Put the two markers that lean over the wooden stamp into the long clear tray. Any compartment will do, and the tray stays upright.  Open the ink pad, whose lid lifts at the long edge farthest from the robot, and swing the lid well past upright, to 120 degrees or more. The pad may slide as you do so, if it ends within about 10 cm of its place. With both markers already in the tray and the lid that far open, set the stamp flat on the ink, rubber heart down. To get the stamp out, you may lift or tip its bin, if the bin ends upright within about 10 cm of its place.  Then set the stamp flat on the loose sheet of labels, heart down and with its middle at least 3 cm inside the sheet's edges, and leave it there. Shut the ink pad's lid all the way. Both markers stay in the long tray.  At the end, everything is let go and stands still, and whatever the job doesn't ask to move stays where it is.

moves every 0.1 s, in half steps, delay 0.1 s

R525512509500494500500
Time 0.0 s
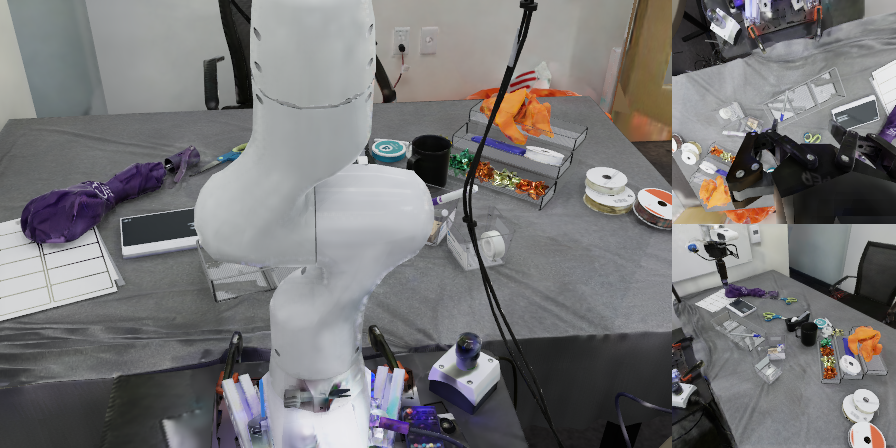C534 R489637524503600492401504514088e494530417

R553524516501488502500
R573532523501482502500
R589540528501474502500
R593542530503466501500
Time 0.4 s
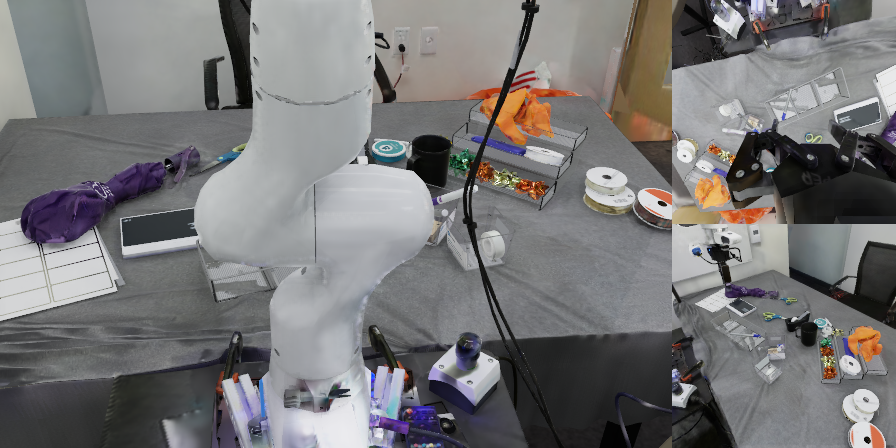C534 R495639525502600491400503508088e495530419

R580536528503466501500
R578534529503464501490
R582534532504462503490
R575528531503466501491
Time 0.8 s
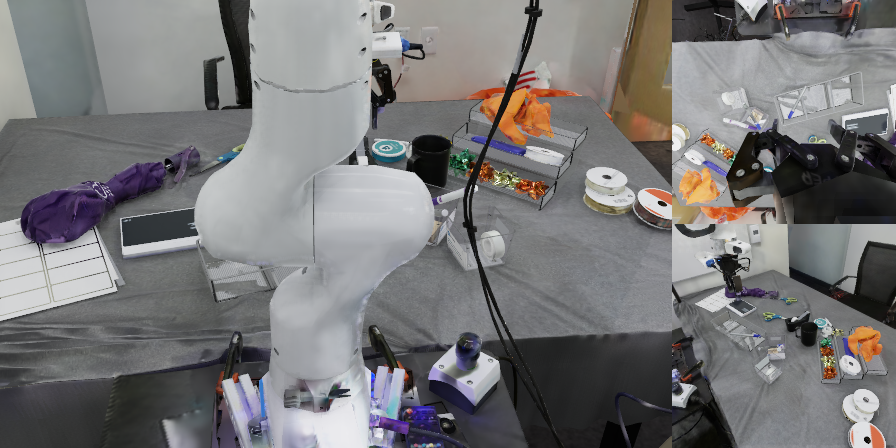C534 R507645528501600492400501492082e497530424

R581530535503464501492
R585532537504460500492
R578528536504464500492
R582530536503464501491
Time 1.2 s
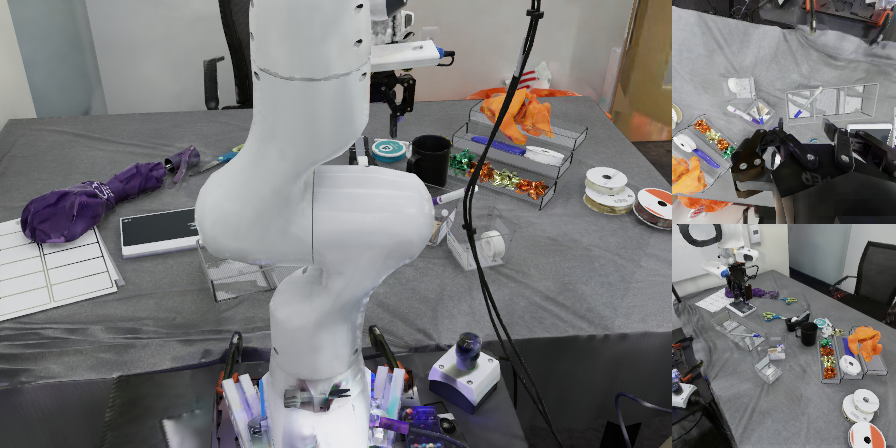C534 R517650531501600494403499474070e498531429

R585532537503462501492
R576528537503466501494
R579532538504464503494
R581534542504462503494
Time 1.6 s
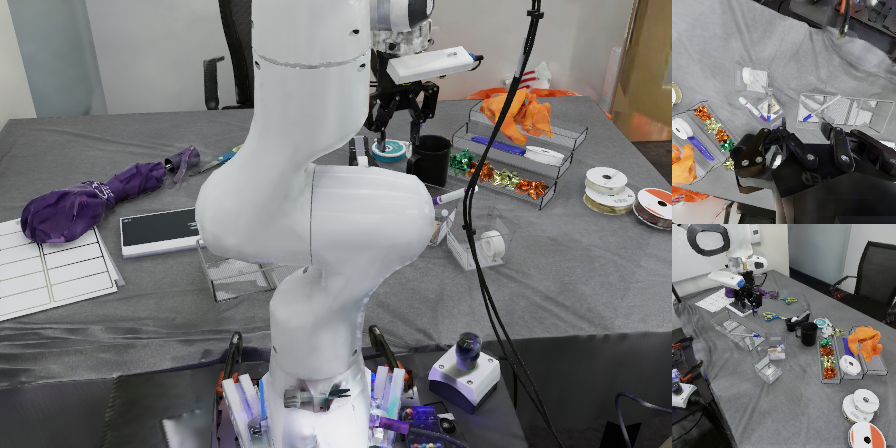C534 R530655534502600495411499455062e500533437

R573530539505466504493
R577532539505466504500
R581534542505462504500
R573530539504466503500
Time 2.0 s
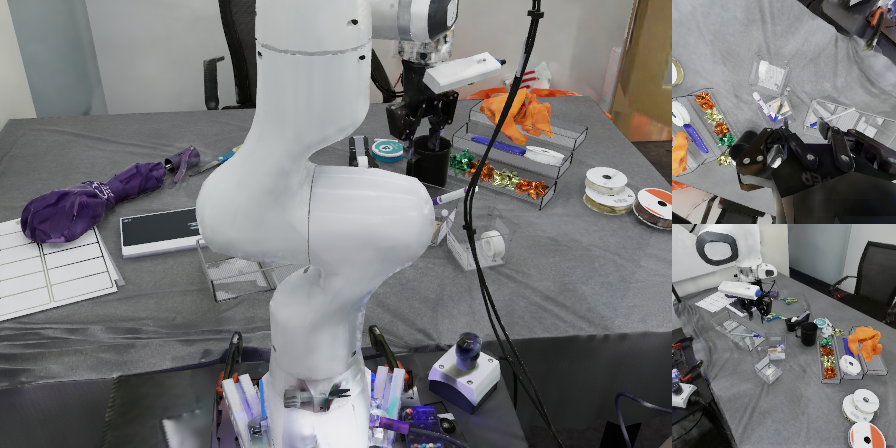C534 R541660538501600496420498440055e503535444

R578534541505466502500
R576534542505466502500
R574532538505466502500
R568528535504472503500
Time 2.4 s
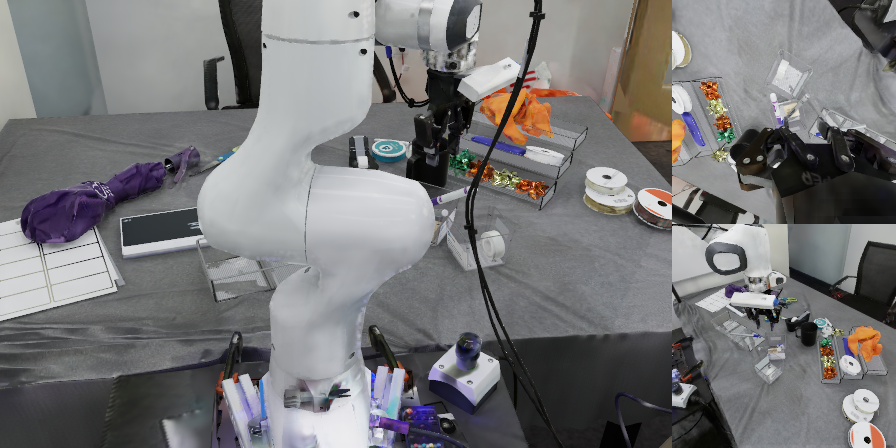C534 R551665541501600497432499427055e506538450

R558522534504478503500
R548518533504482503500
R538514531505486502500
R531510526505488502500
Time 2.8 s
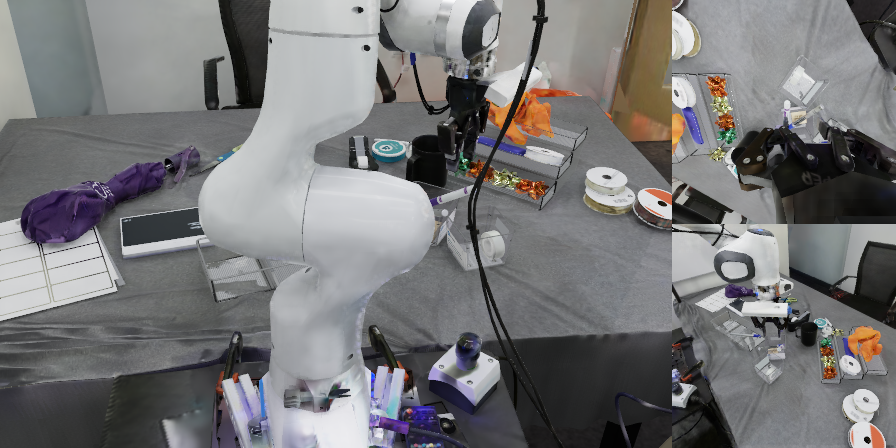C534 R558668543501600497439498421055e508541455

R525508525505490502500
R524508523505492502500
R524508523505492502500
R523508521504492503500
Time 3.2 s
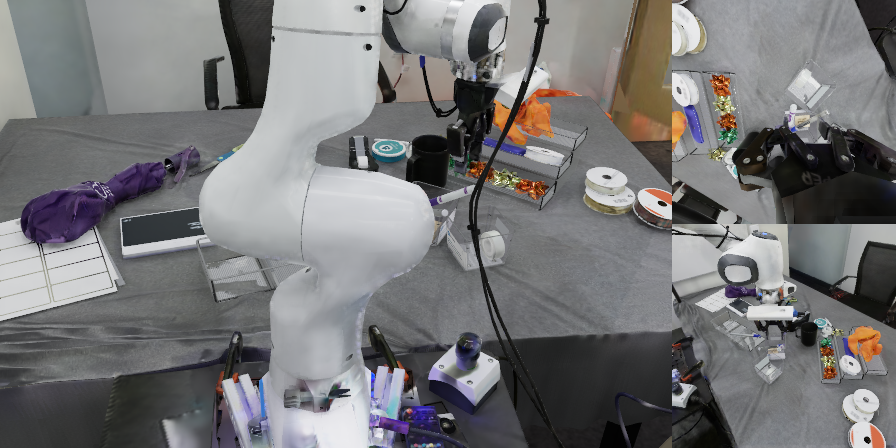C534 R562670544501600498443499418055e510542457

R519506521504494503500
R514504520
R508502518
R504500516
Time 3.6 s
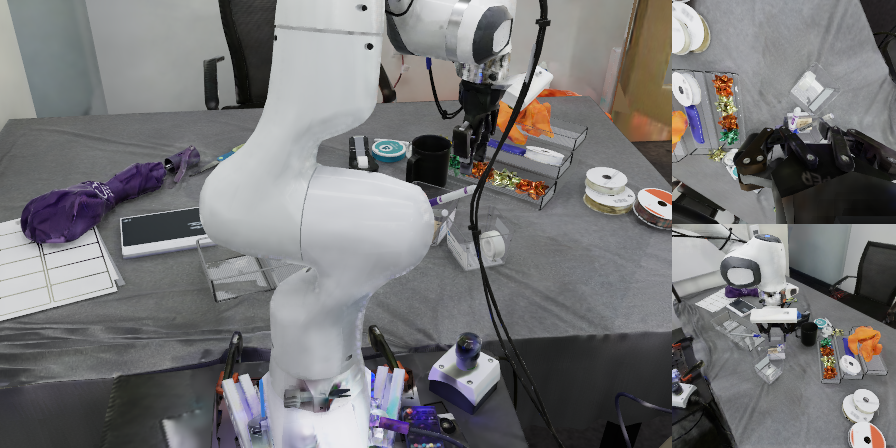C534 R563671545501600498444499417055e510543459

R503498514
R504498511
R504500507
R502500503
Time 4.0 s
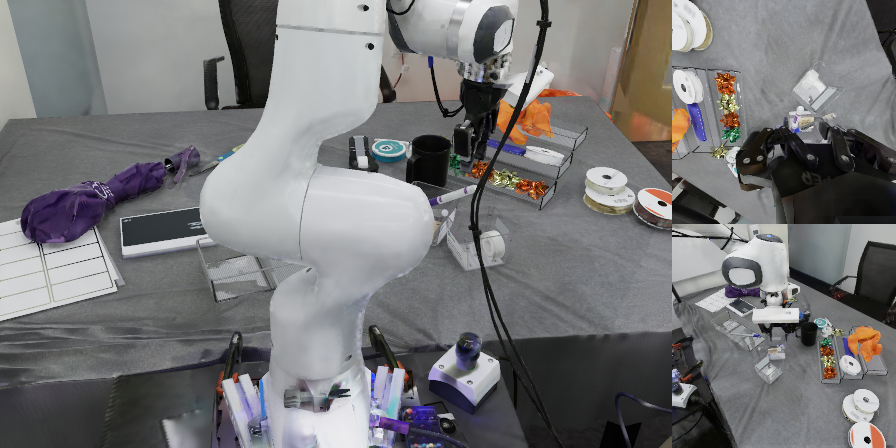C534 R564670547500600499445499417055e511544459

hold
hold
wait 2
R496530497500506500495
R491560496500512500495
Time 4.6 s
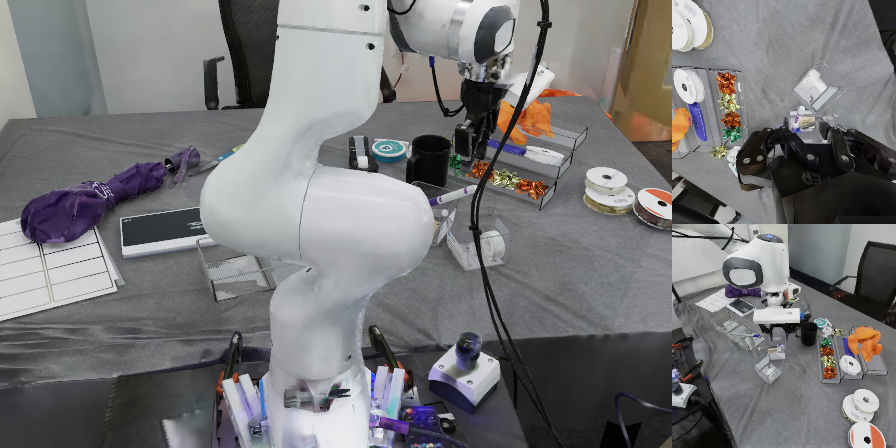C534 R564671547499600500445499417054e511545460

R493558495501512497500
R493564492501512497500
R493562492501512497500
R493550492501510497500
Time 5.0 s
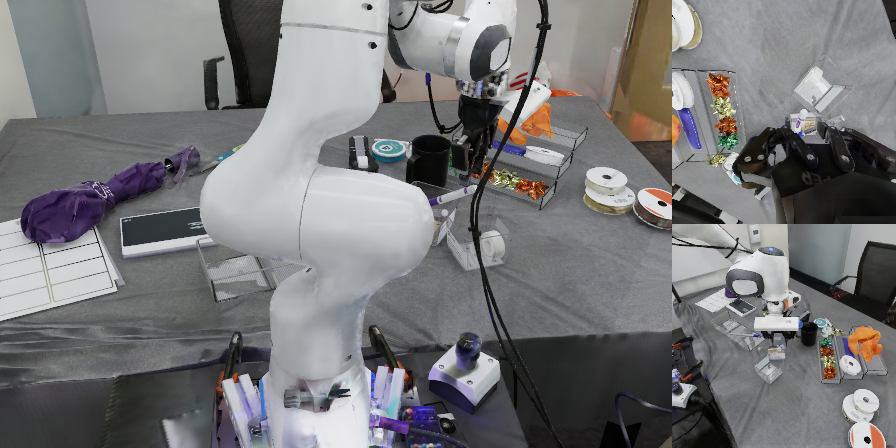C534 R563679547499600500442499419050e512547463

R494538494499508498500
R494524494
R495512496
R496504497
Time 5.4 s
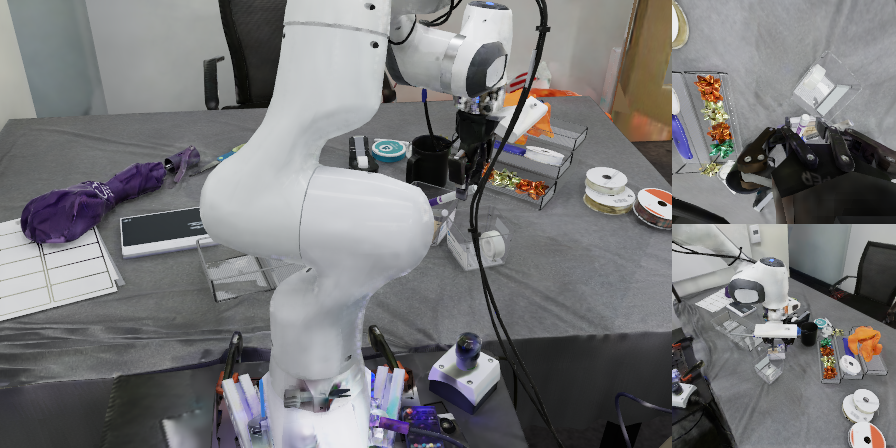C534 R563686546499600499440499420050e513549466

hold
hold
hold
R498500497502502499460
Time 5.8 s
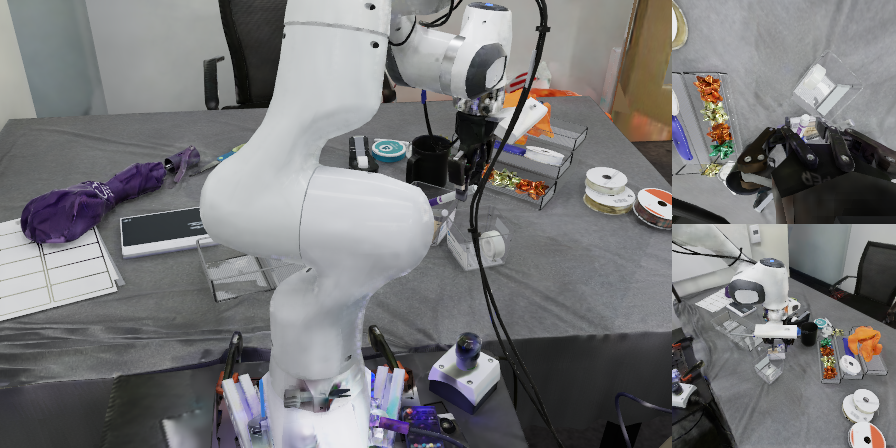C534 R563686547500600499440499420050e513550467

R497500495502502499460
R497500495502500499460
R497500495500500500463
R498498497500500500473
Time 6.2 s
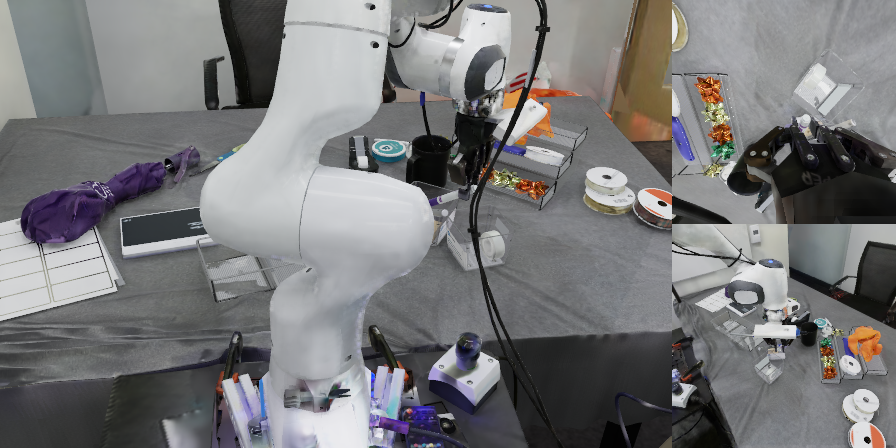C534 R563686547500600500439500421022e513550467

R499496498500500500483
R499494498500500500486
R499494498500500500486
R499496498500500500486
R499496498
R499496498
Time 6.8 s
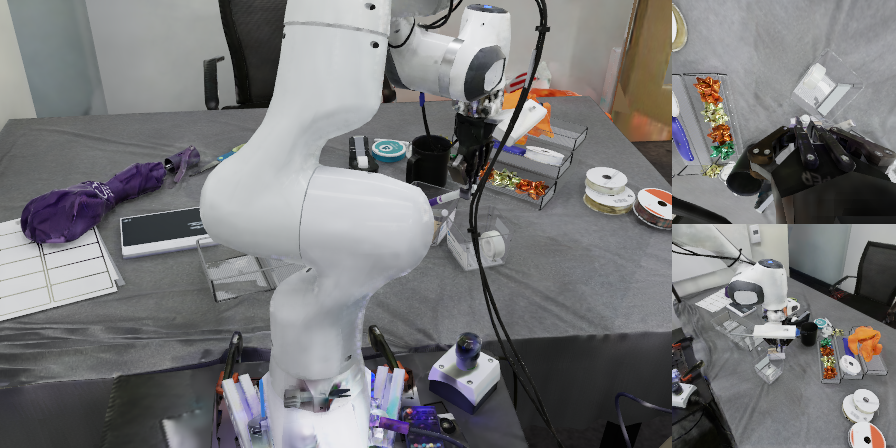C534 R563686546500600500439500421014e513550466

R499496498
hold
R501456486
R501412474
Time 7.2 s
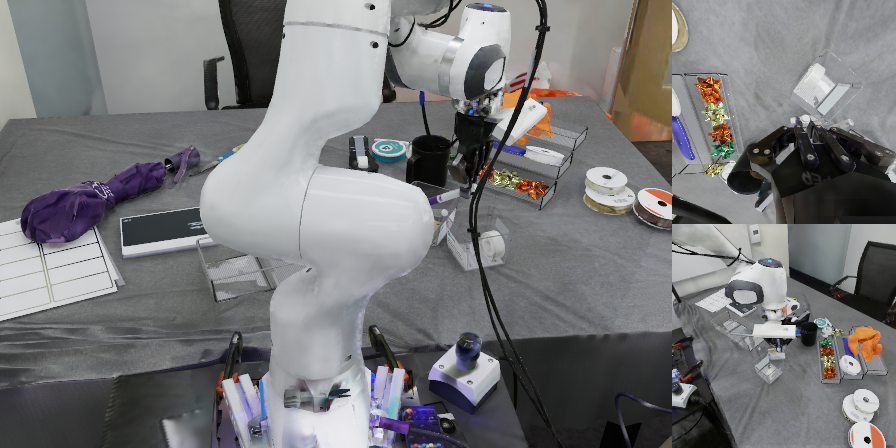C534 R563685546500600500439500421014e512548464

R503374461
R506348449
R486356443497486502490
R468372442495472503490
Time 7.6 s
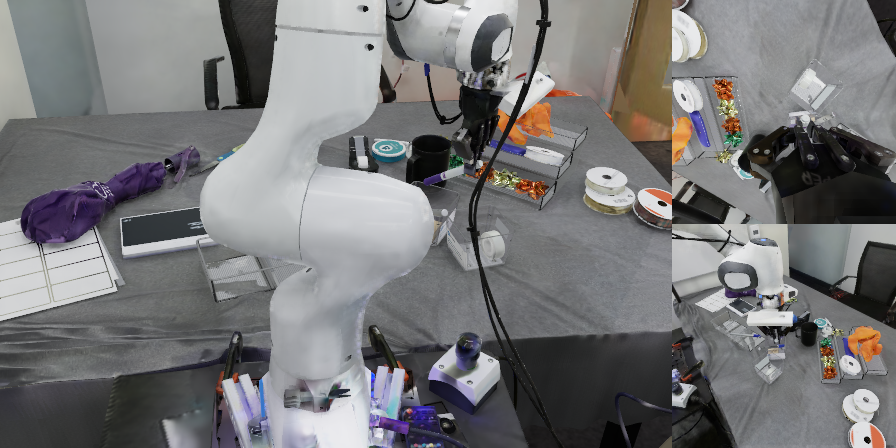C534 R563669544500600502439501421014e510542456

R439426452495462503490
R419470465494458501490
R419502474494462501490
R414522482494460501490
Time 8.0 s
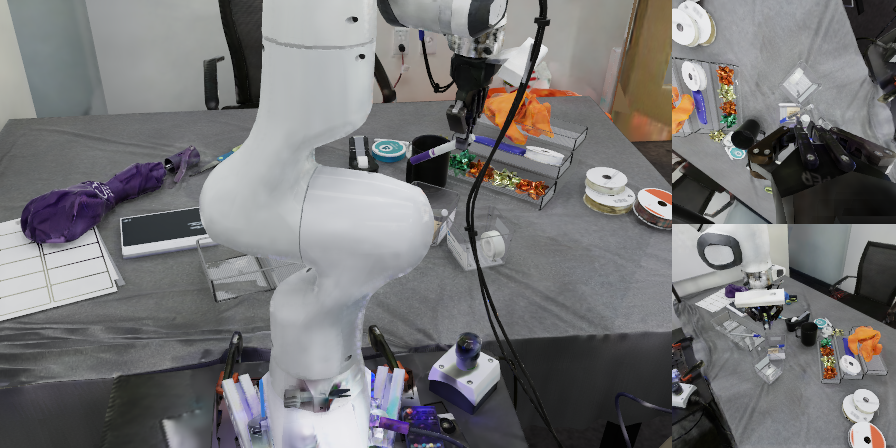C534 R555656539499600502451501413014e506536444

R418526489496458500490
R432524493497462499490
R431524495500460500490
R429524496502460499490
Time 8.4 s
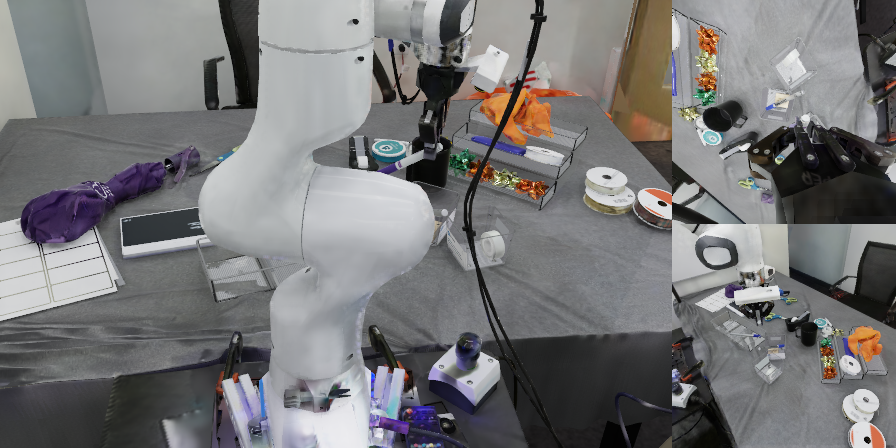C534 R541660537497600498468497405014e504535443

R436520500502462499490
R428522499503462501490
R425522501503460501490
R432520502503462501490
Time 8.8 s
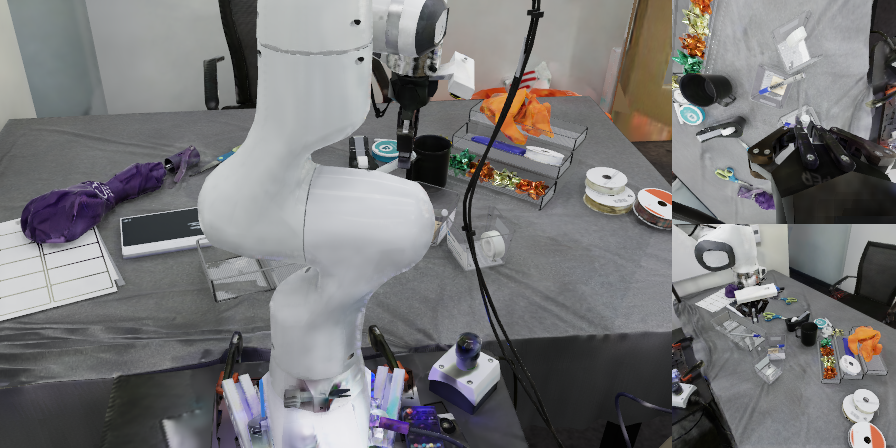C534 R528665536496600498488497401014e501534442

R428522502501462502490
R423522502502460503490
R430520503504464503490
R427524504504462503490
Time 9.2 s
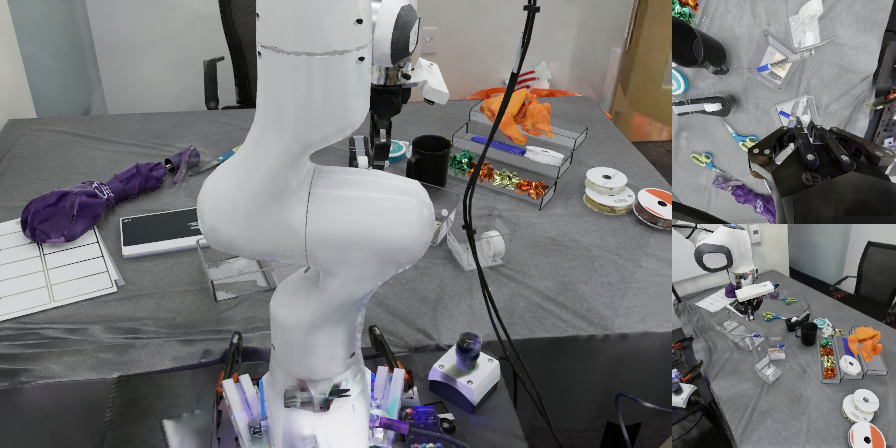C534 R518668536496600497504497400014e499534442

R427524504503464505490
R430524505503466505490
R451518507502476503490
R462522510502480503490
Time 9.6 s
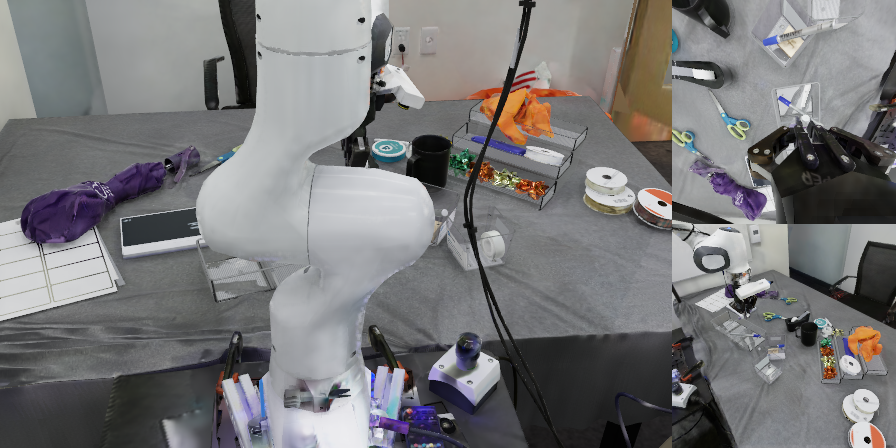C534 R507671535496600497521498402014e498534443

R469526510502482503490
R470530512502484503490
R473530513502486503490
R474530515502488503490
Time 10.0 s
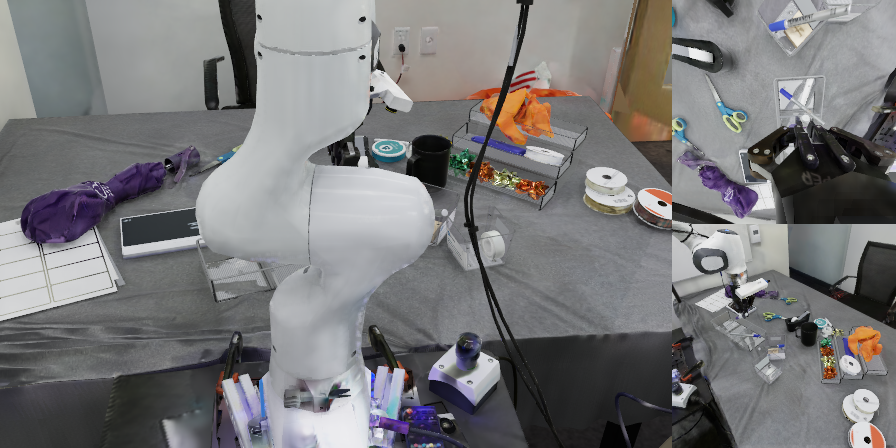C534 R502673534496600497528499404014e497534443

R478526514500488504490
R481524515500490504490
R481524515500490504490
R479524516502490503490
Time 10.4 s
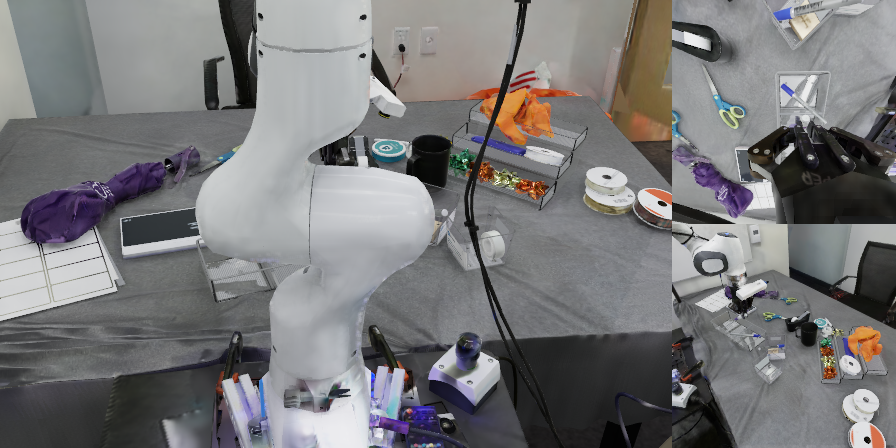C534 R499676534495600497533499406014e496535445

R484520516502492503490
R487518514501494502490
R492514514
R494512515
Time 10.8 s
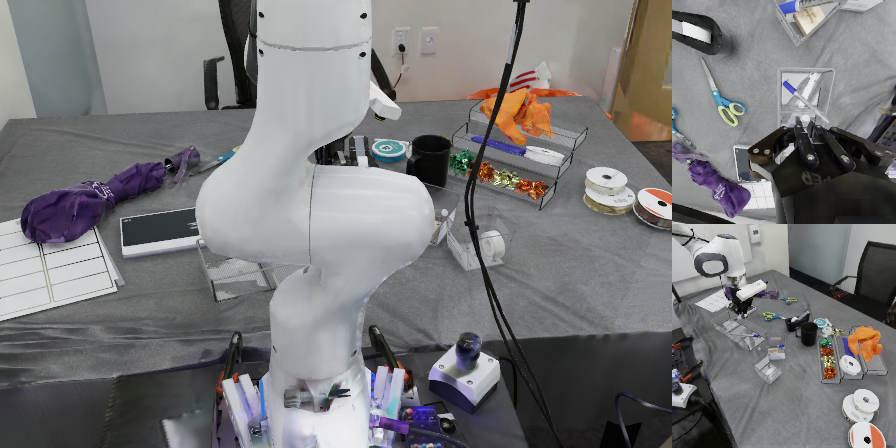C534 R497677534495600497535499406014e496535446

R495512516
R497512515
R496510514
R498506513
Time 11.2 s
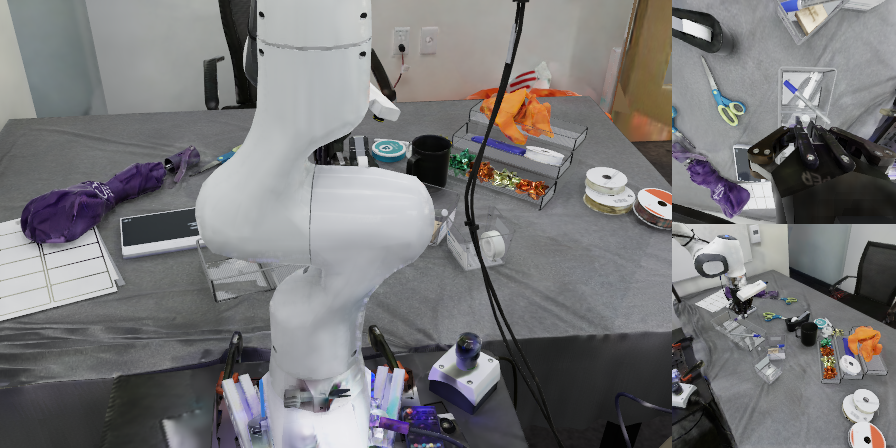C534 R497678535495600498536499407014e496535447

R500502512
R503500510
R503498505
hold
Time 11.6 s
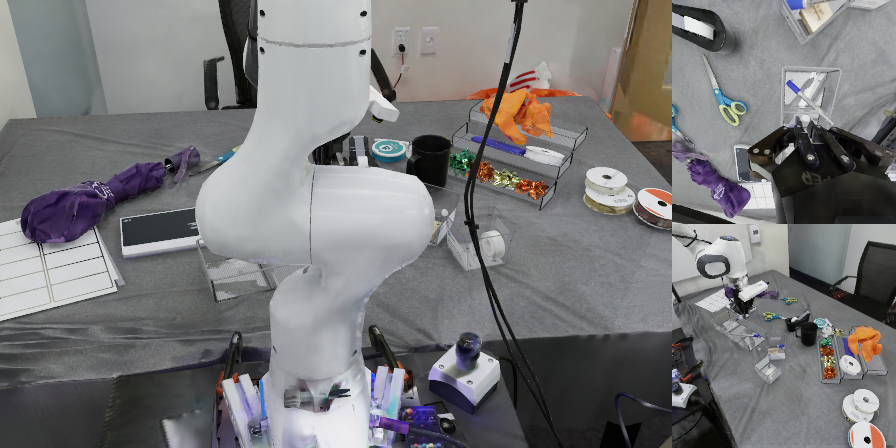C534 R497678536494600498536500407014e496536448

hold
R500498496
R500498496
R500498496
R500498496
R500498496
R500498496
R500498496
R502528495
R502558492
R503560494
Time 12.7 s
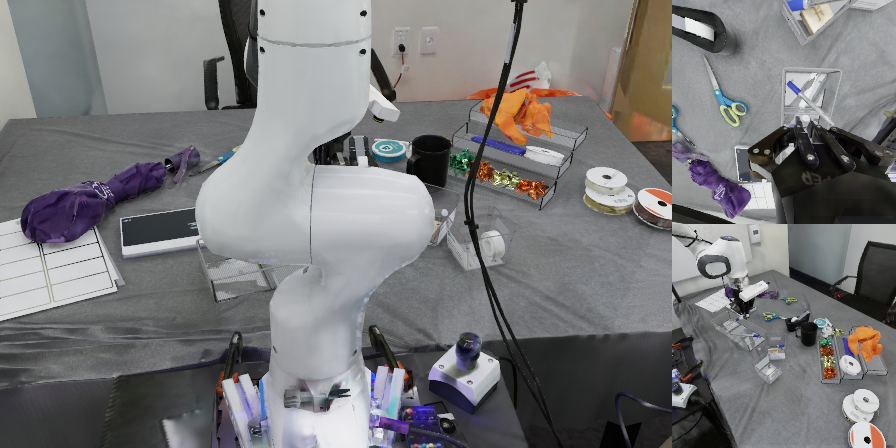C534 R497680536494600497536499407014e496537450

R503572498
R504574503503500501490
R503562505
R503550505
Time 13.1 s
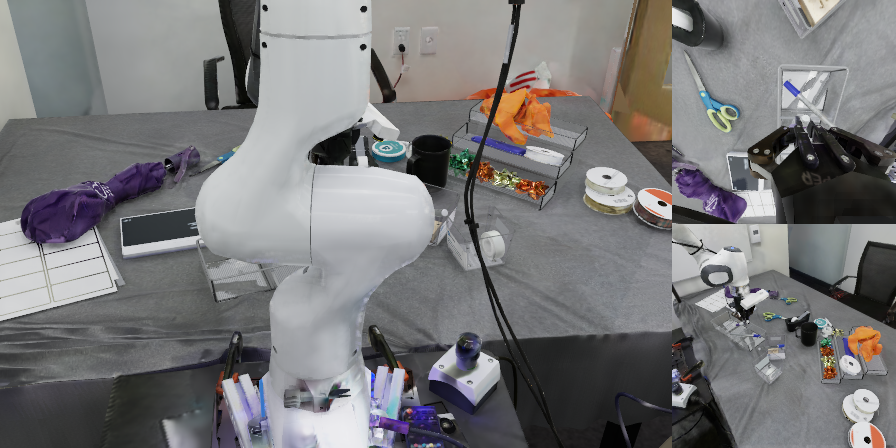C534 R497688535494600495536498407014e496539455

R502532508
R503520510
R502512512
R502508512
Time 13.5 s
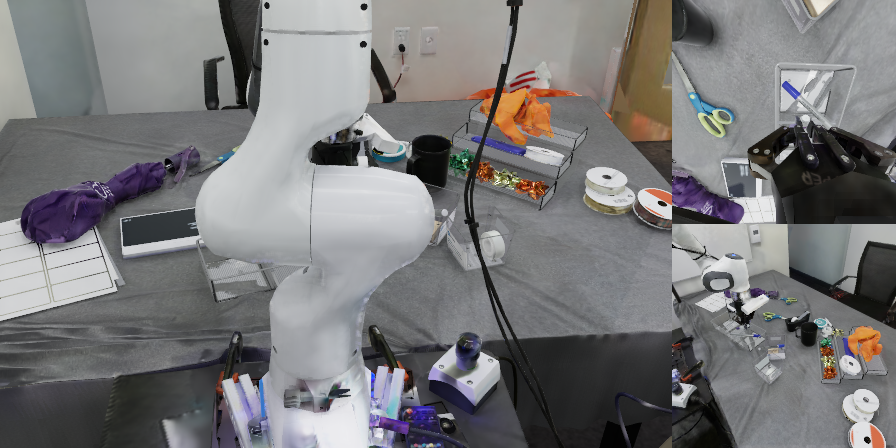C534 R497693534494600495536498407014e497542459

R502506512
R502506512
R502506512504500500520
R502506508503500501520
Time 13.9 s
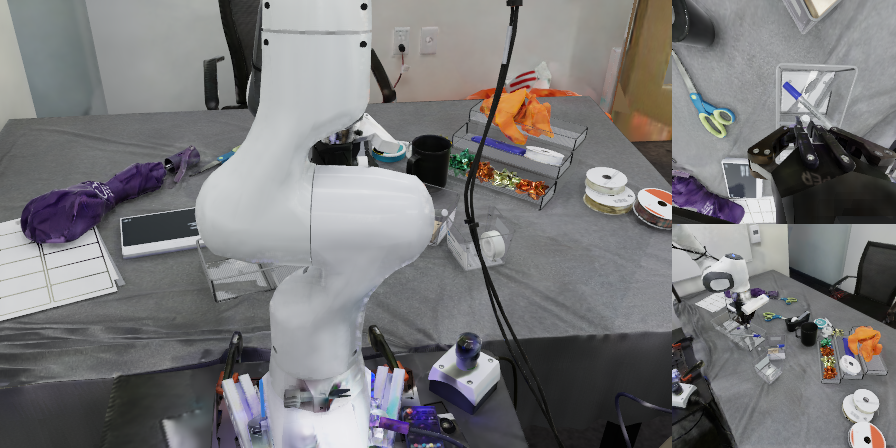C534 R497693535494600496536499407014e497542459

R501506506501500502520
R500504504501500502511
hold
hold
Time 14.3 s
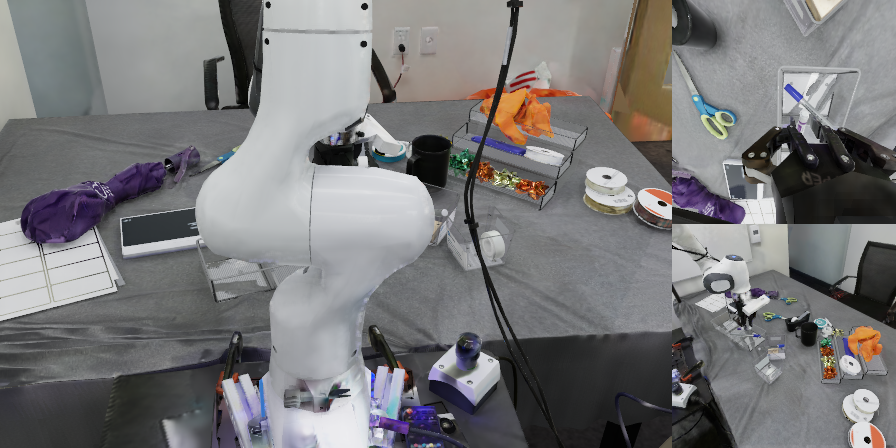C534 R498694536494600497536500407034e497542460

hold
hold
hold
hold
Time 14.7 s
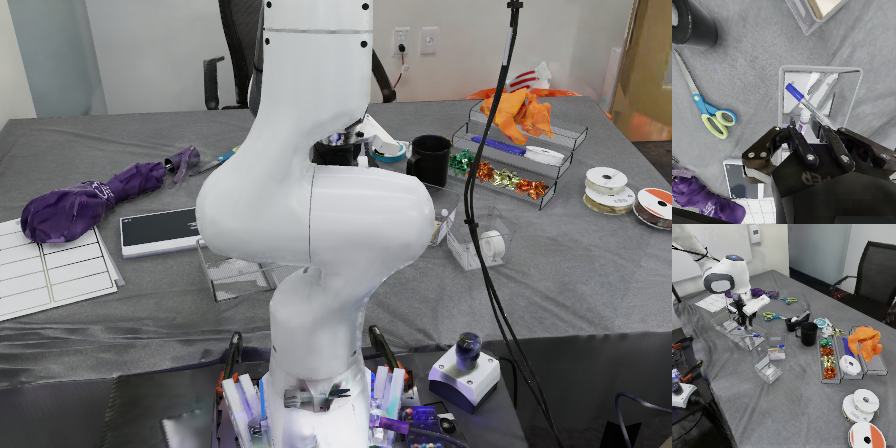C534 R497694536493600497536500407034e497542460

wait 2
R502464499499512498500
R502430499499524498500
R509414495498538497500
R516408488495548496500
R531420482494554497500
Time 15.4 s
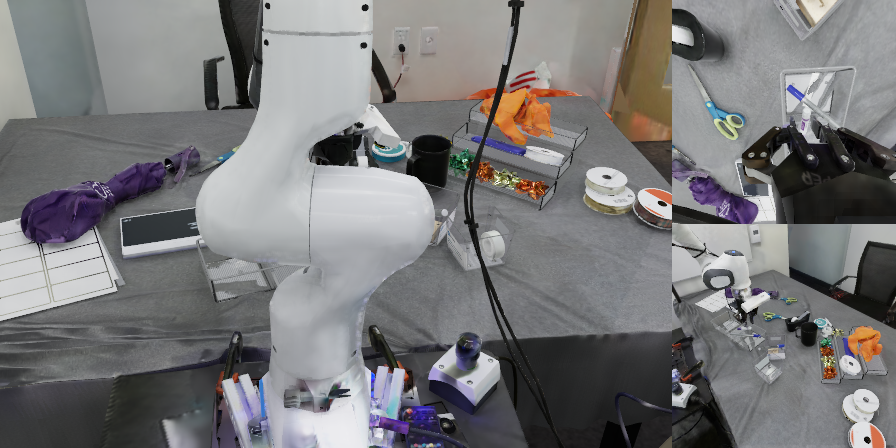C534 R498688538493600499525501403034e497540457

R543436478493556495500
R553454475493556495507
R557468475493556495507
R560476473493556495509
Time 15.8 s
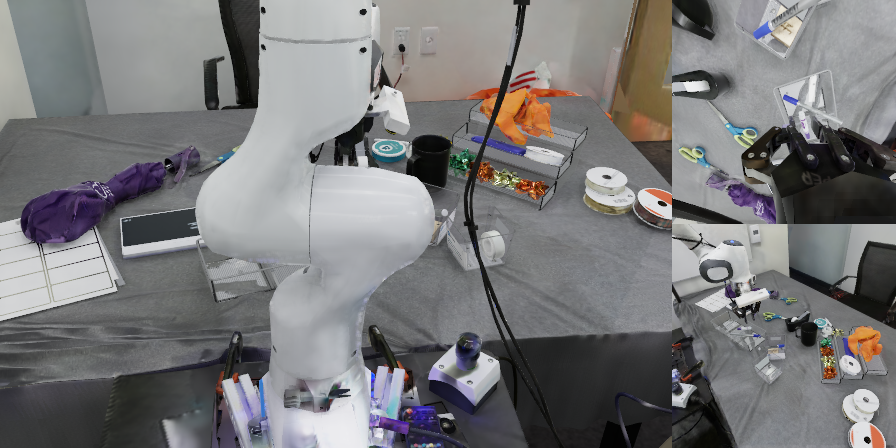C534 R505680538494600500494500400042e498537451

R561480475493558495500
R561480475493558495507
R564480475493558495500
R565478477493556495507
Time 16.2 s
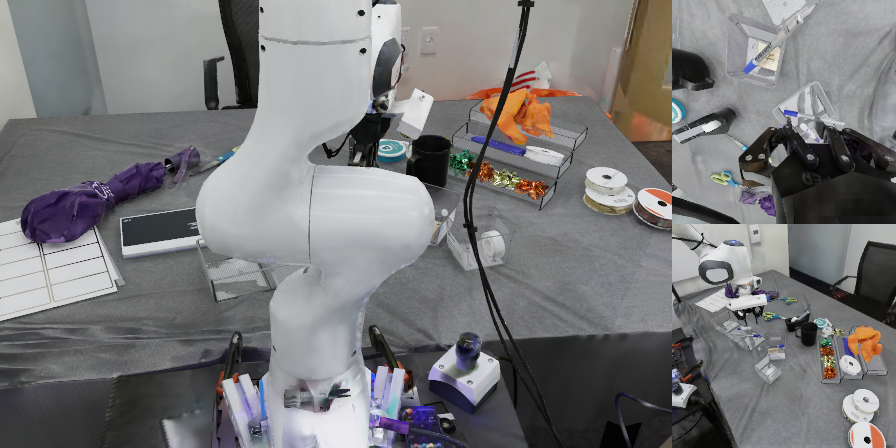C534 R515679537495600501466499406049e499537450

R566476479493556495500
R565476482493556495506
R565476482493556495500
R565478482493556495500
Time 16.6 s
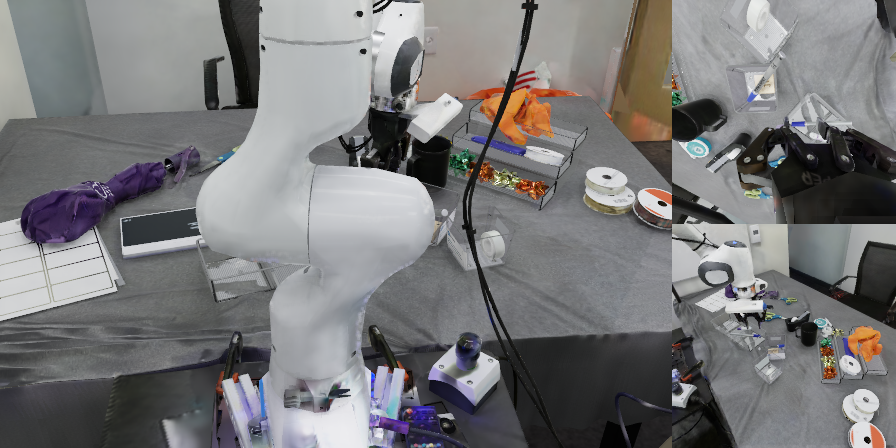C534 R523678536496600501444498417054e501537449

R565478482493556495500
R565480482493556495500
R565482482493556495500
R565484484493556495500
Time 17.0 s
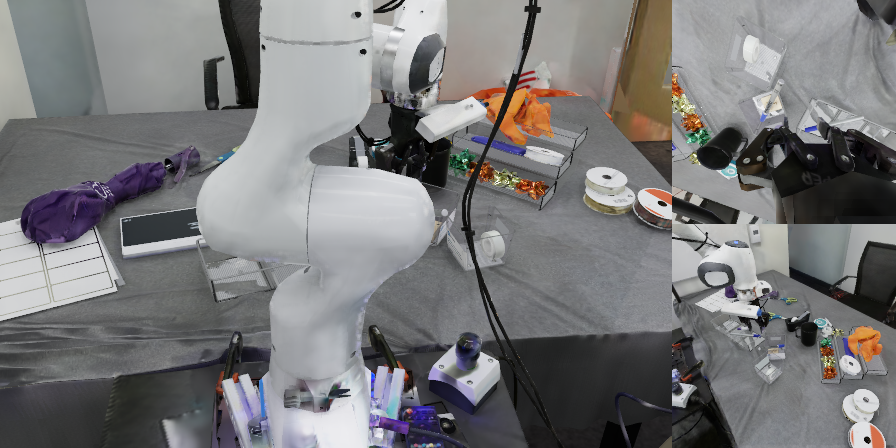C534 R534676535497600502420499439055e503537449

R560486485493552495500
R548488487493540495500
R541492486494532497500
R536494487492524498500
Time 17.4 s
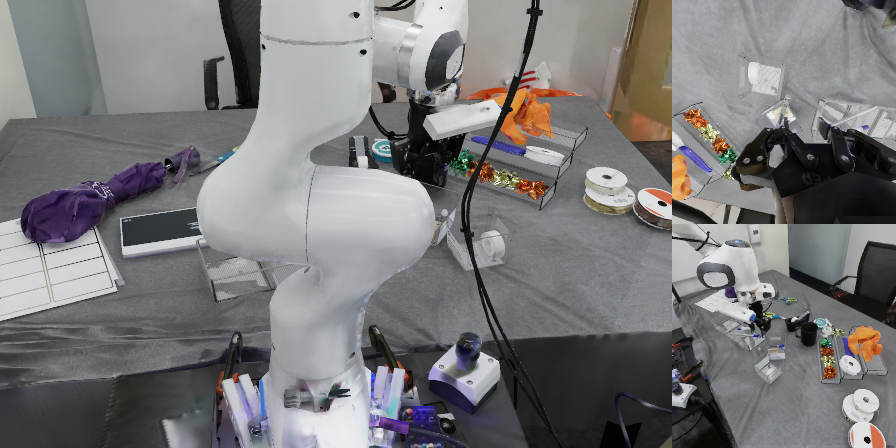C534 R541675535498600503410499457055e504537448

R533496486492520498500
R530496488492518498500
R526496490492516498500
R525496491492514498500
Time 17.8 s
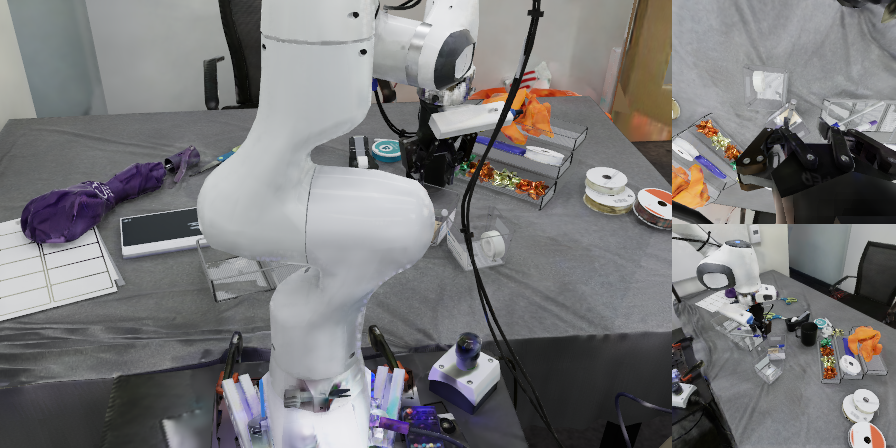C534 R545674534498600503406499465055e505537448

R525496491492514498500
R524496489492512498500
R518498487492510498500
R512498489492506498500
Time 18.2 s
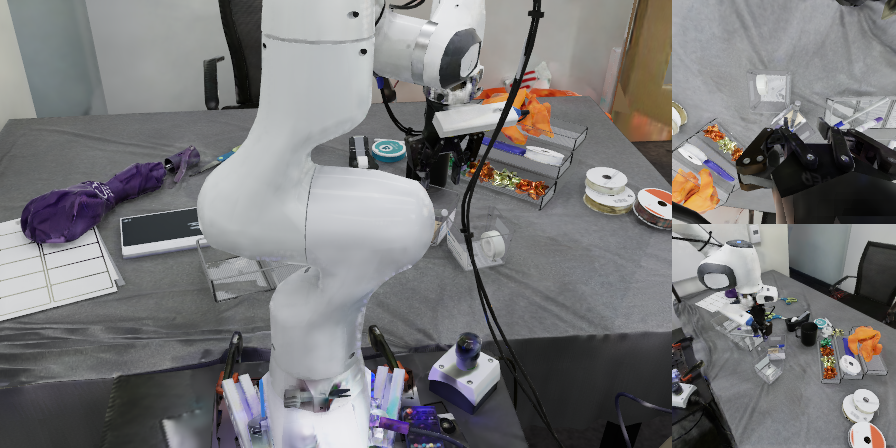C534 R547674534499600503405500470055e505537449

R508498489492504498500
R506498490492504498500
R506498490493504499500
R506498490493504499500
R507498492495502498500
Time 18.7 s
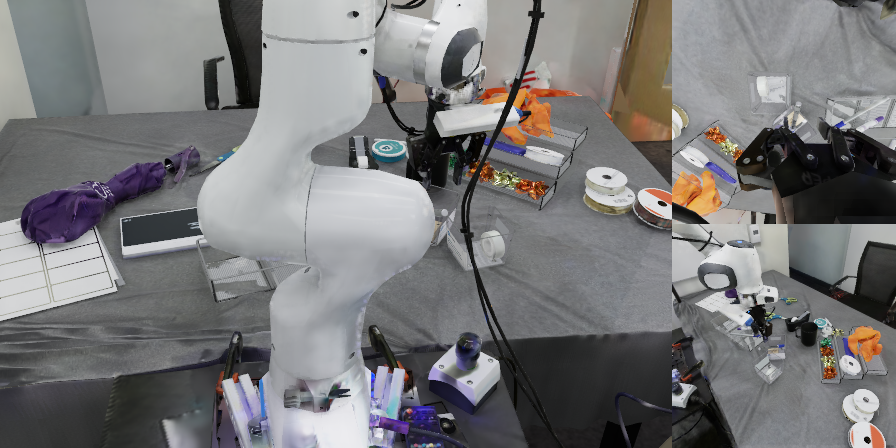C534 R548674533499600501404499472055e505537449

R506498494
hold
hold
hold
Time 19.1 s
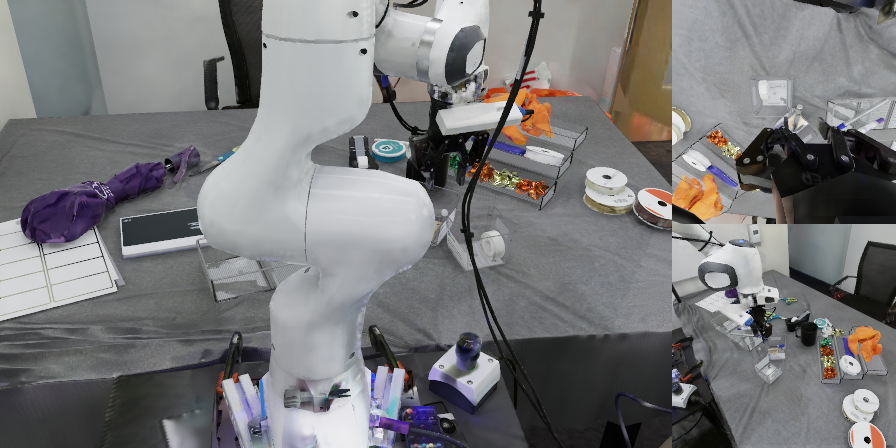C534 R549673533499600500404499473055e505537449

R496500500
hold
hold
hold
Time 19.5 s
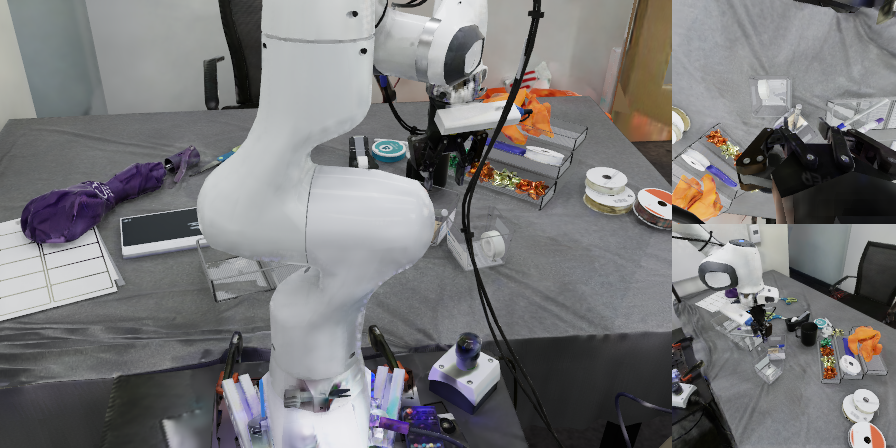C534 R549673533499600500404499472055e505538450

hold
R499530498500500500495
R498560497500500500495
R499578498
R499586503
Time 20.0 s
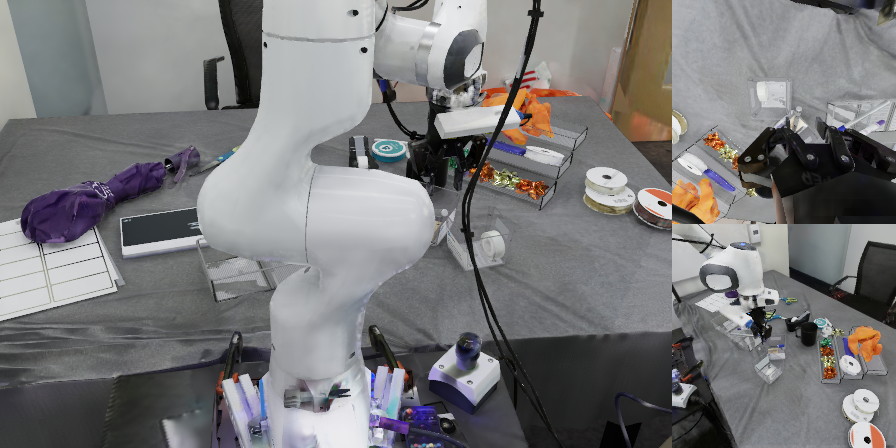C534 R549678532500600497404499473050e506539452

R497570506
R494552510507500501500
R495530512507498501500
R495516512508498502500
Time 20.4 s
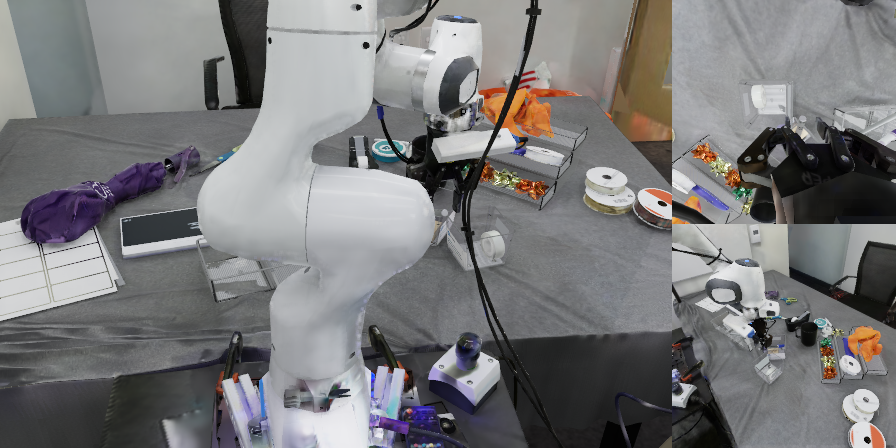C534 R549688531501600496404500473050e506542458

R497506511508498502500
R498504513508500502500
R498504513508500502500
R497504511508500502500
R497504511508498502460
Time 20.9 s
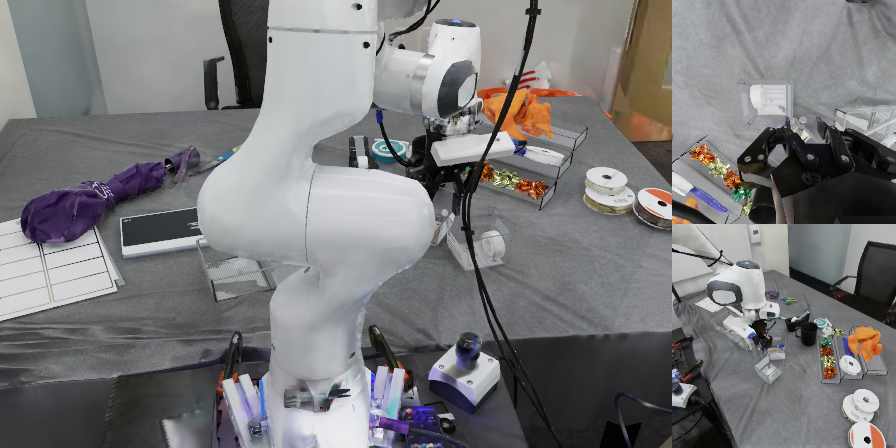C534 R549688531501600497404500473050e507543459

R498504508505498502460
R499504503504500503460
R501502497503500501463
R501500497500500500473
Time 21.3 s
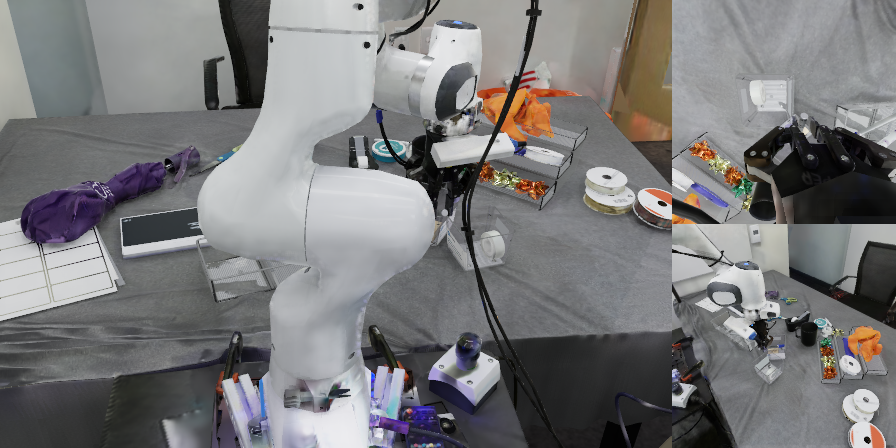C534 R549688533500600499404500473022e507543459

R498500497500500500483
R498500497500500500488
R498500497500500500488
R498500497500500500488
R498500497
R498500497
R498500497
R498498497
R500452488
R504406479
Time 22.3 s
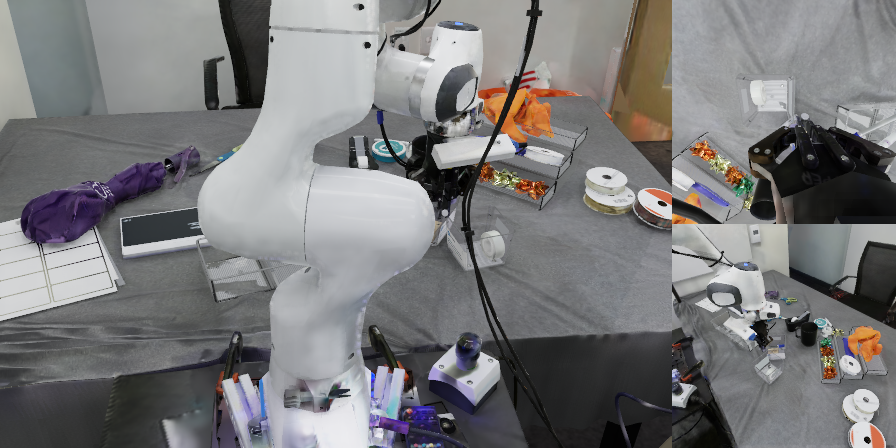C534 R549688533500600500404500473012e507542457

R508362473
R512330464
R494338460497488499490
R475358456497474499490
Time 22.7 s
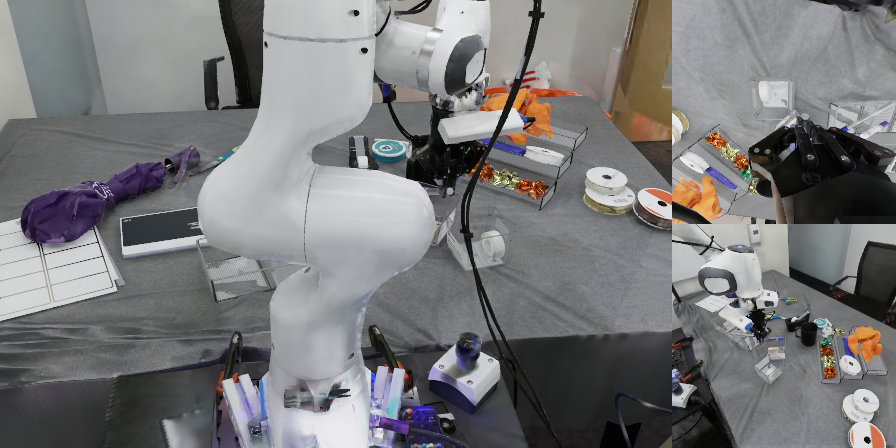C534 R550670531500600501405500470012e505537447

R443408461497460499490
R420448464496452500490
R434476473496464500490
R429492476495464498490
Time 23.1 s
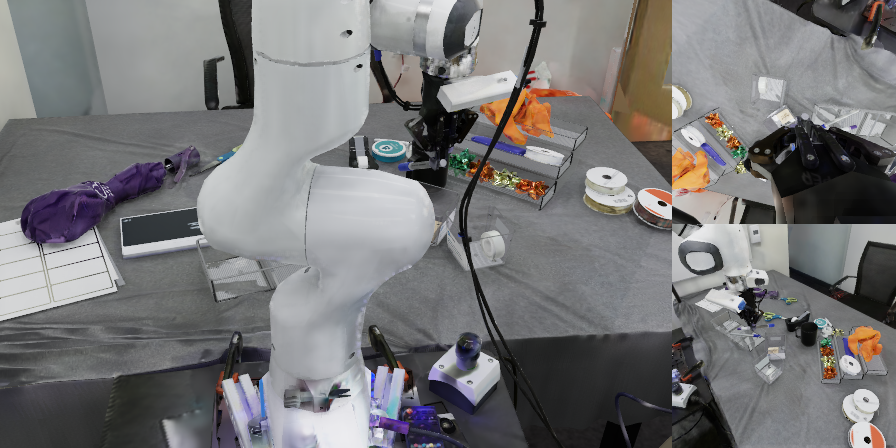C534 R541660527499600502412500452012e502532434

R428500478496460497490
R446498485496468497490
R439498489498464497490
R433498492501458497490
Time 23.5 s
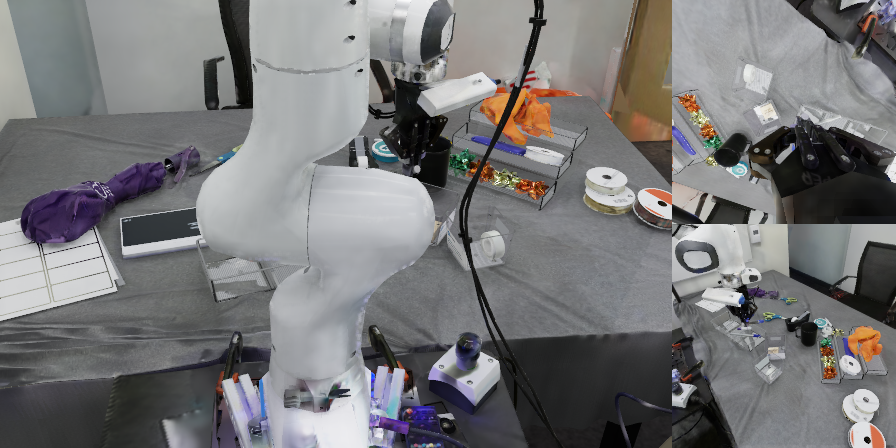C534 R531662525498600499422498438012e501531431

R449496494503466496490
R441498494503464496490
R434500493503460496490
R450496496503468496490
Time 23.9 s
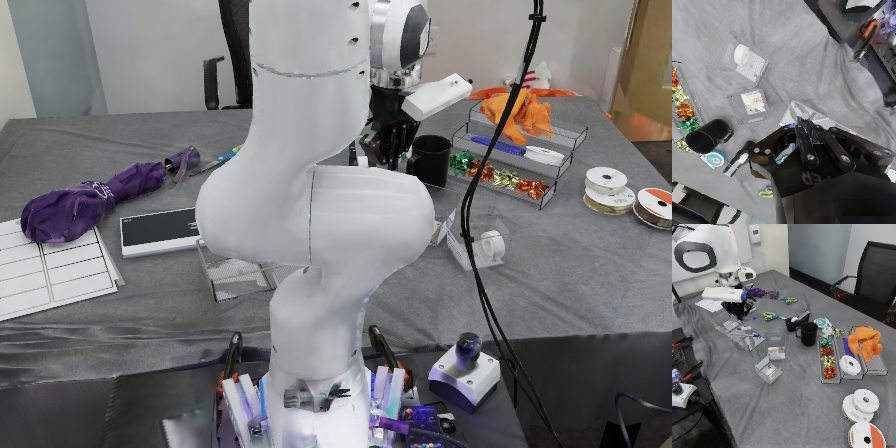C534 R521664524498600498435497424012e499531430

R441498497503464496490
R434498496503458496490
R448496497503466496490
R441498497503464498490
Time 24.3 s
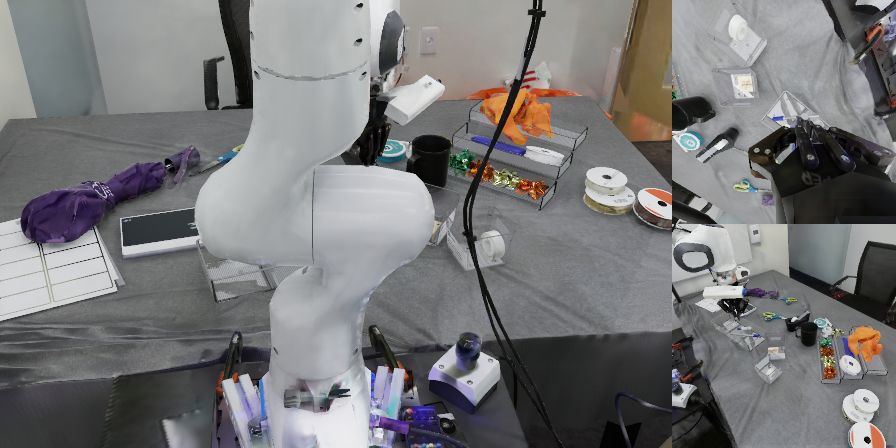C534 R512666523499600498449497414012e498531429

R435500498503460498490
R449496499503468498490
R439498498503464498490
R430500498503460498490
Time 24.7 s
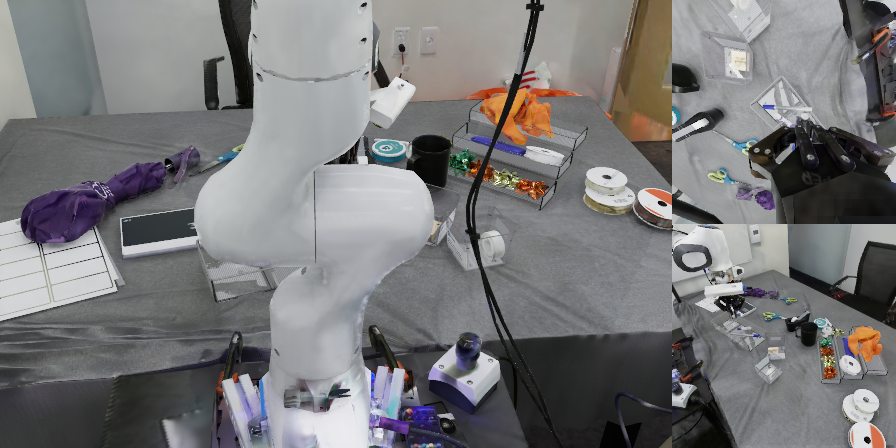C534 R501668521499600498467498406012e496531429

R445498501503468498490
R441500501503466498490
R444500502503466498490
R445502504503468498490
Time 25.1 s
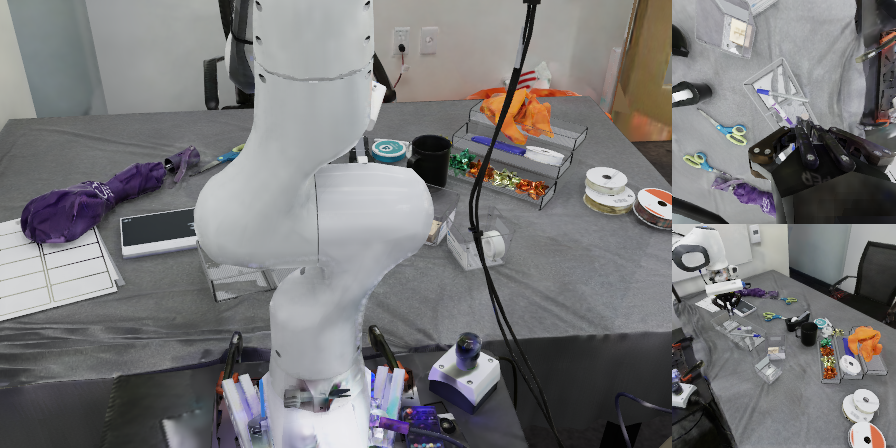C534 R491670520500600498485498401012e495531429

R452506504502472499490
R462510505502478499490
R470512508502482499490
R475514509502486499490
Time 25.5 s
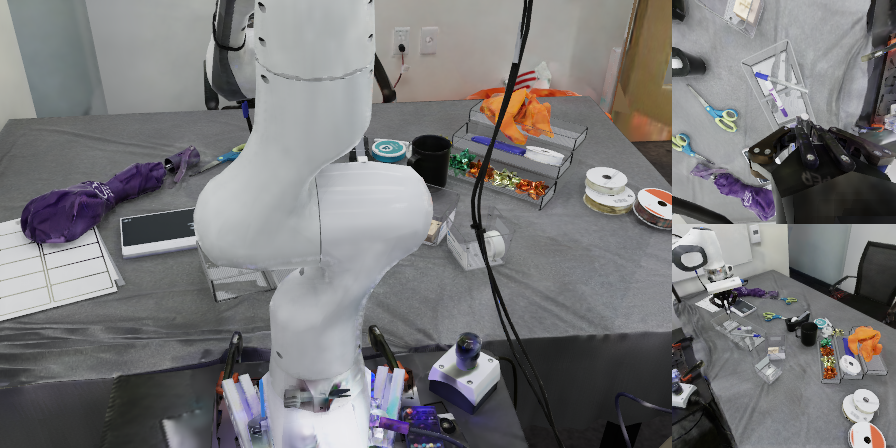C534 R485671519500600499496499400012e494531429

R479514512502490499490
R480512514502490499490
R482510513502492499490
R482510513502492499490
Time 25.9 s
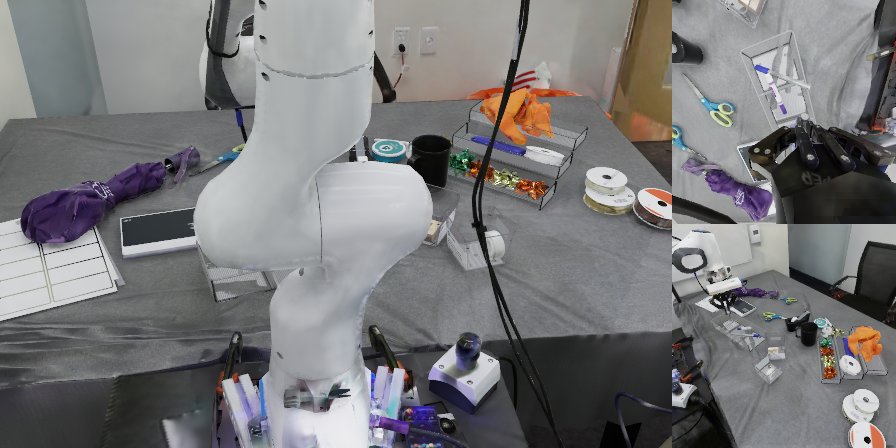C534 R482673519500600499502499400012e493531431

R482508513500492500490
R486506512500494500490
R492502514
R493500516
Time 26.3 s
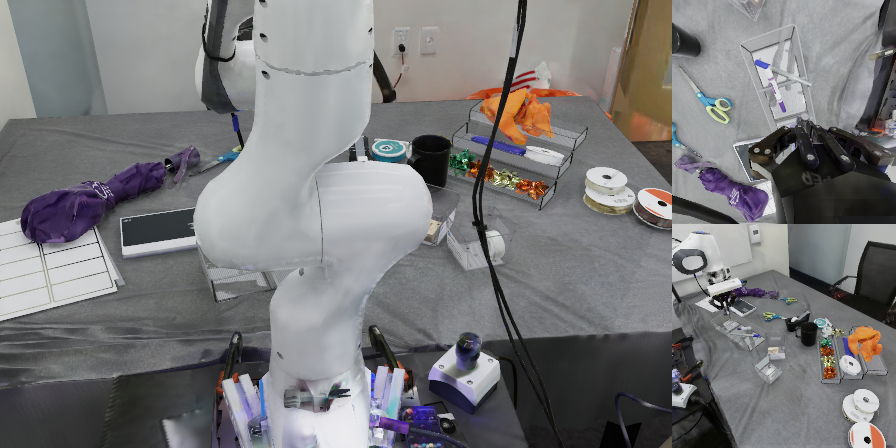C534 R480675518500600499505499400012e493531432

R494498515
R494498515
R494498515
R494498515
R496498514
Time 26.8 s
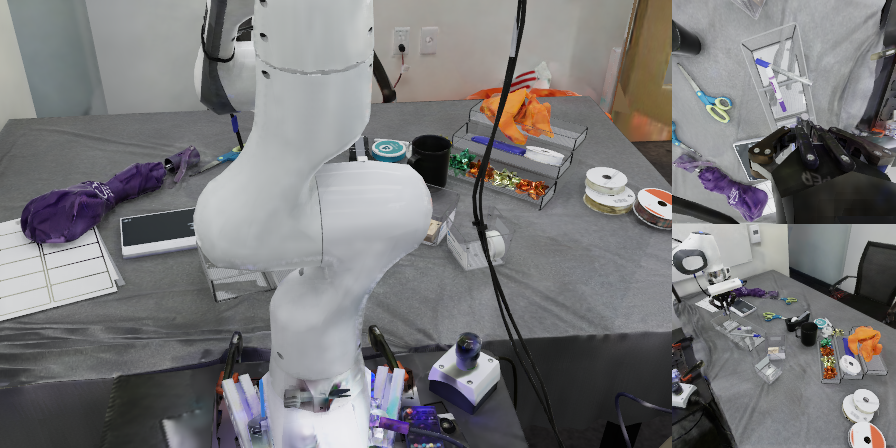C534 R480675519500600499506499400012e493531432

R500498512
R502500508
hold
hold
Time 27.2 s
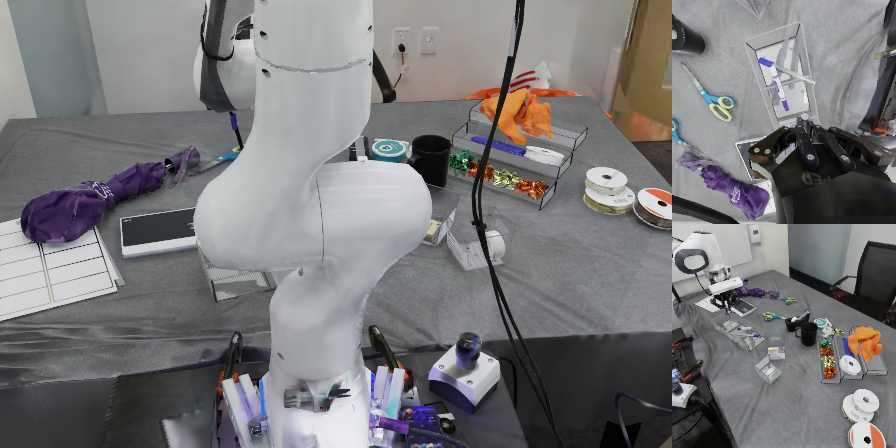C534 R480674520500600500506500400012e492532433

hold
R500498496
R500498496
R500498496
R500498496
R500498496
R500498496
R500498496
R500528496
R499558494500504500490
R500560496
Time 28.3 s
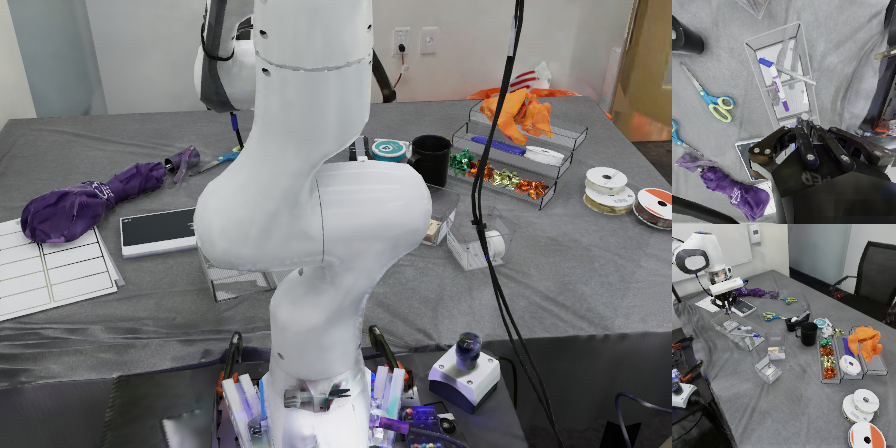C534 R480676520500600499506499400012e492532436

R499572498
R497576502
R497566504
R496554505
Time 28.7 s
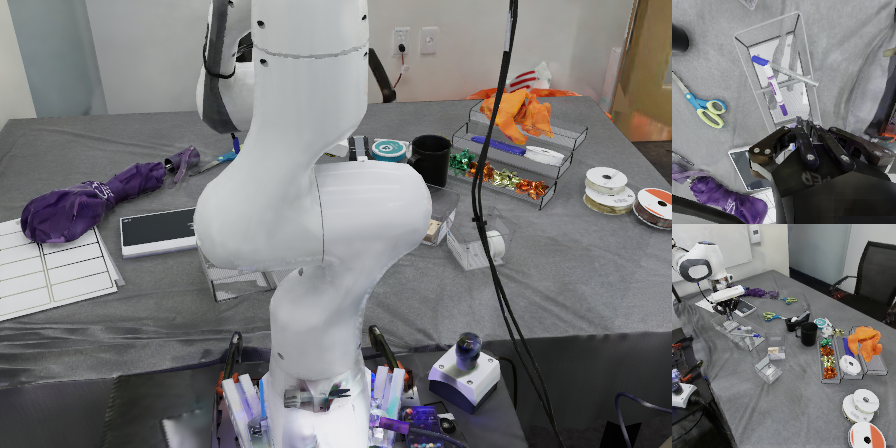C534 R480684519500600498505498400012e491534442

R496536505
R495522507
R494512510
R494508510
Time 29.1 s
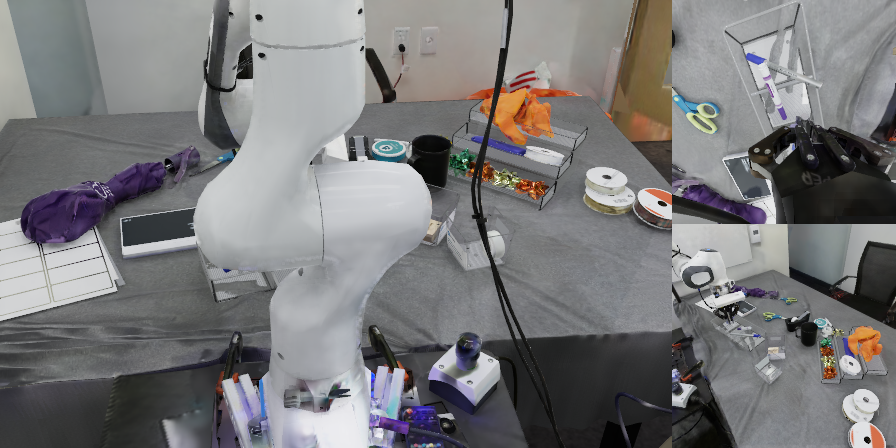C534 R480690519501600497505497400012e490536447

R494506510
R494508510
R494508510504502500522
R495508507504502500522
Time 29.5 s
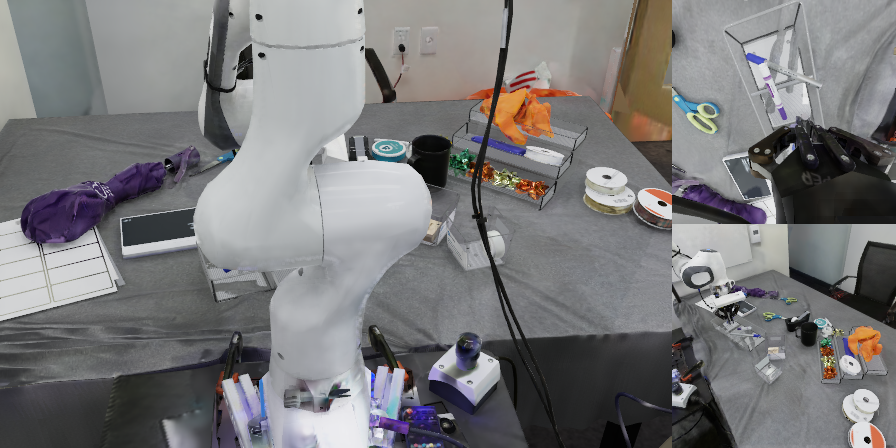C534 R480690519500600498505498400012e490536447

R496506505503502501522
R497504504501500502513
hold
hold
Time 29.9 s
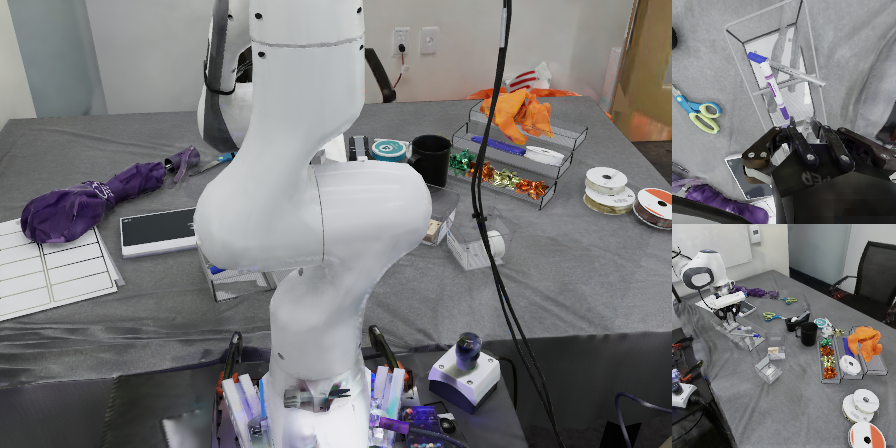C534 R480691520500600499504499400034e490536448

hold
hold
hold
hold
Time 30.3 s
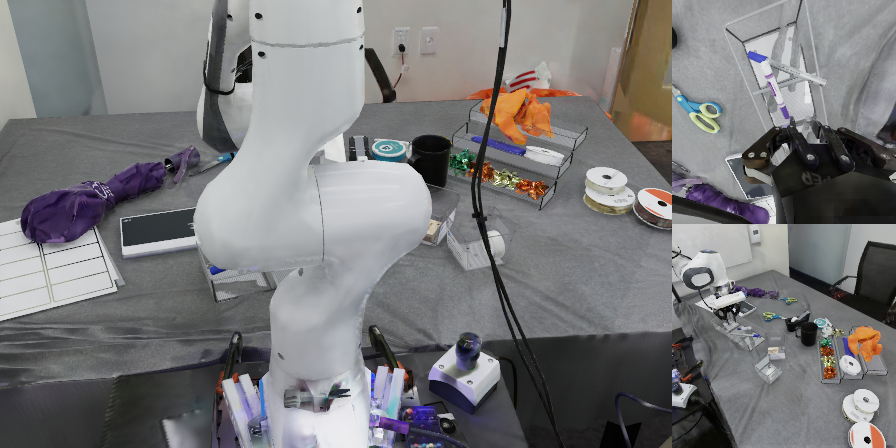C534 R479691520500600499503499400034e489536448

hold
hold
R520460507504506507500
R535420517506512515500
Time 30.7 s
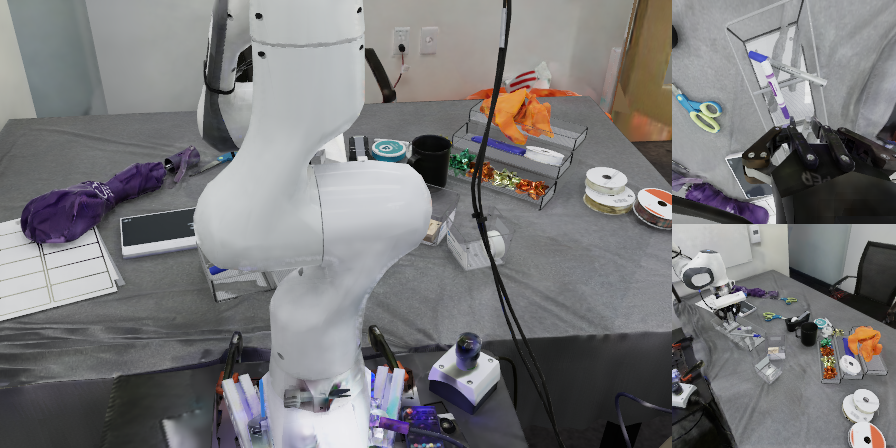C534 R479690520499600499504500400034e490536447

R557414528509516520500
R572420531509516525500
R579438527508516526500
R556462514504512519500
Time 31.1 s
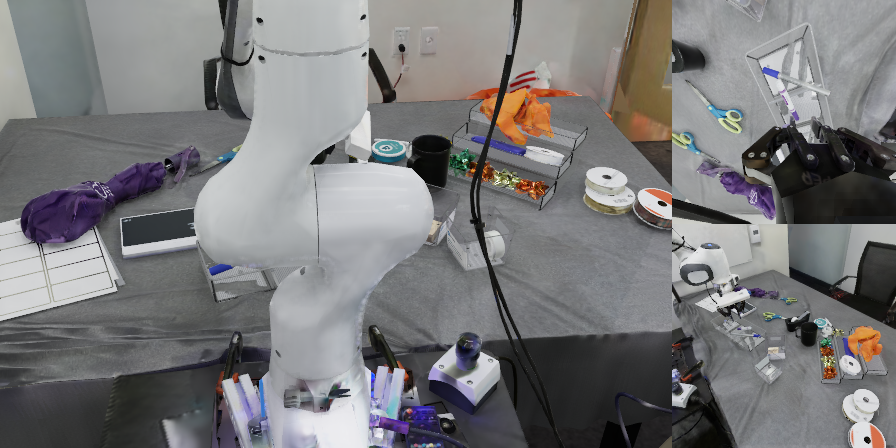C534 R488682526489599506495505400034e493534442

R555476517502512520500
R556482521502512524500
R565486530504514528500
R556490526501510522500
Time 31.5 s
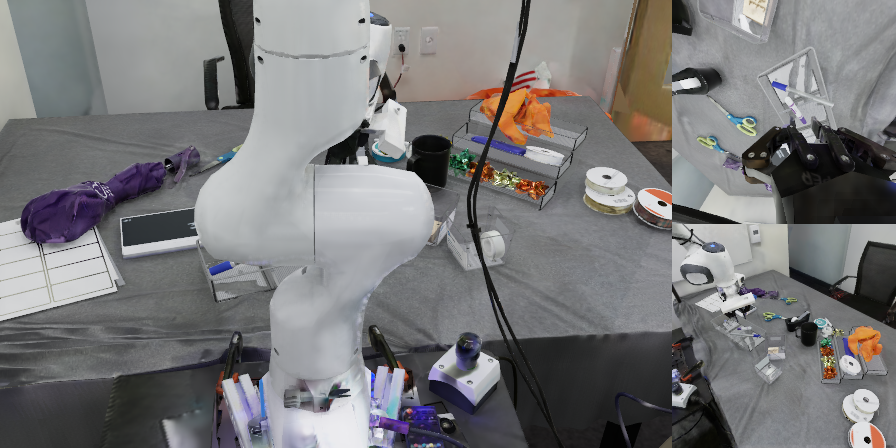C534 R498678530480597511486508401034e496534441

R558496529501510522500
R559498536500512525500
R567498542501514530500
R555500533499510523500
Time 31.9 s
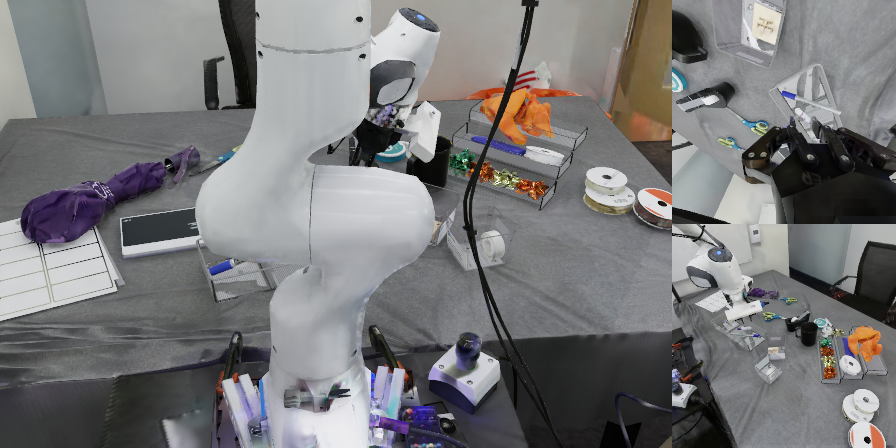C534 R508677535470594516478509403034e499535444

R559500536500510525500
R560500537501512527500
R568498544501512530500
R555498536499510523500
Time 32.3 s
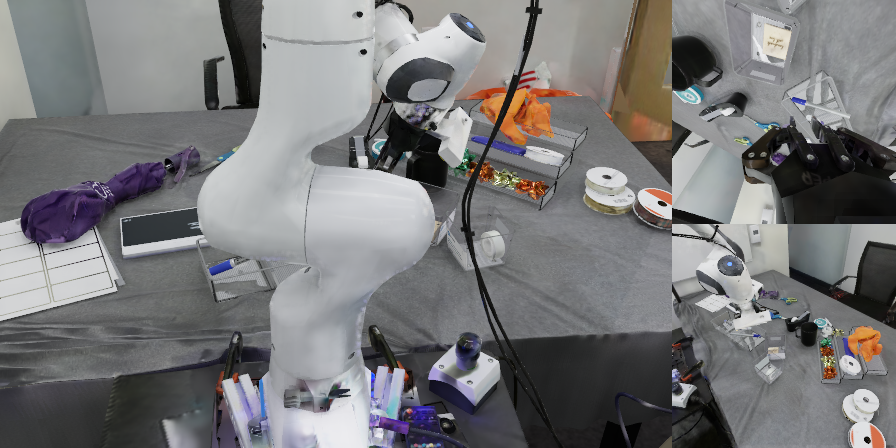C534 R519676541459589521469508405034e505538451

R560498537499510526500
R559498540500510528500
R569498546500512532500
R556500535499508526500
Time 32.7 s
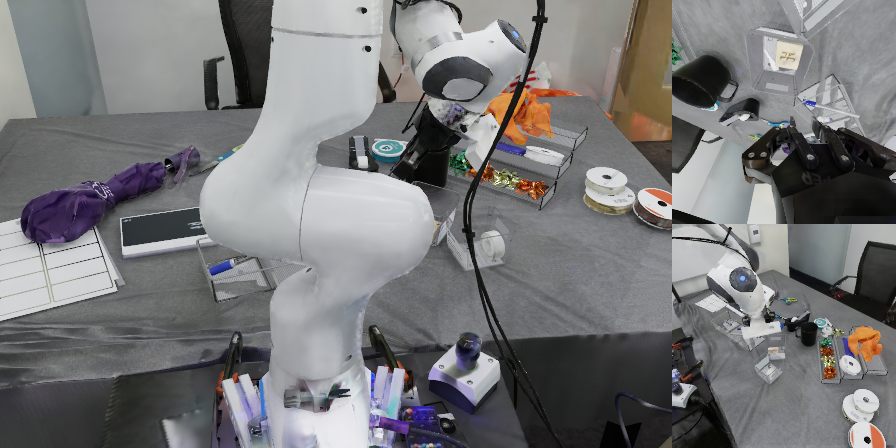C534 R528676545451584524463505407034e510542456

R562502536499508526500
R564504540498508529500
R566502543498508529500
R559502536498506524500
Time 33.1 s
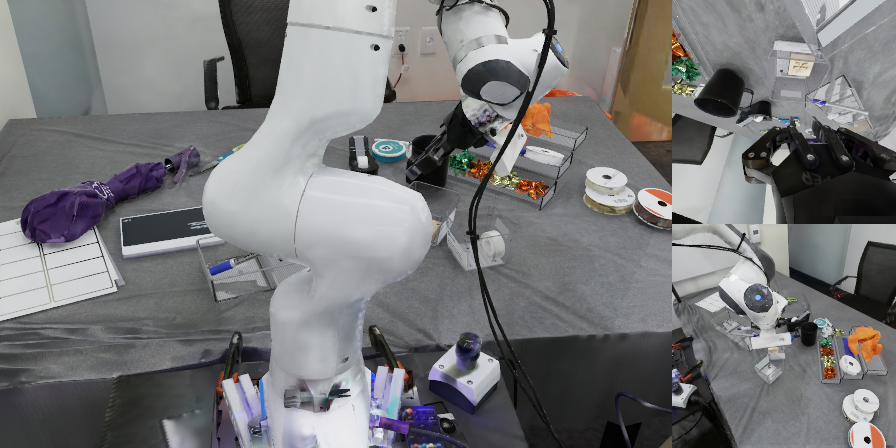C534 R538675551442576529457501410034e517547462

R551510529497506523500
R540514526495504519500
R531516522494504517500
R525516520493502516500
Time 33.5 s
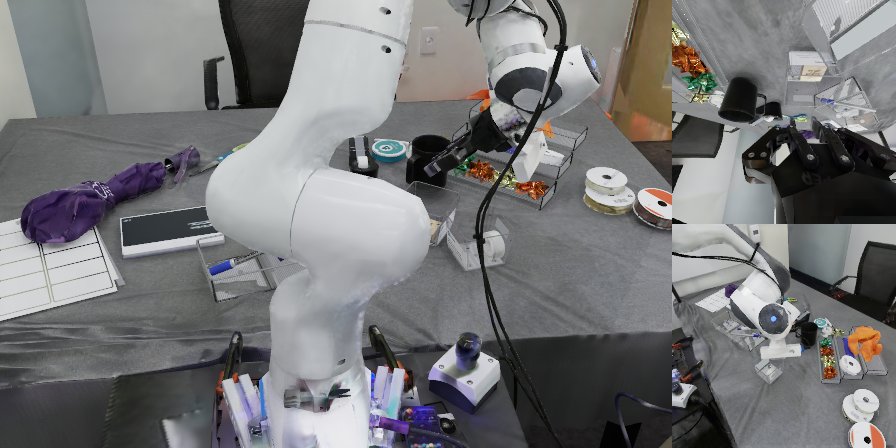C534 R547677556436570532454498411034e524555467

R519512517493502516500
R514508513493502513500
R513506511493502513500
R511504508492502511500
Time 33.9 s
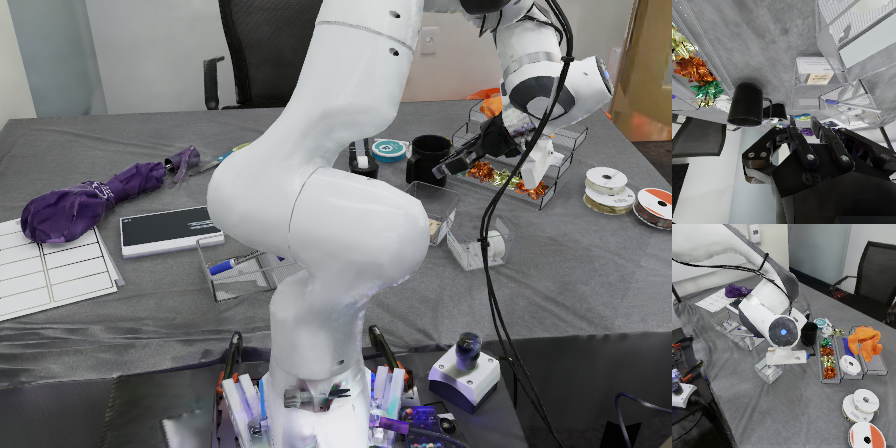C534 R550679558433567533453496412034e528559470

R511502508492502511500
R508502507492502511500
R503500505493502508500
R499498503493500508500
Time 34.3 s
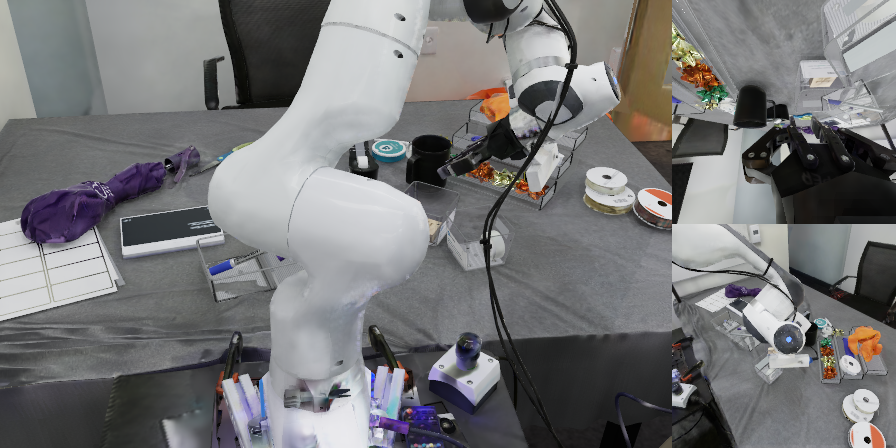C534 R553680559432565533452494413034e530562471

R494496501494500506500
R493494499494500506500
R492494498494500506500
R491494496494500506500
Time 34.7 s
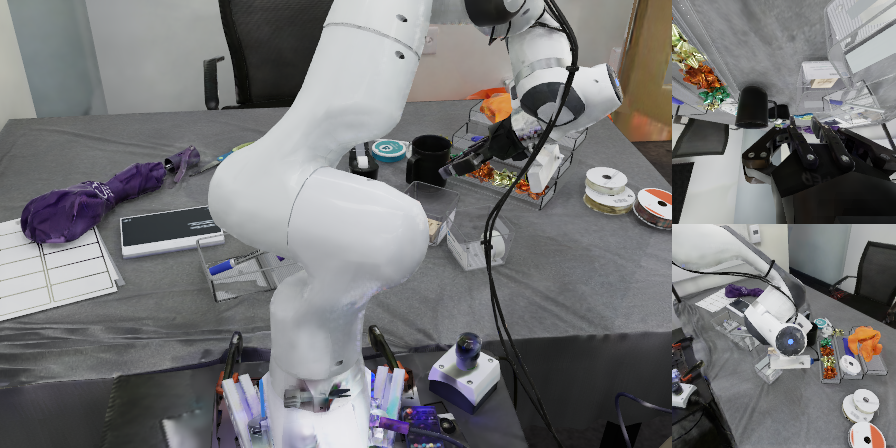C534 R553681560431565533452494413034e531563471

R494496497494500506500
R497498495
R500502496
R502502495
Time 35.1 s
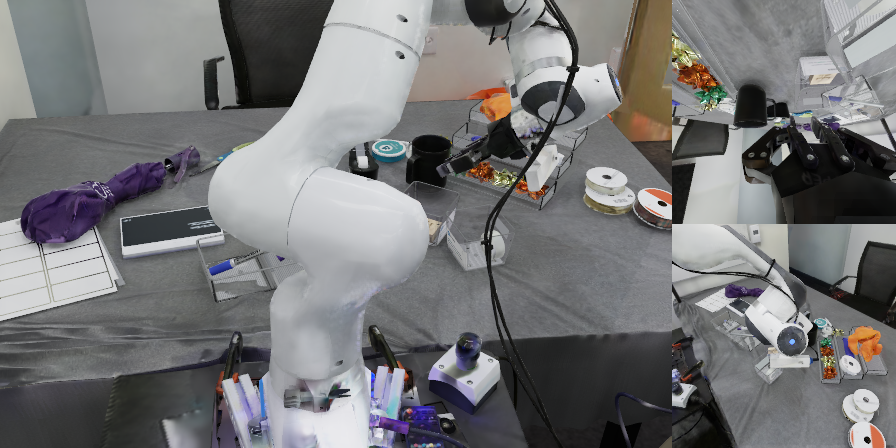C534 R552680560430563533451491413034e531563472

R502502495
R502502495
R503500496
R501500497
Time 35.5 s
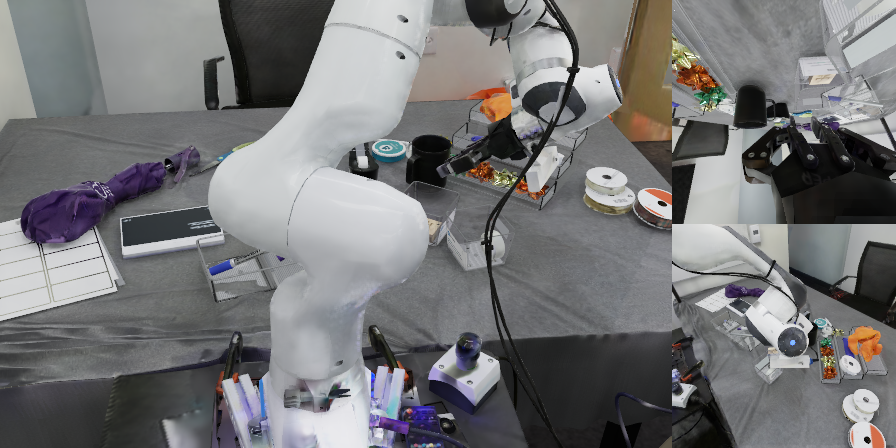C534 R552680559430563532452490413034e531564472

hold
hold
hold
R496528500
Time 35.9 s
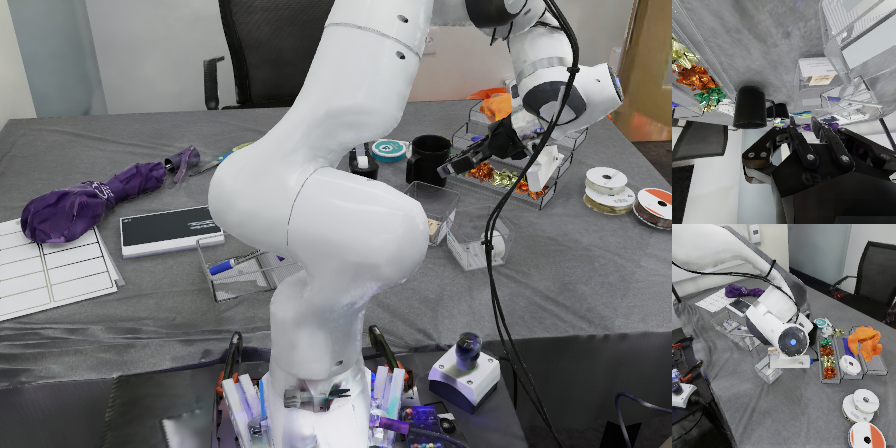C534 R552680559430564532452490413034e531564472

R492556502
R491574505
R492580509
R495566516
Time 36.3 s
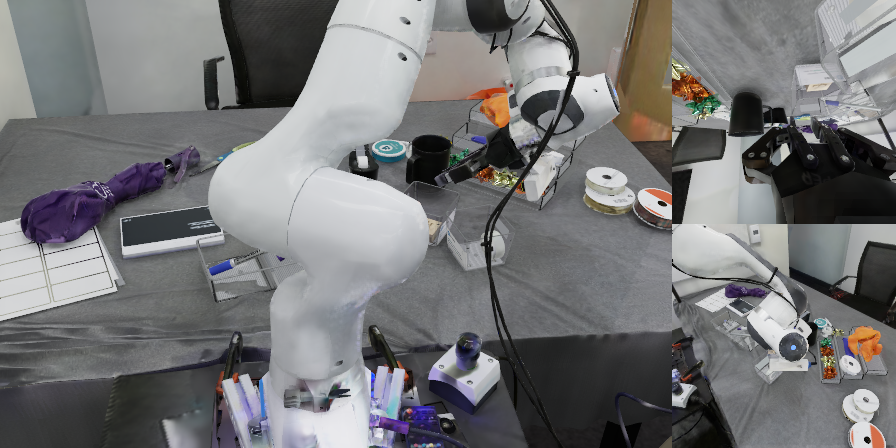C534 R551686558429563530453487413034e532566473

R499550519506502494500
R503528521509502495500
R505516520509504495500
R505508520509504495500
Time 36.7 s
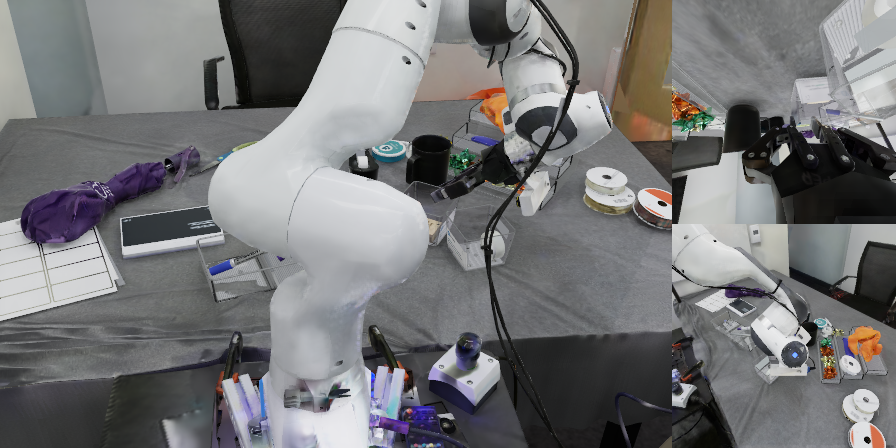C534 R550693557428564528454487412034e533571476

R505506520507504496500
R504506519507504496500
R503508517507504496500
R502508512507504496466
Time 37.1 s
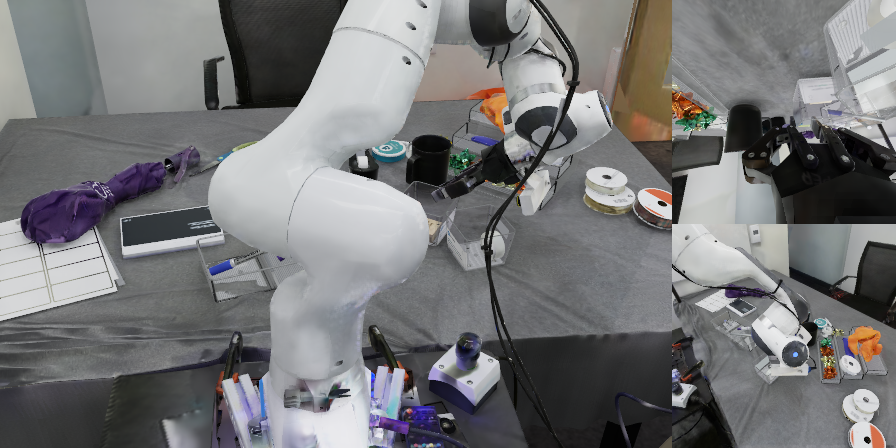C534 R551693559429564529453488412034e533571476

R502506508504504500466
R501502502503502501469
R499500498500500500479
R501498497500500500489
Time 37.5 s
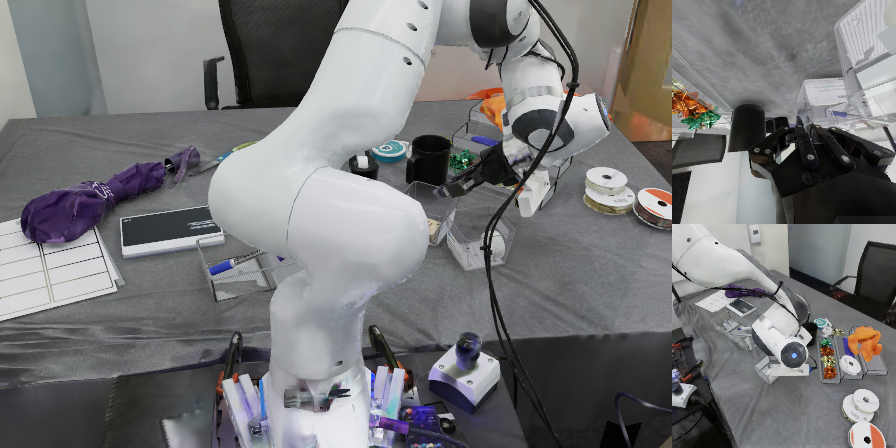C534 R551694560430564531452490413003e533572476

hold
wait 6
R489450497498502497498
R479402496497502495498
R469362494489506481498
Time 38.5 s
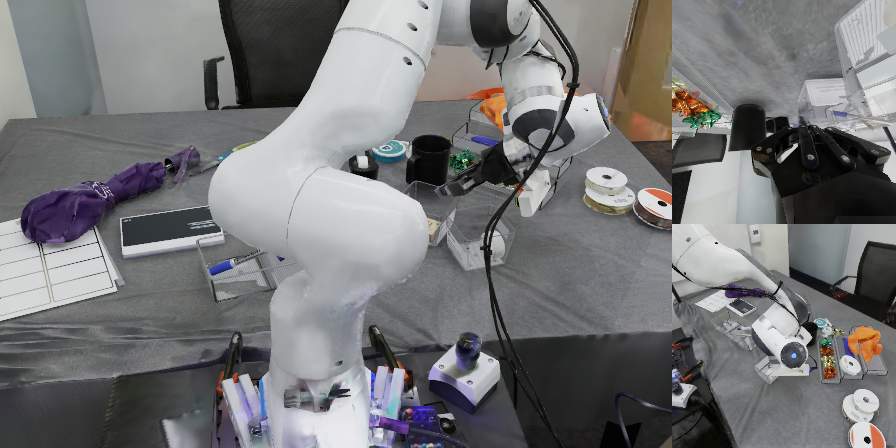C534 R551693560430564532452491413003e532570475

R464336488480510468498
R479342463472514458498
R499354436468516456498
R527402414470516459498
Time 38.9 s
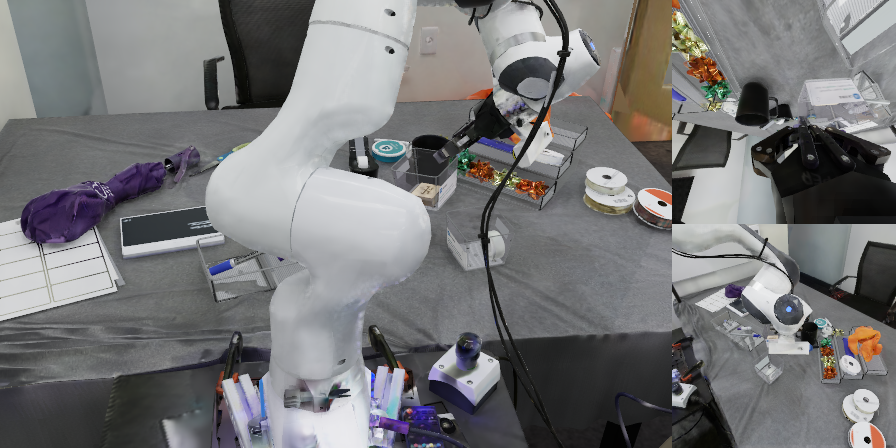C534 R550673562442576529447492415003e523555468

R548444402474516466498
R561478401474514471498
R546496426480512481498
R546500435482510480498
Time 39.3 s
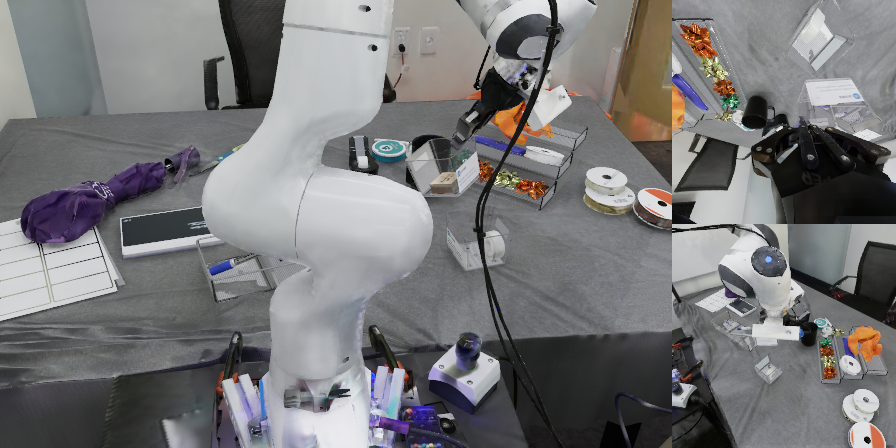C534 R557663550458588522441492420003e516544458

R550498438480510477498
R559494430478512473498
R543488446484510479498
R545486445484510479498
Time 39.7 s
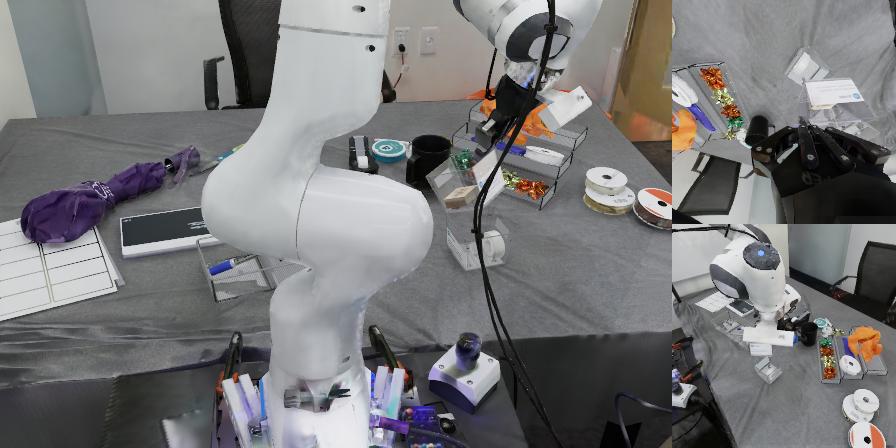C534 R566664541469594516437492423003e515543456

R551486439480510477498
R562488431478512473498
R546488447484510479498
R548486446484510479498
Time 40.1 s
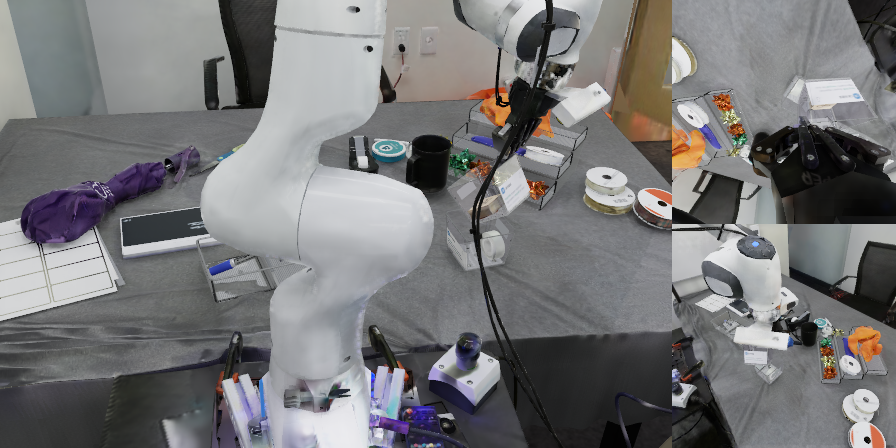C534 R574664533480598508433492426003e514541453

R552486441481512479498
R563488432476512474498
R546488447482510480498
R548488447484510479498
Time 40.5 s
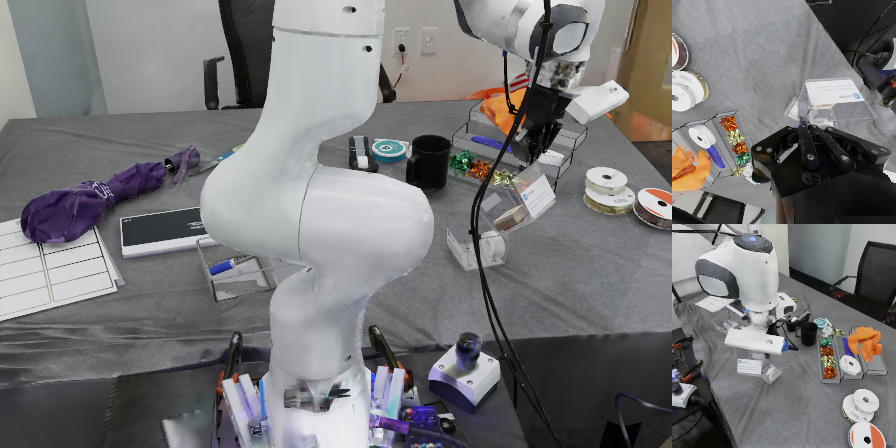C534 R583664525490599499429492430003e514541452

R554486442481512479498
R564486434478512473498
R549486449484510479498
R551488448484510479498
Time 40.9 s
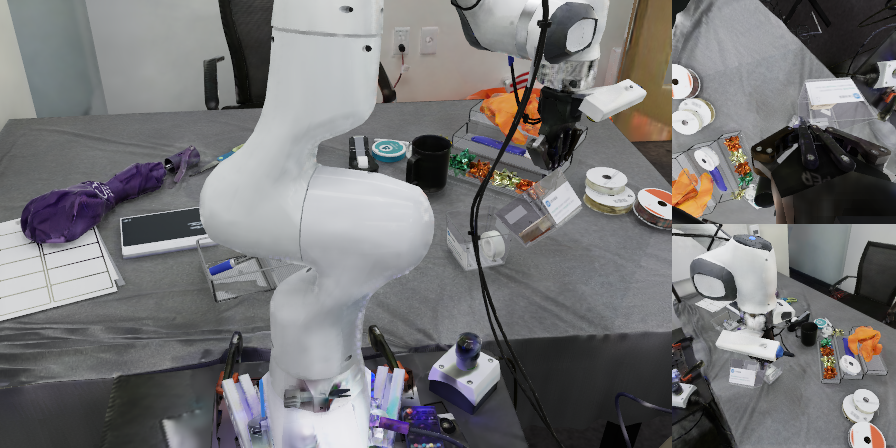C534 R592664515500599489426493434003e514541452

R558490444480512477498
R568490434476512474498
R555492451481510479498
R558504452479510480498
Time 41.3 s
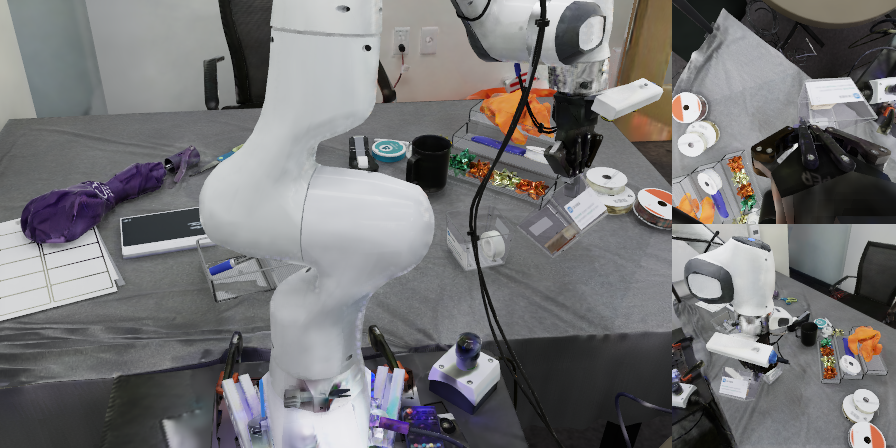C534 R600663507509598480422494437003e515541452

R563516449477512476498
R570522445474512474498
R561546457471512473498
R549564473470512471498
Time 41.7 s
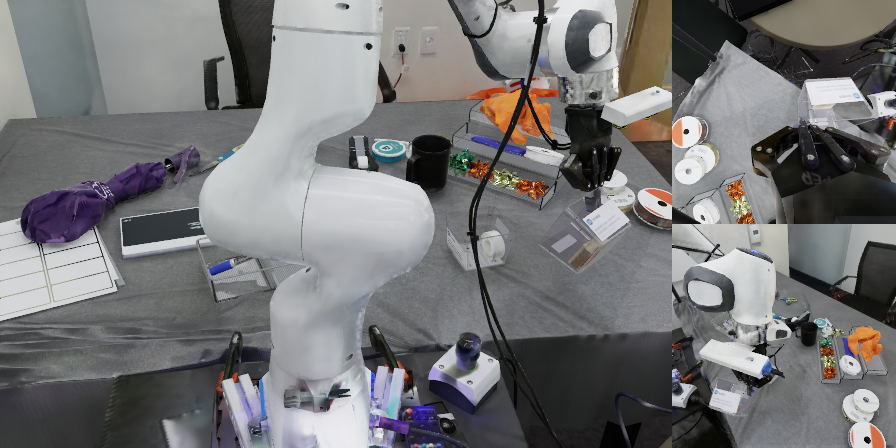C534 R606666500515595471420494441003e515543455

R537564488474510474498
R534570499473510472498
R534572504470510471498
R535548505476508474498
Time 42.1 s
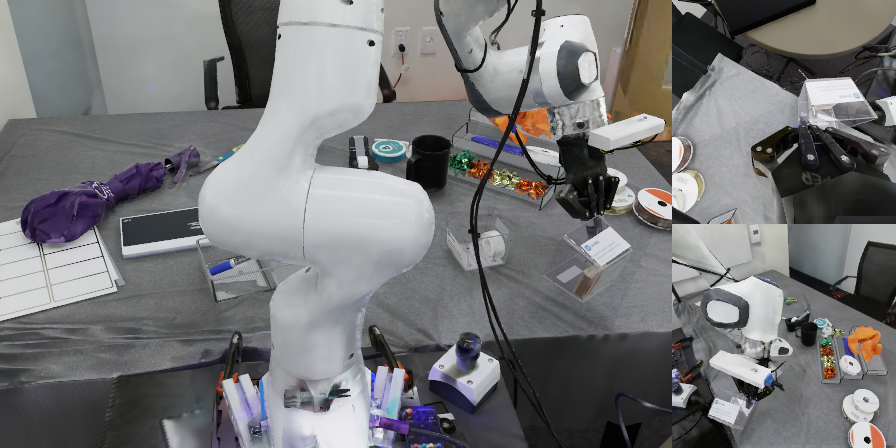C534 R607678496521589459416495446003e516549465

R536548507476506474498
R536542507477506476498
R535528505481506479498
R533524506478504478498
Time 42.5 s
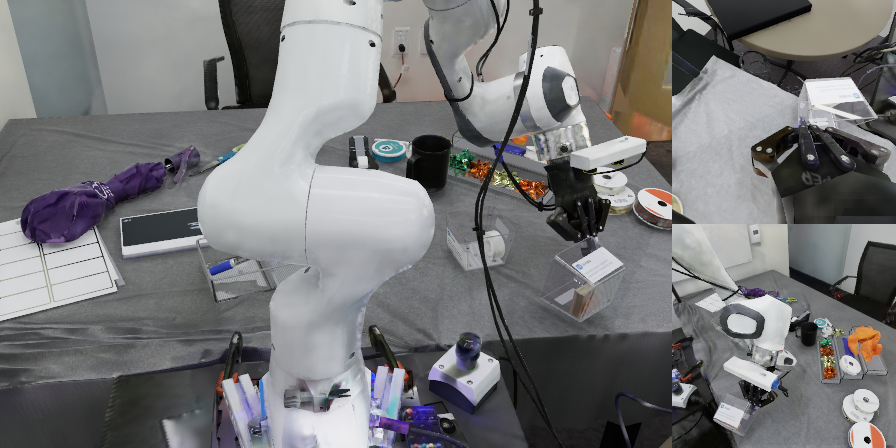C534 R607690496526582450414496449003e516559475

R529518507477504476498
R525506507479504480498
R521500509476504477498
R519494510473502476498
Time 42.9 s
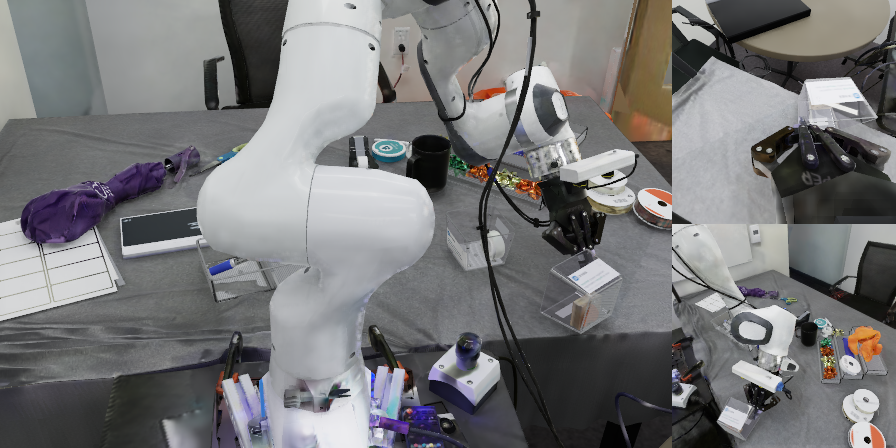C534 R608695497530577444414497450003e515566481

R520488512476502477498
R519484513471502473498
R518484515467502470498
R519486513471500473498
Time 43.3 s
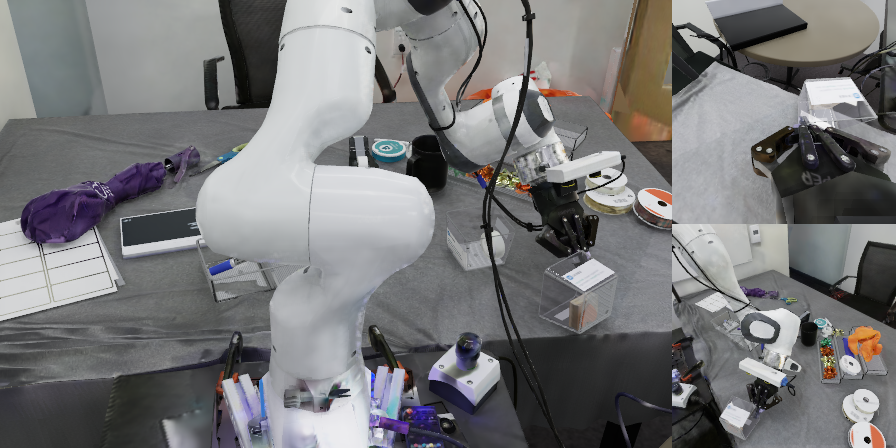C534 R607696498534569436413498450003e512572486

R519488513472500475498
R519490513474500474498
R519490510477502476498
R521492509480500477498
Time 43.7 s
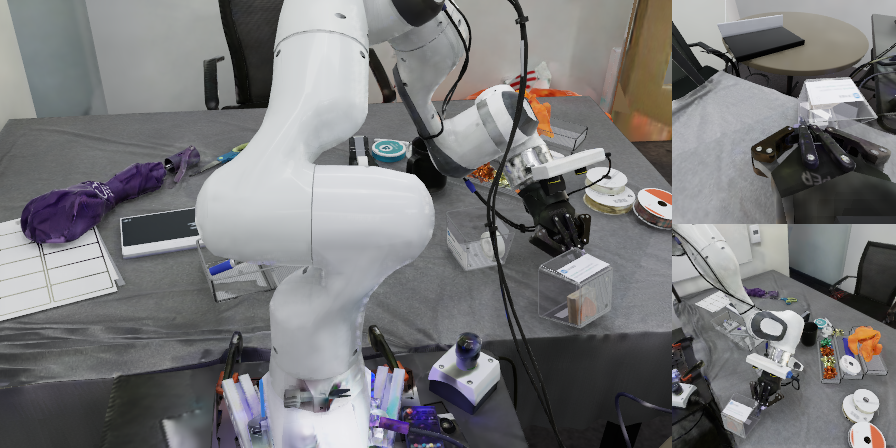C534 R606696499539560430413498450003e509577489

R522492506485500481498
R524492505488500484498
R523492503492500486498
R524492502495500487498
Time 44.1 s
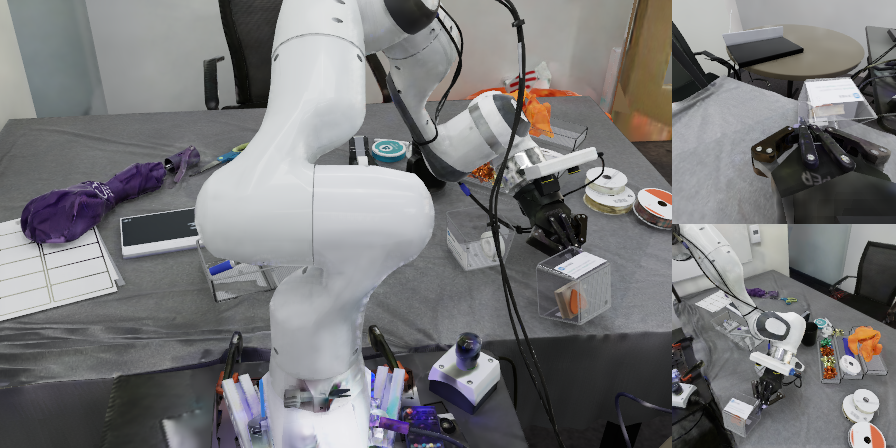C534 R606696500541555427413498450003e508581491

R523492503495500487498
R518492504496500489498
R512492505496500493498
R505492504
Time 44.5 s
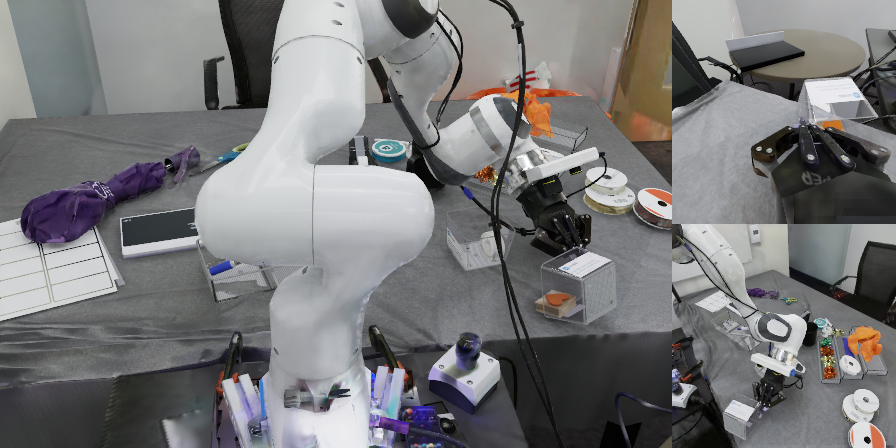C534 R608696500543553427413501450003e508583492

R505492504
R502492503
R502492503
R502492503
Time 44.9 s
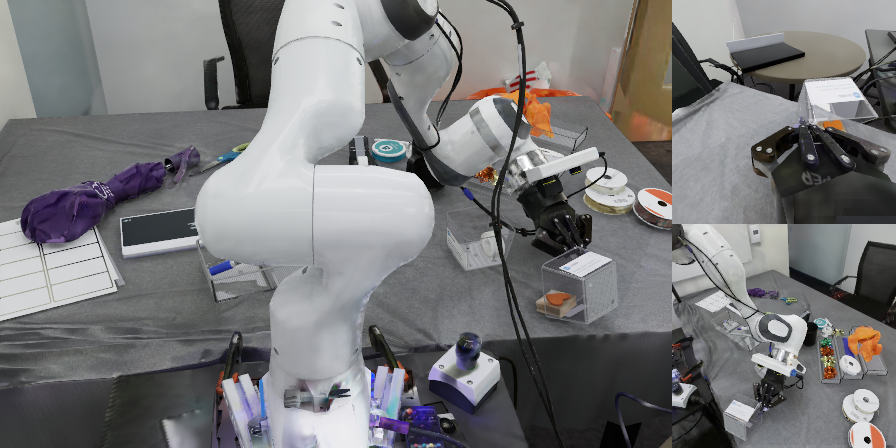C534 R609696500543552426413502450003e508584492

R501492502
R499492503
R498492501
R497492499
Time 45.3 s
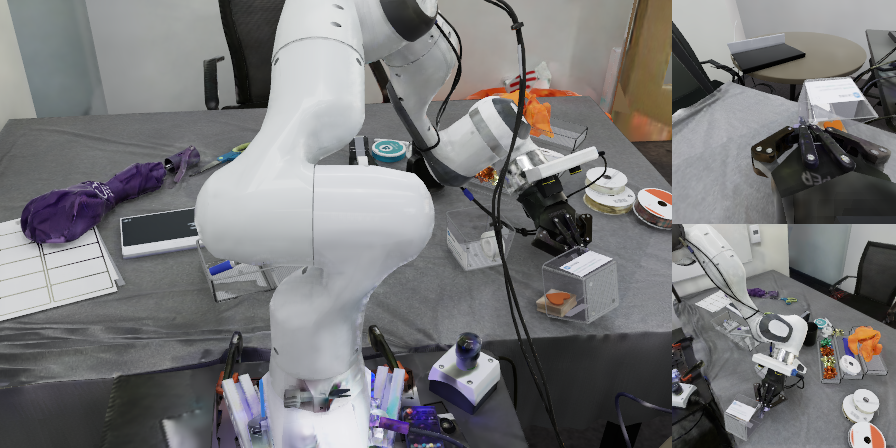C534 R609696500544552426413502450003e508584492

R499492498
R499494498
R499496498
hold
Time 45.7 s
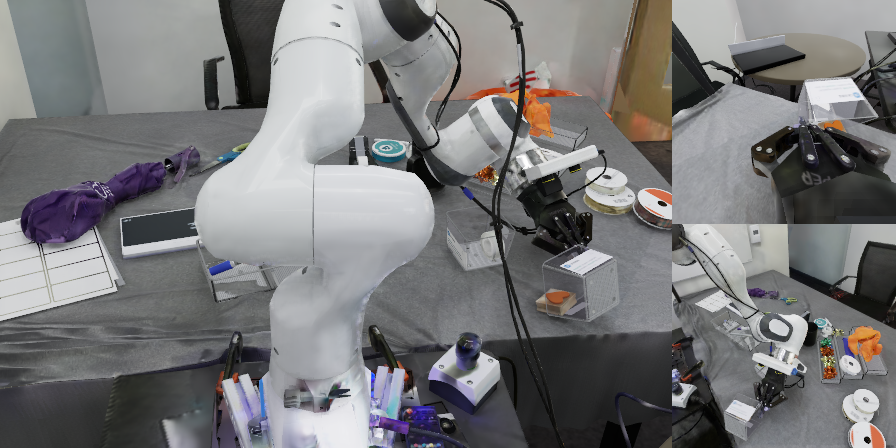C534 R609695500544551426413502450003e508584492

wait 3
R509496483505500504498
R522492465507500505498
R531492448511500508498
R536496441516500512498
R523458455526494522498
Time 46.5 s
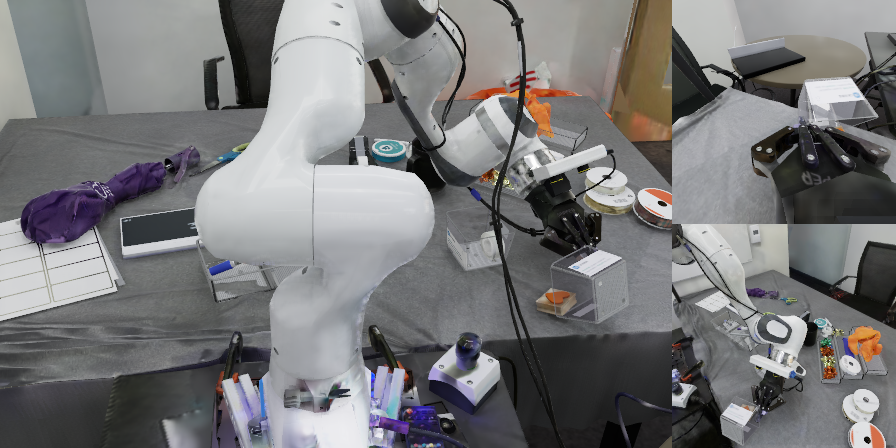C534 R613693495543551426413503451003e509580490

R509420475537490530498
R492384491546486536498
R479364500552486540498
R461368513554484543498
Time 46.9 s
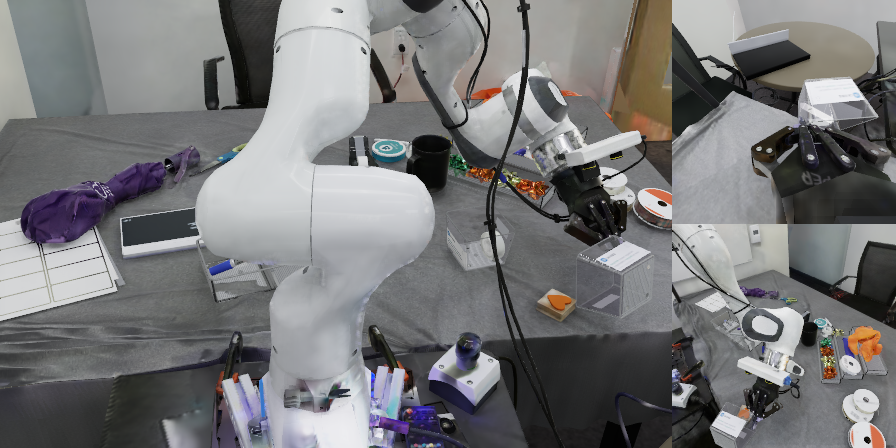C534 R618682492540563434414501449003e512568483

R447378523554482543498
R430420544550484541498
R414458564547484538498
R412488572541486532498
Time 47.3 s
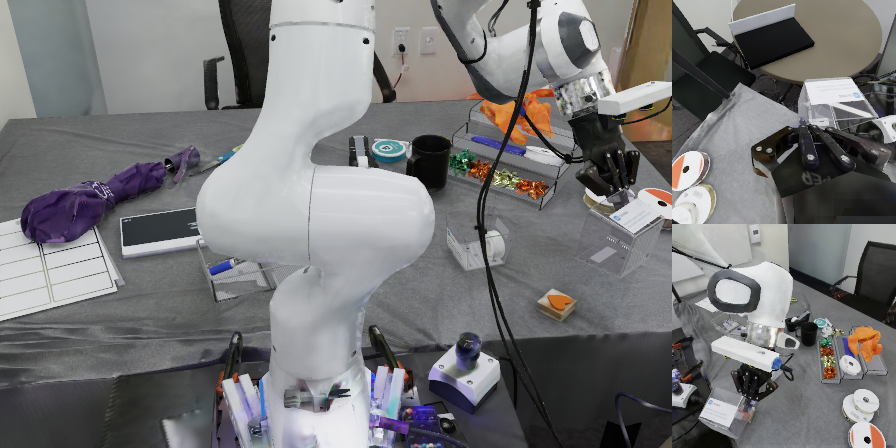C534 R614663495530582452417497444003e513548464

R413506579537488530498
R419512580537488530498
R428512580536488528498
R431508578536488528498
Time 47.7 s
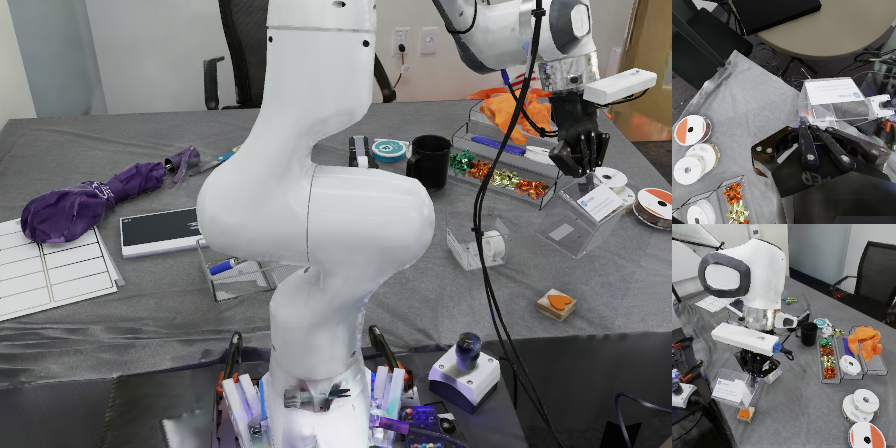C534 R600662508518593468422494438003e512543457

R434506578536490528498
R435504576535490526498
R436502577535490526498
R435500580534490527498
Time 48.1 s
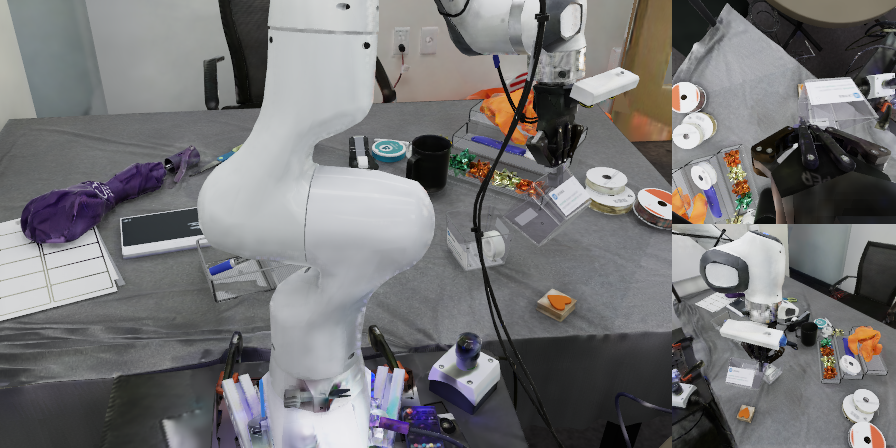C534 R591662517508598479425492434003e512542455

R438500578534490527498
R440498582534492527498
R441498583534492527498
R445496581531492526498
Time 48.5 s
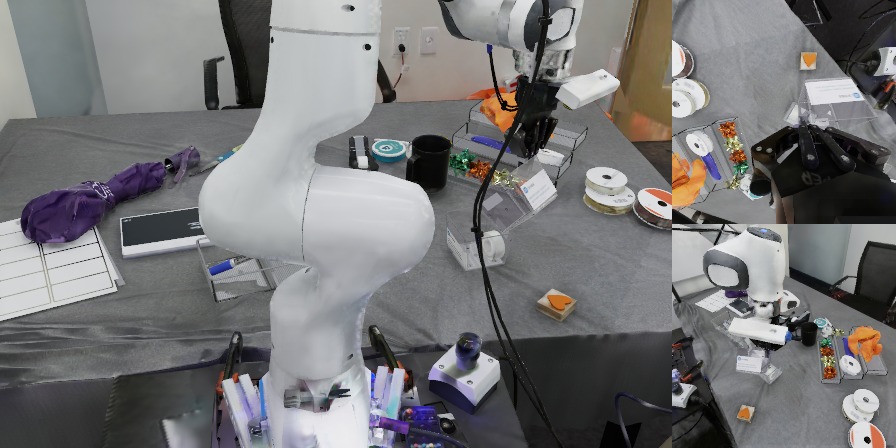C534 R581663527494600492429490430003e512541454

R445496581531492526498
R445498581529492527498
R447500581527492528498
R447502581526492529498
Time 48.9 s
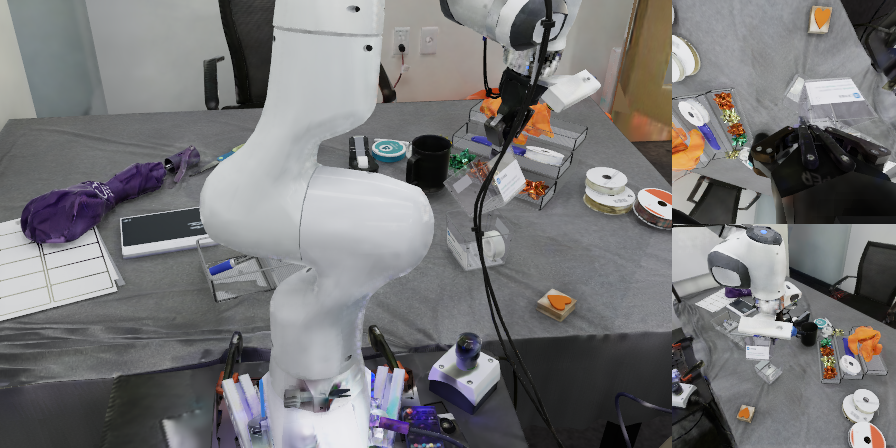C534 R570662538481598505434491426003e513542455

R449506584526492529498
R450508583526492529498
R451512585524492530498
R451514587524494530498
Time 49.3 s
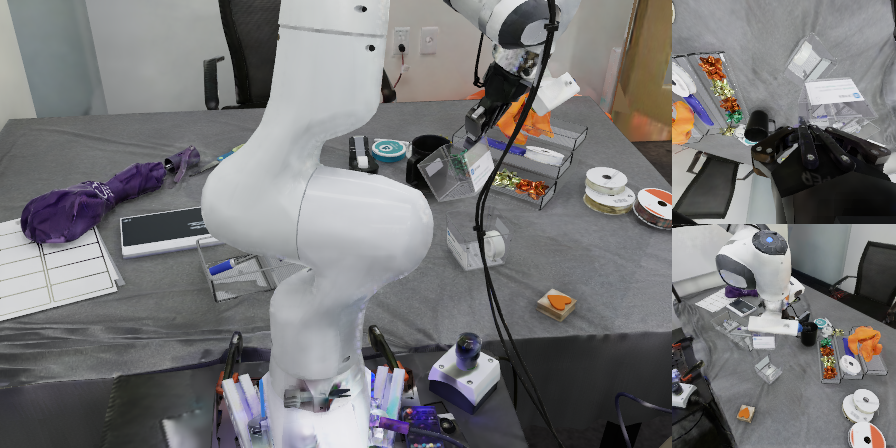C534 R558662550465592516440490421003e515544458

R457514582523494528498
R462532579524494530498
R464548575525494532498
R479546560519496526498
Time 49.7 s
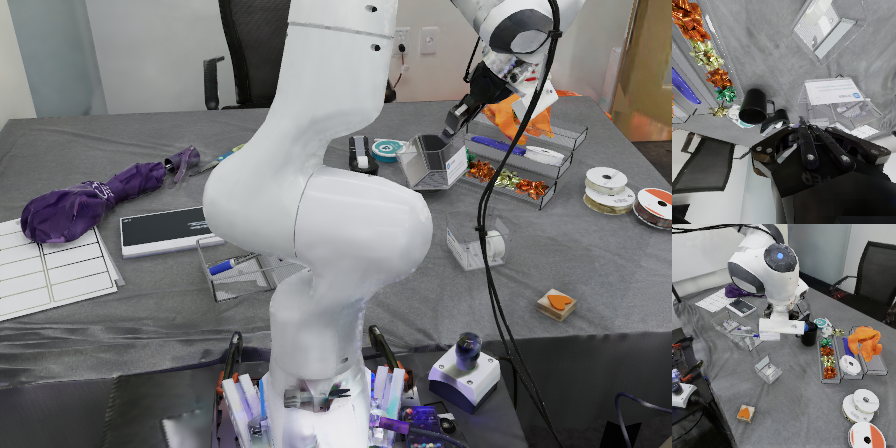C534 R549664560451584522445489417003e518548462

R495564544519496526498
R504574532520496528498
R510580526522496527498
R514584522520498528498
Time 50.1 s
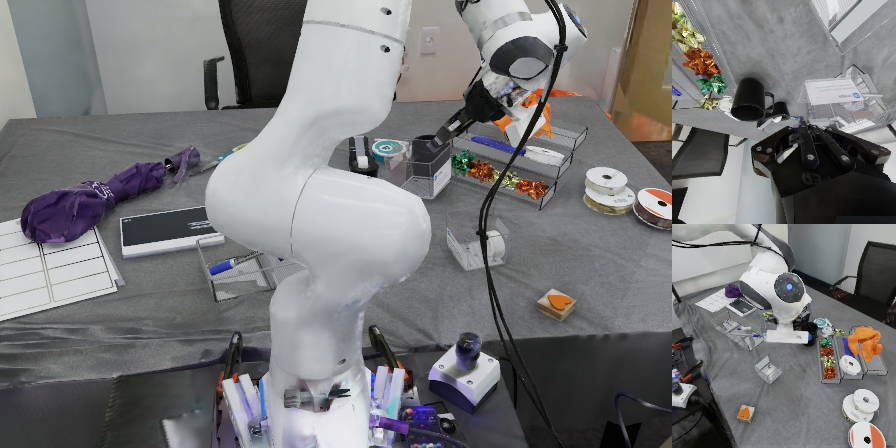C534 R546673562440576526449489415003e523555468

R514574522518498524498
R514564524517498522498
R512550525515500514498
R512542525513502511498
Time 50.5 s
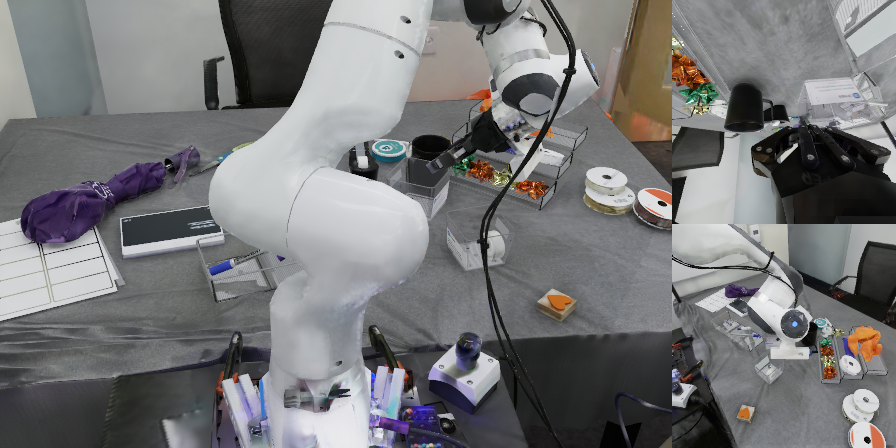C534 R547682562432568527453488413003e530562471

R511532524509504508498
R509524520508504507498
R511526519507504505498
R512530516506506503498
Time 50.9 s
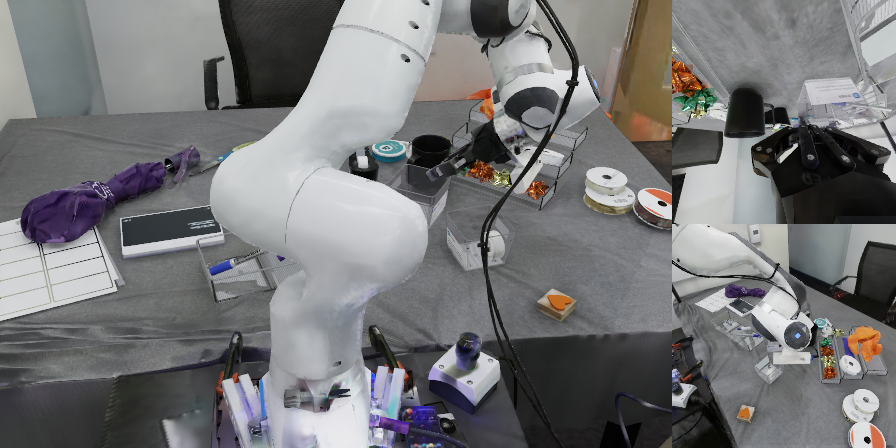C534 R547686563430566528454489412003e532566473

R512528516506506503498
R511530515506506503498
R512532516506506503498
R513532515506506503498
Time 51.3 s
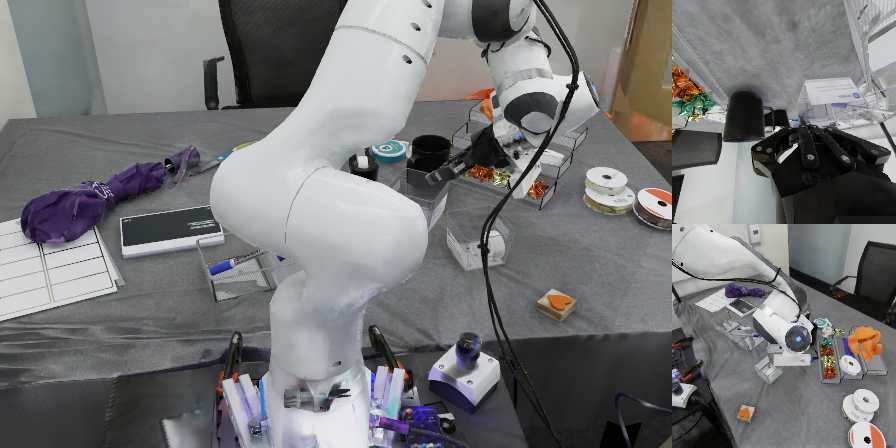C534 R546689563430566528454488412003e533568474

R514528517506506503498
R514526517507508501498
R514526517507508501498
R513524515507508501498
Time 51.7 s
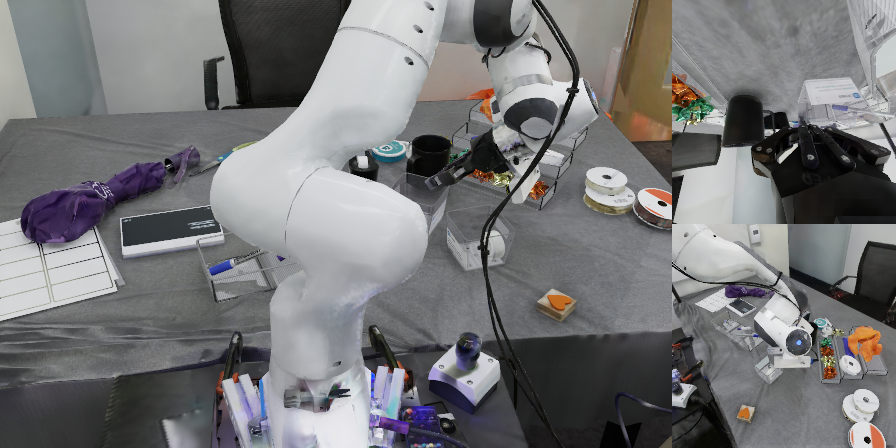C534 R546691563429565527455488412003e534570475

R514524517507508501498
R514522517507508501498
R514520517507508501498
R516518516506508499498
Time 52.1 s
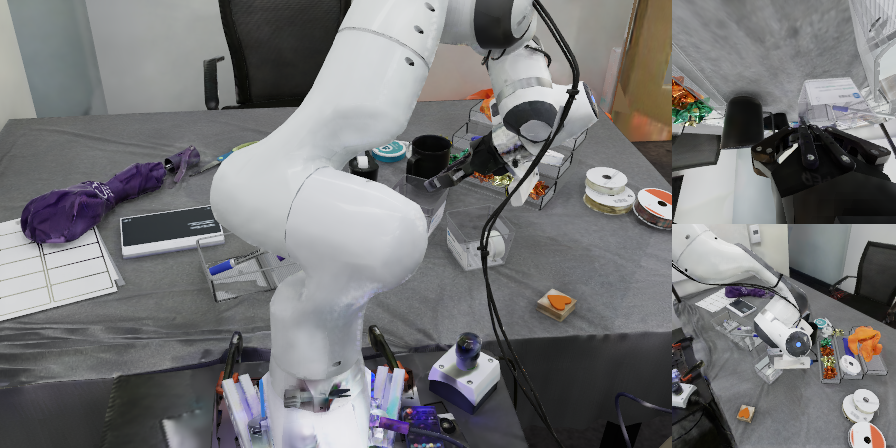C534 R546692563429565528455488412003e534571475

R516516516506508499498
R517516518506508499533
R515516514504506500533
R510514510503504501530
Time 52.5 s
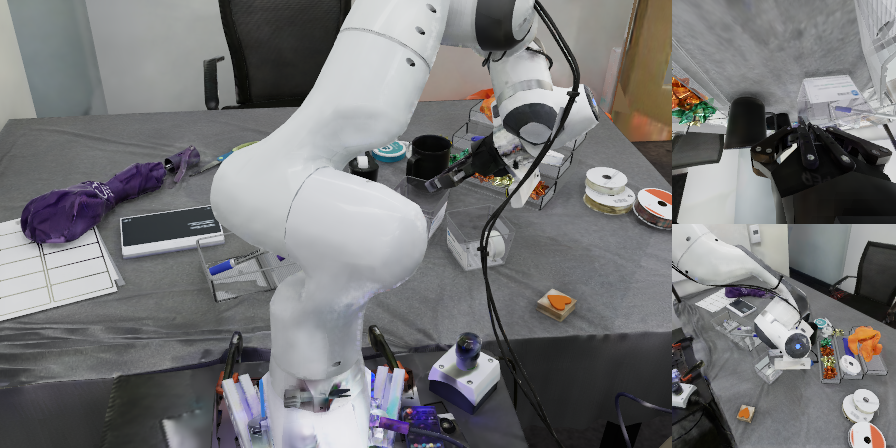C534 R547693564430564531453490412014e535571475

R506510506502502499521
R502506503502500499511
hold
hold
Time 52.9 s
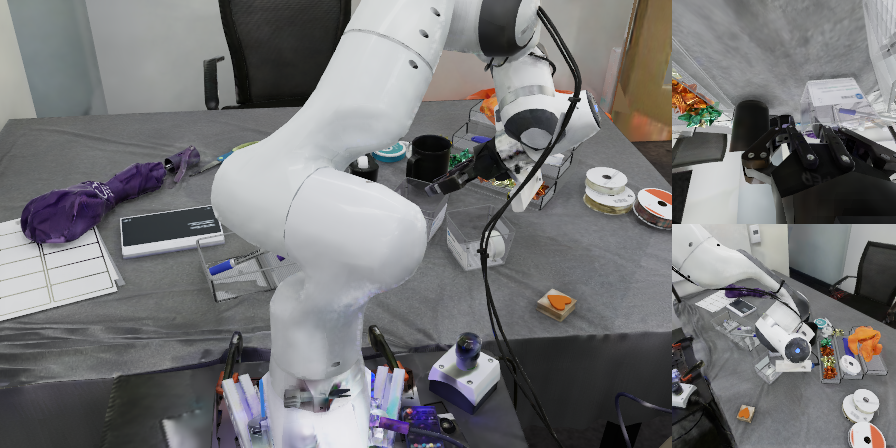C534 R548694565430564532452491413035e536573475

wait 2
R498498497
R498498497
R498498497
R498498497
R498498497
R498498497
R498498497
R498498497
R498498497
R498498497
R498498497
R498498497
R498498497
R498498497
R498498497
R498498497
hold
R502454492496502500500
R508408489491502500500
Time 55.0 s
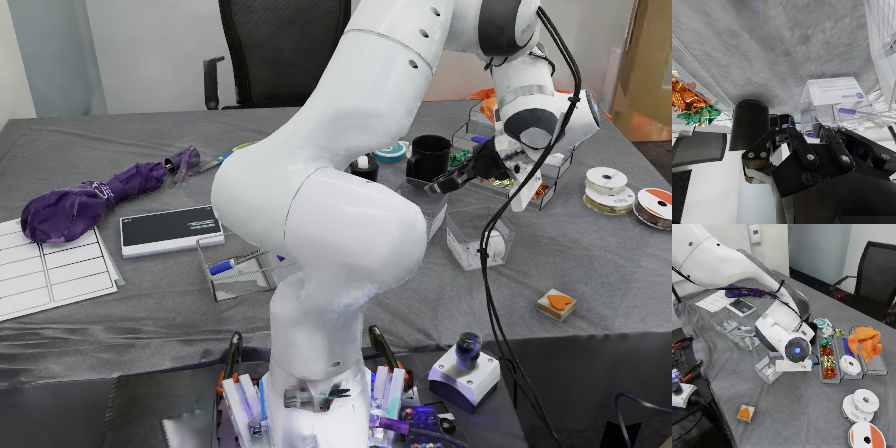C534 R548694565430564532452491413035e535572475

R518400471476508502500
R525406451462514505500
R530436435451518507500
R532464427447520507500
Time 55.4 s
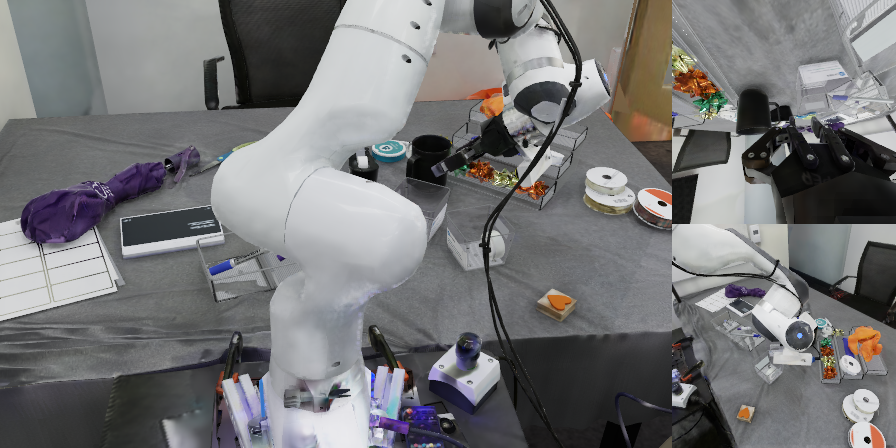C534 R552680562431567528447480418035e533565471

R536484425445522508505
R536494425444522506505
R538498426444522506510
R540498429445522504506
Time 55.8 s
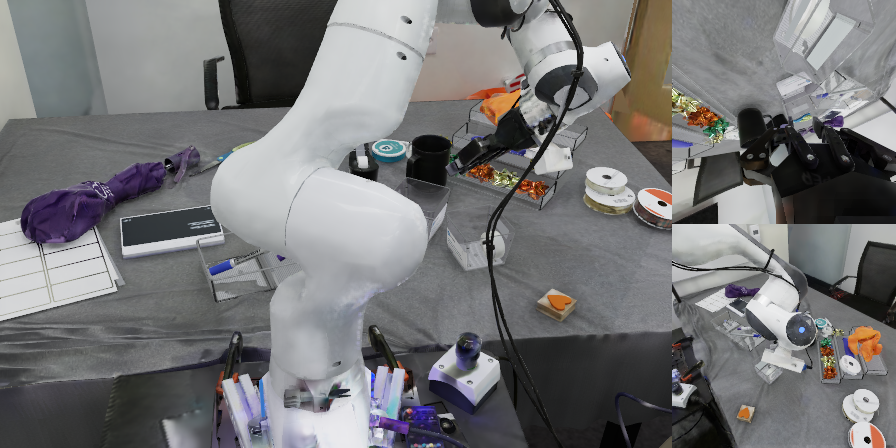C534 R558678550432571518439459432040e532562469

R542498433444522502512
R546496435444522502507
R548496439444522499512
R551498439444524499506
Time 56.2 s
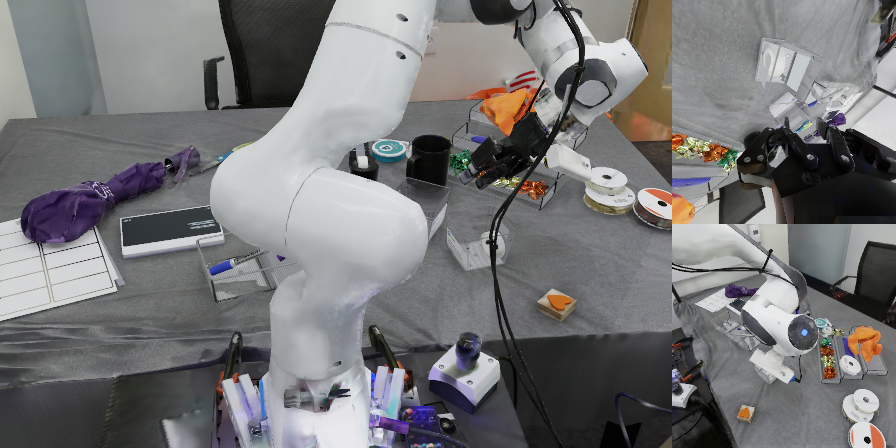C534 R563677539433574508433444452053e533561468

R551502439443524497511
R551504439443524497506
R553508438442522496511
R553512440443522493506
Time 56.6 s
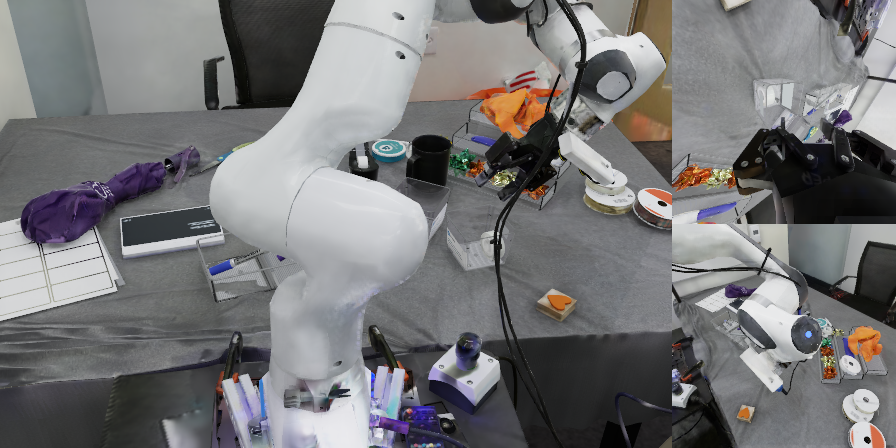C534 R570675529434575498427436477065e533562468

R555514439442522491512
R553512440442522491506
R555512439442524491511
R555510439441524489506
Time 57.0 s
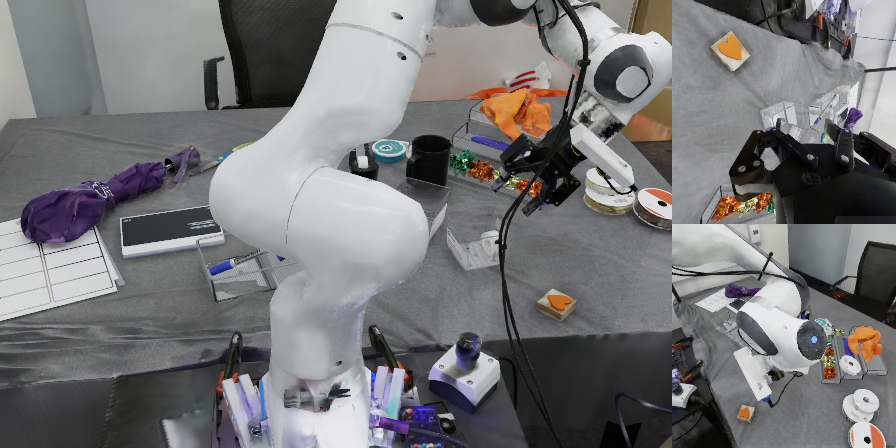C534 R575676520436576489424435499077e534563469

R557510438442524487508
R557510438442522487500
R557512438443522484500
R557512438443522484500
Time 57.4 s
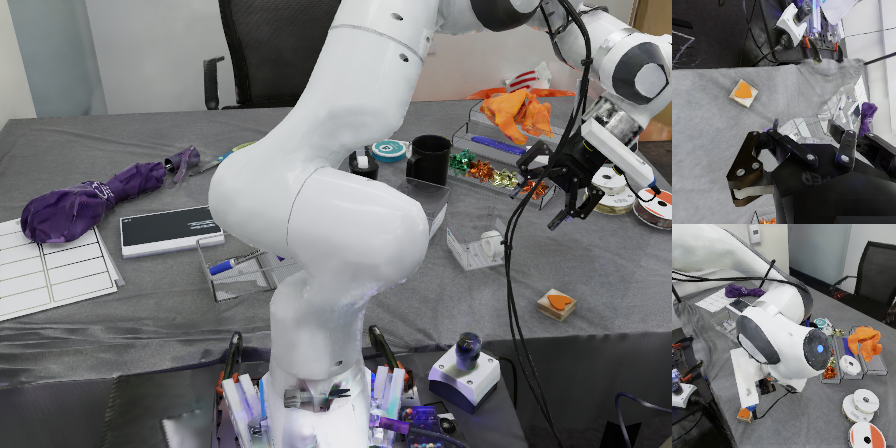C534 R583676509438575477422444527085e536567470

R555516439442522482500
R555520439442522482500
R554530442443522480500
R554538445443522480500
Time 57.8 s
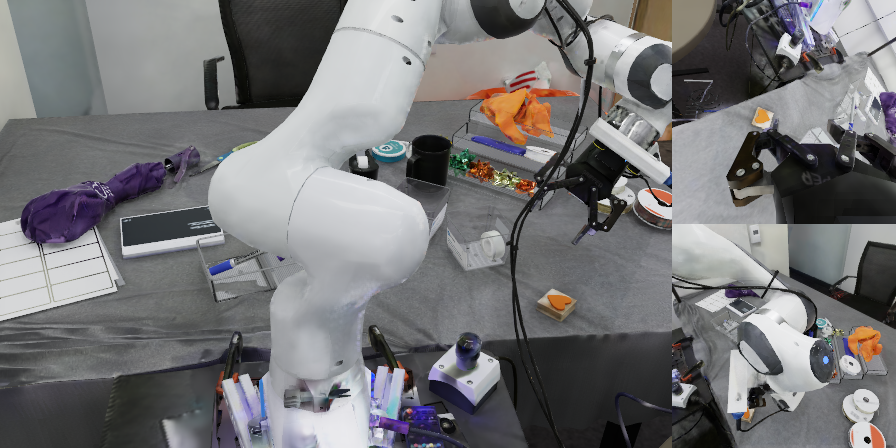C534 R588677500440574468422457546085e538570472

R544550457444520479500
R535554469448516481500
R526552481453514483500
R520536491465508487500
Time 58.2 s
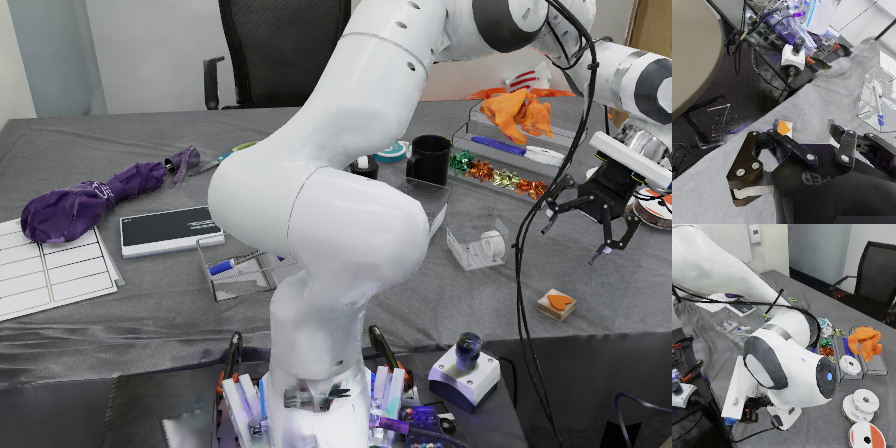C534 R593683493443571459425475562085e540577475

R518530495471506489500
R516524496474506490500
R514522497474506490500
R512524498475504491500
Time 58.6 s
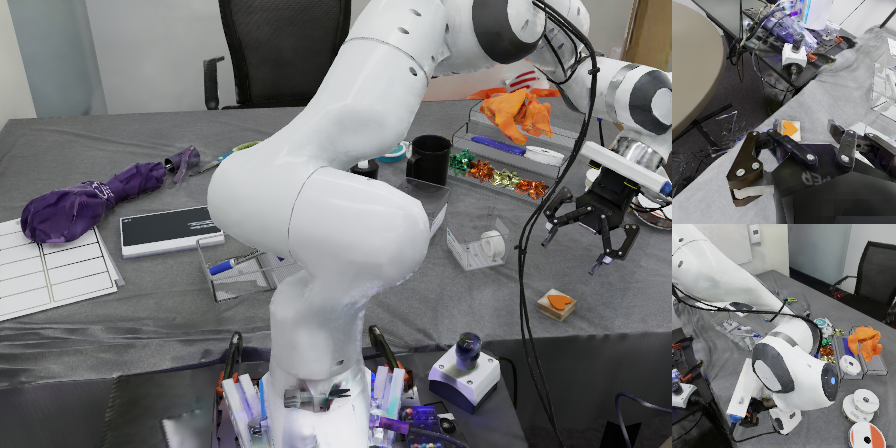C534 R594688493444570455428486568085e540582477

R512524498475504491500
R511526496475504493500
R511526496475504493500
R511520496478502494500
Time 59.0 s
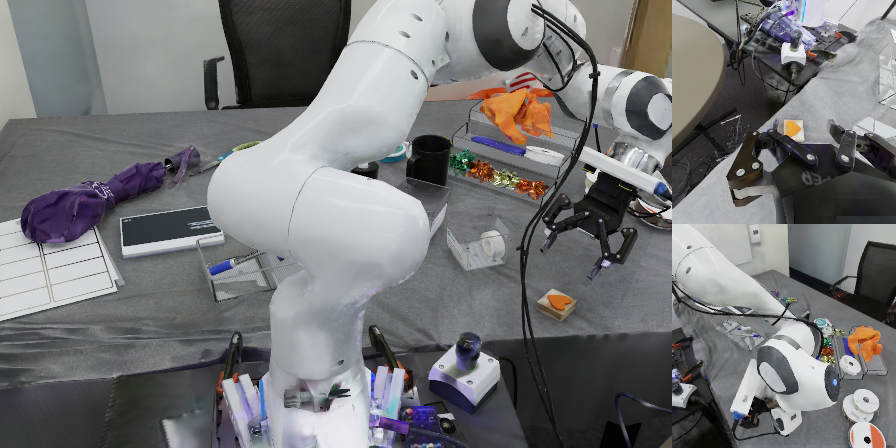C534 R594691493445568452429492570085e541585478

R511514496481500495500
R511508496485500497500
R510504497486500496500
R510504497487500498500
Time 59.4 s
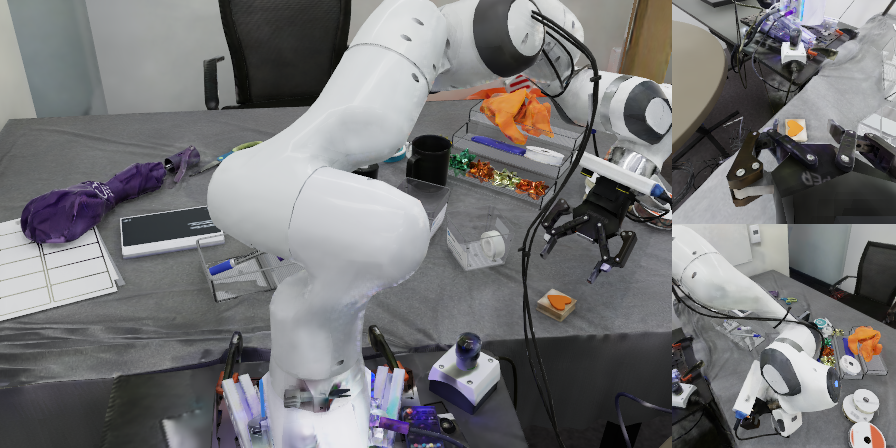C534 R594692493445567450430495571085e541588479

R508504498487500498500
R509506500490498499500
R509506504495498498500
R510502506
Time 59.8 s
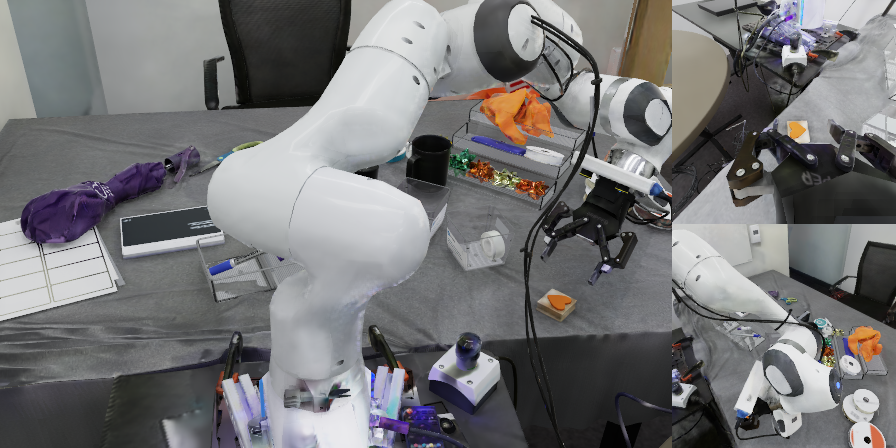C534 R594692492445565447430499571085e541590479

R507498505
R505494504
R503494501
hold
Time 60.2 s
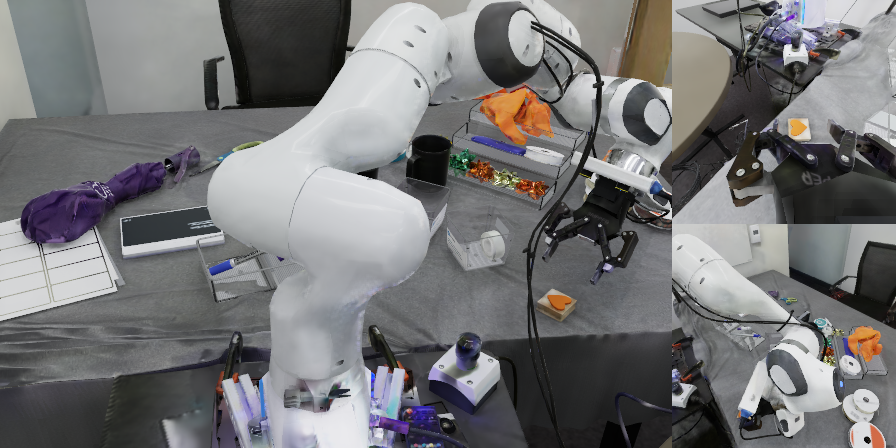C534 R596693492446565446429500570085e542592480

hold
R496500500
R494500501
R494500501
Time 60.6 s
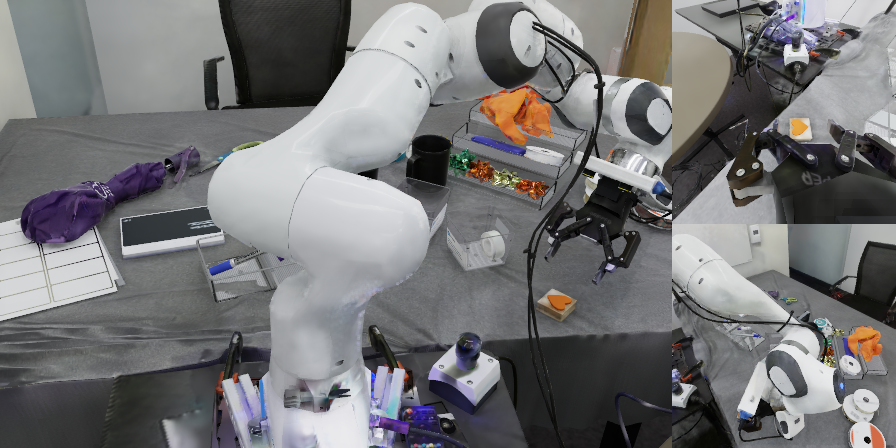C534 R596692492446565446429500571085e542592479

R494500501
R494500501
R494500501
R494498501
R496498500
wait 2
R494526497502498499495
R488556495502494499495
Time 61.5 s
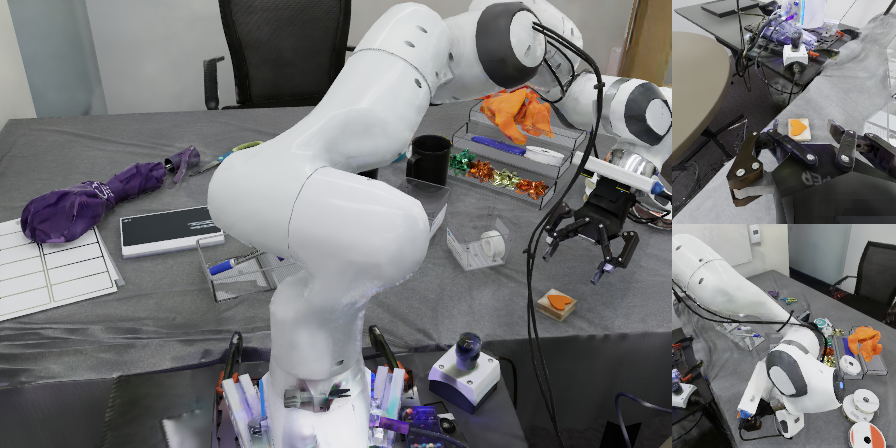C534 R595693492446565447429499571085e542592480

R491556496501494497500
R494566494501494497500
R502570492500494496500
R507564492500494496500
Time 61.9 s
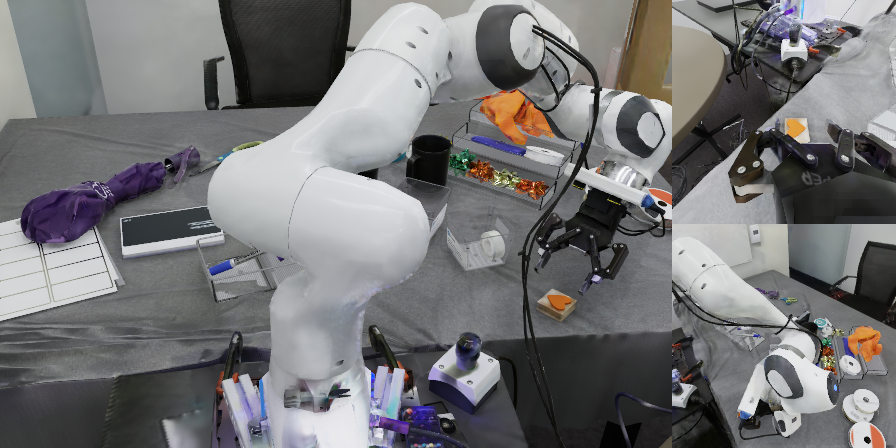C534 R592699492445565447429498570080e542592480

R509556492500494496500
R510544494500496496500
R512534498
R513526499
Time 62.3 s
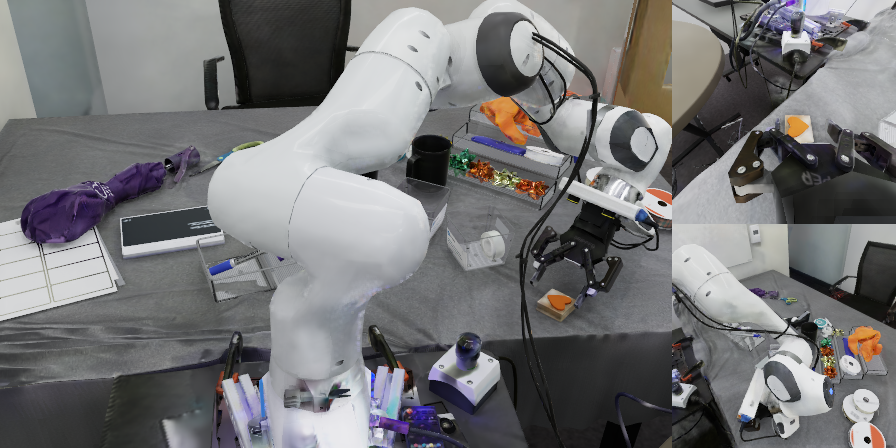C534 R591704491446564446428498570080e542595481

R513522499
R513522499
R513522499
R511518499501496497460
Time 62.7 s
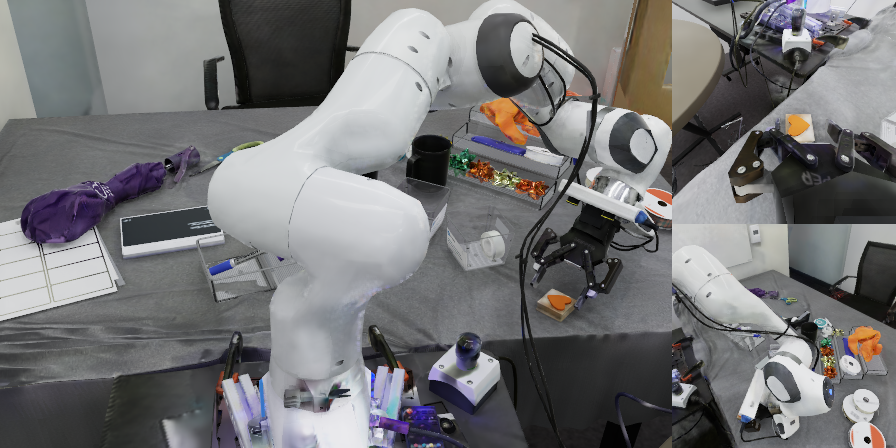C534 R592705491447565446428498569080e542595481

R509514500499498498460
R507506501499498498460
R508502502500498500460
R506498503500498500460
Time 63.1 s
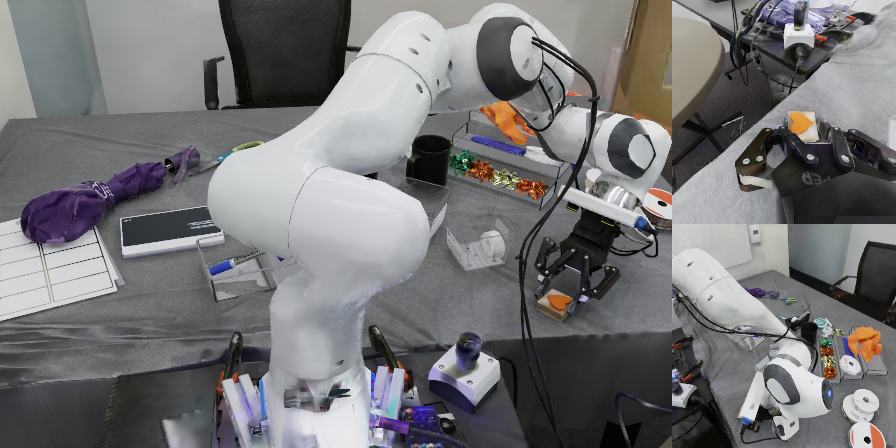C534 R592708490447565446427499569048e542596481

R506498503500498500460
R503498501500500500460
R501498497498500501460
hold
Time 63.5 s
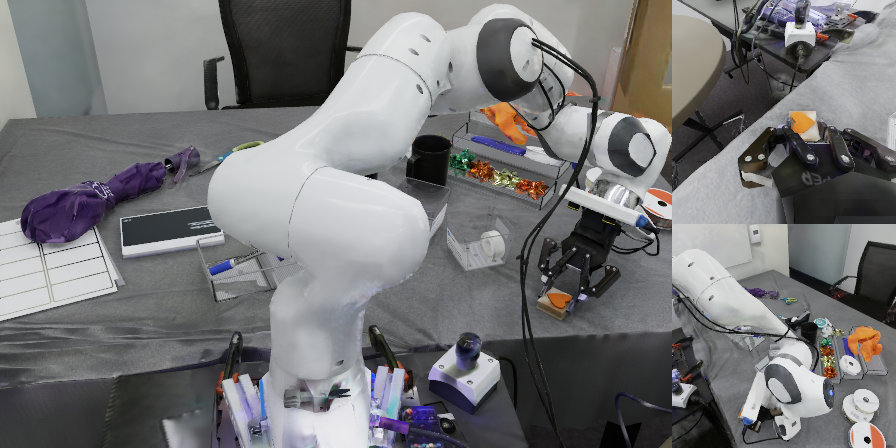C534 R593708491448566445427499568048e542597481

hold
R497498499
R497498499
R497450499502502495490
R497400499503502489490
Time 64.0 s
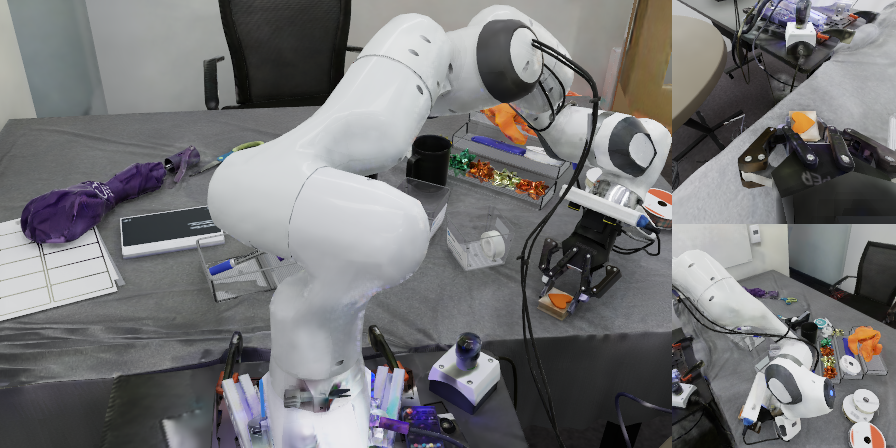C534 R594707491449566445427500568048e542596481

R494356501508504482490
R485324502512506477490
R476362498513506481490
R454376500513508479490
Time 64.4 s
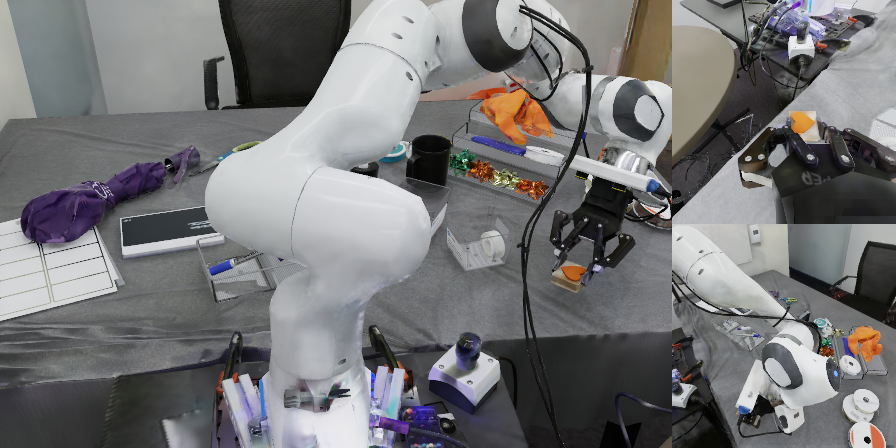C534 R597687493455572447427505568048e535583480

R438388505513508474490
R419420516513506474490
R399448529513506474490
R388472533512506477490
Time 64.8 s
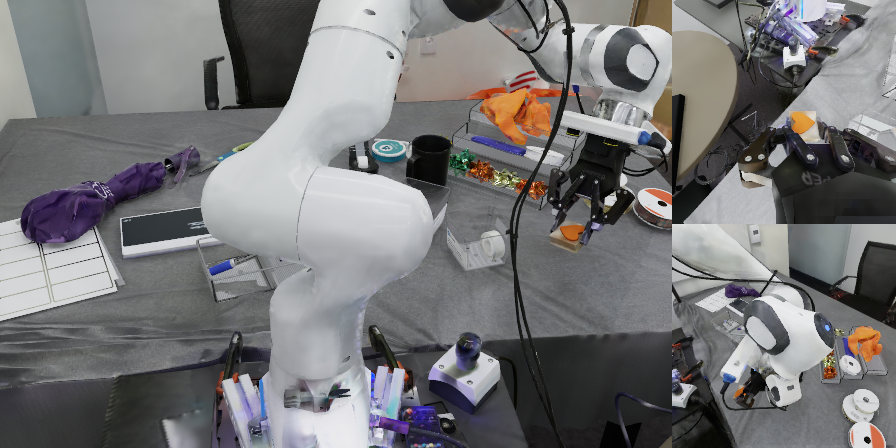C534 R591673497462579452430509571048e526567477

R405490519509504483490
R409496517509504483490
R412498520510506481490
R407498527512506480490
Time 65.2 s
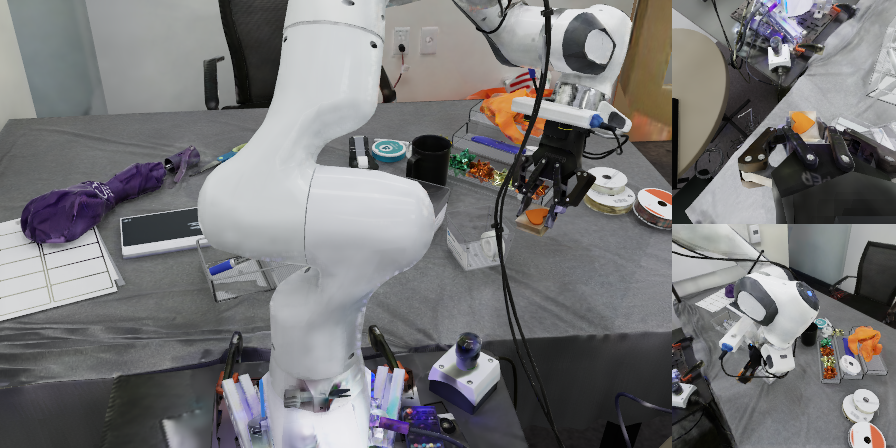C534 R579673503468584455432512572048e516557473

R419494520511506482490
R416492522511506482490
R413492526513506481490
R407492530513506481490
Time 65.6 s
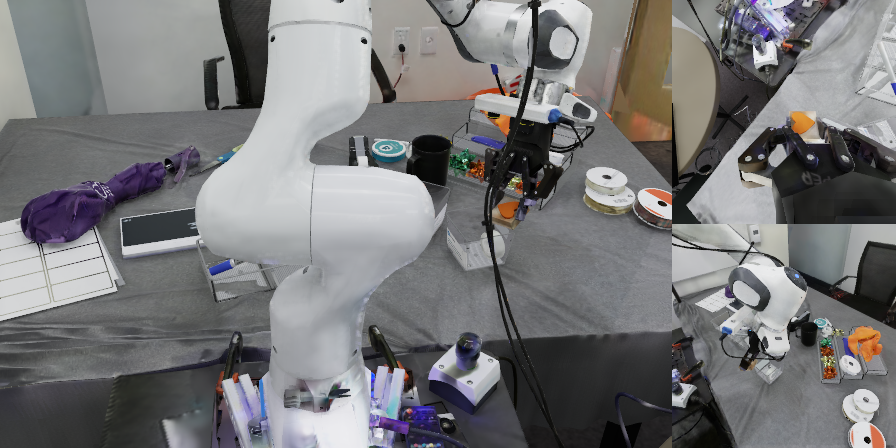C534 R570673509474587458434515573048e510552471

R419492523512504484490
R415492525512504484490
R413494526514506483490
R407494530514506480490
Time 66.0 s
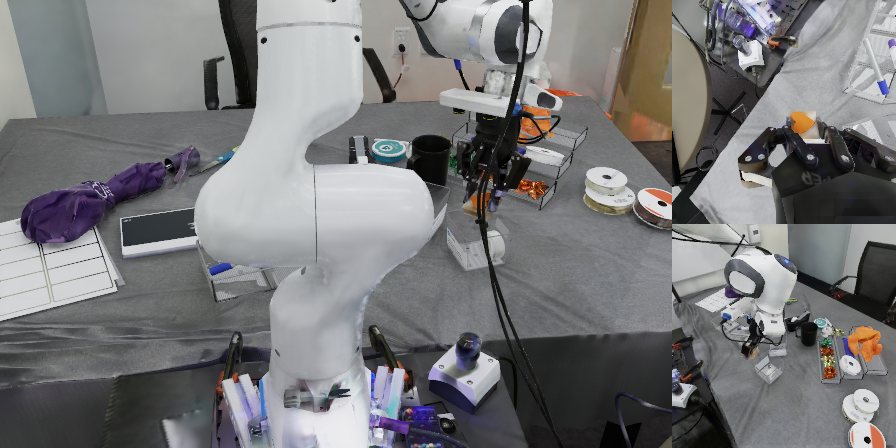C534 R559673516481591463437518575048e504548466

R419494523512504484490
R413494526512504484490
R413494528514504485490
R406494532515506482490
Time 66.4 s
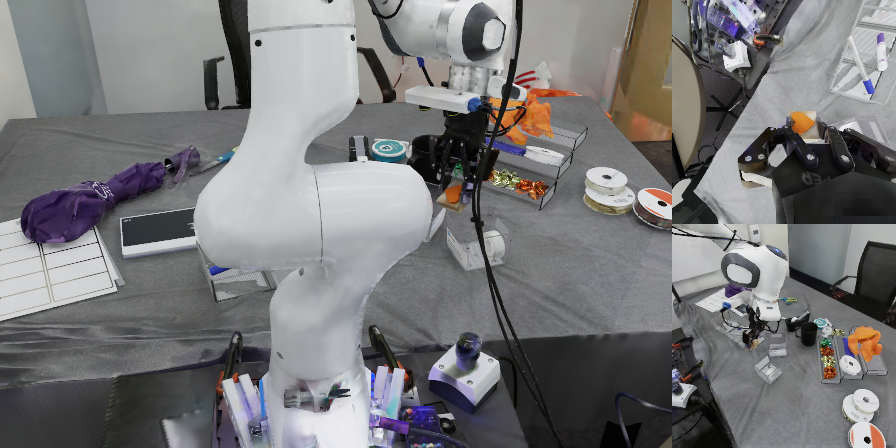C534 R549673522488593466440520577048e499545463

R419494523513504486490
R415494525513504486490
R414494527514504485490
R408494533516506484490
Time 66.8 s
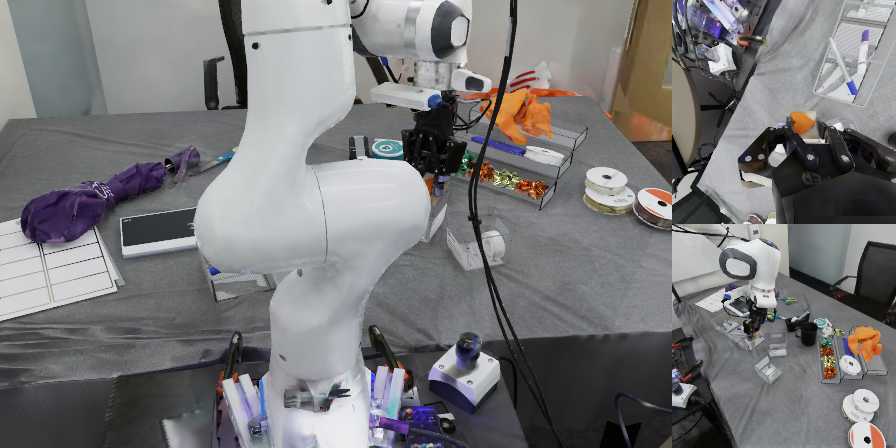C534 R538673529495595471443521579048e495543461

R421494524514504488490
R417492524514504488490
R416492526514504485490
R410492532516506484490
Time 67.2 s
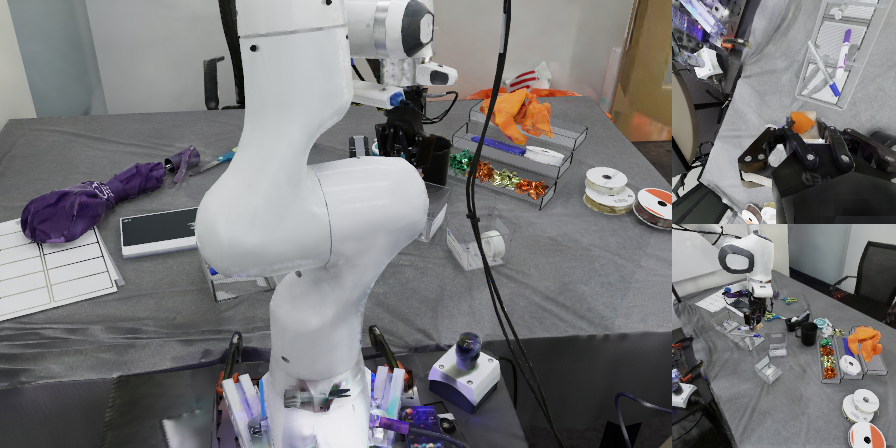C534 R529673535501597474445522581048e492542459

R421494524514504488490
R419494523514504488490
R419494527515504487490
R413494533516504484490
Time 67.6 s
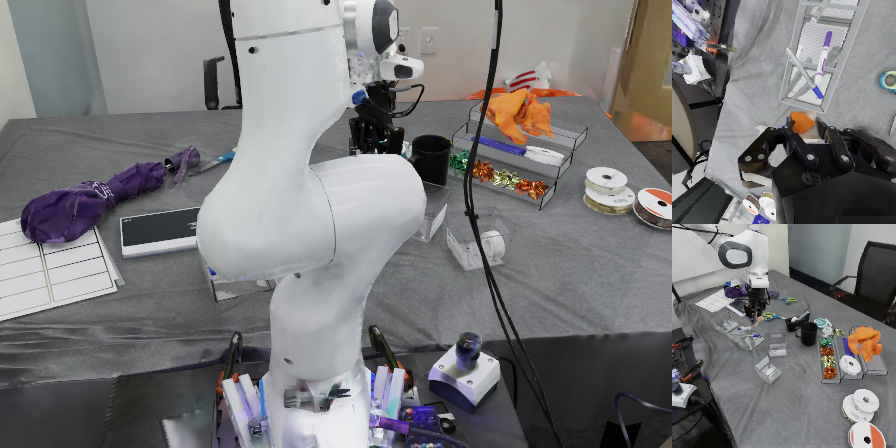C534 R518673541508597479449522583048e488542459

R424496524514504488490
R422496528514504488490
R423496534514504488490
R417496544514504485490
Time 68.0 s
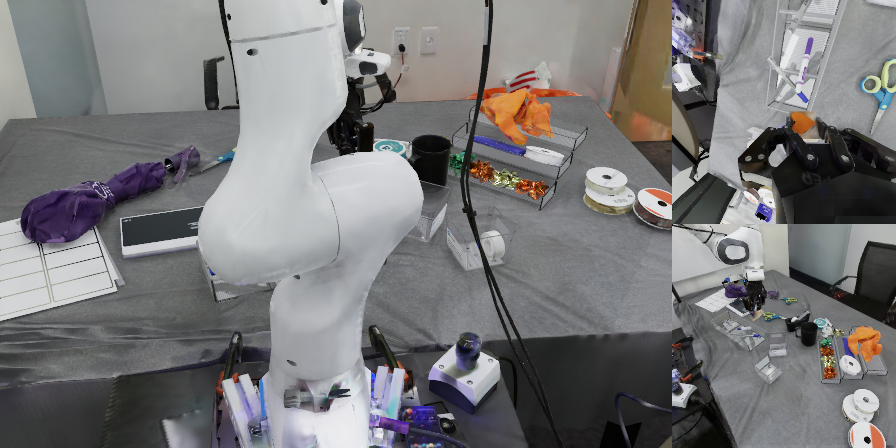C534 R506672546515598484452521585048e483542458

R430500539513502486490
R428504543513502486490
R426506544514504485490
R418504551516504484490
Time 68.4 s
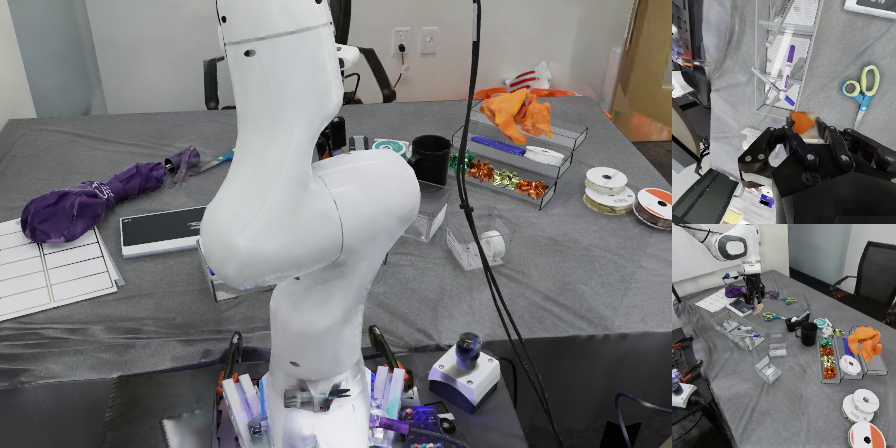C534 R497672551521597488455520587048e479543459

R431504541513504486490
R428504543513504486490
R425504547514504485490
R418502551514504483490
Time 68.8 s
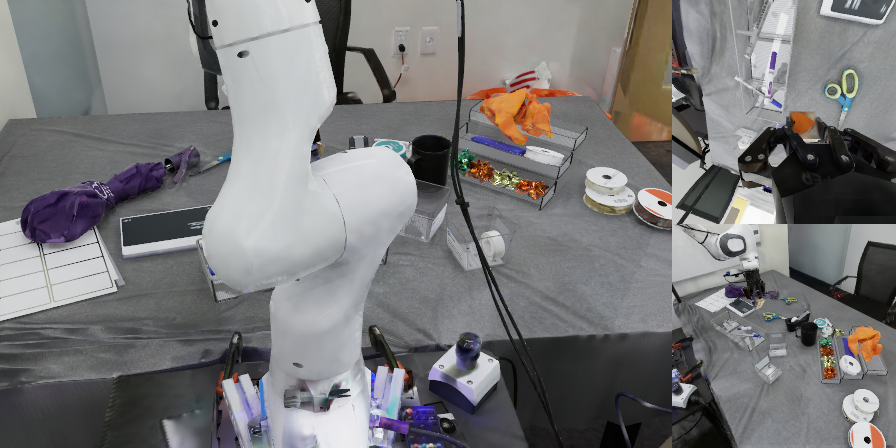C534 R487672558527596493458518589048e474546461

R431502541511502487490
R429504540510502485490
R429502540510504485490
R420500545511506482490
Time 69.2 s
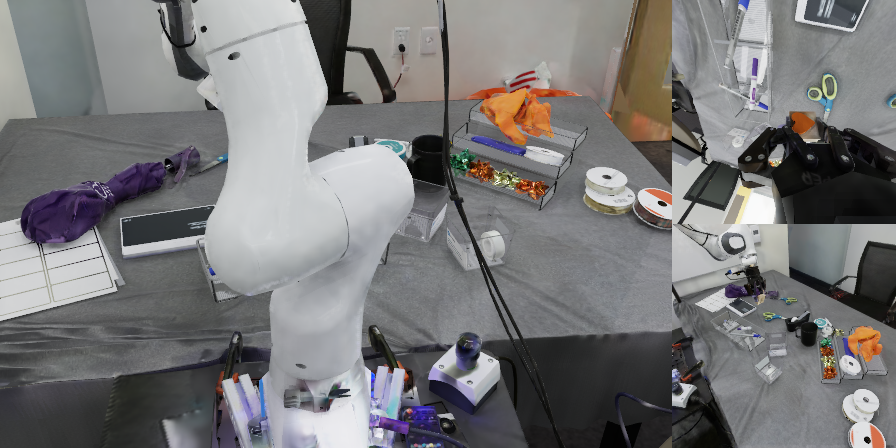C534 R476673565534594499460515590048e467550463

R430500535510504485490
R427500537510504485490
R426502539510504485490
R421500547512506484490
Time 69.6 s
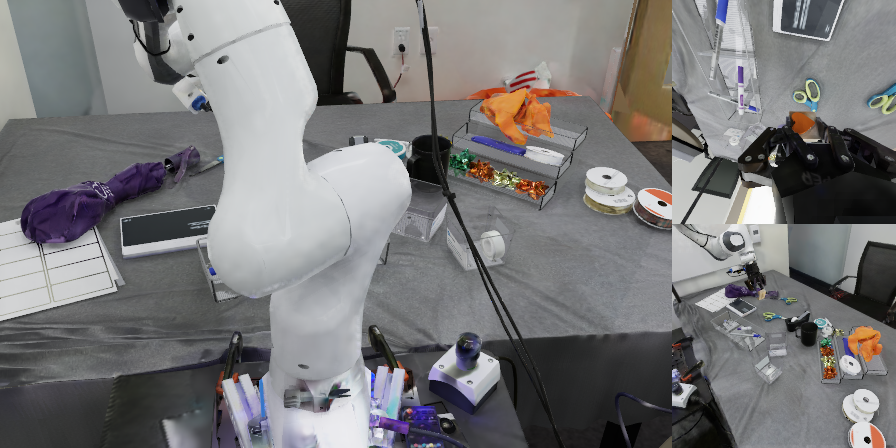C534 R465672572541591504463513592048e460556466

R437500535508504486490
R434504537510504485490
R431508541510504485490
R430508542513506486490
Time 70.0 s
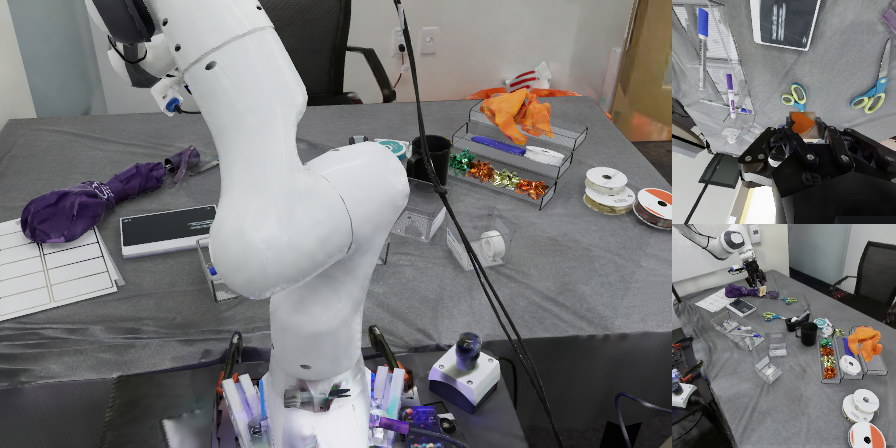C534 R456673577546589507465511593048e454562468

R434532537514506483490
R439556534514506483490
R459552525510504485490
R478562517511504487490
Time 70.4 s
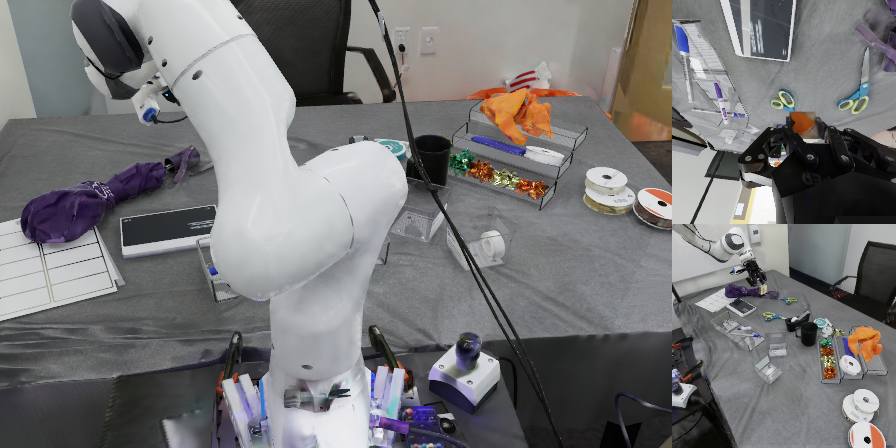C534 R446678583553584512467507594048e447573471

R490568510511504487490
R497568506513504486490
R494568506514502488490
R491560508515500489490
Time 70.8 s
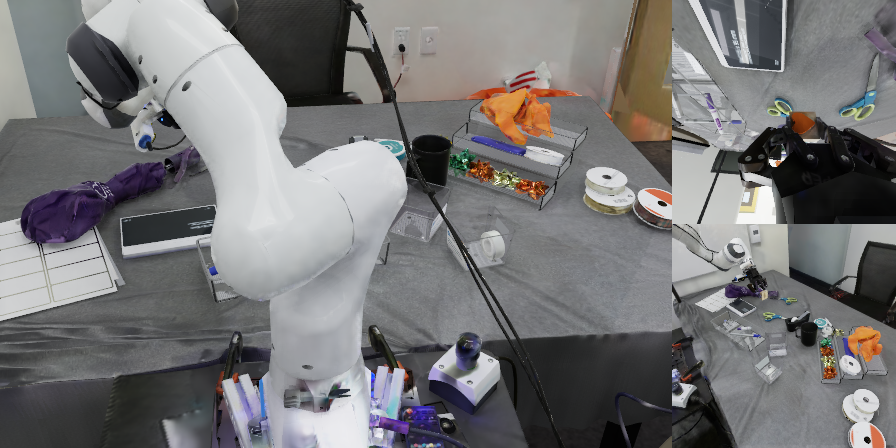C534 R446688583558580513470506595048e444581473

R492554509514500492490
R492540511513500495490
R492532511511498496490
R492524511508498498490
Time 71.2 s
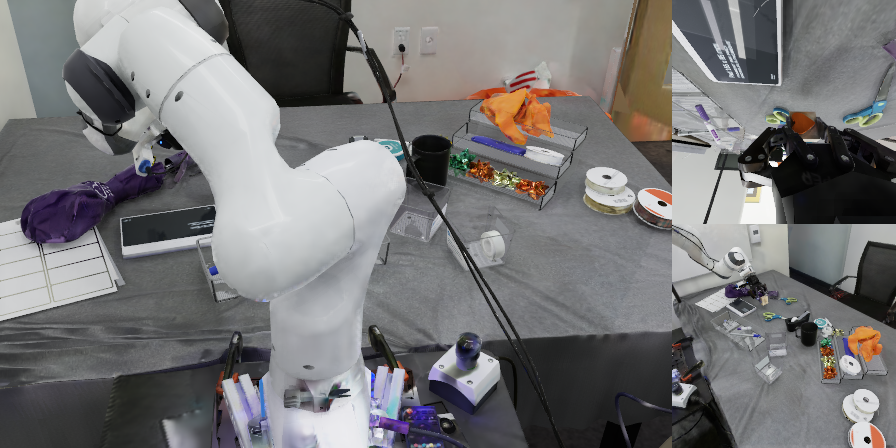C534 R446697583563576516471503596048e441588474

R492520509507498501490
R492524509505498502490
R492526507505498502490
R492528507
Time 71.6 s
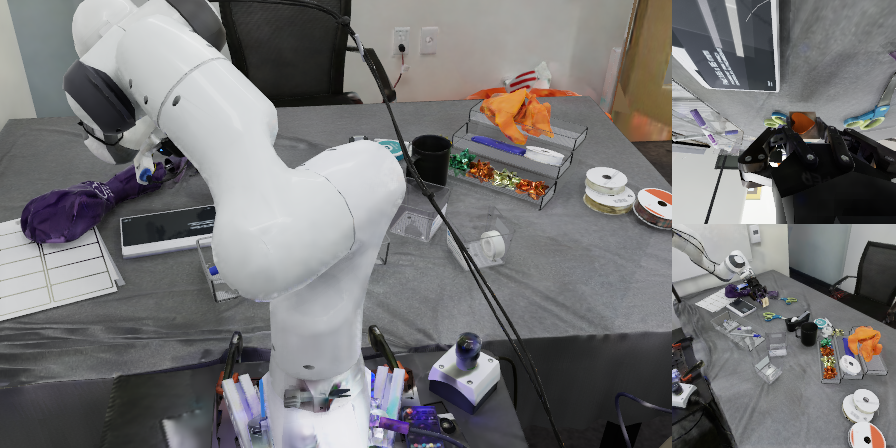C534 R446700583564575517471503596048e440590474

R492522507
R492522507
R491520508505498504490
R491522508505500504490
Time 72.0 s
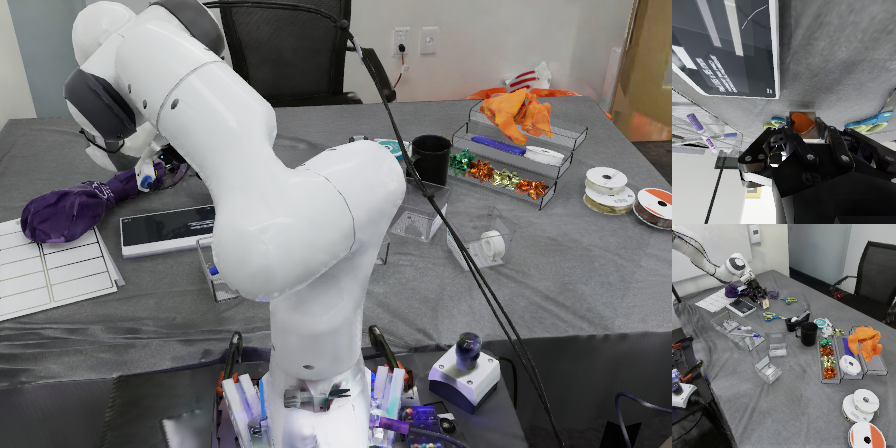C534 R446703583564575517471503596048e439593474

R492522507505500504490
R492522507503500505490
R492518507503498505490
R493512508503500505490
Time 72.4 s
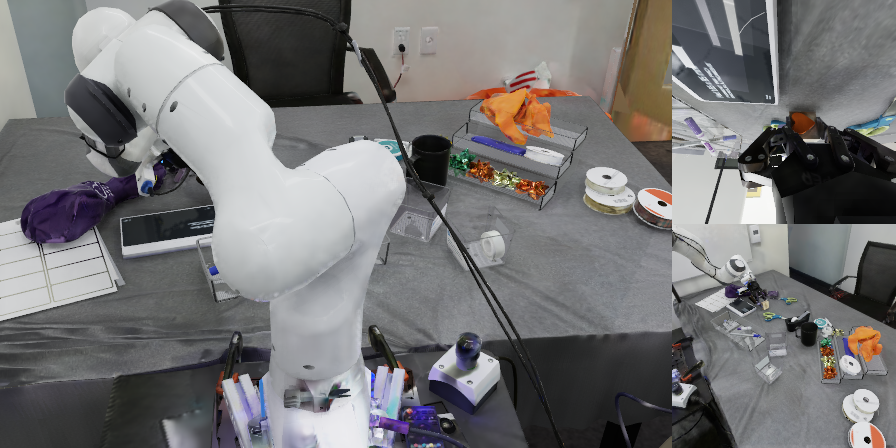C534 R446705583565574518471503596048e439595475

R492510507503500505490
R492506507504500507490
R492506507503500505490
R491506505503500505490
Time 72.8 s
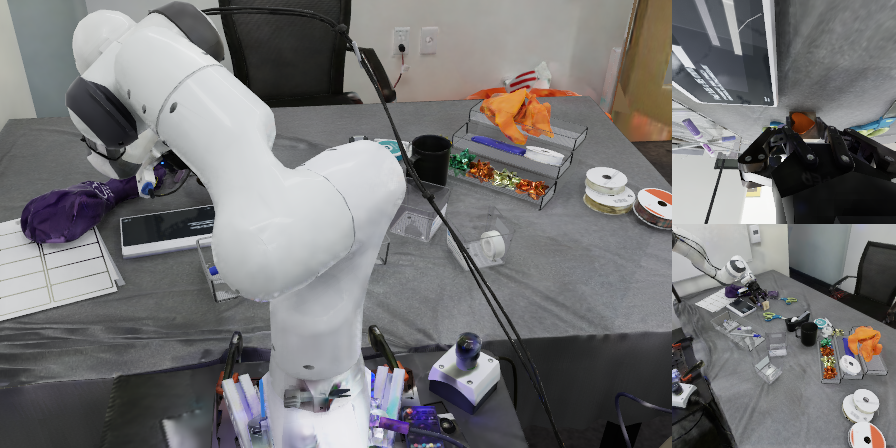C534 R446706584565574518471502596048e439595475

R495506503
R494506501
R496504497
R496502497
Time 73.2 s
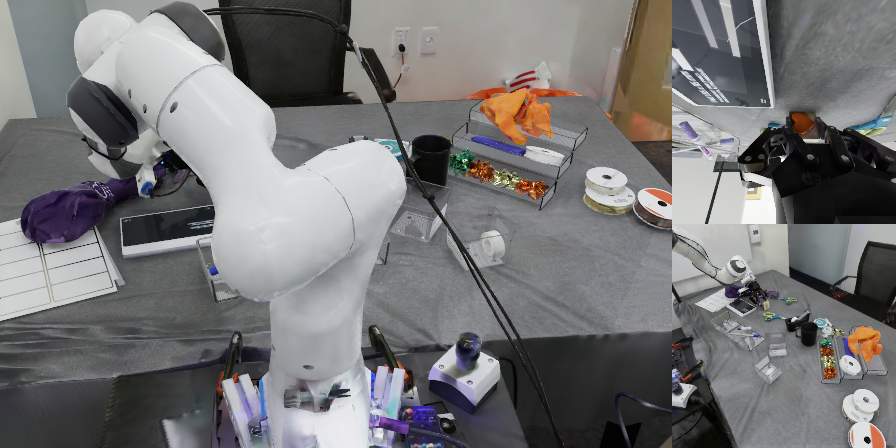C534 R446706585564575519471500596048e440595475

R498502497
R498502497
R498502497
R498502497
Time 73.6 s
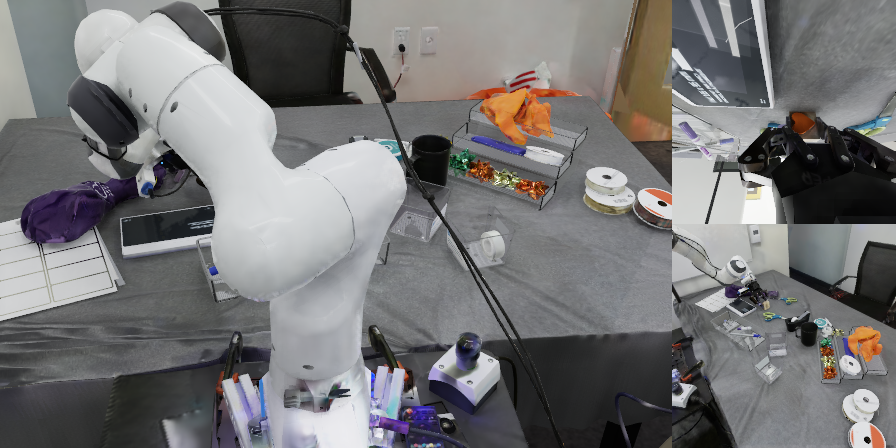C534 R446706585564575519471500596048e440595475

R498502497
R498502497
R498502497
R498502497
R498504497
R498506497
R498506497
R498506497
R498506497498500501532
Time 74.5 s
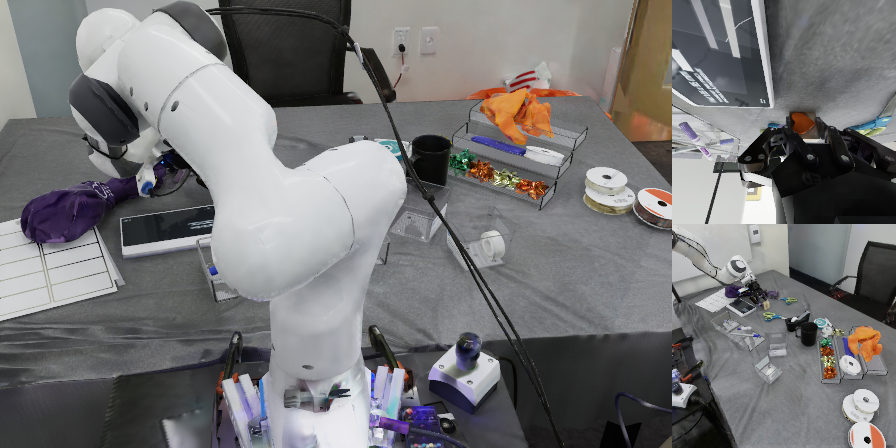C534 R446706585563575519471500596048e440595475

R498506497498500501532
R498506497498500501532
R504498500500500500524
R511492503501500497515
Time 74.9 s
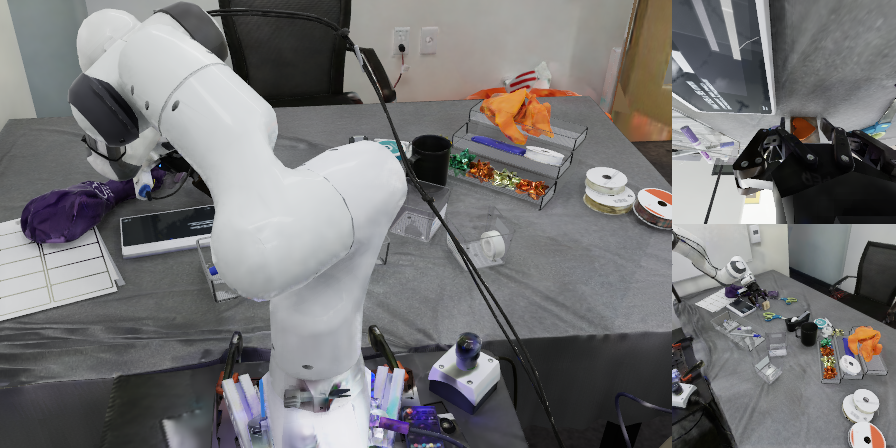C534 R444708584562576518470501596070e440595476

R512490505501500497506
R510490506
R507490505
R505492502
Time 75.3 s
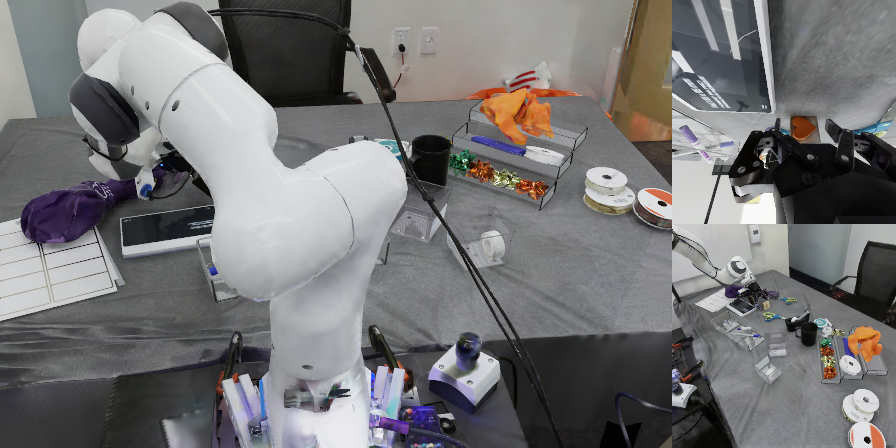C534 R445708584562576519471501596080e440595476

R502494499
R499496498
R498496497
R498498497
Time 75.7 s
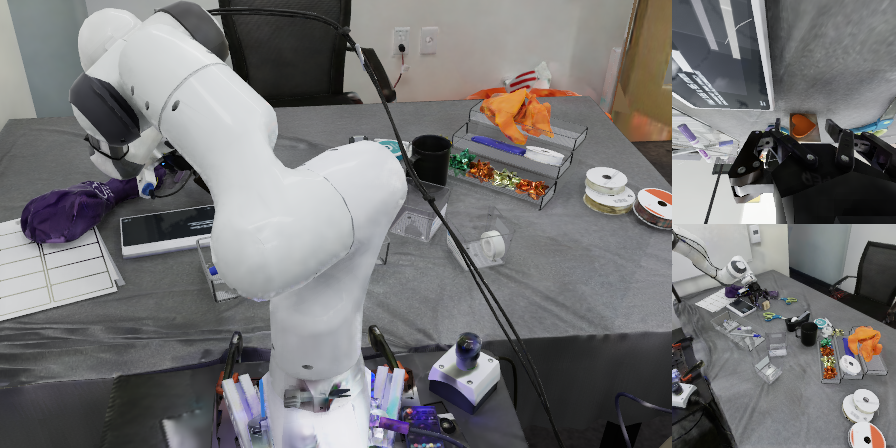C534 R446707585563576519471501596080e440595476

R496456493498500501500
R495414491497502504500
R481402474486504517500
R467406454476508527500
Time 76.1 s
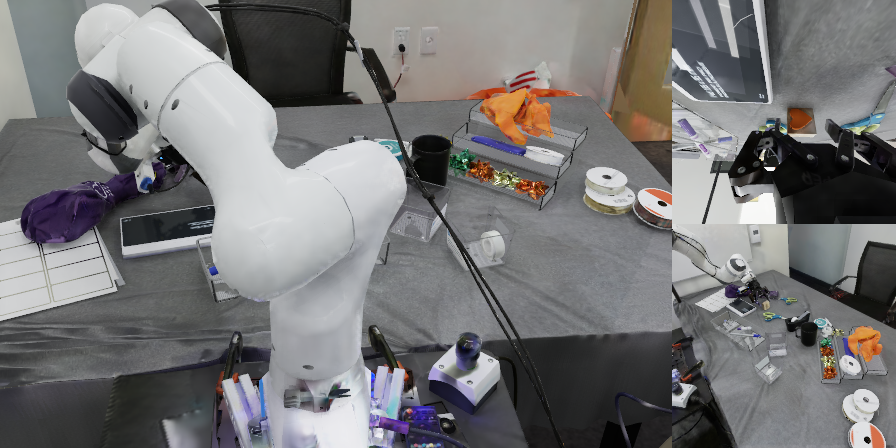C534 R444700586562576520469500595080e441591475

R452434431467512535500
R442462418463512539500
R437486416461512540506
R438500418461512540506
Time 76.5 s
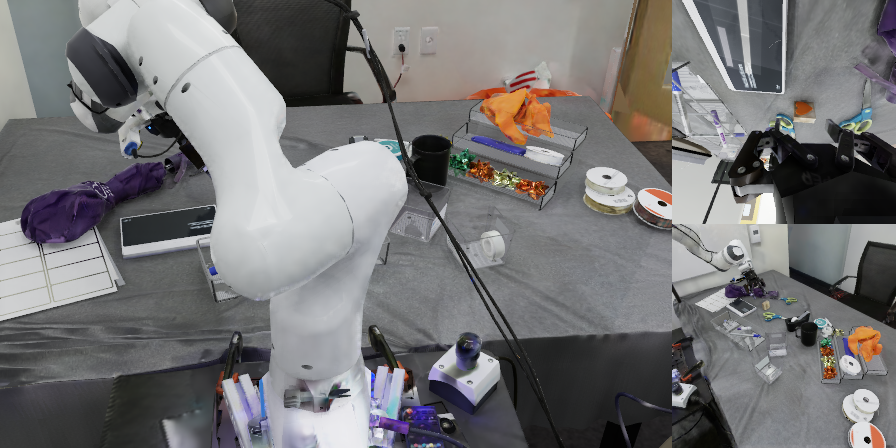C534 R436691577548587505472510596081e445581474

R437508421461512540507
R436510423462512542500
R437510430463512539500
R444508437467512535500
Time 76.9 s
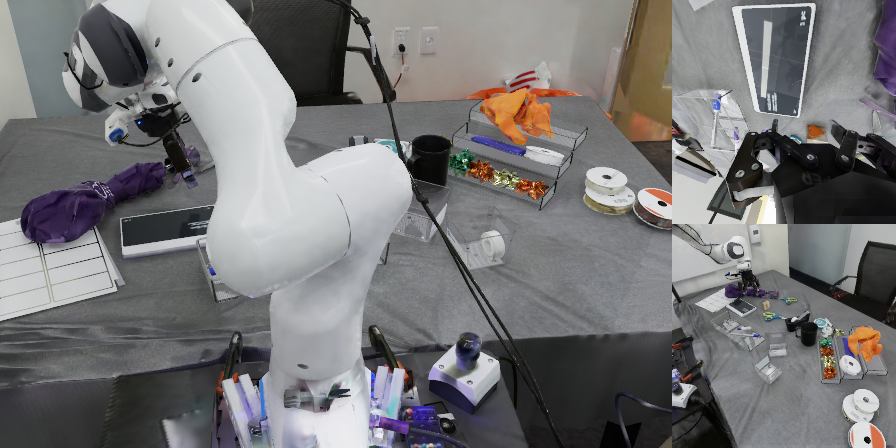C534 R427694566531594487474521594088e449578476

R453504449471510530500
R462508462477508524500
R470510471481508520500
R477510479484506516500
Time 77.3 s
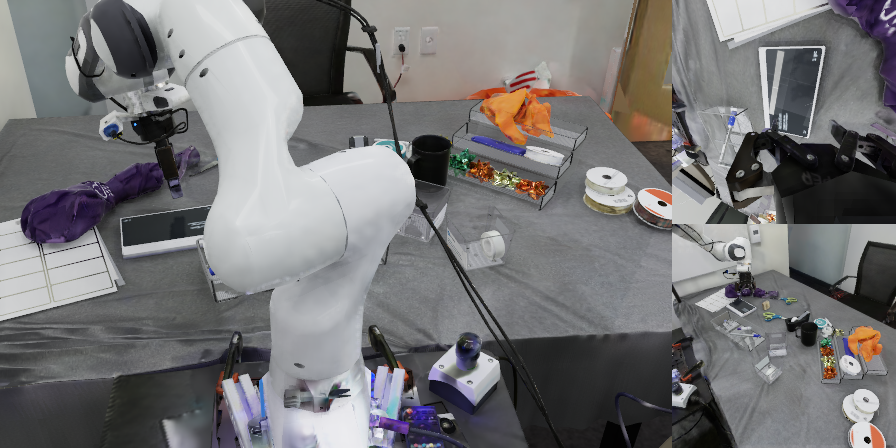C534 R422696560519595477473528592088e452577477

R480510484486506512500
R483512486487506510500
R484516488487506510500
R482518489489506509500
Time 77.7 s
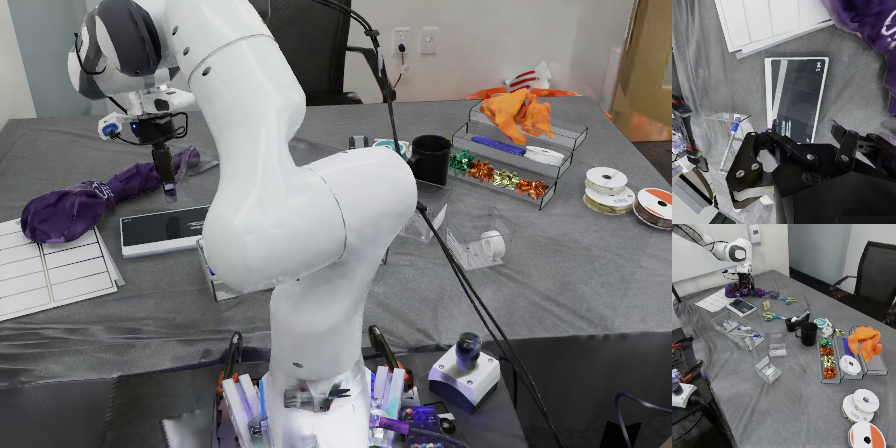C534 R419697557514595472473531591088e453578478

R483520491489506509500
R486514496491506508500
R489510501492504507500
R493506504494504506500
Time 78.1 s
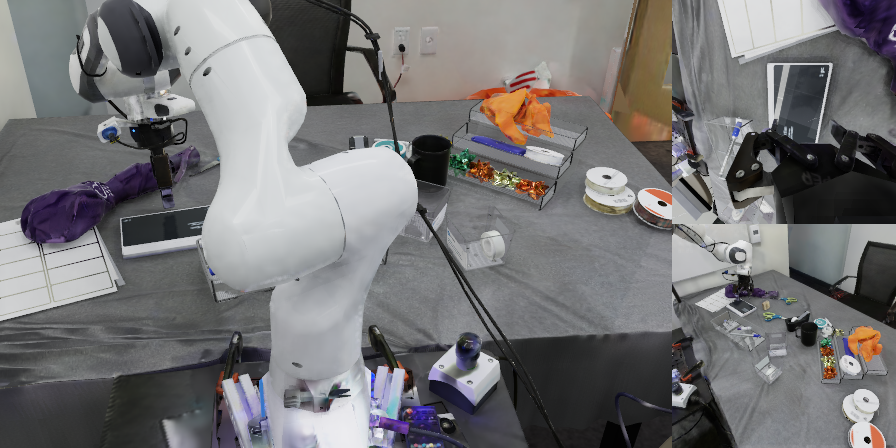C534 R418699555512595470473532591088e453578479

R491504505494504506500
R491504505494504506500
R491502505495504503500
R494502506495504503500
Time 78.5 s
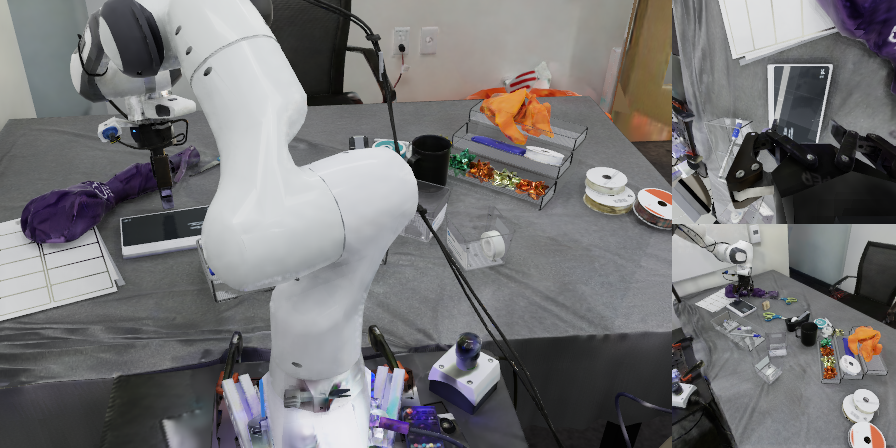C534 R418699555511594469473533590088e454579479

R497502506
R497504504
hold
hold
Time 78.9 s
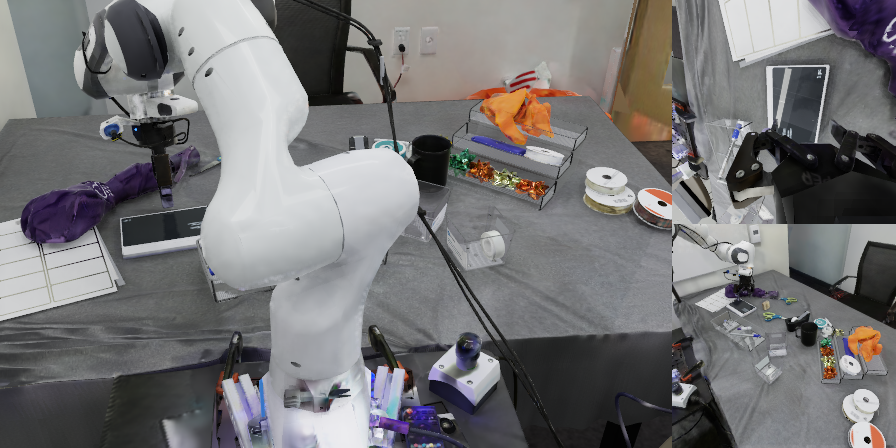C534 R417700556509594467474534590088e455581481

hold
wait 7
R503516498
R503530498
R503532498
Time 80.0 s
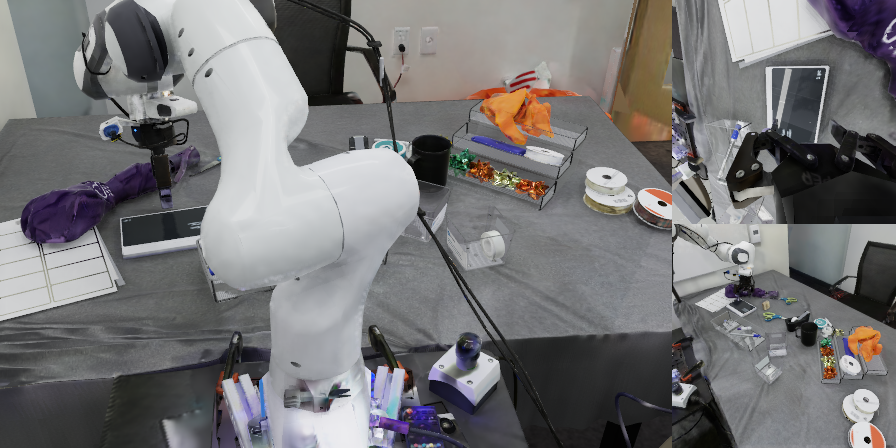C534 R417700556509594467474535590088e454581481

R503538496
R501538497
R502532495
R500526491
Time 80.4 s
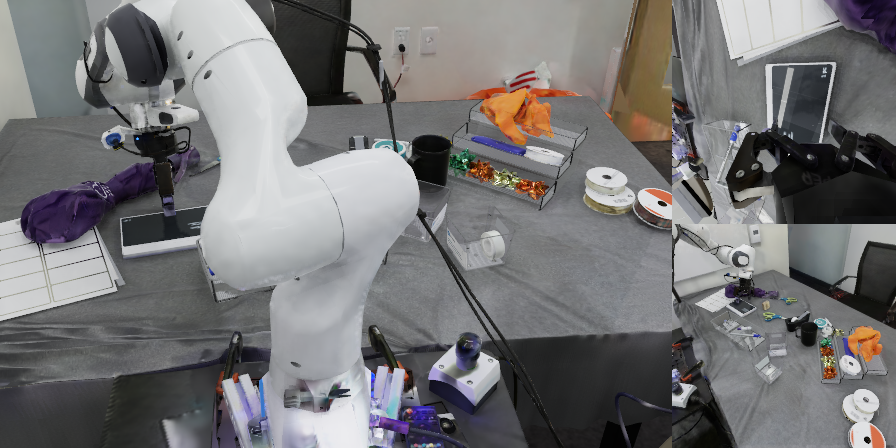C534 R418704554510593465474537589088e454583482

R500520491505502502500
R500516488505502502500
R501512486505502502500
R500508488
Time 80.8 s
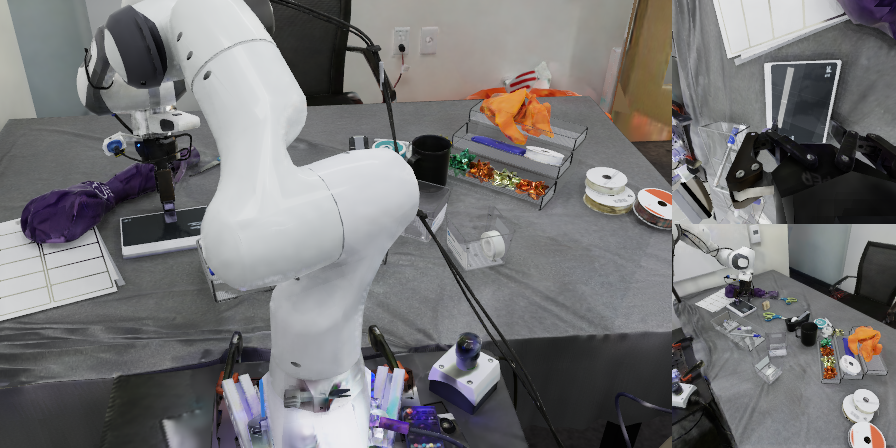C534 R419707553510593465474537589088e454583482

R500506488
R500504491
R501504490
R501504490
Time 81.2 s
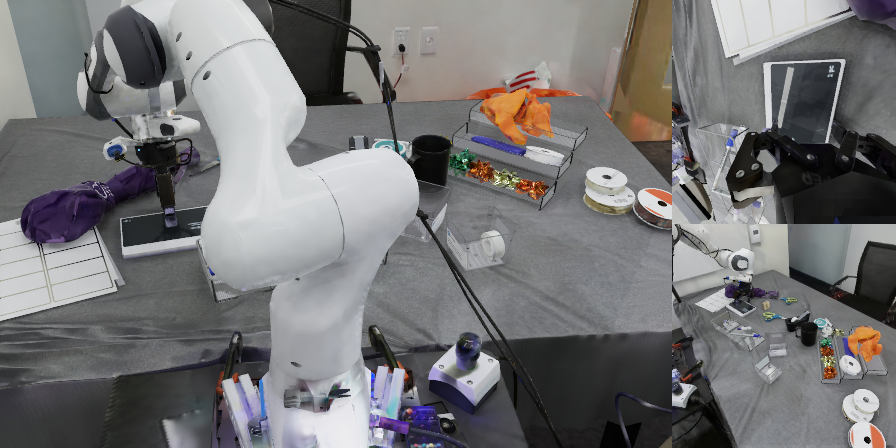C534 R419708552510593465474536590088e454583482

R501504490
R501504490
R501504490
R501504490
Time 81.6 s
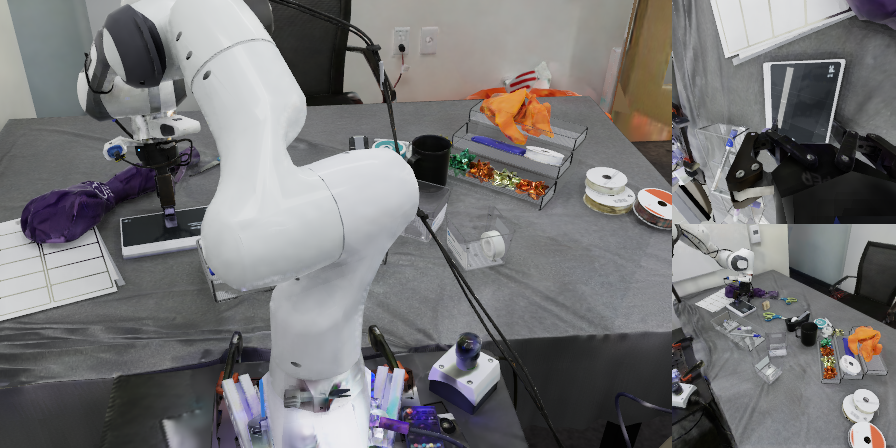C534 R419708552510593466475536590088e454583481

R501502490
R501502490
R501502493
R500500496
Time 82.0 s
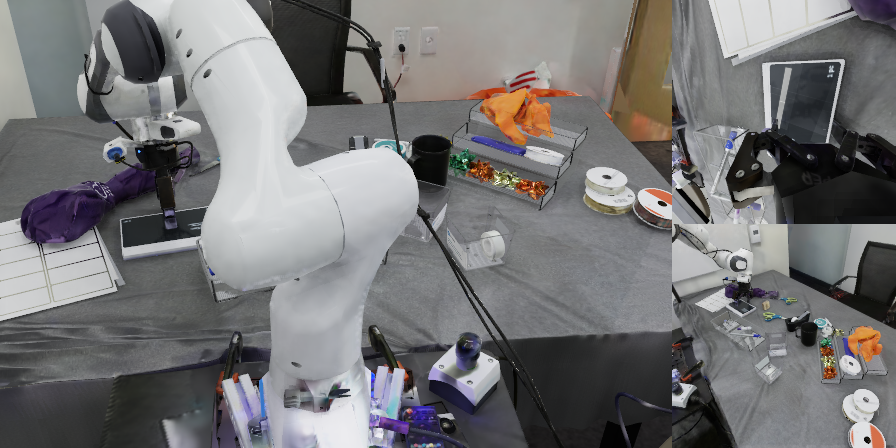C534 R419708551509594467475534591088e454581480

hold
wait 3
R501496497
R502490492
R504480486
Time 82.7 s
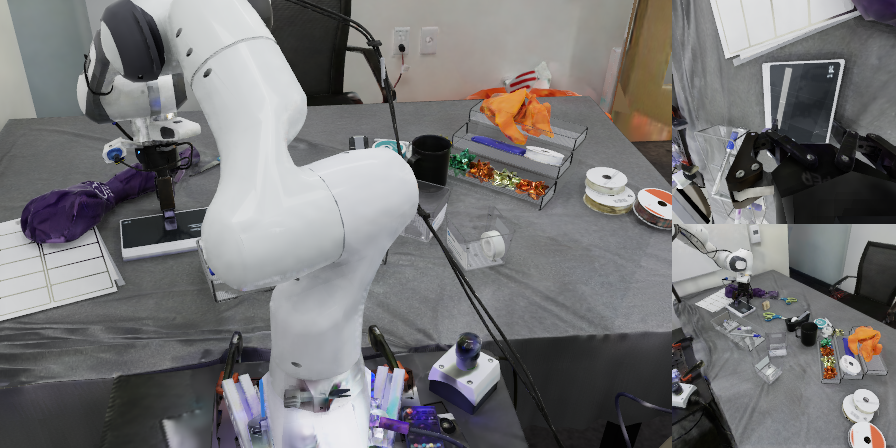C534 R419708550509594467475534590088e454580480

R505470484
R505456484
R505446484
R508438482
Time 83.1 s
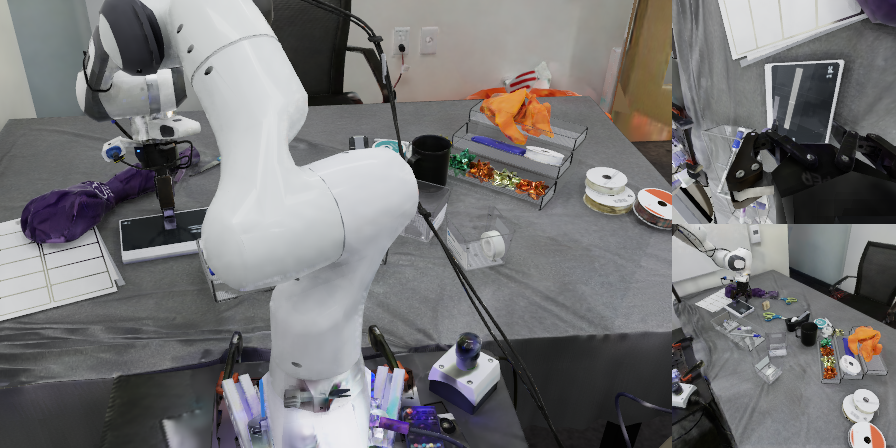C534 R419705548509594466475535590088e454576478

R511432478
R513430470
R517428465
R521430456
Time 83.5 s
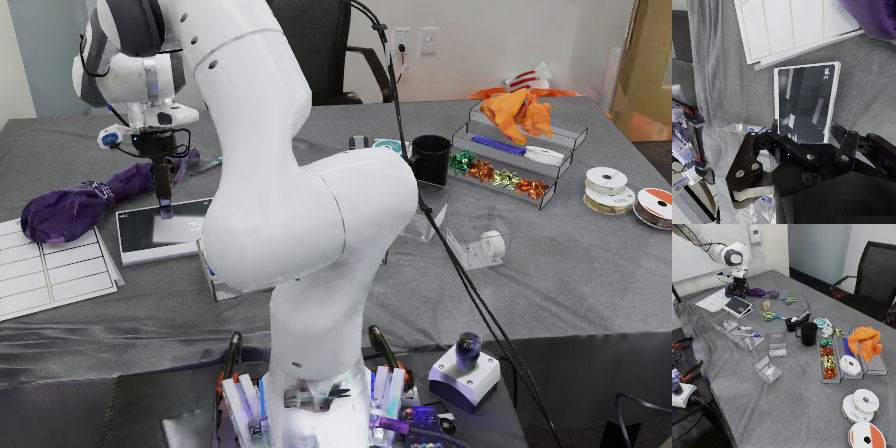C534 R419697544508594466475534591088e456569475

R525430451
R530434444
R533436440
R537444436504496495500
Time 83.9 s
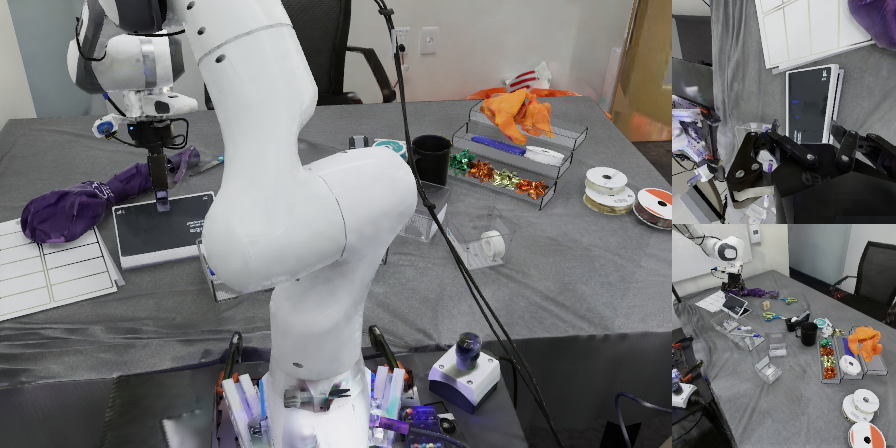C534 R420688536507593465475536590088e459560469

R539450435504496495500
R533460449510496497489
R529468465515498498489
R519480501523498501474
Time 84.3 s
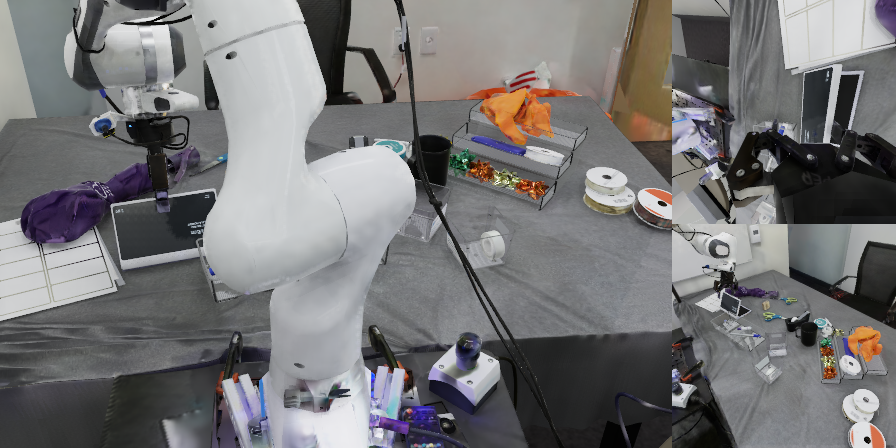C534 R423683527507594466475534590077e462552462

R512488530526498501483
R507492544526498501474
R505494550523498501484
R506494543519498501487
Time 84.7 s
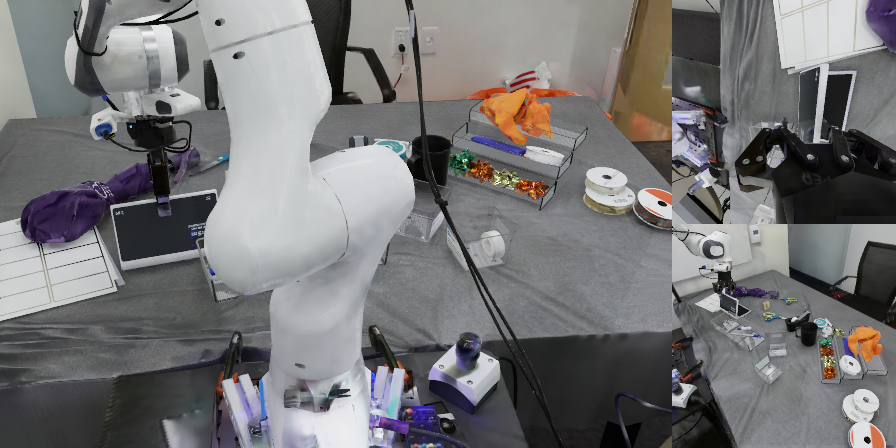C534 R423683529504597477474524594049e464548459

R504492536515498498500
R507490528512496498460
R507486524510496497460
R507486521507496496460
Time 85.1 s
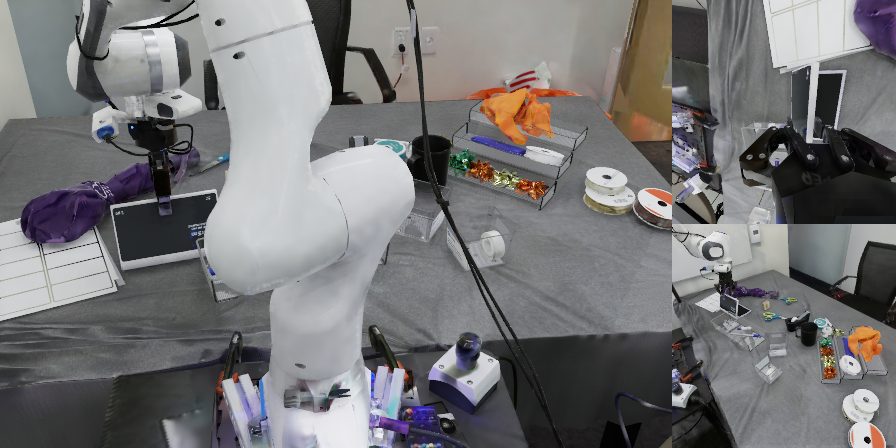C534 R422684531503598481474519595037e464548458

R509486520507498496468
R509486520504498495478
R509488520504498495488
R507490517504498495490
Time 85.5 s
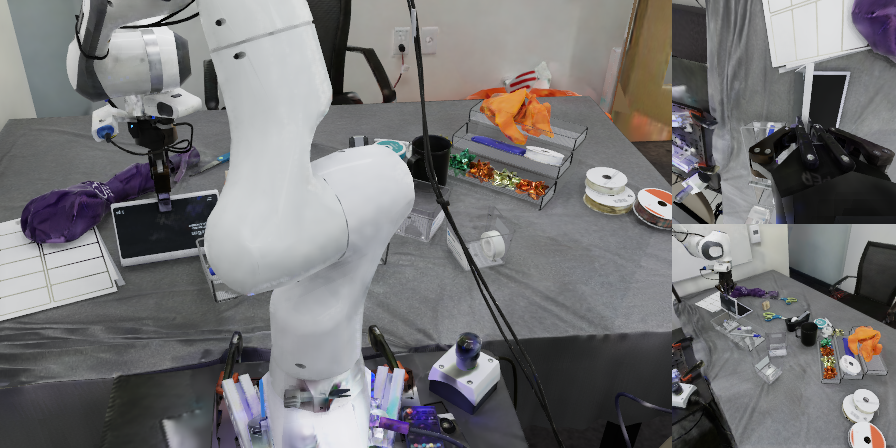C534 R423683532503598482474518595010e464548458

R503494514503498498490
R499494510502500499490
R498494508
R497496506
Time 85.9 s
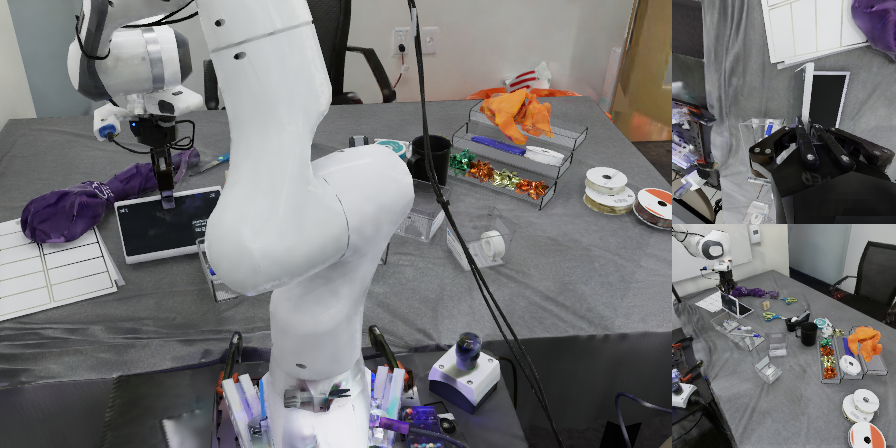C534 R424683533505598483473517595010e464548458

R497498504
hold
R498500513505496502490
R499500526511492503490
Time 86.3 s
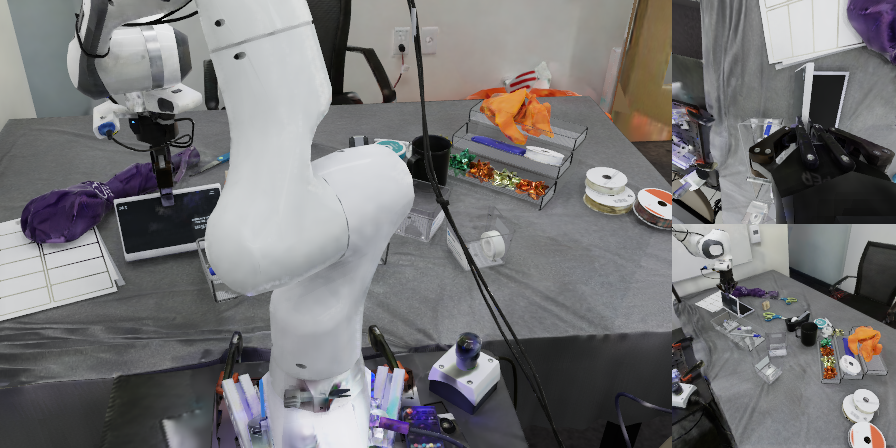C534 R423682534504599484473517595010e464548458

R499500535516490505490
R500500537517488506490
R503502530515488506490
R504504523512488505490
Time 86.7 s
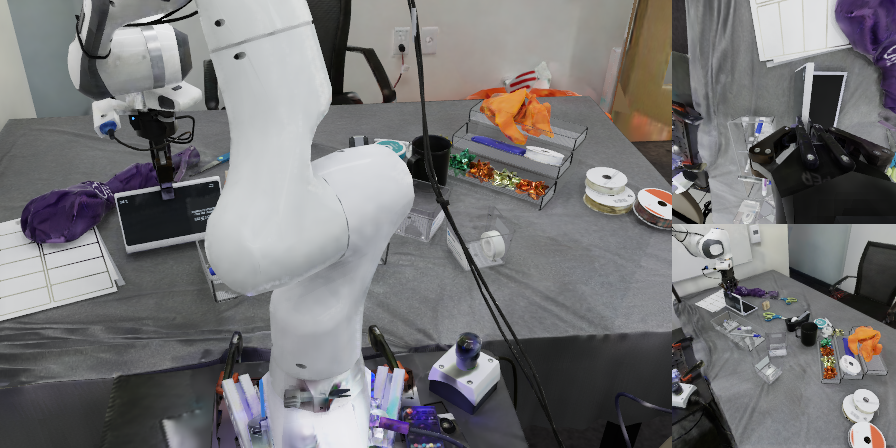C534 R422681540503600492470508595010e464548458

R506506515509490504490
R506506510507492505490
R506508503505494504540
R508508498502494503540
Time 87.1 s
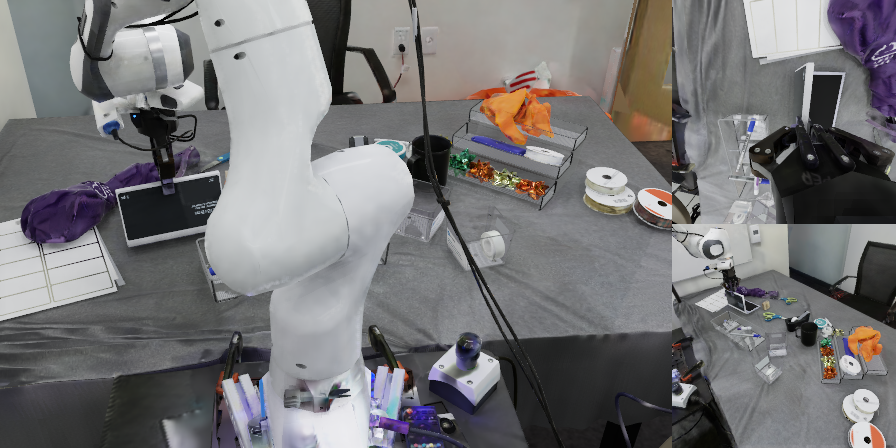C534 R422681543502600496468504595010e464548458

R507508496501496502540
R507508496501496502534
R506506494501496502525
R506504494499498503516
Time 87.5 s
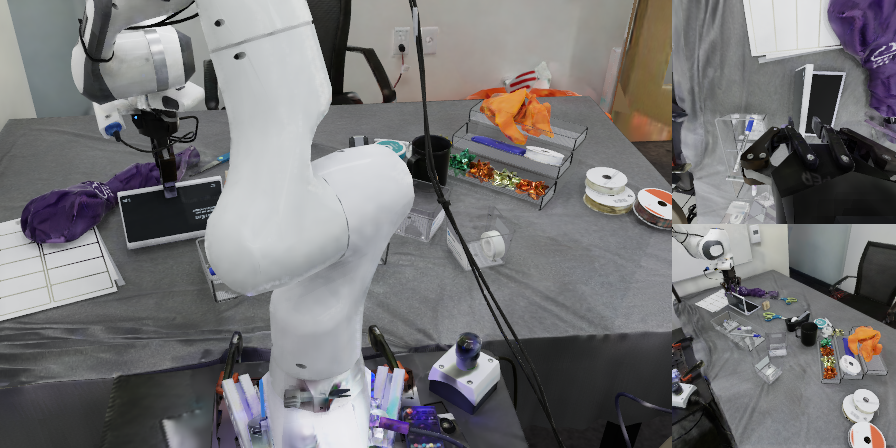C534 R423682543502600497466503594049e464548458

R504502495498500501506
hold
R497496499
R496496497
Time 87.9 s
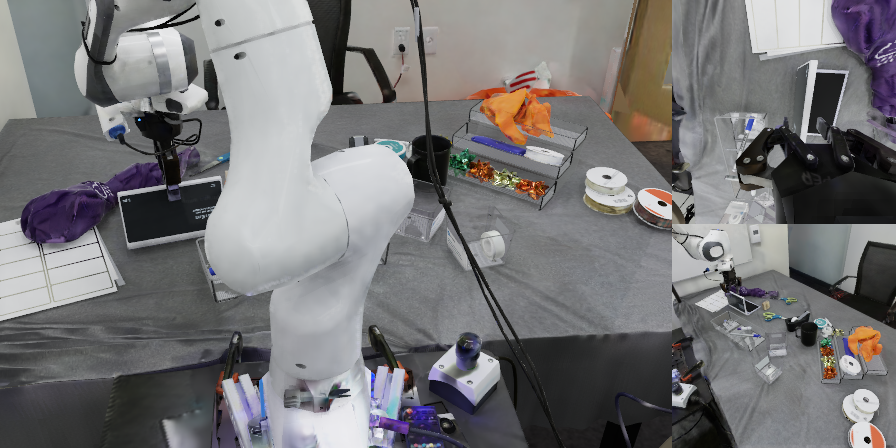C534 R424682543502600497466503594055e464548458

R496498497
R495500496
R495500496
R498502497
R506504474
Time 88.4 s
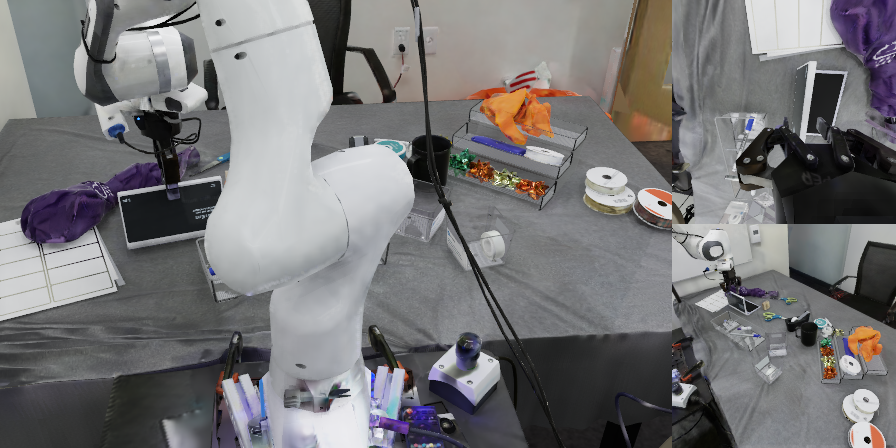C534 R423682543502600497465503594055e465547457

R515506453
R522506433495500498500
R525502426492500498500
R516498447
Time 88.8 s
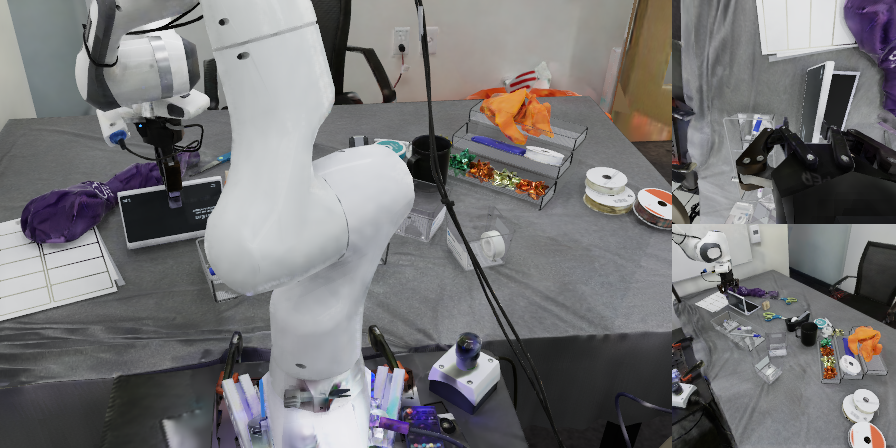C534 R426683536502600494465506594055e466546456

R515500450491500496500
R515502453487500493500
R515504453484500493500
R511502466488502495500
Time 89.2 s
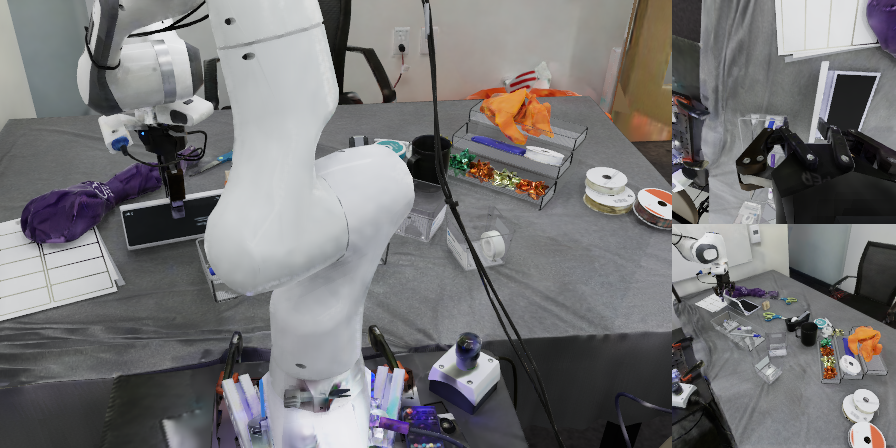C534 R428684529504599489465512593055e468544454

R509504472490502494500
R509504475490502494500
R507504475490502494500
R506506478491502496500
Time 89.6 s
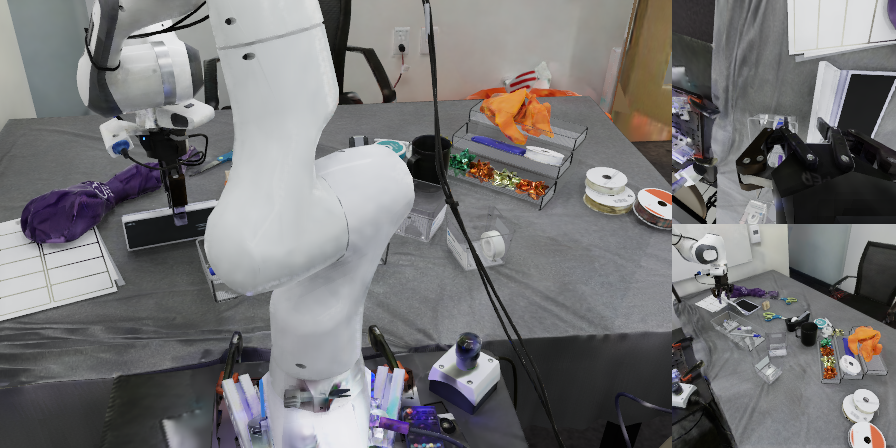C534 R430685524506598483465518592055e468544454

R505506481491502496500
R505508481491502496500
R506508483491502496500
R505508488494500497500
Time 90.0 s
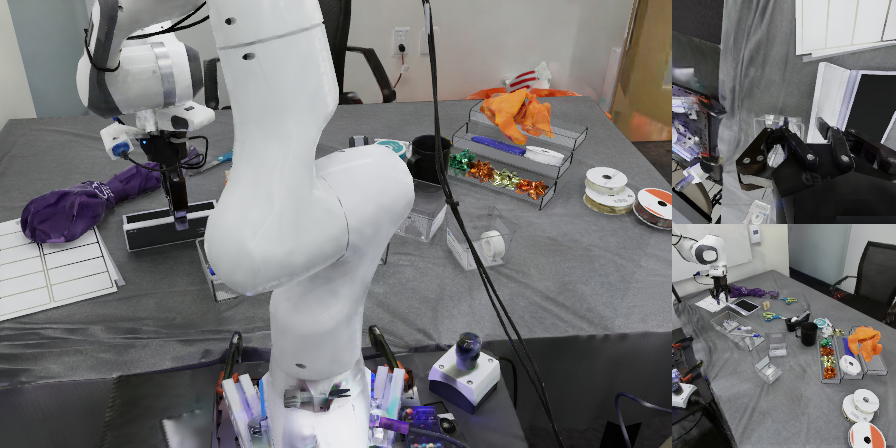C534 R431686521507598480466522592055e468544454

R503506494
R502506499
R500504500
R501504502
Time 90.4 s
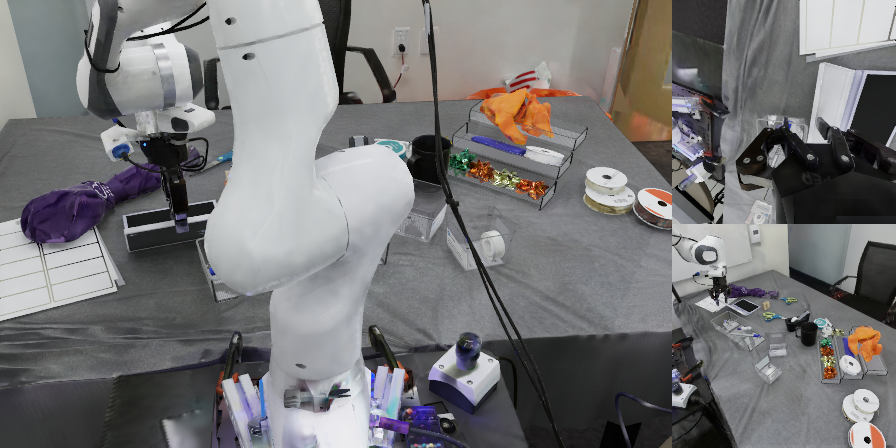C534 R431686520507597479466523591055e468544454

R501504502
R499504503
R500504504
R498504505
R499504507
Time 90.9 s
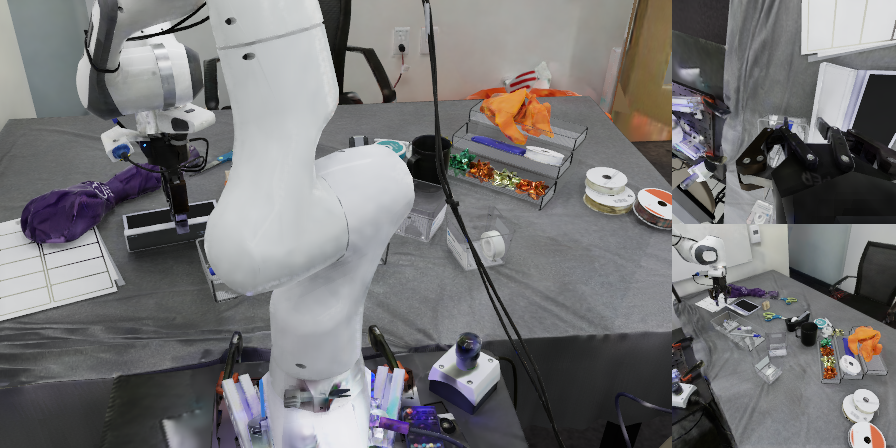C534 R431686519508597478466523591055e467544454

R498502508
R499502507
R500502504
hold
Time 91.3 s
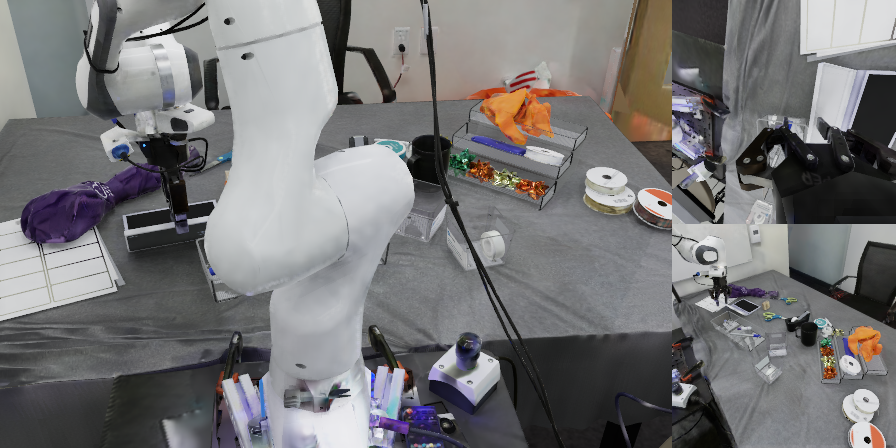C534 R431687520508597478466524591055e467544454

hold
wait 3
R504460511499502507500
R507424524499504514500
R513422552499506526500
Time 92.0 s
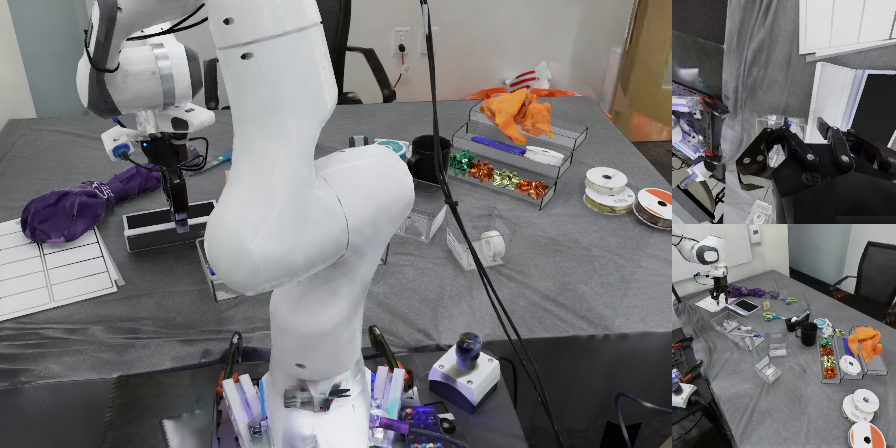C534 R431685522506597477466524591055e468544455

R521434571498506533500
R524456567500506532500
R526484570500506532511
R520504572498504533511
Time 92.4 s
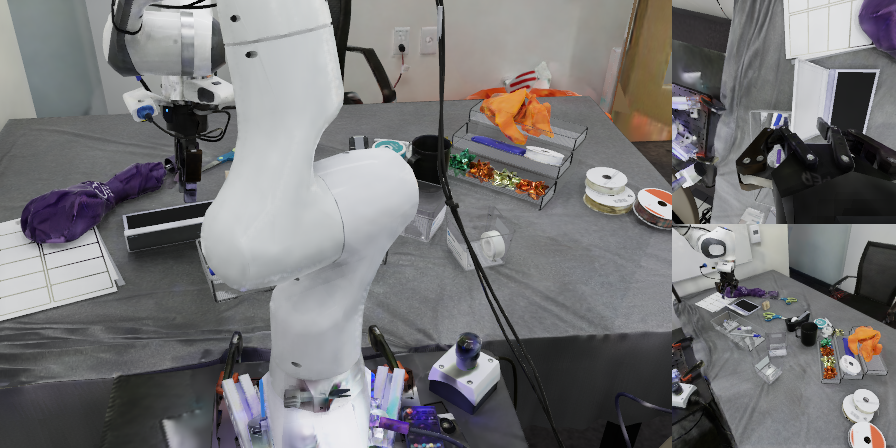C534 R435676533488597477466518592057e473543457

R512514567498504529509
R510524575497504531508
R509528582495504532508
R507528578496504530507
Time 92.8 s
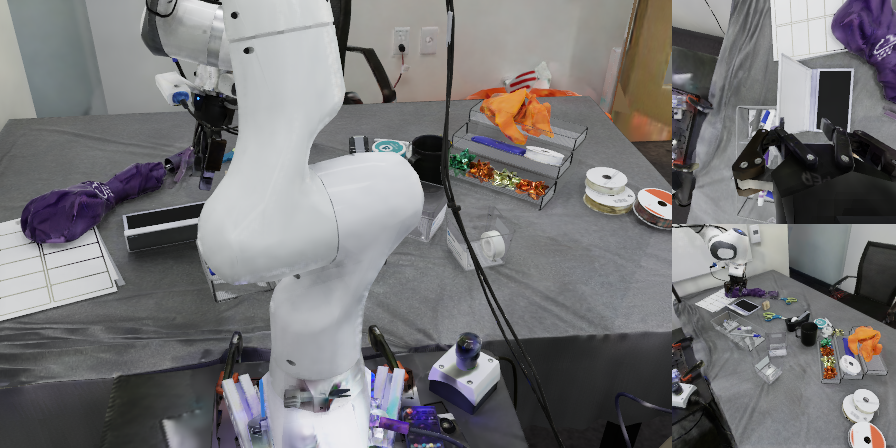C534 R438677542474594477466514593071e476546462

R510528584497504531508
R511528588496506534508
R508526580497506531508
R511526585495506532500
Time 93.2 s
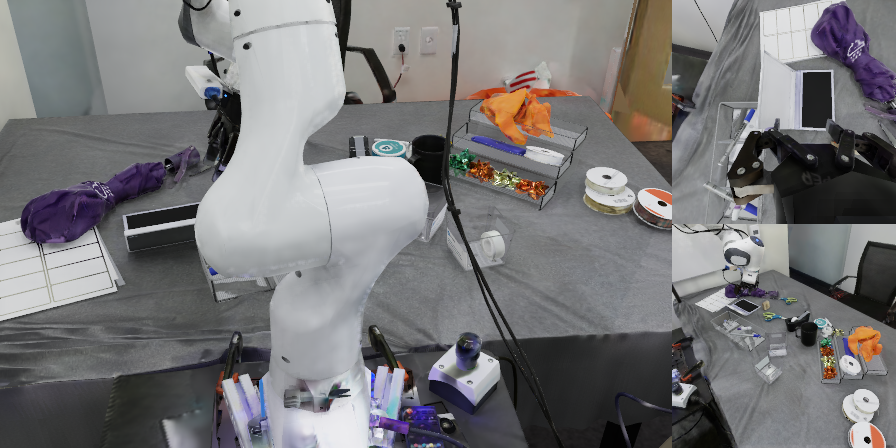C534 R441680555455586477467508594082e480554473

R511528588496506534500
R508526583494504531500
R512530587495504532500
R511532585495504532500
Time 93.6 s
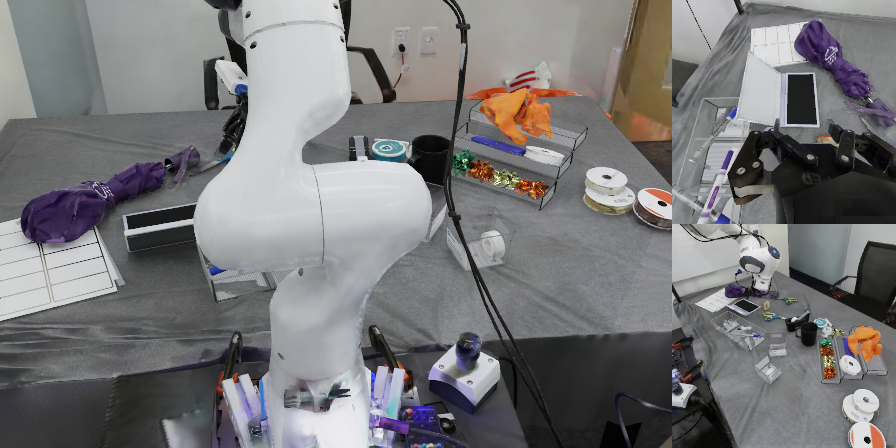C534 R444682566441577476468504595082e486564482

R509532582494506531500
R506528563496504521500
R503528554496504518500
R496524546495504516500
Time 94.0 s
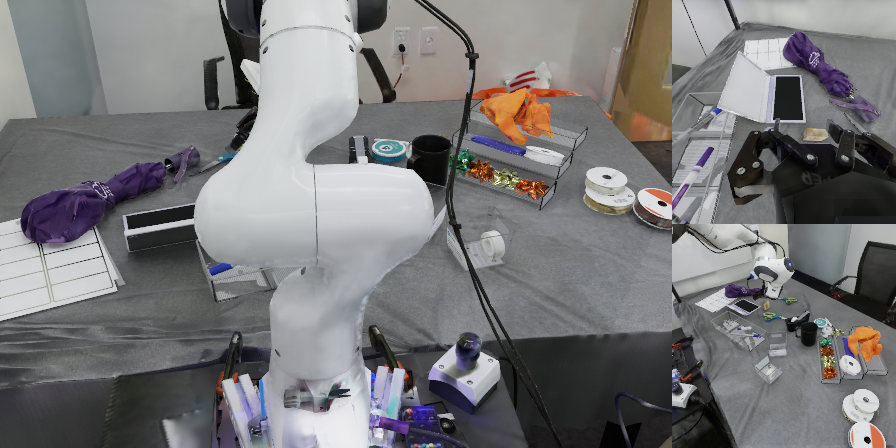C534 R447685575431568477469501595082e491575489

R496522541496504514500
R500522537495504512500
R502522531496502509500
R501520527496502509500
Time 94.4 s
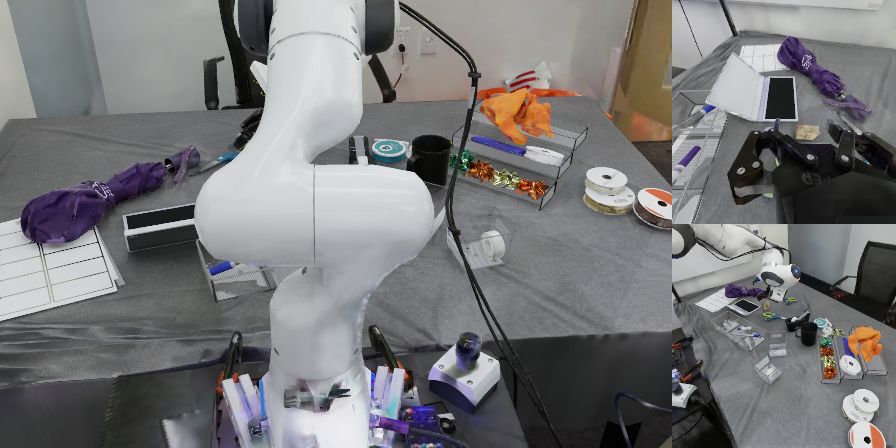C534 R447687580426563477470499595082e494583493

R500518525496504509500
R499518523496504509500
R499518523495504507500
R498516517496504505500
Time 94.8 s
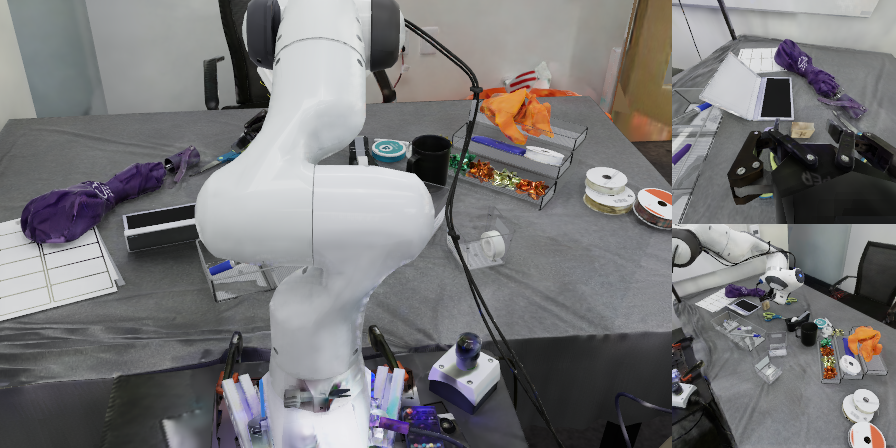C534 R448688583423559477470498595082e496589495

R498514513
R495510507
R496508505
R495506503
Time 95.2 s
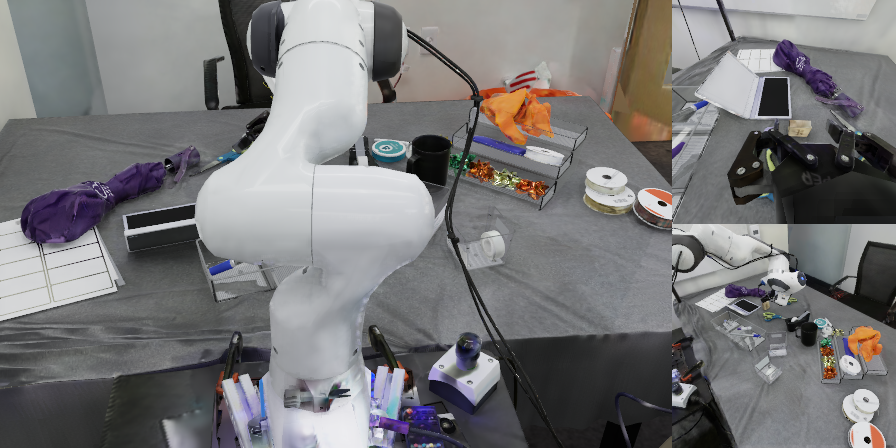C534 R448689585421558477470497595082e497592496

R497506502
R498508501
R500506500
R501504502
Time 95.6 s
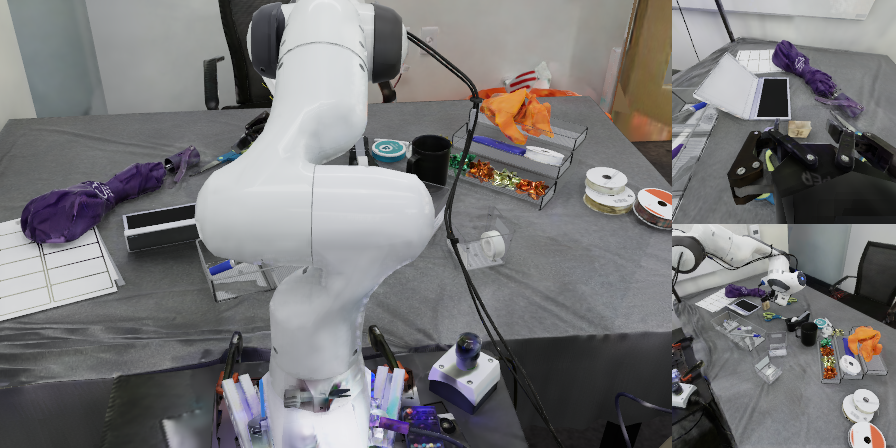C534 R448690585421557477471499596082e497593496

hold
hold
hold
hold
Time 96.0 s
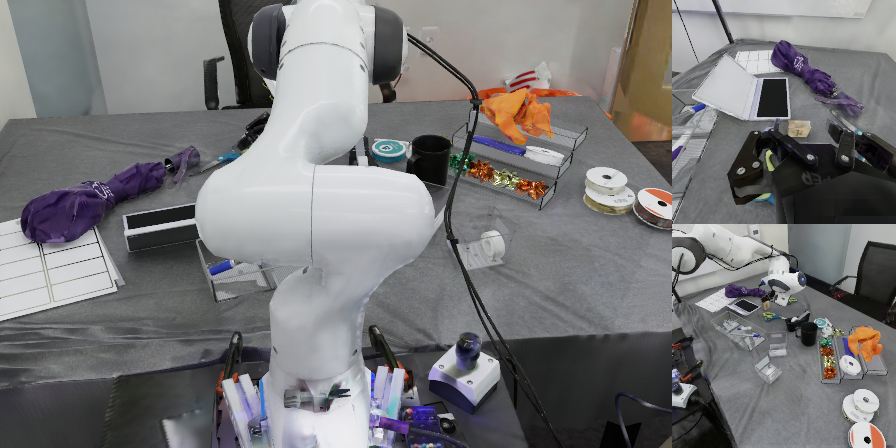C534 R448690585421557477472500596082e498594496

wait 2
R495532496
R488560495
R489558497
R487566501
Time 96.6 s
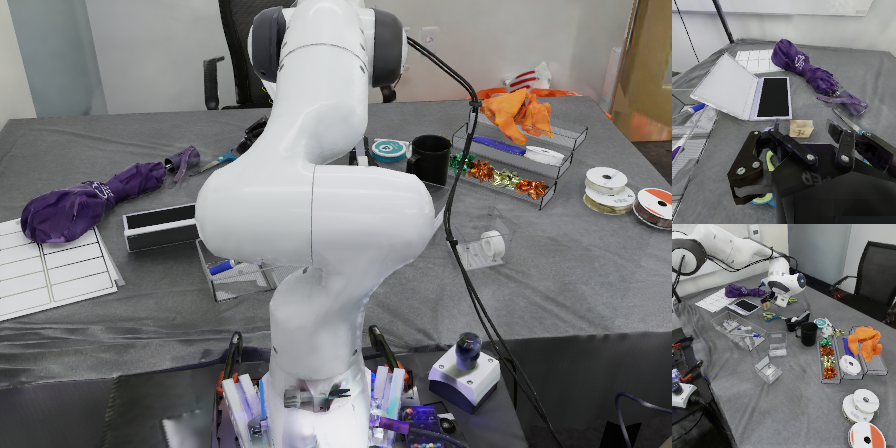C534 R447694584421556476472501596082e497596497

R487566505
R491556508506500499500
R491546508508500498500
R493532508508500498500
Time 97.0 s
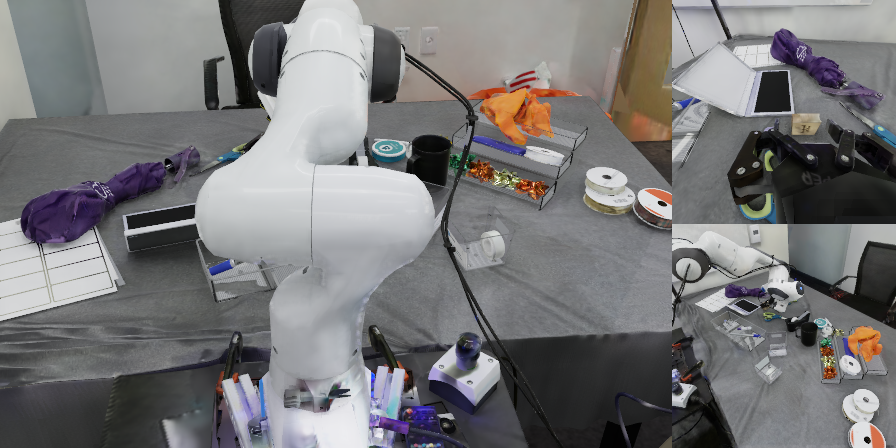C534 R445701583420556476473502596082e497601497

R496520509508500498500
R496512509505498497500
R498508508505498497500
R497508506505498497500
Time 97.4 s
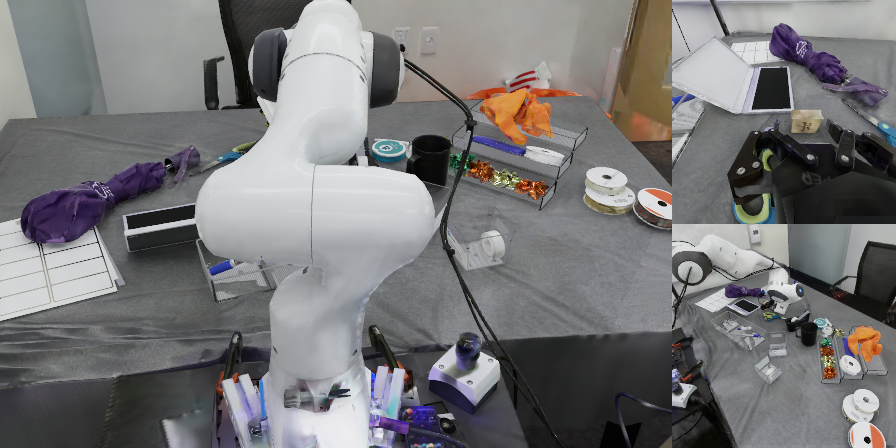C534 R445703584420556477473501596082e497603498

R497510504
R497510502505498497460
R497510502505498497460
R499508503503498498460
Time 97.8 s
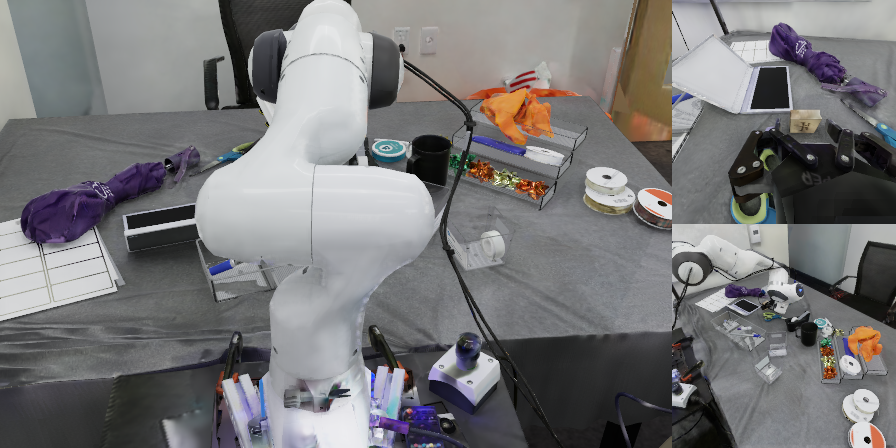C534 R444704584421556477473501596075e497603498

R503506501502500499460
R504504500502500499460
R504502500502500499460
R504502500502500499460
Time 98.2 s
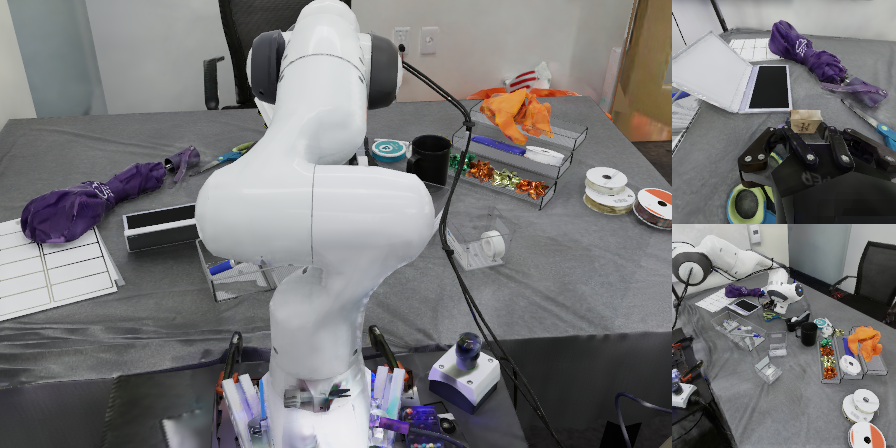C534 R444704584421557477472500596048e496603498

R504502500500500500460
R504502500499500498460
R504502500
R504502500
R503502498
hold
R500472496503500489490
R499442494506500478490
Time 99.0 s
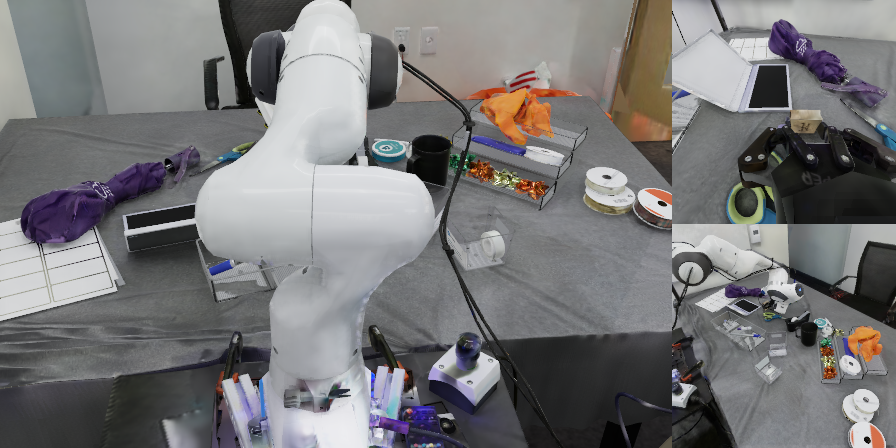C534 R444704585421557478472499596048e496602498

R489434485508502466490
R477426472508502457490
R467434454508502452490
R462446441508502449490
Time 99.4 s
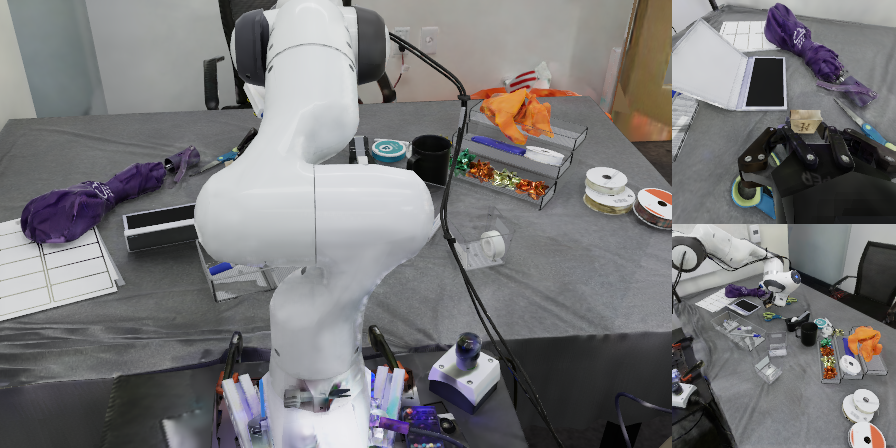C534 R443699587434574483472497596048e488591495

R462460432507502450490
R466470427508504452490
R468476426508504452490
R470480427508504452490
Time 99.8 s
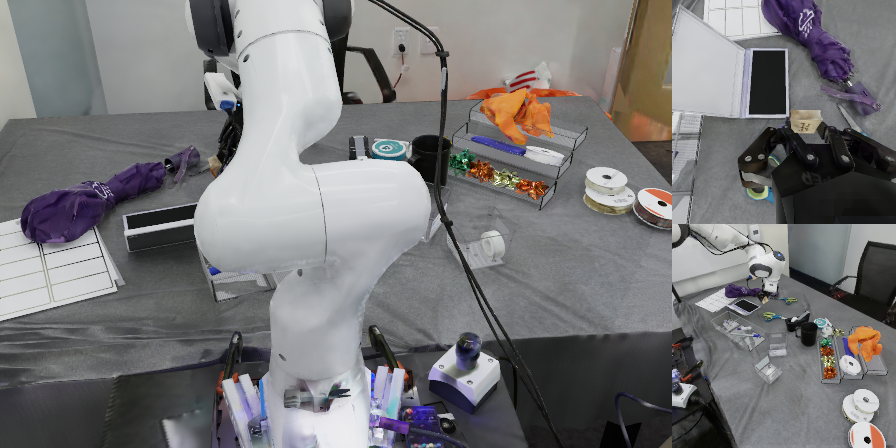C534 R438696584454588488471498596048e477578489

R469482428508504454490
R468484431508504454490
R467486434508504454490
R468488435510506453490
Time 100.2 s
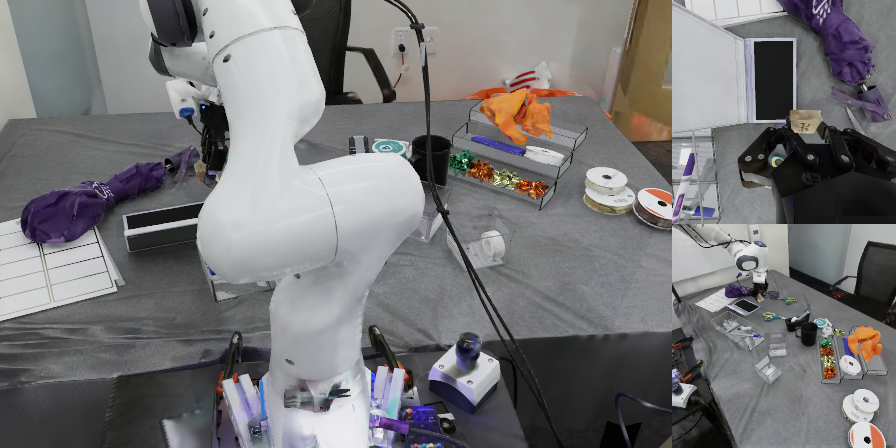C534 R432695577481598494471500596048e464570480

R469490437511506455490
R469492437511506455490
R470494439511504455490
R470496443511504455490
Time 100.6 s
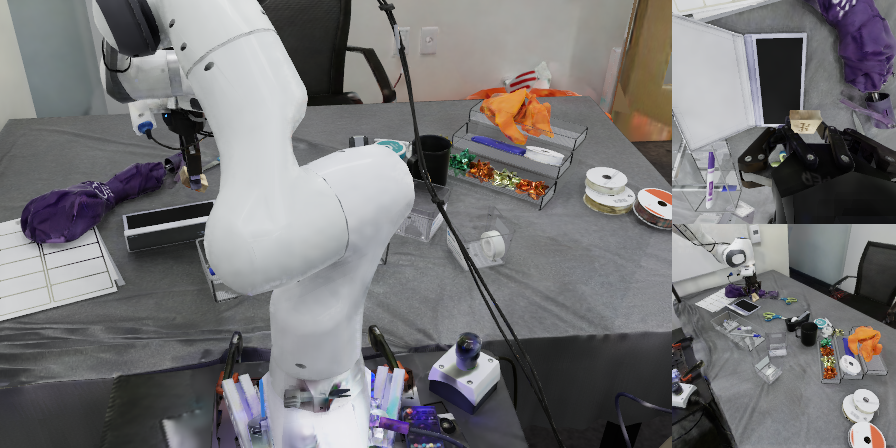C534 R428694572504600501471500596048e453569472

R471502445511504455490
R475508447510506453490
R479516450508506454490
R483518457508506457490
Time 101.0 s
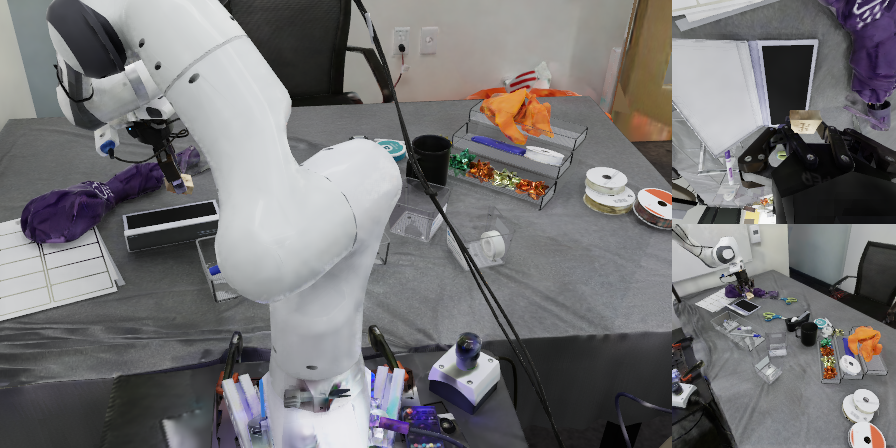C534 R422693565530595511472498596048e441570463

R486518467504506463490
R492520477504506470490
R496520484502506476490
R499522487502506478490
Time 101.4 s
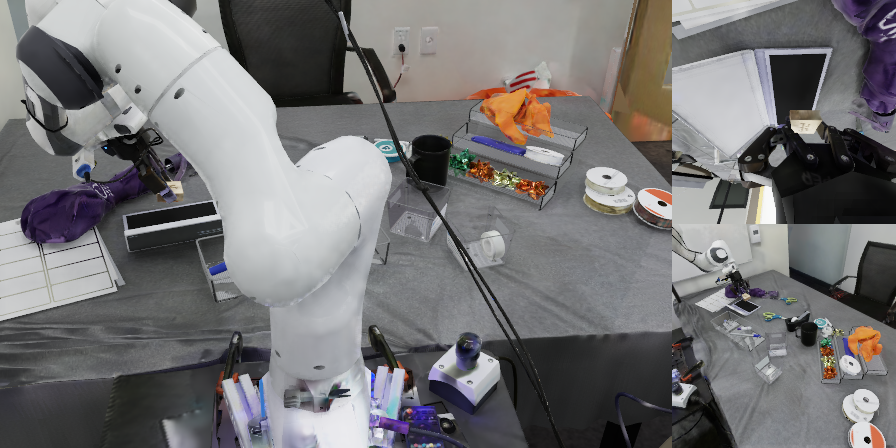C534 R418695562544588515472498596048e434576458

R500522484500504479490
R498522480500504479490
R495522480498504480490
R498516480498506485490
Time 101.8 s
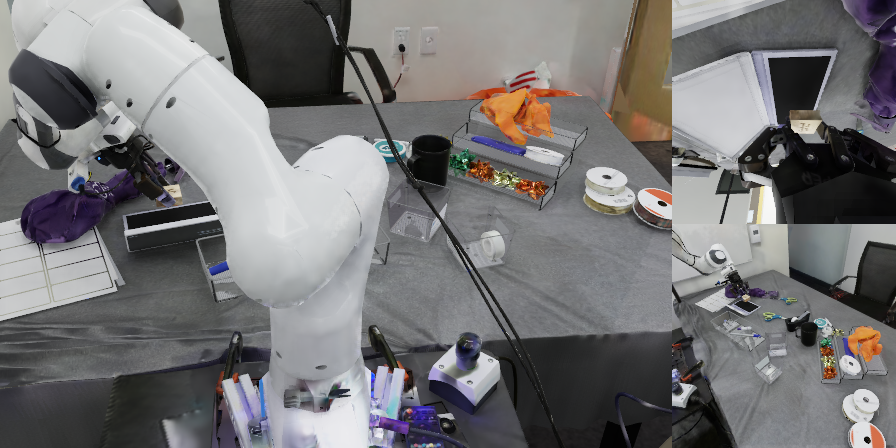C534 R418697561552584517472498596048e431580457

R500512484497506490490
R504508486496504493490
R507506487495504496490
R507506484495506496490
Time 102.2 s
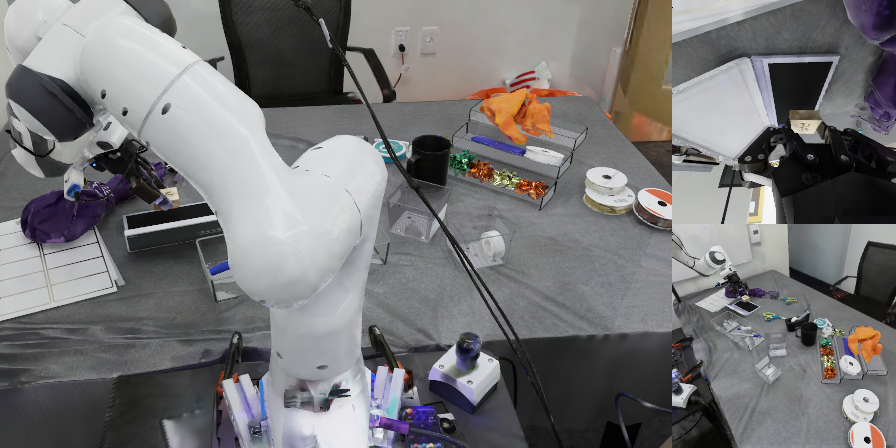C534 R417698561554582518472498596048e429583457

R506508483495506496490
R504508486496504497490
R500508491
R498506492
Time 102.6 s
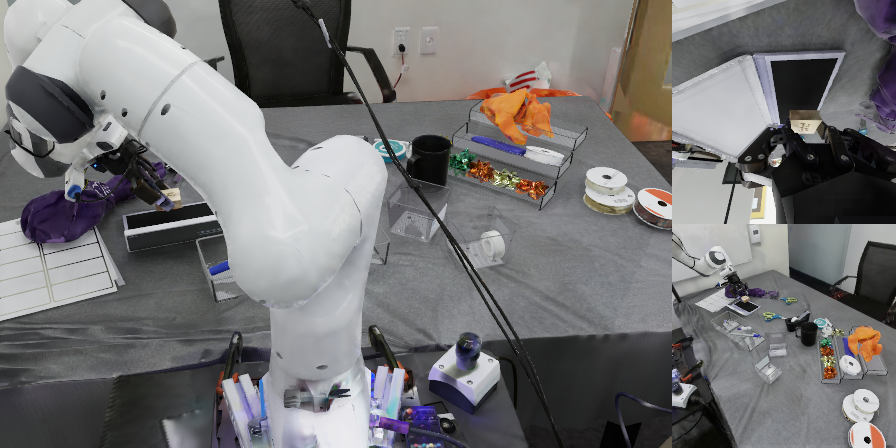C534 R418698560556581516473499596048e429583457

R497504495
hold
hold
hold
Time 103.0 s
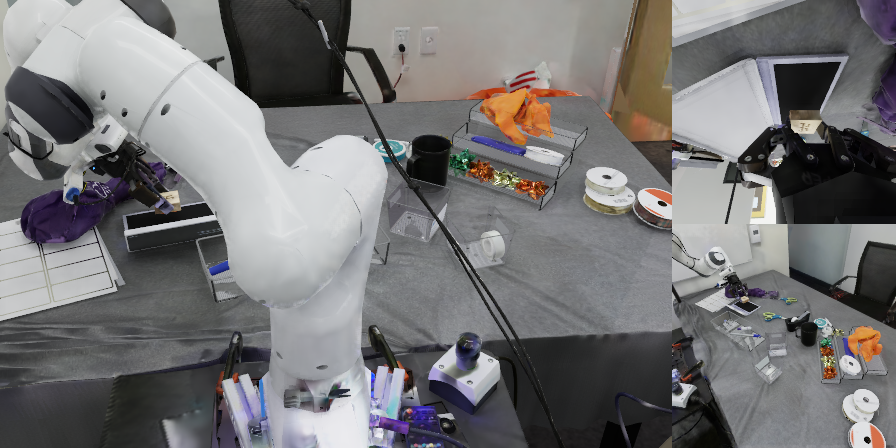C534 R418699559556581515474500596048e429583457

hold
hold
hold
hold
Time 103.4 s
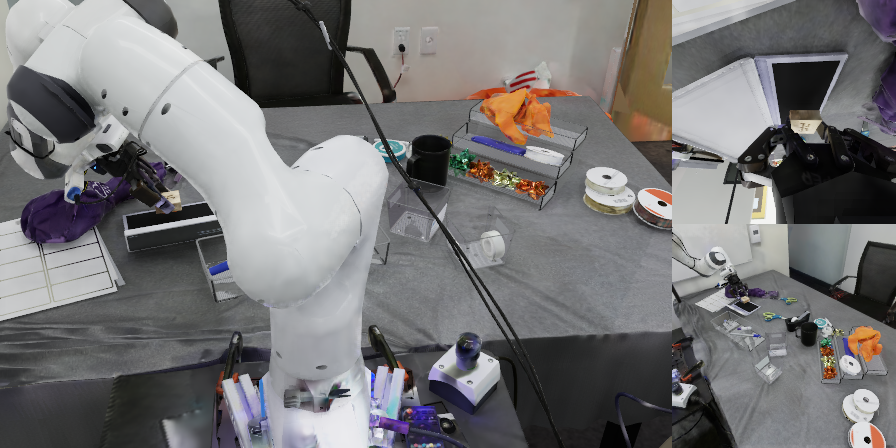C534 R418699559556582515474500597048e429583458

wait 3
R499510498
R499522498
R500524500
R504530503
R503532505
R502534508
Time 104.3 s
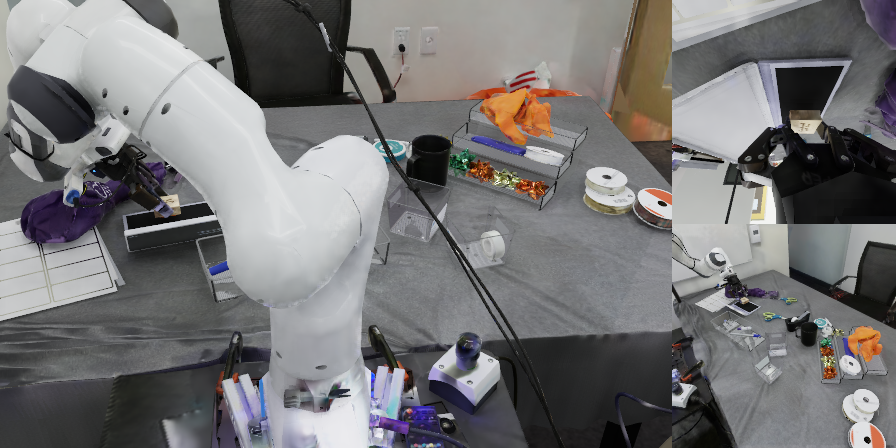C534 R418701558556582514474501597048e429584458

R500534509
R498534513
R496530514
R495528516
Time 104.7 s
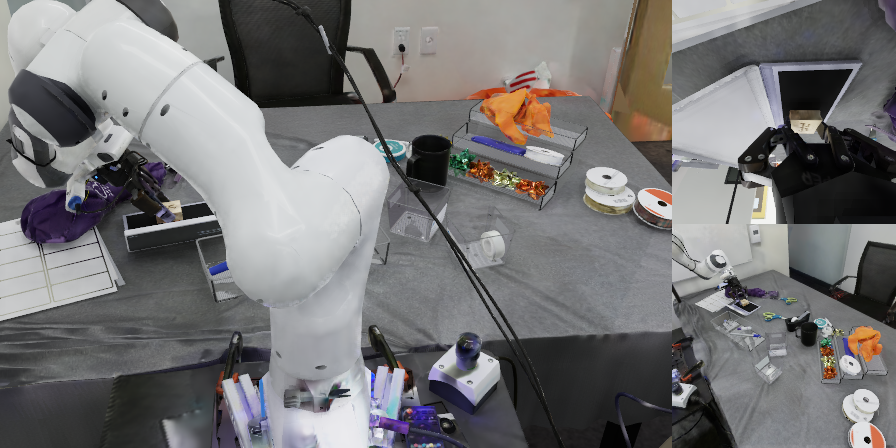C534 R419703557556582513475502597048e429585458

R495524516
R495520516
R494518515
R494518515
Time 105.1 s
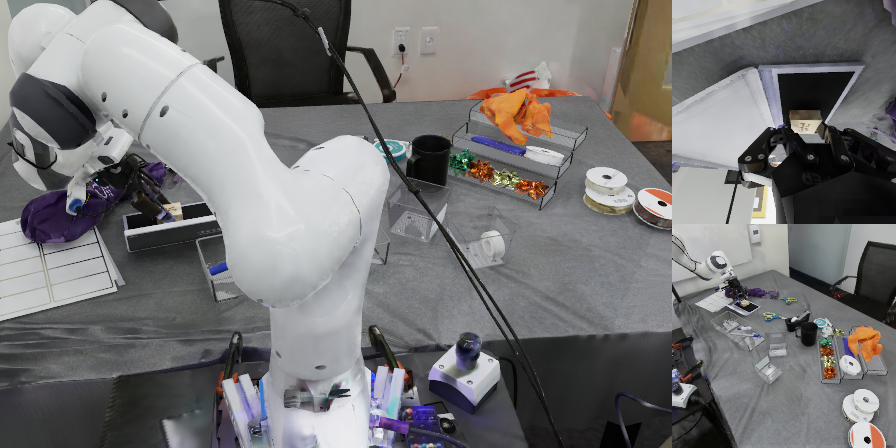C534 R419704557557581513475502597048e429586459

R494518515
R497518511
R499512507501500502522
R500508504500500500522
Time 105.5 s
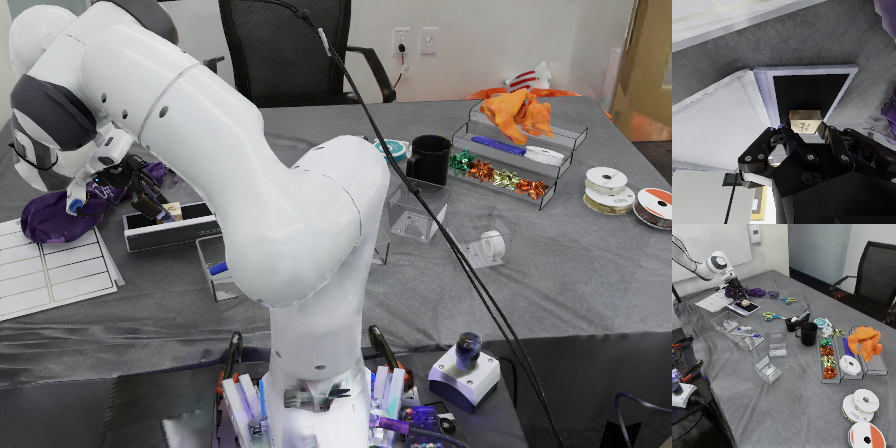C534 R418705559556582515474501596048e429587459

R501506502500500500522
R503506501500500500515
R502506499500500500506
R502504499
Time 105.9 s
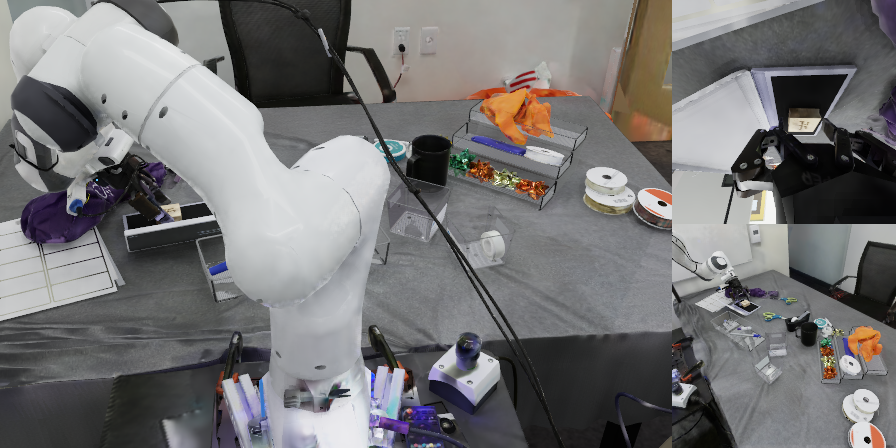C534 R418705559555582515473500596070e429587459

R502504499
R502504499
R502504499
R502504499
R502504499
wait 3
R502502499499500498460
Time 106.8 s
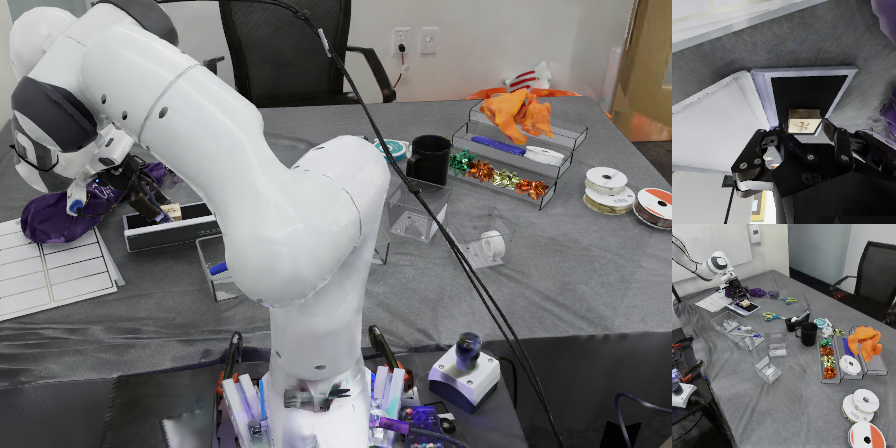C534 R418706559555582515474500596070e429587459

R502502499499500498460
R503502501499500498460
R503502501499500498460
R503502501499500498460
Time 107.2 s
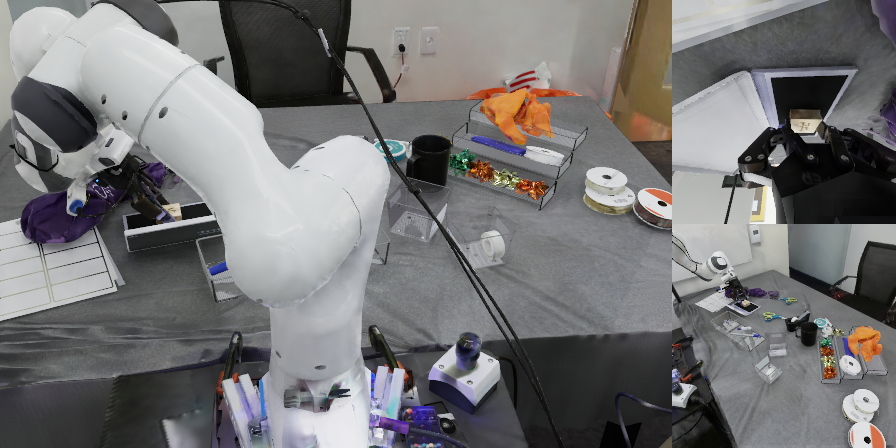C534 R418706559555582515474500596048e429587459

R503502501499500498460
R503502501499500498460
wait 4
R503454501498492501490
R503404501497484502490
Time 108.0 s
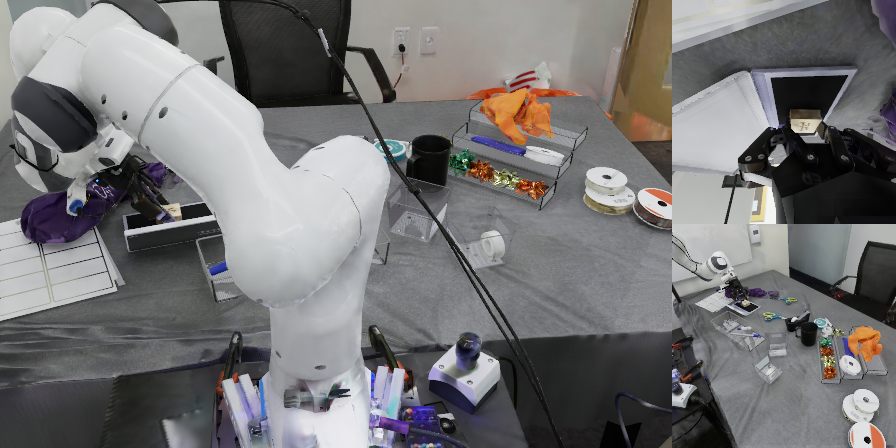C534 R418706559555582515474500596048e429587459

R490368483496470505490
R477338460494460506490
R481368446494468506490
R474404421491472505490
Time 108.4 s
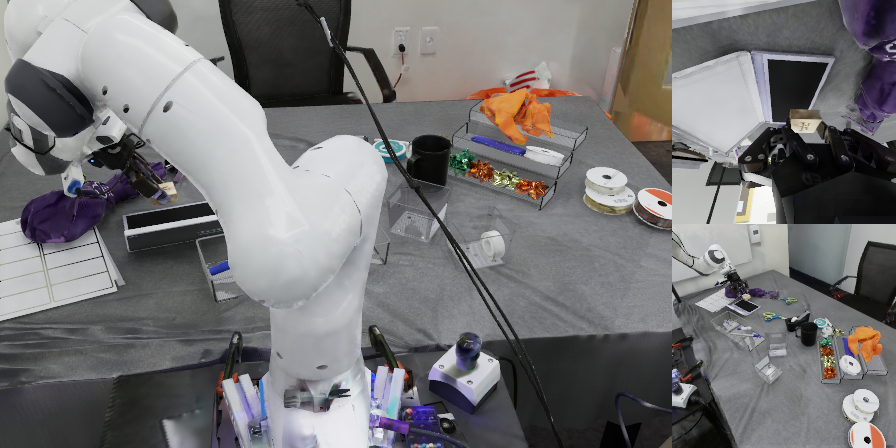C534 R414690561551583523460499592048e430578455

R471442408491472505490
R463462402493468504490
R474470416494472501490
R470472414494472501490
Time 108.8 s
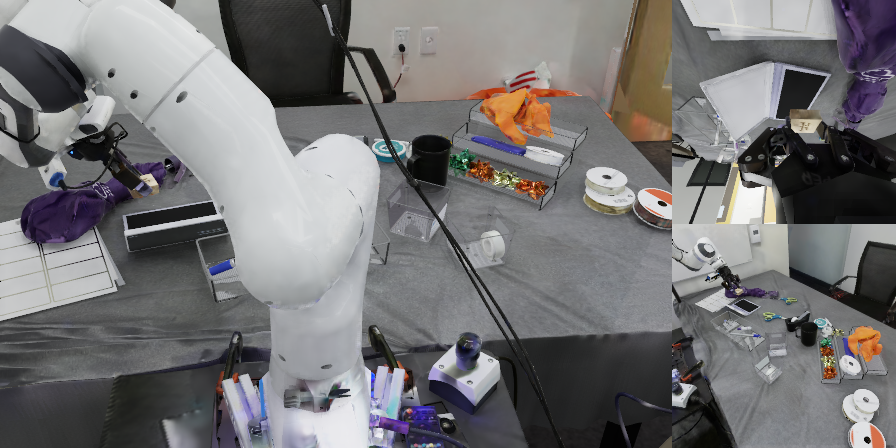C534 R408686553547584527451499587048e432570448

R464472412494470501490
R458470409495468503490
R468470419495474503490
R466470416495474503490
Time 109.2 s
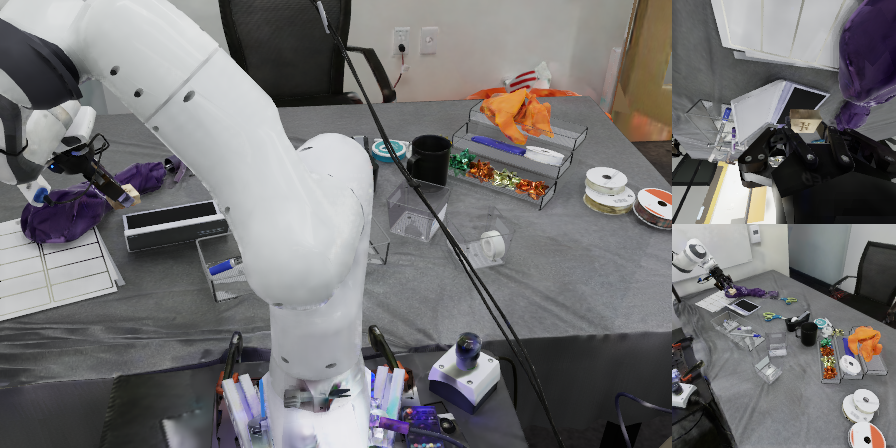C534 R399686542543584534439499579048e431565441

R463472413497472502490
R459472411497470502490
R455476404497468499490
R451476401498468501490
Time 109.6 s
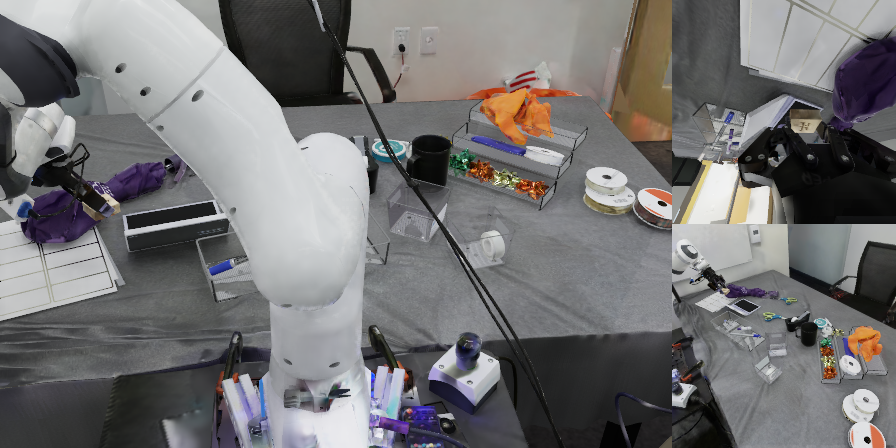C534 R393686534539584538430499572048e432563436

R463476413498474501490
R464486415498474501490
R465496417500472500490
R478494437498478501490
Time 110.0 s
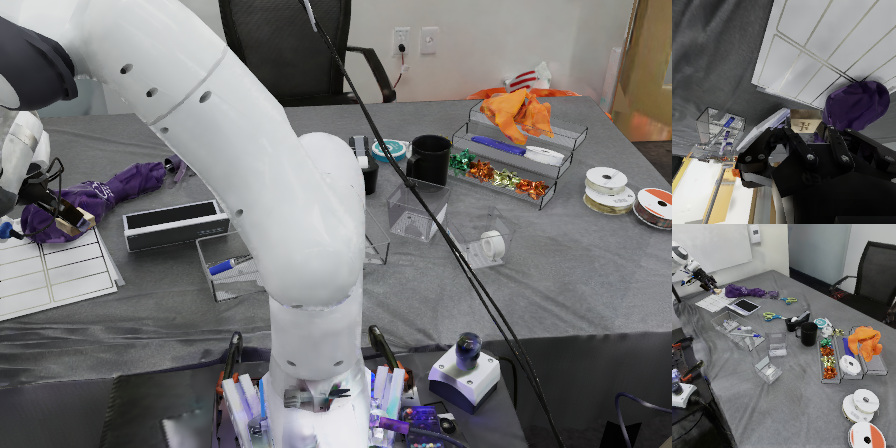C534 R383687522533583544420499560048e431561430

R487510448499480498490
R494524460499478498490
R500536472502478499490
R505546481503478498490
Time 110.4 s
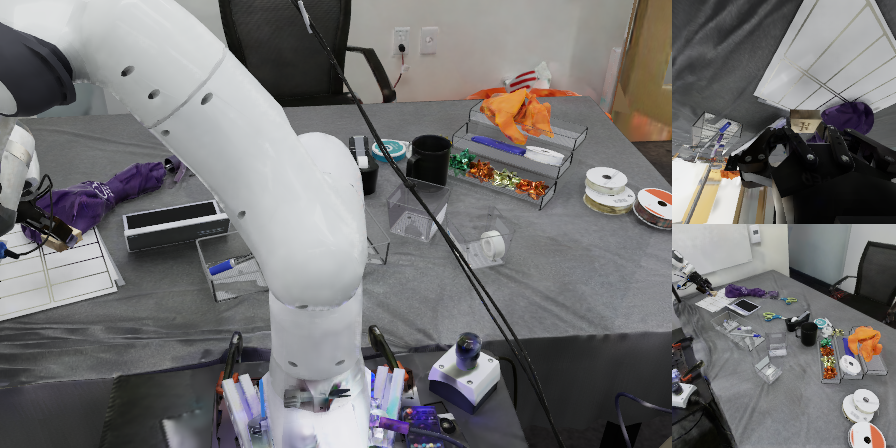C534 R380691517529583547415500553048e431561427

R506542485503480496490
R505536488503482496490
R502522487502486499490
R500512488502488499490
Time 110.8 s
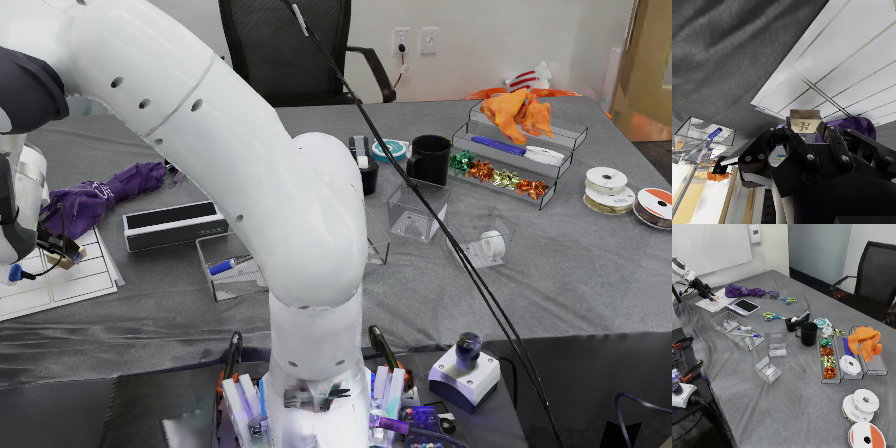C534 R381700517526582550411500546048e428565427

R502508487502492499490
R502510487502494499490
R502504487
R499504487
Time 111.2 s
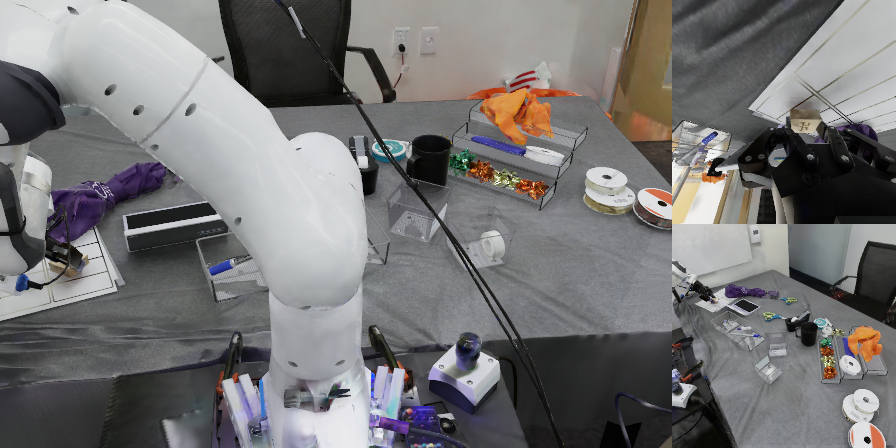C534 R381704516525582551410501544048e426568427

R498504488
R496504489
R495498491
R493498492
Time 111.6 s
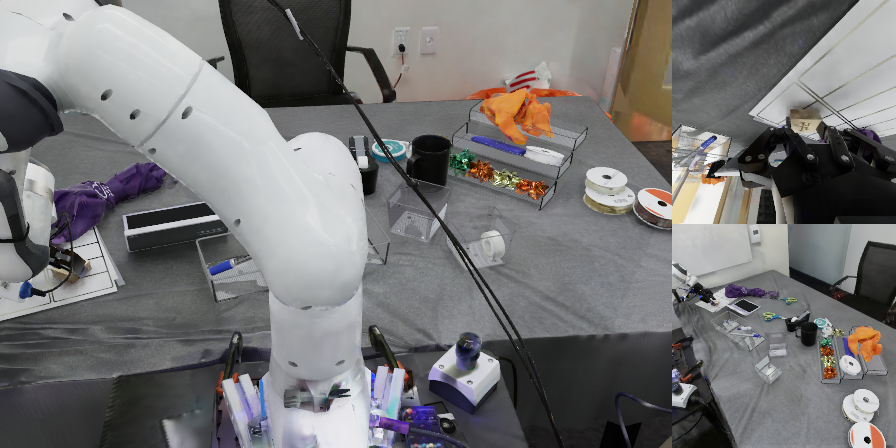C534 R382706516525582551410501544048e425570427

R493498492
R493504492
R493508492
R493508492
R493508492
R493508492
R493508492
R493508492
R493508492
R493508492
R493508492
R493508492
R493508492
R493508492
R493508492
R493508492
R493504492
R493502492
R493502492500496500532
R493502492500496500532
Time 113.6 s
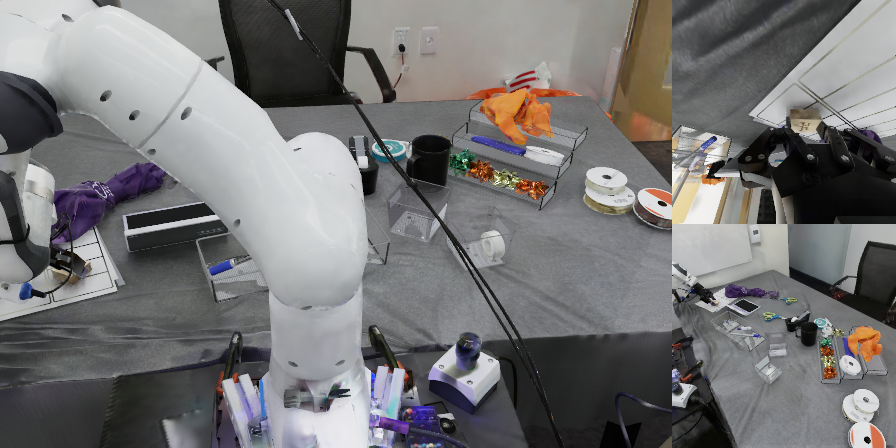C534 R382707516525582551410501544048e425570427

R493502492500496500532
R493500492500496500524
R492494493500496500515
R493488495500496500506
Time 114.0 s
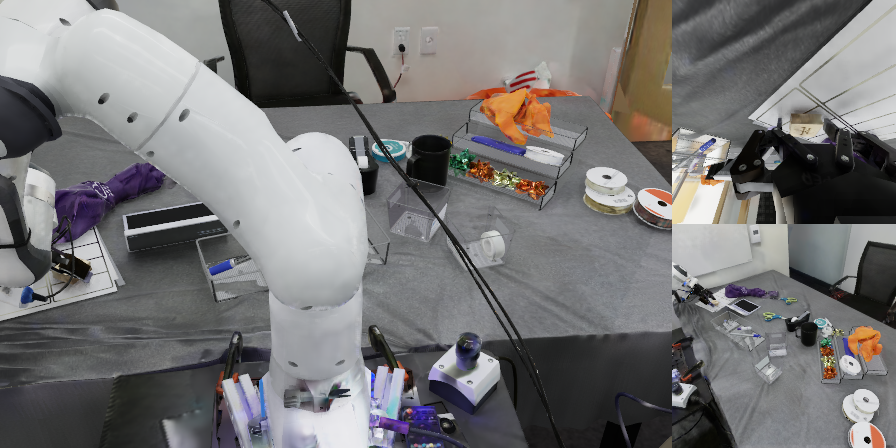C534 R381708515525582552410501543077e424571427

R496488497
R501490497
R504492495
R504492495
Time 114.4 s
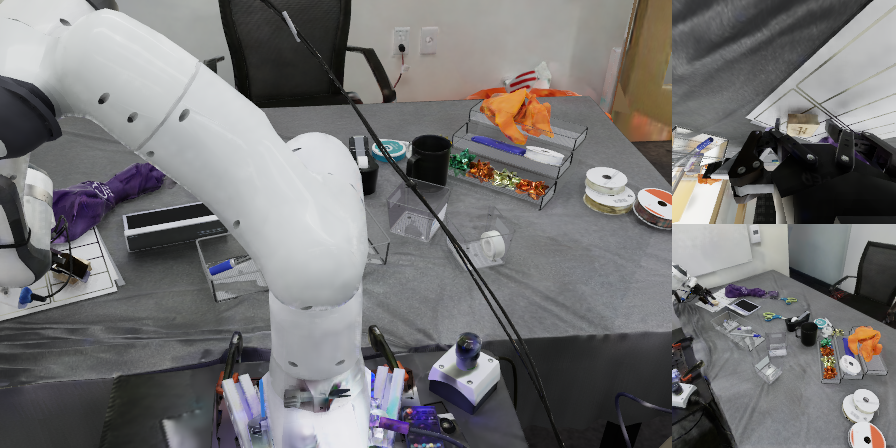C534 R380708516524581553409501541080e424571427

R506494494
R507496496
R509498495
R509458495498504501500
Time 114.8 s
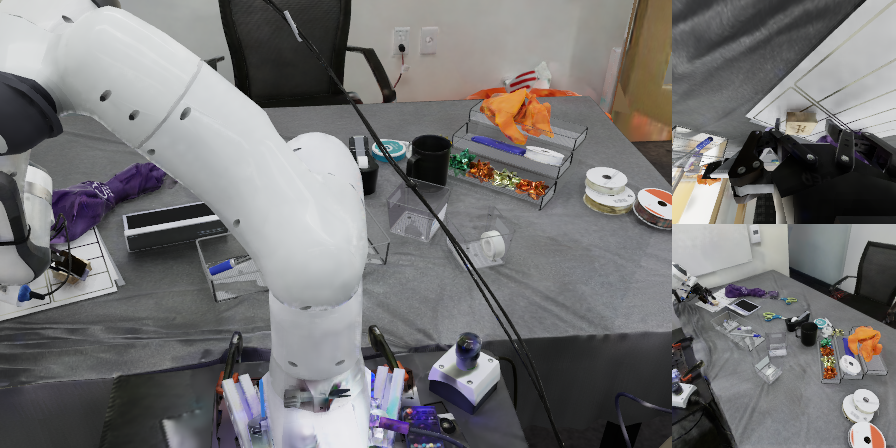C534 R380707516524582552409500541080e425569427

R506416494497506504500
R505390497497514515500
R508378498495522524500
R532388500493528529500
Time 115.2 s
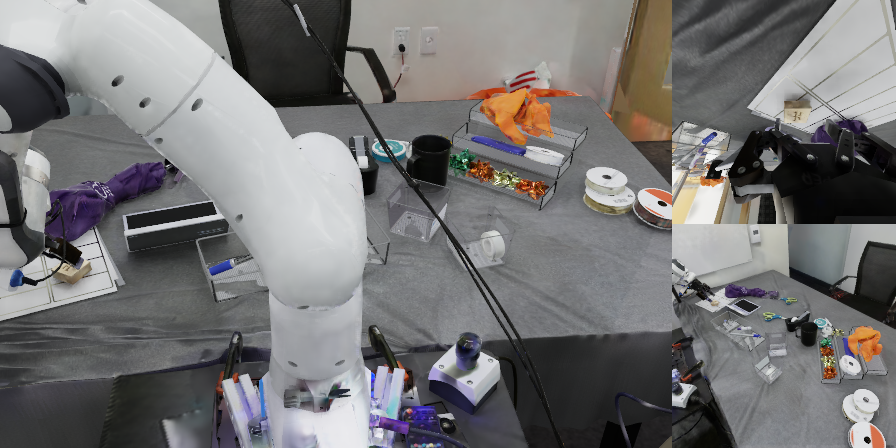C534 R378695516520584551411494546080e431562428

R553404500490532531500
R575434503488536532500
R586458507487536535500
R566480504490526526500
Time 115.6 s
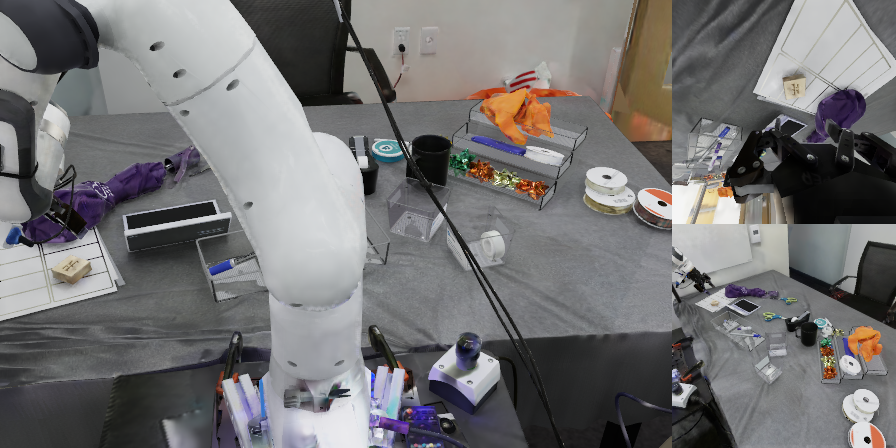C534 R387682518515588545421483559080e442550430

R570492506490526526506
R571494508489530529506
R555496508491524525505
R563492515491526525500
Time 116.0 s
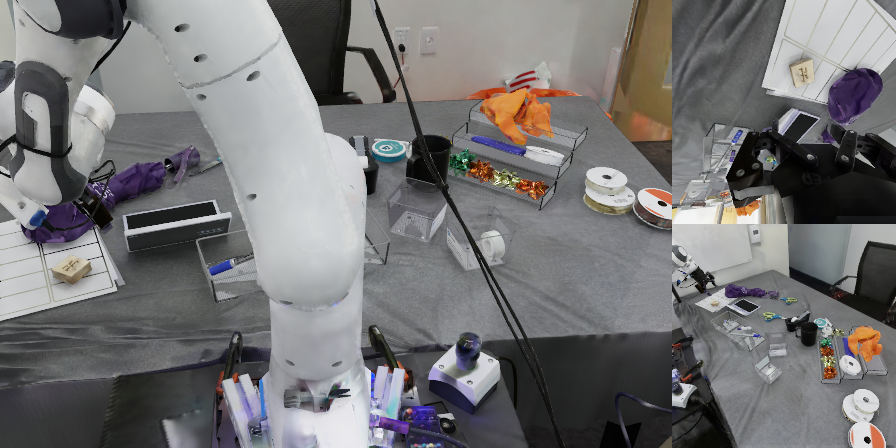C534 R397681520509592539432478570086e450545433

R570490518491530528500
R554490515492524523500
R563490518490526524500
R568488519488528527500
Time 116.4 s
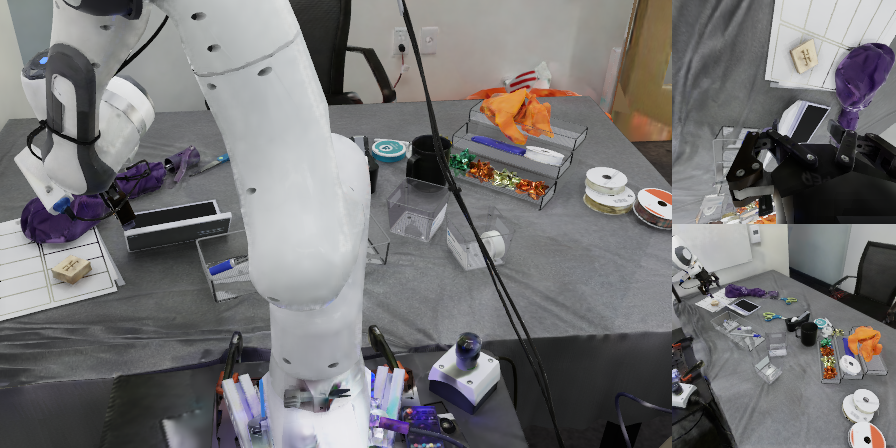C534 R406680522505594535443474578086e456542436

R553490514489522522500
R560490517489522522500
R558492518489522522500
R553494516491522521500
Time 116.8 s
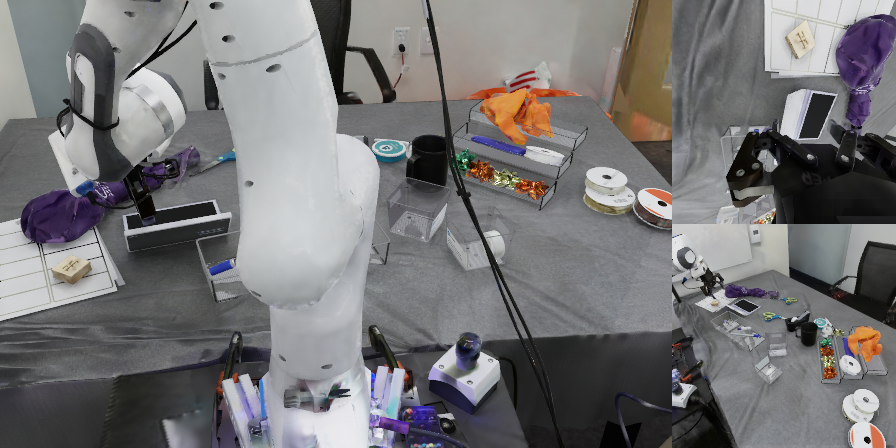C534 R415679525499596529456473586086e464539439

R548504516494516515500
R540512514497510511500
R531518510498508508500
R526522510498506505500
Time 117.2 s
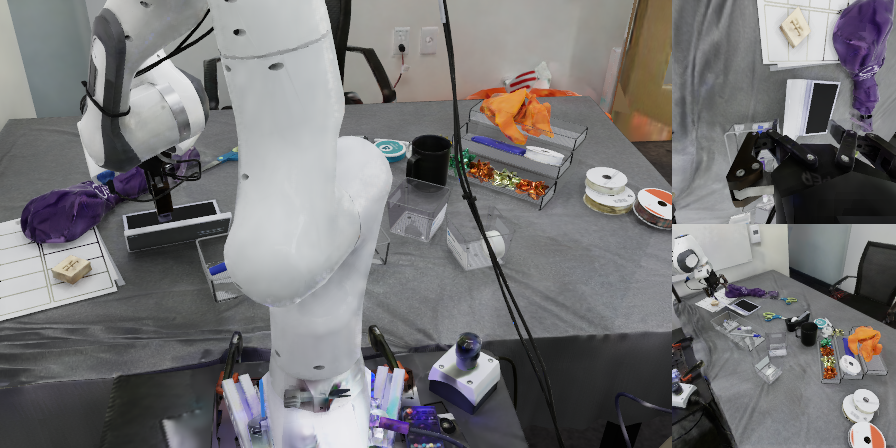C534 R423680527494596526465474590086e469538441

R522520511497504504500
R521520513
R520520514499504503500
R520520516
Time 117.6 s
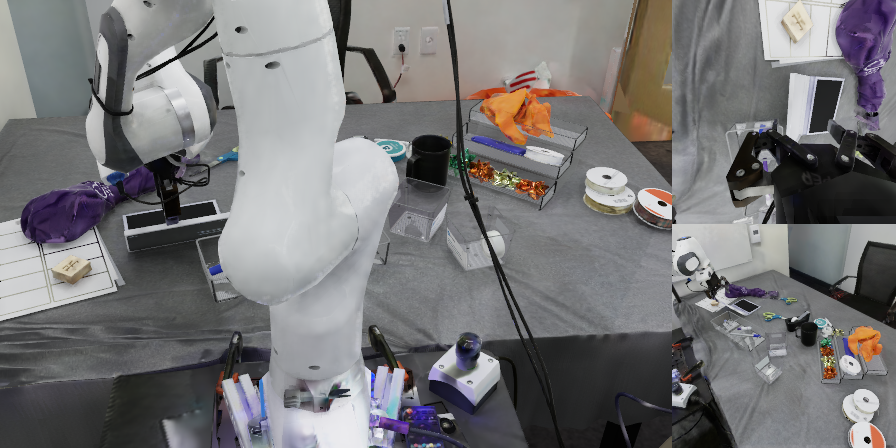C534 R425681527492597524466475591086e470538443

R520522516
R515520514
R512518514
R507518512
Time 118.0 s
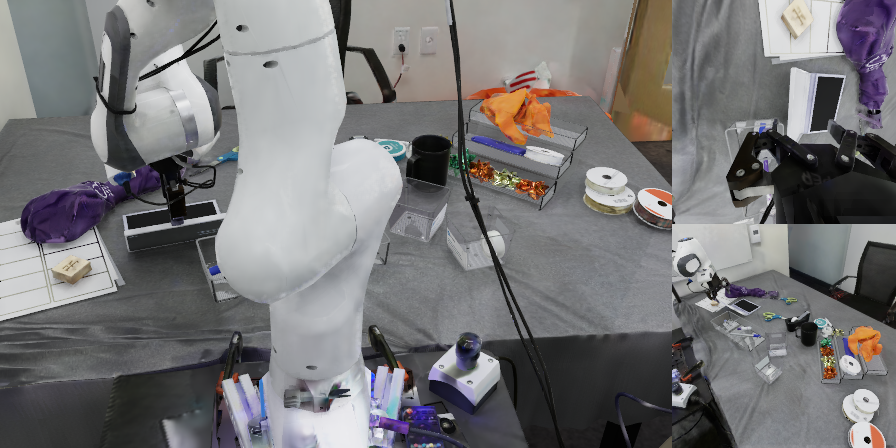C534 R427682527492597524467475591086e470538443

R507518512
R507518512
R507516512
R507516512
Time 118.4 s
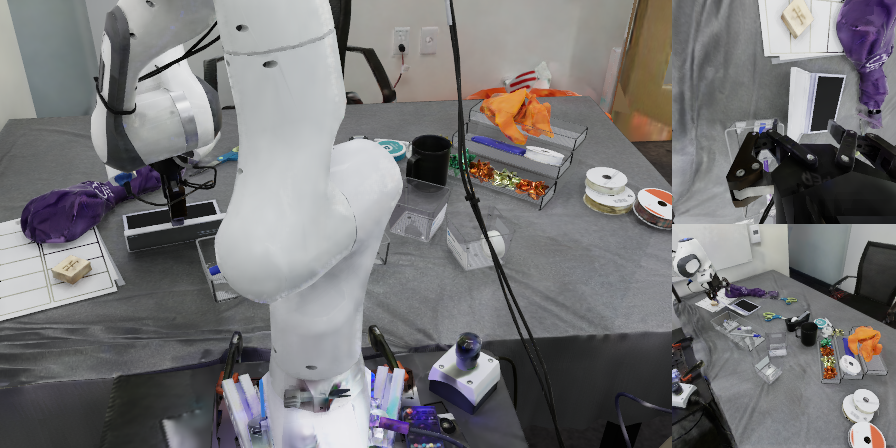C534 R428682528491597524468474591086e470538444

R504512511
R500506509
R498502508
R498498508
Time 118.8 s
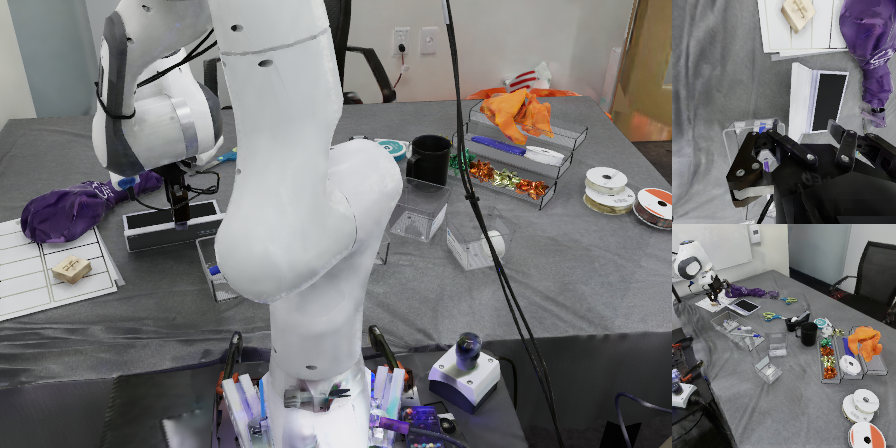C534 R428684528492597524468474591086e469539445

R497496506
R499496503
hold
hold
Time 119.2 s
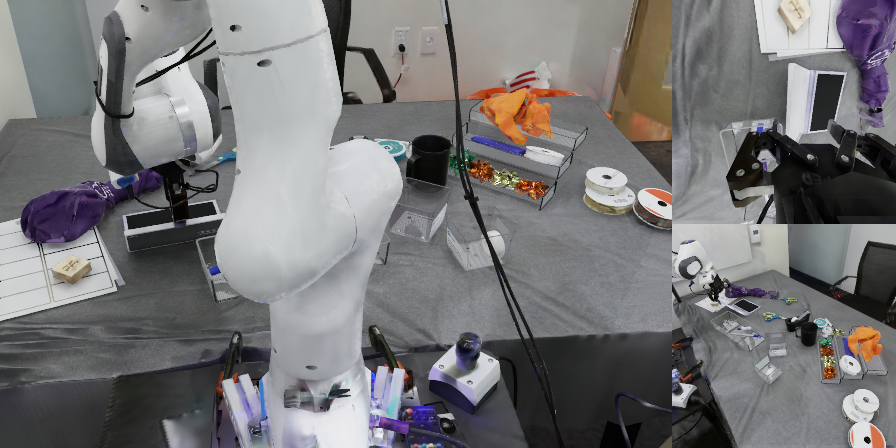C534 R428684529492596525468474591086e468539445

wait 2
R500500496
R500500496
R500500496
R500500496
hold
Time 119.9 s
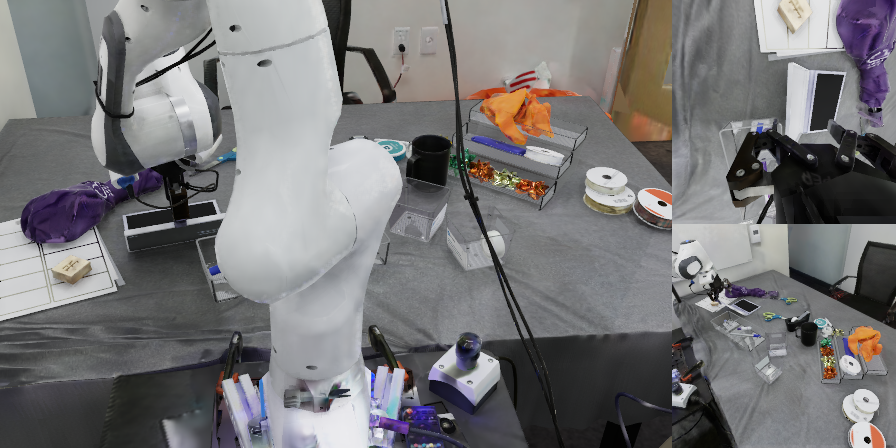C534 R428684529492596525468474591086e468539445

hold
hold
hold
hold
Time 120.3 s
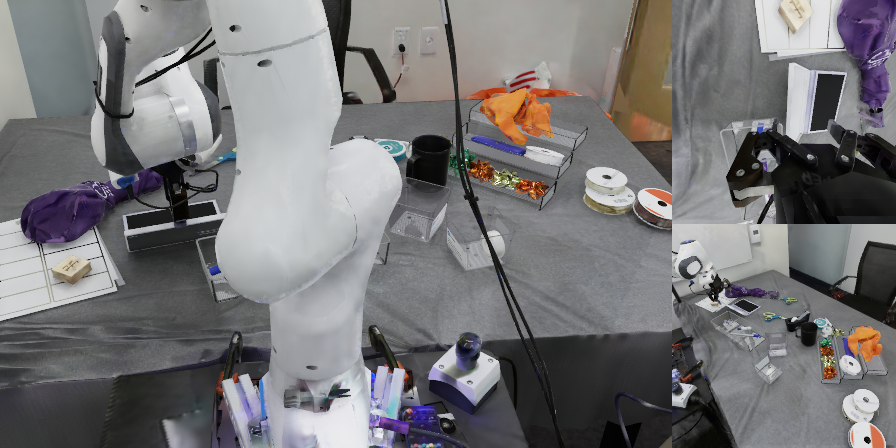C534 R428684529492597525468474591086e468540445

hold
R500514500
R500530500
R500540500
R499548503
R498540508
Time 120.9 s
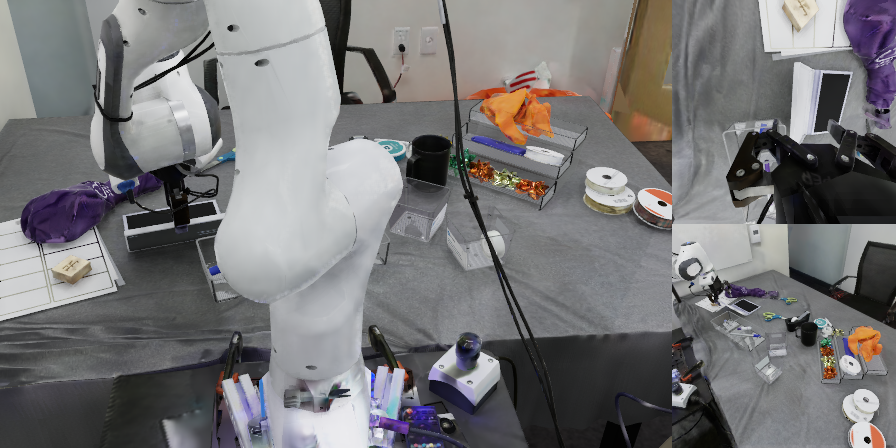C534 R428687527493597523468476592086e467540446

R496530514
R488514536505502504500
R480502557505500504500
R474488572498500501500
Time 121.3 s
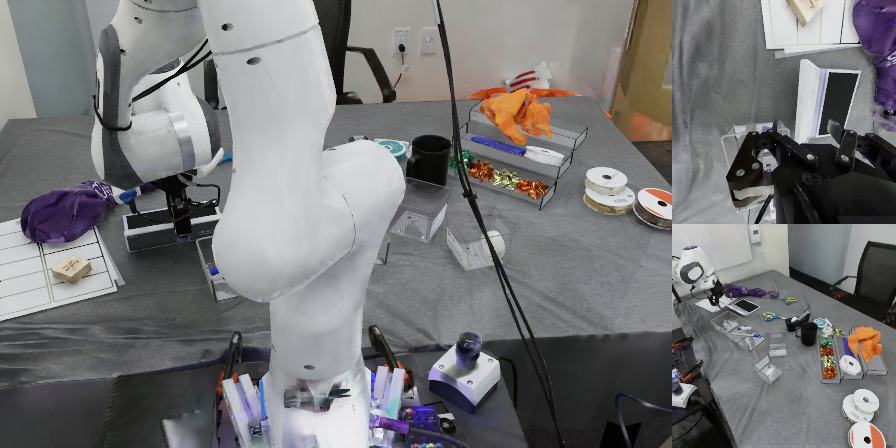C534 R428690528493597523468476592086e465542449

R473480575490500499500
R473478575484500495500
R474476576481500495500
R477484582479500496500
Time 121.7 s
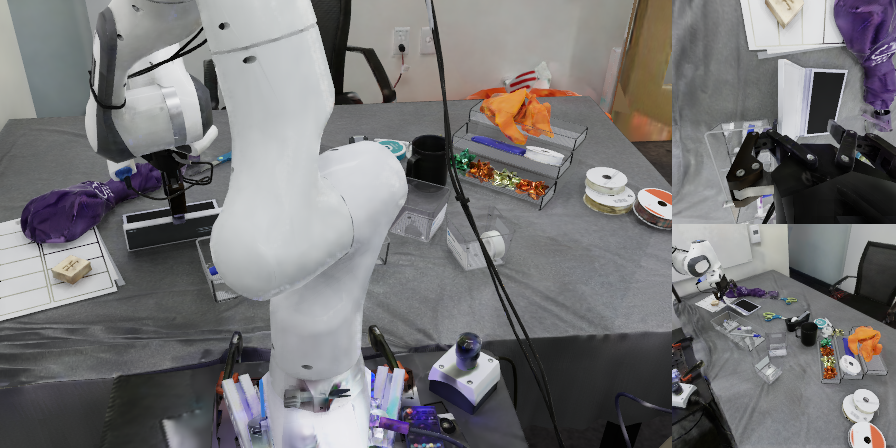C534 R426686537495598518469481593086e464544451

R477494586478500494500
R480508587478500494500
R480518587479498496500
R479526574482498496500
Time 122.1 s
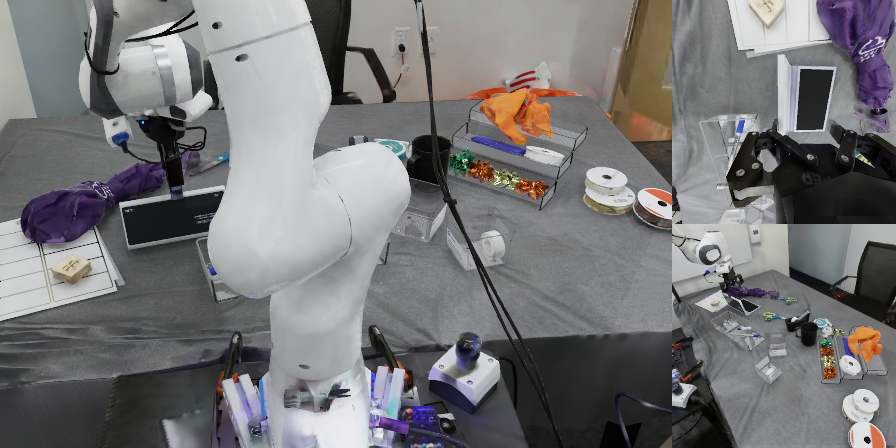C534 R424682547499600507468493595086e463547456

R481528561486500499500
R482536570491500500500
R480540582
R482540579
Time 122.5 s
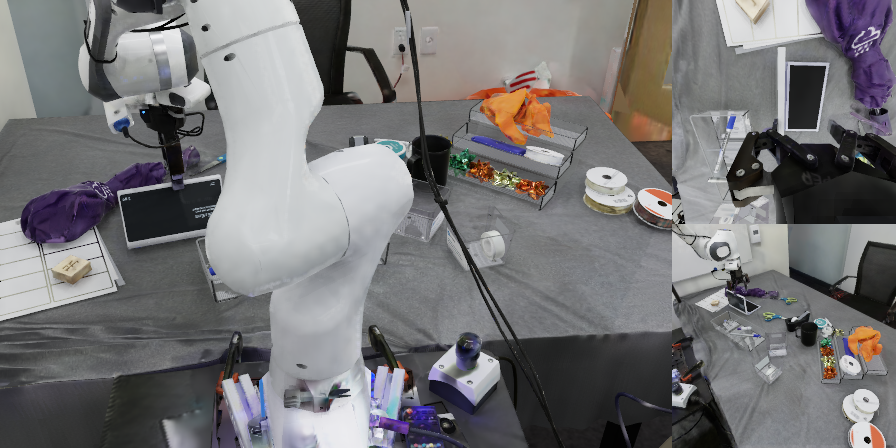C534 R423684556501600501468499595086e460554463

R483552583
R484562585
R484554566
R487562562
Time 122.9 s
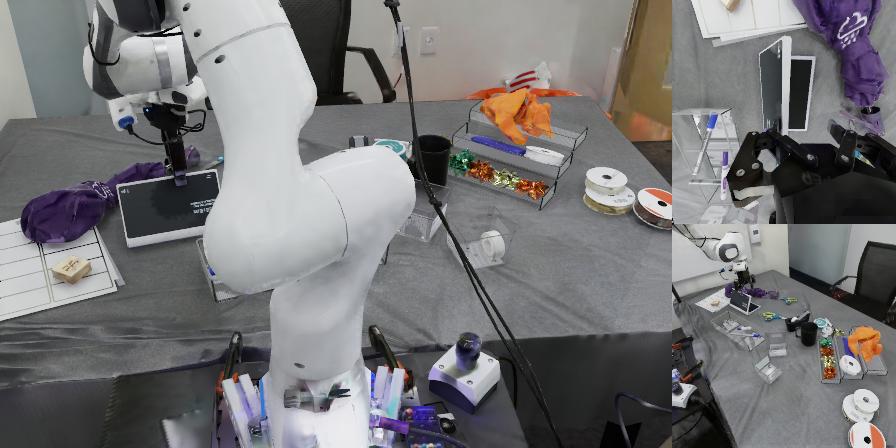C534 R422688566502600501468500595086e458562470

R487568558
R485572554
R484574548
R486560536
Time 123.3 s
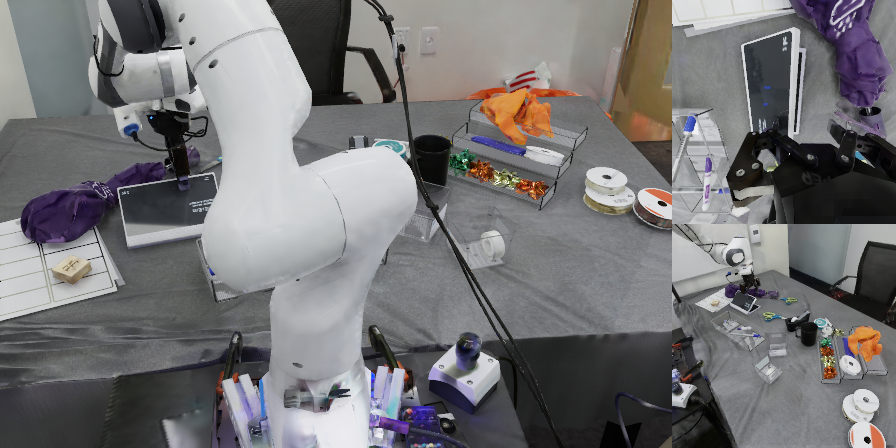C534 R422696573502600501468500595086e456570476

R486554528
R485548522498500505500
R487542519498500505500
R488540516497500506500
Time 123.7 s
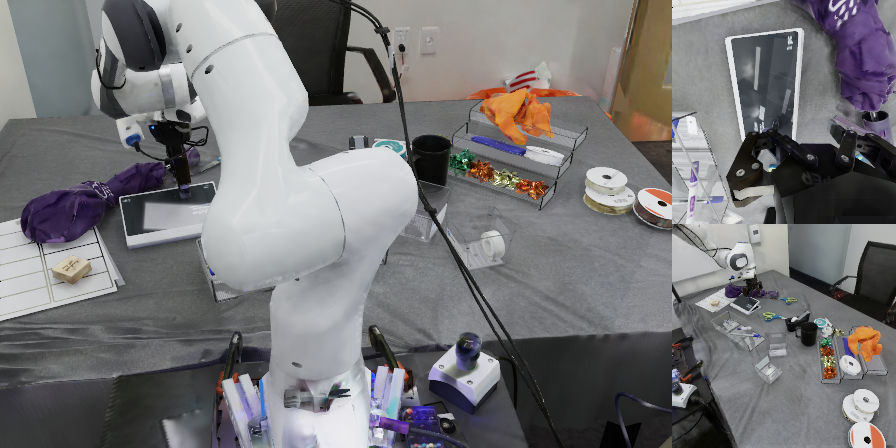C534 R421702576503600501467500595086e455576479

R490536515497502506500
R492534514497502506500
R492530511497502506500
R493528508497502506500
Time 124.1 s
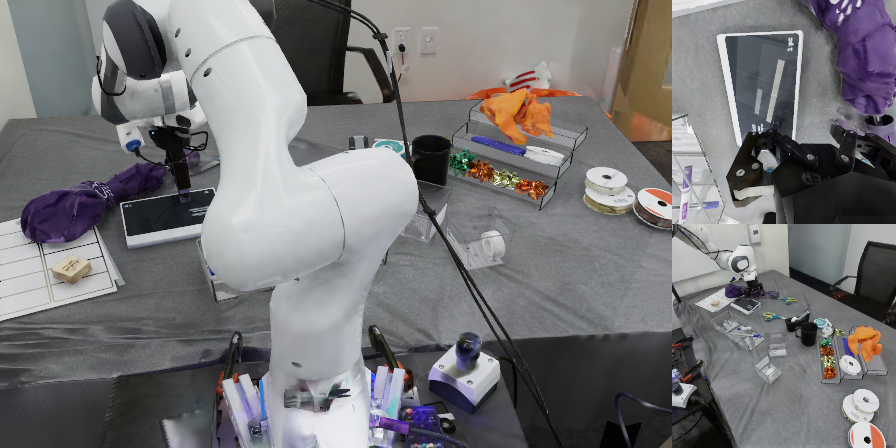C534 R420705577503600501467500595086e454580480

R493530508497502506500
R492532507498502505500
R494528506498502505500
R494524506499502507500
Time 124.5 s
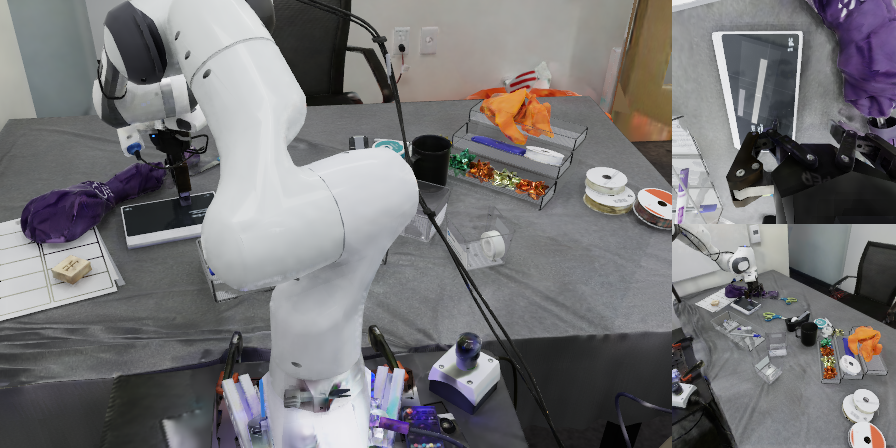C534 R420708578503600500467501594086e454581481

R493520508499502507500
R493516508499502507500
R493516508499502507500
R493516508499502507500
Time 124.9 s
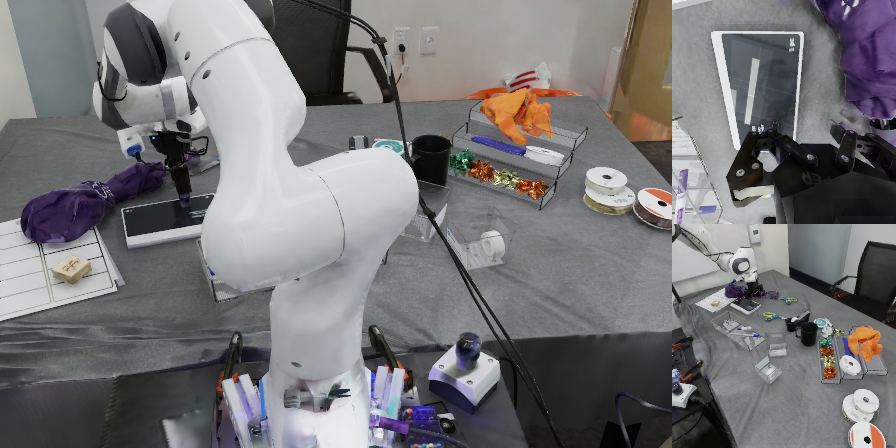C534 R420708577503600500468501595086e454582481

R495516507499500507500
R498512508
R498510505
R497510504
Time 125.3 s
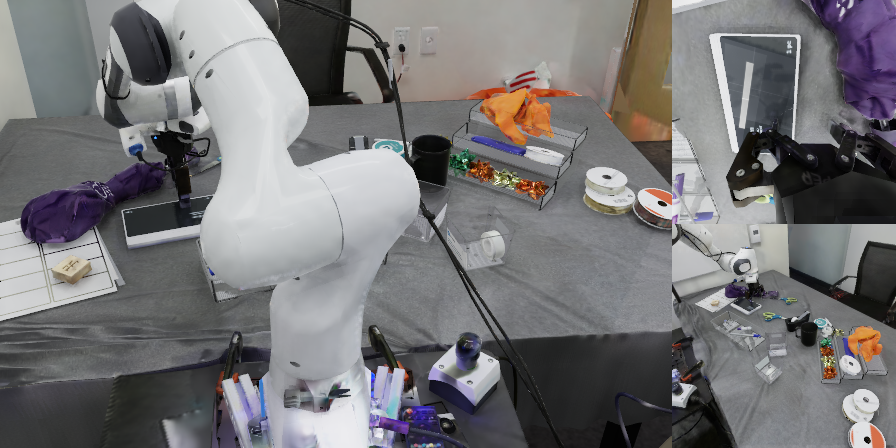C534 R420709578500600499468501595086e456582482

R498510501
R498510501
R498510501
R498510501
R498510501
R498510501
R498510501
R498510501
R502464492
R506416483
R512372473
R518332458
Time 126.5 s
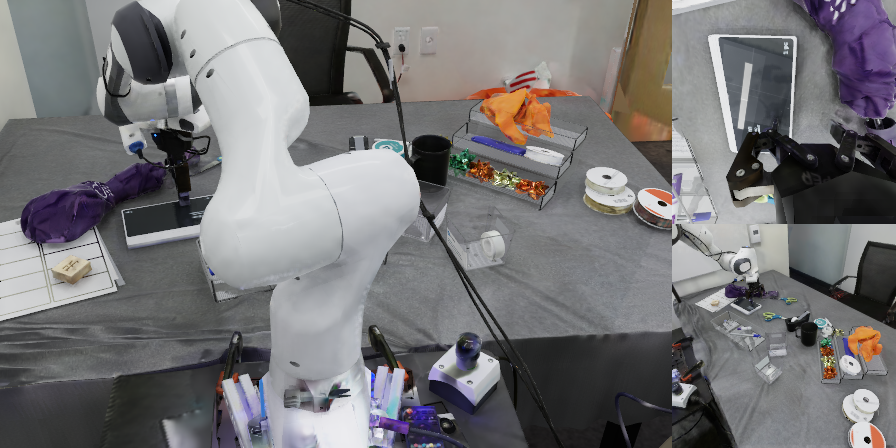C534 R419705580498600501468498595086e457580481

R523358451
R531352437494500494500
R539352430495500491500
R537386436494500490500
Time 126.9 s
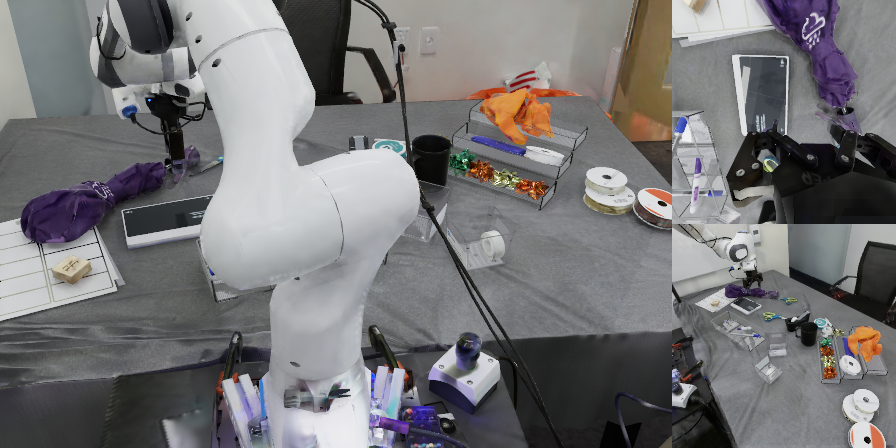C534 R418685579496600502468496595086e459569477

R534422442494500490500
R532456450494502490500
R531478457495502491500
R530484463495502491500
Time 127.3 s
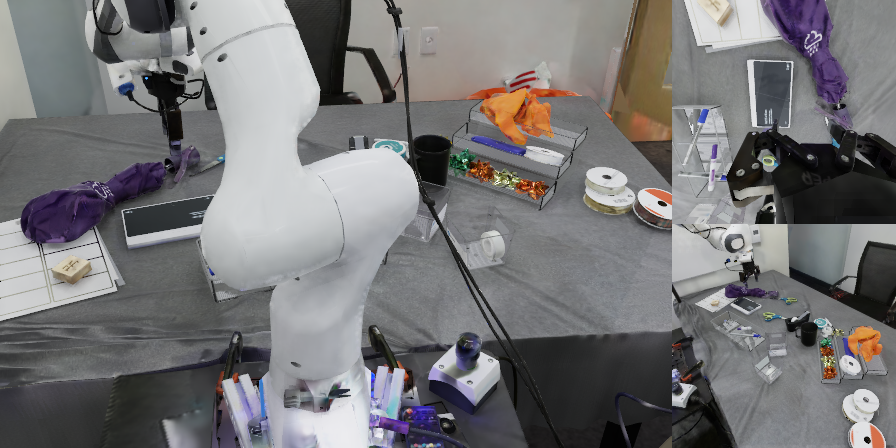C534 R419677576496600502467497594086e461563473

R527480466497502490500
R522478469496502493500
R513480474
R507488484
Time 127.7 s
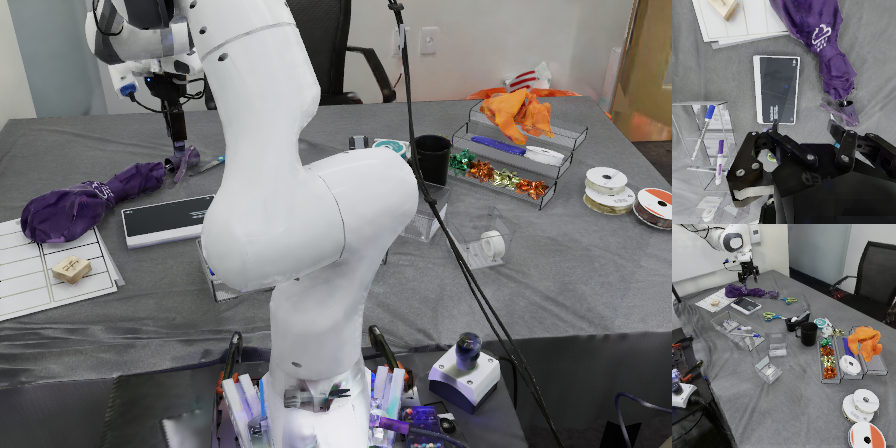C534 R422675573500600500467500594086e461560471

R505496493
R503504501
R500506504
R498506505
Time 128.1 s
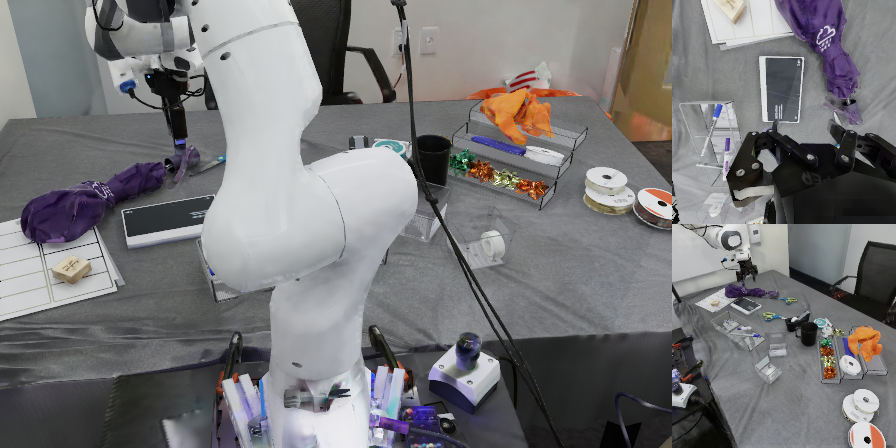C534 R423674571500600499468500595086e462559470

R497504506
R497504506
R497504506
R497504506
R497504506
R497504506
R497504506
R495502507
R496502509
R497500506
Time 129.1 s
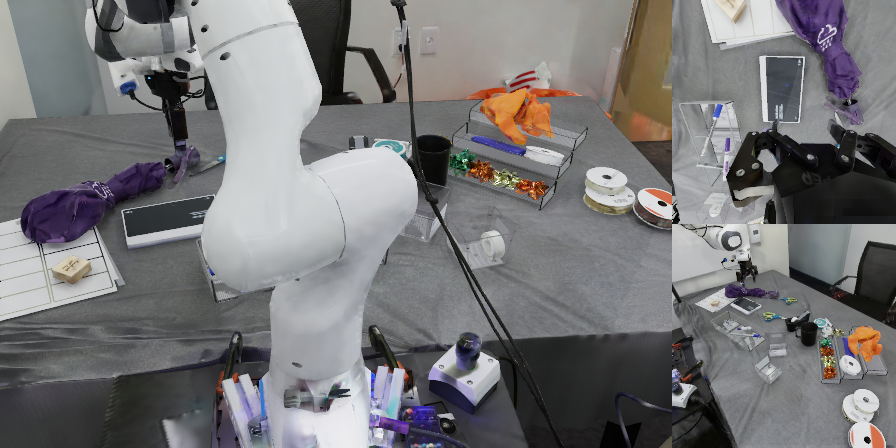C534 R423675571500600499468501595086e462559470

R498500505
hold
hold
hold
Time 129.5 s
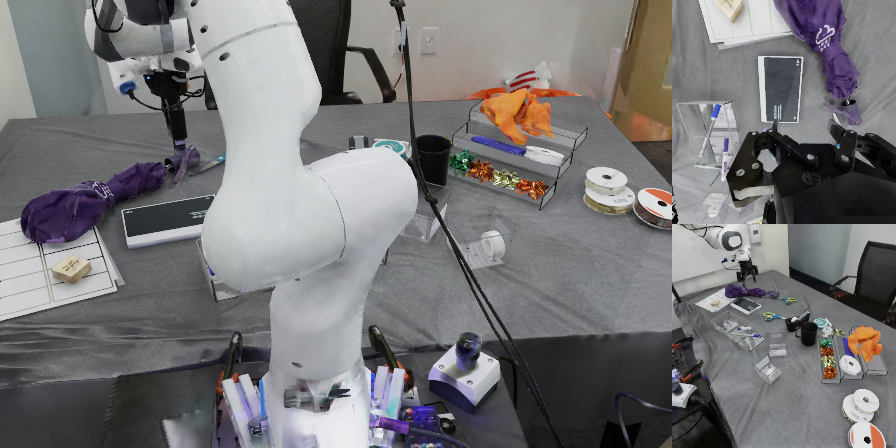C534 R422675572500600500468500595086e461559470

hold
hold
hold
hold
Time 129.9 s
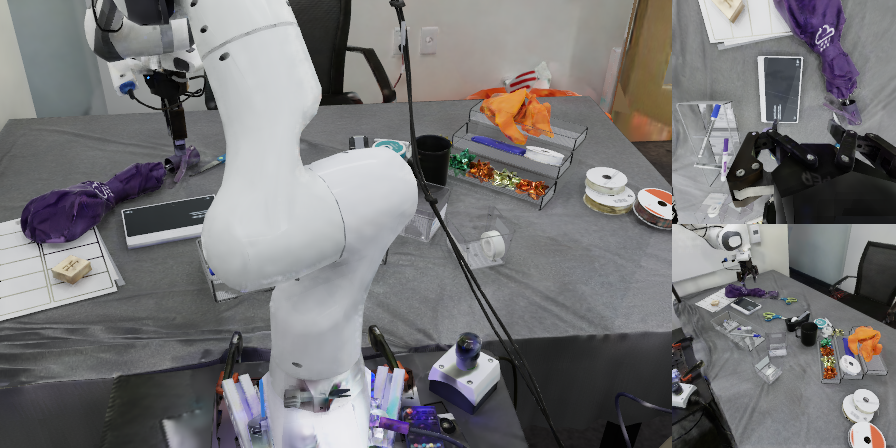C534 R422675572500600500468500595086e461559470

done
